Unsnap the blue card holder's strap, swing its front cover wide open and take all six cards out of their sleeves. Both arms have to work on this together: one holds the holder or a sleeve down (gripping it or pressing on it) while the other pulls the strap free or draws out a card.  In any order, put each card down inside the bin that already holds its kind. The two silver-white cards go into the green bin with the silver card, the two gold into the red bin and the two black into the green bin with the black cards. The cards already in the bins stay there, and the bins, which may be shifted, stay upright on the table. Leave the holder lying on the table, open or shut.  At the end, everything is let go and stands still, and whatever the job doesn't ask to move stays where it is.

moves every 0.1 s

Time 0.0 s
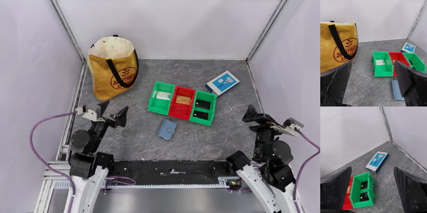C560 R604660334532489594588540475086 L460660342536484592591484462086

R492501505498496497460 L508506503494504500460
R483501511495492494460 L516512506487508501460
R470503517493485490464 L525517509481512501460
R458504522491479486491 L530515508479515501460
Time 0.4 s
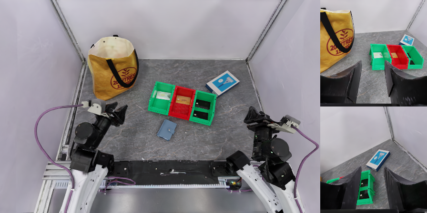C560 R601661337526492596591535478043 L464667346541499591589479459037

R451504523490475484494 L531508505481516500460
R448503522491474484500 L531504503482515499471
R460499515495479489500 L523497499489512498495
R460497513496479490500 L524498499489512498500
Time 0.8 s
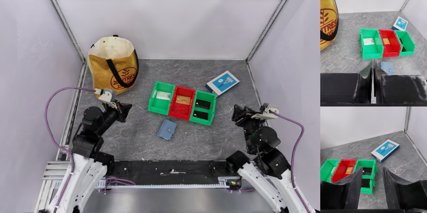C560 R588666343505502600598519494040 L472673349552519583584471454000

R460495512497479490500 L525500499488512498500
R467492509498483493500 L521494499492510498500
R463494511498482492500 L525498500489511498500
R460494510498480493500 L526502500487511498500
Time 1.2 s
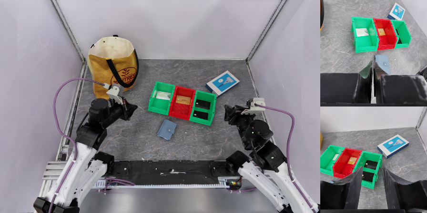C560 R579671347491512599599509508040 L478678350558531575580464453000

R454495510498477492500 L531504500484513498500
R450497510497475492500 L534507502482513499500
R448500509497474492500 L534513500481513499500
R447500507498473493500 L534513498481513499500
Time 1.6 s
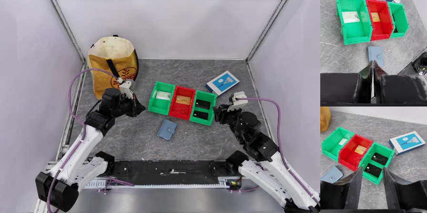C560 R567678349473525593596499528040 L487687352565549558576454455000

R461491504501480497500 L524503497488510497500
R460491503502480498500 L525500497489509496500
R459491502502479499500 L527503497488510496500
R465487503503482500500 L524500498491509497500
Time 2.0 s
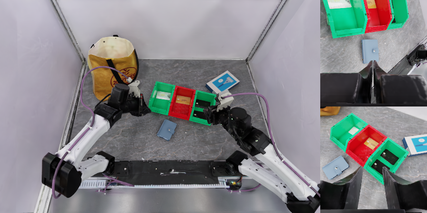C560 R558683349459534585589495545040 L493694352568558545573447457000

R462494502501481499500 L526508497488509498500
R459496501501480499500 L526512496487509498500
R463491501503482501500 L524505497490508497500
R462494500503481501500 L525512497489508497500
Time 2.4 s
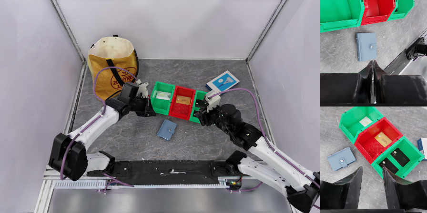C560 R549690349450544575581493559040 L499703351569566530572442462000

R463495500502481502500 L525514497490507497500
R464494499503482503500 L526512498491507496500
R462501498501481502500 L526517500493507495500
R461505496501480502500 L524518502495506494500
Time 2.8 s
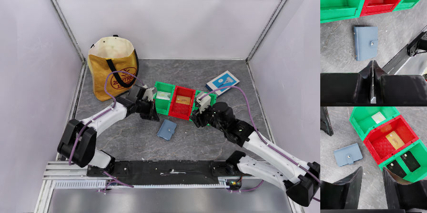C560 R542695348441549564571494570040 L503713349568571517572439468000

R463504496501481502500 L523515503498506494500
R463510494501480503500 L517515500499505495500
R463516491500479503500 L511515496500504496500
R466515491501480504500 L506511495500503496500
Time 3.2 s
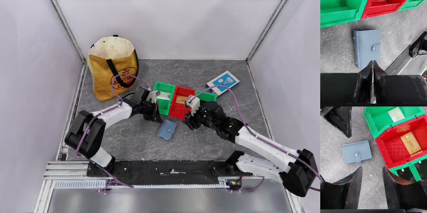C560 R534704345434555551559497581040 L506720349569571513571437468000

R468519490501481504500 L505506495500503497500
R472519492502484505500 L504500495499503497500
R475517493503486505500 L504497495499502498500
R479510495504488506500 L503497494499502498500
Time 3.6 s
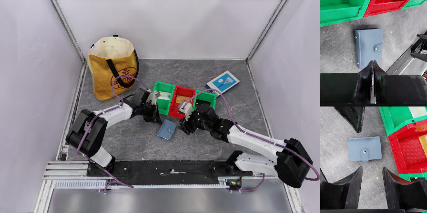C560 R529714342430559540549500587040 L506722349569572513571437469000

R484504497504491505500 L503496494499502498500
R489500498504494505500 L503497494499503498500
R492501498503496504500 L503496495499503498500
R494503497502496503500 L503496495499503498500
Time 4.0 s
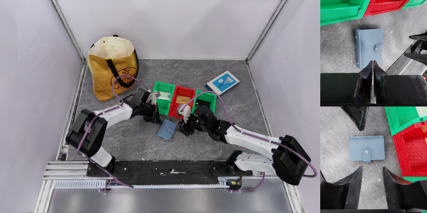C560 R528717341428559538546500589040 L506723349569572513571437469000

R494503498502497502500 L503496495499503498500
R494502498502497502500 L503496495499503498500
R495502498502497502500 L503496495499502498500
R496502499502497502500 L503497496
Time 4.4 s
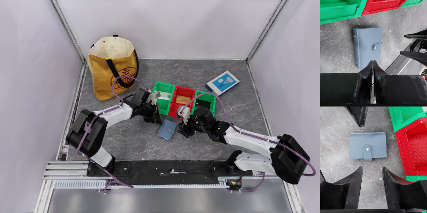C560 R529720340429560536546501589040 L507722348570571511570436469000

R496501500502498502500 L502497498
R494499501502498502500 L501498499
R494496501503498503500
R493495502503498503500
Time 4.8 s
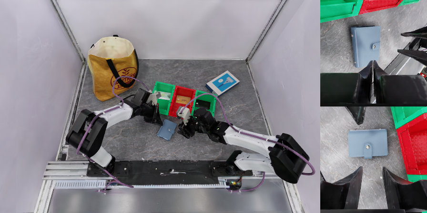C560 R529721340430562535546501589040 L507722347570571510570435469000

R493494502503498504500
R493494502503498504500
R494494501503498503500
R495496500502498502500
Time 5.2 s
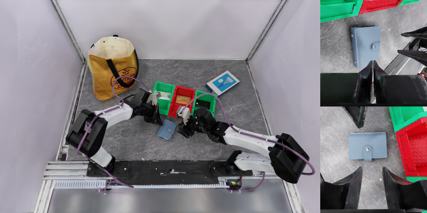C560 R528720340428559536545500589040 L507722347570571510570435469000

R497497499
hold
hold
hold
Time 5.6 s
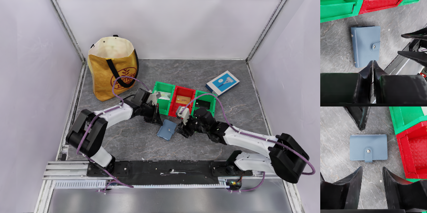C560 R527720340427558536544500590040 L507722347570571510570435469000

hold
hold
R491501505501500502500 L500499501501500500504
R481501510503501503500
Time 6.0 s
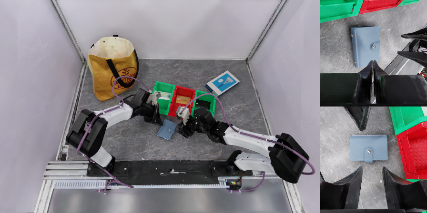C560 R526720340427558536544500590040 L507722347570571510570435469000

R470506512503501503500
R463508514503501503500
R467506516503503504500
R470501519504504505500
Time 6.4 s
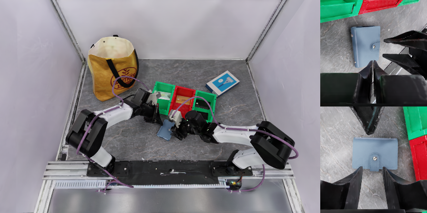C560 R519729340427561531540500592040 L507722347570570510569435468000

R478498518505504506500
R484499515504504505500
R488500513504504505500
R491503511503504504500
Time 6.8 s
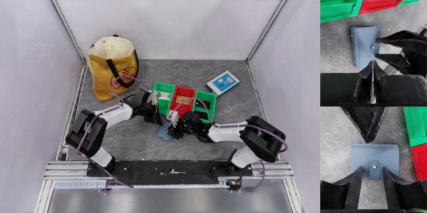C560 R516731342426558533540499592040 L507722347570570510569435468000

R496504508501504502500 L498501492500503500500
R501506504499504499500 L497501483500506500500
R503505502499504499494 L495502472500510500500
R504505502499504498494 L494505463499512500500
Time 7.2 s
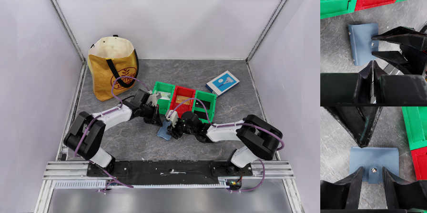C560 R515732342425557533540499592037 L507721344571570509568436464000

R506502500497504497488 L493506459497513501500
R508500499496504495488 L493507459497513501500
R507496495498510496488 L494506463497512501500
R505493492499515498488 L494506465497511500500
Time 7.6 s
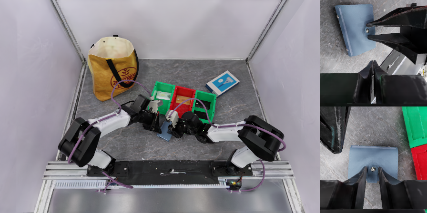C560 R515731341426558535542499591022 L506721334571570502564437456000

R502493484500518499488 L496505476496508500500
R503496480500519500489 L497505484496505500500
R507501479499520499492 L498504491496503500500
R508502483499520498493 L498505492496502500500
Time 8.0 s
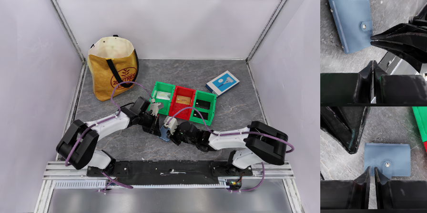C560 R513730332429558541549499587005 L505721332571570500562437453000

R509501492499518498495 L498505492496502500500
R509500495500517499500 L498505492496502500500
R509501497500515499500 L498505492496502500500
R507501495501513499500 L498505493496501501500
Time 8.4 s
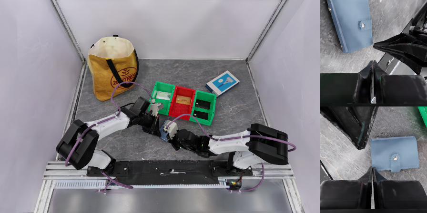C560 R513730327433558546556499583000 L505722331572570498561436453000

R507501496500512499500 L498504495497501501500
R508500501501511499500 L499503497
R507503503500508499500 L499503498
R506505503500505499500 L499503499
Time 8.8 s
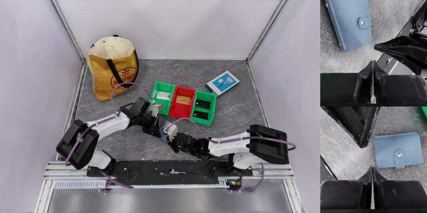C560 R513730325434558548559500581000 L505722330572570496561435454000

R504507501500503499500 L499503499
R502508500500501499500
R500505501
R500503501
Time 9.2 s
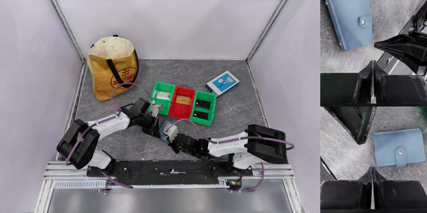C560 R514732324435559548559500581000 L505722329571570496561435454000

hold
R500500502
R500501502
R500500502
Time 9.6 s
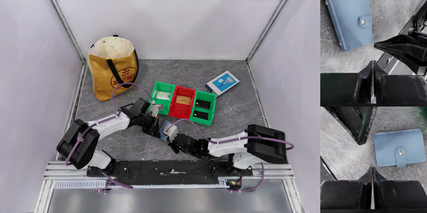C560 R513732324435559548559500581000 L505722329571570496561435454000

R500501502
R501500502
R501500502
R501499503
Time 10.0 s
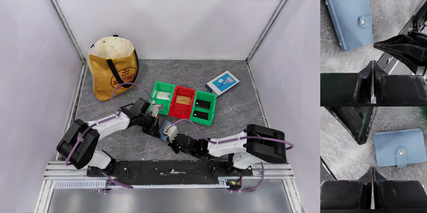C560 R513733324435559548559500581000 L505722329571570496561435454000

R501499502
hold
hold
hold
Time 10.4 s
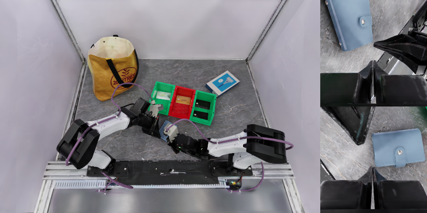C560 R514732325435559549560499580000 L505722329571570496561435454000

hold
hold
R504495499499500497540
R510491497498500494540
R504483506499494497532
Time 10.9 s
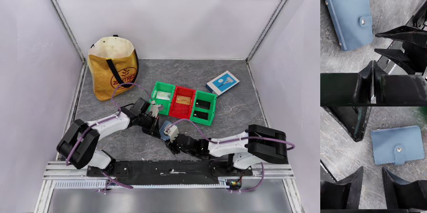C560 R515732324437561549560498580038 L505722329571570496561435454000

R495474516500489502500
R490476528500485504500
R492483535501484504500
R492488521501484503500
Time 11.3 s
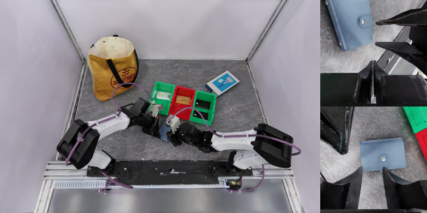C560 R516727334434559546557500582039 L505722329571570496561435454000

R491494517501486502500
R490495515502488503500
R490494515502491503500
R491496516503496504500
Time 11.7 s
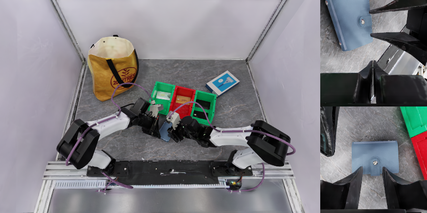C560 R517730339432560542552500585039 L505722329571570496561435454000

R489496512504498505500
R488495510504498505500
R490498507503498505500
R492499505503497504500
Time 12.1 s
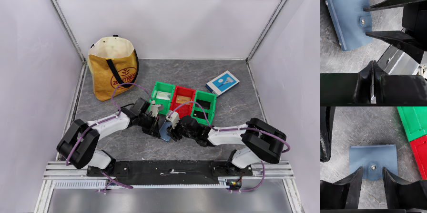C560 R515730341431558543553500585039 L505722329571570496561435454000

R494502504502497503500
R496504502502497502500
R500506499500497500500
R503506498499497498500
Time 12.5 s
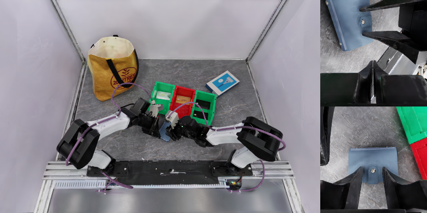C560 R515732341430557543553500585039 L505722329571570496561435454000

R503506497499497498500
R503505497499497498494
R503505497499497498494
R503505497499497498488
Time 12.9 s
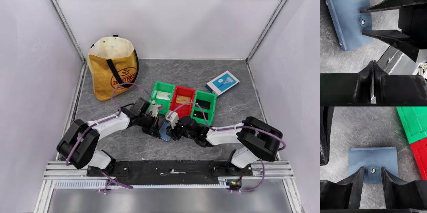C560 R515732341430557543553500585033 L505722329571570496561435454000

R503505497499497498488
R503505497499497498488
R503505497499498498488
R503505497498498498488
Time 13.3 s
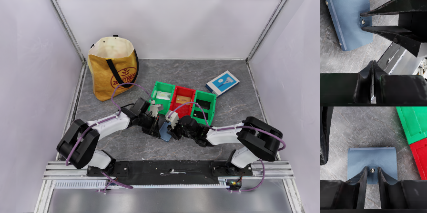C560 R515732342430557543552499585020 L505722329571570496561435454000

R502505496498498498489
R502505496498498498489
R502505497498499498494
R502505496498499498494
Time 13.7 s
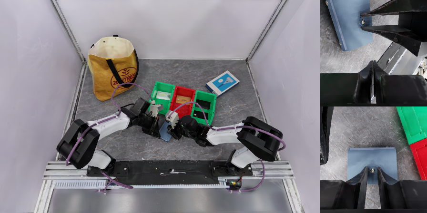C560 R515732342430557543551499586019 L505722329571570496561435454000

R502505497498499498494
R502504497499499498504
R502504497
R502504497
R502504497
R502504498
R503504498
R503504499
R503504499
R503504498
R502504498
R502504498
R503504499
R503503499
R502503499
R502503499
R502503499
R502503499
R502502499
R502502499
R502502499
R502502499
R502502499
R502502500
R502502500
R504500498498501498500
R506498496497501497500
R505495491498505498500
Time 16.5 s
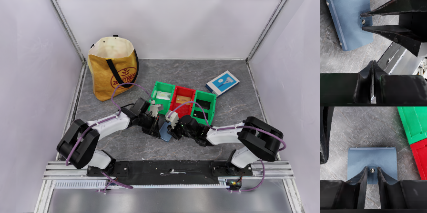C560 R515732341430558542551499586019 L505722329571570496561435454000

R503492488500508499500
R499491483501510501500
R496491479501510503500
R494492475501509504500
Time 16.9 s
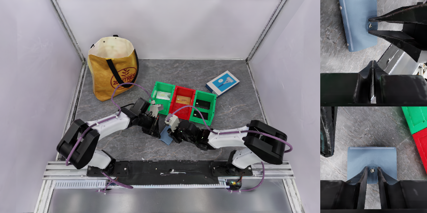C560 R517732336437561547557495582019 L505722329571570496561435454000

R492493474500508505500
R492492480499506506500
R491493482498504507500
R490493483498503508500
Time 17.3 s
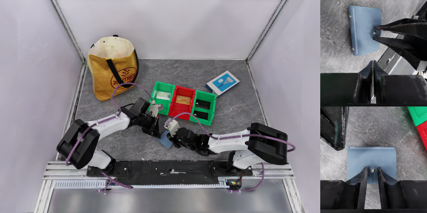C560 R517732332441561552562493578019 L505722329571570496561435454000

R489493482498502508500
R489493482498502508500
R487496483497499508500
R486498484496497508500
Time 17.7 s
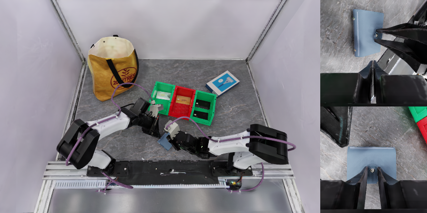C560 R517731330443560556565492576019 L505722329571570496561435454000

R485501484496495508500
R484502484495494508500
R484502484495494508500
R484500484495494508500
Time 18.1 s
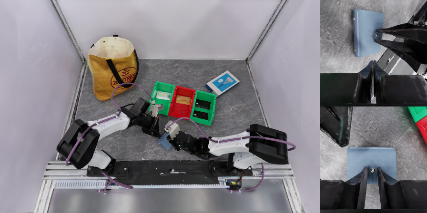C560 R517731329442559556565491576019 L505722329571570496561435454000

R483499484495494508500
R483499484495494508500
R483499484495494508500
R483499484495494508500
R483499484495494508500
R483499484495494508500
R483499484495493508500
R483499484495493508500
R483499484494493508500
R483499484494493508500
R483499484494493508500
R500500500500500500500
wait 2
R499502499
R500499498498499500500
R501497496497497500500
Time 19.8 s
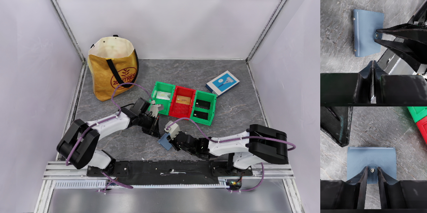C560 R517731329442559557565491575019 L505722329571570496561435454000

R501492496496497501500
R500488495495496502500
R497482497496496505500
R492476501498498508500
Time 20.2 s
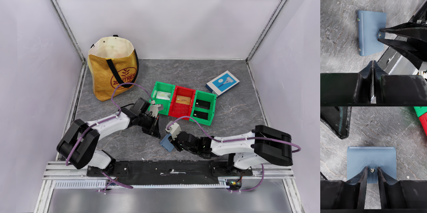C560 R520732327443564552562493578019 L505722329571570496561435454000

R489476504500499509500
R487477506501500510500
R484477507502500510500
R484477507503501511500
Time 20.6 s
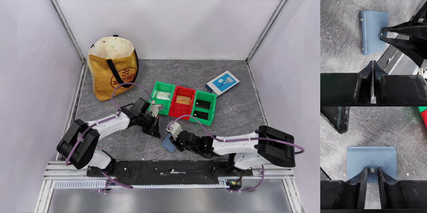C560 R521732327443566549561494579019 L505722329571570496561435454000

R483477507503501511500
R483477508503501511500
R484477508503501510500
R484477507503501510500
R483478507504501510500
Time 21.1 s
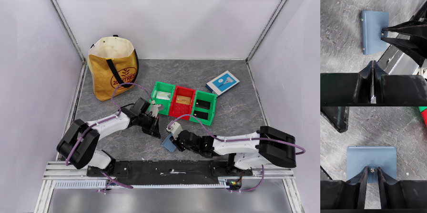C560 R522731327443566548561495579019 L505722329571570496561435454000

R483479507504501510500
R483480507504501510500
R484481507504501509500
R487484506503501508500
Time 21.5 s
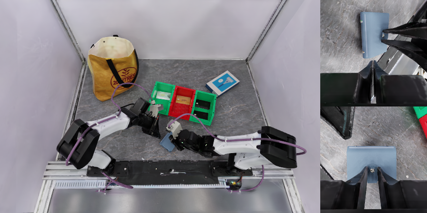C560 R519728327440563549561496579019 L505722329571570496561435454000

R490489505503501506500
R495495503502501503500
hold
R502502501
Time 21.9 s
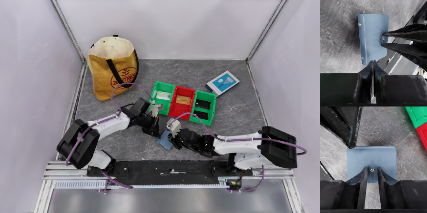C560 R517726328437558551561498579019 L505722329571570496561435454000

R503503501
R503503500
R503503500
R502504499
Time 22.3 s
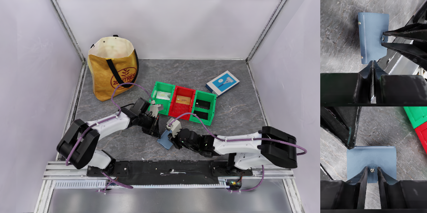C560 R517725329437558552562497578019 L505722329571570496561435454000

R502503499
R502504499
R502503499
R502504499
R499504495499499499500
R493506489498499501500
R491506486
R491504488
R493500494
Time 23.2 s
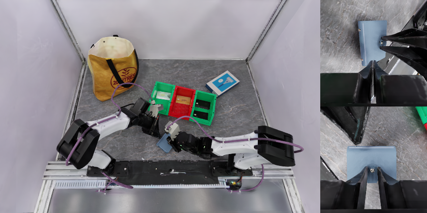C560 R516728325438560550561498579019 L505722329571570496561435454000

R495496500500500503500
R496496501500500503500
R496496501
R496496500
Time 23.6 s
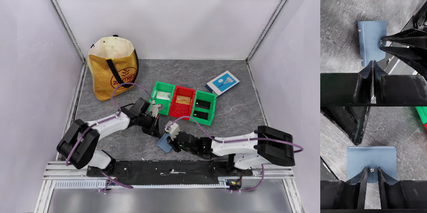C560 R516728325437560550561498579019 L505722329571570496561435454000

R496497500
R497498499
R498499500
hold
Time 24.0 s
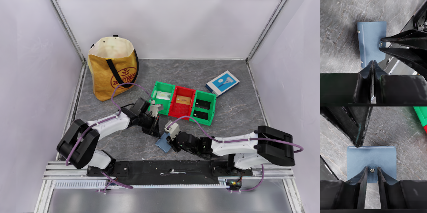C560 R515727326436559550561499579019 L505722329571570496561435454000

hold
R500501498
hold
hold
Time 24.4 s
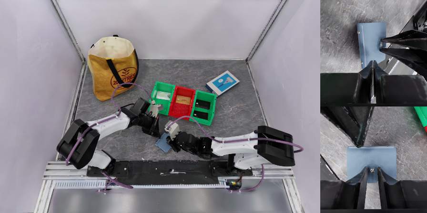C560 R514727325436558550561500579019 L505722329571570496561435454000

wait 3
R499502500501500501500
R497504501
R497507501501500502500
R500511501
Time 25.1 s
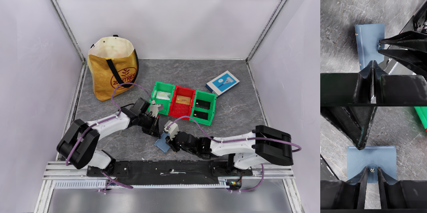C560 R513727326435557550561500579019 L505722329571570496561435454000

R502510501
R505511500
R506512499500500498500
R507514498500500497500
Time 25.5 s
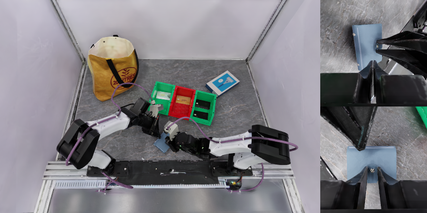C560 R513729326434556550561501579019 L505722329571570496561435454000

R508515498499500496500
R508513498500500497500
R508510499
R507509498
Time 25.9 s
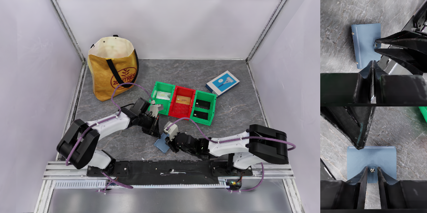C560 R513730326434557550561501579019 L505722329571570496561435454000

R508509499
R508509499500501497500
R508509499500501497500
R508509499500500496500
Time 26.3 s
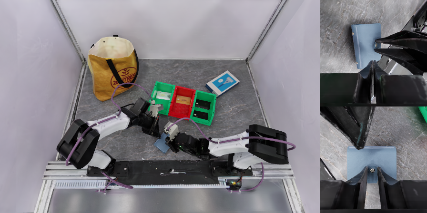C560 R513730326434556550561501579019 L505722329571570496561435454000

R508509499499501496500
R507508499499501496500
R507508499499501496500
R507508499499500496500
R507508499499500496500
R507508499499500496500
R507507499499500496500
R507507499499500496500
R506507499499500496500
R506506498499500496500
R506506498499500496500
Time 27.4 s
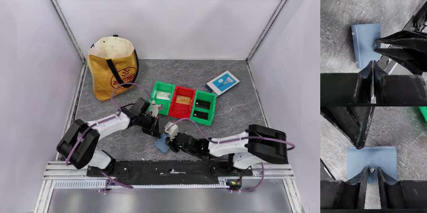C560 R513730326434556550561501579019 L505722329571570496561435454000

R506506498499500496500
R505505499500500497500
R503503500
R503503500
R503503500
R503503500
R503503500
R503502500
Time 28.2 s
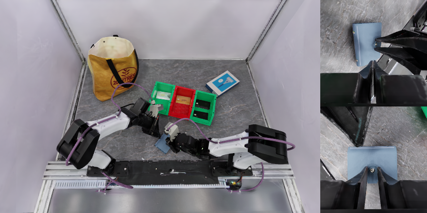C560 R514731325435557550561500579019 L505722329571570496561435454000

R503502500
R502502500
R502502500
R502502500
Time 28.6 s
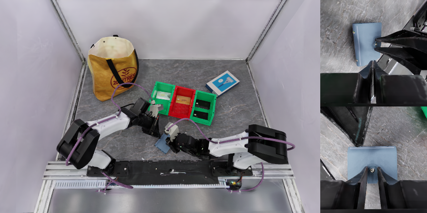C560 R514731325434557550561501579019 L505722329571570496561435454000

R502502500
R502502500
R502501500
R502501500
R502501500
R502502500
R502501500
R502501500 L511501503500499495500
R501501500 L522502506499499490500
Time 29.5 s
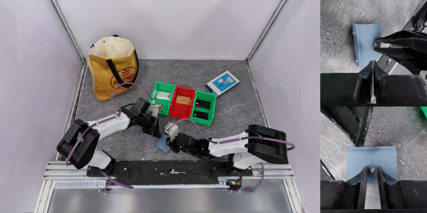C560 R514731325435557550561500579019 L506723330572569497561435454000

R501501500 L529508506498498487500
R501501500 L530512504496499487500
L520516501497500491500
L512514500498500494500
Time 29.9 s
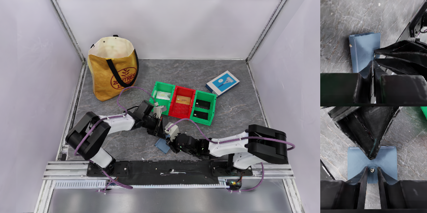C560 R514731325435557550561500579019 L511729331576564495557429458000

L505511500500501496500
L501510498
L500510497500501498500
L499510497
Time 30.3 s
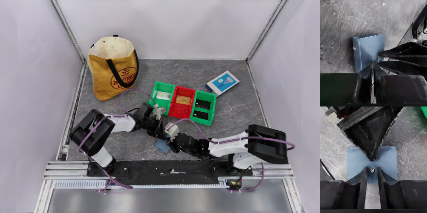C560 R514731325435557550561500579019 L512732330577563496556429458000

L498509497499501499500
L496509496498501500500
L493511494497501501500
L491513493496501502500
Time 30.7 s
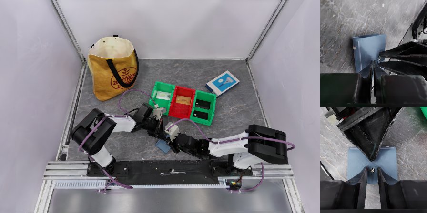C560 R514731326435557551562500579019 L512733330578562496555428457000

L491513492496501502500
L491513491495501503500
L491513491496501503500
L491513491496501504500
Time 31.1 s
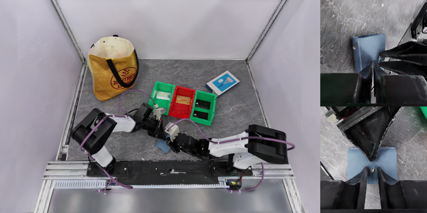C560 R514732326436557551562500579020 L512733330579561496554427457000

L491513491496501504500
L491513491496501504500
L491512491496501504500
L491512492497501505500
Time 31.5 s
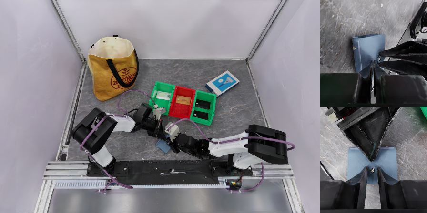C560 R514732326436557551562500579020 L512733330580560495552426458000

L491512493497500506500
L491512493497500506500
L492511494497500505500
L492511494497500505500
L492511494497500506500
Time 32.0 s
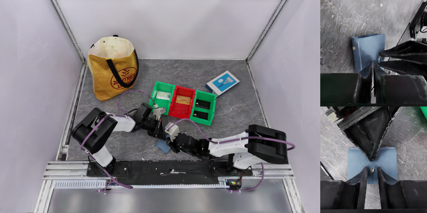C560 R514732326436557551562500579020 L512733330580559494552426458000

L491511494498499506500
L491511494498499506500
L492511494498500506500
L492511494497500506500
L492511494497500506500
L492511494497500506500
L492511494497500506500
R499497500 L492511494498499506500
R499495500 L492511494498499506500
R498491500501499501500 L492511494497499506500
R496488499 L492511494497500506500
R495484500502498502500 L492511494497500506500
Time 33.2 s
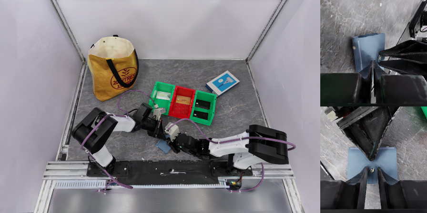C560 R515732325436558550561499579019 L512733330581559494551425457000

R493480502502499504500 L492511495498499506500
R492480503503499505500 L491511495498499506500
R491480504503499506500 L491511496498498507500
R489480504503500507500 L491510497498498507500
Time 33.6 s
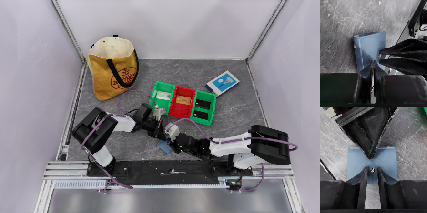C560 R516732325437560549561499580019 L512733330581558493550425457000

R489480504503500507500 L491510497498498507500
R488480504503499507500 L491510497498498506500
R489480505503500507500 L491510497498498506500
R489480504503500507500 L491510497498498506500
R488480503503499507500 L491510497498498506500
R488480504503499507500 L491510497498498506500
R489480505503500507500 L491510497498498506500
R488480504503500507500 L491510497498498506500
R488480503503499507500 L491510497498498506500
R488480504503500507500 L491510497498498507500
R488480505503500507500 L491510497498498507500
R488481505503500507500 L491510498498498507500
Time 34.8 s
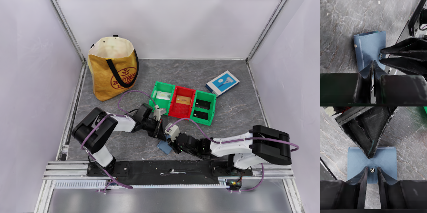C560 R516731324437561549560498580019 L512733329581558492550425457000

R488482505503500507500 L491510498499497507500
R488483505503500507500 L491511499499497507500
R488483505503500507500 L491511499499497507500
R488483505503500507500 L491511499499497507500
R488484505503500507500 L491510498499497507500
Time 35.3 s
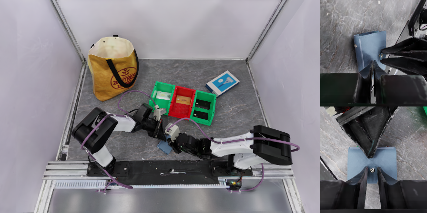C560 R516731324437561548560498580019 L512733329581558492550425457000

R488484504503500507500 L491511498499497507500
R488485504502501507500 L491511498499497507500
R488485504502501507500 L491511498499497507500
R489486505502501507500 L491511499499497507500
R489486505502501507500 L491511498499497507500
R489486504502501507500 L491511499499497507500
R489486504502501506500 L491511498499497507500
R489487504502501506500 L491511498499497507500
R489487504502501506500 L491511498499497507500
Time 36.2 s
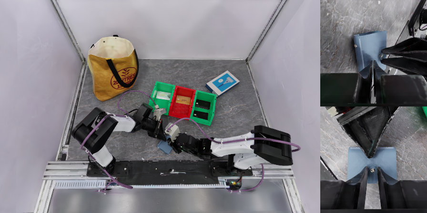C560 R516731324437560548559497581019 L512733329581558492550425457000

R489487504502501506500 L491511498499498507500
R490488504502501506500 L491511498499498507500
R490488505502501506500 L491511498499497507500
R490488505502501506500 L491511498499497507500
R490488504502501506500 L491511498499497507500
R490488503502501506500 L491511498499497507500
R490489503502501506500 L491511498499498507500
R490489504502501506500 L491511498499498507500
R491489505502501506500 L491511498499498507500
R491489504501501506500 L491511498499498507500
R490489504501501506500 L491511498499498507500
R494487500503501509500 L491511498499498507500
R499485498505502512500 L491511498499498507500
R505486494506502513500 L491511498499498507500
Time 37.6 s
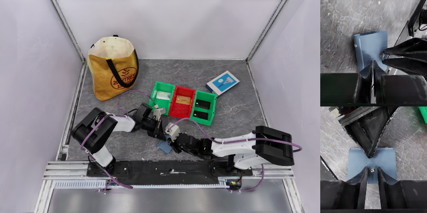C560 R516728325435557550560497580019 L512732330581558492550424458000

R513491491507502514500 L492512498499498507500
R515497488507502516500 L493513497499498507500
R516503485506501517500 L494514496499498507500
R518514485503500510500 L494515496499498508500
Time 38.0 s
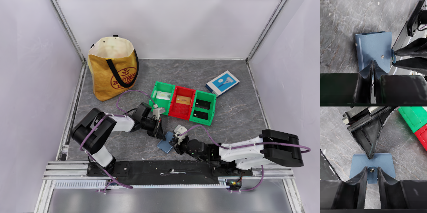C560 R517722323428538558563500578020 L512732330582557493550424458000

R518522485500498504500 L494515496499498508500
R518528485498497498500 L494515496499498508500
R519532485497496494500 L494515496499498508500
R519535485496496492500 L494515497499498508500
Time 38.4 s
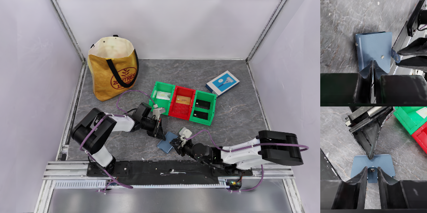C560 R518721323426530560564502577019 L512732330582557492550424458000

R520538484496495491500 L494515496499498508500
R522541483495495490500 L494515496499498508500
R523543482495494489500 L494515497499498508500
R523544483494494487500 L494515497499498508500
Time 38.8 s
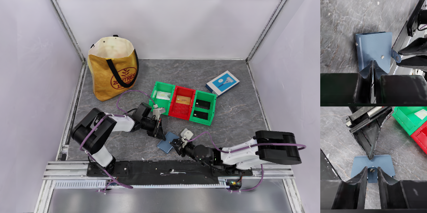C560 R519721322426527562564502576019 L512732330582557492549424458000

R523544483494494487500 L494515497499498508500
R523544483494494486500 L494515497499498508500
R523544483493494486500 L494515497499498508500
R522544484493494486500 L493515497499498508500
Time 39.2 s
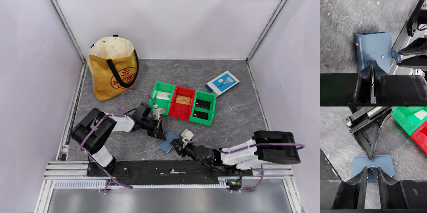C560 R519721322426526562565502576019 L512732330582557492549424458000

R522544484493493485500 L493515497499498508500
R522543485494494486500 L493515497499498508500
R520539487494494486500 L493514498499498508500
R518533490496496487500 L492513500499497507500
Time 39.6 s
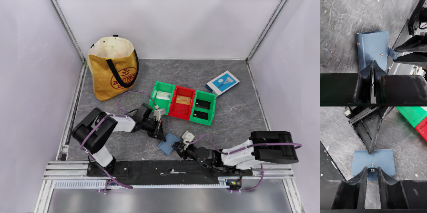C560 R521726319425530558562503578019 L512733328581558491550424458000

R514526494497497489500 L492511501500497506500
R512521496498498490500 L492510502500497506500
R512521497498499490500 L493510501500497506500
R512520497498499489500 L493510501500497506500
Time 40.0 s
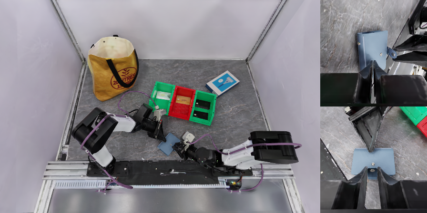C560 R521726319424530558562503579019 L512733328581558491550424458000

R512520497498499489500 L493510501500497506500
R512520497498499490500 L493510501500497506500
R511519497499499490500 L493510502500497506500
R510519497499499490500 L492510502500497506500
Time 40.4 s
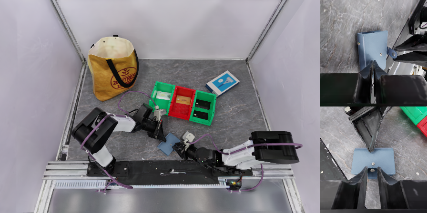C560 R522726319424531558561504579019 L512733328581558491550424458000

R510518498499499491500 L492510502500497506500
R510518498499499491500 L493510502500497506500
R510517498499499491500 L493510501500497506500
R510517498499499491500 L493510501500497506500
R510516498499499491500 L493510502500497506500
R510517497499499491500 L493510502500497506500
R510518497499499491500 L492510502500497506500
R510519498499499491500 L493510502500497506500
R500500500500500500500 L493510502500497506500
R500500500 L493510501500497506500
L493510501500497506500
R501504500 L493510502500497506500
R501503500 L492510502500497506500
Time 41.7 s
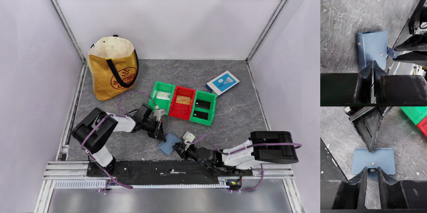C560 R522726319424530558561504579019 L512733328581558491550424458000

R501503500 L492510502500497506500
R501502500 L493510502500497506500
R510510498498501490500 L493510501500497506500
R517517497497502484500 L493510501500497506500
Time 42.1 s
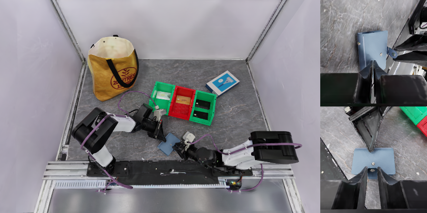C560 R522726319424531557561504579019 L512733328581558491550424458000

R521521496496502481500 L493510501500497506500
R524525494495502478500 L493510502500497506500
R526527493493502475500 L492510502500497506500
R527527492493502474500 L492510502500497506500
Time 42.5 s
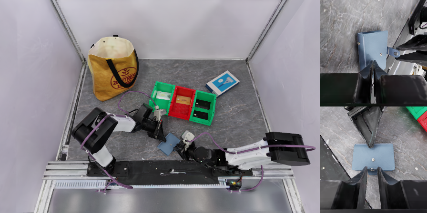C560 R523726318427539556563504578020 L512733328581559491550424458000

R527528492494502475500 L493510502500497506500
R521524491492501478500 L493510501500497506500
R514519490490500481500 L493510501500497506500
R514519490491499483500 L493510502500497506500
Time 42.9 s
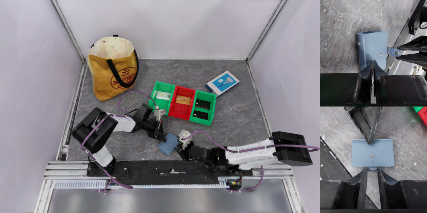C560 R524726317433549556565501576020 L512733328581558491550424458000

R513519490492498486500 L492510502500497506500
R513519491494498489500 L492510502500497506500
R513518491494497490500 L493510502500497506500
R512518491495497490500 L493510501500497506500
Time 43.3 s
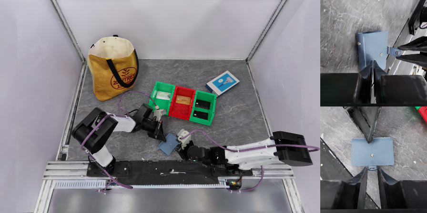C560 R524726317435551556565501576019 L512733328581558491550424458000

R512518491495497490500 L493510501500497506500
R512518491495497490500 L493510502500497506500
R512518491495497490500 L493510502500497506500
R512518491495497490500 L493510502500497506500
R512518491495497490500 L493510502500497506500
R512518492495497490500 L493510502500497506500
R512518491495497490500 L493510502500497506500
R512518492495497490500 L493510502500497506500
R500500500500500500500 L493510502500497506500
L493510502500497506500
L493510502500497506500
R501502500 L493510502500497506500
R505503497500499497509 L493510502500497506500
R509504495501498495500 L493510502500497506500
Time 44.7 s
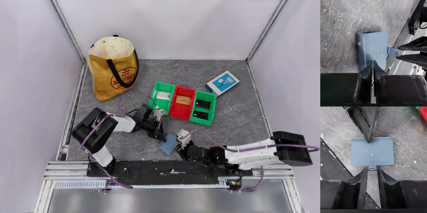C560 R524726317435551556566501576019 L512733328581558491550424458000

R510506492500499496500 L493510502500497506500
R511509490500499496500 L493510502500497506500
R510511491 L493510502500497506500
R505507495500500500500 L493510502500497506500
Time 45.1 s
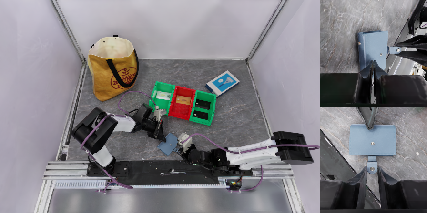C560 R529731313437557552563498578020 L512733328581558491550424458000

R499498500501502504500 L493510502500497506500
R495493503502503505500 L493510502500497506500
R494491505503503506500 L493510502500497506500
R494491505504503505500 L493510502500497506500
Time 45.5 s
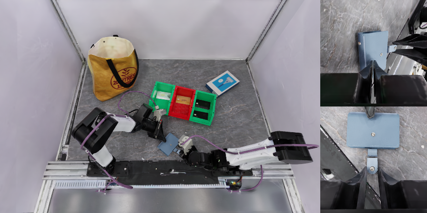C560 R531735311438560550562499578020 L512733328581558491550424458000

R494491506504503505500 L493510502500497506500
R494490506504503505500 L493510502500497506500
R493489507504502506500 L493510502500497506500
R493487507505502506500 L493510502500497506500
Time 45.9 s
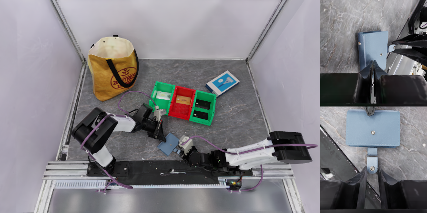C560 R531736311438561550562499578020 L512733328581558491550424458000

R492487507505502505500 L493510502500497506500
R492486507505502505500 L493510502500497506500
R492486507505502505500 L493510502500497506500
R492486507504502505500 L493510502500497506500
R492487506504502505500 L493510502500497506500
R492487506504502505500 L493510502500497506500
R492487506504502505500 L493510502500497506500
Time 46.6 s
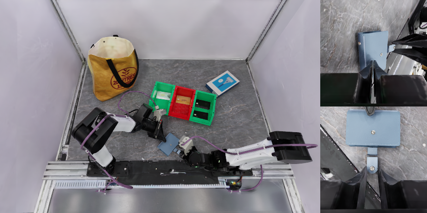C560 R531736311438560550562499578020 L512733328581558491550424458000

R492488506504502505500 L493510502500497506500
R493488506503502505500 L493510502500497506500
R493489506503503505500 L493510502500497506500
R493489505502503505500 L493510502500497506500
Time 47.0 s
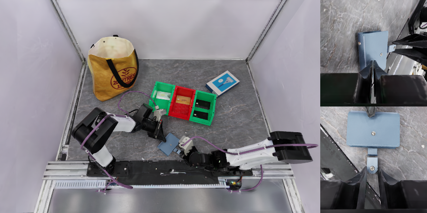C560 R531735311438559551562498579020 L512733328581558491550424458000

R493491505502503505500 L493510502500497506500
R494491505501503504500 L493510502500497506500
R494492504501502504500 L493510502500497506500
R494493503500502504500 L493510502500497506500
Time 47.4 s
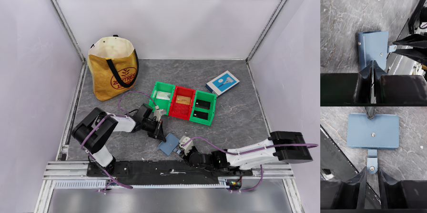C560 R530734311437558552562497578020 L512733328581558491550424458000

R494494503500501503500 L493510502500497506500
R494494502500501503500 L493510502500497506500
R495495502 L493510502500497506500
R495495502 L493510502500497506500
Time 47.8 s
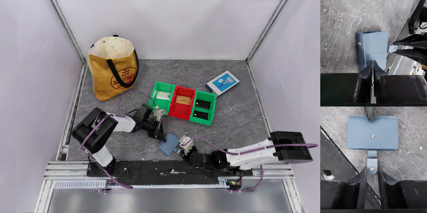C560 R530734311437557552563498578020 L512733328581558491550424458000

R495496501 L493510502500497506500
R496497501 L493510502500497506500
R496497500 L493510502500497506500
R498500498 L493510502500497506500
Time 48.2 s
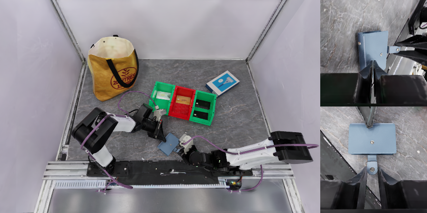C560 R528731313436554555564499576020 L512733328581559491550424458000

R502505496498498498500 L493510502500497506500
R502506495498498498500 L493510502500497506500
R502506495498498498500 L493510502500497506500
R502506495498498498518 L493510502500497506500
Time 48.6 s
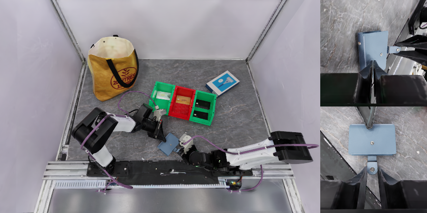C560 R528731313436554555565499576021 L512733328581559491550424458000

R502506495498498498518 L493510502500497506500
R503506496498498497514 L493510502500497506500
R505508496498498496500 L493510502500497506500
R505508496498498496500 L493510502500497506500
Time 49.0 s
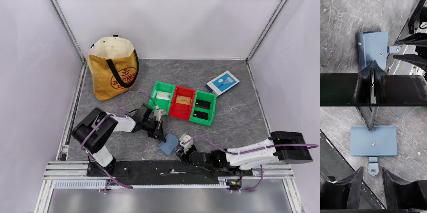C560 R528731313435553554564500577037 L512733328581559491550424458000

R505508496498498496500 L493510502500497506500
R505507498499499496500 L493510502500497506500
R509505499493505499500 L493510502500497506500
R512502500488511502500 L493510502500497506500
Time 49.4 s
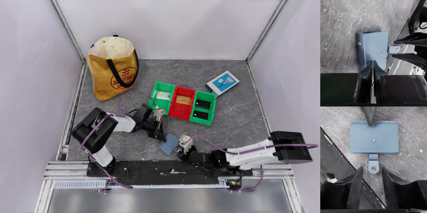C560 R529733312437557553564501577037 L512733328581559491550424458000

R511494502484516508500 L493510502500497506500
R507487504482519512500 L493510502500497506500
R503486504482520514492 L493510502500497506500
R502488504481520515492 L493510502500497506500
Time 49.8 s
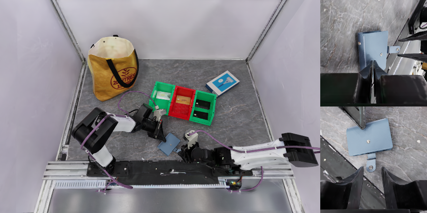C560 R530729313439558554575520563033 L512733328581559491550424458000

R501492504481519515494 L493510501500497506500
R501494505481519516500 L493510501500497506500
R499495505482519517500 L493510502500497506500
R498497504482519517500 L493510502500497506500
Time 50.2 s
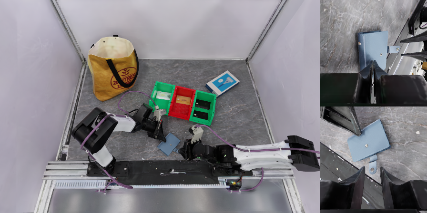C560 R530727315440559555580541543030 L512733328581559491550424458000

R499499504481519516500 L493510502500497506500
R501501505481519516500 L493510502500497506500
R503503505481519515500 L493510502500497506500
R504504505481519515500 L493510502500497506500
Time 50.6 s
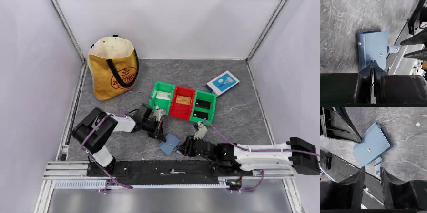C560 R529725316441559555578559520030 L512733328581559491550424458000

R505507504481519514500 L493510502500497506500
R507510504480519514500 L493510502500497506500
R508512503480519513500 L493510502500497506500
R508512504480519513500 L493510502500497506500
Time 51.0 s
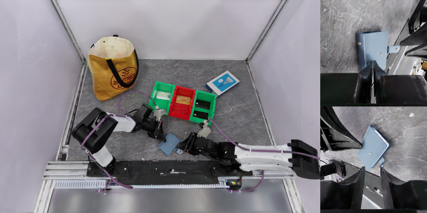C560 R530725318443561555570571494030 L512733328581559491550424458000

R506510504481519514500 L493510502500497506500
R507510504481519514500 L493510502500497506500
R508511504483518513500 L493510502500497506500
R508510505484517512500 L493510502500497506500
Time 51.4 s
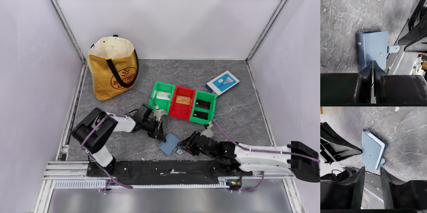C560 R531727320445564554558575470030 L512733328581559491550424458000

R506508504489512509500 L493510502500497506500
R504505502493508506500 L493510502500497506500
R503504500497504503500 L493510502500497506500
R503504500499502502500 L493510502500497506500
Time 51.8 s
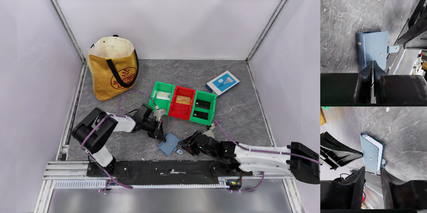C560 R531727321446565553551576460030 L512733328581559491550424458000

R503505500 L493510502500497506500
R503505500 L493510502500497506500
R503505499 L493510502500497506500
R501502500 L493510502500497506500
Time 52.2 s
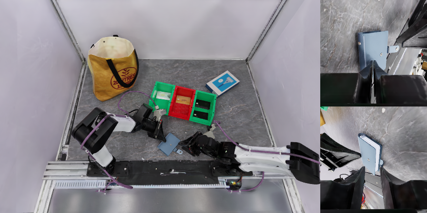C560 R532729320446565553551575459030 L512733328581559491550424458000

L493510502500497506500
L493510502500497506500
L493510502500497506500
L493510502500497506500
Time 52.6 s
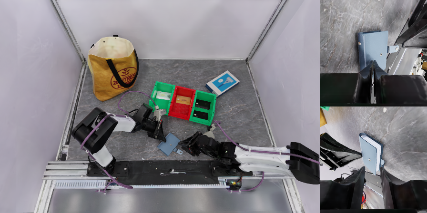C560 R532728321446564554550576459030 L512733328581559491550424458000

L493510502500497506500
L493510502500497506500
L493510502500497506500
L493510502500497506500
L493510502500497506500
L493510502500497506500
R494499504501498503500 L493510502500497506500
R488498506501497506500 L493510502500497506500
R487497506501496507500 L493510502500497506500
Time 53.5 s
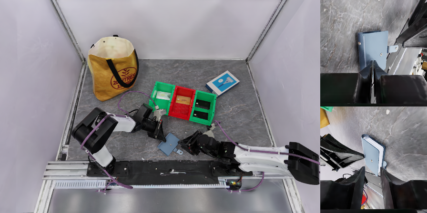C560 R531728322445563555548578459030 L512733328581559491550424458000

R490502502500496504500 L493510502500497506500
R493502500500496503500 L493510502500497506500
R495503499500496501500 L493510502500497506500
R497505500499497500500 L493510502500497506500
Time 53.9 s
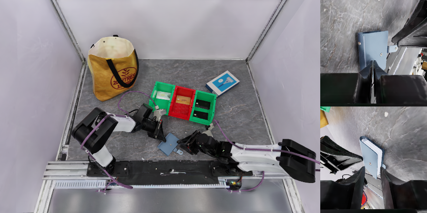C560 R530730323444563554548578459030 L512733328581559491550424458000

R498506499499497499500 L493510502500497506500
R500508499499497499500 L493510502500497506500
R501508498498497498500 L493510502500497506500
R500505499 L493510502500497506500
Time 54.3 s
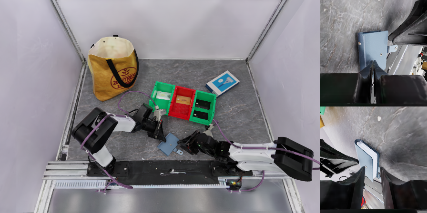C560 R531733324446565553550576458030 L512733328581559491550424458000

R497501498 L493510502500497506500
R496499498 L493510502500497506500
R496499497 L493510502500497506500
R496498498 L493510502500497506500
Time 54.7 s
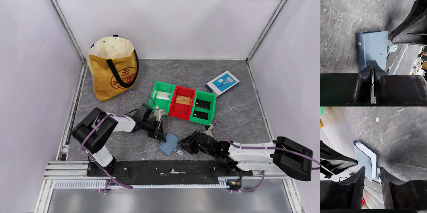C560 R531734324446566552550575458030 L512733328581559491550424458000

R496498498 L493510502500497506500
R497498498 L493510502500497506500
R497498499 L493510502500497506500
R498498500 L493510502500497506500
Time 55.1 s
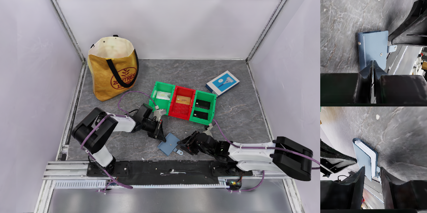C560 R531734323444566551551575458030 L512733328581559491550424458000

R498498501 L493510502500497506500
R499498501 L493510502500497506500
R499498501 L493510502500497506500
R499498501 L493510502500497506500
R499498501 L493510502500497506500
R499498501 L493510502500497506500
R499498501 L493510502500497506500
R499498501 L493510502500497506500
R499498501 L493510502500497506500
R499498501 L493510502500497506500
R499498501 L493510502500497506500
L493510502500497506500
L493510502500497506500
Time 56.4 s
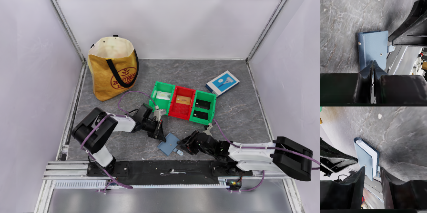C560 R530733323444565551551576459030 L512733328581559491550424458000

L493510502500497506500
L493510502500497506500
L493510502500497506500
L493510502500497506500
L493510502500497506500
L493510502500497506500
L493510502500497506500
L493510502500497506500
L493510502500497506500
L493510502500497506500
L493510502500497506500
L493510502500497506500
L493510502500497506500
L493510502500497506500
L493510502500497506500
L493510502500497506500
R497500505502504501500 L493510501500497506490
R493498509504508501500 L493510502500497506500
R489499510504507501500 L493510502500497506500
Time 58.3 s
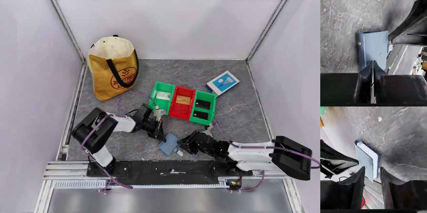C560 R530734324446566553550575458030 L512733328581559491550424458000

R485498509503504502500 L493510502500497506500
R485496509502502503500 L499500504502498502500
R485494508502500504500 L505491506503500499500
R492492504501501501500 L506486507503500498500
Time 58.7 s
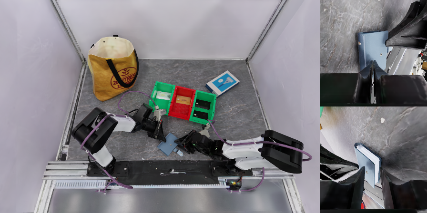C560 R527735326448566554551575457030 L512733328580559490550424458000

R500494499499501496500 L507480508503500497500
R498488498499501496500 L501477506502500501500
R493482499499501496500 L495473505502500504500
R485479501500501498500 L481469505502500509500
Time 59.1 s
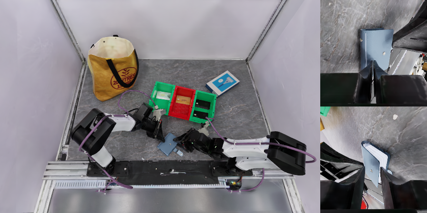C560 R525730326450567554552574457030 L509733327575565490557428460000

R479478503500501500500 L472465505502501512500
R481482503 L473464507502502510500
R482489505499500499500 L477458520508501506500
R482494506499500498500 L480454530513500501500
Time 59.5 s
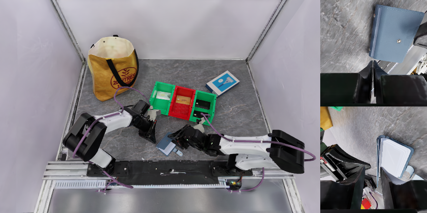C560 R518722328448566555550575457030 L497730325560579485570439463000

R479494507 L481451538518500499500
R482495506499499499500 L489453537518500496500
R480497509498499499500 L494456544522500490500
R478501511497499497500 L496460550525499486500
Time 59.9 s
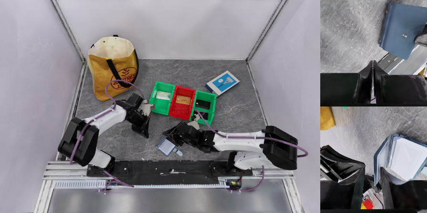C560 R511720331449566555550575457030 L488725331555583492574447459000

R477504511496498496500 L499462553526498483500
R477512513493497493500 L496461557528496482500
R479520513491497491500 L495461558529496482500
R485522508491497491500 L500462552527497483500
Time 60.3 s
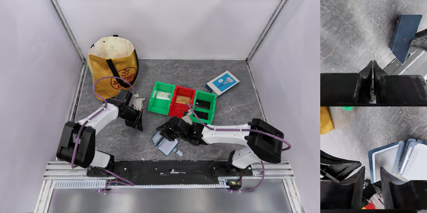C560 R503721337452571552553571453030 L480723341557582506576450457000

R483525509494497494500 L508465540522499484500
R482524510497497498500 L516467529518501486500
R481526511499497501500 L518468524515501486500
R481525511501497503500 L519468523515501486500
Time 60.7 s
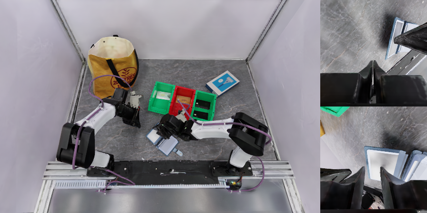C560 R499729341456575549556566450030 L478723344558581510576452456000

R486522506502497504500 L519468523515501486500
R490520502501497503500 L519468522515501486500
R500508496500498501500 L519467523515501486500
R510499491499498498500 L518469522514501487500
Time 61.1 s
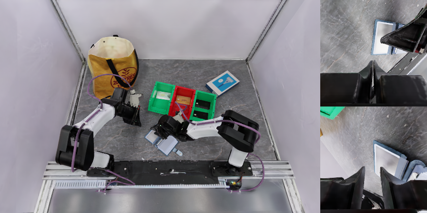C560 R496734343455574550556567451030 L479720345561578514574451453000

R519485484500498498490 L521480515510500492500
R526475477501497499490 L524491509506500497500
R534477469502496501492 L528501501504499502500
R538486464502496501500 L531508495502499506500
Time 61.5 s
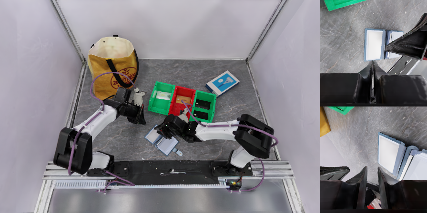C560 R501724339451571551553571453020 L487717345564575516570450449000

R534501467500496499500 L522510497502497506500
R536510468499497496500 L519513495501496507500
R537511470499498496500 L516517494500496508500
R539512468499498495500 L517518492499497508500
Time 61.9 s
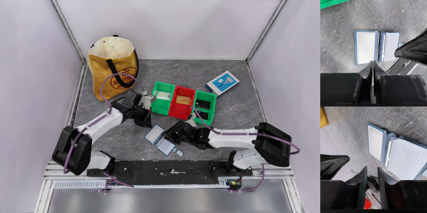C560 R511722330449570550554571456020 L494718341561578515571454447000

R538510468500498496500 L523521487498499509500
R533510473500498497500 L523524487498498510500
R527513480499499496500 L517521492499498509500
R512515491500499499500 L515519498501497505500
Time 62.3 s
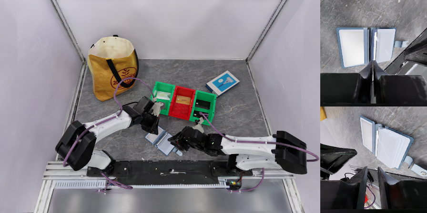C560 R518721323447569549554573458020 L502723334556582509572457446000

R499514500500499501500 L512517504503497502500
R495514501 L511516507503497500500
R498513500500499500500 L508519503
R503511497500499499500 L505520502501499502500
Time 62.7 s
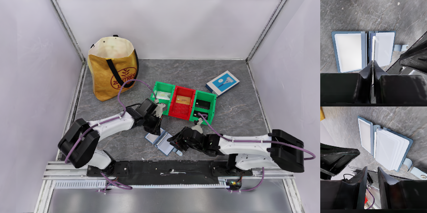C560 R517723324447569549554573458020 L504726334557582510572457446000

R506512496499499498500 L504518502
R507512496499499497500 L503517502
R507512496499499497500 L501517501501498503500
R506512496499499497500 L500516501501498503500
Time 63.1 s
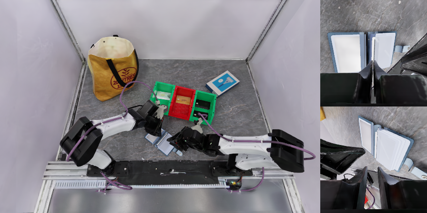C560 R517723324446568549554573458020 L505728333557582510572457446000

R507513496499499497500 L499516500501498503500
R506512496499499497500 L499517500500498503500
R506511496 L498516500500499503500
R503507497 L499514501500499503500
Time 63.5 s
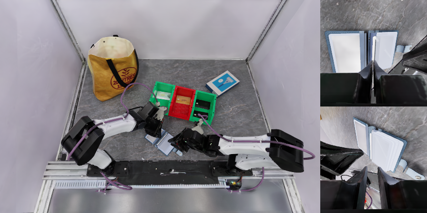C560 R518725323448570549556571457020 L505730332556582509572457446000

R501503498 L499511502501499503500
L499510503501499503500
L499509502501499503500
R498499500 L499509503501499503500
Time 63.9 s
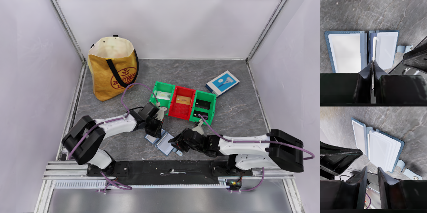C560 R519726323448570549556571457020 L505731332555583509573457446000

L499508503501499502500
L499506502
L499503502
hold
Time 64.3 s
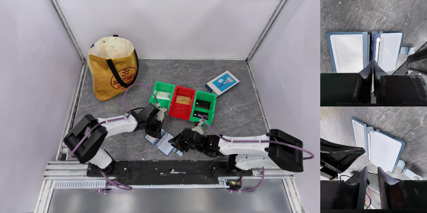C560 R518726323448570549556571458020 L505733333554584510574459446000

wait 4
R502500498 L501500498
R504500496500501500500 L502500498500502500500
R506501494 L503500497
R506501495 L503500497
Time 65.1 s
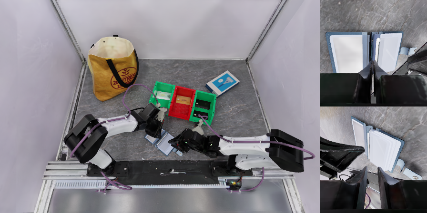C560 R519726322448570548557571458020 L505733333554584510573459446000

R505500497 L505500497500503500500
R503499499 L506499497500504500500
R503500499 L506499498500504500500
R503499500 L505497500501503499500
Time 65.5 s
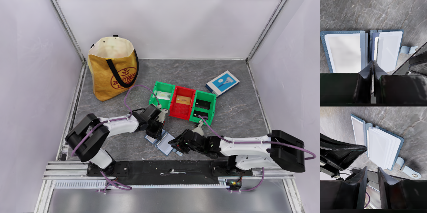C560 R519726321447570548556571458020 L506734331553584508573459445000

R504500501 L505495502502502499500
R504500501 L505494503502502498500
R504500501 L505494503502502498500
R504500501 L505494503502502498500
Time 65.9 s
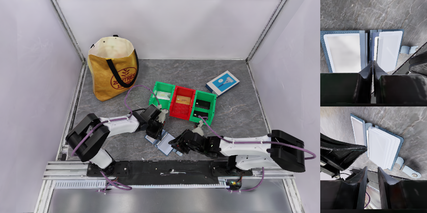C560 R519726321447570548556571458020 L506735331553585507573459445000

R503499502 L505494503502502498500
R502499502 L505494503
L504494503
L503495502
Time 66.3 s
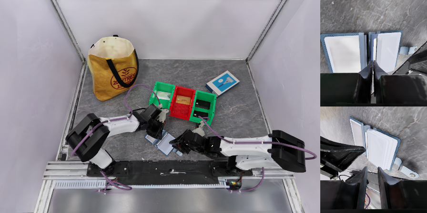C560 R520726322449571549556571457020 L506734332554584508572459444000

L502497500
R498498500 L501498499
R498498500 L501498499
R498498500
R498498500
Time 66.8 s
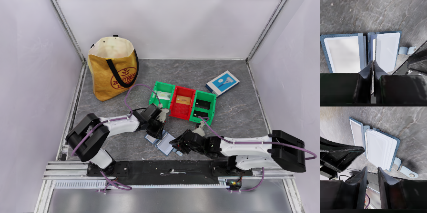C560 R520726321449571549556570457020 L507733332554584508571459443000

R498498500
R498498500
R498498500 L502500500
R499498500 L504501500
R499498501 L504502499
R499498501 L505504499
R499498501 L502505499
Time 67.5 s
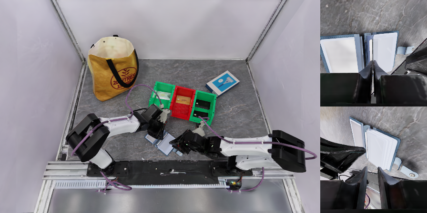C560 R520726321449571549556571457020 L508733331555583508570459442000

L500506499
L498506500
L497507499498498502500
L497508499499498502500
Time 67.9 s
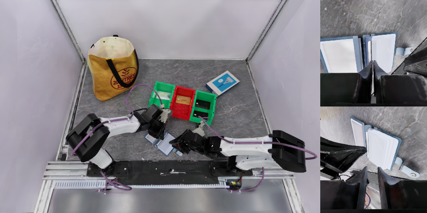C560 R520726322449570549556571457020 L509733331556583508570459441000

L498510500
L497512499499498502500
L496515498498498503500
L494515497498498503500
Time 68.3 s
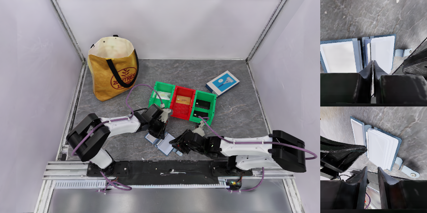C560 R520726322449570549556571457020 L510733332557582509569458441000

L493515496497498504500
L493514496497498504500
L492514495497498504500
L492513495497498504500
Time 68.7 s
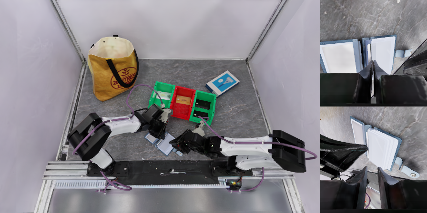C560 R520726322449570549556571457020 L510733332557582509569458441000

L492513496498498504500
L492512496498499503500
L494509497499499503500
L494507498499499503500
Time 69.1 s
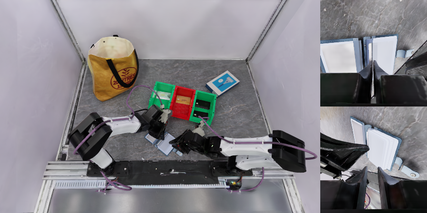C560 R520726321449570549556571457020 L510734332556582508570458442000

L494507498499499503500
L494507498499499503500
L494507497
L495507497
L494507497499500503500
L495507497
L495506497
L494507497499500503500
L494507497499500503500
L499499501500500500500
L503491505502500498500
L505485507502500497500
L506479510503500496500
L503479509503500497500
L501478508502501498500
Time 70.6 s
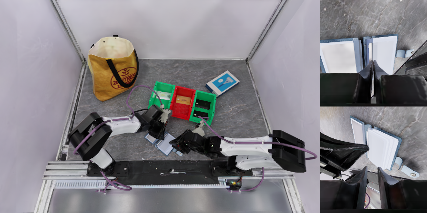C560 R519726321449570549556571457020 L509734331556582508570458443000

L502480507503501498500
L503482508503501497500
L503484508504501497500
L503486507503501497500
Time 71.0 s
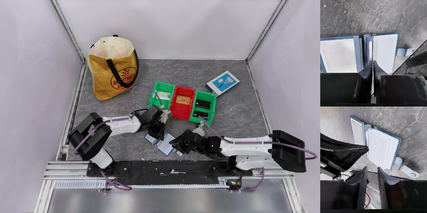C560 R519726321449570549556571457020 L509734331555583507571458443000

L502488506503501498500
L500490505
L499492504502500499500
L498495502
L497497501501501500500
L496499500501501501500
L497498500
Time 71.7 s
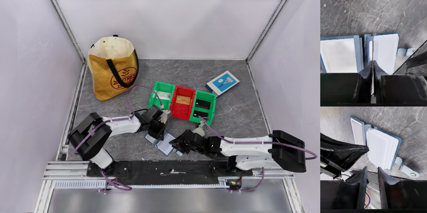C560 R519726321449570549556571457020 L509735331555583507571458443000

L497498500
L496498500
L496498501
L496498501
L497498500
L497498500
L497498500
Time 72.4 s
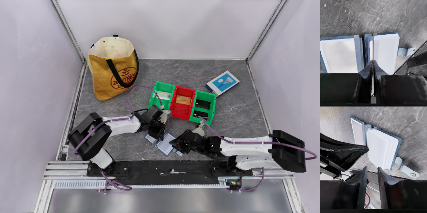C560 R519726321449570549556571457020 L508735331554584507571459442000

L497498500
L499497500
L501497501
L502497502
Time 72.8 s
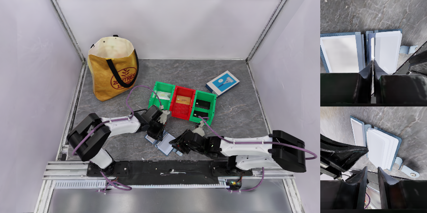C560 R519726321449570549556571457020 L507735330553584507571460442000

L503497502
L503497502
L503497502
L503498502
L503498502
L503498501
L503498501
L503498501
L502500501
L500502501501500500500
L500505500
L500508498
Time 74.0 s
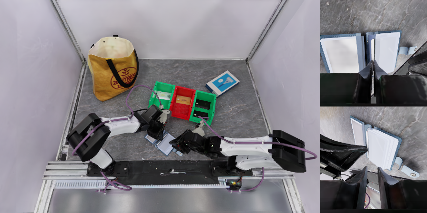C560 R519726321449570549556571457020 L507734331554584508571460442000

L499508498
L498508497
L498507497
L498507497
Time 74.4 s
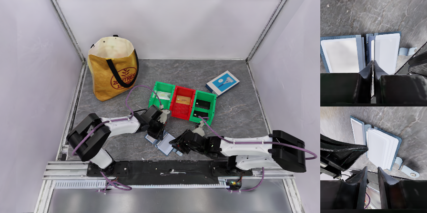C560 R519726321449570549556571457020 L508735331555583509571460442000

L497507497
L497507497
L497506498
L497506498
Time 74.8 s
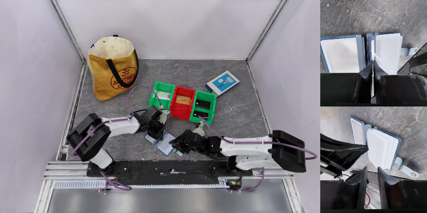C560 R519726321449570549556571457020 L508735331555583509571460442000

L497505498498500502500
L497505498
L498503499
L498502498
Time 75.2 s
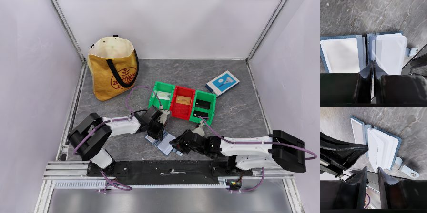C560 R519726321449570549556571457020 L507736331554584509571460442000

L498502498
L498502498
L498502498
L499502498
L499501498
L499501498
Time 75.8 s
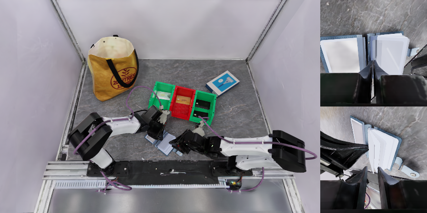C560 R519726321449570549556571457020 L507736331554584508571460442000

L499501498
L499500498
L499500498
hold
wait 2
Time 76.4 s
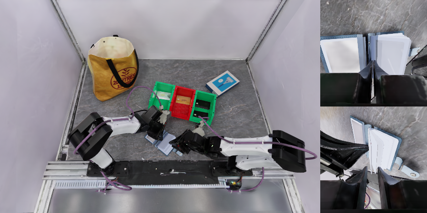C560 R519726321449570549556571457020 L507736331554584508571460442000

hold
hold
hold
hold
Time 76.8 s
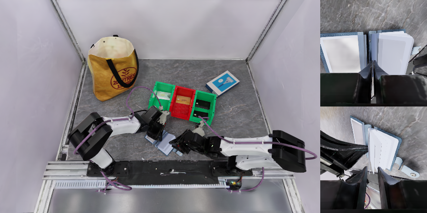C560 R519726321449570549556571457020 L506737330553585507572460443000

L502498502
L503498502
L503498503
R497497502500500503500 L503498502
R494495504500502505500 L503498502
R493494505500502505500 L503499501
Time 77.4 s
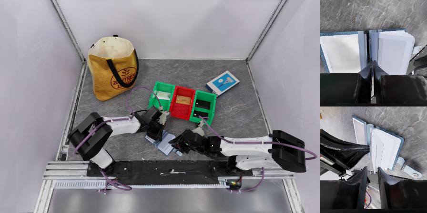C560 R519725322447569549555572458020 L506737330552585507572460443000

R493495506500503505500 L502499501
R494497507500503505500 L502499502
R495502506499503503500 L502499502
R497506505 L502499502
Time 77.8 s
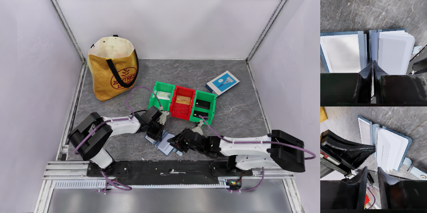C560 R517724323445567551551575457020 L506737330552585507572460443000

R499508503 L502499501
R500506502 L502499502
R501505502 L502499502
R502505501 L502499502
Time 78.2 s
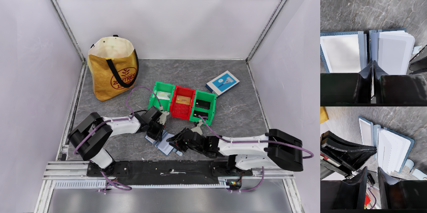C560 R516724324445566551550575457020 L506737330552585507572460443000

R502506500 L502499501
R503507500 L502499501
R503506499 L502498501
R503505499 L501498501
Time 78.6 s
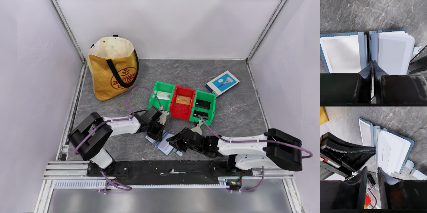C560 R516724324445566551550575456020 L506737330553585507571460442000

R503504499
R503504499
R503504499
R503504499
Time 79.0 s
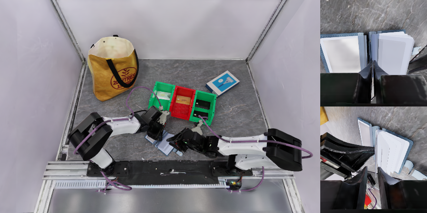C560 R516725324445567551550575456020 L507737331553584508571460442000

R502503499
hold
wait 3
R498500501
R496499502
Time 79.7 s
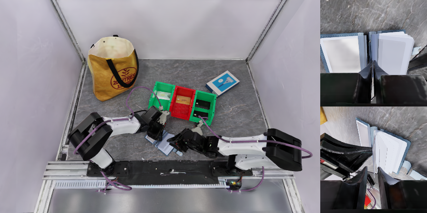C560 R517726324446567551550574455020 L507737331553584508571460442000

R496500503
R496501504
R496500504
R497499504
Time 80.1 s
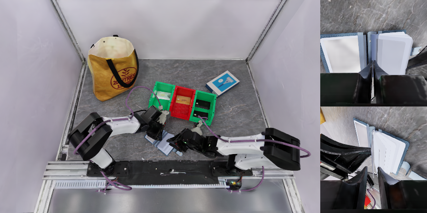C560 R516727324446568550550574455020 L506737331553584508571460442000

R497497503
R497497503 L501500499
R497497503
R497497503 L501500499
R498497503
R497497503
R497497503
R497497503
R497497503
R497496503
R497496503
R499496503
R500495502502501500500
R500494502
R499492501502501501500
R499492501
R499492501
R500492503
R500493503
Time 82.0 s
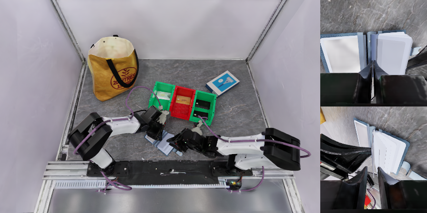C560 R516726324446567550550574455020 L506737331553584508571460442000

R500494503
R500496501
hold
hold
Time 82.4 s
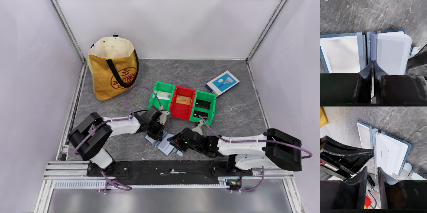C560 R517725325447567552549574455020 L507737330554584507571460442000

R498498499
R498498499
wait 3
R498500500
R497500501500500502500
R496501501
R496503501
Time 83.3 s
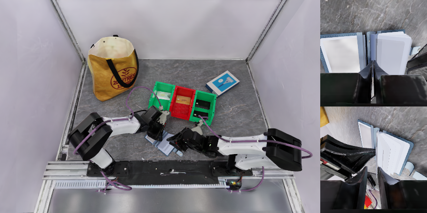C560 R516725325446566552549575455020 L507737330554584507571460442000

R495504502
R495505502500499501500
R495505502
R495505502
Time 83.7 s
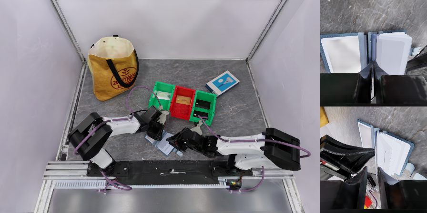C560 R516725325446567552549575455020 L506737331553584508572461443000

R494505502
R493505503 L502499498
R492505504 L502499497
R491505505 L503499497
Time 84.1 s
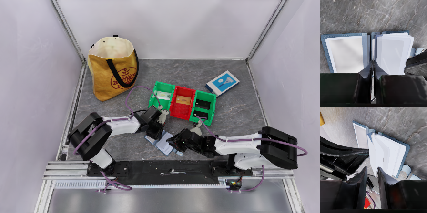C560 R516728325448569551551573454020 L506737332552585510573462442000

R491502505502499503500 L504498496
R491500505502499504500 L504498496
R490498505502499504500 L504498496
R490497505502499505500 L504498496
R490498505502499505500 L504498496
R490498505502499505500 L504498496
R490498505502499505500 L504498496
R490497505502499505500 L504498497
R490497505502499505500 L504498497
R490497505502499505500 L503498497
R490498505502499505500 L503498497
R490498505502499505500 L503498497
R490498505502499505500 L503498497
R490497505502499505500 L503499497
R490497505502499505500 L503499497
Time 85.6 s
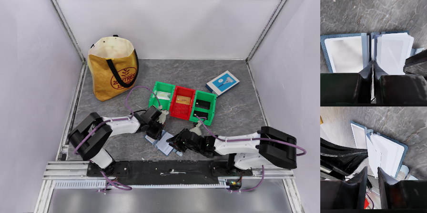C560 R516729325448569550552572455020 L505737332552585510573462442000

R492497504502499504500 L503499497
R494497503501500504500 L503498497
R495496503501500503500 L503498497
R496496503501500503500 L503499497
R497495503501500503500 L503498497
R498494503501500503500 L503499497
R498492502501500503500 L503499497
R498490502501500504500 L503499497
R497491502501500504500 L502499498
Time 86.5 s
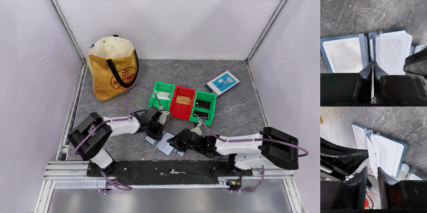C560 R517728324448569550553572455020 L506737331553585508571461442000

R496492504501500504500
R495493504501500504500 L500500503
R494494504502500504500 L500500503
R494494504502500504500 L500500503
R494494504502500504500 L500500503
R494494504502500504500 L500500503
R494494504501500504500 L500500503
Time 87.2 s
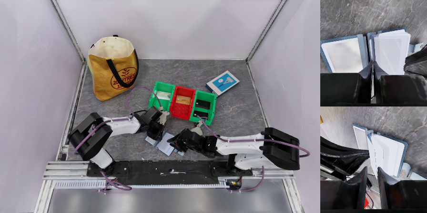C560 R517728324448569550553572455020 L506737330553585507571460442000

R494494504501500504500 L500500503
R495494503501500504500 L500500503
R495494503501500504500 L500500503
R495494503501500504500 L500500503
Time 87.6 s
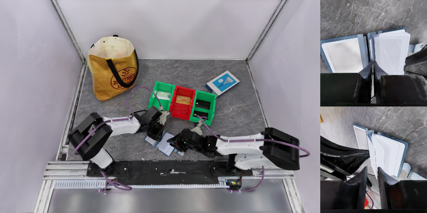C560 R517727324448569550553572455020 L506737330553585507571460442000

R495495503501501504500 L500500503
R496496503501501504500 L500500502
R497497502501501503500 L501499502
R498498501 L501499502
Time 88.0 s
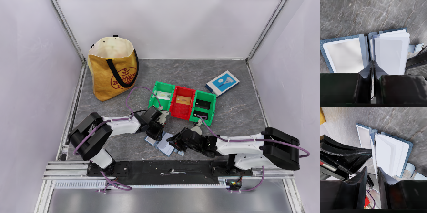C560 R516726325446567551551574456020 L506737330553585507572460443000

L501499501
L501499501
L502499501
L502499501
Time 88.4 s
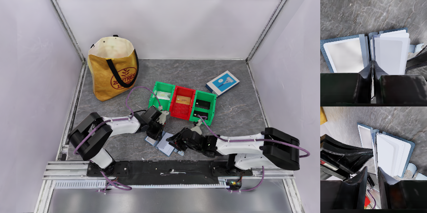C560 R516726325446567551550574456020 L506737331553585507572460443000

L502499501
R498502499500497500500 L502499501
R497503498500494500500 L502499501
R496504497500492499500 L502499501
R497507497499491498500 L502499501
R500513497499494496500 L502499500
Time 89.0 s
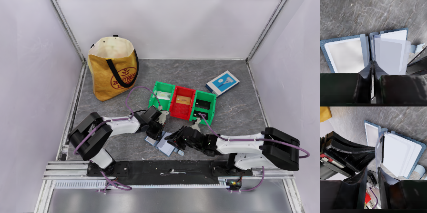C560 R513723326440562550548578460020 L506737331552585508572461443000

R503519497498496494500 L502499500
R507524495497497491500 L502499500
R511527492496497489500
R513526490495497489500 L498501502
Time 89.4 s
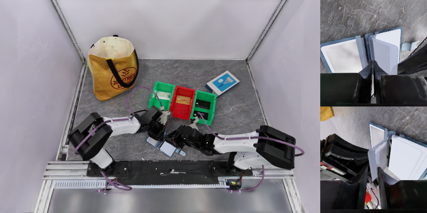C560 R511724328439561551547579461020 L509736329557582505568456442000

R512519491496497491500 L492504506502498505500
R512518491496497492500 L490505506502497506500
R512518491496498491500 L490505506502497506500
R512518491496498492500 L491505505502497506500
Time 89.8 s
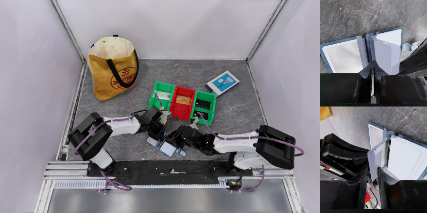C560 R512725327440563549549578461020 L508736330556583506569457442000

R511517492497498492500 L492504504502498505500
R509513494497499494500 L495502502501499503500
R507510495498499496500 L497501502
R505507497499500497500
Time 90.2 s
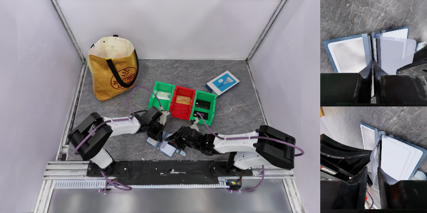C560 R514727326442567547554574460020 L507737330553585507572460443000

R503504498
R501502500
hold
hold
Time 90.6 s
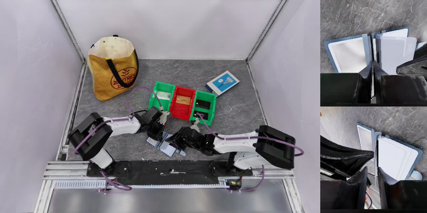C560 R514728325443568547555573460020 L507737330553585507572460443000

hold
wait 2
L504493504501500498500
L507486508503499497500
L505482508502499497500
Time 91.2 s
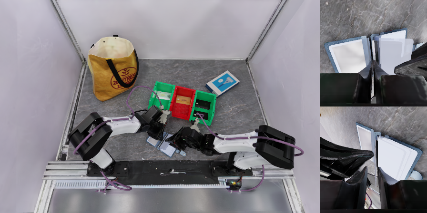C560 R515729325444568547555573459020 L508735331554584508571460442000

L502480505
L494479501497498497500
L489476498494496495500
R496491503503499502522 L481475499489494490500
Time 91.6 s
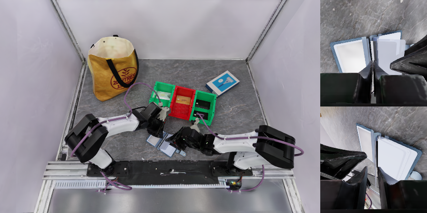C560 R515729326444568547555573460022 L507730333556583509571458444000

R492483505505497504522 L475475498485493486500
R486479509506497504517 L468483503486496487500
R479476513506497505500 L462492504489501490500
R476474513505497506500 L466501498492506494500
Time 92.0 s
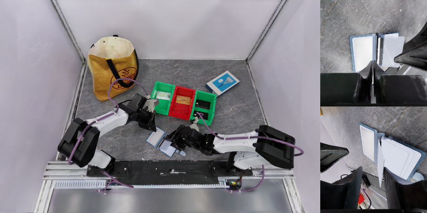C560 R513727327443566548555575463041 L497724340564576508571445455000

R468476519504498506500 L471503498494506496500
R465480521502498506500 L477504501495504497500
R461486523502498506500 L486503503497502498500
R459489523502498507500 L493501504498500499500
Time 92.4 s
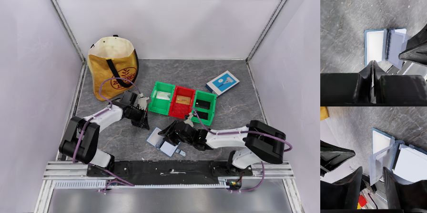C560 R506726333443565550554576464041 L489725343565576506570444456000

R463494519502497507500
R467497516502497507500 L502499498
R485498505501498504471 L507507499501500499500
R500497495499498502471 L512514501504499500500
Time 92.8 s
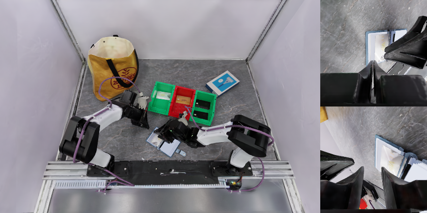C560 R500730336443565550554576464024 L490725344565575508570444455000

R513494486498498501478 L514521499504498501500
R523496480498498500500 L513528493503498503500
R527497476497499499500 L506525488498498504500
R525499477497499499500 L500518488496498503500
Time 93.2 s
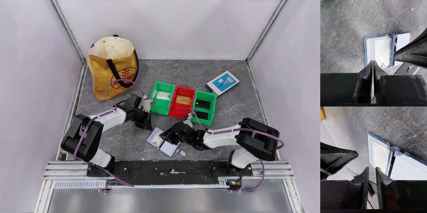C560 R507730332443565550555575464013 L494730343564576509570447452000

R521502479496499498500 L497511490496498502500
R518505483497500498500 L498512492497498501500
R515506485497500499500 L499514493
R509503489 L499514493
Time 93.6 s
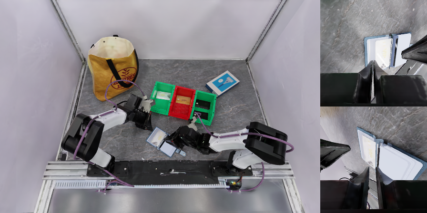C560 R513732328444568548557573463013 L494731343564576510570447453000

R501501495 L499515493
R493497500500500503500 L499515492
R490497502500499504500 L499515492
R489497503500499504500 L499514491
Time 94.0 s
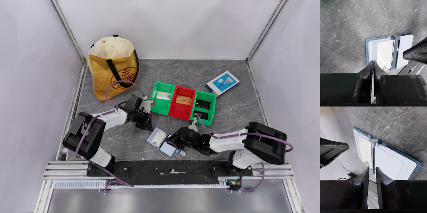C560 R513733327444568548557573463013 L494733343564576510570447453000

R492497502500499503500 L498515490497499501500
R494496500499499502500 L498516488497499502500
R495496499 L497517487496499502500
R496497498 L497514488496499502500
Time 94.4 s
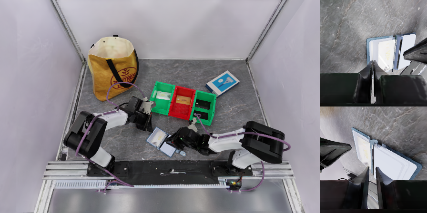C560 R513734328444568548557573463013 L494735342564576509570447453000

R496497498 L497511490496499501500
R495497498 L497509491497499501500
R496497498 L497509491497499501500
R496497499 L497509491497499501500
R496496499 L497509491496499501500
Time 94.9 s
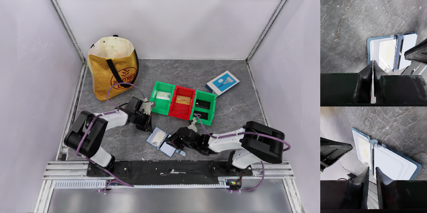C560 R513734328444568547557573463013 L494736341564577509571447453000

R496497498 L498508492496499501500
R496497499 L499505495
R497497500 L500502497
R497497500
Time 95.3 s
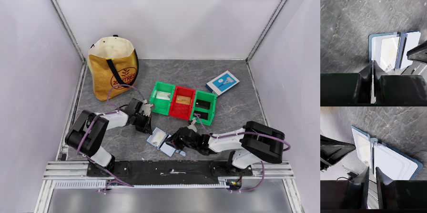C560 R513734327443568546557573462013 L493738340563577507572446455000

R497497501
R498497501
R498497502
R498497501
R498497501
R499498501
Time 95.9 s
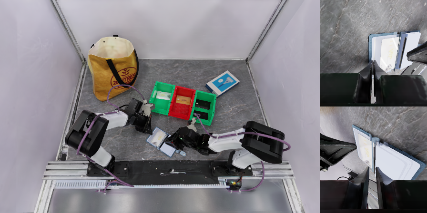C560 R512733327443568546557573463013 L493738340563577508572446456000

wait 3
L502499498
L504499497
L505499496
L506499496
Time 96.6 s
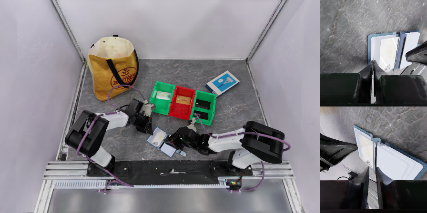C560 R512733327443568546556574463013 L495737339563577507571446455000

L505500495500501501500
L504500496
L502500497
L501500498
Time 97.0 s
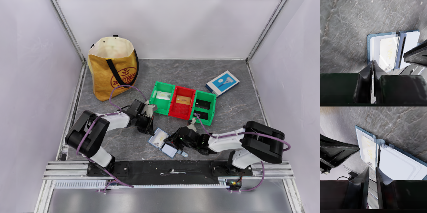C560 R512733327443568546556574463013 L496737338563577507571446454000

hold
hold
hold
hold
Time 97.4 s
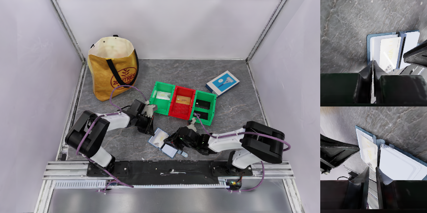C560 R512733327443568546556574463013 L496737338563577507571446454000

hold
L498500500
L497500500
L497500501
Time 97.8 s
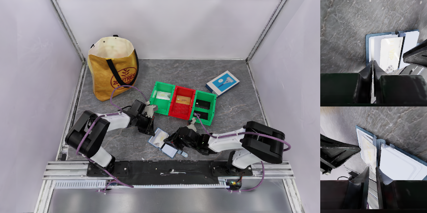C560 R512733327442567546556574463013 L497737338563577507571446454000

L497500501
L497500500
L498500500
L502494505502500499500
L505487510504500497500
L505483511504500497500
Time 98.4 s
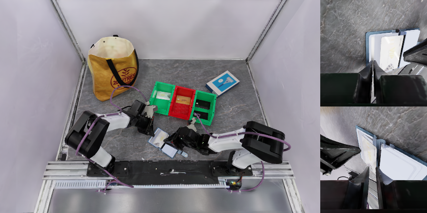C560 R512733327442567546556574463013 L496737337563578506571446455000

L506479512505501496500
L506475512504501496500
L505473512503501496500
L517475505500500491500
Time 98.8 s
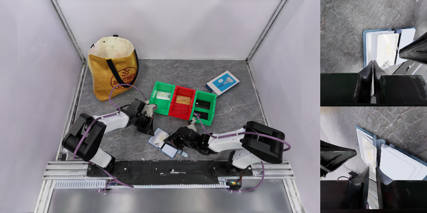C560 R512733327442567546556574463013 L496734337562578506571446455000

L529478498497499486500
L532484491495500485500
L532488488495500486500
L522493490496501490500
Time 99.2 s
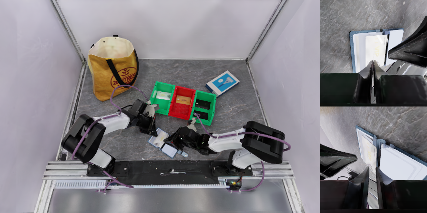C560 R512733327442567546556574463013 L501731334567574503568439459000

L513496495498501494500
L510498503501501494500
L510501507503502493500
L510506507503502493500
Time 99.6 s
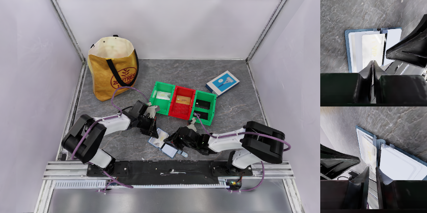C560 R512733327442567546556574463013 L502732333569573502567438460000

L509509507503502494500
L507511505502502495500
L505509505503502495500
L505506505503502495500
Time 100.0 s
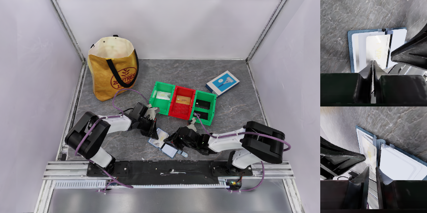C560 R512733327442567546556574463013 L502736332569572502567437460000

L504504504503502495500
L502506503502502496500
L500508502501502497500
L498510500
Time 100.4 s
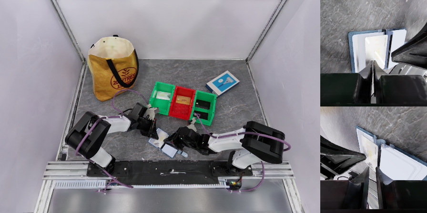C560 R512733327442567546556574463013 L502736333570571502566436460000

L499509500500502499500
L499507500
L499507500
L499507500
L499507500
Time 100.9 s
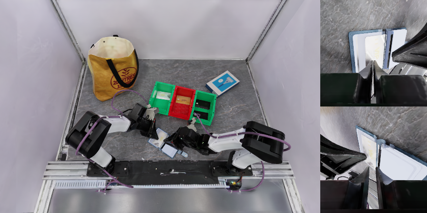C560 R512733327442567546556574463013 L502737333571570502565435460000

L499507500
L499507500
L499507500
L498507500
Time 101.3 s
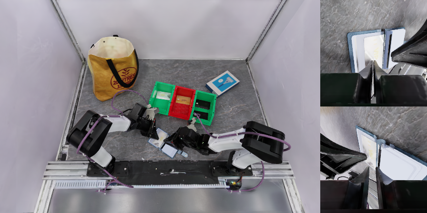C560 R512733327442567546556574463013 L502737333573569501563434459000

L498507500
L498507500
L497507500
L497507501
L497506501
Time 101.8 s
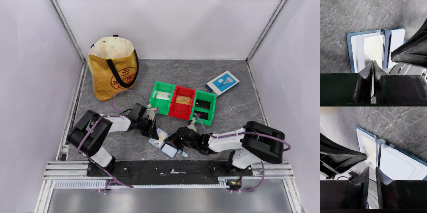C560 R512733327442567546556574463013 L502737333573568500562433459000

L497506500
R504501498 L500500503501500501500
R509501496 L503493506502500499500
R509501496 L504488507503500498500
R508503496 L506483509504500498500
R505505498 L503479509503500499500
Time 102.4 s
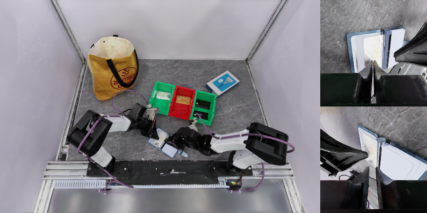C560 R513732327441566547555575463013 L502737332573569500563434459000

R505507498 L500476508
R505507498 L489481511504500506500
R505507498 L481487515507500511500
R504506498 L483490516507500510500
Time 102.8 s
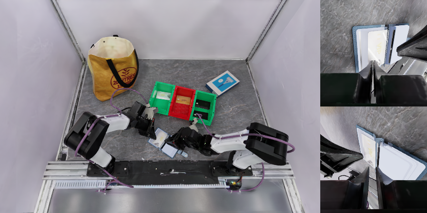C560 R514732327442567547555574463013 L498736333567574500568439459000

R502504498 L485492517508500509500
R501503499 L488491518508500508500
R501502499 L497486521509500503500
R501502499 L503484521509499499500
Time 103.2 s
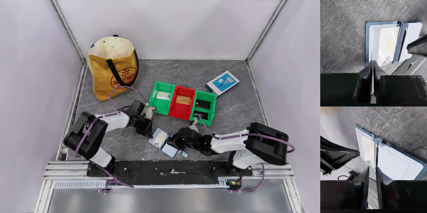C560 R514733326442567547556574463013 L494737334560580501572446456000

R501502499 L508486519508499496500
R501502499 L511488519508499494500
R501502499 L512491518508499494500
L512494517507499494500
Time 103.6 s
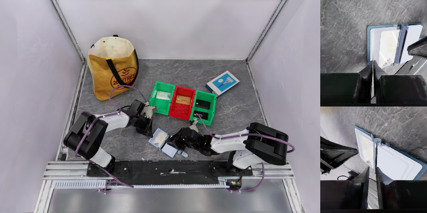C560 R514733326442567547556574463013 L494737336561579504572447455000

L510496514506499495500
L507498509503499497500
L506500506502499497500
L505500504
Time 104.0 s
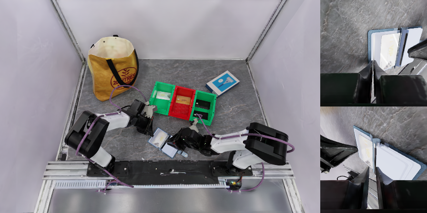C560 R514733326443567546556574463013 L495738337561579505571447454000

L505500504501499498500
L505500504
L505500504
L504500505
L504499505
L504499505
L505499504
L505499504
L504499505
L504499505501498498500
L504499505
L505499504
L504500504
L506499504
L507499504
L508499502
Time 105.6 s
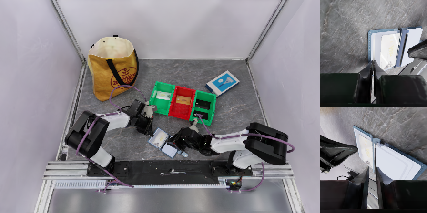C560 R514733326443567546556574462013 L495738337562579505571447454000

L509499502
L509499502
L509499502
L509499501
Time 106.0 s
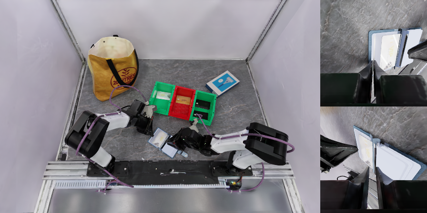C560 R514733326443567546556574462013 L495738337561579506572447455000

L509499501
L509499501
L509499501
L509499501
L509499501
L509499501
L509499502
L509499501
L509499501
L509499501
L509498501
L510497500502501498500
L510497500502501498500
L510497500502501498500
L510497500502501498500
L510497500502501498500
L510497500502501498500
L510497500502501498500
L510497500502501498500
L510497500502501498500
L510497500502501498500
L510497500502501498500
L510497500502501497500
L509497500502501497500
L510497500502501497500
L506497499501501498500
L503497498500501499500
L501497498
L498496498500500500500
L499496499
L500496500501500499500
L501496499
L501496499
L502496498
L503497498
L504497498
L505497497500500500500
L506497496
L507498495
L507498495
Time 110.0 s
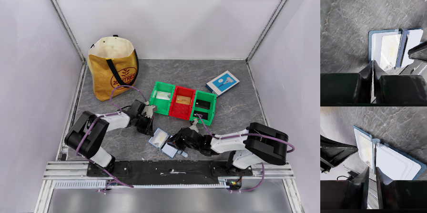C560 R514733326443567546556574462013 L495738337560579506573448455000

L506498495
L506498495
L506497495
L506498495
L506498495
L506498495
L506498495
L506498495
L506498495
L506498495
L506498495
L506498495
L506493501501500498500
L506488507504501497500
L505483508504501497500
L504479509503501497500
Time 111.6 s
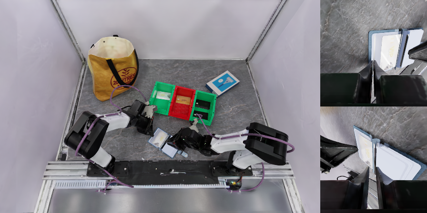C560 R514733326443567546556574462013 L495738337560580506573449454000

L501478510505500502500
L500478511508498506500
L501481514514498511500
L502485516518497515500
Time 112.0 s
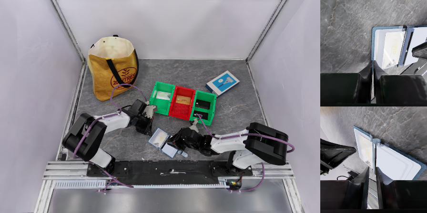C560 R514733326443567546556574462013 L493737337552585509577458452000

L504489514519497518500
L504490514519496519500
L504489514519495518500
L504489513519495517500
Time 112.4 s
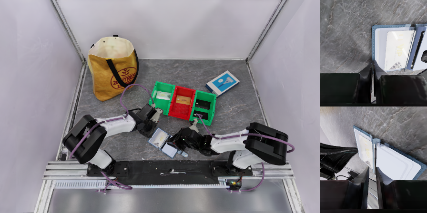C560 R514733326443567546556574462013 L493738336534592520581482444000

L507489511513495509500
L510488509508496502500
L512488508503497496500
L514490508502498495500
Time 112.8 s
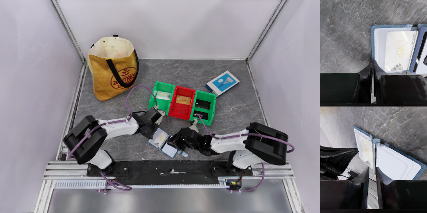C560 R514733326443567546556574462013 L493738336528593526581492442000

L514492510503497494500
L514495509502497495500
L513498508502497495500
L512498508502497495500
L512497508502497495500
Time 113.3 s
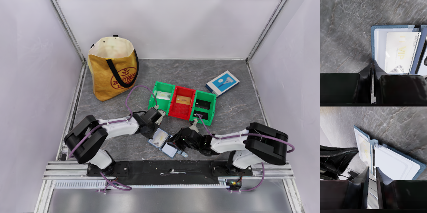C560 R514733326443567546556574462013 L493738336527593526581492443000

L512497508502497495500
L512497507502497495500
L512497507502497495500
L512497507502497495500
L512497508502497495500
L512497508502497495500
L512497508502497495500
L512497508502497495500
L511497508502497495500
L511497508502497495500
L511497508502497495500
L512497507502498495500
L512496507502498495500
L512496507502498495500
L511496508502498495500
L505496503501499498500
L500496498500499500500
L497496495499500502500
L495496495498500502500
L502491499500498498500
L507487503502496494500
L506487502502496494500
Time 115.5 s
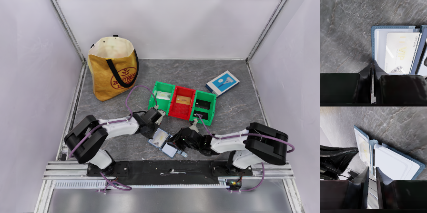C560 R514733326443567546556574462013 L493738336527593526582492443000

L505488501502497495500
L505489501502498496500
L505489502502498496500
L505489502502499496500
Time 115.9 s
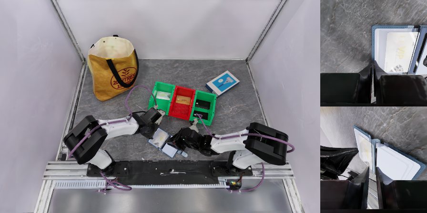C560 R514733326443567546556574462013 L493738336528592526582491444000

L505489502502499496500
L505489502502499496500
L504490502502499496500
L503492501501499497500
L502496500
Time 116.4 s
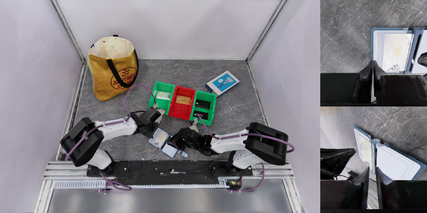C560 R514733326443567546556574462013 L494735337530591529583490445000

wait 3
L501502500
L501504500
L501505500499500502500
L501506500
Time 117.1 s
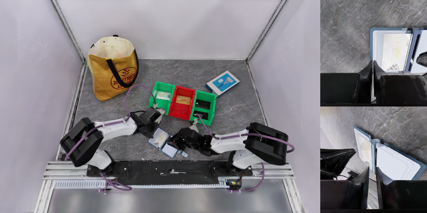C560 R514733326443567546556574462013 L494735337531591528583489445000

L501508500
L501508500499500502500
L501507501
L501505501
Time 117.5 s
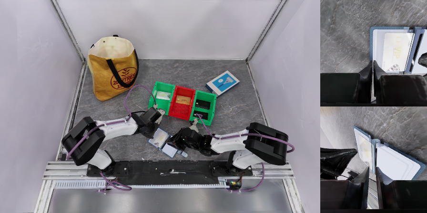C560 R514733326443567546556574462013 L494736336530592527583489445000

L501504501
L502504502
L501504501
L501503502
L501502502
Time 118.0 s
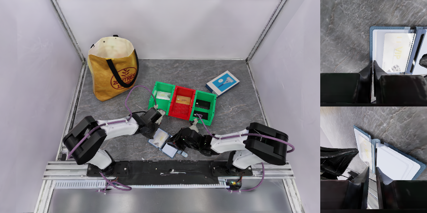C560 R514733326443567546556574462013 L494737336529592526583489445000

L501500502
hold
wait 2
L501500499
L502500498
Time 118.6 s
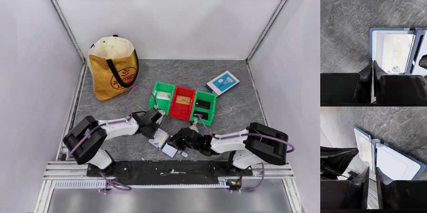C560 R514733326443567546556574462013 L495737336530592527583489445000

L502500497500501501500
L502500497
L503500497500501500500
L503499496500502500500
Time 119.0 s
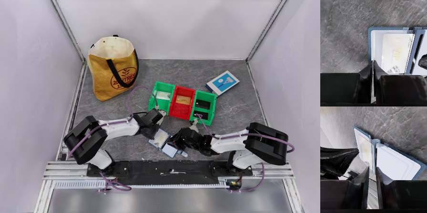C560 R514733326443567546556574462013 L495738336529592528583491444000

L503499497
L503499497
L503499497
L503499497
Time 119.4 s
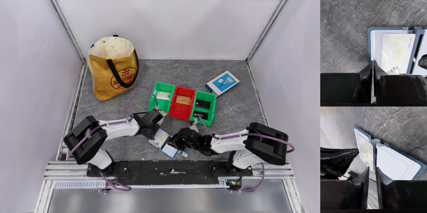C560 R514733326443567546556574462013 L495738336528592528582492444000

L503499497
L502499497
L502499498
L502499498
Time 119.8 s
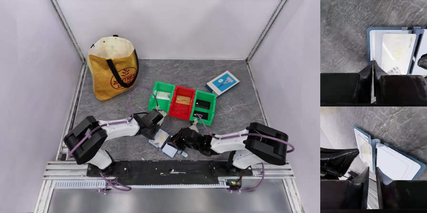C560 R514733326443567546556574462013 L495738336529592528582492444000

L501499498
L501499498
hold
hold
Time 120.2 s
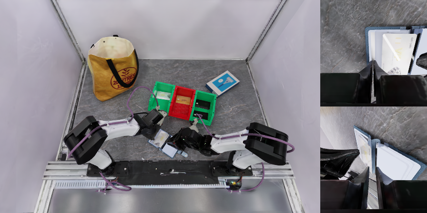C560 R514733326443567546556574462013 L496738335529592527582490443000

hold
hold
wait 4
R497499502
R494498503501500502500
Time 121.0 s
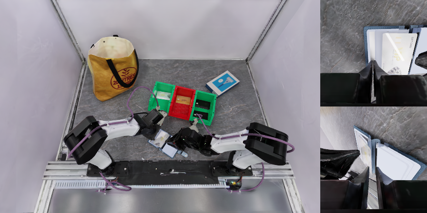C560 R514733326443568546556574462013 L496738335530592526581490443000

R493499504
R492499504502500503500
R491498505502500503500
R491497505502500504500
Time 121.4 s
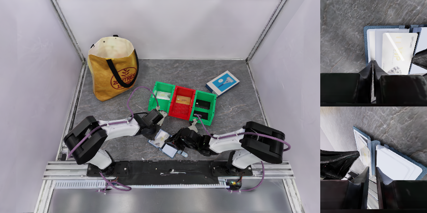C560 R513734327442567547556574463012 L496738335530592526581490443000

R492498505502500503500
R492499505502499503500
R494500504
R497501503501500500500
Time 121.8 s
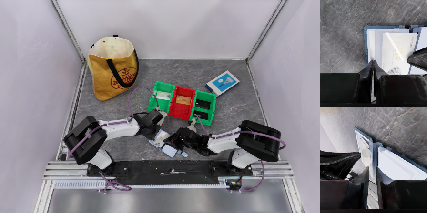C560 R512735328441565547554576463012 L496738335530592526581490443000

R499500502
R499500501
hold
hold
R499500501500499499487
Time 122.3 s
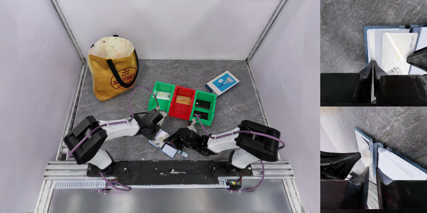C560 R512735328441565547554576463010 L496738335530592526581490443000

R499500501500499499487
R499500501500499499493
hold
hold
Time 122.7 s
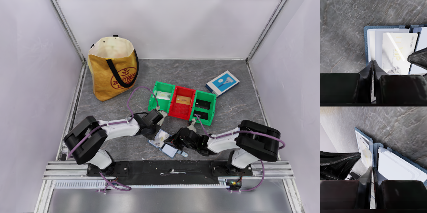C560 R512735328441565547554576463002 L496738335530592526582490443000

hold
hold
hold
L499496498499500501500
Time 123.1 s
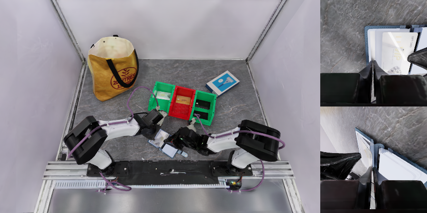C560 R512735328441566547555575464002 L495738335529592526582490443000

L497492497498500501500
L501489497499498500500
L506487499501497498500
L511489499502496497500
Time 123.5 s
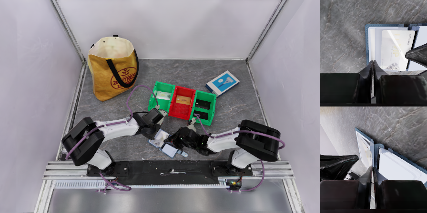C560 R512735328441566547555575464002 L495735334528592527583491444000

L515493498502496497500
L512496498501497497500
L508498499500499498500
L506503502501500498500
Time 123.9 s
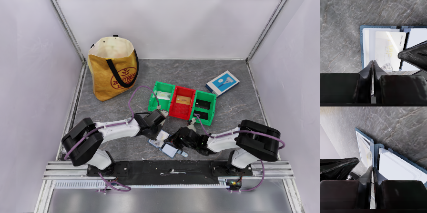C560 R512735328441566547555575464002 L498733333529591528583490446000

L508507504502500497500
L505511503502500497500
L503514500
L498517497
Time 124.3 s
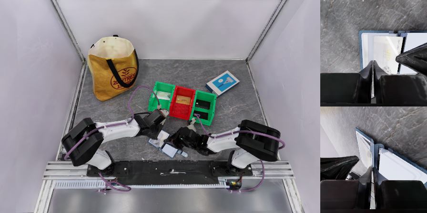C560 R512735328441566547555575464002 L499734335532590531583489446000

L494518494498500501500
L494516494
L493516493498500502500
L492516492498500502500
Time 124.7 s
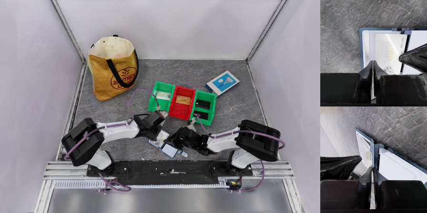C560 R512735328441566547555575464002 L498736334531590530583489446000

L492515492
L494513494
L495512495
L495512495
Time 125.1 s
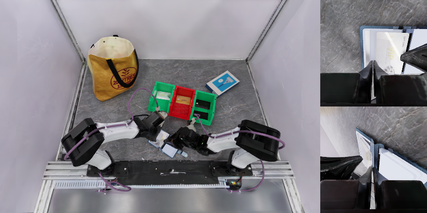C560 R512735328441566547555575464002 L498736333531590530583489446000

L495512495
L495512495
L495511495
L495512495498501502500
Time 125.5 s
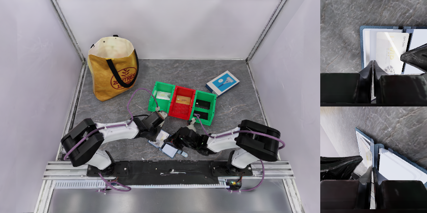C560 R512735328441566547555575464002 L498736333532590530583489446000

L495511495498501502500
L495511495498501502500
L495511495498500502500
L495512494498500502500
L495511495498500502500
L495511495498500502500
R504500498 L495511495498501502500
R508500495 L495511495498501502500
R511499493500501499498 L495512495498501502500
R515498491 L495511495498500502500
R518497490 L495511494498500502500
R519497489 L495512494497500502500
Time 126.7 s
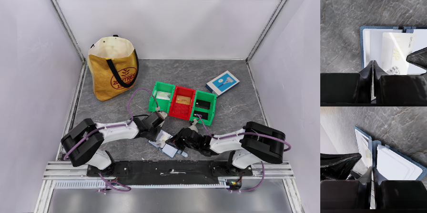C560 R514734326441566547555575464002 L498736333532590531583489446000

R520498489 L495512494498501502500
R521499489499502498498 L495512494498501502500
R525500488499502497499 L495511494497501502500
R528502486499502495499 L495511494497500502500
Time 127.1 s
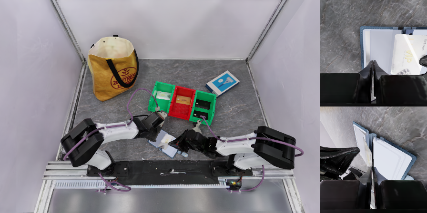C560 R518731323440566546555575464001 L498736333532589531583489446000

R532503485499502494499 L495511494497500503500
R532504486499503493499 L495511494497500503500
R531506488499503493499 L495511494497501503500
R523497491500503497499 L495511494497501503500
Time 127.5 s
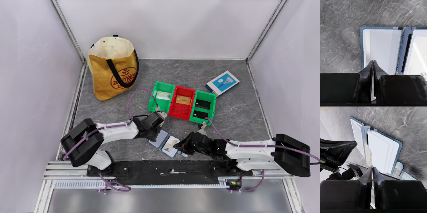C560 R524729319441566545556575463001 L498736333532589531583489446000

R517488493502502501499 L495511494497501503500
R512490496502503501499 L495511494497500503500
R510497499502503499499 L495511494497500503500
R509507501501503496499 L495511494497500503500
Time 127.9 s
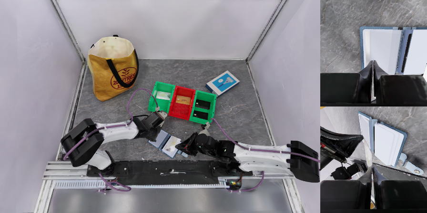C560 R526723317437563546552578465001 L498736333532589531583489446000

R509510502500503496499 L495511494497501503500
R506506502501503498499 L495510494497501503500
R505503503501503499499 L495510494497501503500
R505504502501502498499 L495510494497501503500
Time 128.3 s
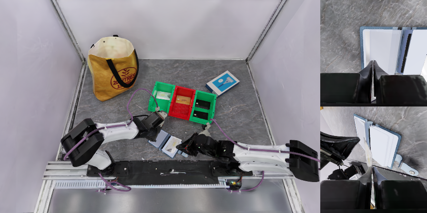C560 R527725317440565547554576464001 L498736333532589531583489446000

R504504501 L495510494497501503500
R503504501 L495510494497500503500
R502502500 L495510494497500503500
L495510494497501503500
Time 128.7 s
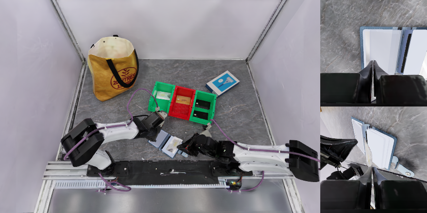C560 R528726317442566548555575463001 L498736333532589531583489446000

L495510494497501503500
L495510494497501503500
L495510494497500503500
L495510494497500503500
L495510494497501503500
L495510494497501503500
L495510494497501503500
L495510494497501503500
R513501496497496493499 L495510494497501503500
R527502493494493486499 L495510494497500503500
R537493491491489483499 L495510494497500503500
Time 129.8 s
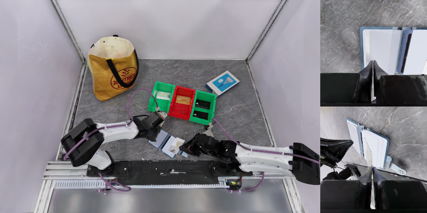C560 R532727317445570546559571463001 L498736334532589531583489446000

R539481492489486483499 L495510494497501503500
R536477489488484484499 L494510494497501503500
R523478496491483487499 L495510494497501503500
R510481504494484490499 L495510494497501503500
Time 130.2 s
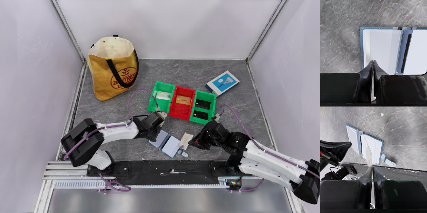C560 R542718321451578539569562463001 L498736334532589531583489446000

R499478515497485493499 L495510494497500503500
R494479516499488497499 L495510494497500503500
R487478523501490499499 L497506497498500502500
R484480528503493499499 L499502499499500501500
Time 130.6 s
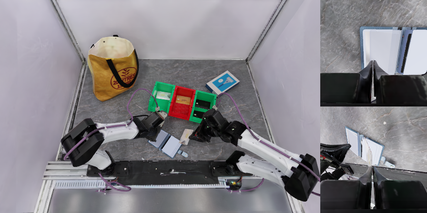C560 R542715327455583534576555466001 L498736334532589531583489446000

R480478536503495499499 L502498502500499500500
R481480534504496500499 L502497502
R480483536503497500499 L503494503
R478484538503497499499 L504490503501499500500
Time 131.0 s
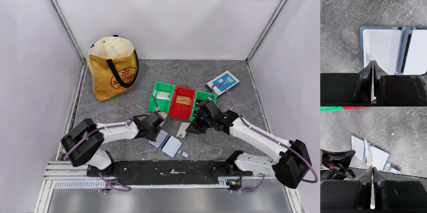C560 R537713336459585532580551467001 L498736334532589531583489446000

R474481546503497499499 L505487504
R477484540503497499499 L505486504
R479488539502497497499 L507483502500500498500
R480490538501496496499 L510480502499500496500
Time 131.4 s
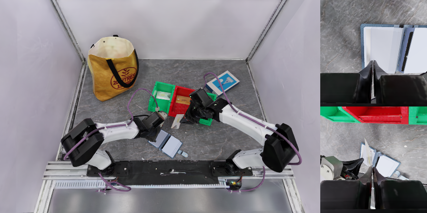C560 R530710347461586531582548469001 L497736333530591530584490447000

R476489545500496494499 L513476501498501494500
R482493538500497494499 L514476501498501493500
R484495535498497493499 L519474499495501489500
R486496533497497492499 L524473497493501486500
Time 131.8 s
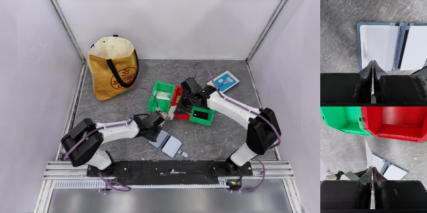C560 R523709359465589529586543472001 L498735331532591526583486446000

R482495539497496491499 L529471495492502483500
R486497533497497492499 L528471498493501484500
R489500531496497491499 L529471498493501483500
R490501530496497490499 L531470498492501481500
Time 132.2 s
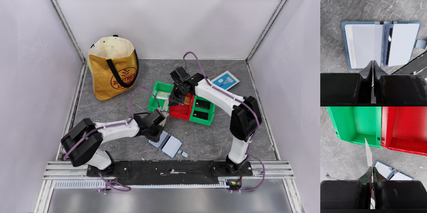C560 R516709370470592526589537473001 L503732328541590517581473448000

R485500537496496490499 L533469497491501479500
R491502528497497492499 L530471501493501481500
R492511523499498495499 L527477506498500485500
R494517520501498498499 L524483510502499489500
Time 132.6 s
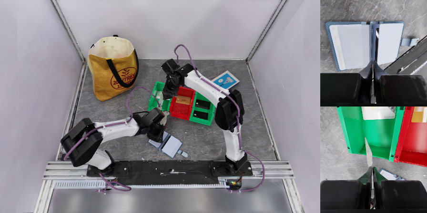C560 R510711379475594524592531476001 L507730326549586510578461451000

R486517529505499502499 L522489513505498492500
R486512529505499503499 L519490512505499493500
R487516528507500505499 L516494510505499495500
R489516525507500505499 L514495507504500495500
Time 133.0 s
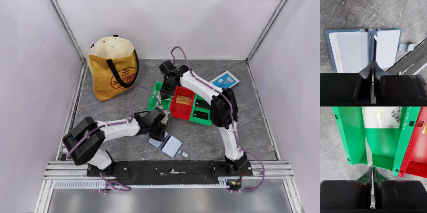C560 R507717384474593525592532477001 L510731328552585513578460452000

R490517523508500506499 L513497505503500496500
R493517518505500504499 L510498504503500496500
R497520512503500502499 L508498503502500497500
R499519510 L507498502502500497500
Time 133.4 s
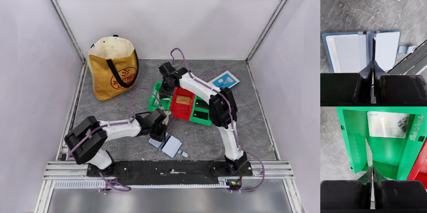C560 R505721387472591529591535478001 L511732328552584513578460451000

R501518507501500501499 L507497502502500498500
R502516506 L507497502
R501515507500500500499 L506497502
R501513506 L506496503
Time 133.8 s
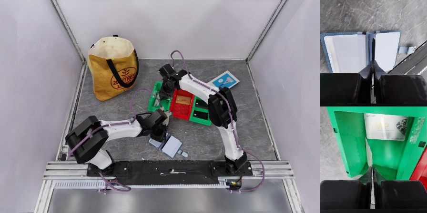C560 R505725387472591529591535478001 L511733327552585514578460451000

R503511504499500499499 L505498502
R504509501498500499499 L505500501501501498500
R505507500498501499499 L505501500
R505506500 L506499501
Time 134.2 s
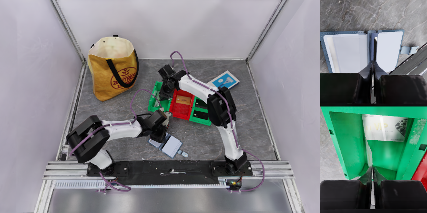C560 R505726387472592528591534478001 L511735327551585513578461451000

R505506500 L507496502
R505506500 L507494503501501497500
R505506500 L507493503501500497500
R505506500 L507493503
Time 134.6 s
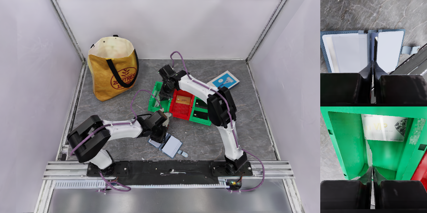C560 R505726387473592528591534478001 L511735327551585513578461451000

R505506501 L507493503501500497500
R503504501 L507493503501501497500
R501503500 L506493503501501497500
R500503499 L506494503
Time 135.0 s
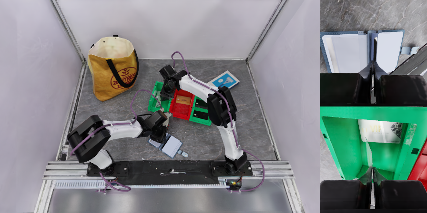C560 R507727388473592528591533477001 L511735327551585513578461452000

R499501499 L505494502
L505494502
L504495502
L503496502
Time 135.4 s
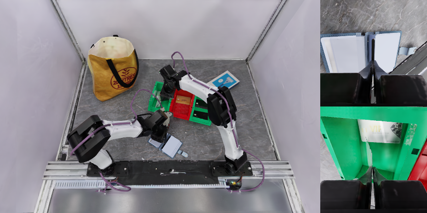C560 R507728388473592528591533477001 L512734327553584513577459451000

L501498501
hold
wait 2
R499500499499499500514
R499500499500499500511
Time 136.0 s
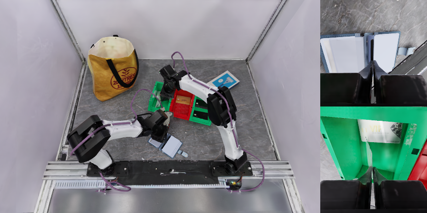C560 R507728387474593527591533476007 L513734327553584513577459451000

R500500499500499500510
R499496501
R499493502
R498494502
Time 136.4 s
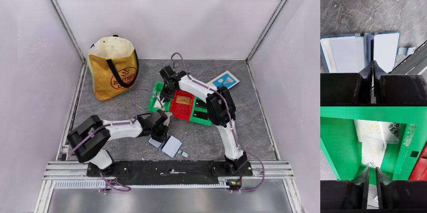C560 R507729387475593526592532476012 L513734327553584513577459451000

R501485499500500499500
R503476496498500498500
R503461496496500497500
R502451496496500497500
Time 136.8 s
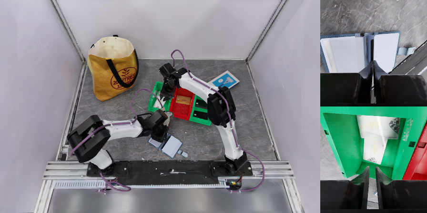C560 R507722387475593525592531476012 L513734327553584513577459451000

R502450494500501502507
R504459489502502505507
R513475474505504509506
R516472466510506516500
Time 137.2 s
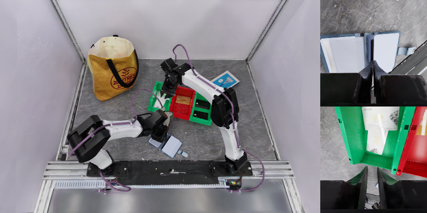C560 R511715382475594525592531476018 L513734327553584513577459451000

R517470464511506517500
R511467473513506518500
R506473481511506516500
R504487485506505511500
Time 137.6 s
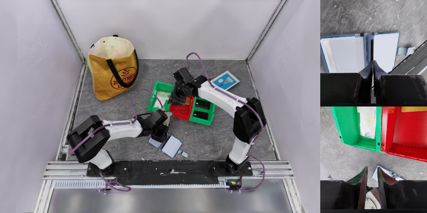C560 R518709370466588533587543475019 L513734327553584513577459450000

R508495479503505509500
R510494476503504509500
R516495467503504509500
R512489473503504509500
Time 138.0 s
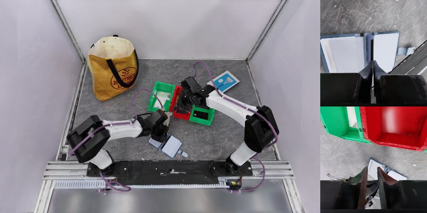C560 R525711360465588533585545471019 L513734327553584513577459450000

R510488475504504509500 L500501500
R510492474503504509500 L500501501
R515499466501504508500
R512498471501504507500
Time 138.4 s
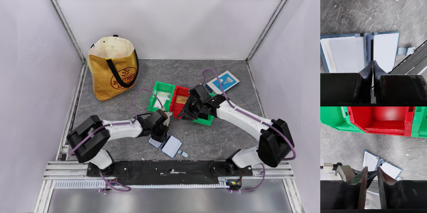C560 R531710351462585535582549469019 L513734327553584513577459450000

R511496471502504508500 L500502500
R510498470502505508500
R515503463501505508500
R512502470501505507500 L499502500
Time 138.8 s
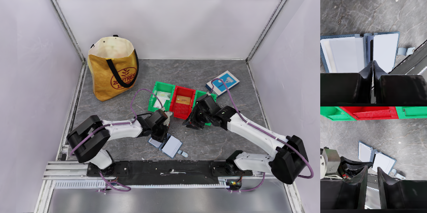C560 R537710340458583538578554468019 L513733327553583513576459450000

R505503470503509511500 L500503500
R499508467504513514500 L500505500501500500500
R498512470503513513500 L501505500
R485508481506516518500 L500507500
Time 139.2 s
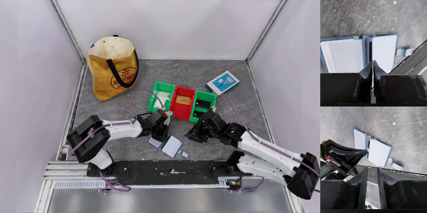C560 R538713326451577541571562466019 L514733328555582514576458450000

R470503494509519522500 L497511499
R463509494508517521500 L496513498
R465509494506514519500 L494514497498499503500
R470501503506514518500 L494514497498499503500
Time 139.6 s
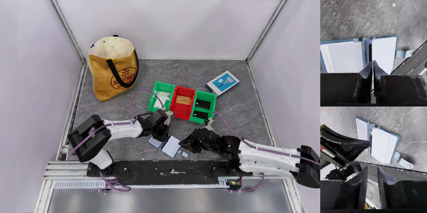C560 R530719318444569546560572465019 L514734329556582515575458449000

R475498506505513516500 L494513497498499503500
R484501507504510511500 L494512497498499503500
R490502507502507507500 L493511496498499503500
R496503508501505504500 L493510496498499503500
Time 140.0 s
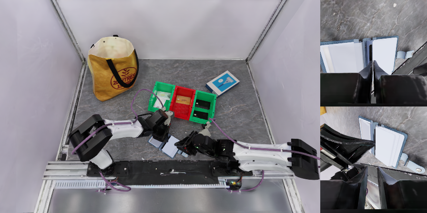C560 R525721318443565550554576463019 L514734329556582515575458449000

R498505506501503502500 L493510495498500503500
R500506504501502500500 L493510496498500503500
R501509502500500499500 L493509496498499503500
R501509502500500498500 L495507497498500503500
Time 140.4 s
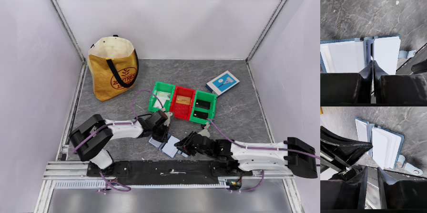C560 R525724318445567549556574462019 L514735328555582515576458450000

R500508501 L495506496498500503500
R500507501 L495506497498500503500
R499504501 L495506497498500503500
R499501502 L495505497499500503500
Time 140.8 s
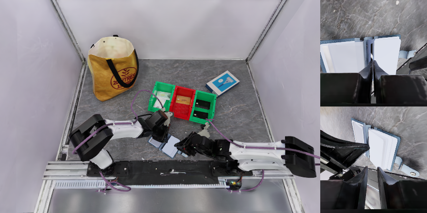C560 R526726318446569549558572462019 L514735328555582515576458450000

L495505497499500503500
L495505497499500503500
L495505498499499503500
L495505497
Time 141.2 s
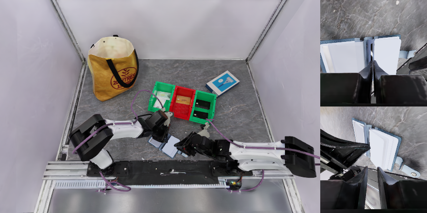C560 R526726318445568549557573462019 L514735328555582514576458450000

L495504497
L495504497
L495504497
L495504497
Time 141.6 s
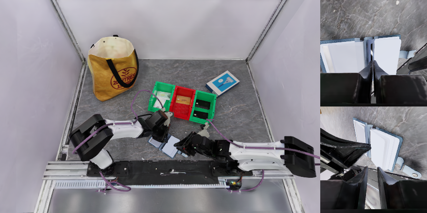C560 R525726318444567549556574463019 L514735328555582514576458450000

L495504497
R501501500 L495504497
L495504497
L501496501500500499500
L507488506503500496500
L509482507503500495500
L509476509504501495500
L506477507503501496500
L504477506502501497500
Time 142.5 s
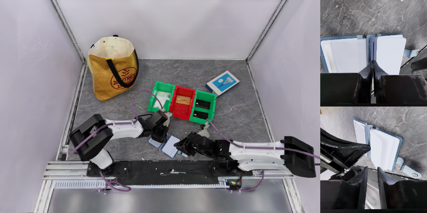C560 R525726318445567549556574463019 L512736327552585513578460451000

L507477507503501495500
L512476510505501492500
L517475512506502490500
L518476512506502490500
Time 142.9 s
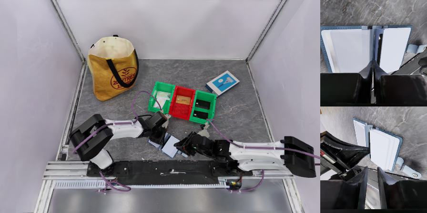C560 R525726318445567549556574463019 L509738325547588510580463452000

L517478511506502491500
L516479510506502491500
L515481509505502491500
L513483509505501492500
L513483509505501492500
L513483509505502492500
L513483509505501492500
L513483509505501492500
L513483509505501492500
L513483509505501492500
L513483509505501492500
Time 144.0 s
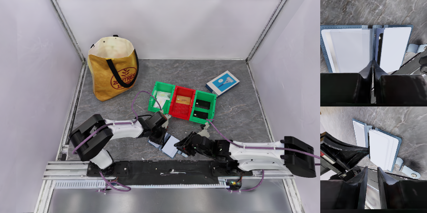C560 R525726318445567550556574463019 L509738325547588510579463452000

L513484508504501492500
L512485508504501493500
L511489506503501494500
L508493504501501496500
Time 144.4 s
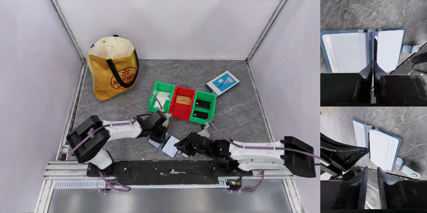C560 R525726318445567550556574463019 L511735327551585513577461450000

L506495502
L504497502
L503497502
L503498502
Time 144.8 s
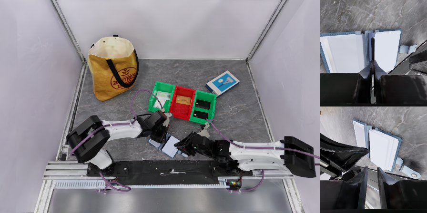C560 R525726318445567550556574463019 L512734327553584512576459449000

L502498502
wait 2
L499502500
L499502500
L499502500
L499502500
L499502499
hold
L499502499
L499502499
L498502500
L497502500
L497502500
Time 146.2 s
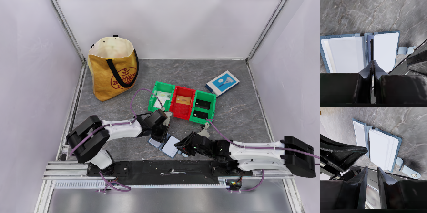C560 R525726318445567550556574463019 L512733327554583513576459450000

L497502500
L499503500
L500505500500500500500
L500507500
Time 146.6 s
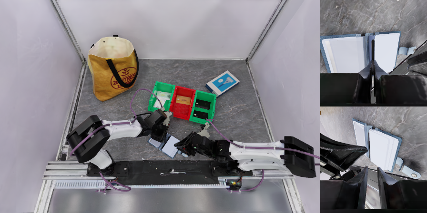C560 R525726318445567550556574463019 L512734328553584513576459450000

L500508500
L499509499
L497510498
L496510497
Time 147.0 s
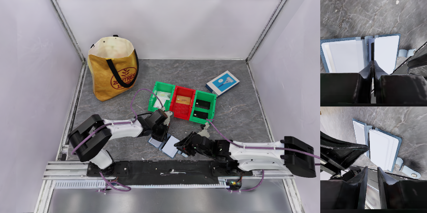C560 R525726318445567550556574463019 L513734329554583514576459449000

L494510496
L494510495
L494509495
L493509495
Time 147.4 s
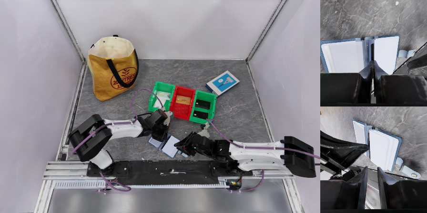C560 R525726318445567550556574463019 L513735329555582514576458449000

L493509495498501503500
L494508495499501503500
L496506497
L497504497
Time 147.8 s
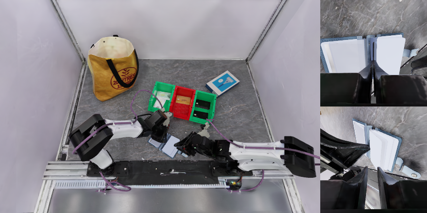C560 R525726318445567550556574463019 L512736328554583513576459449000

L497503497
L498502498
L498502498
L498501499
L498501499
L498501499
L498501499
L498501499
L498501500
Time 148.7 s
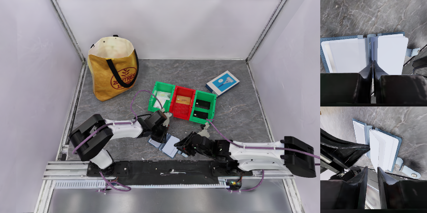C560 R525726318445567550556574463019 L512737328554583513576459449000

hold
hold
hold
hold
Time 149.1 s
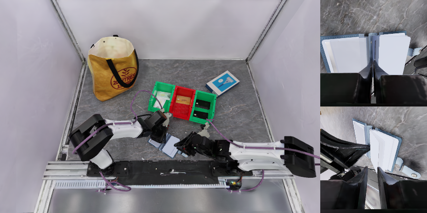C560 R525726318445567550556574463019 L511737327552584513577460449000

hold
L503498501
L503498502
L503498502
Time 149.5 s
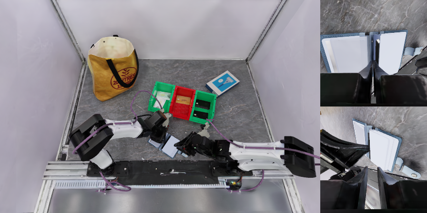C560 R525726318445567550556574463019 L511737327552585513577460450000

L503498502
L506491503502500497500
L509484505503500497500
L507480505502500497500
L506475504502500498500
L509471504500501493500
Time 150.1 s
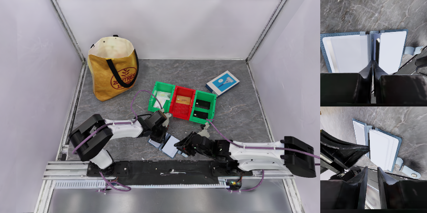C560 R525726318445567550556574463019 L511736327551585512577461450000

L512468504498501487500
L514472503494502480500
L515477502490503475500
L511486501491501479500
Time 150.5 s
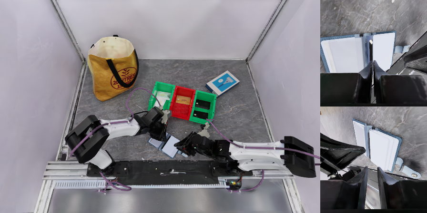C560 R525726318445567550556574463019 L512732328561579508572449453000

L508493498493501484500
L507495497495501490500
L506497499496500492500
L503500501497499495500
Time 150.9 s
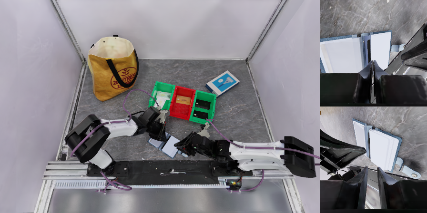C560 R525726318445567550556574463019 L513732328567574504567442454000

L501503499497498498500
L501504498497499499500
L502501499
L503500499
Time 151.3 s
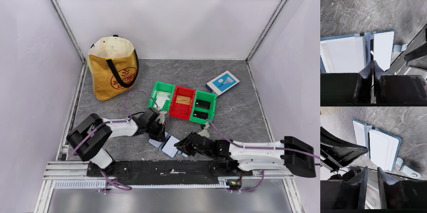C560 R525726318445567550556574463019 L512734327566575504568442456000

L503498499
L503497500
L503497500
L503497500
L503497499
L502498499
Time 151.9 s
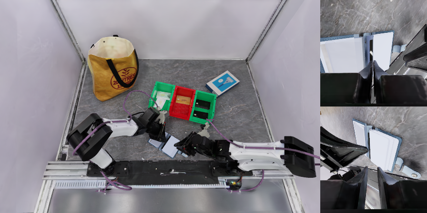C560 R525726318445567550556574463019 L513734327567574504568441456000

L501499499
hold
hold
hold
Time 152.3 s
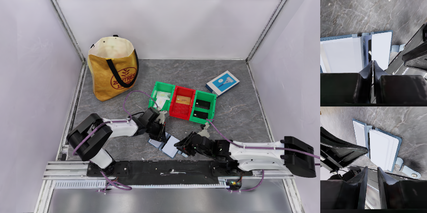C560 R525726318445567550556574463019 L513734327568573503567440457000

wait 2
L500502502
L501503502501500499500
L501505502
L501506501
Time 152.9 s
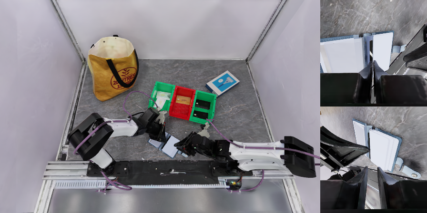C560 R525726318445567550556574463019 L513735327568573503567439457000

L500506501
L500507500500500501500
L499506500
L499505500
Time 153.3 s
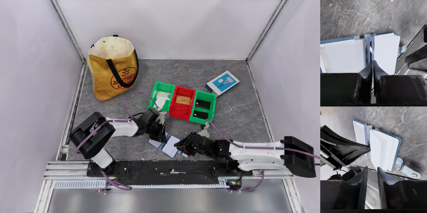C560 R525726318445567550556574463019 L513736327569572503566439457000

L498504500
L498504500
L498504500
L498504500
L498504500
L498503500
L498503500
L498503500
L498503500
L498503500
L498503500
L498503499
L498503499
L498503499
R503503500500500498500 L498503500
R506506499500501496500 L498503500
R506506499500501496500 L498503499
R507508498501501495500 L498503499
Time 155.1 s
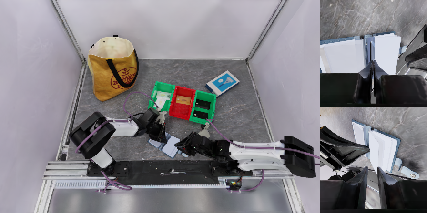C560 R526726319446568550557573462019 L513736327569572503566439457000

R507508498501501495500 L498502499
R503507498501500496500 L498502500
R500505500500500498500 L498502500
R498504501 L498503499
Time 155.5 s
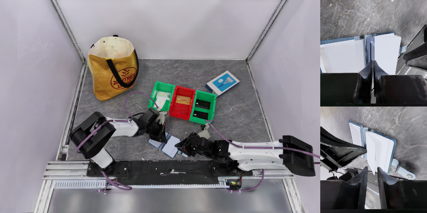C560 R527728318448569550559571463019 L513736327569572503566439457000

R497503501 L498502499
R496502502 L498503499
R496499502 L498502500
R497499502 L498502500
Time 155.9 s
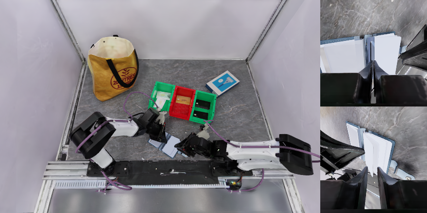C560 R526729318449570550560571462019 L513736327569572503566439457000

R498499501 L498502499
L498502499
L498503499
L498503499
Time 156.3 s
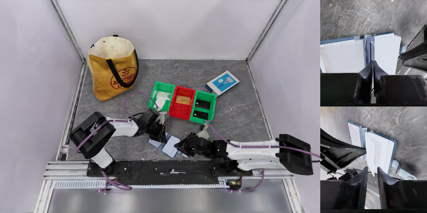C560 R526729319448569550559572463019 L513736327569572503566439457000

L498502500
L498502500
R501502499 L498502499
R502503499 L498502499
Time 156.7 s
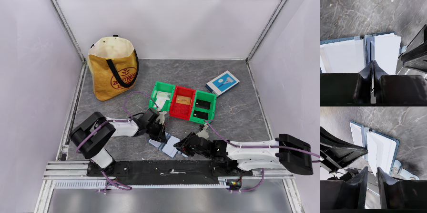C560 R525728319447568551558572463019 L513736327569572503566439457000

R502503499 L498502499
R502503499 L498503500
R502503499 L498503500
R502502499 L498503499
L499502499
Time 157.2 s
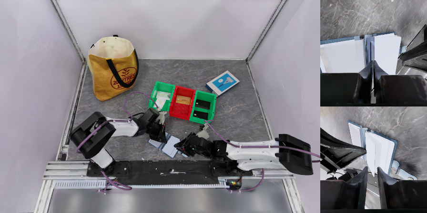C560 R526729319448569550559572463019 L513736327569572503566439457000

L498502499
L498502500
R498500500 L498502500
R497500501 L498502499
R496500502 L498502499
R495499503 L498502500
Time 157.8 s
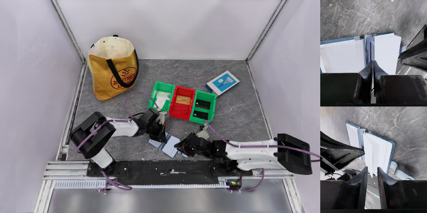C560 R526730319449570550560571463019 L513736327569572503566439457000

R493497503 L498502500
R492496503501499503500 L498502499
R491496503501499503500 L498502499
R491495503501500503500 L498502499
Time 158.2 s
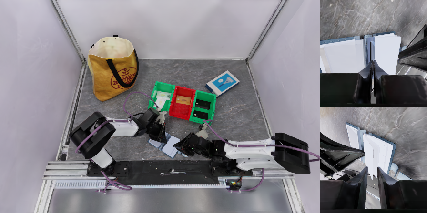C560 R525731319449570550560571463019 L513736327569572503566439457000

R492496503501500503500 L498502500
R492496503501500503500 L498502499
R490495504501500504500 L498502499
R489495505501500504500 L498502499
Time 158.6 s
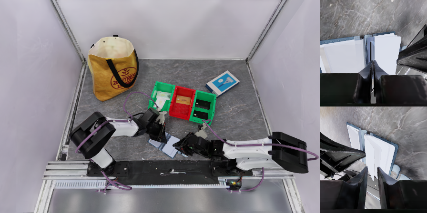C560 R524731320448569550559571463019 L513736327569572503566439457000

R491497505501500503500 L498502500
R492497504501500503500 L498502500
R493496503501499503500 L498502499
R494495502 L498502499
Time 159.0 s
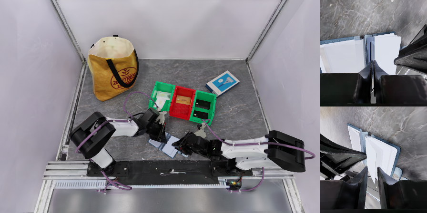C560 R523732321448568551559572463019 L513736327569572503566439457000

R495496502 L498502499
R496496501 L498502500
R496497501 L498502500
R496497501 L498502499
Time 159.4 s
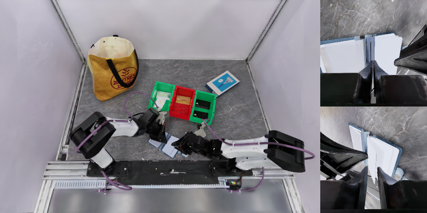C560 R523731321447568551558573464019 L513736327569572503566439457000

R497498500 L499502499
R498498500 L499502499
R499498500 L498502500
L498502500
L498502500
L499501499
hold
L499501499
L498501500
L498501500
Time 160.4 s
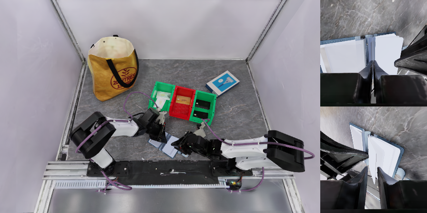C560 R522731321446567551558573464019 L513736327569573503567439457000

R492491503503500508500 L503494503501500499500
R484484507505500516500 L507487506503500497500
R491494504503500511500 L508480506503501496500
R503509500500501503500 L510474507503501494500
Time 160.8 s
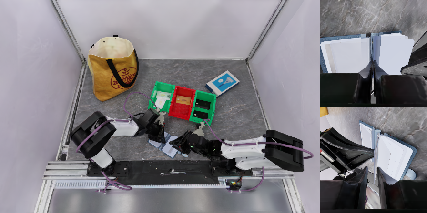C560 R519728322440561552551579466019 L511738327565576504570442459000

R507512499 L505469507502502495500
R507511499 L499465506502503497500
R504507501499500497523 L486464506502504500500
R502503502498500495523 L474465506502505503500
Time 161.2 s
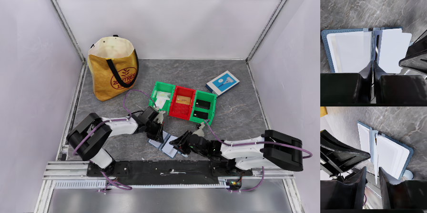C560 R520729322441561552551579466033 L507734328561580502573445459000

R501502503498500494517 L467470505501505505500
R495495506498500495500 L469471513502506498500
R490487508499499496500 L475471523504507489500
R491489507499499497500 L486472524505507485500
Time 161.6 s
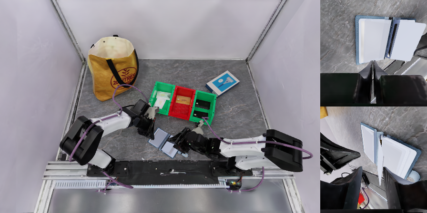C560 R518726324442562552552578465041 L494731332556583500577449461000

R485488510499499498500 L493472525506506484500
R481488513499499498500 L498474524506505485500
R473490519500499499500 L504477521506503487500
R467490522501499501500 L507480520506501489500
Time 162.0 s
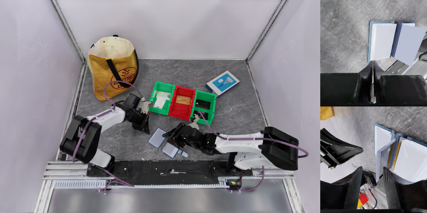C560 R511721329441562552551578465041 L489729338560580502574446460000

R467499522 L512482512506502490500
R467503522502499502500 L513481510505502490500
R470505520502499503500 L514481509505502490500
R474507518503499504500 L514481509505502490500
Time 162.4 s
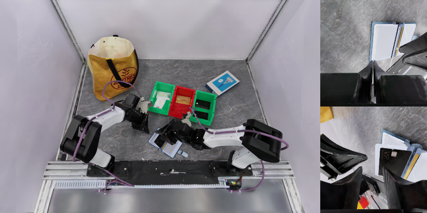C560 R503725334442563552552577464041 L489729338560580502574446460000

R492508507501500501471 L521482508506502489500
R507508497500500498471 L528484508507501488500
R520506488499500497478 L536488504507500487500
R530508481498500496500 L541493499505499487500
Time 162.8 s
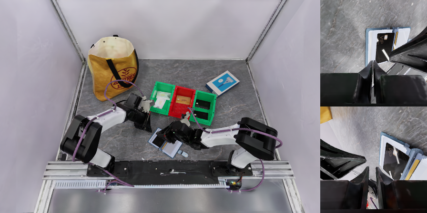C560 R504727334442563552552577465013 L494728339563577505571444457000

R536509477498501497500 L535498492502499489500
R536511475499501498500 L527501489500499492500
R531513478 L516500492499499495500
R526514484 L509499494499500496500
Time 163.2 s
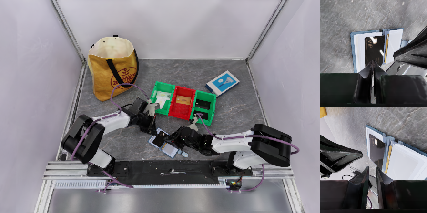C560 R513728327442564550553577465013 L500730335566575503569441457000

R511512495500502500500 L505497497500499497500
R500510502501502501500 L504497498500499497500
R499510504501502500500 L505500501501500496500
R503512503500502498500 L507503503502500495500
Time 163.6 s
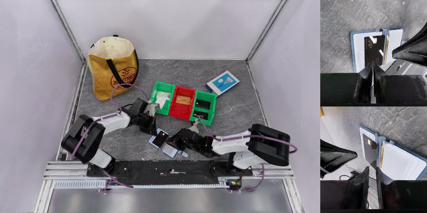C560 R514731326442564550554576464013 L500730335566575503569441458000

R504508502 L506507503503500495500
R505505502 L505510503503500495500
R505506501 L504509502503500495500
R505506501 L504507503503500495500
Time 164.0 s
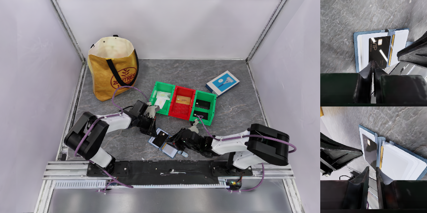C560 R514731326442564550554577465013 L500735335566575503569441458000

R505506501 L504503502503501495500
R505506501 L503501502503501495500
R505506502 L500503499502501496500
R504506501 L498505497501501497500
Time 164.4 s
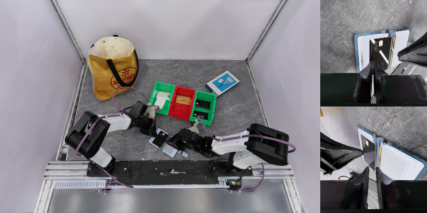C560 R514732326443565551554576464013 L500736335567574503568440457000

R503503501 L496507496
L496507496
L496507496
L496507496
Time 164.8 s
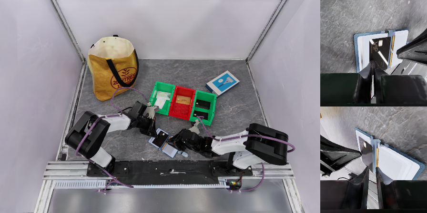C560 R515733327444565551555576464013 L500736335569572503566439457000

L496507496
L496507496
L496507496
L496507496
L496507496
L496507496
L495507496
L495507496
L495507496
L496507496
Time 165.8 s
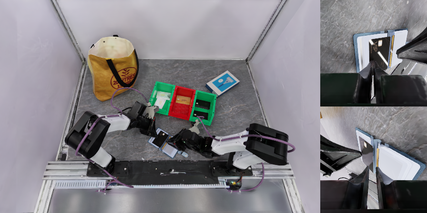C560 R515733327444565551554576464013 L501736335570571504566438457000

L496507496
L496507496
L495507496
L499499501501500500500
L504492504502500499500
L505486506503500498500
L506480507503500498500
L503476507503500499500
L501472506503500500500
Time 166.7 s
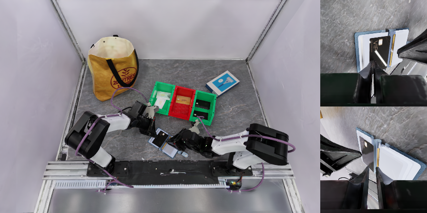C560 R515733327444565551554576464013 L500735335568573503567439458000

L497475509508499506500
L493481511512498512500
L491487511515498518500
L490490510517499521500
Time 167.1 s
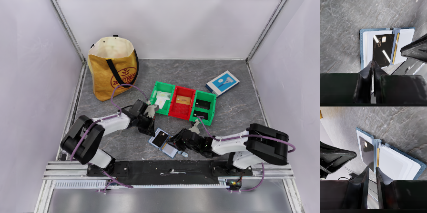C560 R515733327444565551554576464013 L497734336557582508575452454000

L490490510518499523500
L489489512519498523500
L490488513520498522500
L491488513520497522500
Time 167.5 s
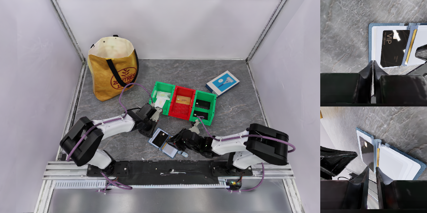C560 R515733327444565551554576464013 L493735335535592519582480447000

L499487512516497512500
L506487512511497503500
L511488511506497496500
L514489509504498493500
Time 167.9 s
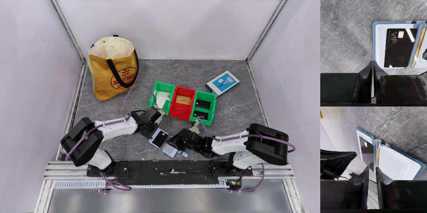C560 R515733327444565551554576464013 L492735335526593526582492444000

L514492508503498493500
L513494507502498494500
L512496505502498494500
L511495504502498495500
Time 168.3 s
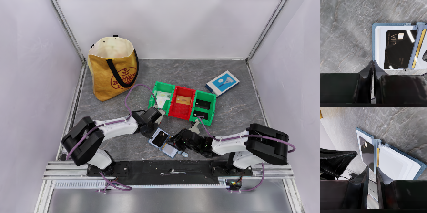C560 R515733327444565551554576464013 L493736336527593526582492444000

L511493505502498494500
L510493505502498494500
L509493505502498495500
L509493504502498495500
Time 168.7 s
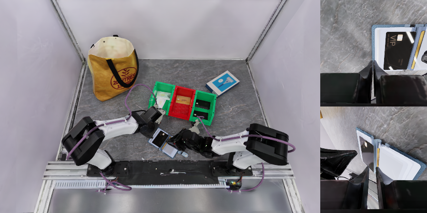C560 R515733327444565551554576464013 L493735336527592527582492444000

L508494503501498495500
L506494503501498496500
L505495503501499497500
L504496501
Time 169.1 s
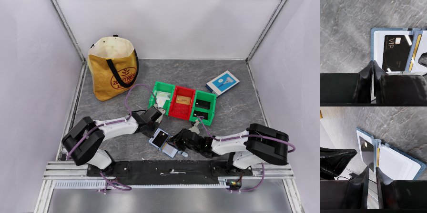C560 R515733327444565551554576464013 L494735337529592528583490445000

L503496501
L502496501
L501497501
L501497501
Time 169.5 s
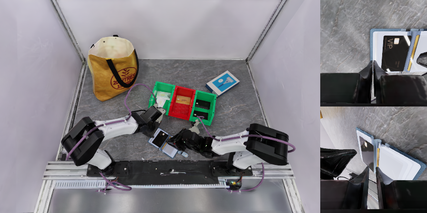C560 R515733327444565551554576464013 L495734337530591528583490445000

L501498500
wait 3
L501502501
L502504501
L502506501500499501500
L502508501
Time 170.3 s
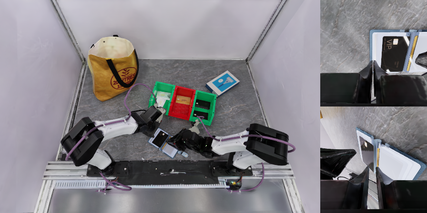C560 R515733327444565551554576464013 L495734338531591529583489445000

L501511501499499502500
L501513500498500503500
L499513498497500504500
L499511498498500503500
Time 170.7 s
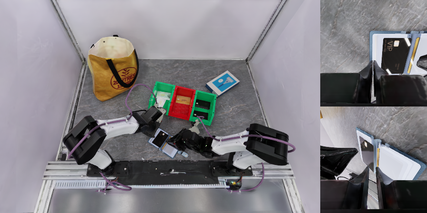C560 R515733327444565551554576464013 L495736338530591528583489446000

L500507497
L502506496499501502500
L502506495499502502500
L502506495499502502500
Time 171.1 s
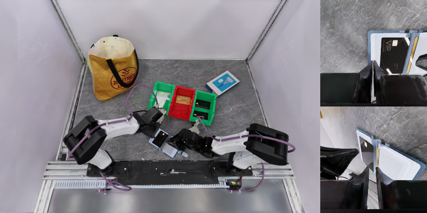C560 R515733327444565551554576464013 L496736337530591527583489445000

L502506495499502502500
L503506495499502502500
L502506496499502502500
L501506497
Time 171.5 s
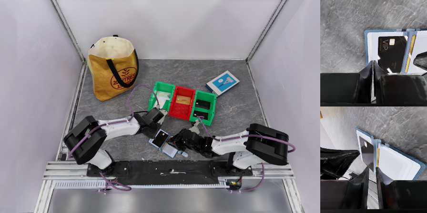C560 R515733327444565551554576464013 L497736336531591527582489444000

L500506498
L500506498
L500506498
L500506498
L499506499
L499505499
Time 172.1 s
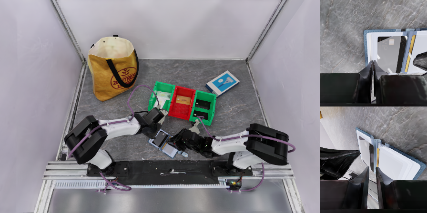C560 R515733327444565551554576464013 L497736336530592527582489443000

L499505499
L499505499
L498505499
L498505498
L498505498
L498505498
L498505498
L498505498
L499504497
L500505496
L500505495499502501500
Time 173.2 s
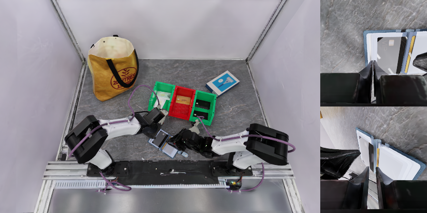C560 R515733327444565551554576464013 L497736336530592527582490443000

L501505495
L501505494
L502505493499502501500
L502505493
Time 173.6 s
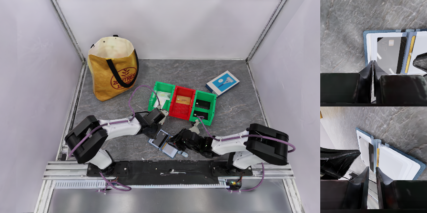C560 R515733327444565551554576464013 L497736336529591528581492443000

L502505493498502500500
L501505493497502500500
L501505493497502500500
L501505493497502500500
L501505493497502500500
L501505493497502500500
L501505493497502500500
L501505493497502500500
L501505493497502500500
L501505493497502500500
L501505493497502500500
L501505493497502500500
L502504494497502499500
L502503494497502499500
L502502494497502499500
L503501494498502498500
L503500494498502498500
L503499495498502498500
L503499495498502498500
L503499495498502498500
L503499495498502498500
L503499495498502498500
L503499495498502498500
L503499495498502498500
L503499495498502498500
L503499495498502498500
L503499495498502498500
L503499495498502498500
L503499495498502498500
L503499495498502498500
L503499495498502498500
L500497497499500500500
L497496498499500501500
L496495499500499502500
L495493499499499501500
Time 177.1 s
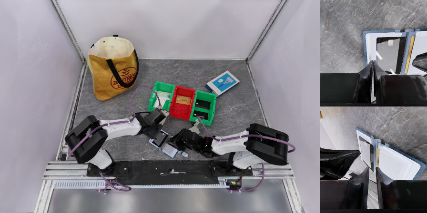C560 R515733327444565551554576464013 L498736336529592528581492442000

L495490500498498499500
L494491503498497498500
L493491506499496497500
L493491507500496496500
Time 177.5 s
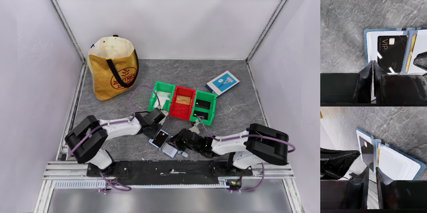C560 R515733327444565551554576464013 L497736336528592527582492443000

L494491506501497497500
L496492503501498497500
L497492501501499497500
L497493501
L497493501
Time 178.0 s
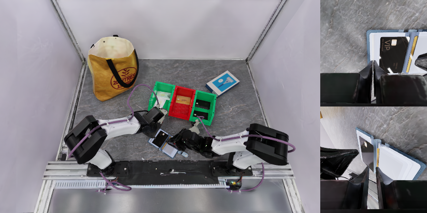C560 R515733327444565551554576464013 L496735337529592527583491444000

L497493501
L497495501
L496498499
L496503497
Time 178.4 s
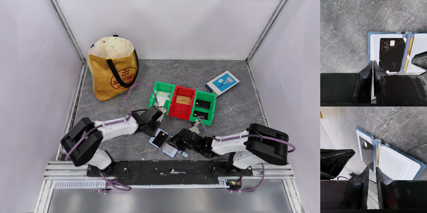C560 R515733327444565551554576464013 L496733338532590529583489445000

L496504497
L497503498
L498502499
L499501499
L499501499
hold
L499503500
L500505501499500501500
L500507501
L499509501498500502500
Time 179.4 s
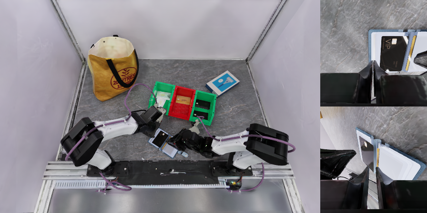C560 R515733327444565551554576464013 L495734337531591528583489445000

L499511501498500503500
L499512501498500503500
L500509502
L501506503
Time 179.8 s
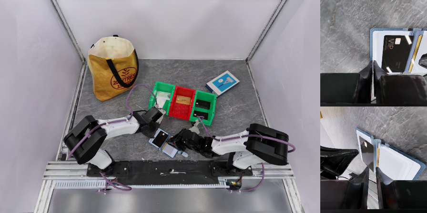C560 R515733327444565551554576464013 L495736337528592526583490446000

L502504503
L502503503
L502503503
L503503503
L502503503
L502501503
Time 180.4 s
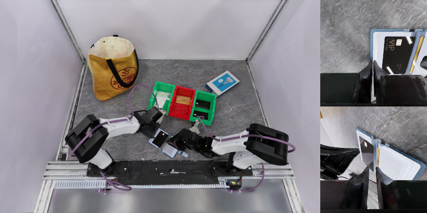C560 R515733327444565551554576464013 L495737337528593526583490446000

L502499502
L501499502
hold
hold
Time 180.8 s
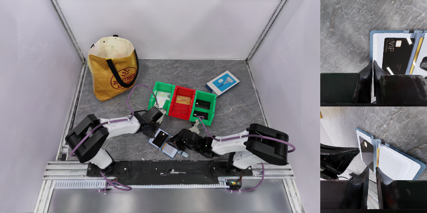C560 R515733327444565551554576464013 L495737337528592526583490446000

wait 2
L501499499
L502499497
L503499496500501500500
L505499495500502500500
L505499494
L505499493500503500500
L505499494
L504499496
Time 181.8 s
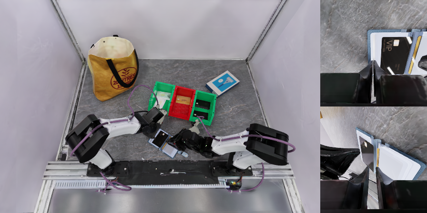C560 R515733327444565551554576464013 L496737336528592526582490444000

L503499497
L503499497
L503499497
L503499497
L502499498
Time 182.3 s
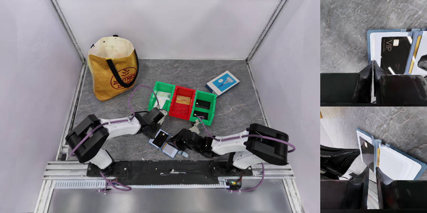C560 R515733327444565551554576464013 L496737336528592526582491444000

L501499499
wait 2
R503501498
R505501495499500499500
R508500494
R510501492499499499500
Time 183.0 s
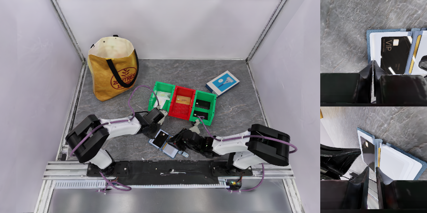C560 R515732326443564551554576464013 L496737336528592526582491443000

R508502492
R506504494499499499500
R501506496500499501500
R498506498501500503500
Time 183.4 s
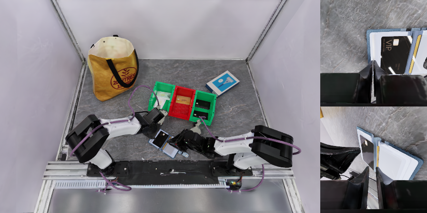C560 R517732326443564551554576464013 L496737336528592526582491443000

R500508497
R500508497500500502500
R502506497500500501500
R502505498
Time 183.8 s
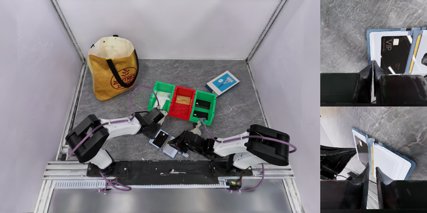C560 R517734325443564551554576464013 L496737336528592526582491443000

R504507497500500500500
R505508497
R503506497
R503506497
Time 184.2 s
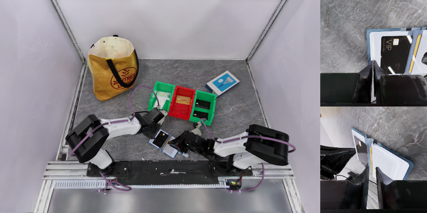C560 R518735325442564551553577465013 L496737336528592526582491443000

R503506497
R503506497
R503506497
R503506497
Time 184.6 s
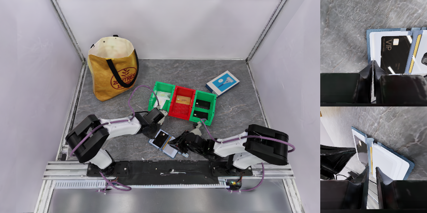C560 R518735325442563551553577465013 L496737336528592526582491443000

R504506498
R504506498499500497500
R504506499499500497500
R504506499499500497500
R504506499499500497500
R504505499499500497500
R504505499499500497500
R504505499499500497500
R504505499499500497500
R504505499499500497500
R504505499499500497500
R503504499
R503504499
R503504499
R503503499
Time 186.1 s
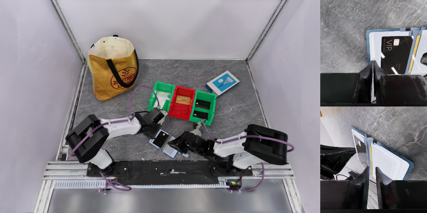C560 R517735324441563551552578465012 L496737336528592526582491443000

R503503499
R503503499
R502503499
R502503499
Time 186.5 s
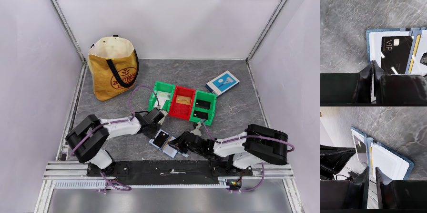C560 R517735324442563551553577464012 L496737336528592526582491443000

R502503499
R502503499
R502503499 L501500499
R502503499 L503500497500501500500
R502503499 L503500496
R502503499 L504500495500502500500
R502503499 L504500495
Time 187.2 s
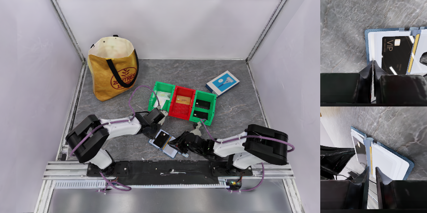C560 R517735324442563551553577464012 L497737335529592525581491443000

R502503499 L503500496
R502503499 L502500498
R502503499 L501500498
R502503499 L501500498
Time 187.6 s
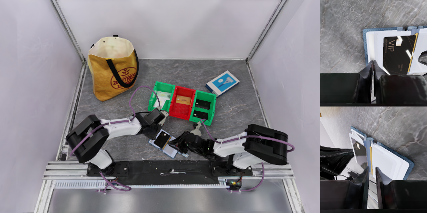C560 R517735324442563551553577464012 L497737335529592525581491442000

R502503499
R502503499
R502503499
R502503499
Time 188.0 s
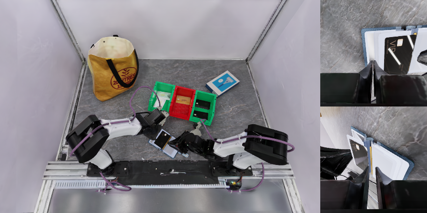C560 R517735324442563551553577465011 L497737334529592525581490442000

R502502499
R502502499
R502503500
R502503499
R498496501500500501500
R493490503501500503500
R493487503
R492483503
R496485501501499502500
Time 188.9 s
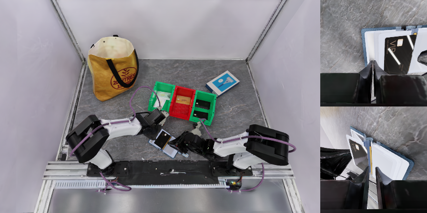C560 R518735324444565551555575464011 L497737334529592525581490442000

R498486500500499501500
R499487500500498502500
R496488501500498503500
R493488503501498505500
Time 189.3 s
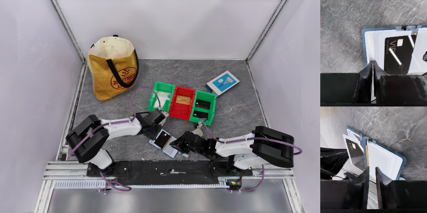C560 R520735323446568550558573463011 L497737334529592525581490442000

R490488503502497506500
R488490505502497506500
R486491507502498507500
R486491507502498507500
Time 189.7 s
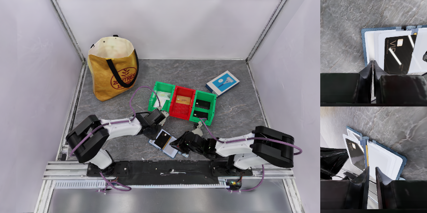C560 R520735323445568549558573464011 L497737334529592525581490442000

R486489507502499507500
R488489506502499507500
R489489506502499506500
R489489506502499506500
R489489506502499506500
R490489506502499506500
R490488506502499506500
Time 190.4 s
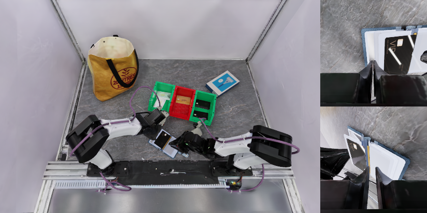C560 R519735324445567549557574464011 L497737334529592525581490442000

R490489505502499506500
R490489505502499506500
R490489505502499506500
R490489506502499506500
R490489506502499506500
R490489505502499506500
R498495502501500501500
R507502498499501497500
R510499496498500496500
R514499496498501494500
R513494496498501495500
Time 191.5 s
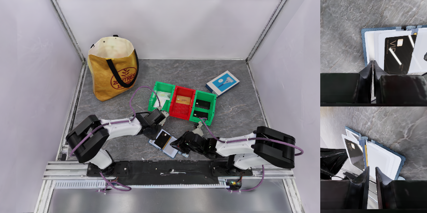C560 R521735323447570548560571462011 L497737334529592525581490442000

R508489498
R499486501501500501500
R491482504503500506500
R483480509505500510500
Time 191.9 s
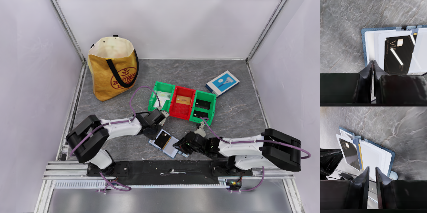C560 R524735321451574547563567461011 L497737334529592525581490442000

R479478511506500513500
R478478512506500514500
R477478513507501515500
R475478515507501516500
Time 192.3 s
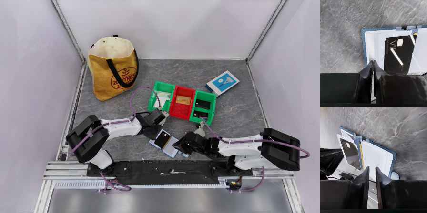C560 R523735322450573547563568461011 L497737334529592525581490442000

R478480515506501515500
R481483514506502513500
R484485512505501512500
R487487511504501510500
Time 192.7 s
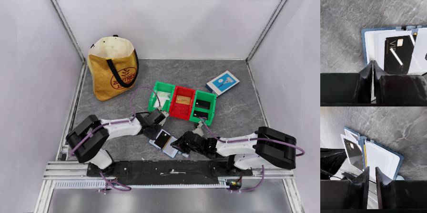C560 R521735323448570548560570463011 L497737334529592525581490442000

R489487510504501510500
R489485509504501510500
R490486509504501509500
R490487508503501508500
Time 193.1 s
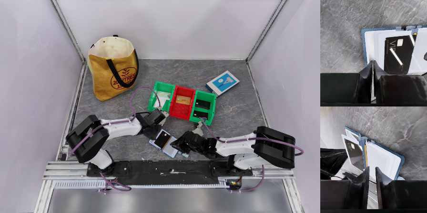C560 R521735323447570548559571463011 L497737334529592525581490442000

R491487508503501508500
R491487508503501508500
R490486508503501508500
R491487508503501508500
R491487508503501508500
R491487508503501508500
R491487508503501508500
R491488508503501508500
R491488508503501508500
R499495503501501502500
R506500499499501498500
R510504497498500496500
R511499496498501495500
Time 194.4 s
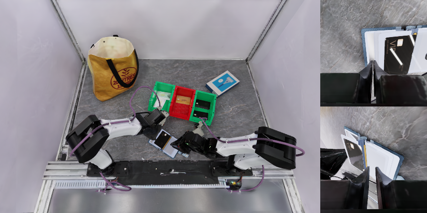C560 R521735323448571548560570462011 L497737334529592525581490442000

R511494497498501495500
R507488498499500497500
R503482500
R494479504503500504500
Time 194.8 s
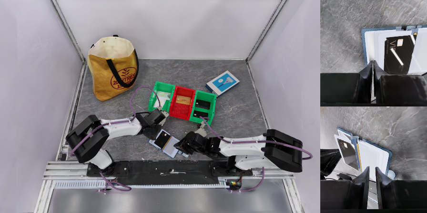C560 R526735321454576545566564460011 L497737334529592525581490442000

R485475507504500509500
R481476509505501511500
R473469512506501516500
R469466514507501518500
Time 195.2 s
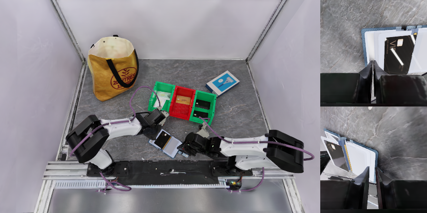C560 R530738319460581543571557459012 L497737334529592525581490442000

R468465515508501519500
R468465515508501519500
R468465515508501519500
R468465515507501519500
R469466514507501518500
R472469513507501516500
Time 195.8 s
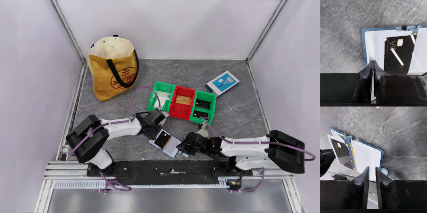C560 R528735320456578544568561460012 L497737334529592525581490442000

R475474512506501514500
R479478510505501512500
R484484508503501509500
R489489505502501507500
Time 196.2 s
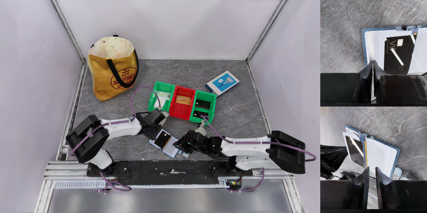C560 R524731322450573547563568462012 L497737334529592525581490442000

R493493504501501505500
R496497501
hold
R501502499
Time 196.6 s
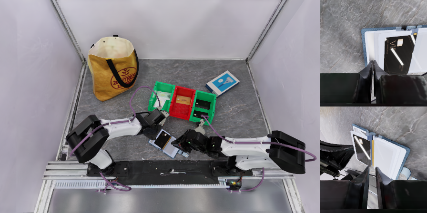C560 R522729323447570548560571463012 L497737334529592525581490442000

R502503499
R503503499
R502503499
R502503499
R502503498
R502503498
R502503498
R497502501501500501500 L499500501
R492500504502500503500 L498500502
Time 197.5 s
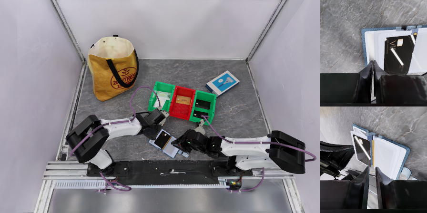C560 R521729323447570548559571462012 L497737334529592525581490442000

R490501505502500504500 L498500503500499500500
R488499506503500505500 L497500504
R488498506503500506500 L498500503
R488499506503500506500 L498500503
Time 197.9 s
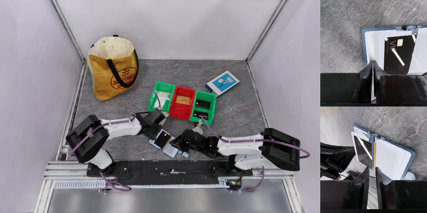C560 R519730324446568549558573463012 L497737334529592525581490442000

R489500506503500506500 L498500503
R490500506503500506500 L498500503
R493499504503500505500 L499500502
R496502503502500503500
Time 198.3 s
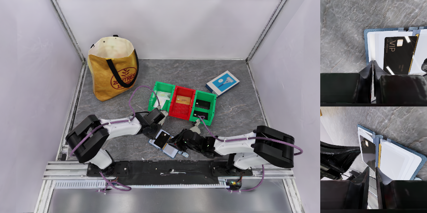C560 R516730325443565550555576464012 L497737335529592525581490443000

R500506502
R501509501500500499500
R503508500
R503504500
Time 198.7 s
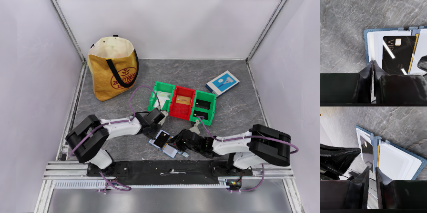C560 R515732325443566550555575464012 L497737335529592525581491442000

R502502501
R502501501
R502501501
R502502500
R502502499
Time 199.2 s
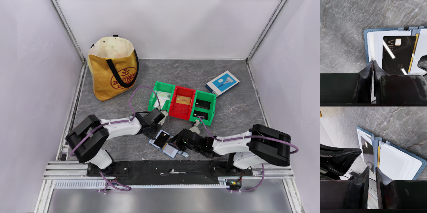C560 R515732326443565550554576463012 L497737335529592525581491442000

R502502499
hold
hold
hold
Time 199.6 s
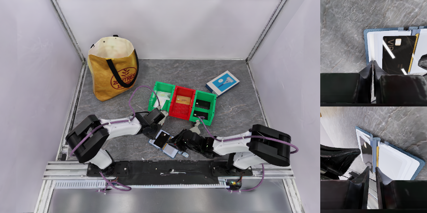C560 R516732326443565550554576464012 L497737335529592525581491442000

hold
R497500501501499501500
R494499502501500503500
R493500503501500503500
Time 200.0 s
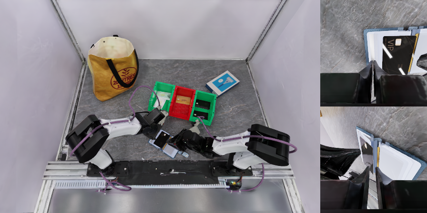C560 R515733326443564551554576464012 L497737335529592525581490442000

R493500503501500503500
R493500503501500503500
R494500504501500503500
R494501504501500503500
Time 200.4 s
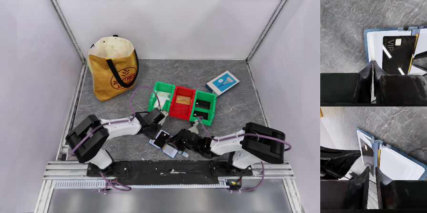C560 R514734327442563551553577465012 L497737335529592525581490442000

R494501504501500503500
R493501503501499503500
R493500502501499503500
R495501501
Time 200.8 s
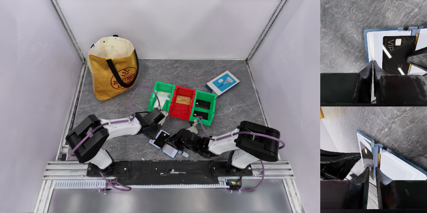C560 R513735328441562552552578465012 L497737335529592525581490442000

R498501499500499501500
R499501498
R499500498
R499499498
R499499498
R499499498
R499500498
R499499499
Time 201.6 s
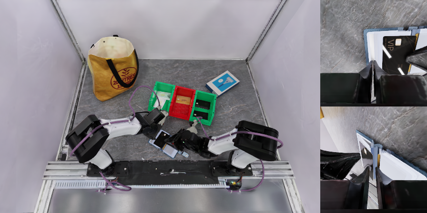C560 R513735328441562552552578466012 L497737335529592525581490442000

hold
hold
hold
hold
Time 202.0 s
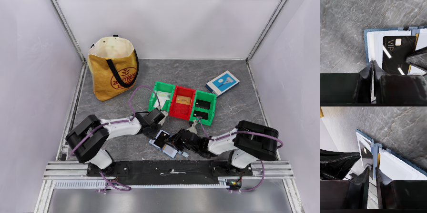C560 R513735328441562551552578466012 L497737335529592525581490442000

R500500500500500500488
R499499500500500500488
R500500500500500500493
hold
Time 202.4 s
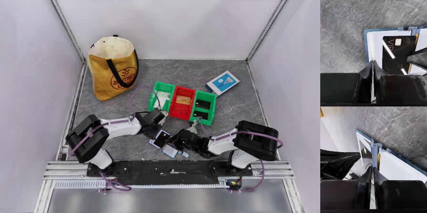C560 R513735328441562551552578466003 L497737335529592525581490442000

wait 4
L497495498499499501500
L494489495498499503500
L498485496499497501500
L503480498501496499500
L509483499503494497500
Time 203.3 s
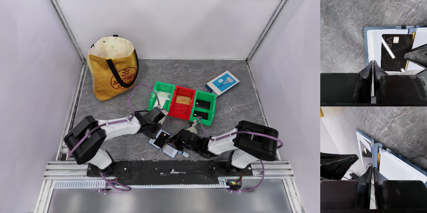C560 R513735328441562551552578466003 L497734335529592525582489444000

L513487498505492496500
L509493497503495498500
L504495499503497500500
L502499504503498499500
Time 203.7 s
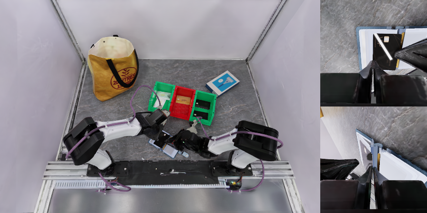C560 R513735328441562551552578466003 L500733332530592526583488446000

L503502506504499499500
L503506506504499499500
L502510505504499499500
L496514501
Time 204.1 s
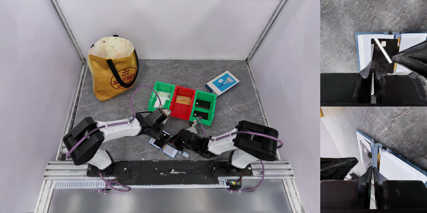C560 R513735328441562551552578466003 L502732334534590529583486446000

L490517498501499503500
L488517496500499504500
L488515496500499504500
L488514496500499504500
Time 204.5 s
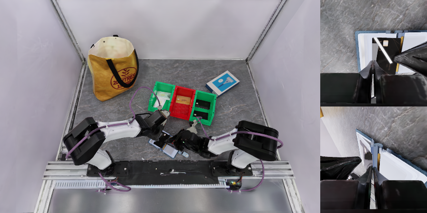C560 R513735328441562551552578466003 L501734333534590529583486446000

L486515495500499505500
L487513495500499504500
L489511497500499504500
L489510497500499504500
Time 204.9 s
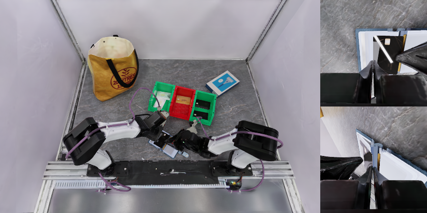C560 R513735328441562551552578466003 L500735333533590528583486446000

L489510497500499504500
L489510497500499504500
L489510497500499504500
L489510497500499504500
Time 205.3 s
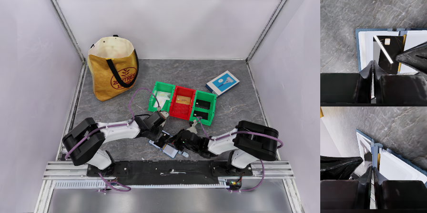C560 R513735328441562551552578466003 L500735333534590529583486446000

L490510497500499505500
L490510497499499505500
L490510497499499505500
L490510497499499505500
L490510497499499505500
L489510497499499505500
L490510497499499505500
R503500498 L490510497499499505500
R507499496499501499498 L490510497499499505500
R511498493 L490510497499499505500
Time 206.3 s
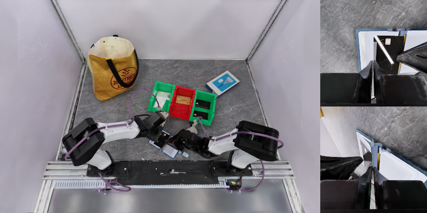C560 R513735327441562551552578466003 L500735333534589529583486446000

R514498492 L490510497499499505500
R515499492 L490510497499499505500
R515500491499501498498 L490510497499499505500
R516500490499501497498 L490510497499499505500
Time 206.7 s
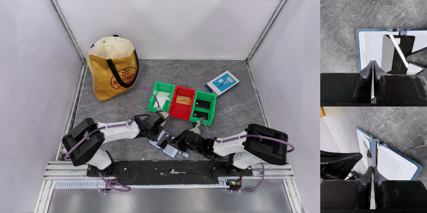C560 R516733326440561551551579466002 L500735333534589529583486446000

R518501489499502497498 L490510496499499505500
R523503487498502495498 L489510496499499505500
R527506486498503494499 L489510496499499505500
R532508485497503492499 L490510496499499505500
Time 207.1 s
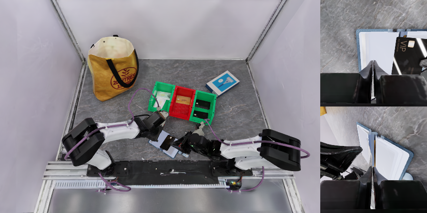C560 R521730322439561551551579466001 L500735333534589530583486447000

R533510485497503491499 L490510496499499505500
R531512487497503490499 L490510496499500505500
R523501490499503494499 L490510496499500505500
R516492491500502499499 L490510496499500506500
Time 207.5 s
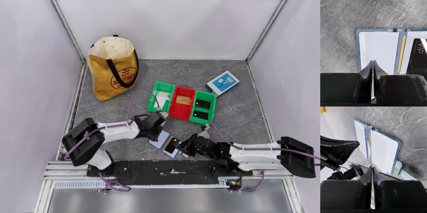C560 R526727318439561550551579466001 L500735333534589530583486447000

R512494495 L490509496499500505500
R509500498500503498499 L490509496499500505500
R509511500499503494499 L490510496499500505500
R509515500498503493499 L490510496499500505500
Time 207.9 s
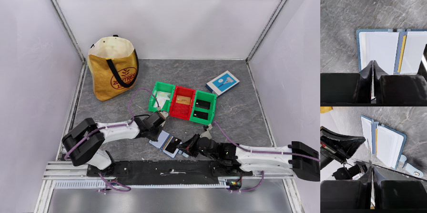C560 R527723317437559551549581467001 L500735333534589530583486447000

R507511501499503495499 L490509496499500505500
R505508501500503496499 L490509496499500505500
R504506501500502497499 L490510496499500505500
R503505501 L490510496499500506500
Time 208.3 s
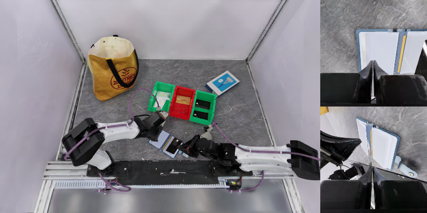C560 R528725317440561552551579466001 L500735333534589530583486447000

R502502501 L490510496499500505500
L490509496499500505500
L490510496499500505500
L490510496499500506500
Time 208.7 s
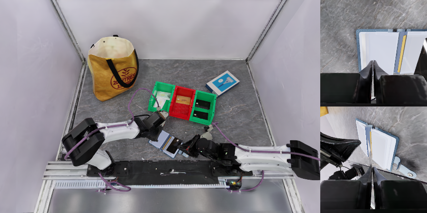C560 R528726317440561552551579466001 L500735333534589530583486447000

L490509496499500505500
R508501500496495495499 L490509496499500505500
R515501499493491490499 L490510496499500505500
R522491503488485487499 L496503499500499503500
R521474504486478487499 L502496503501499500500
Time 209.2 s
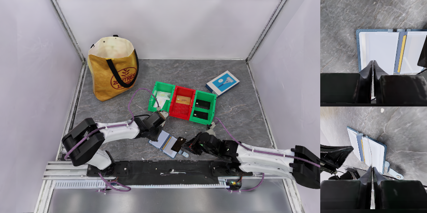C560 R535726321447570548558571461001 L500735333534589530583486447000

R511472499488478491499 L503496503
R509474498490477493499 L504493504
R511482497490477492500 L504489504501499499500
R514477508490480493499 L506486505
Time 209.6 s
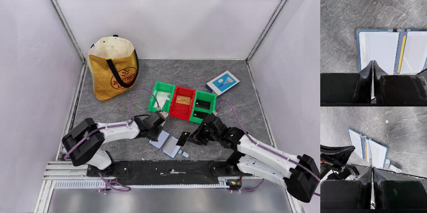C560 R540719327450579536568562461001 L500735333534589530584486447000

R508474510494484497500 L506485505
R507475511495483497500 L507482503499500497500
R511479513495484496500 L510480502498500495500
R515476523494485494500 L512477500497501493500
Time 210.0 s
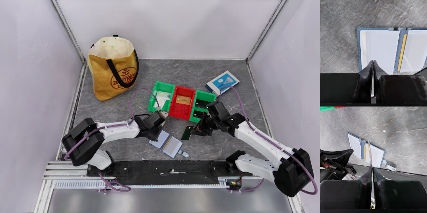C560 R545714334454584527576554462001 L500735332533590528584486447000

R512478521497487496500 L513477499497501492500
R513482519495486495500 L517476499495502488500
R516484517494486494500 L520476499494502485500
R519482526493486493500 L524475499492502482500
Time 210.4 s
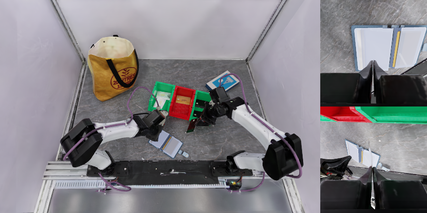C560 R551711344461590519583544464001 L501733331538590523582478448000

R515485522495489495500 L523476500494502483500
R517487519494488495500 L525475500493502481500
R519488518493487493500 L525474500493502480500
R523486528492487491500 L525474499491502478500
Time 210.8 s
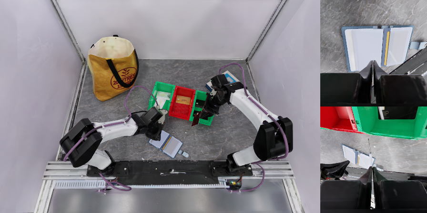C560 R556709353467594511588535468001 L505731330548586515579465451000

R519489522494490493500 L521476499494502482500
R518496519495491494500 L521479498493503481500
R517500519496491494500 L520481497493503481500
R518502530497491494500 L521483496491502479500
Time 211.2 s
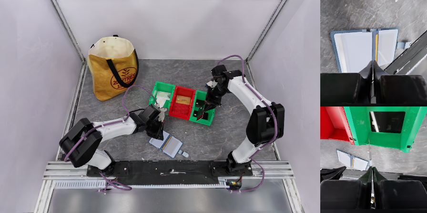C560 R561709362475597505593526473001 L508728329559580509574451454000

R513501526498493496500 L517485497494502483500
R508509523502495499500 L517490499496502486500
R502515521505497502500 L517495501498501488500
R499518525508498503500 L516499503499500489500
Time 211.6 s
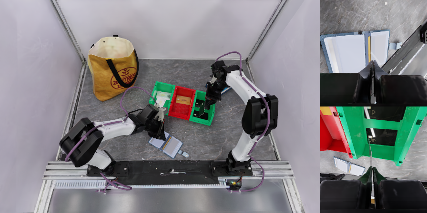C560 R564713370478597505594523476001 L511728328566574506569442456000

R498527524507499503500 L513503501498500491500
R498531517505499503500 L512502500498501492500
R499529513504499503500 L511500500499501492500
R499520511504499503500 L510497500499502493500
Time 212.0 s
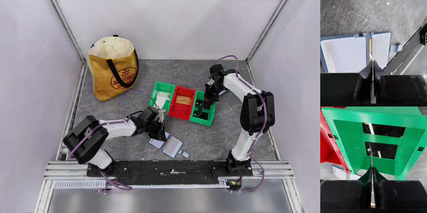C560 R564722373477597508594524476001 L512732328569573506568439459000

R499515509503499503500 L508498500499502494500
R499512506502498503500 L507498500499502496500
R499512503500498503500 L506499499499502497500
R500513501499498502500 L505499499499501497500
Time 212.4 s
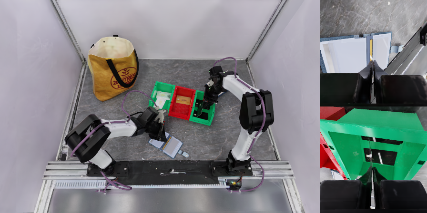C560 R564726374477597509594524476001 L513733328569572505567439459000

R499511500 L505499498499501497500
R499507497498499502500 L505501498499502498500
R500506494497499502500 L505502497
R500506492496499502500 L505502497
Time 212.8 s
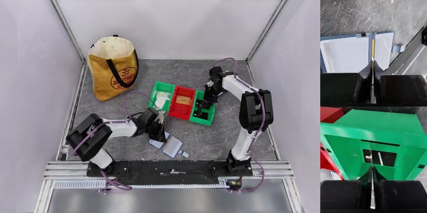C560 R564727374477597508594524476001 L512734327568573505568439460000

R500506493497499502500 L505500499
R500506493497499502500 L505497499
R500506493497499502500 L506496500500502497500
R500505493497499502500 L506496500
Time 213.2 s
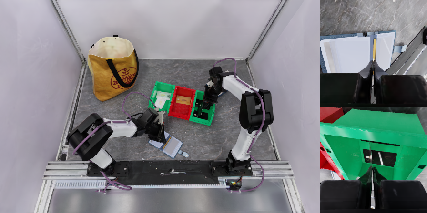C560 R564727374477597508594525476001 L512735327568573505568439460000

R500505493497499502500 L506496500
R500505493497499501500 L506496500
R500505493497498501500 L506495500
R500505493497499500500 L505495500
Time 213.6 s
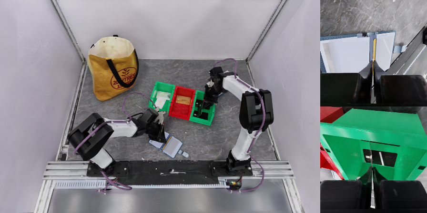C560 R564727374476597508594526476001 L512735327569572504568438460000

R500505494497499500500 L505495500
R500504494497499500500 L504496501
R500504494497499500500 L503496501
R500504494497499500500 L502497502
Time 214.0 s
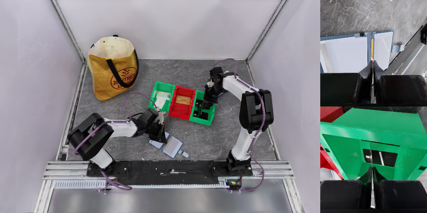C560 R564727374475597508594526476001 L513735327570572503566437460000

R500504495 L502497502
R501503495 L502498502
R501503495 L501498502
R501503496
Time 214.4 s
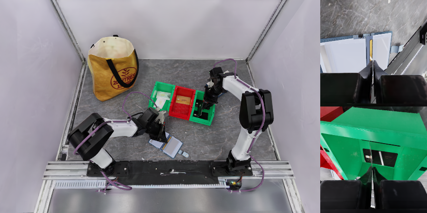C560 R564728374475596507594526477001 L513734327570571503566437460000

R501503497
R500502498
R500502498
R500502498
R501502498
R501502498
R501502498
R501502498
R501502498
R501502498
R500502498
R500502498499500499514
R501502498499500499512
R501501498499500500510
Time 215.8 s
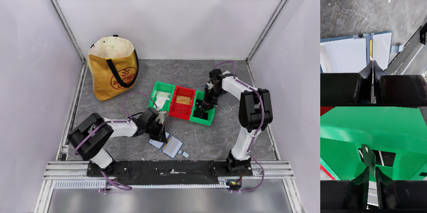C560 R565731371476597502594523475012 L513734327570571503566437459000

R500493505
R497487512506500502500
R497487512507500502500
R497477508504500501500
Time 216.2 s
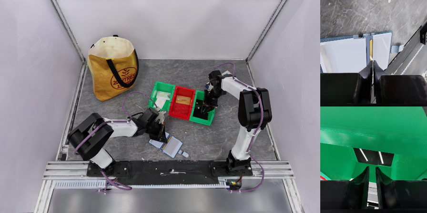C560 R565732370477597500594522475012 L513734327570571503566437459000

R497467505502500501500
R497453503500500501500
R498447499
R499459494497501500500
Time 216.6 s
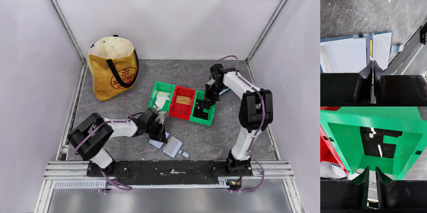C560 R565720373477597502594523476012 L513734327570571503566437459000

R496460492498502501507
R494459491498503502507
R494467494499503503506
R484473494507505508500
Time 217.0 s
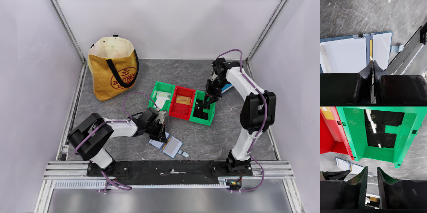C560 R565711372476597503594523475018 L513734327570571503566437459000

R475483491512507513500
R467490479514510517500
R461492475516511519500
R464493482515511518500
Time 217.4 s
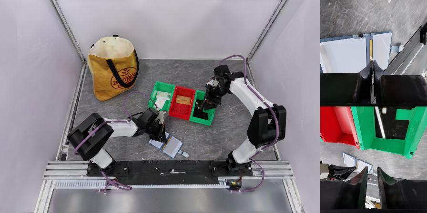C560 R559709362467593514589536472018 L513734327570571503566437459000

R465494483514511518500
R466496484513512518500
R466499476511512519500
R472497484508510516500
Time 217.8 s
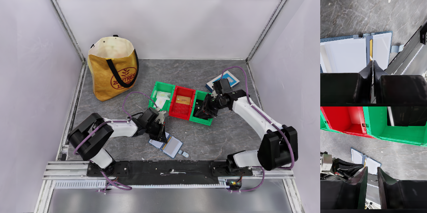C560 R552709351458587526581549469018 L513734327570571503566437459000

R472496486509511516500
R472498485509512516500
R470505474509512517500
R478502482507511514500
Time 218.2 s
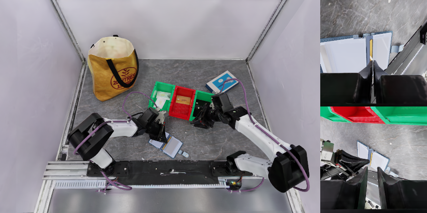C560 R545711341449579534572561467018 L513734327570571503566437459000

R479500487509513514500
R478504489509515514500
R477512479509516515500
R482506487507514513500
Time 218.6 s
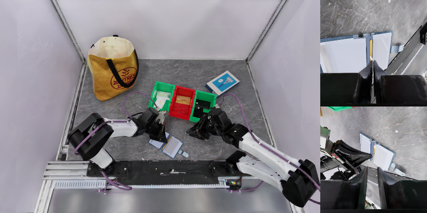C560 R539714330443571542564570468018 L513734327570571503566437459000

R483502493509518515500
R481502495510520516500
R483509491509518514500
R483508487508516515500 L495504499503499508500
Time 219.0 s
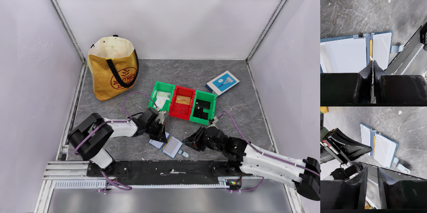C560 R534719321440563549555577469018 L513734327570572503566437460000

R483500495508518517500 L492507499505498514500
R486499499507516515500 L490507499506499515500
R485500500504509512500 L491505499507499515500
R486501505502504509500 L491504500507499514500
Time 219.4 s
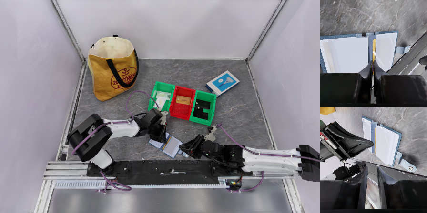C560 R530721316438556555547583469018 L512735327561579508573448457000

R486503504501500506500 L493503499507500513500
R488502501500498505500 L495502499505500510500
R491502501500498504500 L496501500503500505500
R494503502500499503500 L498500500
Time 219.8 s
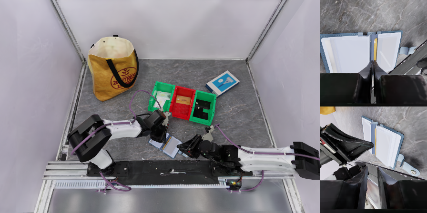C560 R528723316437555554546583469018 L512735327555583511577456454000

R497507502500499501500 L500499499500501500500
R499510502500500499500 L502498499500501498500
R500510502 L504496498500502497500
R499510502500500499500 L505496498500502497500
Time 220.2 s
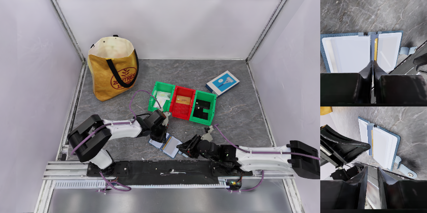C560 R528726316438557553548582468019 L512735327555583511577456454000

R499508502 L506495498500502496500
R499505502 L506495499500502496500
R498502502 L506496499500502496500
R498500501 L505496499500502497500
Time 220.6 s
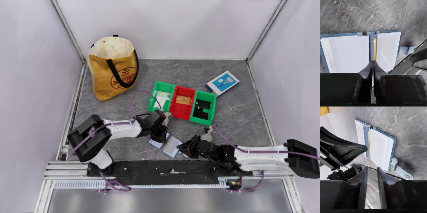C560 R528727317439559553549581468019 L512735327555583511576455454000

R498500501 L505496499500501497500
L505496499500501497500
L504496500
L504497500
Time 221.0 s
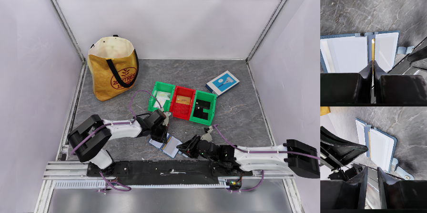C560 R528728317438558553549581468019 L513734327557582510575454453000

L502498500
hold
hold
hold
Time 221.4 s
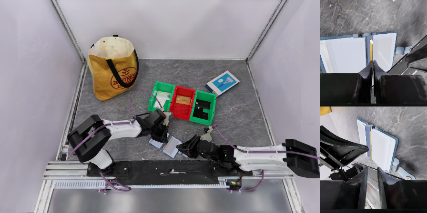C560 R528727317437557554547582469019 L514734327558581510574453453000

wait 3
L500502500
L501504501501500500500
L501505501
L500507501
L498510499
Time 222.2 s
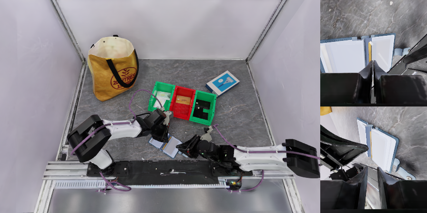C560 R528727317437557554547582469019 L515733328560580512573452452000

L497513498
L495516496499500503500
L492520495498500504500
L491521494497500505500
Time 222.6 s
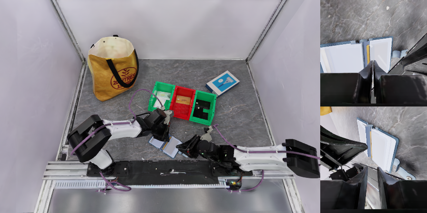C560 R528727317437557554547582469019 L516733329561578513572451451000

L490521493497500505500
L490519493497500505500
L491517493497500505500
L491516493497500505500
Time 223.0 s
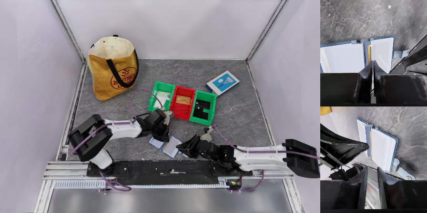C560 R528727317438557554547582468019 L516734328561578513573451451000

L491516493497500505500
L491515494497500505500
L493511496498500503500
L496506497
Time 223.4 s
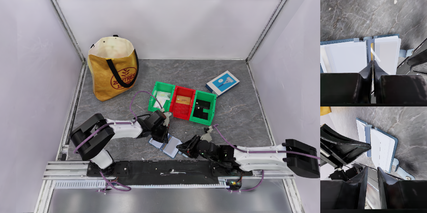C560 R528727317438557554548582468019 L515736327559580511574452452000

L496505497
L496505497
L496505498
L496505497
L496505498
L496505498
L496505498
L496505497
L496505498
L496505498
R502504500499500498500 L496505498
R504507499498499496500 L496505498
R505509499498499495500 L496505498
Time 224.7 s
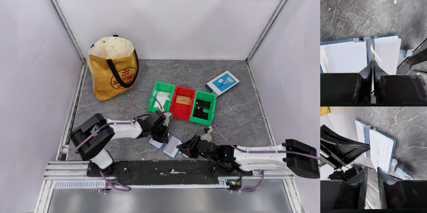C560 R529728317439558553549581468019 L515736327560580511573452452000

R505510498498499495500 L496505498
R500506500499499498500 L496505498
R496502502 L496505497
R493499503501499502500 L496505498
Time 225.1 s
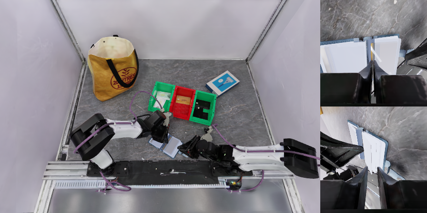C560 R530732317442563552553578466019 L515736327560580511573452452000

R492497503501499503500 L496505498
R491496504502500503500 L496505498
R493496504501500503500 L496505497
R494495503501500503500 L496505497
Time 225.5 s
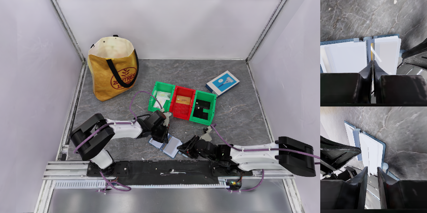C560 R530734317443564551555576466019 L515736327560580511573452452000

R494493503502500504500 L496505498
R493491502502500504500 L496505498
R493491502502500504500 L496505497
R494492502502500504500 L496505497
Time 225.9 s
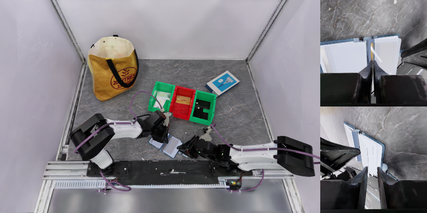C560 R529733318442564551554577466019 L515736327560580511573452452000

R495493502502500503500 L496505498
R496494502501500503500 L496505498
R498496501 L496505498
R499498501 L496505498
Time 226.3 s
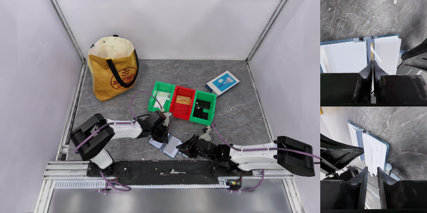C560 R528732318441562552552578467019 L515736327560580511573452452000

L496505498
L496505497
L496505497
L496505497
R498499500501500500500 L496505498
R496497501501500502500 L496505498
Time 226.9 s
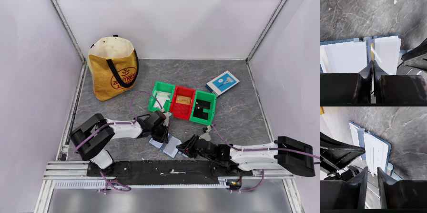C560 R528731318440561552551579467019 L515736327560580511573452452000

R495497502 L496505498
R494497503501501503500 L496505497
R494498503 L496505497
R495499503 L496505498
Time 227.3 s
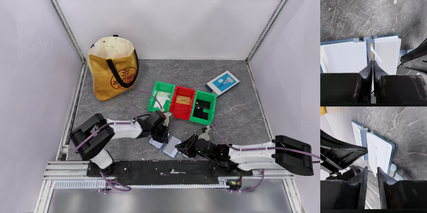C560 R527731318439560552550580467019 L515736327560580511573452452000

R495498503 L496505498
R495497503501501502500 L496505497
R494496504502501503500 L496505498
R494497504502501503500 L496505498
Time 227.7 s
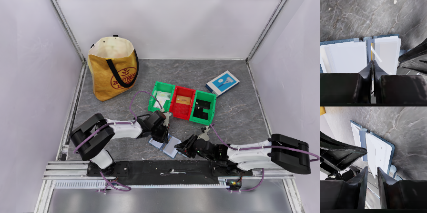C560 R526732319439559553550580467019 L515736327560580511573452452000

R494497505502501503500 L495505497
R494497505502501503500 L496505497
R492495506502501504500 L496505497
R490492507502501505500 L495505497
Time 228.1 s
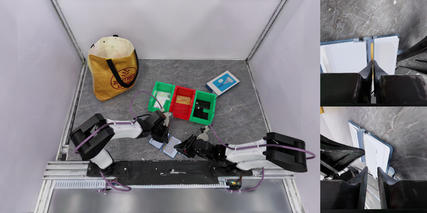C560 R526734319440560552551579468019 L515736327560579512573452452000

R490492507502501506500 L495505497499500503500
R490492508502501506500 L495506497499500503500
R490490508502502506500 L495506497499500503500
R490489508502502506500 L495506497498500503500
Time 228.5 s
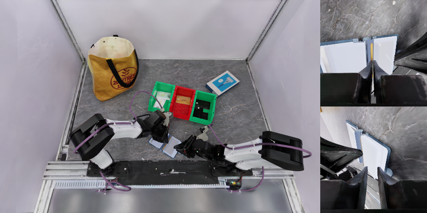C560 R526735319439560552552579468019 L515736328560579512573452452000

R489487508502502506500 L495506497498500503500
R489487508502502507500 L495506497498500503500
R489487508502502507500 L495506497499500503500
R489487508502502507500 L495506497498500503500
R489487508502502506500 L495506497498500503500
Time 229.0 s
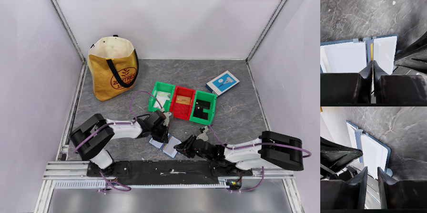C560 R526735319439560552552580469019 L515736328560579512573452452000

R489487508502502506500 L495506497498500503500
R489487508502502506500 L495506497499500503500
R489487508502502506500 L495506497498500503500
R489487508502502506500 L495506497498500503500
R489487508502503506500 L495506497499500503500
R489487508502503506500 L495506497499500503500
R498495503500502502500 L495506497498500503500
R506503498499501497500 L495506497498500503500
R506504498499501497500 L495506497498500503500
R513507495498501494500 L495506497498500503500
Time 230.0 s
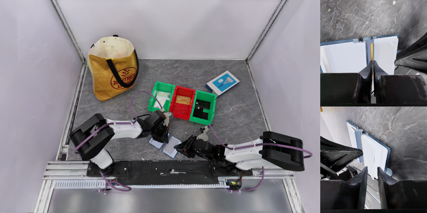C560 R526735318439560552552579469019 L515736327560579511573452452000

R520509493497501492500 L495506497499500503500
R521505492497502492500 L495506497499500503500
R520502492496503492500 L495506497499500503500
R512497495497503495500 L495505497499500503500
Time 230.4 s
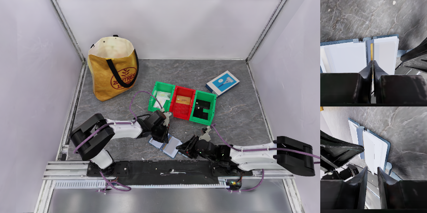C560 R529732317439561551553579469019 L515736327560579511573452452000

R504490499497504498500 L495505497499500503500
R500490502498504500500 L495505497499500503500
R497490503499503500500 L495505497499500503500
R500496502499503499500 L495505497499500503500
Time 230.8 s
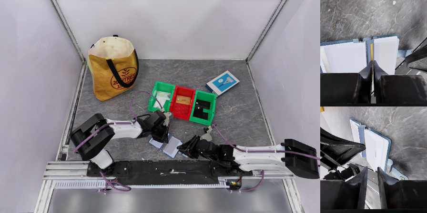C560 R529730316440561551552579467019 L515736327560579511573452452000

R501498502499503499500 L495505497499500503500
R499497502 L495505497499500503500
R498496502 L495505497499500503500
R498496502 L495505497499500503500
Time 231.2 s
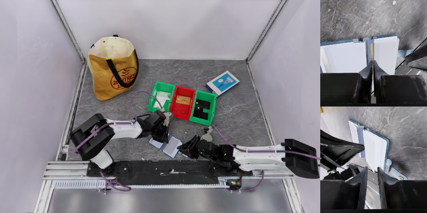C560 R529730316441562551552578466019 L515736327560579511573452452000

R499496502 L495505497498500503500
L495505497498500503500
L495505497498500503500
L495505497499500503500
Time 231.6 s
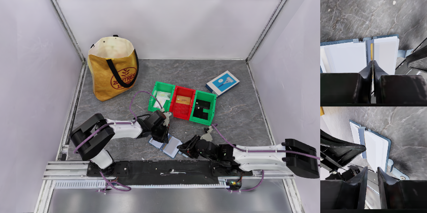C560 R529730317442562552552578465019 L515736327560579511573452452000

L495505497499500503500
L495505497499500503500
L495505497499500503500
R498502500501499499500 L495505497499500503500
R497504500 L495505497499500503500
R494503501 L495505497499500503500
R491501502502499502500 L495505497498500503500
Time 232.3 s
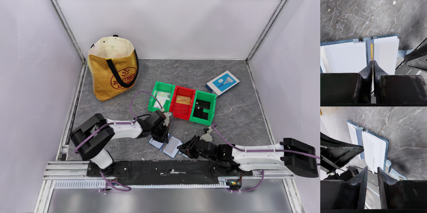C560 R529731317443564552554577465019 L515736327560579511573452452000

R490500503502499502500 L495505497498500503500
R491499504502499503500 L495505497498500503500
R493498504502499502500 L495505497499500503500
R494496503502499502500 L495505497499500503500
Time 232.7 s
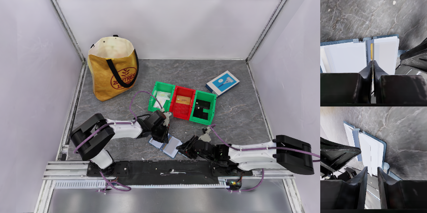C560 R529733317444565551555576464019 L515736327560579511573452452000

R495496502502499502500 L495505497499500503500
R495495502502498503500 L495505497499500503500
R495495502502499503500 L495505497499500503500
R496496502 L495505497499500503500
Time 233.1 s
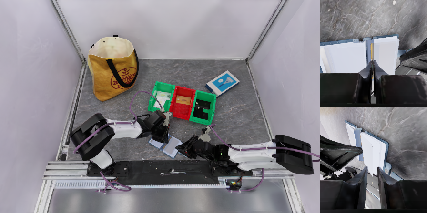C560 R528733317443563552554577465019 L515736327560579511573452452000

R497498501 L495505497499500503500
L495505497498500503500
L495505497498500503500
L495505497499500503500
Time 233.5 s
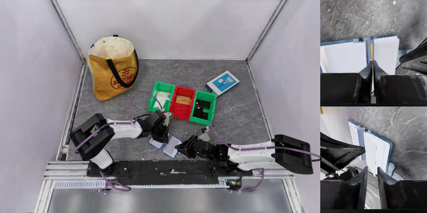C560 R527732318441562552553578467019 L515736327560579511573452452000

R501502499 L495505497499500503500
R502502498 L495505497499500503500
R502502498 L495505497499500503500
R502502498 L495505497499500503500
R502502498 L495505497498500503500
R502502498 L495505497498500503500
R500502500 L495505497498500503500
R499502501 L495505497499500503500
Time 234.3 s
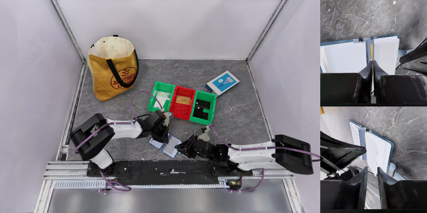C560 R527731318441562552552578467019 L515736327560579511573452452000

R499502502500500500500 L495505497499500503500
R497501503 L495505497499500503500
R495499503 L495505497499500503500
R494499503 L495505497499500503500
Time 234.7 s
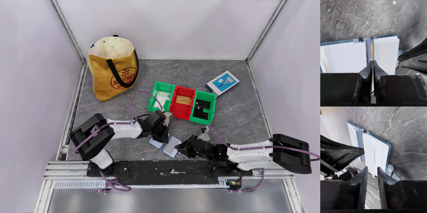C560 R527733318442563552553577466019 L515736327560579511573452452000

R494498503501500503500 L495505497499500503500
R493496504501500504500 L495505497499500503500
R492495504501500504500 L495505497498500503500
R493496504501499503500 L495505497498500503500
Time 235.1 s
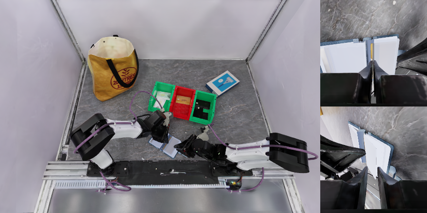C560 R526733319441562552552578466019 L515736327560579511573452452000

R492496504502499504500 L495505497498500503500
R490495505502499505500 L495505497499500503500
R491495506502500505500 L495505497499500503500
R490494507502501505500 L495505497499500503500
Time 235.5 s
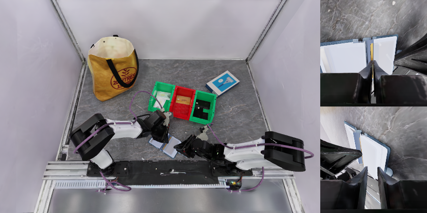C560 R526735319442563551554577466019 L515736328560579511573451452000

R491491507502501506500 L495506497498500503500
R491491507503501506500 L495505497498500503500
R490489507503501506500 L495506496498500503500
R490489507503501506500 L495506497499500503500
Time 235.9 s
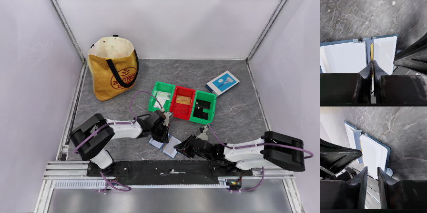C560 R526735319441563551554577467019 L515736328560579511573451452000

R490489507503502506500 L495506497499500503500
R490489507503502506500 L495506497499500503500
R490489507503502506500 L495506497499500503500
R490489507503502506500 L495506497499500503500
R490489507502502506500 L495506497499500503500
R490489507502502506500 L495506497498500503500
R490489507503502506500 L495506496498500503500
R490489507503502506500 L495505496498500503500
R490489507502502506500 L495506497499500503500
R498496503501501501500 L495506497499500503500
R505502499499501498500 L494506497499500503500
R507504498499501497500 L495506497499500503500
R512507495498501495500 L495506497499500503500
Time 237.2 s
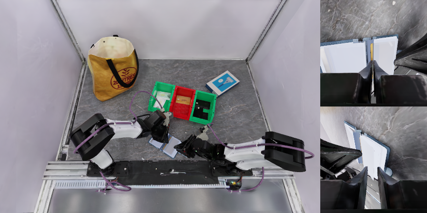C560 R526735319442563551554577467019 L515736328560579511573451452000

R516507492498500493500 L495505497499500503500
R517503493498501495500 L495505496498500503500
R516499493499502497500 L495505496498500503500
R511495495499503500500 L495505496498500503500
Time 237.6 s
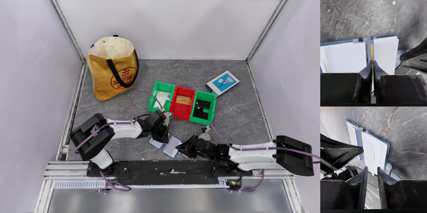C560 R528732317440562551554578467019 L515736328560579511573451452000

R507493497500503502500 L495505497499500503500
R507499499500503500500 L495505497499500503500
R507504500500503498500 L495505497499500503500
R507508500499503497500 L495505497499500503500
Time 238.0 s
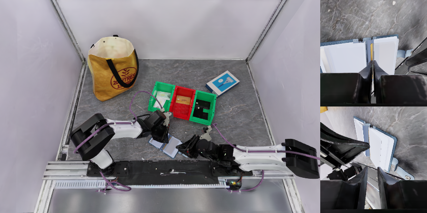C560 R528728316438559551550580467019 L515736328560579511573451452000

R507508501499503497500 L495505497499500503500
R506508501499503497500 L495505497498500503500
R506508501500502497500 L495505496498500503500
R506507501500502497500 L495505496499500503500
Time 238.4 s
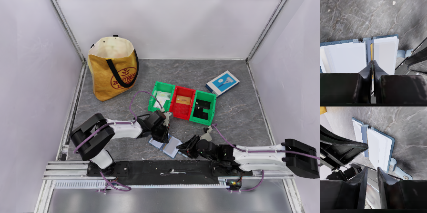C560 R528729317439560552550579466019 L515736328560579511573451452000

R505506500 L495505497499500503500
R503503500 L495505497499500503500
L495505496498500503500
L495505496498500503500
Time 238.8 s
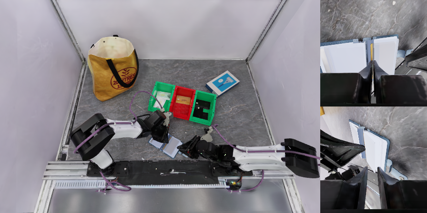C560 R529730317441562552551579466019 L515736328560579511573451452000

L495505496498500503500
L495505497499500503500
R500502500500499499500 L495505497499500503500
R501505499500498498500 L495505497499500503500
R499506500500498498500 L495505497499500503500
R498505500 L495505497498500503500
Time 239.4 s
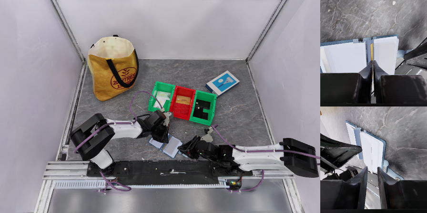C560 R530732316443564552554577465019 L515736328560579511573451452000

R493500502 L495505497498500503500
R488494503502497504500 L495505496499500503500
R488494504502498504500 L495505497499500503500
R489495504501498504500 L495505497499500503500
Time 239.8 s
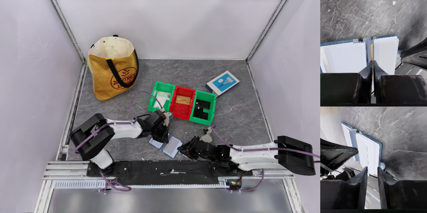C560 R530735317444565552556575465019 L515736328560579511573451452000

R491495504501498504500 L495505497498500503500
R491493503501498504500 L495505497498500503500
R491492501501497504500 L495505497499500503500
R491491500501497504500 L495505497499500503500
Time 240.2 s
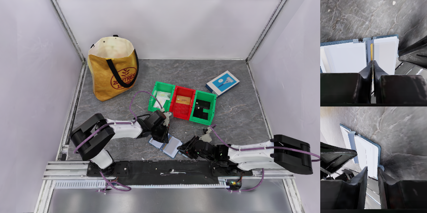C560 R530735317445566552556575465019 L515736328560579511573451452000

R492492500501497504500 L495505497499500503500
R492492500501497504500 L495505497499500503500
R493493500501498503500 L495505497499500503500
R495494500500498502500 L495505497499500503500
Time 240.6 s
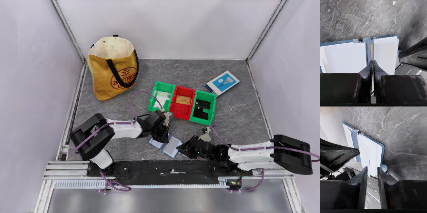C560 R529734317443564551555576466019 L515736328560579511573451452000

R497496500 L495505496498500503500
R497497500 L495505496498500503500
R498497500 L495505496499500503500
R498497500 L495505497499500503500
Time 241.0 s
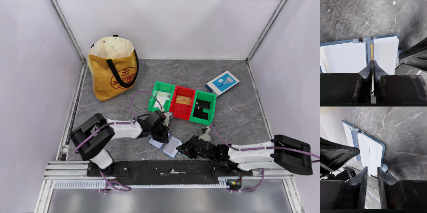C560 R529734317442564551555576466019 L515736328560579511573451452000

R498497501 L495505497499500503500
R498498501 L495505497499500503500
R498498501 L495505496498500503500
R499499500 L495505497498500503500
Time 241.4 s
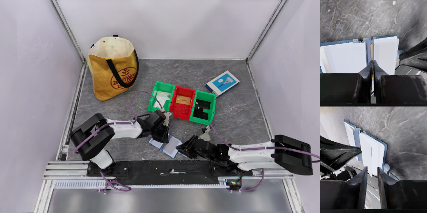C560 R528733317442563551554577467019 L515736328560579511573451452000

L495505497499500503500
R501502500 L495505497499500503500
R502502500 L495505497499500503500
R502502500 L495505497499500503500
R501502500 L495505497498500503500
R501502500 L495505497498500503500
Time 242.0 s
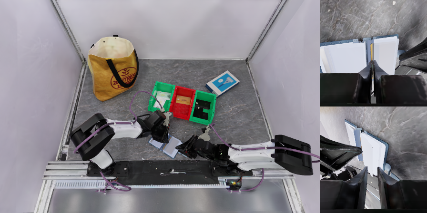C560 R528733317442563551555577467019 L515736328560579511573451452000

L495505497499500503500
L495505497499500503500
L494505497499500503500
L495505497499500503500
R498499501501501502500 L495505497498500503500
R496497502501501503500 L495505497499500503500
R495496503502501504500 L495505496499500503500
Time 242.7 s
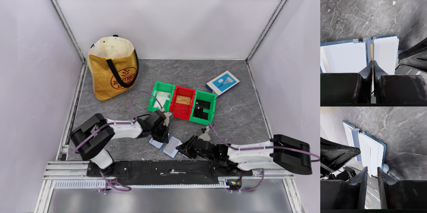C560 R528734317442564550556576466019 L515736328560579511573451452000

R494494505502502505500 L495505497499500503500
R493492505502502505500 L495505497499500503500
R494493505502502505500 L495505496498500503500
R495494505502502504500 L495505496498500503500
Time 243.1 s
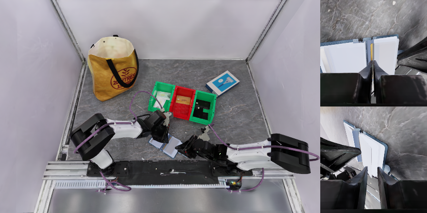C560 R527734318442564551555577466019 L515736328560579511573451452000

R495495506502502504500 L495505497499500503500
R495495505502502504500 L495505497499500503500
R496495505502502504500 L495505497499500503500
R496493504502502504500 L495505497498500503500
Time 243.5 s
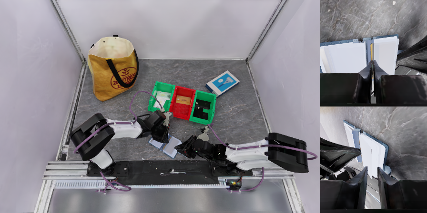C560 R527734318442563551554577467019 L515736328560579511573451452000

R497493504502502504500 L495505496498500503500
R497494503502502503500 L495505497499500503500
R498494504502502503500 L495505497499500503500
R498495504502502503500 L495505497499500503500
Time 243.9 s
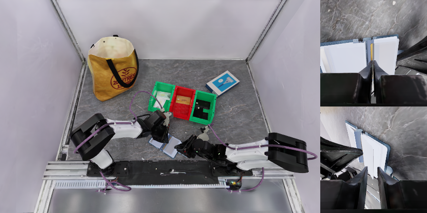C560 R526734318441562552553578467019 L515736328560579511573451452000

R499496503501501503500 L495505497499500503500
R499498502 L495505497499500503500
L495505496498500503500
L495505496498500503500
L495505496498500503500
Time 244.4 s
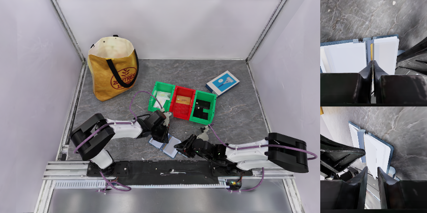C560 R526733319441561553552579467019 L515736328560579511573451452000

L495505497499500503500
L495505497499500503500
L495505497499500503500
L495505497499500503500
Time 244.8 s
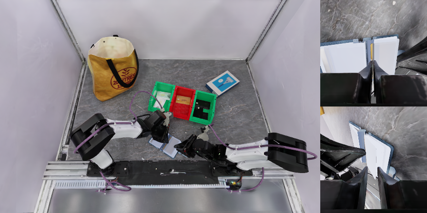C560 R526733319440560553551580467019 L515736328560579511573451452000

L495505497499500503500
R498499500500500501500 L495505497499500503500
R496497501 L495505496498500503500
R495497502501500502500 L495505497498500503500
R494497503 L495505496498500503500
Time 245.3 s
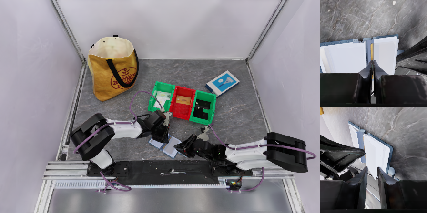C560 R526734319440561553552579467019 L515736328560579511573451452000

R492496504501500504500 L495505497499500503500
R490493505502500505500 L495505497499500503500
R490492506502500505500 L494505497499500503500
R490492506503501504500 L494506496498500503500
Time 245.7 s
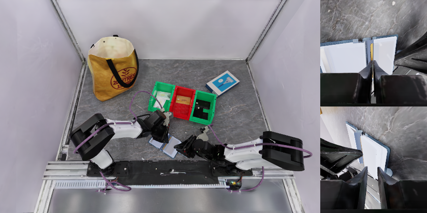C560 R526735319440561552552579467019 L515736328560579512573451452000

R490491506502501504500 L494506496498500503500
R489490507503501505500 L495506496498500503500
R489490507503501504500 L494506497499500503500
R489490507503501504500 L494506497499500503500
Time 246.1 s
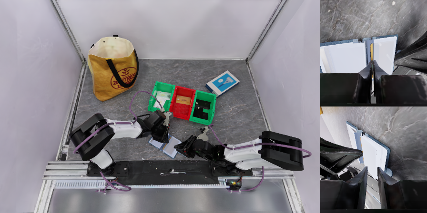C560 R526735319439560552551580467019 L515736328560579512573451452000

R489490507502501504500 L494506497499500503500
R489490507502501504500 L494506497499500503500
R490490507502501504500 L495506497499500503500
R489490506502501504500 L495506496498500503500
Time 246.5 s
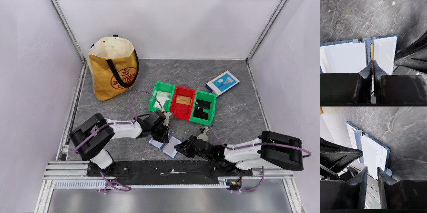C560 R526735319439560552551580467019 L515736328560579512573451452000

R490490506502501503500 L495506496498500503500
R490490506502501503500 L495506496498500503500
R490490506502501503500 L495506497499500503500
R490490506502501503500 L495506497499500503500
R490490507502501503500 L494506497499500503500
R498496502501501500500 L495506496498500503500
R504502498499501498500 L495506496498500503500
R507504497499500497500 L495506496498500503500
R513507494498501494500 L495506497499500503500
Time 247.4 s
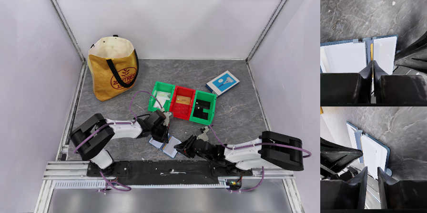C560 R526735319439560552550580467019 L515736328560579512573451452000

R518508492498501492500 L495506497499500503500
R520510491497501491500 L494506497499500503500
R517506491498501493500 L494505496499500503500
R514502491498501494500 L495505496499500503500
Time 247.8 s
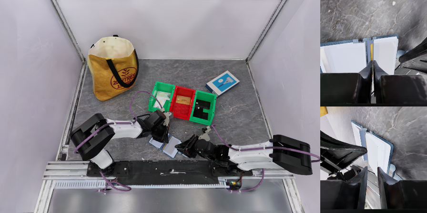C560 R527731318438558553548581466019 L515736328560579512573451452000

R512504492499500494500 L494505496498500503500
R511507495499501493500 L495505496498500503500
R511512497499501492500 L495505496498500503500
R511515497498501491500 L495505496498500503500
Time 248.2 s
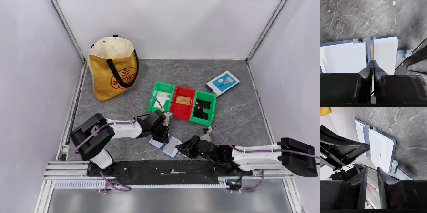C560 R527729317437557553546582466019 L515736328560579512573451452000

R509512497499500492500 L495505496498500503500
R508511497499500493500 L495505496498500503500
R507509497499500494500 L495505496498500503500
R505506498499500495500 L495505496498500503500
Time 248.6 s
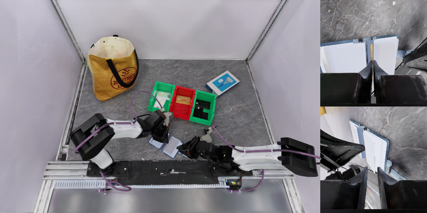C560 R529731316440560552550580466019 L515736328560579511573451452000

R503504500500500497500 L495505496498500503500
L495505496498500503500
R498497501 L495505496498500503500
R497496501 L495505496498500503500
R497496501 L495505496498500503500
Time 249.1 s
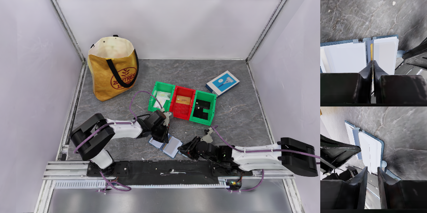C560 R530733316442562552552578465019 L515736328560579511573451452000

R497497501 L495505496498500503500
R498498500 L495505496498500503500
L495505496498500503500
L495505496498500503500
L495505496498500503500
L495505496498500503500
R497497501500500502500 L495505496498500503500
R494496503501500503500 L495505496498500503500
R493496504501500503500 L495505496498500503500
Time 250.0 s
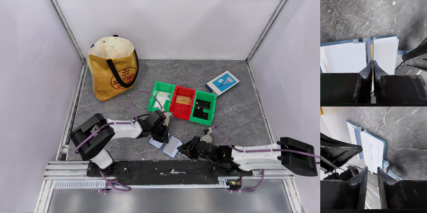C560 R529732316441561552551579466019 L515736328560579511573451452000

R493497504501500503500 L495505496498500503500
R493496504501500503500 L495505496498500503500
R493495504502499503500 L495505496498500503500
R493496504502499503500 L495505496498500503500
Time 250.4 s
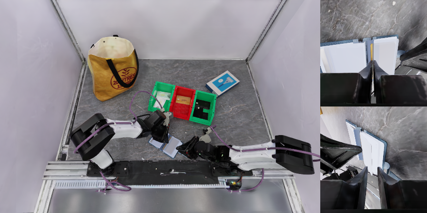C560 R528733317441561552552579466019 L515736328560579511573451452000

R493496504502500503500 L495505496498500503500
R493496505501500503500 L495505496498500503500
R494496505501500503500 L495505496498500503500
R495497505 L495505496498500503500
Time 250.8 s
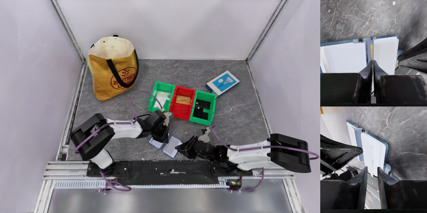C560 R527733318441561553551579467019 L515736328560579511573451452000

R496500504501500502500 L495505496498500503500
R497500503 L495505496498500503500
R498500502 L495505496498500503500
R499498502 L495505496498500503500
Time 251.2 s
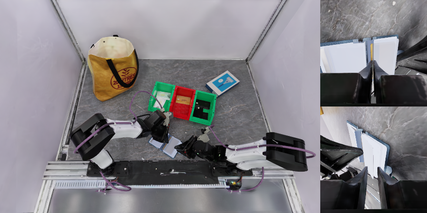C560 R526734318440560553551580467019 L515736328560579511573451452000

R499498502 L495505496498500503500
R501499501 L495505496498500503500
L495505496498500503500
L495505496498500503500
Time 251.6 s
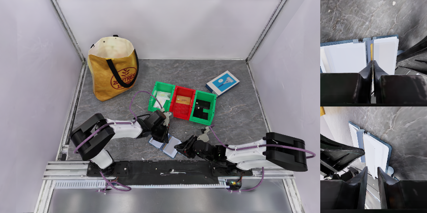C560 R526733319440559554550580468019 L515736328560579511573451452000

L495505496498500503500
L495505496498500503500
L495505496498500503500
R501501498 L495505496498500503500
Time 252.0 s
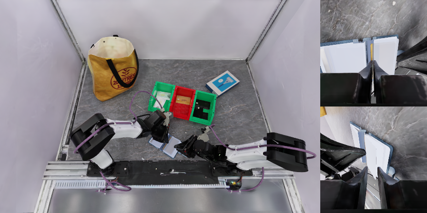C560 R526733319440559554550581468019 L515736328560579511573451452000

R501502498 L495505496498500503500
R501503499 L495505496498500503500
R502503499 L495505496498500503500
R502503499 L495505496498500503500
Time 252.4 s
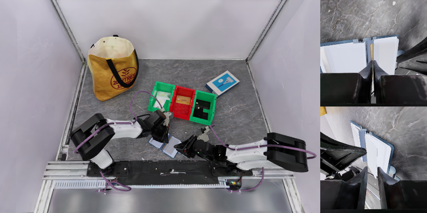C560 R526733319439559554549581468019 L515736328560579511573451452000

R502503499 L495505496498500503500
R502503499 L495505496498500503500
R502505499499500498500 L495505496498500503500
R503506499 L495505496498500503500
R502505499 L495505496498500503500
R502503499 L495505496498500503500
R500501500 L495505496498500503500
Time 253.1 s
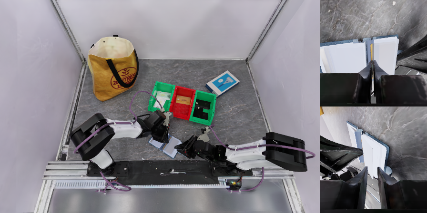C560 R527734318440560553551580467019 L515736328560579511573451452000

L495505496498500503500
L495505496498500503500
L495505496498500503500
L495505496498500503500
L495505496498500503500
L495505496498500503500
L495505496498500503500
L495505496498500503500
L495505496498500503500
L495505496498500503500
L493507496498500503500
L491509495498500503500
L490510494498500503500
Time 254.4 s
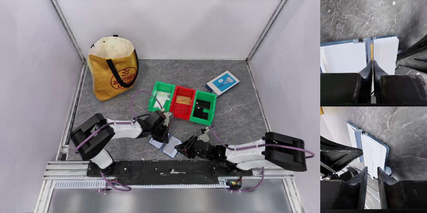C560 R526734318440560553551580467019 L515736328561579512573451452000

L490510494498500503500
L490510494498500504500
L490510495498500504500
L490510494498500504500
L490510494498500504500
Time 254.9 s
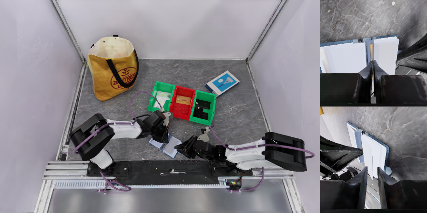C560 R526734318440560553551580467019 L515736328561578512572451451000

L490510494498500504500
L490510494498500505500
L490510494498500505500
L490510495498500505500
L490510495498500505500
L490510494498500505500
L490510495498500505500
L490510495498500505500
R499497502500501501500 L490510495498500505500
R497494505501501502500 L490510495498500505500
R497492506501502503500 L490510495498500505500
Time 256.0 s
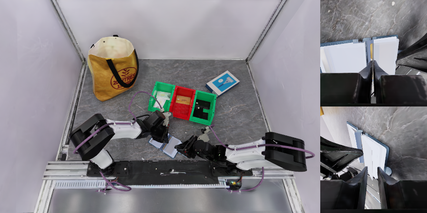C560 R527734319440560553551580467019 L515736328562578512572451451000

R496490507501502504500 L490510495498500505500
R494489507502502505500 L490510494498500505500
R493487508502502506500 L490510495498500505500
R494487508502502506500 L490510495498500505500
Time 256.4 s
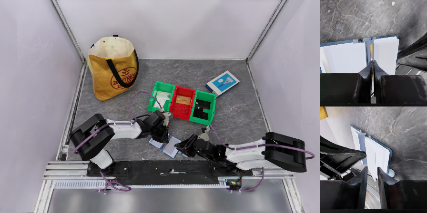C560 R526733320440558555548581466019 L515736328562578512572451451000

R495489508502502505500 L490510494498500505500
R495490507502502504500 L490510494498500505500
R495491505502501504500 L490510495498500505500
R496492504502501503500 L490510495498500505500
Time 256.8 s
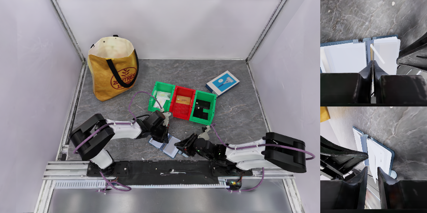C560 R526732321440557556546582466019 L515736328562578512572451451000

R496492504502501503500 L490510495498500505500
R496493503502501503500 L490510495498500505500
R496493503502501503500 L490510495498500505500
R496493503502501503500 L490510495498500505500
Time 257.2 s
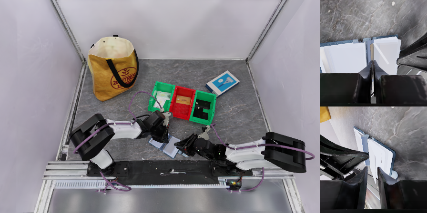C560 R526732321439557556546582466019 L515736328562578512572451451000

R497494503 L490509495498500505500
R497495502 L490509495498500505500
R498496502 L491509495498500504500
R500498502 L491509495498500504500
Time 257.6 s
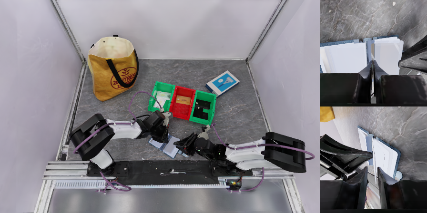C560 R525730322438554557543584467019 L515736328561578513572451451000

R501500502 L491509495498500504500
R502501501 L491509494497500504500
R501502499 L493507495497500504500
R501502499 L493506495498500504500
R501502499 L493506495498500504500
R502502500 L493506495498500503500
R502502500 L493506495497501503500
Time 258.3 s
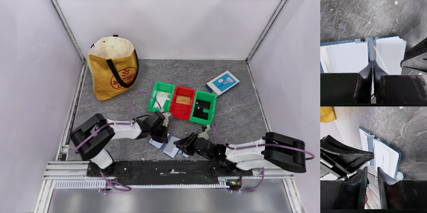C560 R525730323438554558543584467019 L514737328561578513573452452000

R501502500 L493506495497501503500
R501502499 L493506495497500503500
R500502499 L493506495498500503500
L493506495498500503500
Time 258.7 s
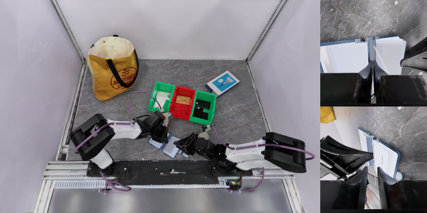C560 R525730323439554558543584467019 L514737328561578513573452452000

L493506495498500503500
L493507495497500504500
R495499499500497499500 L499499499499500501500
R491498499500495499500 L505490503502500498500
R488497500500494499500 L508484506503500497500
R487497500500493499500 L509478507503500496500
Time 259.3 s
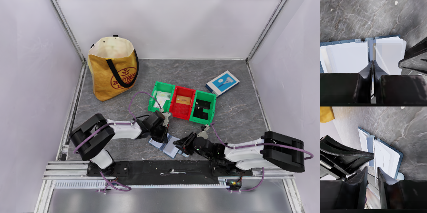C560 R524730323439555557545583467019 L514737328561579513573452452000

R490497500501494499500 L503474505501501497500
R493496500501496500500 L497470503499501499500
R495499499498496496522 L484466501494503498500
R497502499496496492522 L478461502492504495500
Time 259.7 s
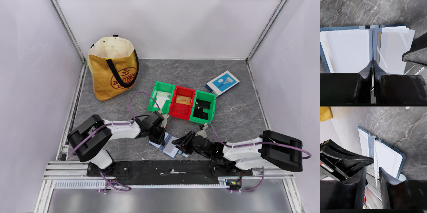C560 R523730324439557556547582467032 L508737325555584506576454454000

R498503498494496489517 L476457507491505492500
R495498499494496490500 L478459517496505489500
R493495501495496491500 L481462525500506485500
R491492502496497493500 L485464531503506483500
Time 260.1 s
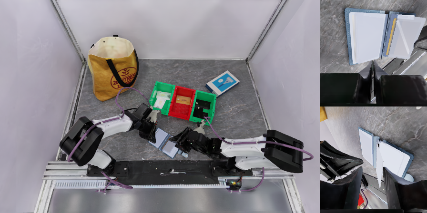C560 R520728325443563553553577464041 L497733327555583497576448461000

R482488507498497497500 L489467535507504483500
R476486510500497500500 L494468536509503485500
R477489510500497501500 L501471532510503487500
R474491512501497503500 L506474529510501489500
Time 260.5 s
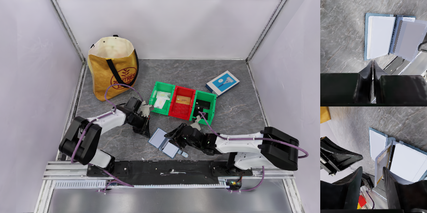C560 R514724329444564553553577464041 L490731333560580498573444460000

R470491514502497504500 L511476526510500491500
R466496517502497504500 L512477523509499491500
R463497518503496505500 L513477523509499491500
R467499516503496506500 L513477522509499492500
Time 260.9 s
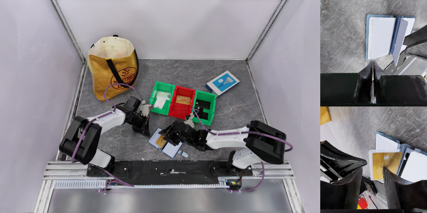C560 R506726333444564553553576463041 L490730334561580498573444460000

R472502513503496506500 L513477522509499492500
R489503502501497503471 L519478522509498490500
R504503493499498500471 L526480521510497489500
R517500484499498499478 L536484515510497488500
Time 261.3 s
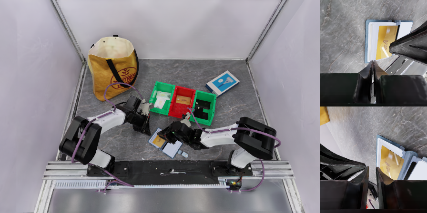C560 R504728335444564552553576464013 L492730336562578502572443459000

R527502478498498498500 L542488508508497488500
R534506474 L537494499505498491500
R533508472499499499500 L528498496502497493500
R527511476500499500500 L516498499501497496500
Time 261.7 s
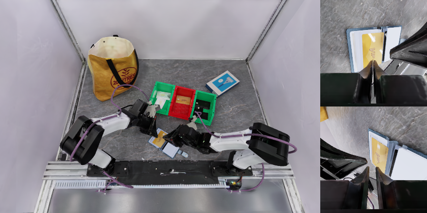C560 R512728329443564551554576464012 L501730333566575502568440457000

R522512481 L508497501501498497500
R508510493501500502500 L505494505502498497500
R496506501501499504500 L505494506503498497500
R495505503501499503500 L506497508504499496500
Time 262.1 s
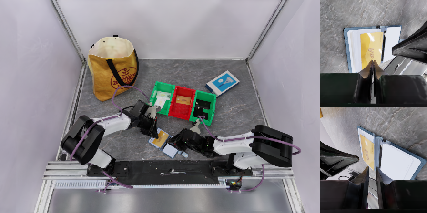C560 R515731326444565551554576464012 L502731332566575501568440459000

R499508501500500500500 L507500510505499496500
R501504499 L507504510505499495500
R501502499 L506506510505499495500
L504506509505499495500
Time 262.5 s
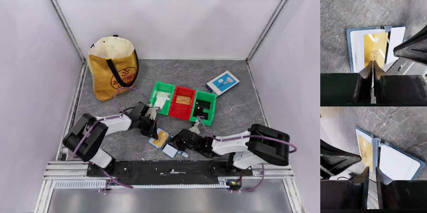C560 R515732326444566551555575463012 L501734332566575501569440459000

R501502499 L504504509505499495500
R501502499 L505500509506500495500
R501502499 L502502507504499497500
R501502499 L498504505503499499500
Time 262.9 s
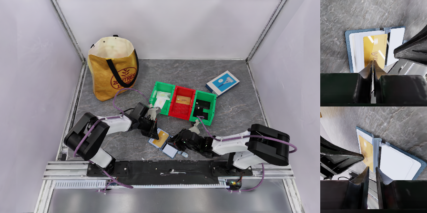C560 R515732326444565551554576464012 L502735332569573502566438457000

R501502499 L496507504
R502503499 L494508503
R501502499 L493509502
L493509502
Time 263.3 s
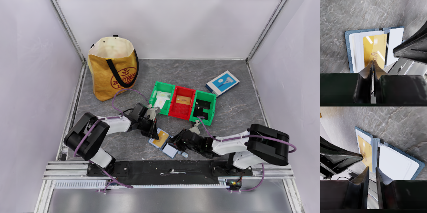C560 R515733326444565551554576464012 L502735332571571502565437458000

L494509502502499503500
L494509502502499503500
L493509502502499504500
L493509502502499504500
L494509502502499504500
L494509502502499504500
L493509502502499504500
L493509502502499504500
L493509502502499504500
L494509502502499504500
L494509502502499504500
L493509502502499504500
R497499502501500502500 L493509502502499504500
R493497504502500504500 L493509502502499504500
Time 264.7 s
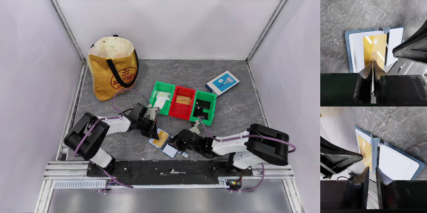C560 R515733326443565551554576464012 L502735332571570502564436458000

R492498505502501504500 L494509502502499504500
R492499505502501504500 L494509502502499504500
R492499505502501505500 L493509502502499504500
R491498506502501505500 L493509502502499504500
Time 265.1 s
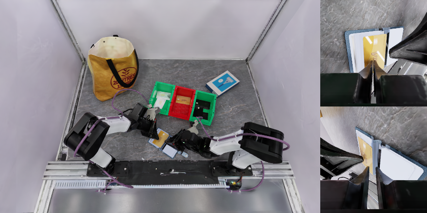C560 R513734327442563551553577465012 L502735332571570502564436458000

R493500505502501504500 L493509502502499504500
R495502504501501503500 L493509502502499504500
R496501503 L494509502502499504500
R498500503 L493509502502499504500
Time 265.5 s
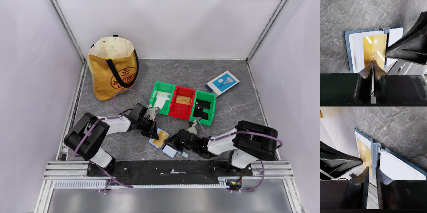C560 R512736327442563552552578465012 L502735332571570502564436458000

R498498502 L493509502502499504500
R498497501 L493509502502499504500
R499498501 L494509502502499504500
L493509502502499504500
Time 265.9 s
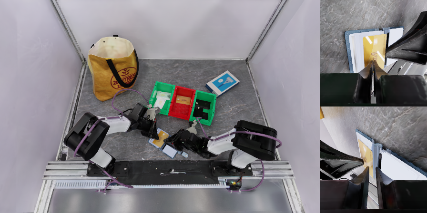C560 R512735328441562552551579465012 L502735332571570502564436458000

L493509502502499504500
L493509502502499504500
L494509502502499504500
L493509502502499504500
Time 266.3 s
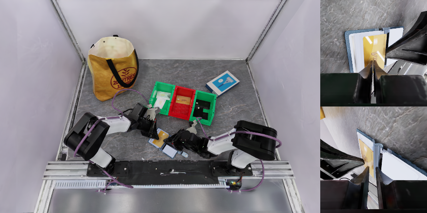C560 R512735328441561552550579465012 L502735332571570502564436458000

L493509502502499504500
L493509502502499504500
L493509502502499504500
L494509502502499504500
R499501500 L494509502502499504500
R498503501 L493509502502499504500
R498502501 L493509502502499504500
R498500501 L493509502502499504500
R498498501 L494509502502499504500
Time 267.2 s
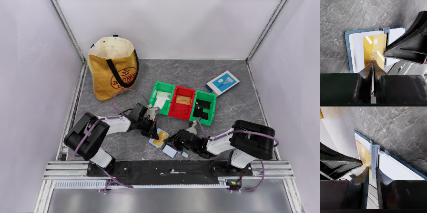C560 R512737328441562552551578465012 L502735332571570502564436458000

R498497501 L493509502502499504500
R498497500 L493509502502499504500
R498498500 L493509502502499504500
R498498500 L493509502502499504500
R498498500 L493509502502499504500
R498498500 L493509502502499504500
R499498501 L493509502502499504500
R499498501 L493509502502499504500
R498498500 L493509502502499504500
R498498500 L494509502502499504500
R498498501 L493509502502499504500
R498498502 L493509502502499504500
R498498501501500501487 L493509502502499504500
R498499501501500501487 L494509502502499504500
R502499499500501500493 L494509502502499504500
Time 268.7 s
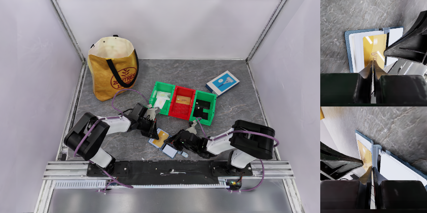C560 R512736328441561552550579465001 L502735332571570502564436458000

R506499497 L493509502502499504500
R510499494 L493509502502499504500
R514498493 L493509502502499504500
R517497491 L493509502502499504500
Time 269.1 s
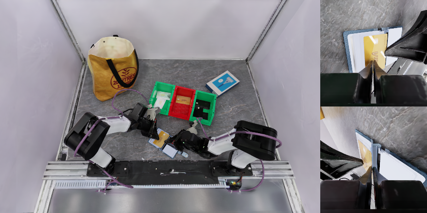C560 R513735328441561552550579465001 L503735332572570501563435457000

R518498490500501498499 L492509502502498505500
R520499489 L491510503502498505500
R520500488 L492510503502498505500
R525501486500502497499 L491510503502498505500
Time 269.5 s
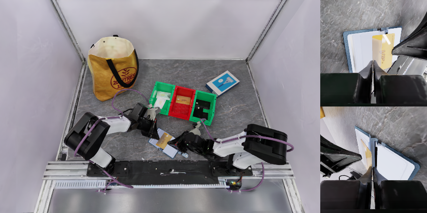C560 R517733325441561552551579465001 L503735332572569501563435457000

R528502484499502496499 L491510502502498506500
R532504484499502494499 L491510502502498506500
R533507485498502492499 L491510502501498506500
R532511487498503491500 L492510502501498506500
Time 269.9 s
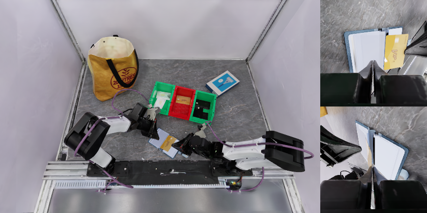C560 R522729321439560552549580465001 L503735332572569501563435457000

R525502488499502495500 L492509502501498505500
R521496489500501497500 L492509502501498505500
R518500492500501497500 L492509502501498505500
R516508496500502495500 L492509502501498505500
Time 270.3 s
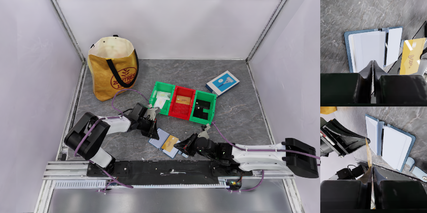C560 R523721318435555553543584467001 L503735332572569501563435457000

R516519498499502491500 L492509502501498505500
R515524498498502490500 L492509502501498505500
R513520498499502492500 L492509502501498505500
R511517499499502493500 L492509501501498505500
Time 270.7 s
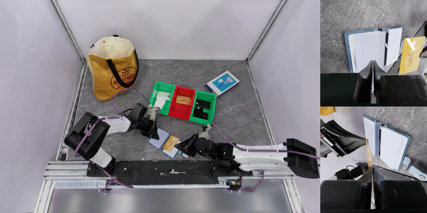C560 R525723318437557553546582466001 L503735332572569501563435457000

R510515499500501494500 L492509502501498505500
R508511500500501496500 L492509502501498505500
R505506500 L492509502501498505500
L492509501501498505500
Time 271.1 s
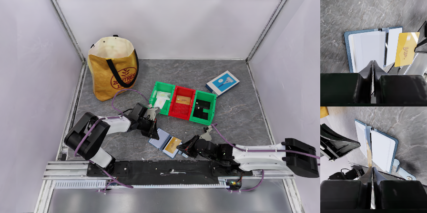C560 R527727318441560553549579465001 L503735332572569501563435457000

L492509502501498505500
R499498500 L492509502501498505500
R499498500 L492509502501498505500
R499498500 L492509502501498505500
L492509501501498505500
R502499501497495495500 L492509502501498505500
R506499502493490490500 L492509502501498505500
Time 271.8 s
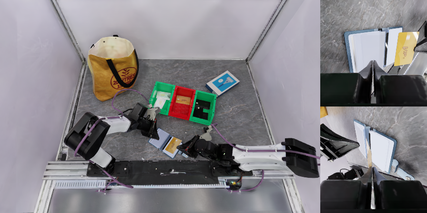C560 R529728318442562552552578464001 L503735332572569501563435457000

R508487510489485486500 L498500503502499502500
R505471516486480486500 L503492505503500499500
R502464519486478488500 L504488506503500498500
R502469516487478489500 L505485507503500498500
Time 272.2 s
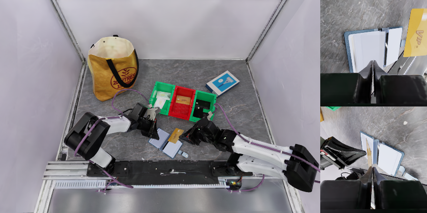C560 R531719330447572545561569461000 L503735332572569501563435457000

R505480512487479488500 L506481508503500497500
R504487502489482492500 L506481508503500497500
R504483510491484493500 L505478507503500497500
R504480519492485493500 L505475506503500497500
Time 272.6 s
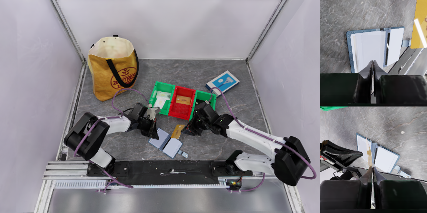C560 R533716336453583531574556463000 L502735332570571502565437457000

R504478530491486492500 L505472505502501497500
R503481523494489494500 L507472505502501496500
R505484520493488494500 L510471506504500498500
R507487520491487492500 L512470508506499500500
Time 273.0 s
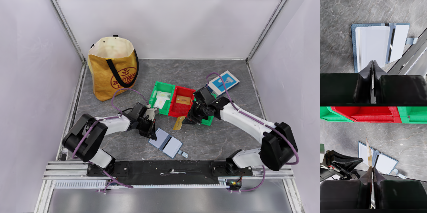C560 R534712346459588523581547465000 L499735331565576502570441459000

R507485530490488491500 L513469508508498502500
R509486537489488490500 L517469507510498505500
R512487533488487489500 L518471506511497507500
R512487528487487489500 L519472507511496507500
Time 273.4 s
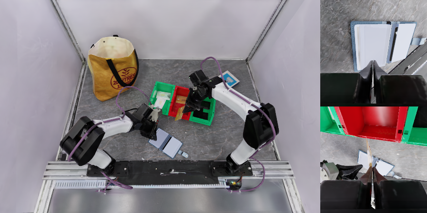C560 R535710361468594513589535469000 L500734330553584507577455454000

R511493528489488490500 L523473506509495504500
R512500527490489490500 L527473504508495501500
R512504528491490490500 L531473502507496499500
R507511529496493495500 L536474502504498491500
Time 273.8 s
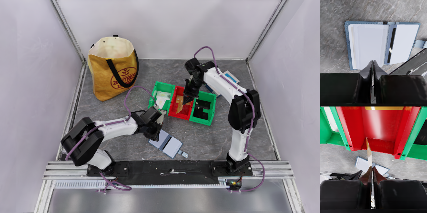C560 R536711374476597504594525475000 L502733329544589513581468451000

R501517528501496499500 L539477503501499484500
R497520526505498503500 L541479503498501479500
R495512522506499504500 L539478503499501479500
R495517520506499504500 L534481500498501480500
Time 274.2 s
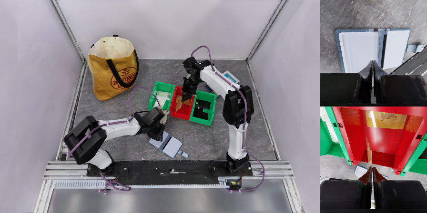C560 R535717380476597506594525478000 L507733329548586514579464450000

R498522514504500503500 L527485497497501483500
R499526511502500503500 L524487497496501485500
R500523509501500503500 L523486497496501486500
R501519508 L523485498497500487500
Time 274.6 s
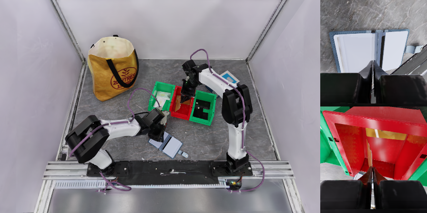C560 R534724382476597508594526478000 L508735329551585512578461451000

R501514505500500502500 L521485498498500488500
R502512503 L520485498498500489500
R502511502 L519485499498500490500
R502512501 L518486498498501490500
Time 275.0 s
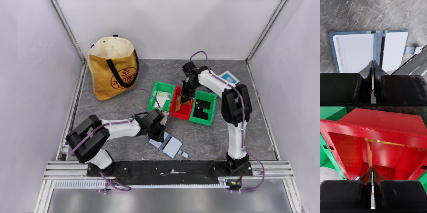C560 R535727382475596509594526478000 L509735329552585513578460452000

R503509498497500501500 L518489497498501491500
R504508496496500500500 L517491495497501491500
R505507494495500500500 L517492495497501492500
R505507494495500500500 L516492495497501492500
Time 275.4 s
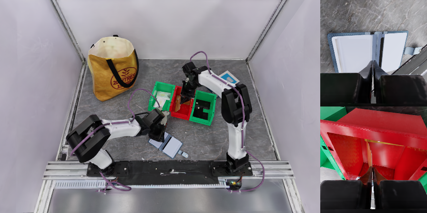C560 R534727382475596509594526479000 L509735329553584513577459452000

R505508494495500500500 L515492495497501493500
R505507494495500500500 L514492495497501493500
R505507494495500500500 L513491495497501493500
R505507494495500500500 L512489496498500493500
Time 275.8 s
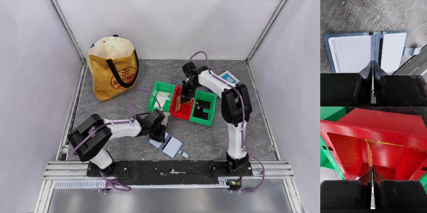C560 R534727382475596509594526479000 L510736328553584512577458452000

R505507494495500500500 L512489497498500493500
R505507495495500500500 L511489498499501493500
R504507494496500499500 L511489500500501494500
R504507494497500498500 L508491501501501495500
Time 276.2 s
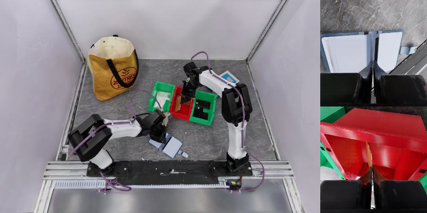C560 R535727382473596507593528478000 L512736327556583509576455453000

R503506495497500498500 L506492502501500497500
R503505495498500498500 L504493502
R502505496 L502494503
R502505497 L502495503
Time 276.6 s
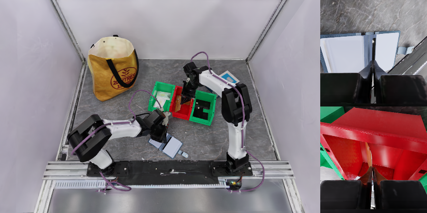C560 R535728382473596506594527478001 L513734327557582510575453453000

R502504497 L502496502
R502504498 L501498502
L501499502
L501499502
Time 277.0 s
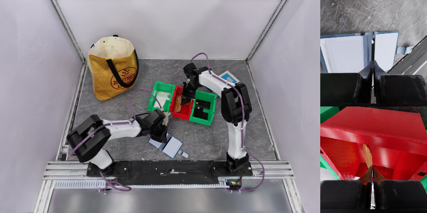C560 R536729381474596505594526477001 L513734327558581510574453453000

L501499502
L501499502
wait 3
L498501500
hold
hold
R500499501500500500514
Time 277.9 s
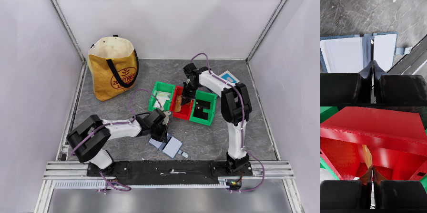C560 R536729381475597505594525477001 L513734327558581510574453452000

R500499501500500500512
R499498501500500500510
R494490503502499503500
R491485505504499505500
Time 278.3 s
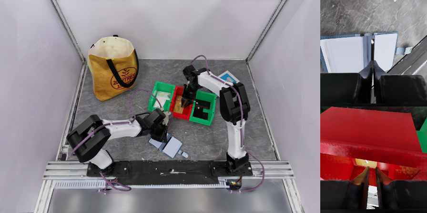C560 R538733380480598501595520476012 L513734327557581510575453453000

R492485506504499505500
R494475503502500504500
R496465500500500503500
R496451499499500502500
R496442498498500502500
R497452496
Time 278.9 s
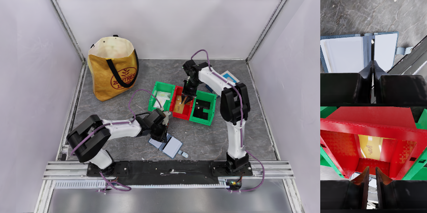C560 R537723381479598502595520476012 L513734327557581510575453452000

R496452493500501503507
R494454490501503504507
R487460488507506508506
R480465489515509513500
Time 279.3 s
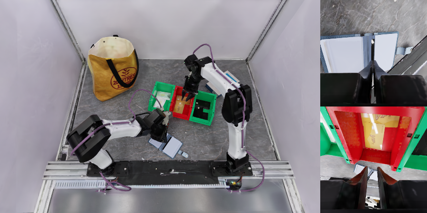C560 R537713379478597503594522474018 L513734327557581510575453452000

R479475475516511515500 L501501500
R478483468516513516500 L502501500
R478488469516514516500 L503502500
R479492481513512514500 L503502500500500499500
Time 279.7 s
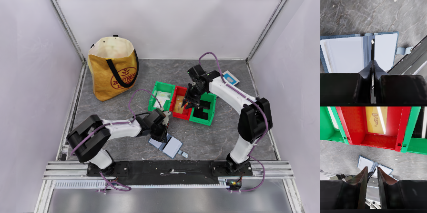C560 R535710364470594516589534469018 L513734327557581510575453452000

R481493483512512513500 L503502500
R484496482511512512500 L504503500
R488501472509513511500 L504504499
R490498477508511509500 L504504499
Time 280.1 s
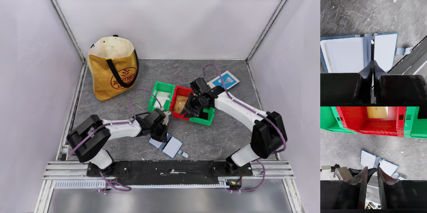C560 R533711352464590524583543464018 L513733327558581511574453452000

R489496480509512509500 L503505499
R489500480510513509500 L501506498
R492507471509514509500 L500506497
R493505476507512508500 L499507497
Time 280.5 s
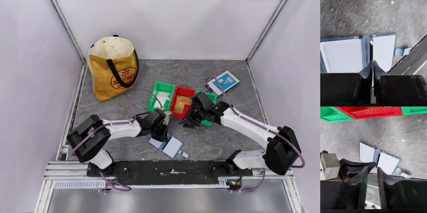C560 R532713340461587531578549461018 L514733328559580511574453451000

R493504481508514509500 L499508497
R492507482509515509500 L500509498
R493513478508514508500 L499510497
R494514475508515509500 L499511497
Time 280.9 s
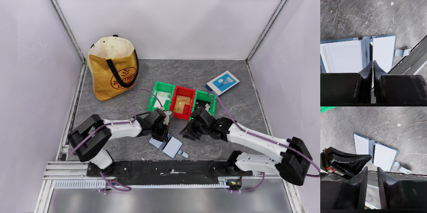C560 R532717329459583538573555458018 L514734328559580511573453451000

R493512479509517510500 L498511497
R494512483509517510500 L498511497
R495512484508516509500 L498511496
R495510489507515509500 L497512496
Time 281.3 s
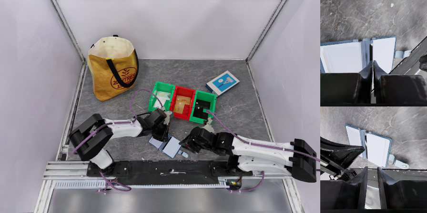C560 R531722318458579544567560456018 L515734328559580512573453451000

R495509491506514508500 L496513495
R496504498505512507500 L495512495
R492504503504507507500 L495513495
R489504506503502506500 L495513495
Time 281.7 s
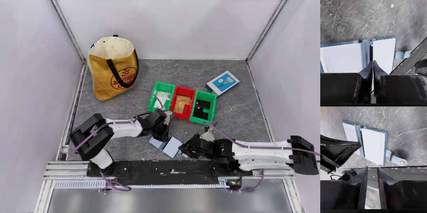C560 R531725314457576548562564454018 L515735329560579512573452451000

R487508503502498504500 L495514495
R488505503501498503500 L494513494
R491506502501498502500 L494512494
R495507502500498501500 L494511494498500502500
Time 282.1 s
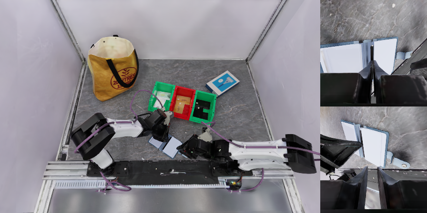C560 R529727315456576548562564455018 L515736329560579512573452451000

R497508503 L494511494498500502500
R499510503500499499500 L493511493498500503500
R499511502 L493510494497500503500
R499509502 L495507495498500502500
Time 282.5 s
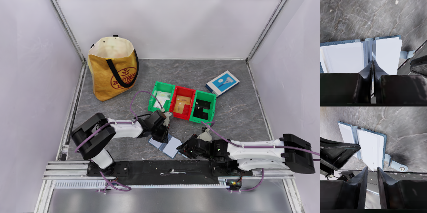C560 R529729315457577547564563455018 L515737328559580511573453451000

R498506502 L496506496
R498504502 L496505496
R497502501 L496505496
R497503501 L497505496
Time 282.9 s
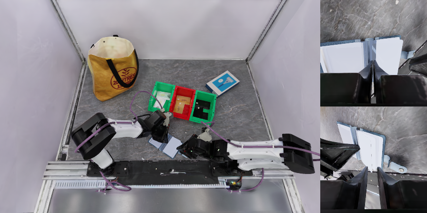C560 R529730315457577547564563455019 L515737328559580511573453451000

R498503501 L496505496
R498503501 L497505496
R498502501 L497504496
R498501501 L497504497
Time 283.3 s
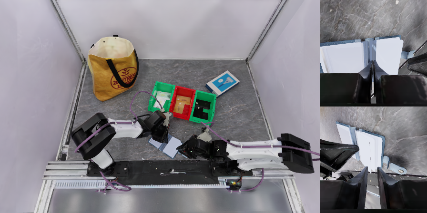C560 R529730315456577547564563456019 L515737328559580512573453451000

R498500501 L497504497
L497504497
L497504497
L497504497
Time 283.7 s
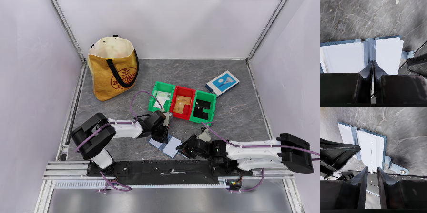C560 R528730316456576547563564456019 L515737328559580511573453451000

L497504497
L497504497
L497503497
L497504497
R498500501 L497504497
R495501503 L497504497
R494502504 L497503497
R491500505501499502500 L497504497
R489497506501499504500 L497504497
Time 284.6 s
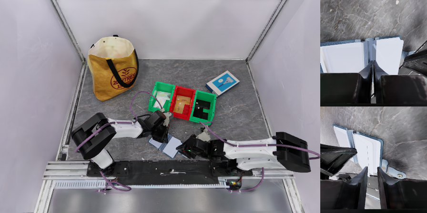C560 R528733316458578547565562455019 L515737328559580511573453451000

R488496507501499504500 L497503497
R492499506 L497503497
R494502505500500501500 L497504497
R494500503 L497504497
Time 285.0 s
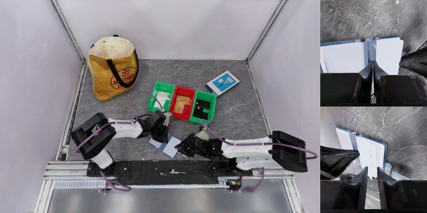C560 R527734318457577547564562455019 L515737328559580511573453451000

R496499502 L497504497
R496497501 L497503497
R496495501 L497503497
R496496501 L497503497
R496496501 L497504497
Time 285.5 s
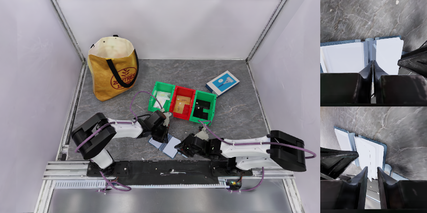C560 R527734318458577547564562455019 L515737328559580511573453451000

R496496501 L497503497
R497496500 L497503497
R497497500 L497504497
R498497500 L497504497
R498497500 L497503497
R498497500 L497503497
R498497500 L497504497
R498497501 L497504497
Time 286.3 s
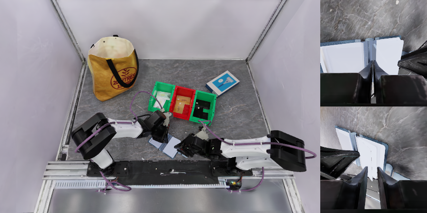C560 R527734318457577547564563455019 L515737328559580511573453451000

R499498501 L497503497
R499498501 L497503497
R498498500 L497503497
R499499500 L497504497
R499499501 L497504497
L497503497
L497503497
R496496502503500504500 L497503497
R493493504506500508500 L497504497
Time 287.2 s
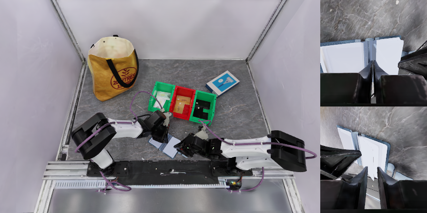C560 R526733319456576547563564456019 L515737328559580511573453451000

R493492504508500510500 L497503497
R496494504509501511500 L497504497
R496493505509501512500 L497503497
R497494505509502512500 L497503497
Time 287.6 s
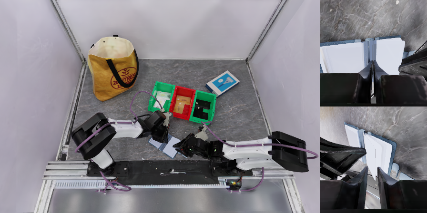C560 R524731319449569551557571459019 L515737328559580511573452452000

R498495505508501509500 L497503497
R498496505507501507500 L497503497
R497496506507501506500 L497503497
R497495507507501506500 L497503497
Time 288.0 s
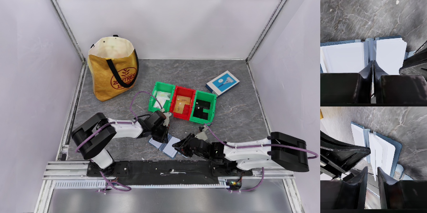C560 R523730319445564553552577463019 L515737328559580511573452452000

R498498507506501504500 L497503497
R500500507505501503500 L497503497
R501501506504502502500 L497503497
R502502505504502502500 L497503497
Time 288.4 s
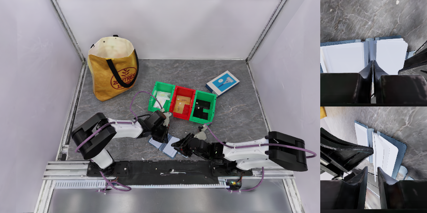C560 R522730320443561554551579465019 L515737328559580511573453452000

R503502503503502501500 L497503497
R504502504503502501500 L497503497
R505502504503502501500 L497503497
R504502504503502500500 L497503497
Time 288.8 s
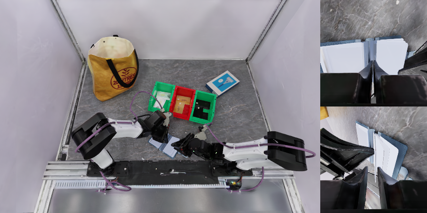C560 R522730320442560555549580466019 L515737328559580511574453452000

R504502504 L497503497
R502502502 L497503497
R502502501 L497503497
R501502500 L497503497
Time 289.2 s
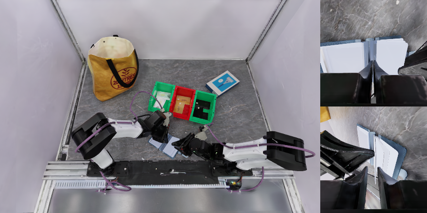C560 R523730321443559557549580466019 L515737328559580512574453452000

R501502499 L497503497
R501502499 L497503497
R501501499 L497503497
R501501499 L497503497
R501501499 L497503497
R501501499 L497503497
L497503497
R501501499 L497503497
L497503497
R499501499 L502495502501500499500
R498500500 L507487506502500497500
R496499500 L508482508503500496500
R495499501 L508476509503500495500
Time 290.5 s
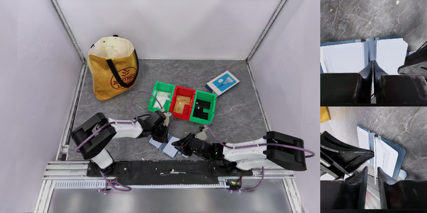C560 R523730321443559558549580467019 L515737328559580511574453452000

R494498501 L502472507501501497500
R492497502 L496468505499502497500
R491495503498499499522 L483464503495504496500
R489493505497499497522 L475460505494505494500
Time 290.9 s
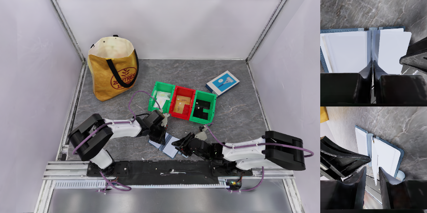C560 R523730322444560558550579466032 L509736325556583505575452455000

R488491505496498496517 L473459507493506492500
R486489505496498496500 L474462515497507490500
R486490504496497496500 L477466524501508487500
R486490504496497496500 L480469530504507486500
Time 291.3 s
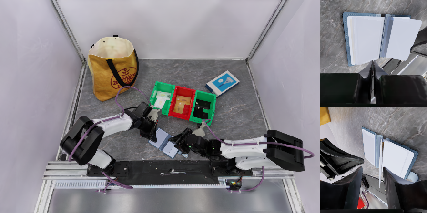C560 R519727325446561557552578465041 L498731328558581497574446460000

R478487509497497498500 L483472534508505487500
R471482513498497501500 L487474536509503488500
R464484518499497502500 L495477531510502491500
R461486519499497504500 L502480528510500493500
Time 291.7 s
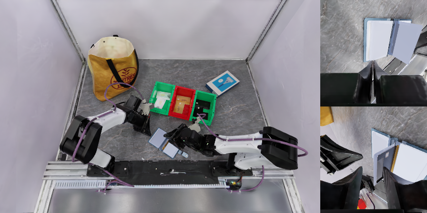C560 R513723329447563557553577465041 L491729335562578499571442460000

R461492520500498504500 L507481521509501494500
R461495520500498505500 L508481518508501494500
R465498517501498506500 L508481518508501494500
R468499516501498506500 L509481518508502494500
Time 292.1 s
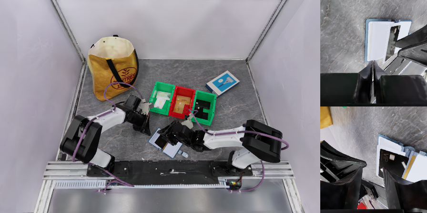C560 R505726335448563557553576464041 L491729336562578499572443460000

R485501505500498504471 L516482517509501493500
R500501495498499502471 L523484515510500492500
R512499486498499501478 L532488509509499491500
R522502480497499500500 L539492502507498491500
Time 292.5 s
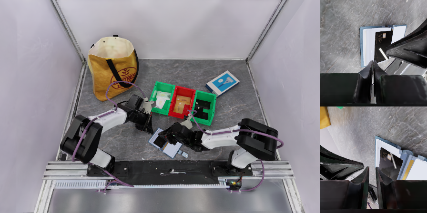C560 R506728334448564557554576464012 L496728337566576501569441457000

R528503476 L533497496504497493500
R528504474498500501500 L525501494502497495500
R524507477 L513501498502497497500
R519508482499501502500 L505500500501498499500
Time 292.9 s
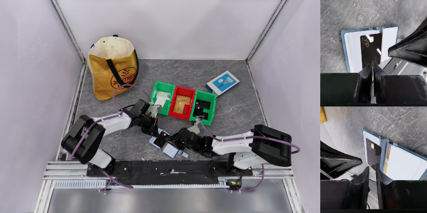C560 R515730327446564555554576464012 L503729332568574500566439457000

R506508493499501503500 L502498504502498499500
R495506501499500504500 L501497505503498499500
R491503504499501503500 L502500507504498498500
R494503503499501501500 L503504509505498498500
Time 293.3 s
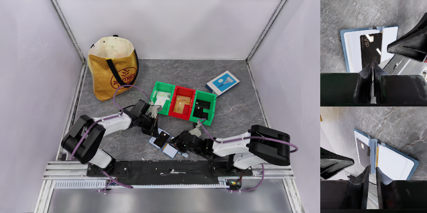C560 R517734325447565555555575464012 L503730332568574500566439457000

R495499501 L503508510505498498500
R494496501 L503509510505498498500
R494496501 L501509509505498498500
R495496501 L500507509505499497500
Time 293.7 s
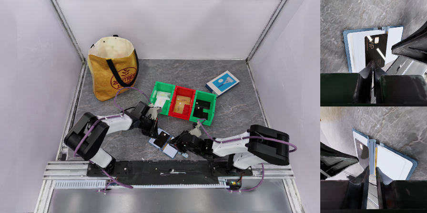C560 R517734325448565555556575464012 L503734332568574499567439457000

R495496502 L500504510505499497500
R495496502 L500503508505499498500
R495496501 L497505506504499499500
R495496501 L494507504503498500500
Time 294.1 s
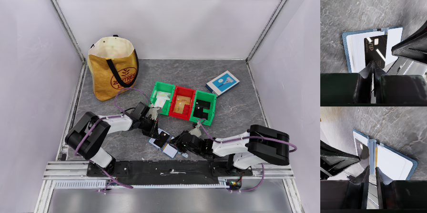C560 R517734325447565555555575464012 L503734332569572500565437456000

R495497501 L491510503503498501500
R496498501 L491510502502498502500
R497499500 L491510502502498503500
L491510502502499504500
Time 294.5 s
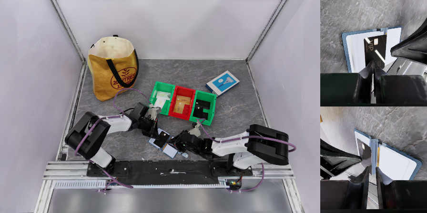C560 R516733326447565555554575463012 L503734332571570500563436456000

L491510502502498504500
L491510502502498505500
L491510503502498505500
L491509502502499505500
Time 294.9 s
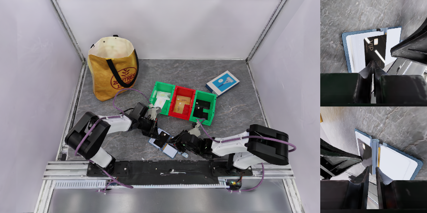C560 R516733326447565555554575463012 L503734332572570500563435456000

L491509502502499505500
L491509502502499505500
L491509502502499505500
L491509502502499505500
L492509502502499505500
L491509502502498505500
L491509502502498505500
R497500501500499502500 L491509502502499505500
R494499502501499503500 L491509502502499505500
R493500503501499503500 L491509502502499505500
R493502503501499503500 L491509502502499505500
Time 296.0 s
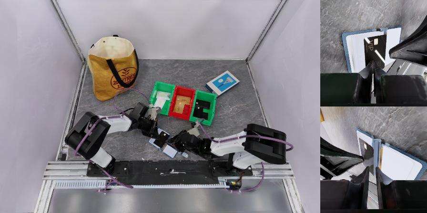C560 R514733326445564555553577463012 L503734332572570500563435456000

R494502503501499503500 L492509502502499505500
R494502503501499503500 L491509502502498505500
R496503502501499501500 L491509502502498505500
R498506502 L491509502502499505500
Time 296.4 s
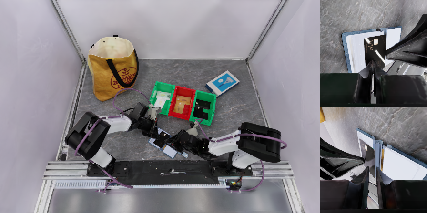C560 R513734327444562555551578463012 L503734332572570500563435456000

R499506501 L491509502502499505500
R500504501 L491509502502498505500
L491509502502498505500
L491509502502499505500
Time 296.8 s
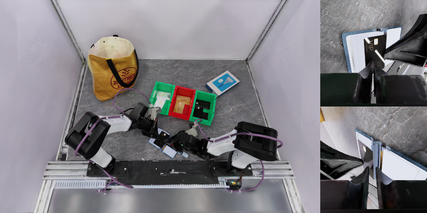C560 R512735327444562555551578464012 L503734332572570500563435456000

L491509502502498505500
R502501500 L491509502502498505500
R502501500 L491509502502498505500
R502502499 L491509502502498505500
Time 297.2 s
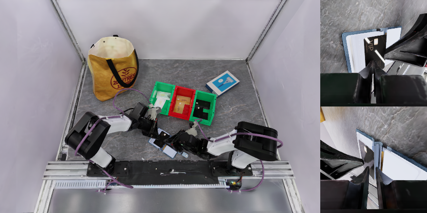C560 R512735327444562555551578464012 L503734332572570500563435456000

R502502499 L491509502502499505500
R502501499 L491509502502499505500
R502502499 L491509502502498505500
R502502499 L491509502502498505500
R502502499 L491509502502498505500
R502502499 L491509502502498505500
R503503499 L491509502502499505500
R503503499499500498500 L491509502502499505500
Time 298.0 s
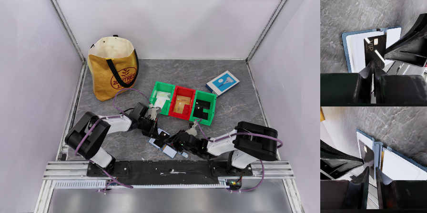C560 R512735327444562555551578465012 L503734332572570500563435456000

R503503499499500498487 L491509502502498505500
R502502499500500499487 L491509502502498505500
R505501497500500499493 L491510502502498505500
R508500496 L491509502502498505500
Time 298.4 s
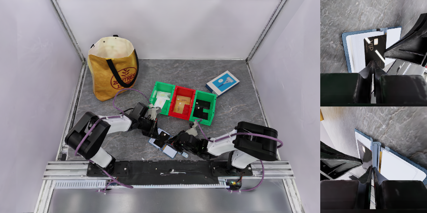C560 R513736327444562555552578465002 L504734332572570500563435456000

R511500494500500499500 L492509502502499505500
R514500492 L491509502502498505500
R516500491499501497498 L491510502502498505500
R517500490499501497498 L491510502502498506500
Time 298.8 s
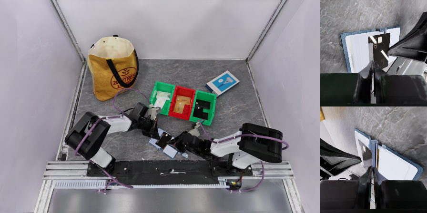C560 R516735326443562555551578465002 L504734332573569500562435456000

R518501489499501496498 L491510502502498506500
R520502489499502496498 L491510502502498506500
R524503487499502495498 L491510502501498506500
R528504486498503494498 L491510502501498506500
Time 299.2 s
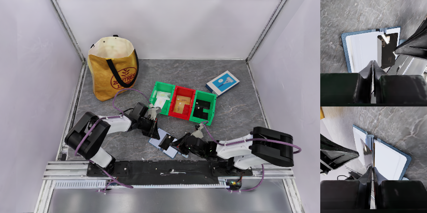C560 R520733322443562554552578465002 L504734332573569500562435456000

R531504485498503493499 L491510502501498506500
R533506485498503491499 L491510501501498506500
R532509487498503490499 L491509501501498506500
R523499490499503494499 L492509501501498506500
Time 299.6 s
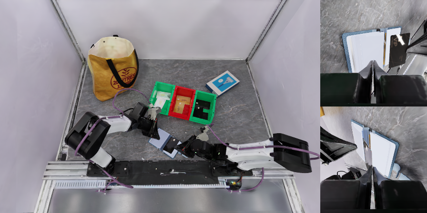C560 R525730318443562553552578465001 L504734332572569500562435456000

R516489492500503499499 L492509501501498506500
R511491495 L492509501501498506500
R509497499500503499499 L492509501501498506500
R509506502500503496499 L492509501501498506500
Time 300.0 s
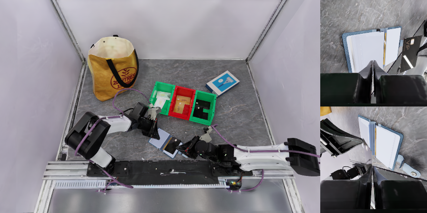C560 R527725316440559554549581466001 L504734332572569500562435456000

R508510502499503494499 L491509501501498506500
R507507502500503495499 L492509501501498506500
R506506502500503496499 L492509501501498506500
R505504502500503497499 L492509501501498506500
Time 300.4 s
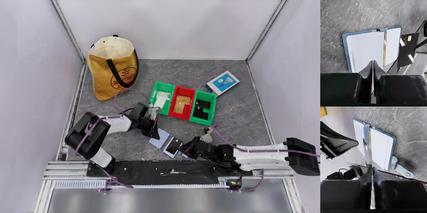C560 R528727316443562554551578465001 L504734332572569500562435456000

R502501501 L492509501501498506500
L492509501501498506500
R498498500 L492509501501498506500
R498497501 L492509501501498506500
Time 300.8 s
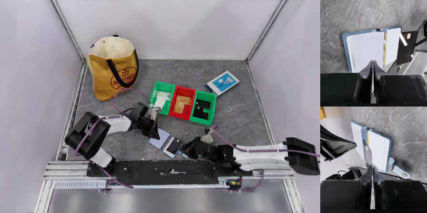C560 R529728316445563555552577464001 L504734332572569500562435456000

R497496501 L492509501501498506500
R497496500 L492509501501498506500
R497496500 L492509501501498506500
R497496500 L492509501501498506500
R497496500 L492509501501498506500
R498497500 L492509501501498506500
R499498500 L492509501501498506500
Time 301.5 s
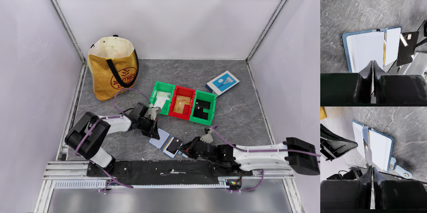C560 R529727316444562555552578464001 L504734332572569500562435456000

L492509501501498506500
L492509501501498506500
R507501500496495495499 L492509501501498506500
R515501499493490489499 L492509501501498506500
R523491503488484486499 L497500503502499502500
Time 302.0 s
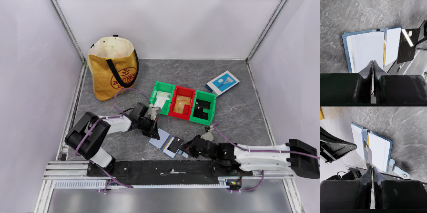C560 R531726319446566553555575463001 L504734332572569500562435456000

R527482504485478485499 L503491506503500499500
R527480505485476486499 L504487506503500498500
R524483503485475487499 L505484507503500498500
R520488499486475488499 L505480507503500498500
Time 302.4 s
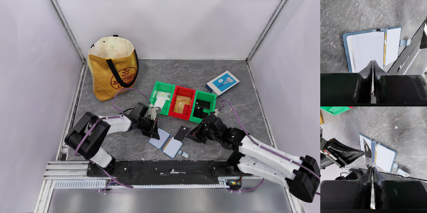C560 R538715330450574544564566461001 L503734332572569500562436456000

R514494494488478491499 L506479507503500497500
R514492500489480493499 L506476506502501497500
R517491507490483493499 L506473505502501496500
R520487517491485493499 L507470504501501495500
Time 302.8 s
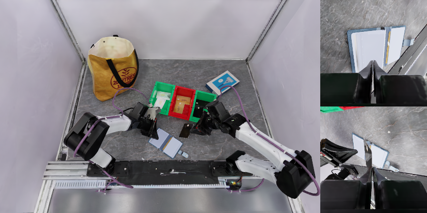C560 R544712335454583532575556464001 L501735332568573501566439457000

R516488514493487495499 L508470505502501494500
R517494512492486494499 L510469507505500497500
R520495512491486493499 L513469510508499500500
R523493520490487492499 L514469511510498503500
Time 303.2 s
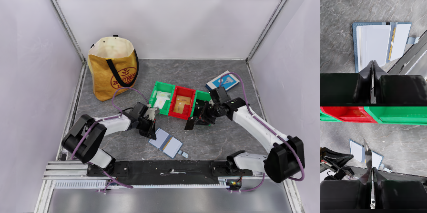C560 R549709345460588524582546466001 L499734331562578502571445457000

R519495515491489494499 L516470510509498501500
R519497512490488493499 L517471508509497503500
R521497512488487492499 L517473507509496504500
R525495520487488491499 L520472506510496506500
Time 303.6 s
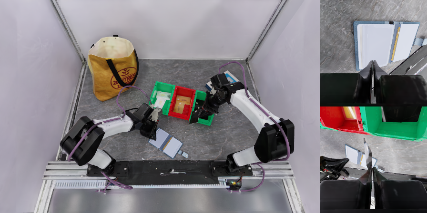C560 R555707355466593515588537470001 L499734331551586508578458454000

R522498514490491493499 L520471508509496501500
R522505512491491493499 L522471506509496501500
R520508512492491493499 L523472504509496502500
R521509524492491492499 L528471501510497503500
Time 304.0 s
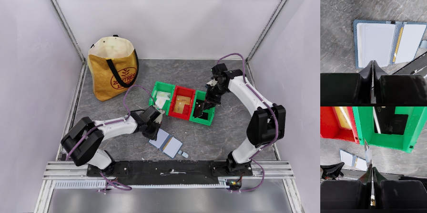C560 R560707364473596508593528475001 L500733330540591514582472450000

R518510519494494494499 L528472502508497499500
R512518515497496497499 L532476502503498490500
R506523512501498500499 L536481501498499483500
R502527519504499502499 L544482499496501477500
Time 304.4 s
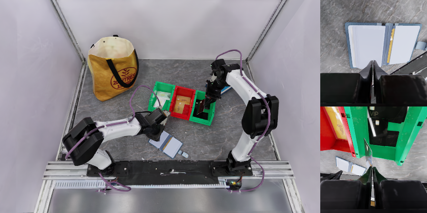C560 R563711371477597508594524477001 L504732329538591518582476448000

R501536518504500503499 L544484498496502477500
R502540512502500503499 L538487496496502479500
R502538505 L532487495496501482500
R501528503 L529486496496501483500
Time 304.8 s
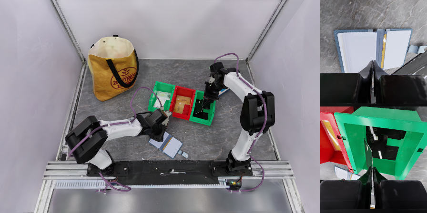C560 R564720375477597511594525478001 L508734329545588516580469448000

R501524501 L526485497497500485500
R502521497498500502499 L524486498497500487500
R502521493497500502499 L522486497497500489500
R503521492496500502499 L521487497497500489500
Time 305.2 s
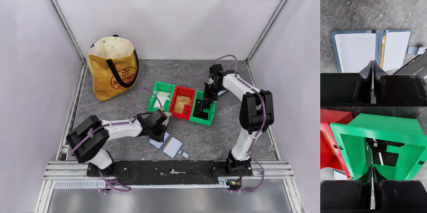C560 R564724377476596512594526478001 L508735329546587516580467449000

R503520491495500502499 L520486498497500490500
R503516488494500502499 L519489496497500490500
R503512486493499501499 L519491495497501491500
R502510484493499501499 L518493494497501491500
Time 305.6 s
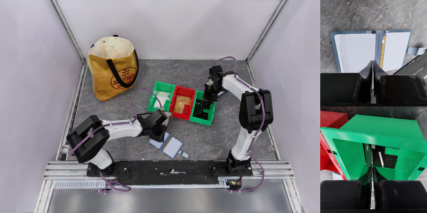C560 R564726376477597511594525477001 L509735329546587516580467450000

R502508484494499502499 L518493494497501491500
R502508484494499502499 L517493494497501491500
R502509484494499502499 L517492494497501492500
R501508485494499502499 L516492494497501492500
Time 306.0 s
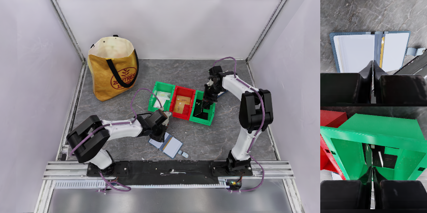C560 R564727376477597510594525477001 L509735329547587516579466450000

R501507486494500502499 L516492494497501492500
R501506487494500501499 L516492494497501492500
R501506487495499501499 L514493494497501493500
R501506488495499500499 L511493495497501495500
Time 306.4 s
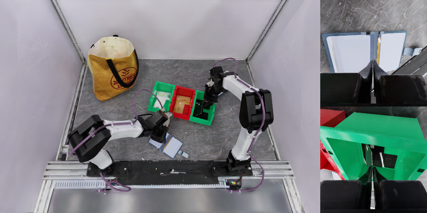C560 R564727375475596509594527477001 L511735327550586514578463450000

R500505490496499500499 L509491499498500495500
R500503493497500499499 L507491503500500496500
R501502495 L506492504501500497500
R502501496 L504492505
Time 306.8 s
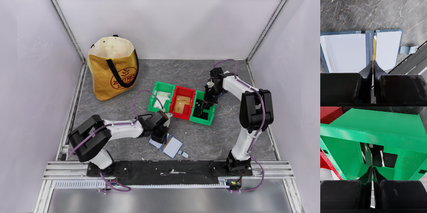C560 R564728374474596508593527477001 L512735326552585512577460451000

R502501497 L503493505
R502501497 L503493505
R502501497 L503493504
R501501497 L503494504
L501496502
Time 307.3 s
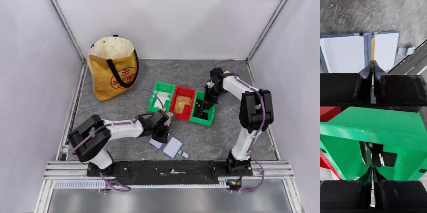C560 R564728373474596507593527476001 L513734327553584512577459450000

L500498501
hold
hold
hold
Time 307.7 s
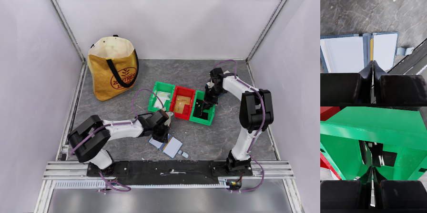C560 R564728373474596506593526476001 L514733327553584513576459450000

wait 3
R501500502
R501500502
R501500502
R501500502501499500514
R500500502501499500511
R500500503501499500509
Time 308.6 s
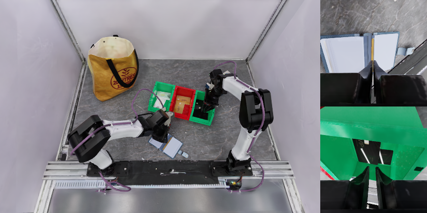C560 R566730370478598502594522474012 L513733327553584513577460450000

R496495509504499503500
R494493512505499504500
R494492512505499504500
R494483508503500503500
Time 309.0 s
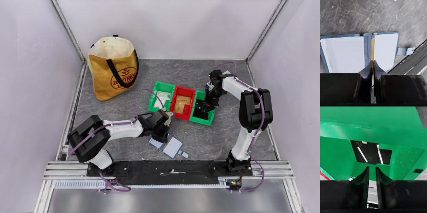C560 R566730370478598501594521475012 L513733327553584513577460450000

R495473505501500503500
R495460503499500502500
R496451497497500502500
R495446495497501502512
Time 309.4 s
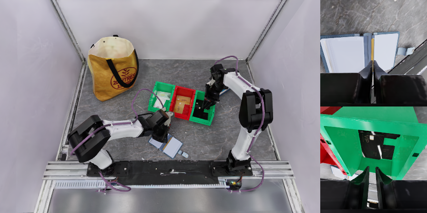C560 R566721373477597502594522475013 L513733327553584513577460450000

R494444492498501502512
R485456488504505507509
R475467485511508511500
R467478474513511515500 L501501500
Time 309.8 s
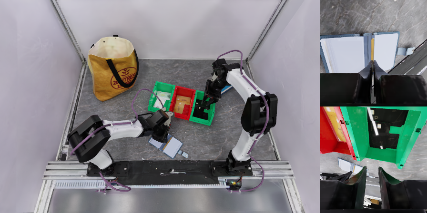C560 R563711370474596506593527474023 L513733327553584513577460450000

R463485469514513516500 L502502501501500499500
R464489474514513517500 L503503501
R466493476513514516500 L503505501
R467495477512514516500 L503506501
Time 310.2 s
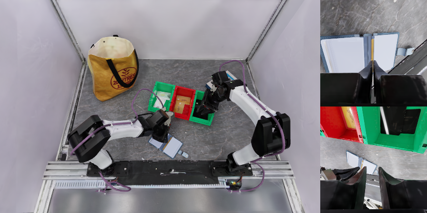C560 R555710357464591519586540469023 L514733327553584514576459450000

R467496475511514516500 L502508500
R472495481509512514500 L501509499
R474497482509513514500 L500510498
R474500481509513514500 L498511496
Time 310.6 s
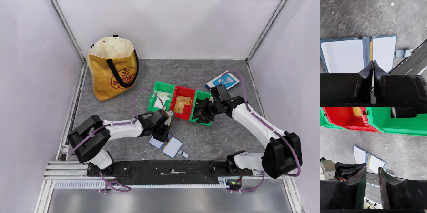C560 R548711347457586528578551465023 L515732328555582515576459449000

R476505477508513513500 L496512495498500502500
R476507477508514513500 L496513495
R476508481510516513500 L497514496
R480508488509516512500 L497515496
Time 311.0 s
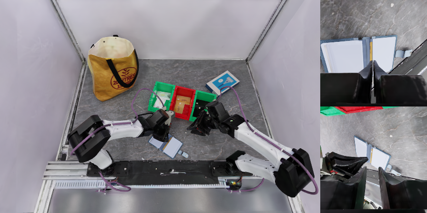C560 R541716334450580534571560463023 L515733328555582515576459449000

R481510488509517512500 L497516496
R480510490509519514500 L497516496
R483508494509517512500 L497516496
R484508493507514511500 L497517496
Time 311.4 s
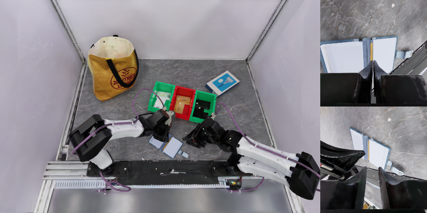C560 R536722324447574541564567462023 L515733329555582515576459449000

R487504500506514510500 L496518495
R488504499506511509500 L495518495
R488507499504506507500 L495518495
R488505504503503507500 L496517495
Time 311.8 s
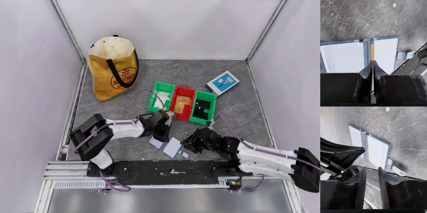C560 R533725321446571545559570461023 L515735329555582515576459449000

R488503507503501506500 L496517495
R492504507502501504500 L495516494
R494503505502501503500 L494515494
R496503505502501503500 L494515494
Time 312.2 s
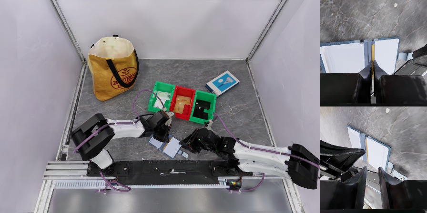C560 R532727321446571545559570460023 L515735329555582515576459449000

R497505503501500502500 L494514494498500502500
R499508503500501500500 L494514494498500502500
R499506502 L494514494498500502500
R498503503 L495512494498500502500
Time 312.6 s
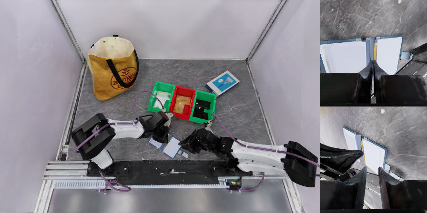C560 R532730321447573543561568459023 L514737328554583514576459450000

R498499503502501503500 L498507497
R498498503502501503500 L499505497
R498498503502501503500 L498504497
R498498503502501503500 L498504497
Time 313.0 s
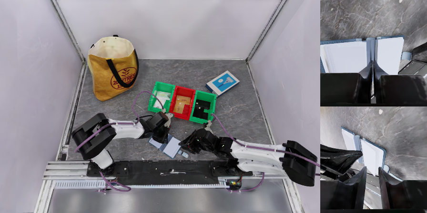C560 R532731321447573544561568459023 L514738328554583514576459450000

R498498503502501503500 L498504497
R498497503 L498504497
R499497503 L498504497
R499498502 L498504497
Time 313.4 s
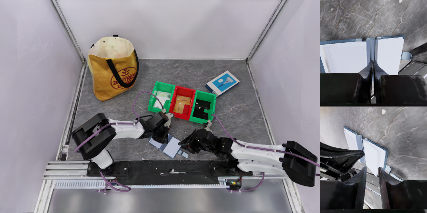C560 R531730321446571545559570460023 L514738328554583514576459450000

L498504497
L498504497
R502501501 L498504497
R502502501 L498504497
R502502501 L498504497
L498504497
L498504497
L498504497
R499503501 L498504497
R498504502 L498504497
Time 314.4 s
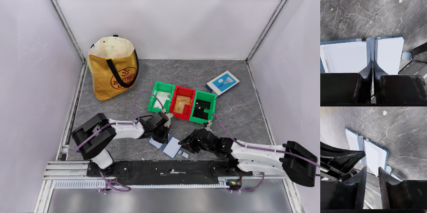C560 R531730322446571545559571460023 L514738328554583515576459450000

R497505502 L498504497
R496505502500500499500 L498504497
R495504502 L498504497
R495503502 L498504497
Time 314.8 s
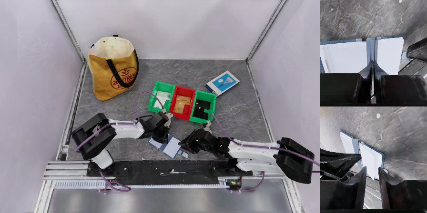C560 R532733322448573544561568459023 L514738328554583515576459450000

R493500503 L498504497
R493499503 L498504497
R494501502500500501500 L498504497
R495503502500500500500 L498504497
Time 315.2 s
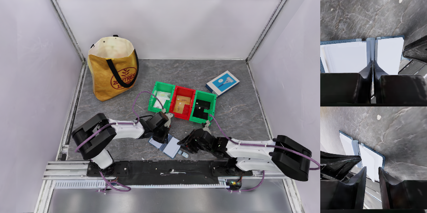C560 R531735323449573544561568459023 L514738328554583515576459450000

R496501501 L498504497
R496499501 L498504497
R495496501 L498504497
R495495501 L498504497
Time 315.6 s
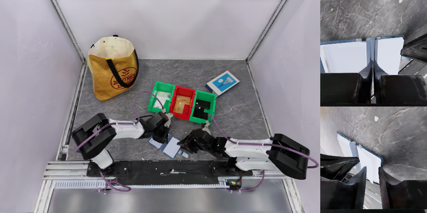C560 R531736323449574544561567458023 L514738328554583515576459450000

R496496501 L498504497
R497496501 L498504497
R497496501 L498504497
R497497500 L498504497
R497497500 L498504497
R497497501 L498504497
R498497501 L498504497
R498498501 L497504497
R498498501 L498504497
R498498501 L497504497
R498498501 L497504497
R498498501 L497504497
R498498501 L497504497
R499498500 L498504497
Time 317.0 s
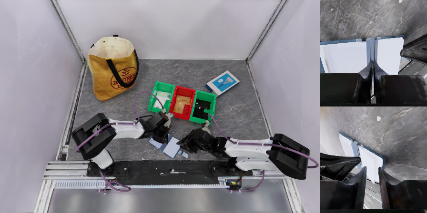C560 R530735323449573545560568458023 L514738328554583515576459450000

L497504497
L498504497
L497504497
R498498501500500501500 L497504497
R496496502501500502500 L497504497
R494491504504500506500 L497504497
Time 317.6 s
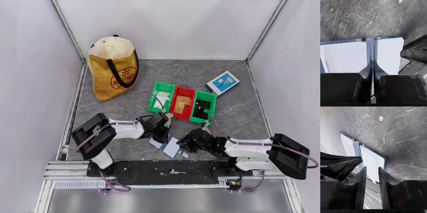C560 R530734324448572545560569459023 L514738328554583515576459450000

R492488505507500510500 L497504497
R493488504508500512500 L497504497
R494487504509500514500 L497504497
R493485505510500515500 L497504497
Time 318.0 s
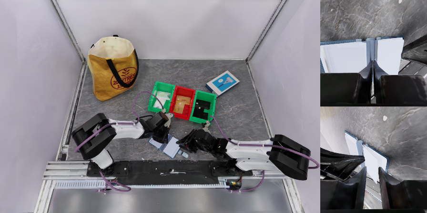C560 R529734324444567548556574461023 L514738328555582515576459450000

R492483505511500516500 L497504497
R494488504508499511500 L497504497
R495491504505499507500 L497504497
R495493503503499504500 L497504497
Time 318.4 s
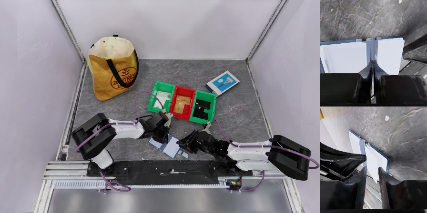C560 R529733324440563550552578464023 L514738328555582515576459450000

R493491504503499504500 L497504497
R491490505503499504500 L497504497
R489488507504499504500 L497504497
R487485508504499505500 L497504497
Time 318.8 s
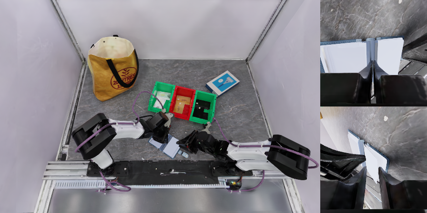C560 R529734324441563550552577464023 L514738328555582515576459450000

R487484508504499506500 L497504497
R487483508504500506500 L497504497
R487482508504500507500 L497504497
R487482508504500507500 L497504497
R488482508504500507500 L497504497
R487482508504500507500 L497504497
R487483507504500507500 L497504497
R487483507504500507500 L497504497
R487483508504500507500 L497504497
R488482508504500507500 L497504497
R488482508504500507500 L497504497
R487482507504500507500 L497504497
R487482507504500507500 L497504497
R500500500500500500500 L497504497
R500500500 L497504497
L497504497
L497504497
R499496501501500501500 L497504496
R498493502502500503500 L497504496
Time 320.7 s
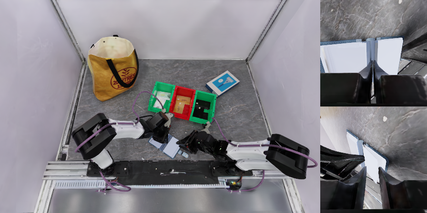C560 R529734324441564549553577464024 L514738328555582515576459450000

R497490502502500504500 L497504497
R496488503503500505500 L497504496
R495486503503500505500 L497504496
R494485504503500506500 L497504496
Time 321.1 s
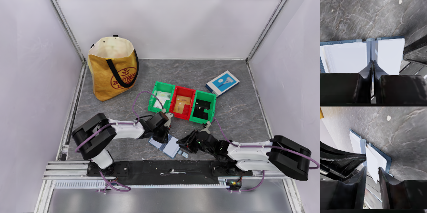C560 R529732324440562550552578465024 L514738328554582515576459450000

R493484504504500507500 L497504496
R492483505504500507500 L497504496498500502500
R492484504504500507500 L497504496498500502500
R492483505504500507500 L497504496
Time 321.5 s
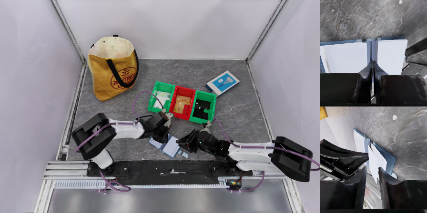C560 R528731324438560551550580466024 L514738328554583515576459450000

R492485505504500507500 L497504496498500502500
R493487504503500506500 L497504496
R494489503503500505500 L497504496498500502500
R495491503502500504500 L497504496498500502500
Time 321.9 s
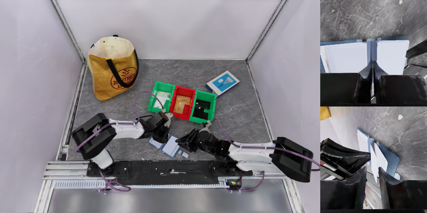C560 R528729325437558552548581467024 L514738328554583515576459450000

R495491503502500504500 L497504496498500502500
R495491503502500504500 L497504496498500502500
R495491503502500504500 L497504496498500502500
R495491503502500504500 L497504496498500502500
R496491502502500504500 L497504496498500502500
R496492502502500504500 L497504496498500502500
R496492502502500504500 L497504496498500502500
R496493503502500503500 L497504496498500502500
R496493502502500503500 L497504495498500502500
R496494502502500503500 L497504496498500502500
R496494502502500503500 L497504496498500502500
R497494502502500503500 L497504496498500502500
R497494502502500503500 L497504495498501502500
R497494502502500503500 L497504495498500502500
R497494502502500503500 L497504495498500502500
R497494502502500503500 L497504496498500502500
R497494502502500503500 L497504495498501502500
R497494502502500503500 L497504495498500502500
R496493503502500503500 L497504495498500502500
R494492504502500504500 L497504495498500502500
R493493504502500504500 L497504495498500502500
R492493504502500505500 L497504495498501502500
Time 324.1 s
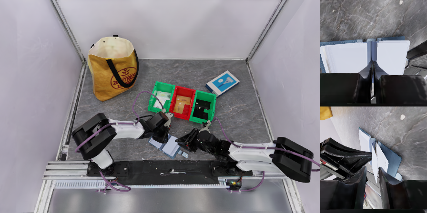C560 R527729325437557552547582468024 L514738328554583516576459450000

R491492504503500505500 L497504495498501502500
R490490505503500506500 L498504495497501502500
R489489506503500507500 L498504495497501502500
R489487507504500508500 L498503495497501502500
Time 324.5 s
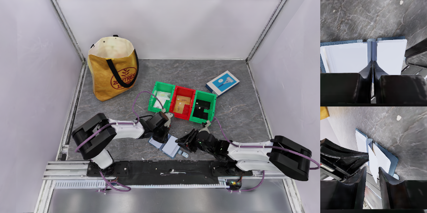C560 R528731325438559551550580467024 L514738328554583516576460450000

R488486507504500508500 L498503495497501502500
R488485506504500508500 L498503495497501502500
R488484506504500509500 L498504495497501502500
R488483506504500509500 L498504495497501502500
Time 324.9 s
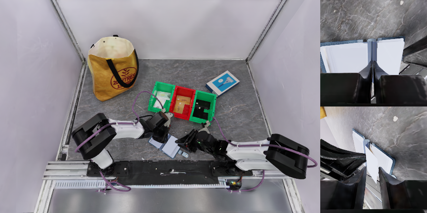C560 R528732325439560551551580467024 L514738328554583516576460450000

R488483507504501509500 L498504494497501502500
R488483506504500509500 L498503494497501502500
R488482506504501509500 L498504494497501502500
R489482507504501509500 L499504494497501502500
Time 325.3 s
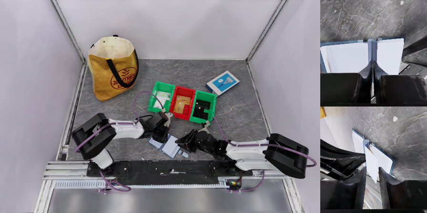C560 R528732325439560551551579467024 L514738329554583516577460450000

R489482506504501509500 L499504494497501502500
R489482507504501509500 L499504494497501502500
R489482507504501509500 L499503494497501502500
R489482507504501509500 L499504494497501502500
R489482507504501509500 L499504494497501502500
R489482507504501509500 L499503494497501502500
R489482507504501509500 L499504494497501502500
R500500500500500500500 L499504494497501502500
L499504494497501502500
L499504494497501502500
L499503494497501502500
R499496501501500502500 L499503494497501502500
R499492501 L499504494497501502500
R499489501502500503500 L499504494497501502500
R498487501502500504500 L499504494497501502500
R497487501502500504500 L499503494497501502500
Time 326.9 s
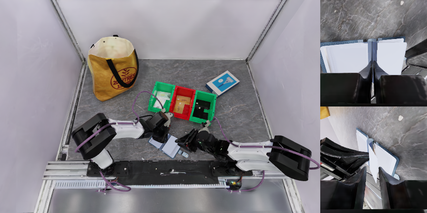C560 R527730325437558552549581469024 L514738329554583516577460450000

R497488501502500504500 L499504494497501502500
R496487502502500505500 L499504494497501502500
R496486503503500506500 L499503494497501502500
R496488503502500505500 L499503494497501502500
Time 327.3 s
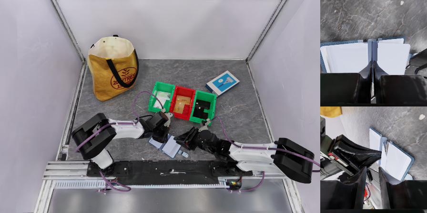C560 R524723326432549555541587473024 L514738329554583516577460450000

R499495500501500502500 L499504494497501502500
R502503497499500499500 L499504494497501502500
R504506497499500498500 L499504494497501502500
R506510497498500497500 L498504494497501502500
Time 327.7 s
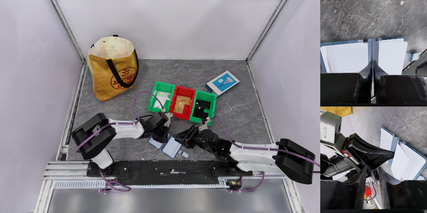C560 R523718328429543556535590476024 L514738329554583516577460450000

R507513496497500495500 L499504494497501502500
R508516496497500494500 L499504494497501502500
R508518495496500494500 L499504494497501502500
R508519495496500493500 L498504494497501502500
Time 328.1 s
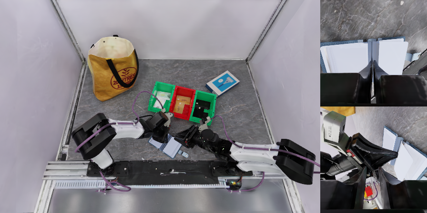C560 R522717328429541557534591477024 L514738329554583516577460450000

R508519495496500493500 L499504494497501502500
R508519495496500493500 L499504494497501502500
R508519495496500493500 L498504494497501502500
R508517496496500494500 L499504494497501502500
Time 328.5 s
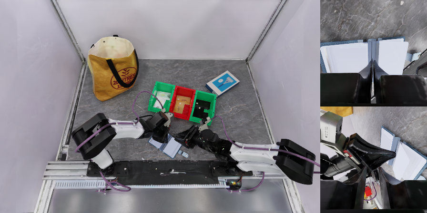C560 R523718327430543556536590475024 L514738329554583516577460450000

R506514496497500495500 L499504494497501502500
R505510497498500497500 L499503494497501502500
R503507497 L499504494497501502500
R502504499 L499504494497501502500
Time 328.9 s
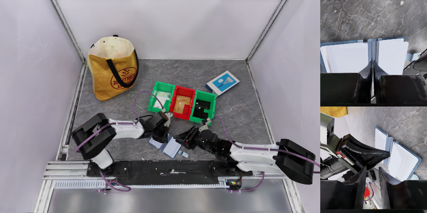C560 R524721327431547555539588473024 L514738329554583516577460450000

R501502499 L499504494497501502500
L499504494497501502500
R500498500 L498504494497501502500
R499497501 L499504494497501502500
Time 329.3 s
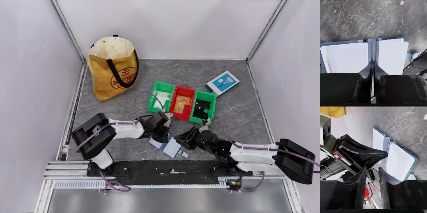C560 R525722327432548555539588473024 L514738329554583516577460450000

R499497501 L499504494497501502500
R499497501 L499504494497501502500
R499497500 L499504494497501502500
R498497500 L499504494497501502500
R499497500 L498504494497501502500
R499497501 L499504494497501502500
R508508495496500494500 L499504494497501502500
R518520488492500487500 L499504494497501502500
R518521488491500486500 L499504494497501502500
R521524486489500484500 L499504494497501502500
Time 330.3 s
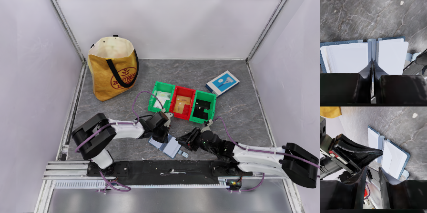C560 R528724325434553554544585470024 L514738329554583516577460450000

R522524484488500482500 L498504494497501502500
R510513491492499490500 L498504494497501502500
R497501498498499499500 L499504494497501502500
R492500501500499503500 L499504494497501502500
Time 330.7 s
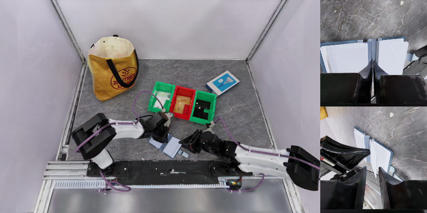C560 R531728323439561551550579465024 L514738329554583516577460450000

R491503501501499504500 L498504494497501502500
R497508499499499501500 L498504494497501502500
R502511496498499498500 L499504494497501502500
R496502499500499502500 L498504494497501502500
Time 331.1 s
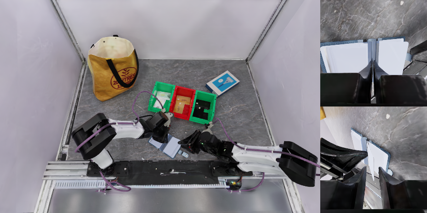C560 R531731323440562551551579465024 L514738329554583516577460450000

R489494503503499506500 L499504494497501502500
R487494505503499507500 L498504494497501502500
R487496506503499506500 L498504494497501502500
R488497505503499506500 L498504494497501502500
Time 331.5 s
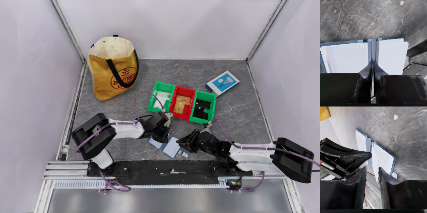C560 R529731324438559552548581466024 L514738329554583516577460450000

R489496505504499506500 L499504494497501502500
R488494505504499506500 L498504494497501502500
R488492506504499506500 L498504494497501502500
R488491506503499505500 L498504494497501502500
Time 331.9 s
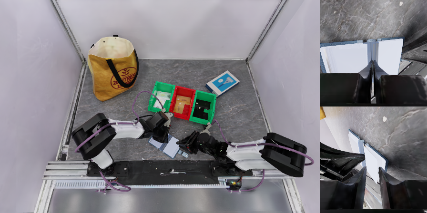C560 R529735324438560551549580466024 L514738329554582516576459450000

R489492506503499504500 L498504494497501502500
R489491506503499504500 L497505493497501502500
R489490505503499504500 L497505493497501502500
R489488505503499505500 L497505493497501502500
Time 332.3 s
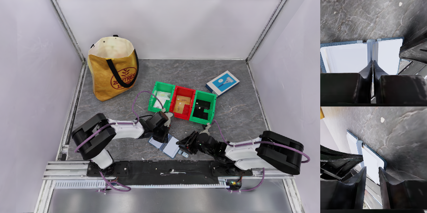C560 R529736324438560551550580466024 L514738329555582516576459450000

R489488505503499505500 L497505493497501502500
R490488505503499505500 L497505493497501502500
R490488505503499505500 L497505493497501502500
R489488505503499505500 L497505493497501502500
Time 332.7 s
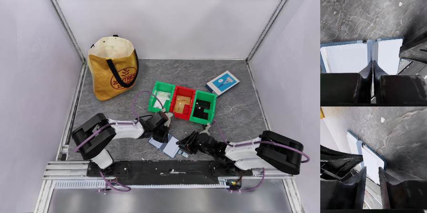C560 R529736324438560551550580466024 L514738329555582516576459450000

R489488504503499505500 L497505493497501502500
R489488504503499505500 L497505493497501502500
R490488505503499504500 L497505493497501502500
R490488506503499504500 L497505493497501502500
R490488505503499504500 L497505493497501502500
R490488505503499504500 L497505493497501502500
R498495500501500501500 L497505493497501503500
R505501498498501498500 L497505493497501503500
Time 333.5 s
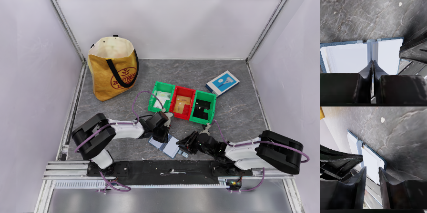C560 R529735324438560551549580466024 L514738329555582516576459450000

R508505496497501496500 L497505493497501502500
R513505494497501495500 L497505493497501502500
R517509490495501492500 L497504494497501502500
R517511490495501492500 L497504494497501502500
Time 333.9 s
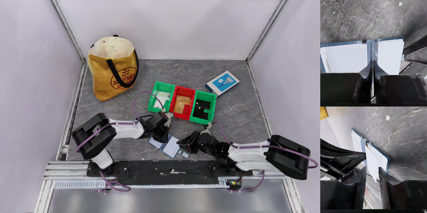C560 R530732323437558552548581467024 L515738329555582516576459450000

R511504493494500491500 L496504494497501502500
R505499494494499490500 L497504494497501502500
R503499496494499491500 L497504494497501502500
R502499497496499494500 L497504494497501502500
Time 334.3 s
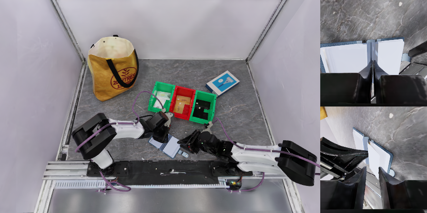C560 R530729323439561551550580465024 L515738329555582516576459450000

R505506495496499494500 L496504494497501502500
R506511494496499494500 L496504494497501502500
R505509495496499495500 L496504494497501502500
R503506496497499496500 L497504494497501502500
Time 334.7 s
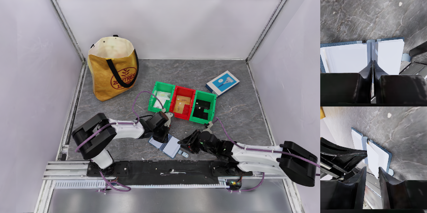C560 R531731323440563550552578464024 L515738329555582516576459450000

R502505496497499497500 L497504494497501502500
R500502497 L496504494497501502500
L497504494497501502500
R498497501 L497504494497501502500
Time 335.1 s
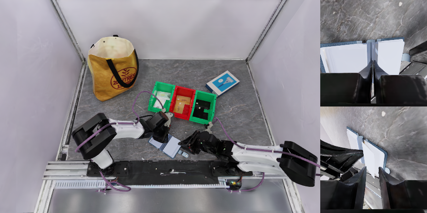C560 R531732322441565548554576463024 L515738329555582516576459450000

R499498501 L497504494497501502500
L496504494497501502500
L496504494497501502500
L496504494497501502500
R498499502 L496504494497501502500
R496498503502501501500 L496504494497501502500
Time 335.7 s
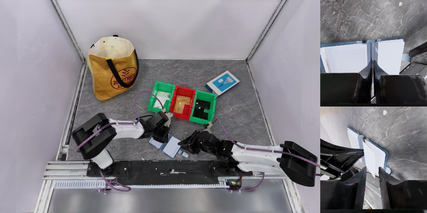C560 R531731322441565547554575463024 L515738329555582516576459450000

R495499504 L497504494497501502500
R494498505502501502500 L496504494497501502500
R493497507503502503500 L496504494497501502500
R492495508503502504500 L496504494497501502500
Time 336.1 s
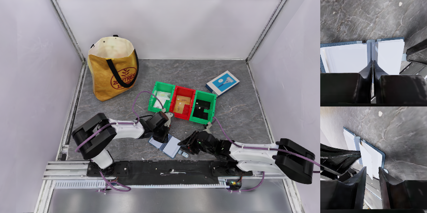C560 R531734322442567546556574462024 L515738329555582516576459450000

R492495508503502504500 L497504494497501502500
R492493509503502505500 L497504494497501502500
R492493509504502505500 L496504494497501502500
R492493509504502505500 L496504494497501502500
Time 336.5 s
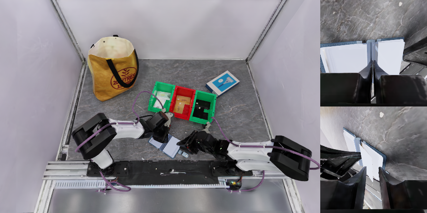C560 R530734322442567547555574462024 L515738329555582516576459450000

R493495507503501504500 L496504494497501502500
R495498506502501503500 L496504494497501502500
R496497505502501502500 L496504494497501502500
R497496505502501502500 L496504494497501502500
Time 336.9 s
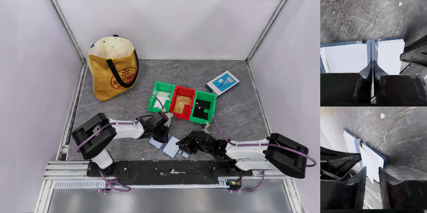C560 R529735323442567547555575462024 L515738329555582516576459450000

R497495505502501502500 L496504494497501502500
R497494505502501503500 L496504494497501502500
R497494505502501503500 L496504494497501502500
R497494504502501503500 L497504494497501502500
R497495503502501502500 L496504494497501502500
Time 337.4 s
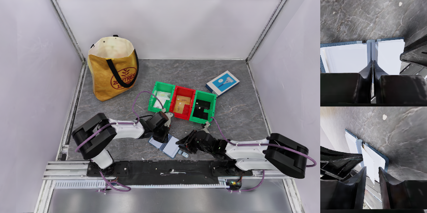C560 R529734324441565548554576462024 L515738329555582516576459450000

R498497502 L496504494497501502500
R499498502 L496504494497501502500
R500499502 L496504494497501502500
L496504494497501502500
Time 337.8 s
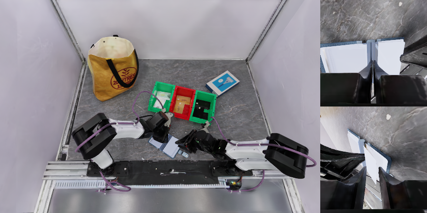C560 R528734324440564548553577463024 L515738329555582516576459450000

L496504494497501502500
L496504494497501503500
L496504494497501503500
L496504494497501502500
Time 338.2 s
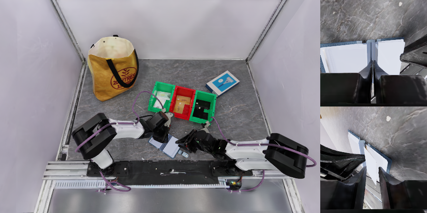C560 R528734324441564549553577463024 L515738329555582516576459450000

L496504494497501502500
L496504494497501502500
R499498500500500501500 L501496499499500500500
R497496501501500502500 L506489504502500497500
R497494501501500503500 L508483507503500496500
R496492502502500503500 L510477510504500495500
R495490502502500504500 L506472508502500496500
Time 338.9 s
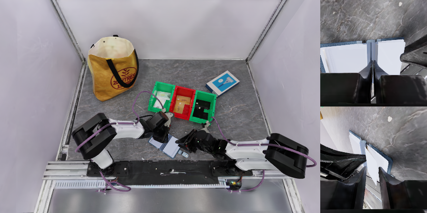C560 R528733325441563550552577463024 L515738329554582516576459450000

R494487503503500505500 L501468507500501497500
R493485503503499506500 L492465503496503495500
R493485504504499507500 L487463502494504492500
R493486503503499506500 L485464502493505491500
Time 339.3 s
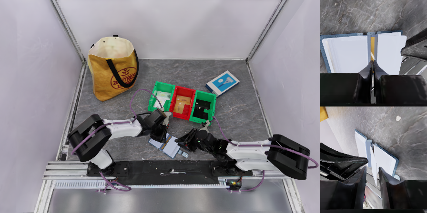C560 R527730325438560551549580465024 L511734328555583510576456452000

R493487502503499506500 L486469500493505491500
R495490500502499504500 L490474501496504492500
R495491500502499504500 L494476505499503493500
R496492500502499504500 L497477509502501493500
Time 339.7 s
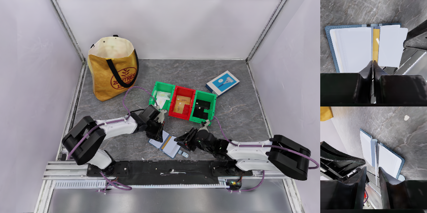C560 R526728326437557552546582466024 L507731327558582503573450454000

R496493501502499503500 L498478512503500494500
R496493501502499503500 L498478513504500494500
R497494501501499503500 L498478515504499494500
R497494501501499503500 L499477515505499493500
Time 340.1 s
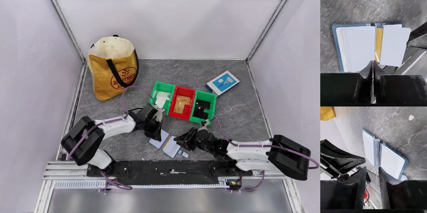C560 R525727326436556553545583467024 L505730328558582503574449456000

R497495500 L501477513505500493500
R497495499 L503478511505501494500
R498496499 L504479509505501494500
R498496498 L504480509505501494500
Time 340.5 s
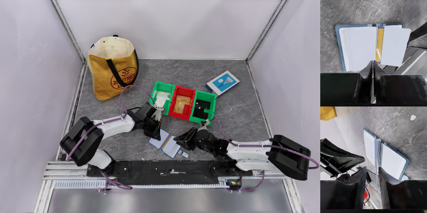C560 R525727326435555553544584467024 L504730329558581503574449456000

R498496498 L504480509505501494500
R498497499 L504480509505501494500
R499499498 L504481509504500495500
L505486507503500496500
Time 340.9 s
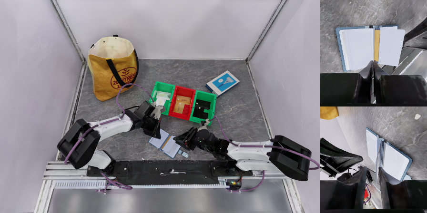C560 R524726326434553553543584468024 L505726331562579506571447454000

L504492505
L501499501
hold
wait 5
R498500502501500499500 L493501503499501500500
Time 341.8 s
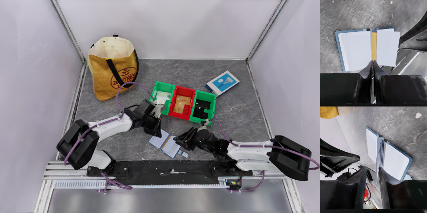C560 R524726326434553552543585468024 L506725331563577506570446453000

R495498504502501499500 L486501506498502499500
R493497506 L474501511497503497500
R490495507 L467501514496505496500
R491497508499501495518 L469501514496504497500
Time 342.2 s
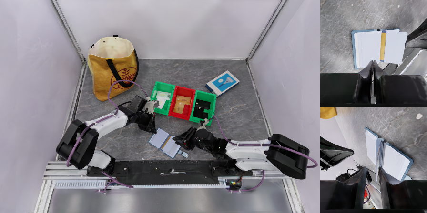C560 R523726327434555552544584468026 L497724338565576507570444456000

R492501507495500490518 L475502512497504498500
R489499509494501488513 L488502506498504499500
R489501509493500487500 L496502502498502499500
R484501510495501491500 L501502499
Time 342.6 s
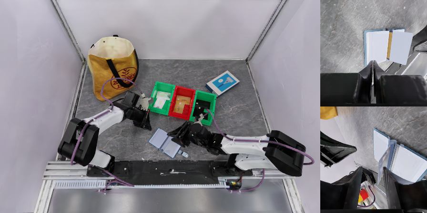C560 R517722330437559551548581467041 L493724341566575507569443456000

R479498511497501495500 L502502498
R475500511499501498500 L502502498
R472500512 L502502498
R472502513 L502502498
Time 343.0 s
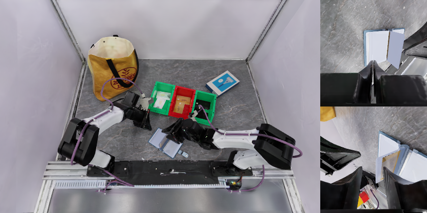C560 R510722334439562549551579465041 L493724341566575506569443456000

R471502514501501501500 L502502498
R474504514502502503500 L501502499
R478507513502502503500 L501501499
R494509502500502500471 L509500498501500499500
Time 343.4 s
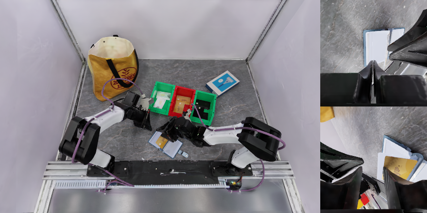C560 R504726337439562549551578465038 L493725341566575505569442457000

R508508492499503497471 L516501497502499498500
R520504483498503496479 L526504493502498497500
R530507475497503495500 L533507489502497496500
R538511472497503495500 L527512485500496498500
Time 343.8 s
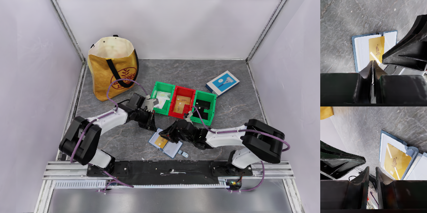C560 R507724333438561549551579466013 L501724338570572504565439454000

R540515472498504496500 L520515484498496500500
R536519476498504497500 L508513489498496502500
R531519480499503497500 L500513492498497503500
R515516492499503499500 L495512495498497504500
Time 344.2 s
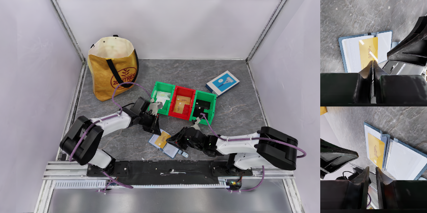C560 R516728325439563548552578465013 L505726335570571503564438455000

R501511501501502501500 L494511496499497504500
R498510504500503500500 L495514498500497503500
R503512502499503497500 L496517500501497502500
R505509501499503497500 L496521501501497502500
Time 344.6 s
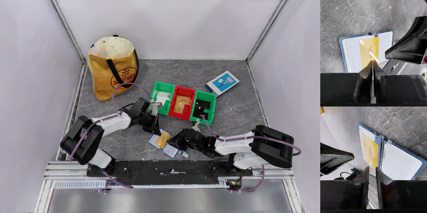C560 R516730325439563548552578465013 L505727335570571503564438456000

R505506501499503498500 L496523501501497502500
R505506501499503498500 L495522501501498502500
R505506501499503498500 L494521499502498502500
R505506501499503498500 L494517499
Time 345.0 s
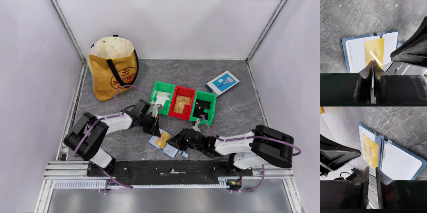C560 R516730325439563548552578465013 L505731334570571502565438456000

R505505501499503498500 L492515497
R505506501500502498500 L491514498501498502500
R505506500 L490515497500498503500
R504506500 L489515496500498503500
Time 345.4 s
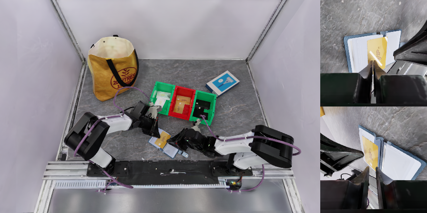C560 R516731326440563549552577464013 L504733334570572502565438457000

R504505499 L490514496500499503500
R502503499 L491512496
R501501499 L492511497
L492511497
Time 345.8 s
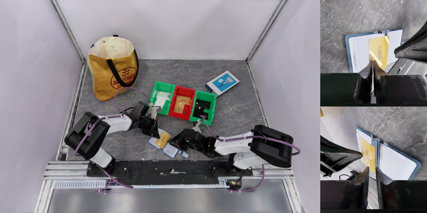C560 R517732326441564549553577463013 L503734333570572502565438456000

L492511497
L492511497
L492511497500498503500
L492510497500499503500
L492510497500499504500
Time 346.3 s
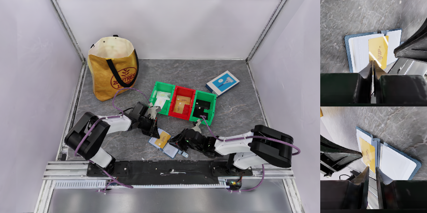C560 R517732326441564549553577463013 L503734333572570502563436456000

L493510497500499505500
L493510497500499505500
L492510497500499505500
L493509497500499505500
L492509497500499505500
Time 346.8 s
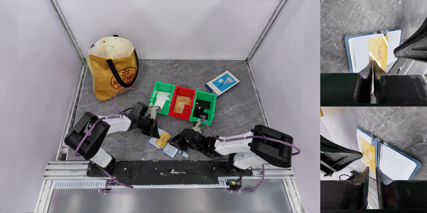C560 R517732326441564549553577463013 L503734333572569502563436456000

L492510497500499505500
L492510497500499505500
L492510497500499505500
L492509497500499506500
L492510497500499506500
R497499500500500501500 L492510497500499506500
R494499501501499502500 L492509497500499506500
R492501501 L492510497500499506500
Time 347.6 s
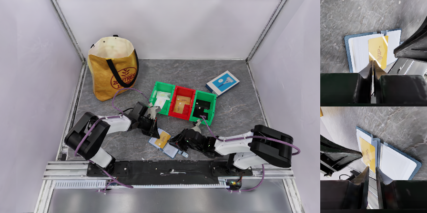C560 R517732326441564549553577463013 L503734333572569502563436456000

R491502502501499503500 L492510497500499506500
R491502502501499503500 L492510497500499506500
R490501503501499504500 L492509497500499506500
R490500503502499504500 L492509497500499506500
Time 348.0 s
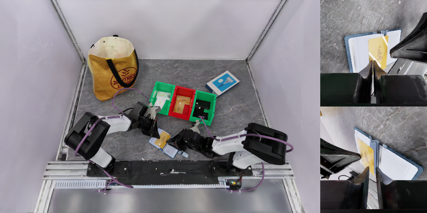C560 R515734326441564549552577464013 L503734333572569502563436456000

R491500503502499504500 L492510497500499506500
R493501503501499503500 L492510497500499506500
R494503502 L492510497500499506500
R496503501 L492509497500499506500
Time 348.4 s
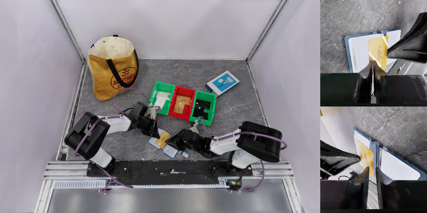C560 R514736327440563549552578464013 L503734333572569502563436456000

R496502501 L492510497500499506500
R497499501 L492510497500499506500
R496497501 L492510497500499506500
R497498501 L492510497500499506500
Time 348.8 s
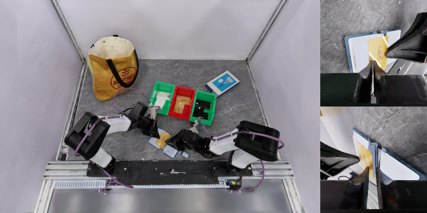C560 R514736327439562550551578464013 L503734333572569502563436456000

R497498501 L492510497500499506500
R498499500 L492509497500499506500
L492510497500499506500
L492510497500499506500
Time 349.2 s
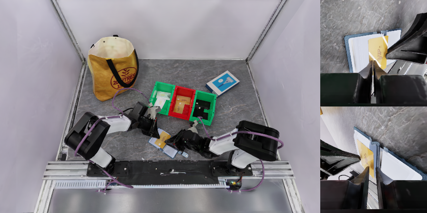C560 R513736327438562549551579465013 L503734333572569502563436456000

L492510497500499506500
L492510497500499506500
L492510497500499506500
L492510497500499506500
L492510497500499506500
R500501501 L492510497500499506500
L492510497500499506500
R500502501500500499487 L492510497500499506500
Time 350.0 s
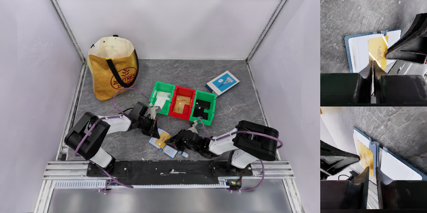C560 R513736327438562549551578465010 L503734333572569502563436456000

R500501500500500499487 L492510497500499506500
R503500499500500499492 L492510497500499506500
R506499497 L492510497500499506500
R510499494499501498500 L492509497500499506500
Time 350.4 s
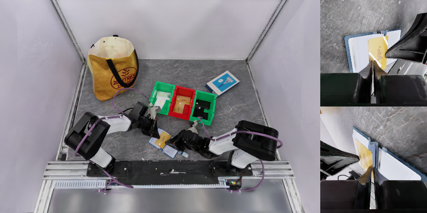C560 R514736326438562549551578465003 L503734333572569502563436456000

R514498492 L492509497500498506500
R517498491 L492510498500498506500
R517498491499501497497 L492510498500498506500
R518499490499502497498 L491510498500498506500
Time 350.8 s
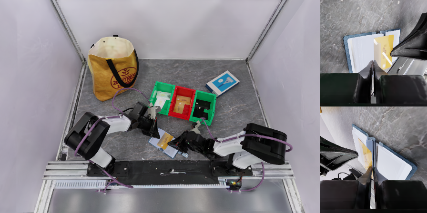C560 R517734324438562548552578465002 L504734333573569502562435456000

R519500490499502497498 L491510498500498507500
R523501488498503496498 L491510498500498507500
R527503486498503495498 L491511498500498507500
R531505485497503493498 L491510499499498507500
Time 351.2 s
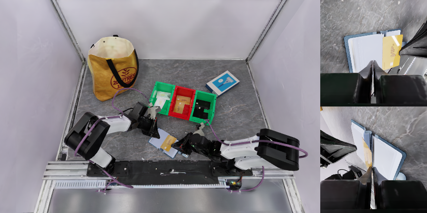C560 R522732321437562548552579466002 L504734333573569502562436456000

R533507485497503491499 L491510499499498506500
R531509488497504490499 L491510498499498506500
R522498491498504495499 L492509498499498506500
R515488493500503500499 L492509497499498506500
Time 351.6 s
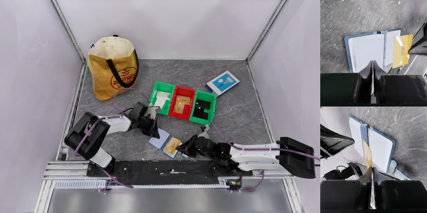C560 R527729317437562547552578466001 L504734333573569502563436456000

R511490496500503500499 L492509498499498506500
R509497499500503499499 L492509498499498506500
R509507500498503496499 L491509498499498506500
R509510501498503495499 L492509498499498506500
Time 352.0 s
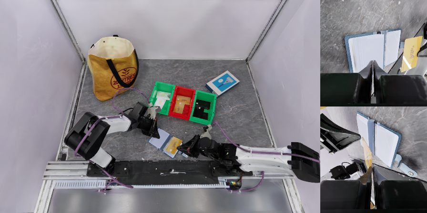C560 R528725316435559548549581467001 L504734333572569503563436456000

R507507501499503496499 L492509498499498506500
R506505502499503497499 L492509498499498506500
R505504502499503498499 L491509498499498506500
R503502501 L491509498499498506500
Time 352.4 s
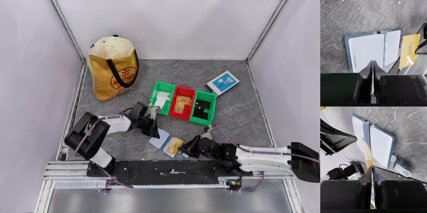C560 R529727316438562548551579465001 L504734333572569503563436456000

L492509498499498506500
L492509498499498506500
L492509498499498506500
L491509498499498506500
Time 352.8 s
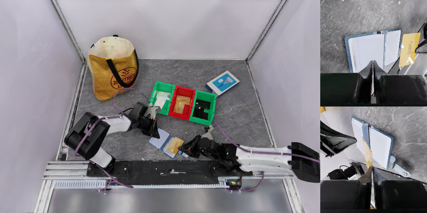C560 R529727316439562549551579465001 L504734333572569503563436456000

L492509498499498506500
L492509498499498506500
L492509498499498506500
R502498501497495496499 L492509498499498506500
R505496503495491492499 L492509498499498506500
R507484511491486488499 L491509498499498506500
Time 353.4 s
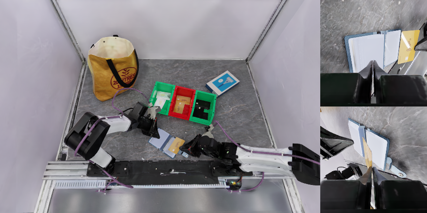C560 R532728318441566547555575463001 L504734333572569503563436456000

R504469518488481487499 L492509498499498506500
R502460528488479486499 L492509498499498506500
R504462532487477485499 L492509498499498506500
R507473528487477485499 L491509498499498506500
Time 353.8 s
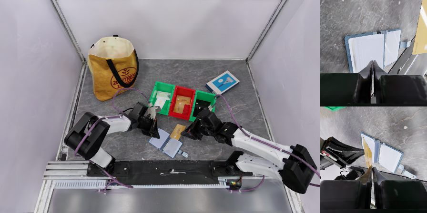C560 R532715334448577538566564461001 L504734333572569503563436456000

R508480525488479487499 L492509498499498506500
R508484521489481489499 L492509498499498506500
R506487511492484493499 L492509498499498506500
R506488516492486493499 L491509498499498506500
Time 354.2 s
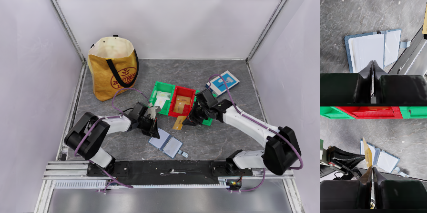C560 R534712344455586525578551464001 L504734333572569503563436456000

R507489521491487491499 L491509498499498506500
R507487532490487490499 L492509498499498506500
R505489524492490493499 L492509498499498506500
R508492520491489492499 L492509498499498506500
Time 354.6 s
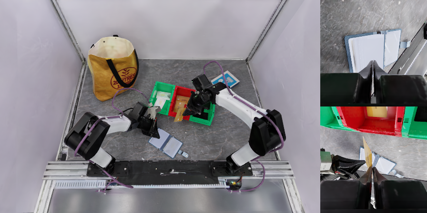C560 R535709355463591516586540468001 L504734333572569503563436456000

R511492519489489491499 L491509498499498506500
R511489529488488489499 L492509498499498506500
R510496537490490490499 L492509498499498506500
R511503533491490490499 L492509498499498506500
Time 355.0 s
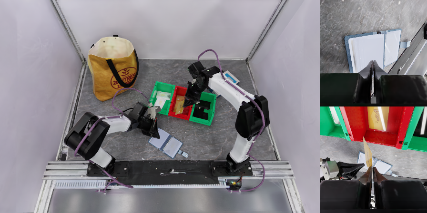C560 R536708368471595508591530472001 L504734333572569503563436456000

R511506530492490490499 L492509498499498506500
R506513529497493495499 L491509498499498506500
R501518529502496499499 L492509498499498506500
R498523526505498502499 L492509498499498506500
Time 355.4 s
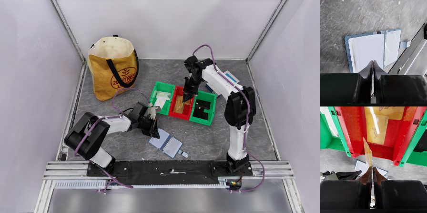C560 R536713377476597504594524477001 L504734333572569503563436456000

R496516523506499504499 L492509498499498506500
R496521520505499504499 L492509498499498506500
R499525514503499503499 L492509498499498506500
R500528511501499503499 L492509498499498506500
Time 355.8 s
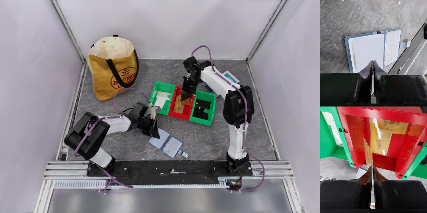C560 R534718382474596509594527478001 L503734333572569503563436456000

R500526509 L492509498499498506500
R501522506 L492509498499498506500
R503516502499500501499 L491509498499498506500
R504513500 L492509498499498506500
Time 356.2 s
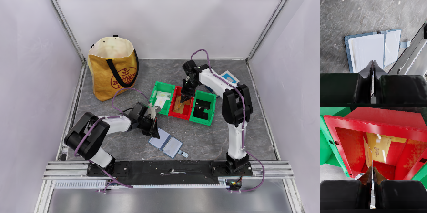C560 R534724382474596509594527478001 L503734333572569503563436456000

R504511499497500501499 L492509498499498506500
R504512498497500501499 L492509498499498506500
R504513496496500500499 L492509498499498506500
R505513496496500500499 L492509498499498506500
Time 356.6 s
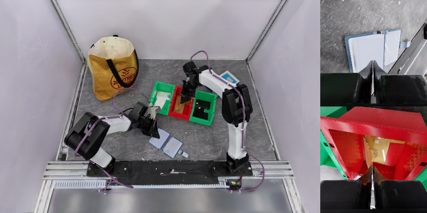C560 R535726382475596508594526478001 L503734333572569503563436456000

R504510497496500500499 L491509498499498506500
R503508498497500501499 L492509498499498506500
R503506499 L492509498499498506500
R503505499 L492509498499498506500
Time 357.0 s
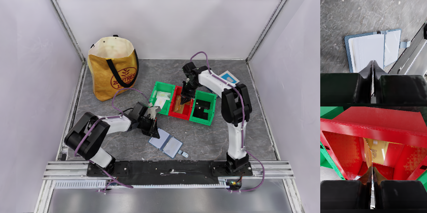C560 R535727381475597507594526477001 L503734333572569503563436456000

R503505499 L491509498499498506500
R503505499 L492509498499498506500
R503504499 L492509498499498506500
R502503499 L492509498499498506500
R500502499 L492509498499498506500
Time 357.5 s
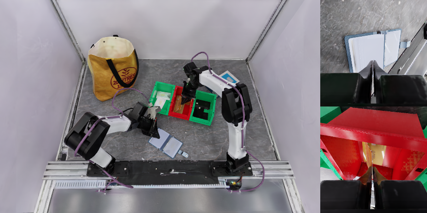C560 R536728382475597506594526477001 L503734333572569503563436456000

R500502498 L492509498499498506500
R500502498 L492509498499498506500
R499502498 L492509498499498506500
R500502498 L492509498499498506500
R499502498 L492509498499498506500
R500502498 L492509498499498506500
R500502499 L492509498499498506500
R500502498 L492509498499498506500
R500502498 L492509498499498506500
R500502499499499500514 L492509498499498506500
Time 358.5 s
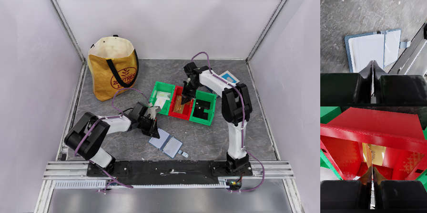C560 R536728382474596506594526477001 L503734333572569503563436456000

R500501499499499500511 L492509498499498506500
R500501499500500500509 L492509498499498506500
R499495500 L492509498499498506500
R498489503 L492509498499498506500
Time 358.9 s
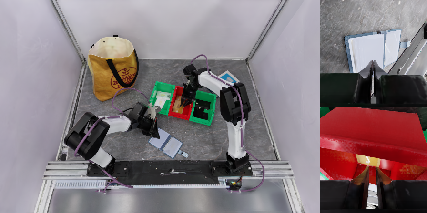C560 R537732380476597502594524477012 L503734333572569503563436456000

R497487505504500501500 L492509498499498506500
R499477503502500501500 L492509498499498506500
R500468499500500500500 L492509498499498506500
R501454499499500499500 L492509498499498506500
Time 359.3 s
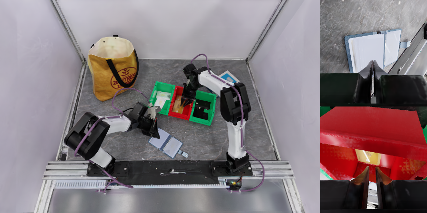C560 R537729380476597501594523476012 L503734333572569503563436456000

R500445497498500499500 L492509498499498506500
R500440496498501499524 L492509498499498506500
R500440493498502499524 L492509498499498506500
R493455485504507502518 L492509498499498506500
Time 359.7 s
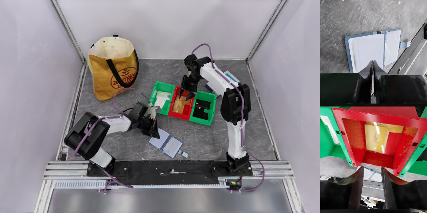C560 R536714382475597503594525477035 L503734333572569503563436456000

R485469479510511505500 L492509498499498506500
R483483465509513505500 L492509498499498506500
R481487464510513505500 L492509498499498506500
R482492469510514504500 L491509498499498506500
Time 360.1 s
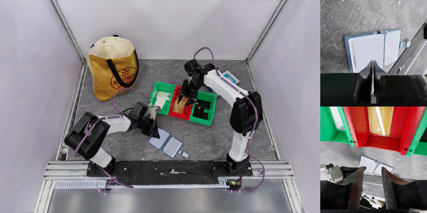C560 R532709368472596508591529471035 L503734333572569503563436456000

R487498480508513503500 L492509498499498506500
R490501480506513502500 L492509498499498506500
R490502478506513502500 L492509498499498506500
R492504469505513501500 L492509498499498506500
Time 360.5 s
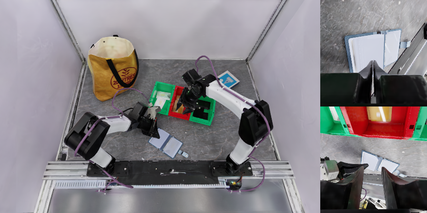C560 R530710357471595513588531464035 L503734333572569503563436456000

R493501477505511501500 L492509498499498506500
R492501479506511502500 L492509498499498506500
R491505480506513502500 L492509498499498506500
R492512471505513501500 L492509498499498506500
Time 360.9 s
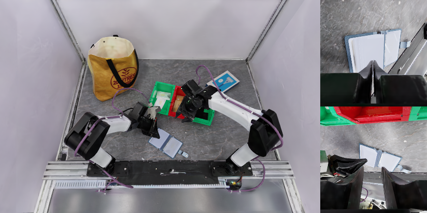C560 R528711346471594517585533459035 L503734333572569503563436456000

R490514466505513502500 L492509498499498506500
R489514470506514503500 L492509498499498506500
R490516473506515503500 L492509498499498506500
R489518474506516503500 L492509498499498506500
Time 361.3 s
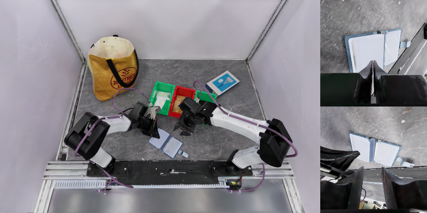C560 R526716332471594520582535454035 L503734333572569503563436456000

R489519475506516503500 L492509498499498506500
R490519476506515503500 L492509498499498506500
R491520483505511503500 L492509498499498506500
R492520490505508503500 L492509498499498506500
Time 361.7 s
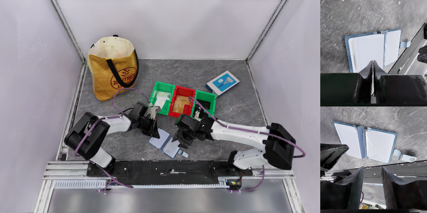C560 R524723320472593522578536449035 L503734333572569503563436456000

R494517498505506502500 L492509498499498506500
R495517502505504502500 L492509498499498506500
R496516505504503501500 L492509498499498506500
R497517506504502500500 L492509498499498506500
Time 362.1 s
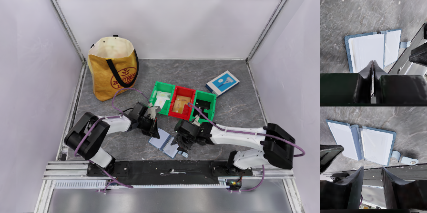C560 R524727318470592523577538448035 L503734333572569503563436456000

R499517506503502499500 L492509498499498506500
R501515505502502498500 L492509498499498506500
R503514504502502497500 L492509498499498506500
R503514503502502497500 L492509498499498506500
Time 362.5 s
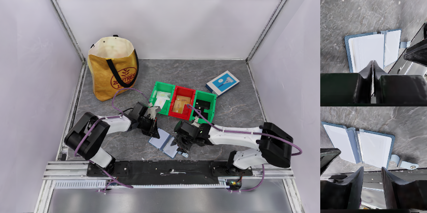C560 R523730318470593523577538448035 L503734333572569503563436456000

R505515503502502496500 L492509498499498506500
R505515503502502496500 L492509498499498506500
R504512503502502497500 L492509498499498506500
R503509504502502497500 L492509498499498506500
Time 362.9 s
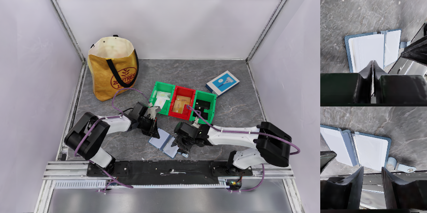C560 R524733318472593523577536448035 L503734333572569503563436456000

R502507504502502498500 L492509498499498506500
R502507504502502498500 L492509498499498506500
R502506504502502498500 L492509498499498506500
R502506504502502498500 L492509498499498506500
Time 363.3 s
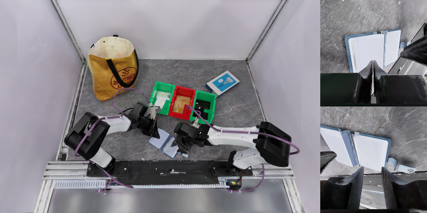C560 R524733318472593523577536448035 L503734333572569503563436456000

R503506504502502498500 L492509498499498506500
R502504503502502498500 L492509498499498506500
R501502502 L492509498499498506500
L492509498499498506500
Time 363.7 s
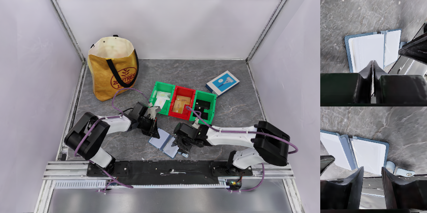C560 R525735319474593525577535447035 L503734333572569503563436456000

L492509498499498506500
L492509498499498506500
L492509498499498506500
L492509498499498506500
R498501501 L492509498499498506500
R497503502 L492509498499498506500
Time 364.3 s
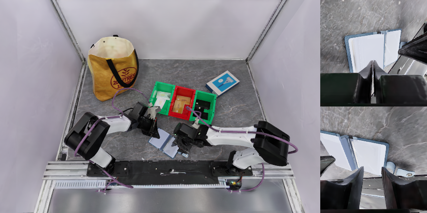C560 R525735319474593525577535447035 L503734333572569503563436456000

R497505502 L492509498499498506500
R497505502 L492509498499498506500
R498505502500499500500 L492509498499498506500
R499505501499500499500 L492509498499498506500
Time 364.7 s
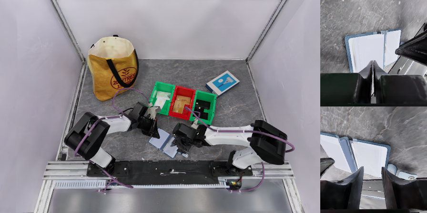C560 R524736319475593525577535447035 L503734333572569503563436456000

R500504501 L492509498499498506500
R501502501 L492509498499498506500
L492509498499498506500
L492509498499498506500
L492509498499498506500
L492509498499498506500
L492509498499498506500
L492509498499498506500
L492509498499498506500
L492509498499498506500
L492509498499498506500
L492509498499498506500
L492509498499498506500
R497499501500499501500 L492509498499498506500
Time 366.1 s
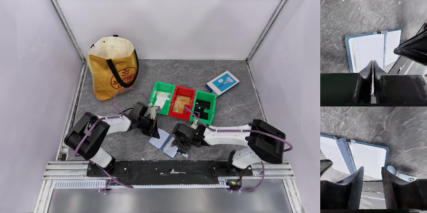C560 R524737319476594524578534447035 L503734333572569503563436456000

R495499502501499502500 L492509498499498506500
R493499503501499503500 L492509498499498506500
R492499504502500503500 L492509498499498506500
R494500504501500503500 L492509498499498506500
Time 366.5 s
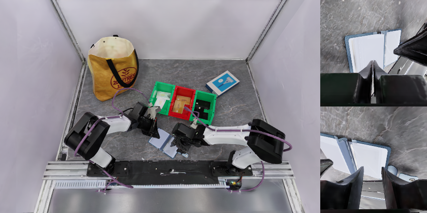C560 R524737319475594524578534448035 L503734333572569503563436456000

R496500503 L492509498499498506500
R496498503 L492509498499498506500
R496497503502500503500 L492509498499498506500
R495495503502500503500 L492509498499498506500
R495493503503500504500 L492509498499498506500
R495491504503500504500 L492509498499498506500
R494489504503501505500 L492509498499498506500
R494489504503501505500 L492509498499498506500
R494490504503501505500 L492509498499498506500
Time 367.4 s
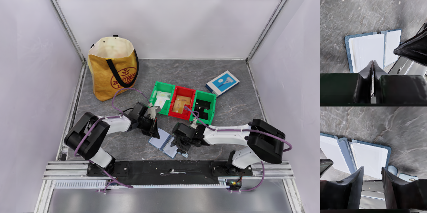C560 R524737319475594524578534448035 L503734333572569503563436456000

R494490504503501505500 L492509498499498506500
R494490504503501505500 L492509498499498506500
R494490504503501505500 L492509498499498506500
R494490504503501505500 L492509498499498506500
R494491504503501504500 L492509498499498506500
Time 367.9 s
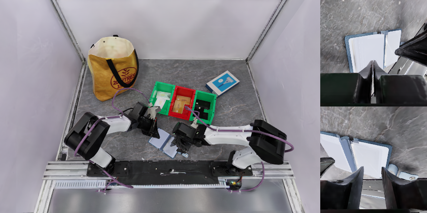C560 R524736320473593525577536448035 L503734333572569503563436456000

R495494504502501504500 L492509498499498506500
R497498503 L492509498499498506500
R500501501 L492509498499498506500
R501502500 L492509498499498506500
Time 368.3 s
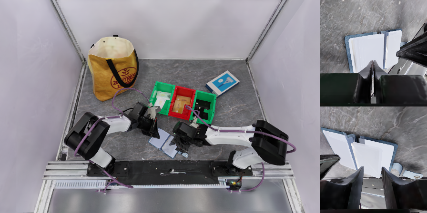C560 R522734320470592526576539449035 L503734333572569503563436456000

R501502500 L492509498499498506500
R501502500 L492509498499498506500
R501502500 L492509498499498506500
L492509498499498506500
L492509498499498506500
L492509498499498506500
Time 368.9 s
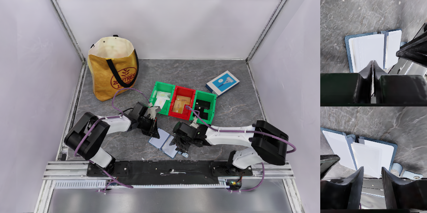C560 R522735320470592526576539448035 L503734333572569503563436456000

L492509498499498506500
R502503500500500498500 L492509498499498506500
R503506499500500497500 L492509498499498506500
R502508499500500497500 L492509498499498506500
R501510500499500497500 L492509498499498506500
R501512500499500496500 L492509498499498506500
R501512500499500496500 L492509498499498506500
R501510500500500497500 L492509498499498506500
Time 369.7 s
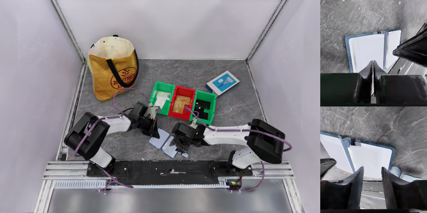C560 R522737320472593525577537448035 L503734333572569503563436456000

R501509500500500497500 L492509498499498506500
R501510499500500496500 L492509498499498506500
R501512499499500496500 L492509498499498506500
R502512499499500496500 L497501501500499502500
R503512500499500496500 L502492504502500499500
R502512499499500496500 L504486506503500498500
R502512499499499496500 L507479508504501497500
R502512499499499496500 L505475506503501498500
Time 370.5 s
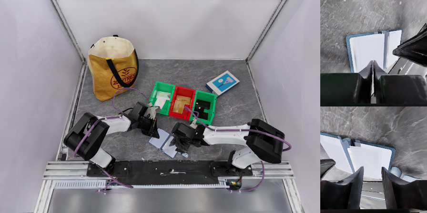C560 R522737320473593525577537448035 L503734334571570504564437456000

R502512499499499496500 L504471505501501498500
R502512499499499496500 L507466504500500494500
R502512499499499496500 L513460505500499489500
R502512499499499496500 L523460504500497479515
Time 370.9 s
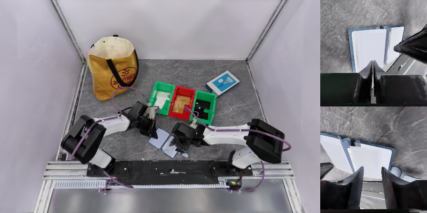C560 R522737320473593525577537448035 L501732333568573503567439457000

R502512499499499496500 L530461504498495471515
R502512499499499496500 L531472499498495472514
R502512499499499496500 L529480496498497475500
R502512499499499496500 L529481498500499479500
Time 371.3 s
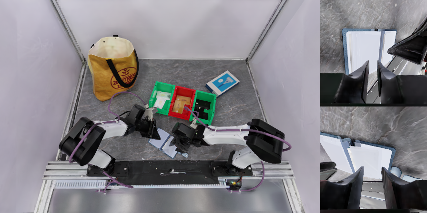C560 R522737320473593525577537448035 L503732331576564508562430465015

R502512499499499496500 L527478501501501481500
R502512499499499496500 L524480499500503485500
R502512499499499496500 L519484496499504489500
R502512499499499496500 L516487494498504492500
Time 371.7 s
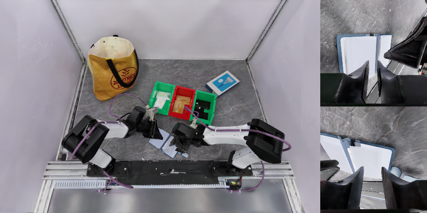C560 R522737320473593525577537448035 L507732332580560509559427465015

R502512499499499496500 L514489493497504493500
R502512499499499496500 L513492492496504494500
R502512499499499496500 L511494492495504496500
R502512499499499496500 L510495491495504496500
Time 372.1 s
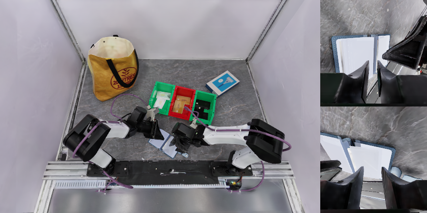C560 R522737320473593525577537448035 L508732331581559508557426465015

R502512499499499496500 L509495492496504497500
R502512499499499496500 L508495492496504497500
R502512499499499496500 L508495492496503497500
R502512499499499496500 L507495492496503497500
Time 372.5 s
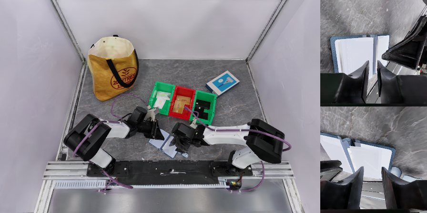C560 R522737320473593525577537448035 L508732331581558508557426465015

R502512499499499496500 L507495493496503497500
R502512499499499496500 L506495493496503497500
R502512499499499496500 L506495493496503498500
R502512499499499496500 L505495494497503498500
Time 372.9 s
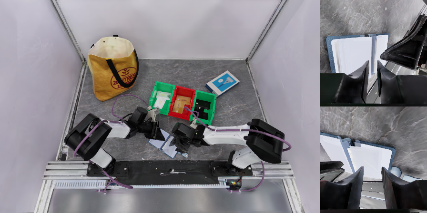C560 R522737320473593525577537448035 L509732330581558506556425466015

R502512499499499496500 L504495496497502498500
R502512499499499496500 L502495499
R502512499499499496500 L502495501
R502512499499499496500 L502495503
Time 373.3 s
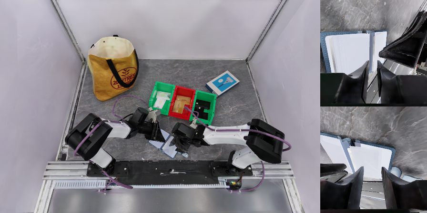C560 R522737320473593525577537448035 L510733328581558503556423468015

R502512499499499496500 L502495505
R502512499499499496500 L502495505502500498500
R502512499499499496500 L503495505503500498500
R502512499499499496500 L503495505503500498500
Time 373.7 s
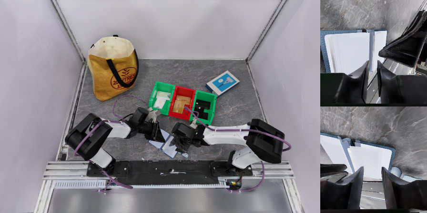C560 R522737320473593525577537448035 L510732328581558502555423468015

R502512499499499496500 L503495504503500498500
R502512499499499496500 L503495505503500498500
R502512499499499496500 L502496504503500498500
R502512499499499496500 L502496504503500498500
R502512499499499496500 L502497503
R502512499499499496500 L501498501
R502512499499499496500 L501498501
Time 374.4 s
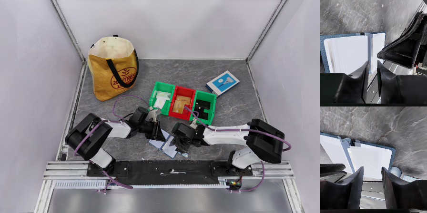C560 R522737320473593525577537448035 L510732329582557503554423467015

R502512499499499496500
R502512499499499496500
R502512499499499496500
R502512499499499496500
R502512499499499496500
R502512499499499496500
R502512499499499496500
R502512499499499496500
R502512499499499496500
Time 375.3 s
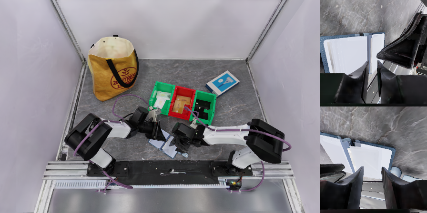C560 R522737320473593525577537448035 L510731329583556504554423466015

R502512499499499496500
R502512499499499496500
R502512499499499496500
R502512499499499496500
R502512499499499496500
R502512499499499496500
R502512499499499496500 L501503499
R502512499499499496500 L503504499
R502512499499499496500 L504506498499500501500
R502512499499499496500 L505507498
R502512499499499496500 L505510496498500503500
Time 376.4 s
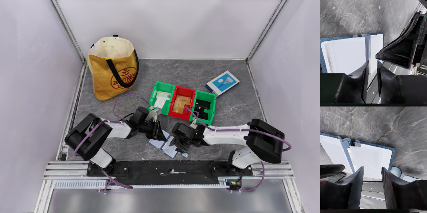C560 R522737320473593525577537448035 L511731329583555503553423464015

R502512499499499496500 L505513495497499504500
R502512499499499496500 L503512497497498504500
R502512499499499496500 L502510500498498503500
R502512499499499496500 L501507502498497502500
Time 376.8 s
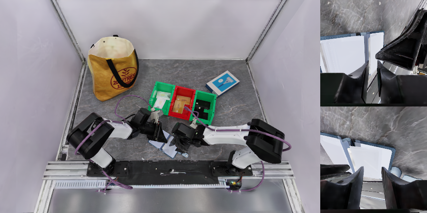C560 R522737320473593525577537448035 L512732327582557502553423464015

R502512499499499496500 L501507502498497502500
R502512499499499496500 L500507502498497502500
R502512499499499496500 L500507502498497502500
R502512499499499496500 L500507501498498502500
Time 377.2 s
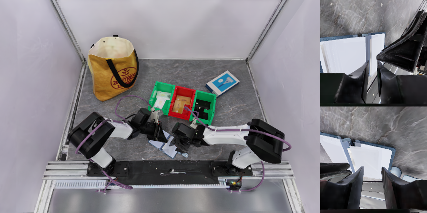C560 R522737320473593525577537448035 L512733328582557503554423466015

R502512499499499496500 L500504500
R502512499499499496500 L499503500
R502512499499499496500 L499502500
R502512499499499496500 L499502500
R502512499499499496500 L499502500
R502512499499499496500 L498502500
R502512499499499496500 L499502500
R502512499499499496500 L499502500
R502512499499499496500 L499502500
R502512499499499496500 L499502500
R502512499499499496500 L499502500
R502512499499499496500 L498503500
R502512499499499496500 L498503501
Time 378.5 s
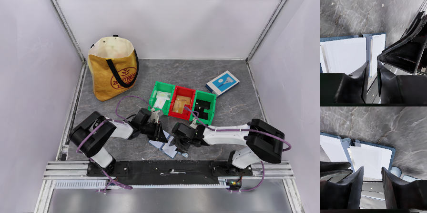C560 R522737320473593525577537448035 L513734328582557503555423467015

R502512499499499496500 L498504500
R502512499499499496500 L499505500
R502512499499499496500 L500505498500500502500
R502512499499499496500 L500505498
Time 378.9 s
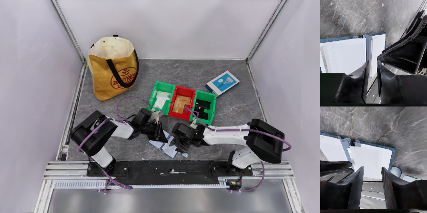C560 R522737320473593525577537448035 L513734327582557502554423466015

R502512499499499496500 L499505499
R502512499499499496500 L498504499
R502512499499499496500 L498504500
R502512499499499496500 L498504500
R502512499499499496500 L498504500
R502512499499499496500 L498504500
R502512499499499496500 L498504500
R502512499499499496500 L497503500
R502512499499499496500 L497503500
R502512499499499496500 L497503500
R502512499499499496500 L497503500
R502512499499499496500 L498503500
R502512499499499496500 L498503499
R502512499499499496500 L498503499
R502512499499499496500 L498503500
R503512499499499496500 L498502500
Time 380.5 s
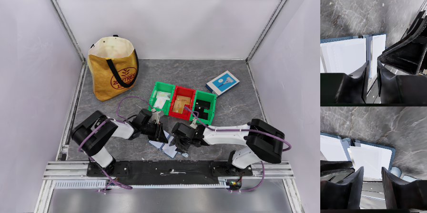C560 R522737320472593525577537448035 L513734327582558502555423466014

R502512499499499496500 L498502499
R502512499499499496500 L499503499
R502512499499499496500 L499504498
R502512499499499496500 L499504499
R502512499499499496500 L499504499
R502512499499499496500 L499504499
R502512499499499496500 L499504499
R502512499499499496500 L499504499
R502512499499499496500 L498504499
R502512499499499496500 L498504499
R503512499499499496500 L498503499
R502512499499499496500 L498503499
R502512499499499496500 L498503499
R502512499499499496500 L498504499
R502512499499499496500 L498504499
R502512499499499496500 L499503499
R502512499499499496500 L498503499
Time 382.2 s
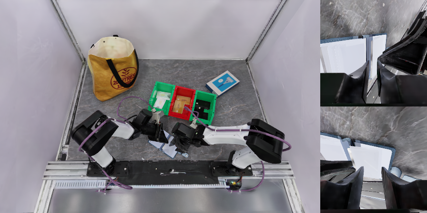C560 R522737320472593525577537448035 L514735327582558503555424466014

R502512499499499496500 L498503499
R502512499499499496500 L498502499499500501486
R502512499499499496500 L499502499499500501486
R502512499499499496500 L501495499499502495492
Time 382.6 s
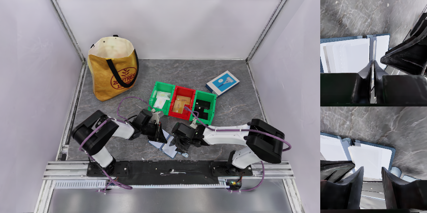C560 R522737320473593525577537448035 L513736328580560504557425467002

R502512499499499496500 L503486499499504488500
R502512499499499496500 L500485499498504487500
R502512499499499496500 L498485500496504486500
R502512499499499496500 L495486501495503488499
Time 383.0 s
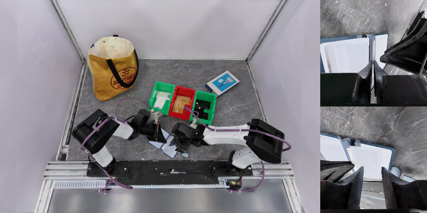C560 R522737320472593525577537448035 L512735328584555502553421468001

R503512499499499495500 L495487501495503489500
R503512499499499495500 L496488500497503491500
R505512498499499495500 L497488502497502492500
R507512497499499494500 L496489504498502492500
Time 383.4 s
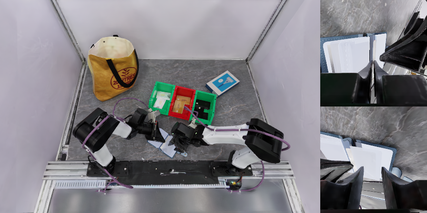C560 R521737321470592526576539448035 L510735328585552500550418471001

R508513496499499494500 L496489504498501492500
R510513496498499493500 L498489503498501493500
R511513495498499493500 L500489502499502494500
R512513495498500492500 L501489502500502494500
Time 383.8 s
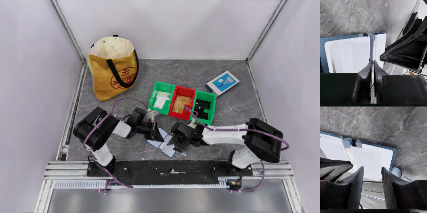C560 R520737321470592526575540448035 L509735329586551500549417473001

R512513495498499492500 L501489502500501494500
R512513495498499492500 L501489502500501494500
R512513495498499492500 L501489502500502494500
R512513494498499492500 L501489502500502495500
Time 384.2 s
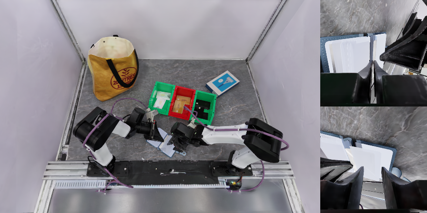C560 R519737322469591526575540448035 L509735329586550500548417473001

R513513494498499492500 L503490501500502495500
R515513494498499491500 L504490500501502496500
R515513494498499491500 L505490500501502496500
R515513493498499491500 L505491500501502496500
R515513493498499491500 L505491500501502496500
R516513494497499491500 L505491500501502496500
R516513494498499491500 L502491500500502496500
R516513494498499491500 L499492500500503496500
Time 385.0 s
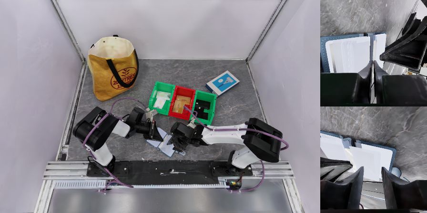C560 R519737322469591527575541448035 L508735329587550500548416474001

R515513493497499491500 L497492502500503497500
R516514493497499491500 L496493502500503497500
R517514493497499490500 L495495503501503498500
R518514492497499490500 L495495504501503499500
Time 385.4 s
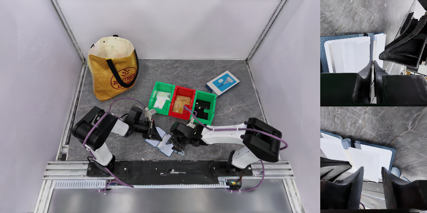C560 R518737322467590527574543448035 L506734330588548499546415475001

R519513492497499490500 L495495506502502499500
R520514491497499490500 L495494508
R521514490497498489500 L496495507503501499500
R521514490497498489500 L498495506503501499500
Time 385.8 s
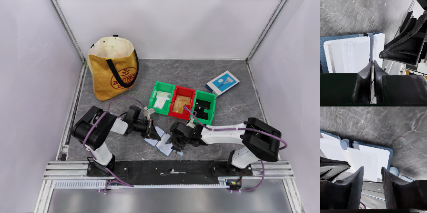C560 R517737323467590528573543447035 L505734331588547497545414475001

R522513491497499489500 L500496506503500500500
R522513491497499489500 L500496506
R521513491497499489500 L500496506
R522513491497499489500 L500496506
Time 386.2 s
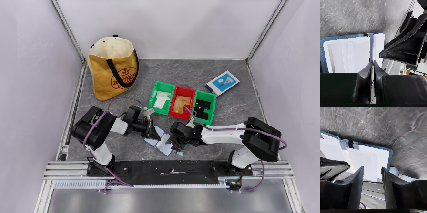C560 R517737323467590528573543447035 L505734331588547497545414474001

R521513491497499489500 L500496505
R522513491497499489500 L501496505
R522513491497499489500 L501497505
R522513491497499489500 L502497505
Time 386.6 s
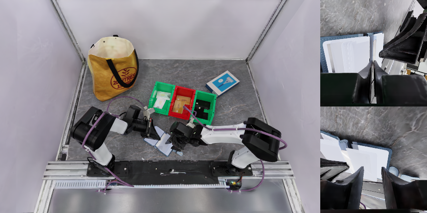C560 R517737323467590528573543447035 L504733331588548497545415474001

R522513491497499489500 L502498504
R521513491497499490500 L502498504
R521513491497499490500 L502498504
R521513491497499490500 L502498504
R521513491497499489500 L502498504
R521513491497499490500 L502498504
R521513491497499490500 L502498504
R521513491497499490500 L502498504
R521513491497499490500 L501498504
R521513491497499490500 L501499503
R521513491497499490500 L501499503
R521513491497499490500 L501499503
R521513491497499490500 L501499502
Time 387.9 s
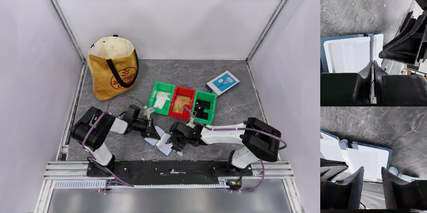C560 R517737323467590528573543447035 L505733332588547498545415473001

R521513491497499490500 L501499502
R521513491497498490500
R521513491497498490500
R521513491497499490500
R513506494498499494500
R505499497499500499500
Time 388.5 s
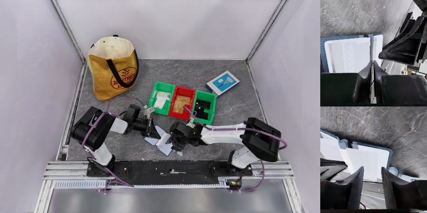C560 R517737323467590528573543447035 L505733332588547499545415473001

R505494497
R506490496499500499500
R509486493498500498500 L500502498
R511482492498500498500 L499504497499501500500
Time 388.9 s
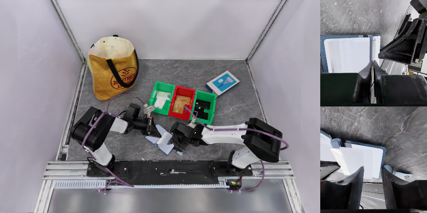C560 R521737322472592527575539446035 L506731334589545501543415470000

R509481492495499494464 L498508494
R505481492491498490464 L497511491496501502500
R498482495488498486476 L496512489495501503500
R489482500487498487500 L495513488494501503500
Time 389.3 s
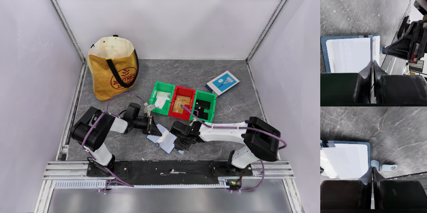C560 R526736320490598519581519445000 L506730335590544502542415468000

R485484502489499492500 L495514487493501504500
R484485502492500497500 L495514486493501504500
R482484503494500502500 L494514486493501504500
R477482504496500506500 L494514486493501504500
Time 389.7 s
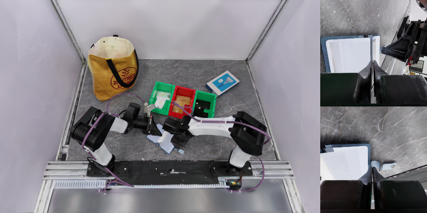C560 R526737320503599512583504445000 L506730335590544502542415468000

R473482506497500508500 L494514487493501504500
R472483508497501508500 L494514487493501504500
R472483508498501509500 L495512487494501503500
R474484507498501509500 L496509489496501503500
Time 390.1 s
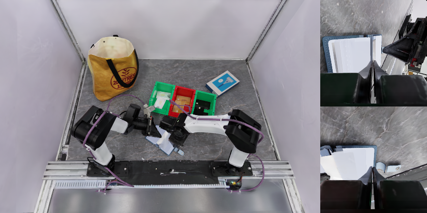C560 R524736321506599510583501445000 L506733334589546500544415471000

R476483504499501510500 L497505493497501502500
R477483503499501510500 L498502497
R477483504499501511500 L499501499
R477484504499501511500
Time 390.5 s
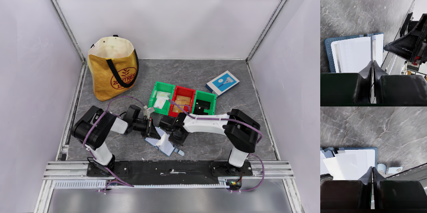C560 R524736321507599509583500445000 L505734332588547499545415473000

R477484504500501512500
R479485504500501511500
R484488503501501508500
R488490503501501507500
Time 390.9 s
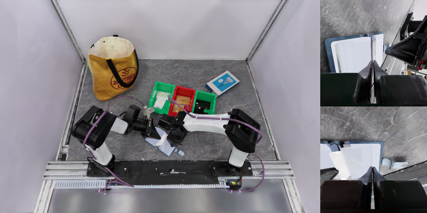C560 R521734321502600507583503444000 L505734332588547499545415473000

R491492504502501505500
R495495503502501503500
R498498502
hold
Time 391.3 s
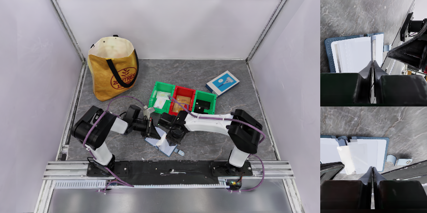C560 R519732322497600508583507444000 L505734332588547499545415473000

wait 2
R499505502501501500500
R497510503501501501500
R498514502
R501519501
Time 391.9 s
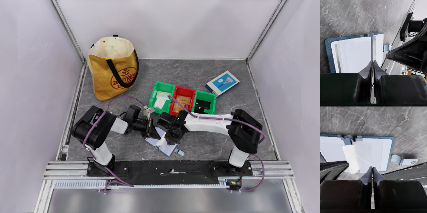C560 R516732323494599510582511444000 L505734332588547499545415473000

R507523498
R513527495498500496500
R517528494498500495500
R519527494498500495500
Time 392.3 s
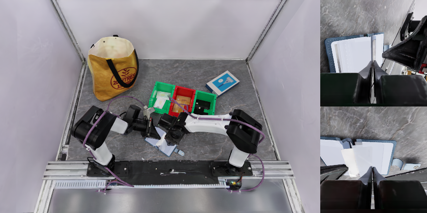C560 R517735323493599511582512444000 L505734332588547499545415473000

R518522494498500495500 L497499501500501499500
R517518494497500494500 L494498501499502499500
R513514495498500495500 L492498502
R512513495498500495500 L491497503
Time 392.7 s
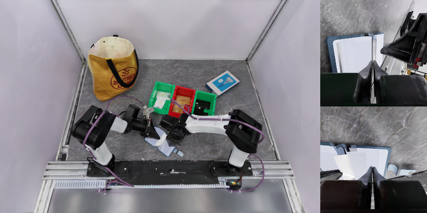C560 R519737323493599510582511443000 L503734332588547497545415474000

R512513495498500495500 L492496504499501498500
R512513494498499495500 L492495505
R512513494498499495500 L491494506
R512513495498499495500 L491493507500501498500
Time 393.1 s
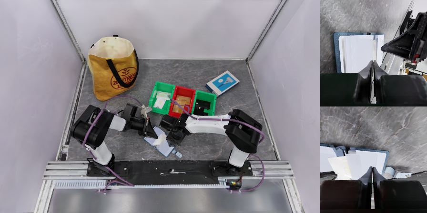C560 R519737323494599510582511443000 L501733333588547496544414475000

R511512495498500495500 L490492508500501498500
R509510496498500496500 L490491508500501497500
R509509496498500496500 L488489508499501497500
R509508496498500496500 L488488507499502497500
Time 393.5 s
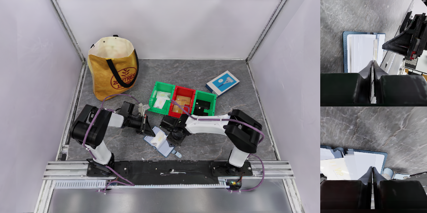C560 R519738322494599510582511443000 L497732336588547496545414476000

R508508497498500496500 L486486505498502497500
R508507497499500496500 L486484503498502497500
R508507497499500496500 L489486500498502497500
R507507497499500496500 L493487501500502497500
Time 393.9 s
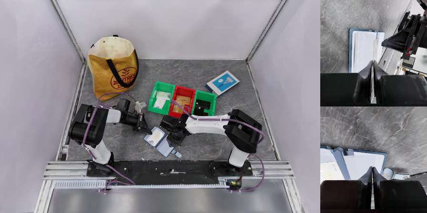C560 R519738322494599510582511443000 L493730337588547494545413479000

R507507497499500497500 L496488504503502496500
R507507497499500497500 L497488508505501496500
R507507497499500497500 L497487511506500496500
R508507497499500496500 L497487512506500496500
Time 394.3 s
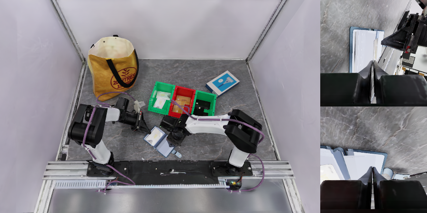C560 R519738322494599510582511443000 L492729338588547494544413478000

R508507497499500496500 L498487512506500496500
R508507497499500496500 L499488510506500496500
R508507497499500496500 L500490507505500496500
R508507497499500496500 L501491505504500496500
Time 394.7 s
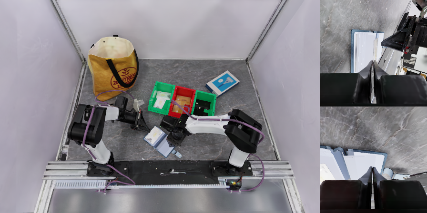C560 R519738322494599510582511443000 L491728340589546496544413477000

R508507497499500496500 L501491505504500496500
R508507497499500496500 L501491505504500497500
R507507497499500496500 L501491505504500497500
R507507497499500497500 L501492505504500497500
R507507497499500497500 L501493504503500497500
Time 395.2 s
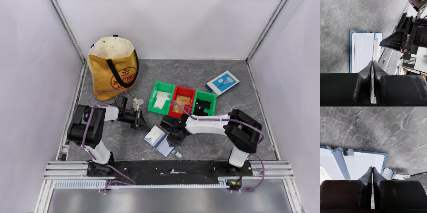C560 R519738322494599510582511443000 L491727340589545496542413476000

R507507497499500496500 L501496503502501498500
R508507497499500496500 L501498503
R508507497499500496500 L501500502
R508507497499500496500 L500501500
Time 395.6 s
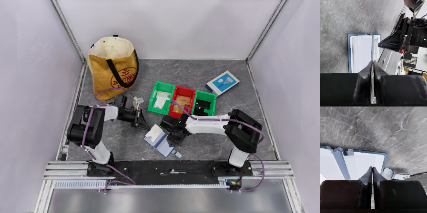C560 R519738322494599510582511443000 L491725342590543497541413473000

R508507497499500496500 L499503498
R508507497499500496500 L499503498
R507507497499500497500 L499503498
R507507497499500497500 L500502498
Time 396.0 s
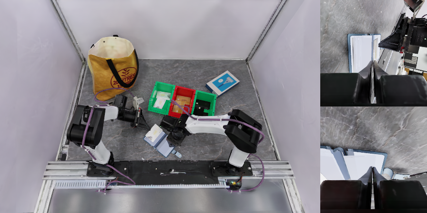C560 R519738322494599510582511443000 L491725342590543497541413472000

R507507497499500496500 L500502498
R508507497499500496500 L500502498
R508507497499500496500 L500502498
R500501501500500499500 L500497502496498506500
R492494504501500502500 L501492506494497510500
R492489504 L502481515493496518500
R491484504 L503473524494495524500
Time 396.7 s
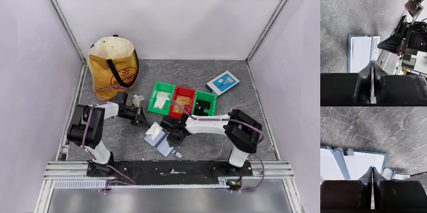C560 R519738322494599510582511443000 L492722345587549496547415477000

R491484505 L502476518495496521500
R492480504 L501479519497495522500
R492476504502500503500 L499485520497495523500
R492473504502500503500 L501485524499495524500
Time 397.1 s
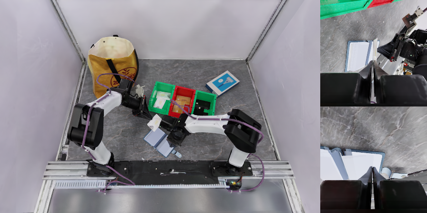C560 R520738322497600509582508443000 L494713354578563498561424478000

R491468505502500504530 L504487533501496525500
R491464505503499506530 L503494534500495526500
R491463505504499506526 L501500529499495525500
R499455500505494509500 L500502530500494525500
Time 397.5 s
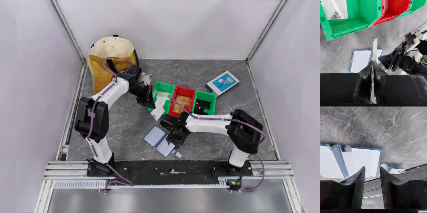C560 R521734321497600508582507443029 L498708366565576501574437476000

R507448496507490512500 L500503529500494526500
R510448494507488512500 L500502528500495524500
R519450490506487511500 L500506529501495523500
R523456487505487509500 L498509526500495523500
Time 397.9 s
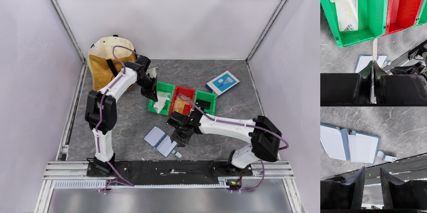C560 R525722320487598514585518451029 L500707376551586504584451477000

R528459483503486507500 L498510528500495524500
R521467485502489506500 L498509520501496519500
R513470489502491507500 L502516519503496513500
R509476491502493506500 L504523519505497508500
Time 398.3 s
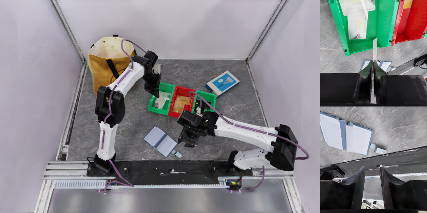C560 R532714317481597516588524459029 L502710382540592505590462478000

R508478492502494506500 L510524528508497505500
R502479495502495507500 L513529530510498502500
R498481498502497507500 L513528526510498500500
R495486500501498506500 L511524521509499499500
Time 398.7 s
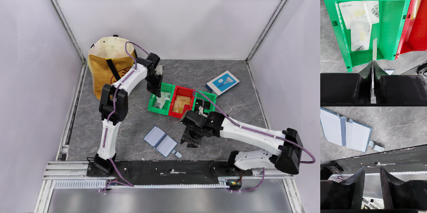C560 R533711316479596517589526462029 L504717388539592508590463477000

R494488500501499506500 L508522516507499500500
R494488500501499506500 L505521510504499501500
R494488500501499506500 L502521504502499502500
R494488500501499506500 L500520499500499503500
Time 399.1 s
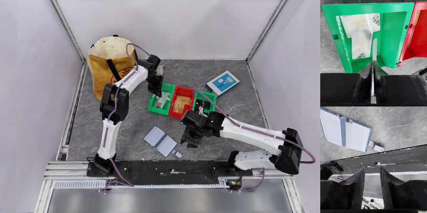C560 R534711316479596517589526462029 L505721390540591510590463476000

R494488500501498506500 L499518498500499504500
R494488500502498506500 L499517499500499504500
R494490501502499505500 L499518498500499504500
R495493501501499503500 L499519497499499504500
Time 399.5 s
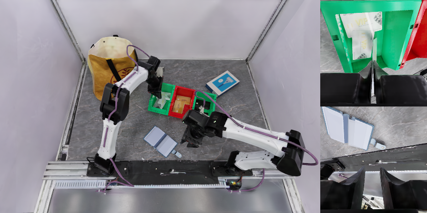C560 R533709316475595517588530463029 L505723389540591509590463477000

R495496502 L499516498500499504500
R496497502 L499514498500499504500
R496497502 L499512498500499503500
R496497502 L499511498500499503500
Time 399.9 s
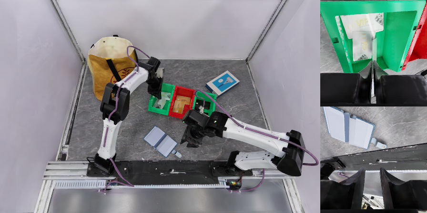C560 R533709316474595517588530463029 L505725389540591509590463477000

R497498502 L499511498500499503500
R498499502 L499510498500499503500
L499509499500499503500
L499509499500499503500
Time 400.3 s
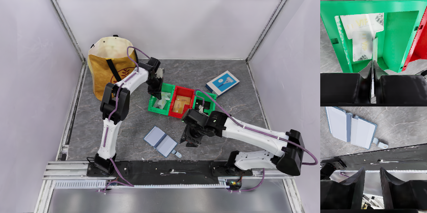C560 R532708316474595517588531463029 L505725389540591509590463477000

L499507499501499503500
L499507499500499503500
L499506499
L499503500
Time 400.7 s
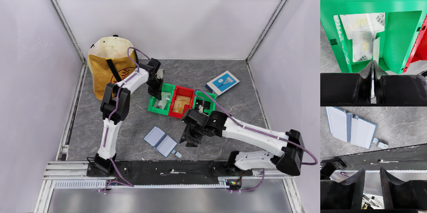C560 R532708316474595517588531463029 L505726389539592509590464478000

L499503500
L498503500
L498502500
L498502500
L498502500
L499502500
L498502500
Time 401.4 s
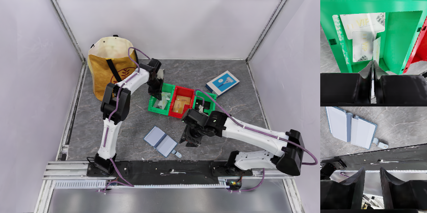C560 R532708316474595517588531463029 L505727389538592509591465478000

L499502500
L499502500
L499502500
hold
L499501500500500500514
L499501500500500500512
L500500500500500500510
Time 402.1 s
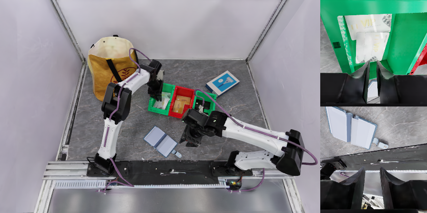C560 R532708316474595517588531463029 L504730388534594509592469479012

L503492501501501497500
L504486502502501496500
L504486502502501496500
L503477499500501497500
L501468495497501498500
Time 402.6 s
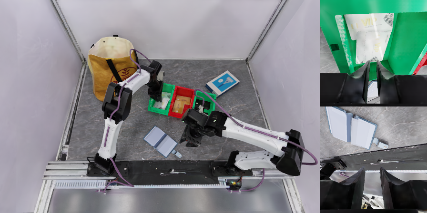C560 R532708316474595517588531463029 L504730388533594507593469479012

L500453495496501499500
L500443496497500499500
L497442492498500499518
L493446485498501499518
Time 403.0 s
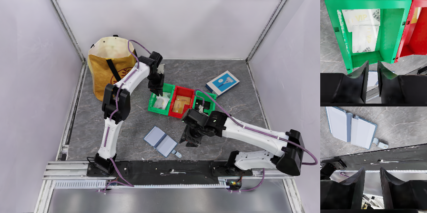C560 R532708316474595517588531463029 L505716389535594508592468479023

L484456474500501498514
L478456467505501496500
L480459471508501495500
L482461474508501495500
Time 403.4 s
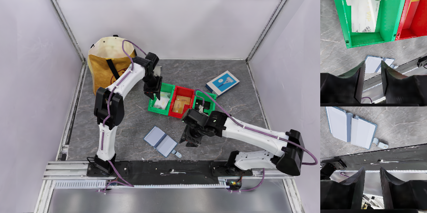C560 R532708316474595517588531463029 L499707378534594506592468478030

L486470483507501495500
L484485482503501497500
L484491481
L486489485501500498500
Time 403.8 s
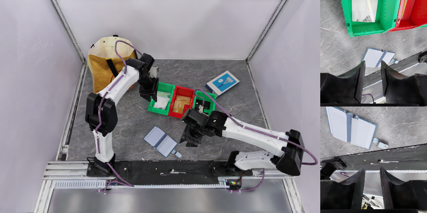C560 R532708316474595517588531463029 L495703371535593507592467478030

L490486490502500498500
L492485492503500497500
L492488491502501498500
L491490490
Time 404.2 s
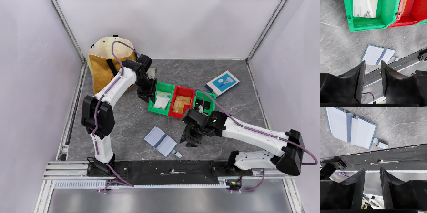C560 R532708316474595517588531463029 L493701369536593508592467477030

L492489491
L492490491
L491490489
L492491491
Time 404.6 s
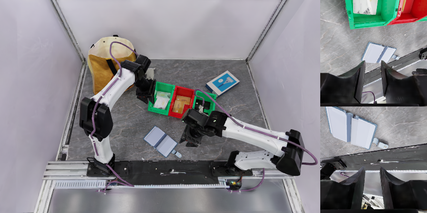C560 R532708316474595517588531463029 L492700367536593508591467477030

L494492494
L495492496
L496494497
L496494497
L496494497
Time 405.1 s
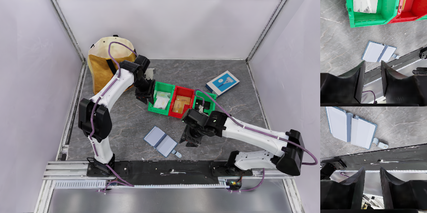C560 R532708316474595517588531463029 L491699367536593509591467477030

L497494497
L498495497
L500497498
hold
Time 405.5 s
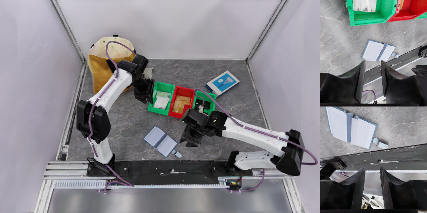C560 R532708316474595517588531463029 L491697366537592509591466476030

L500502500
L500502501
L500502501
L500502501
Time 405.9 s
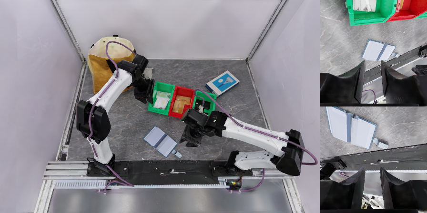C560 R532708316474595517588531463029 L491697366537592509591466476030

L500502501
hold
L500502501
L500502501
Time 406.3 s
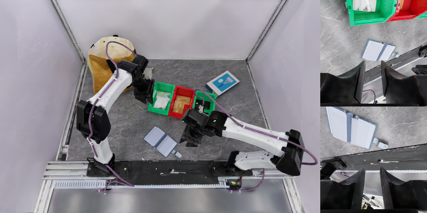C560 R532708316474595517588531463029 L491697366537592509591466476030

hold
hold
hold
hold
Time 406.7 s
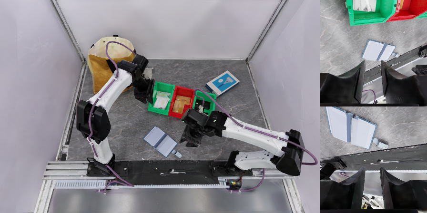C560 R532708316474595517588531463029 L491697366537592509591466476030

done
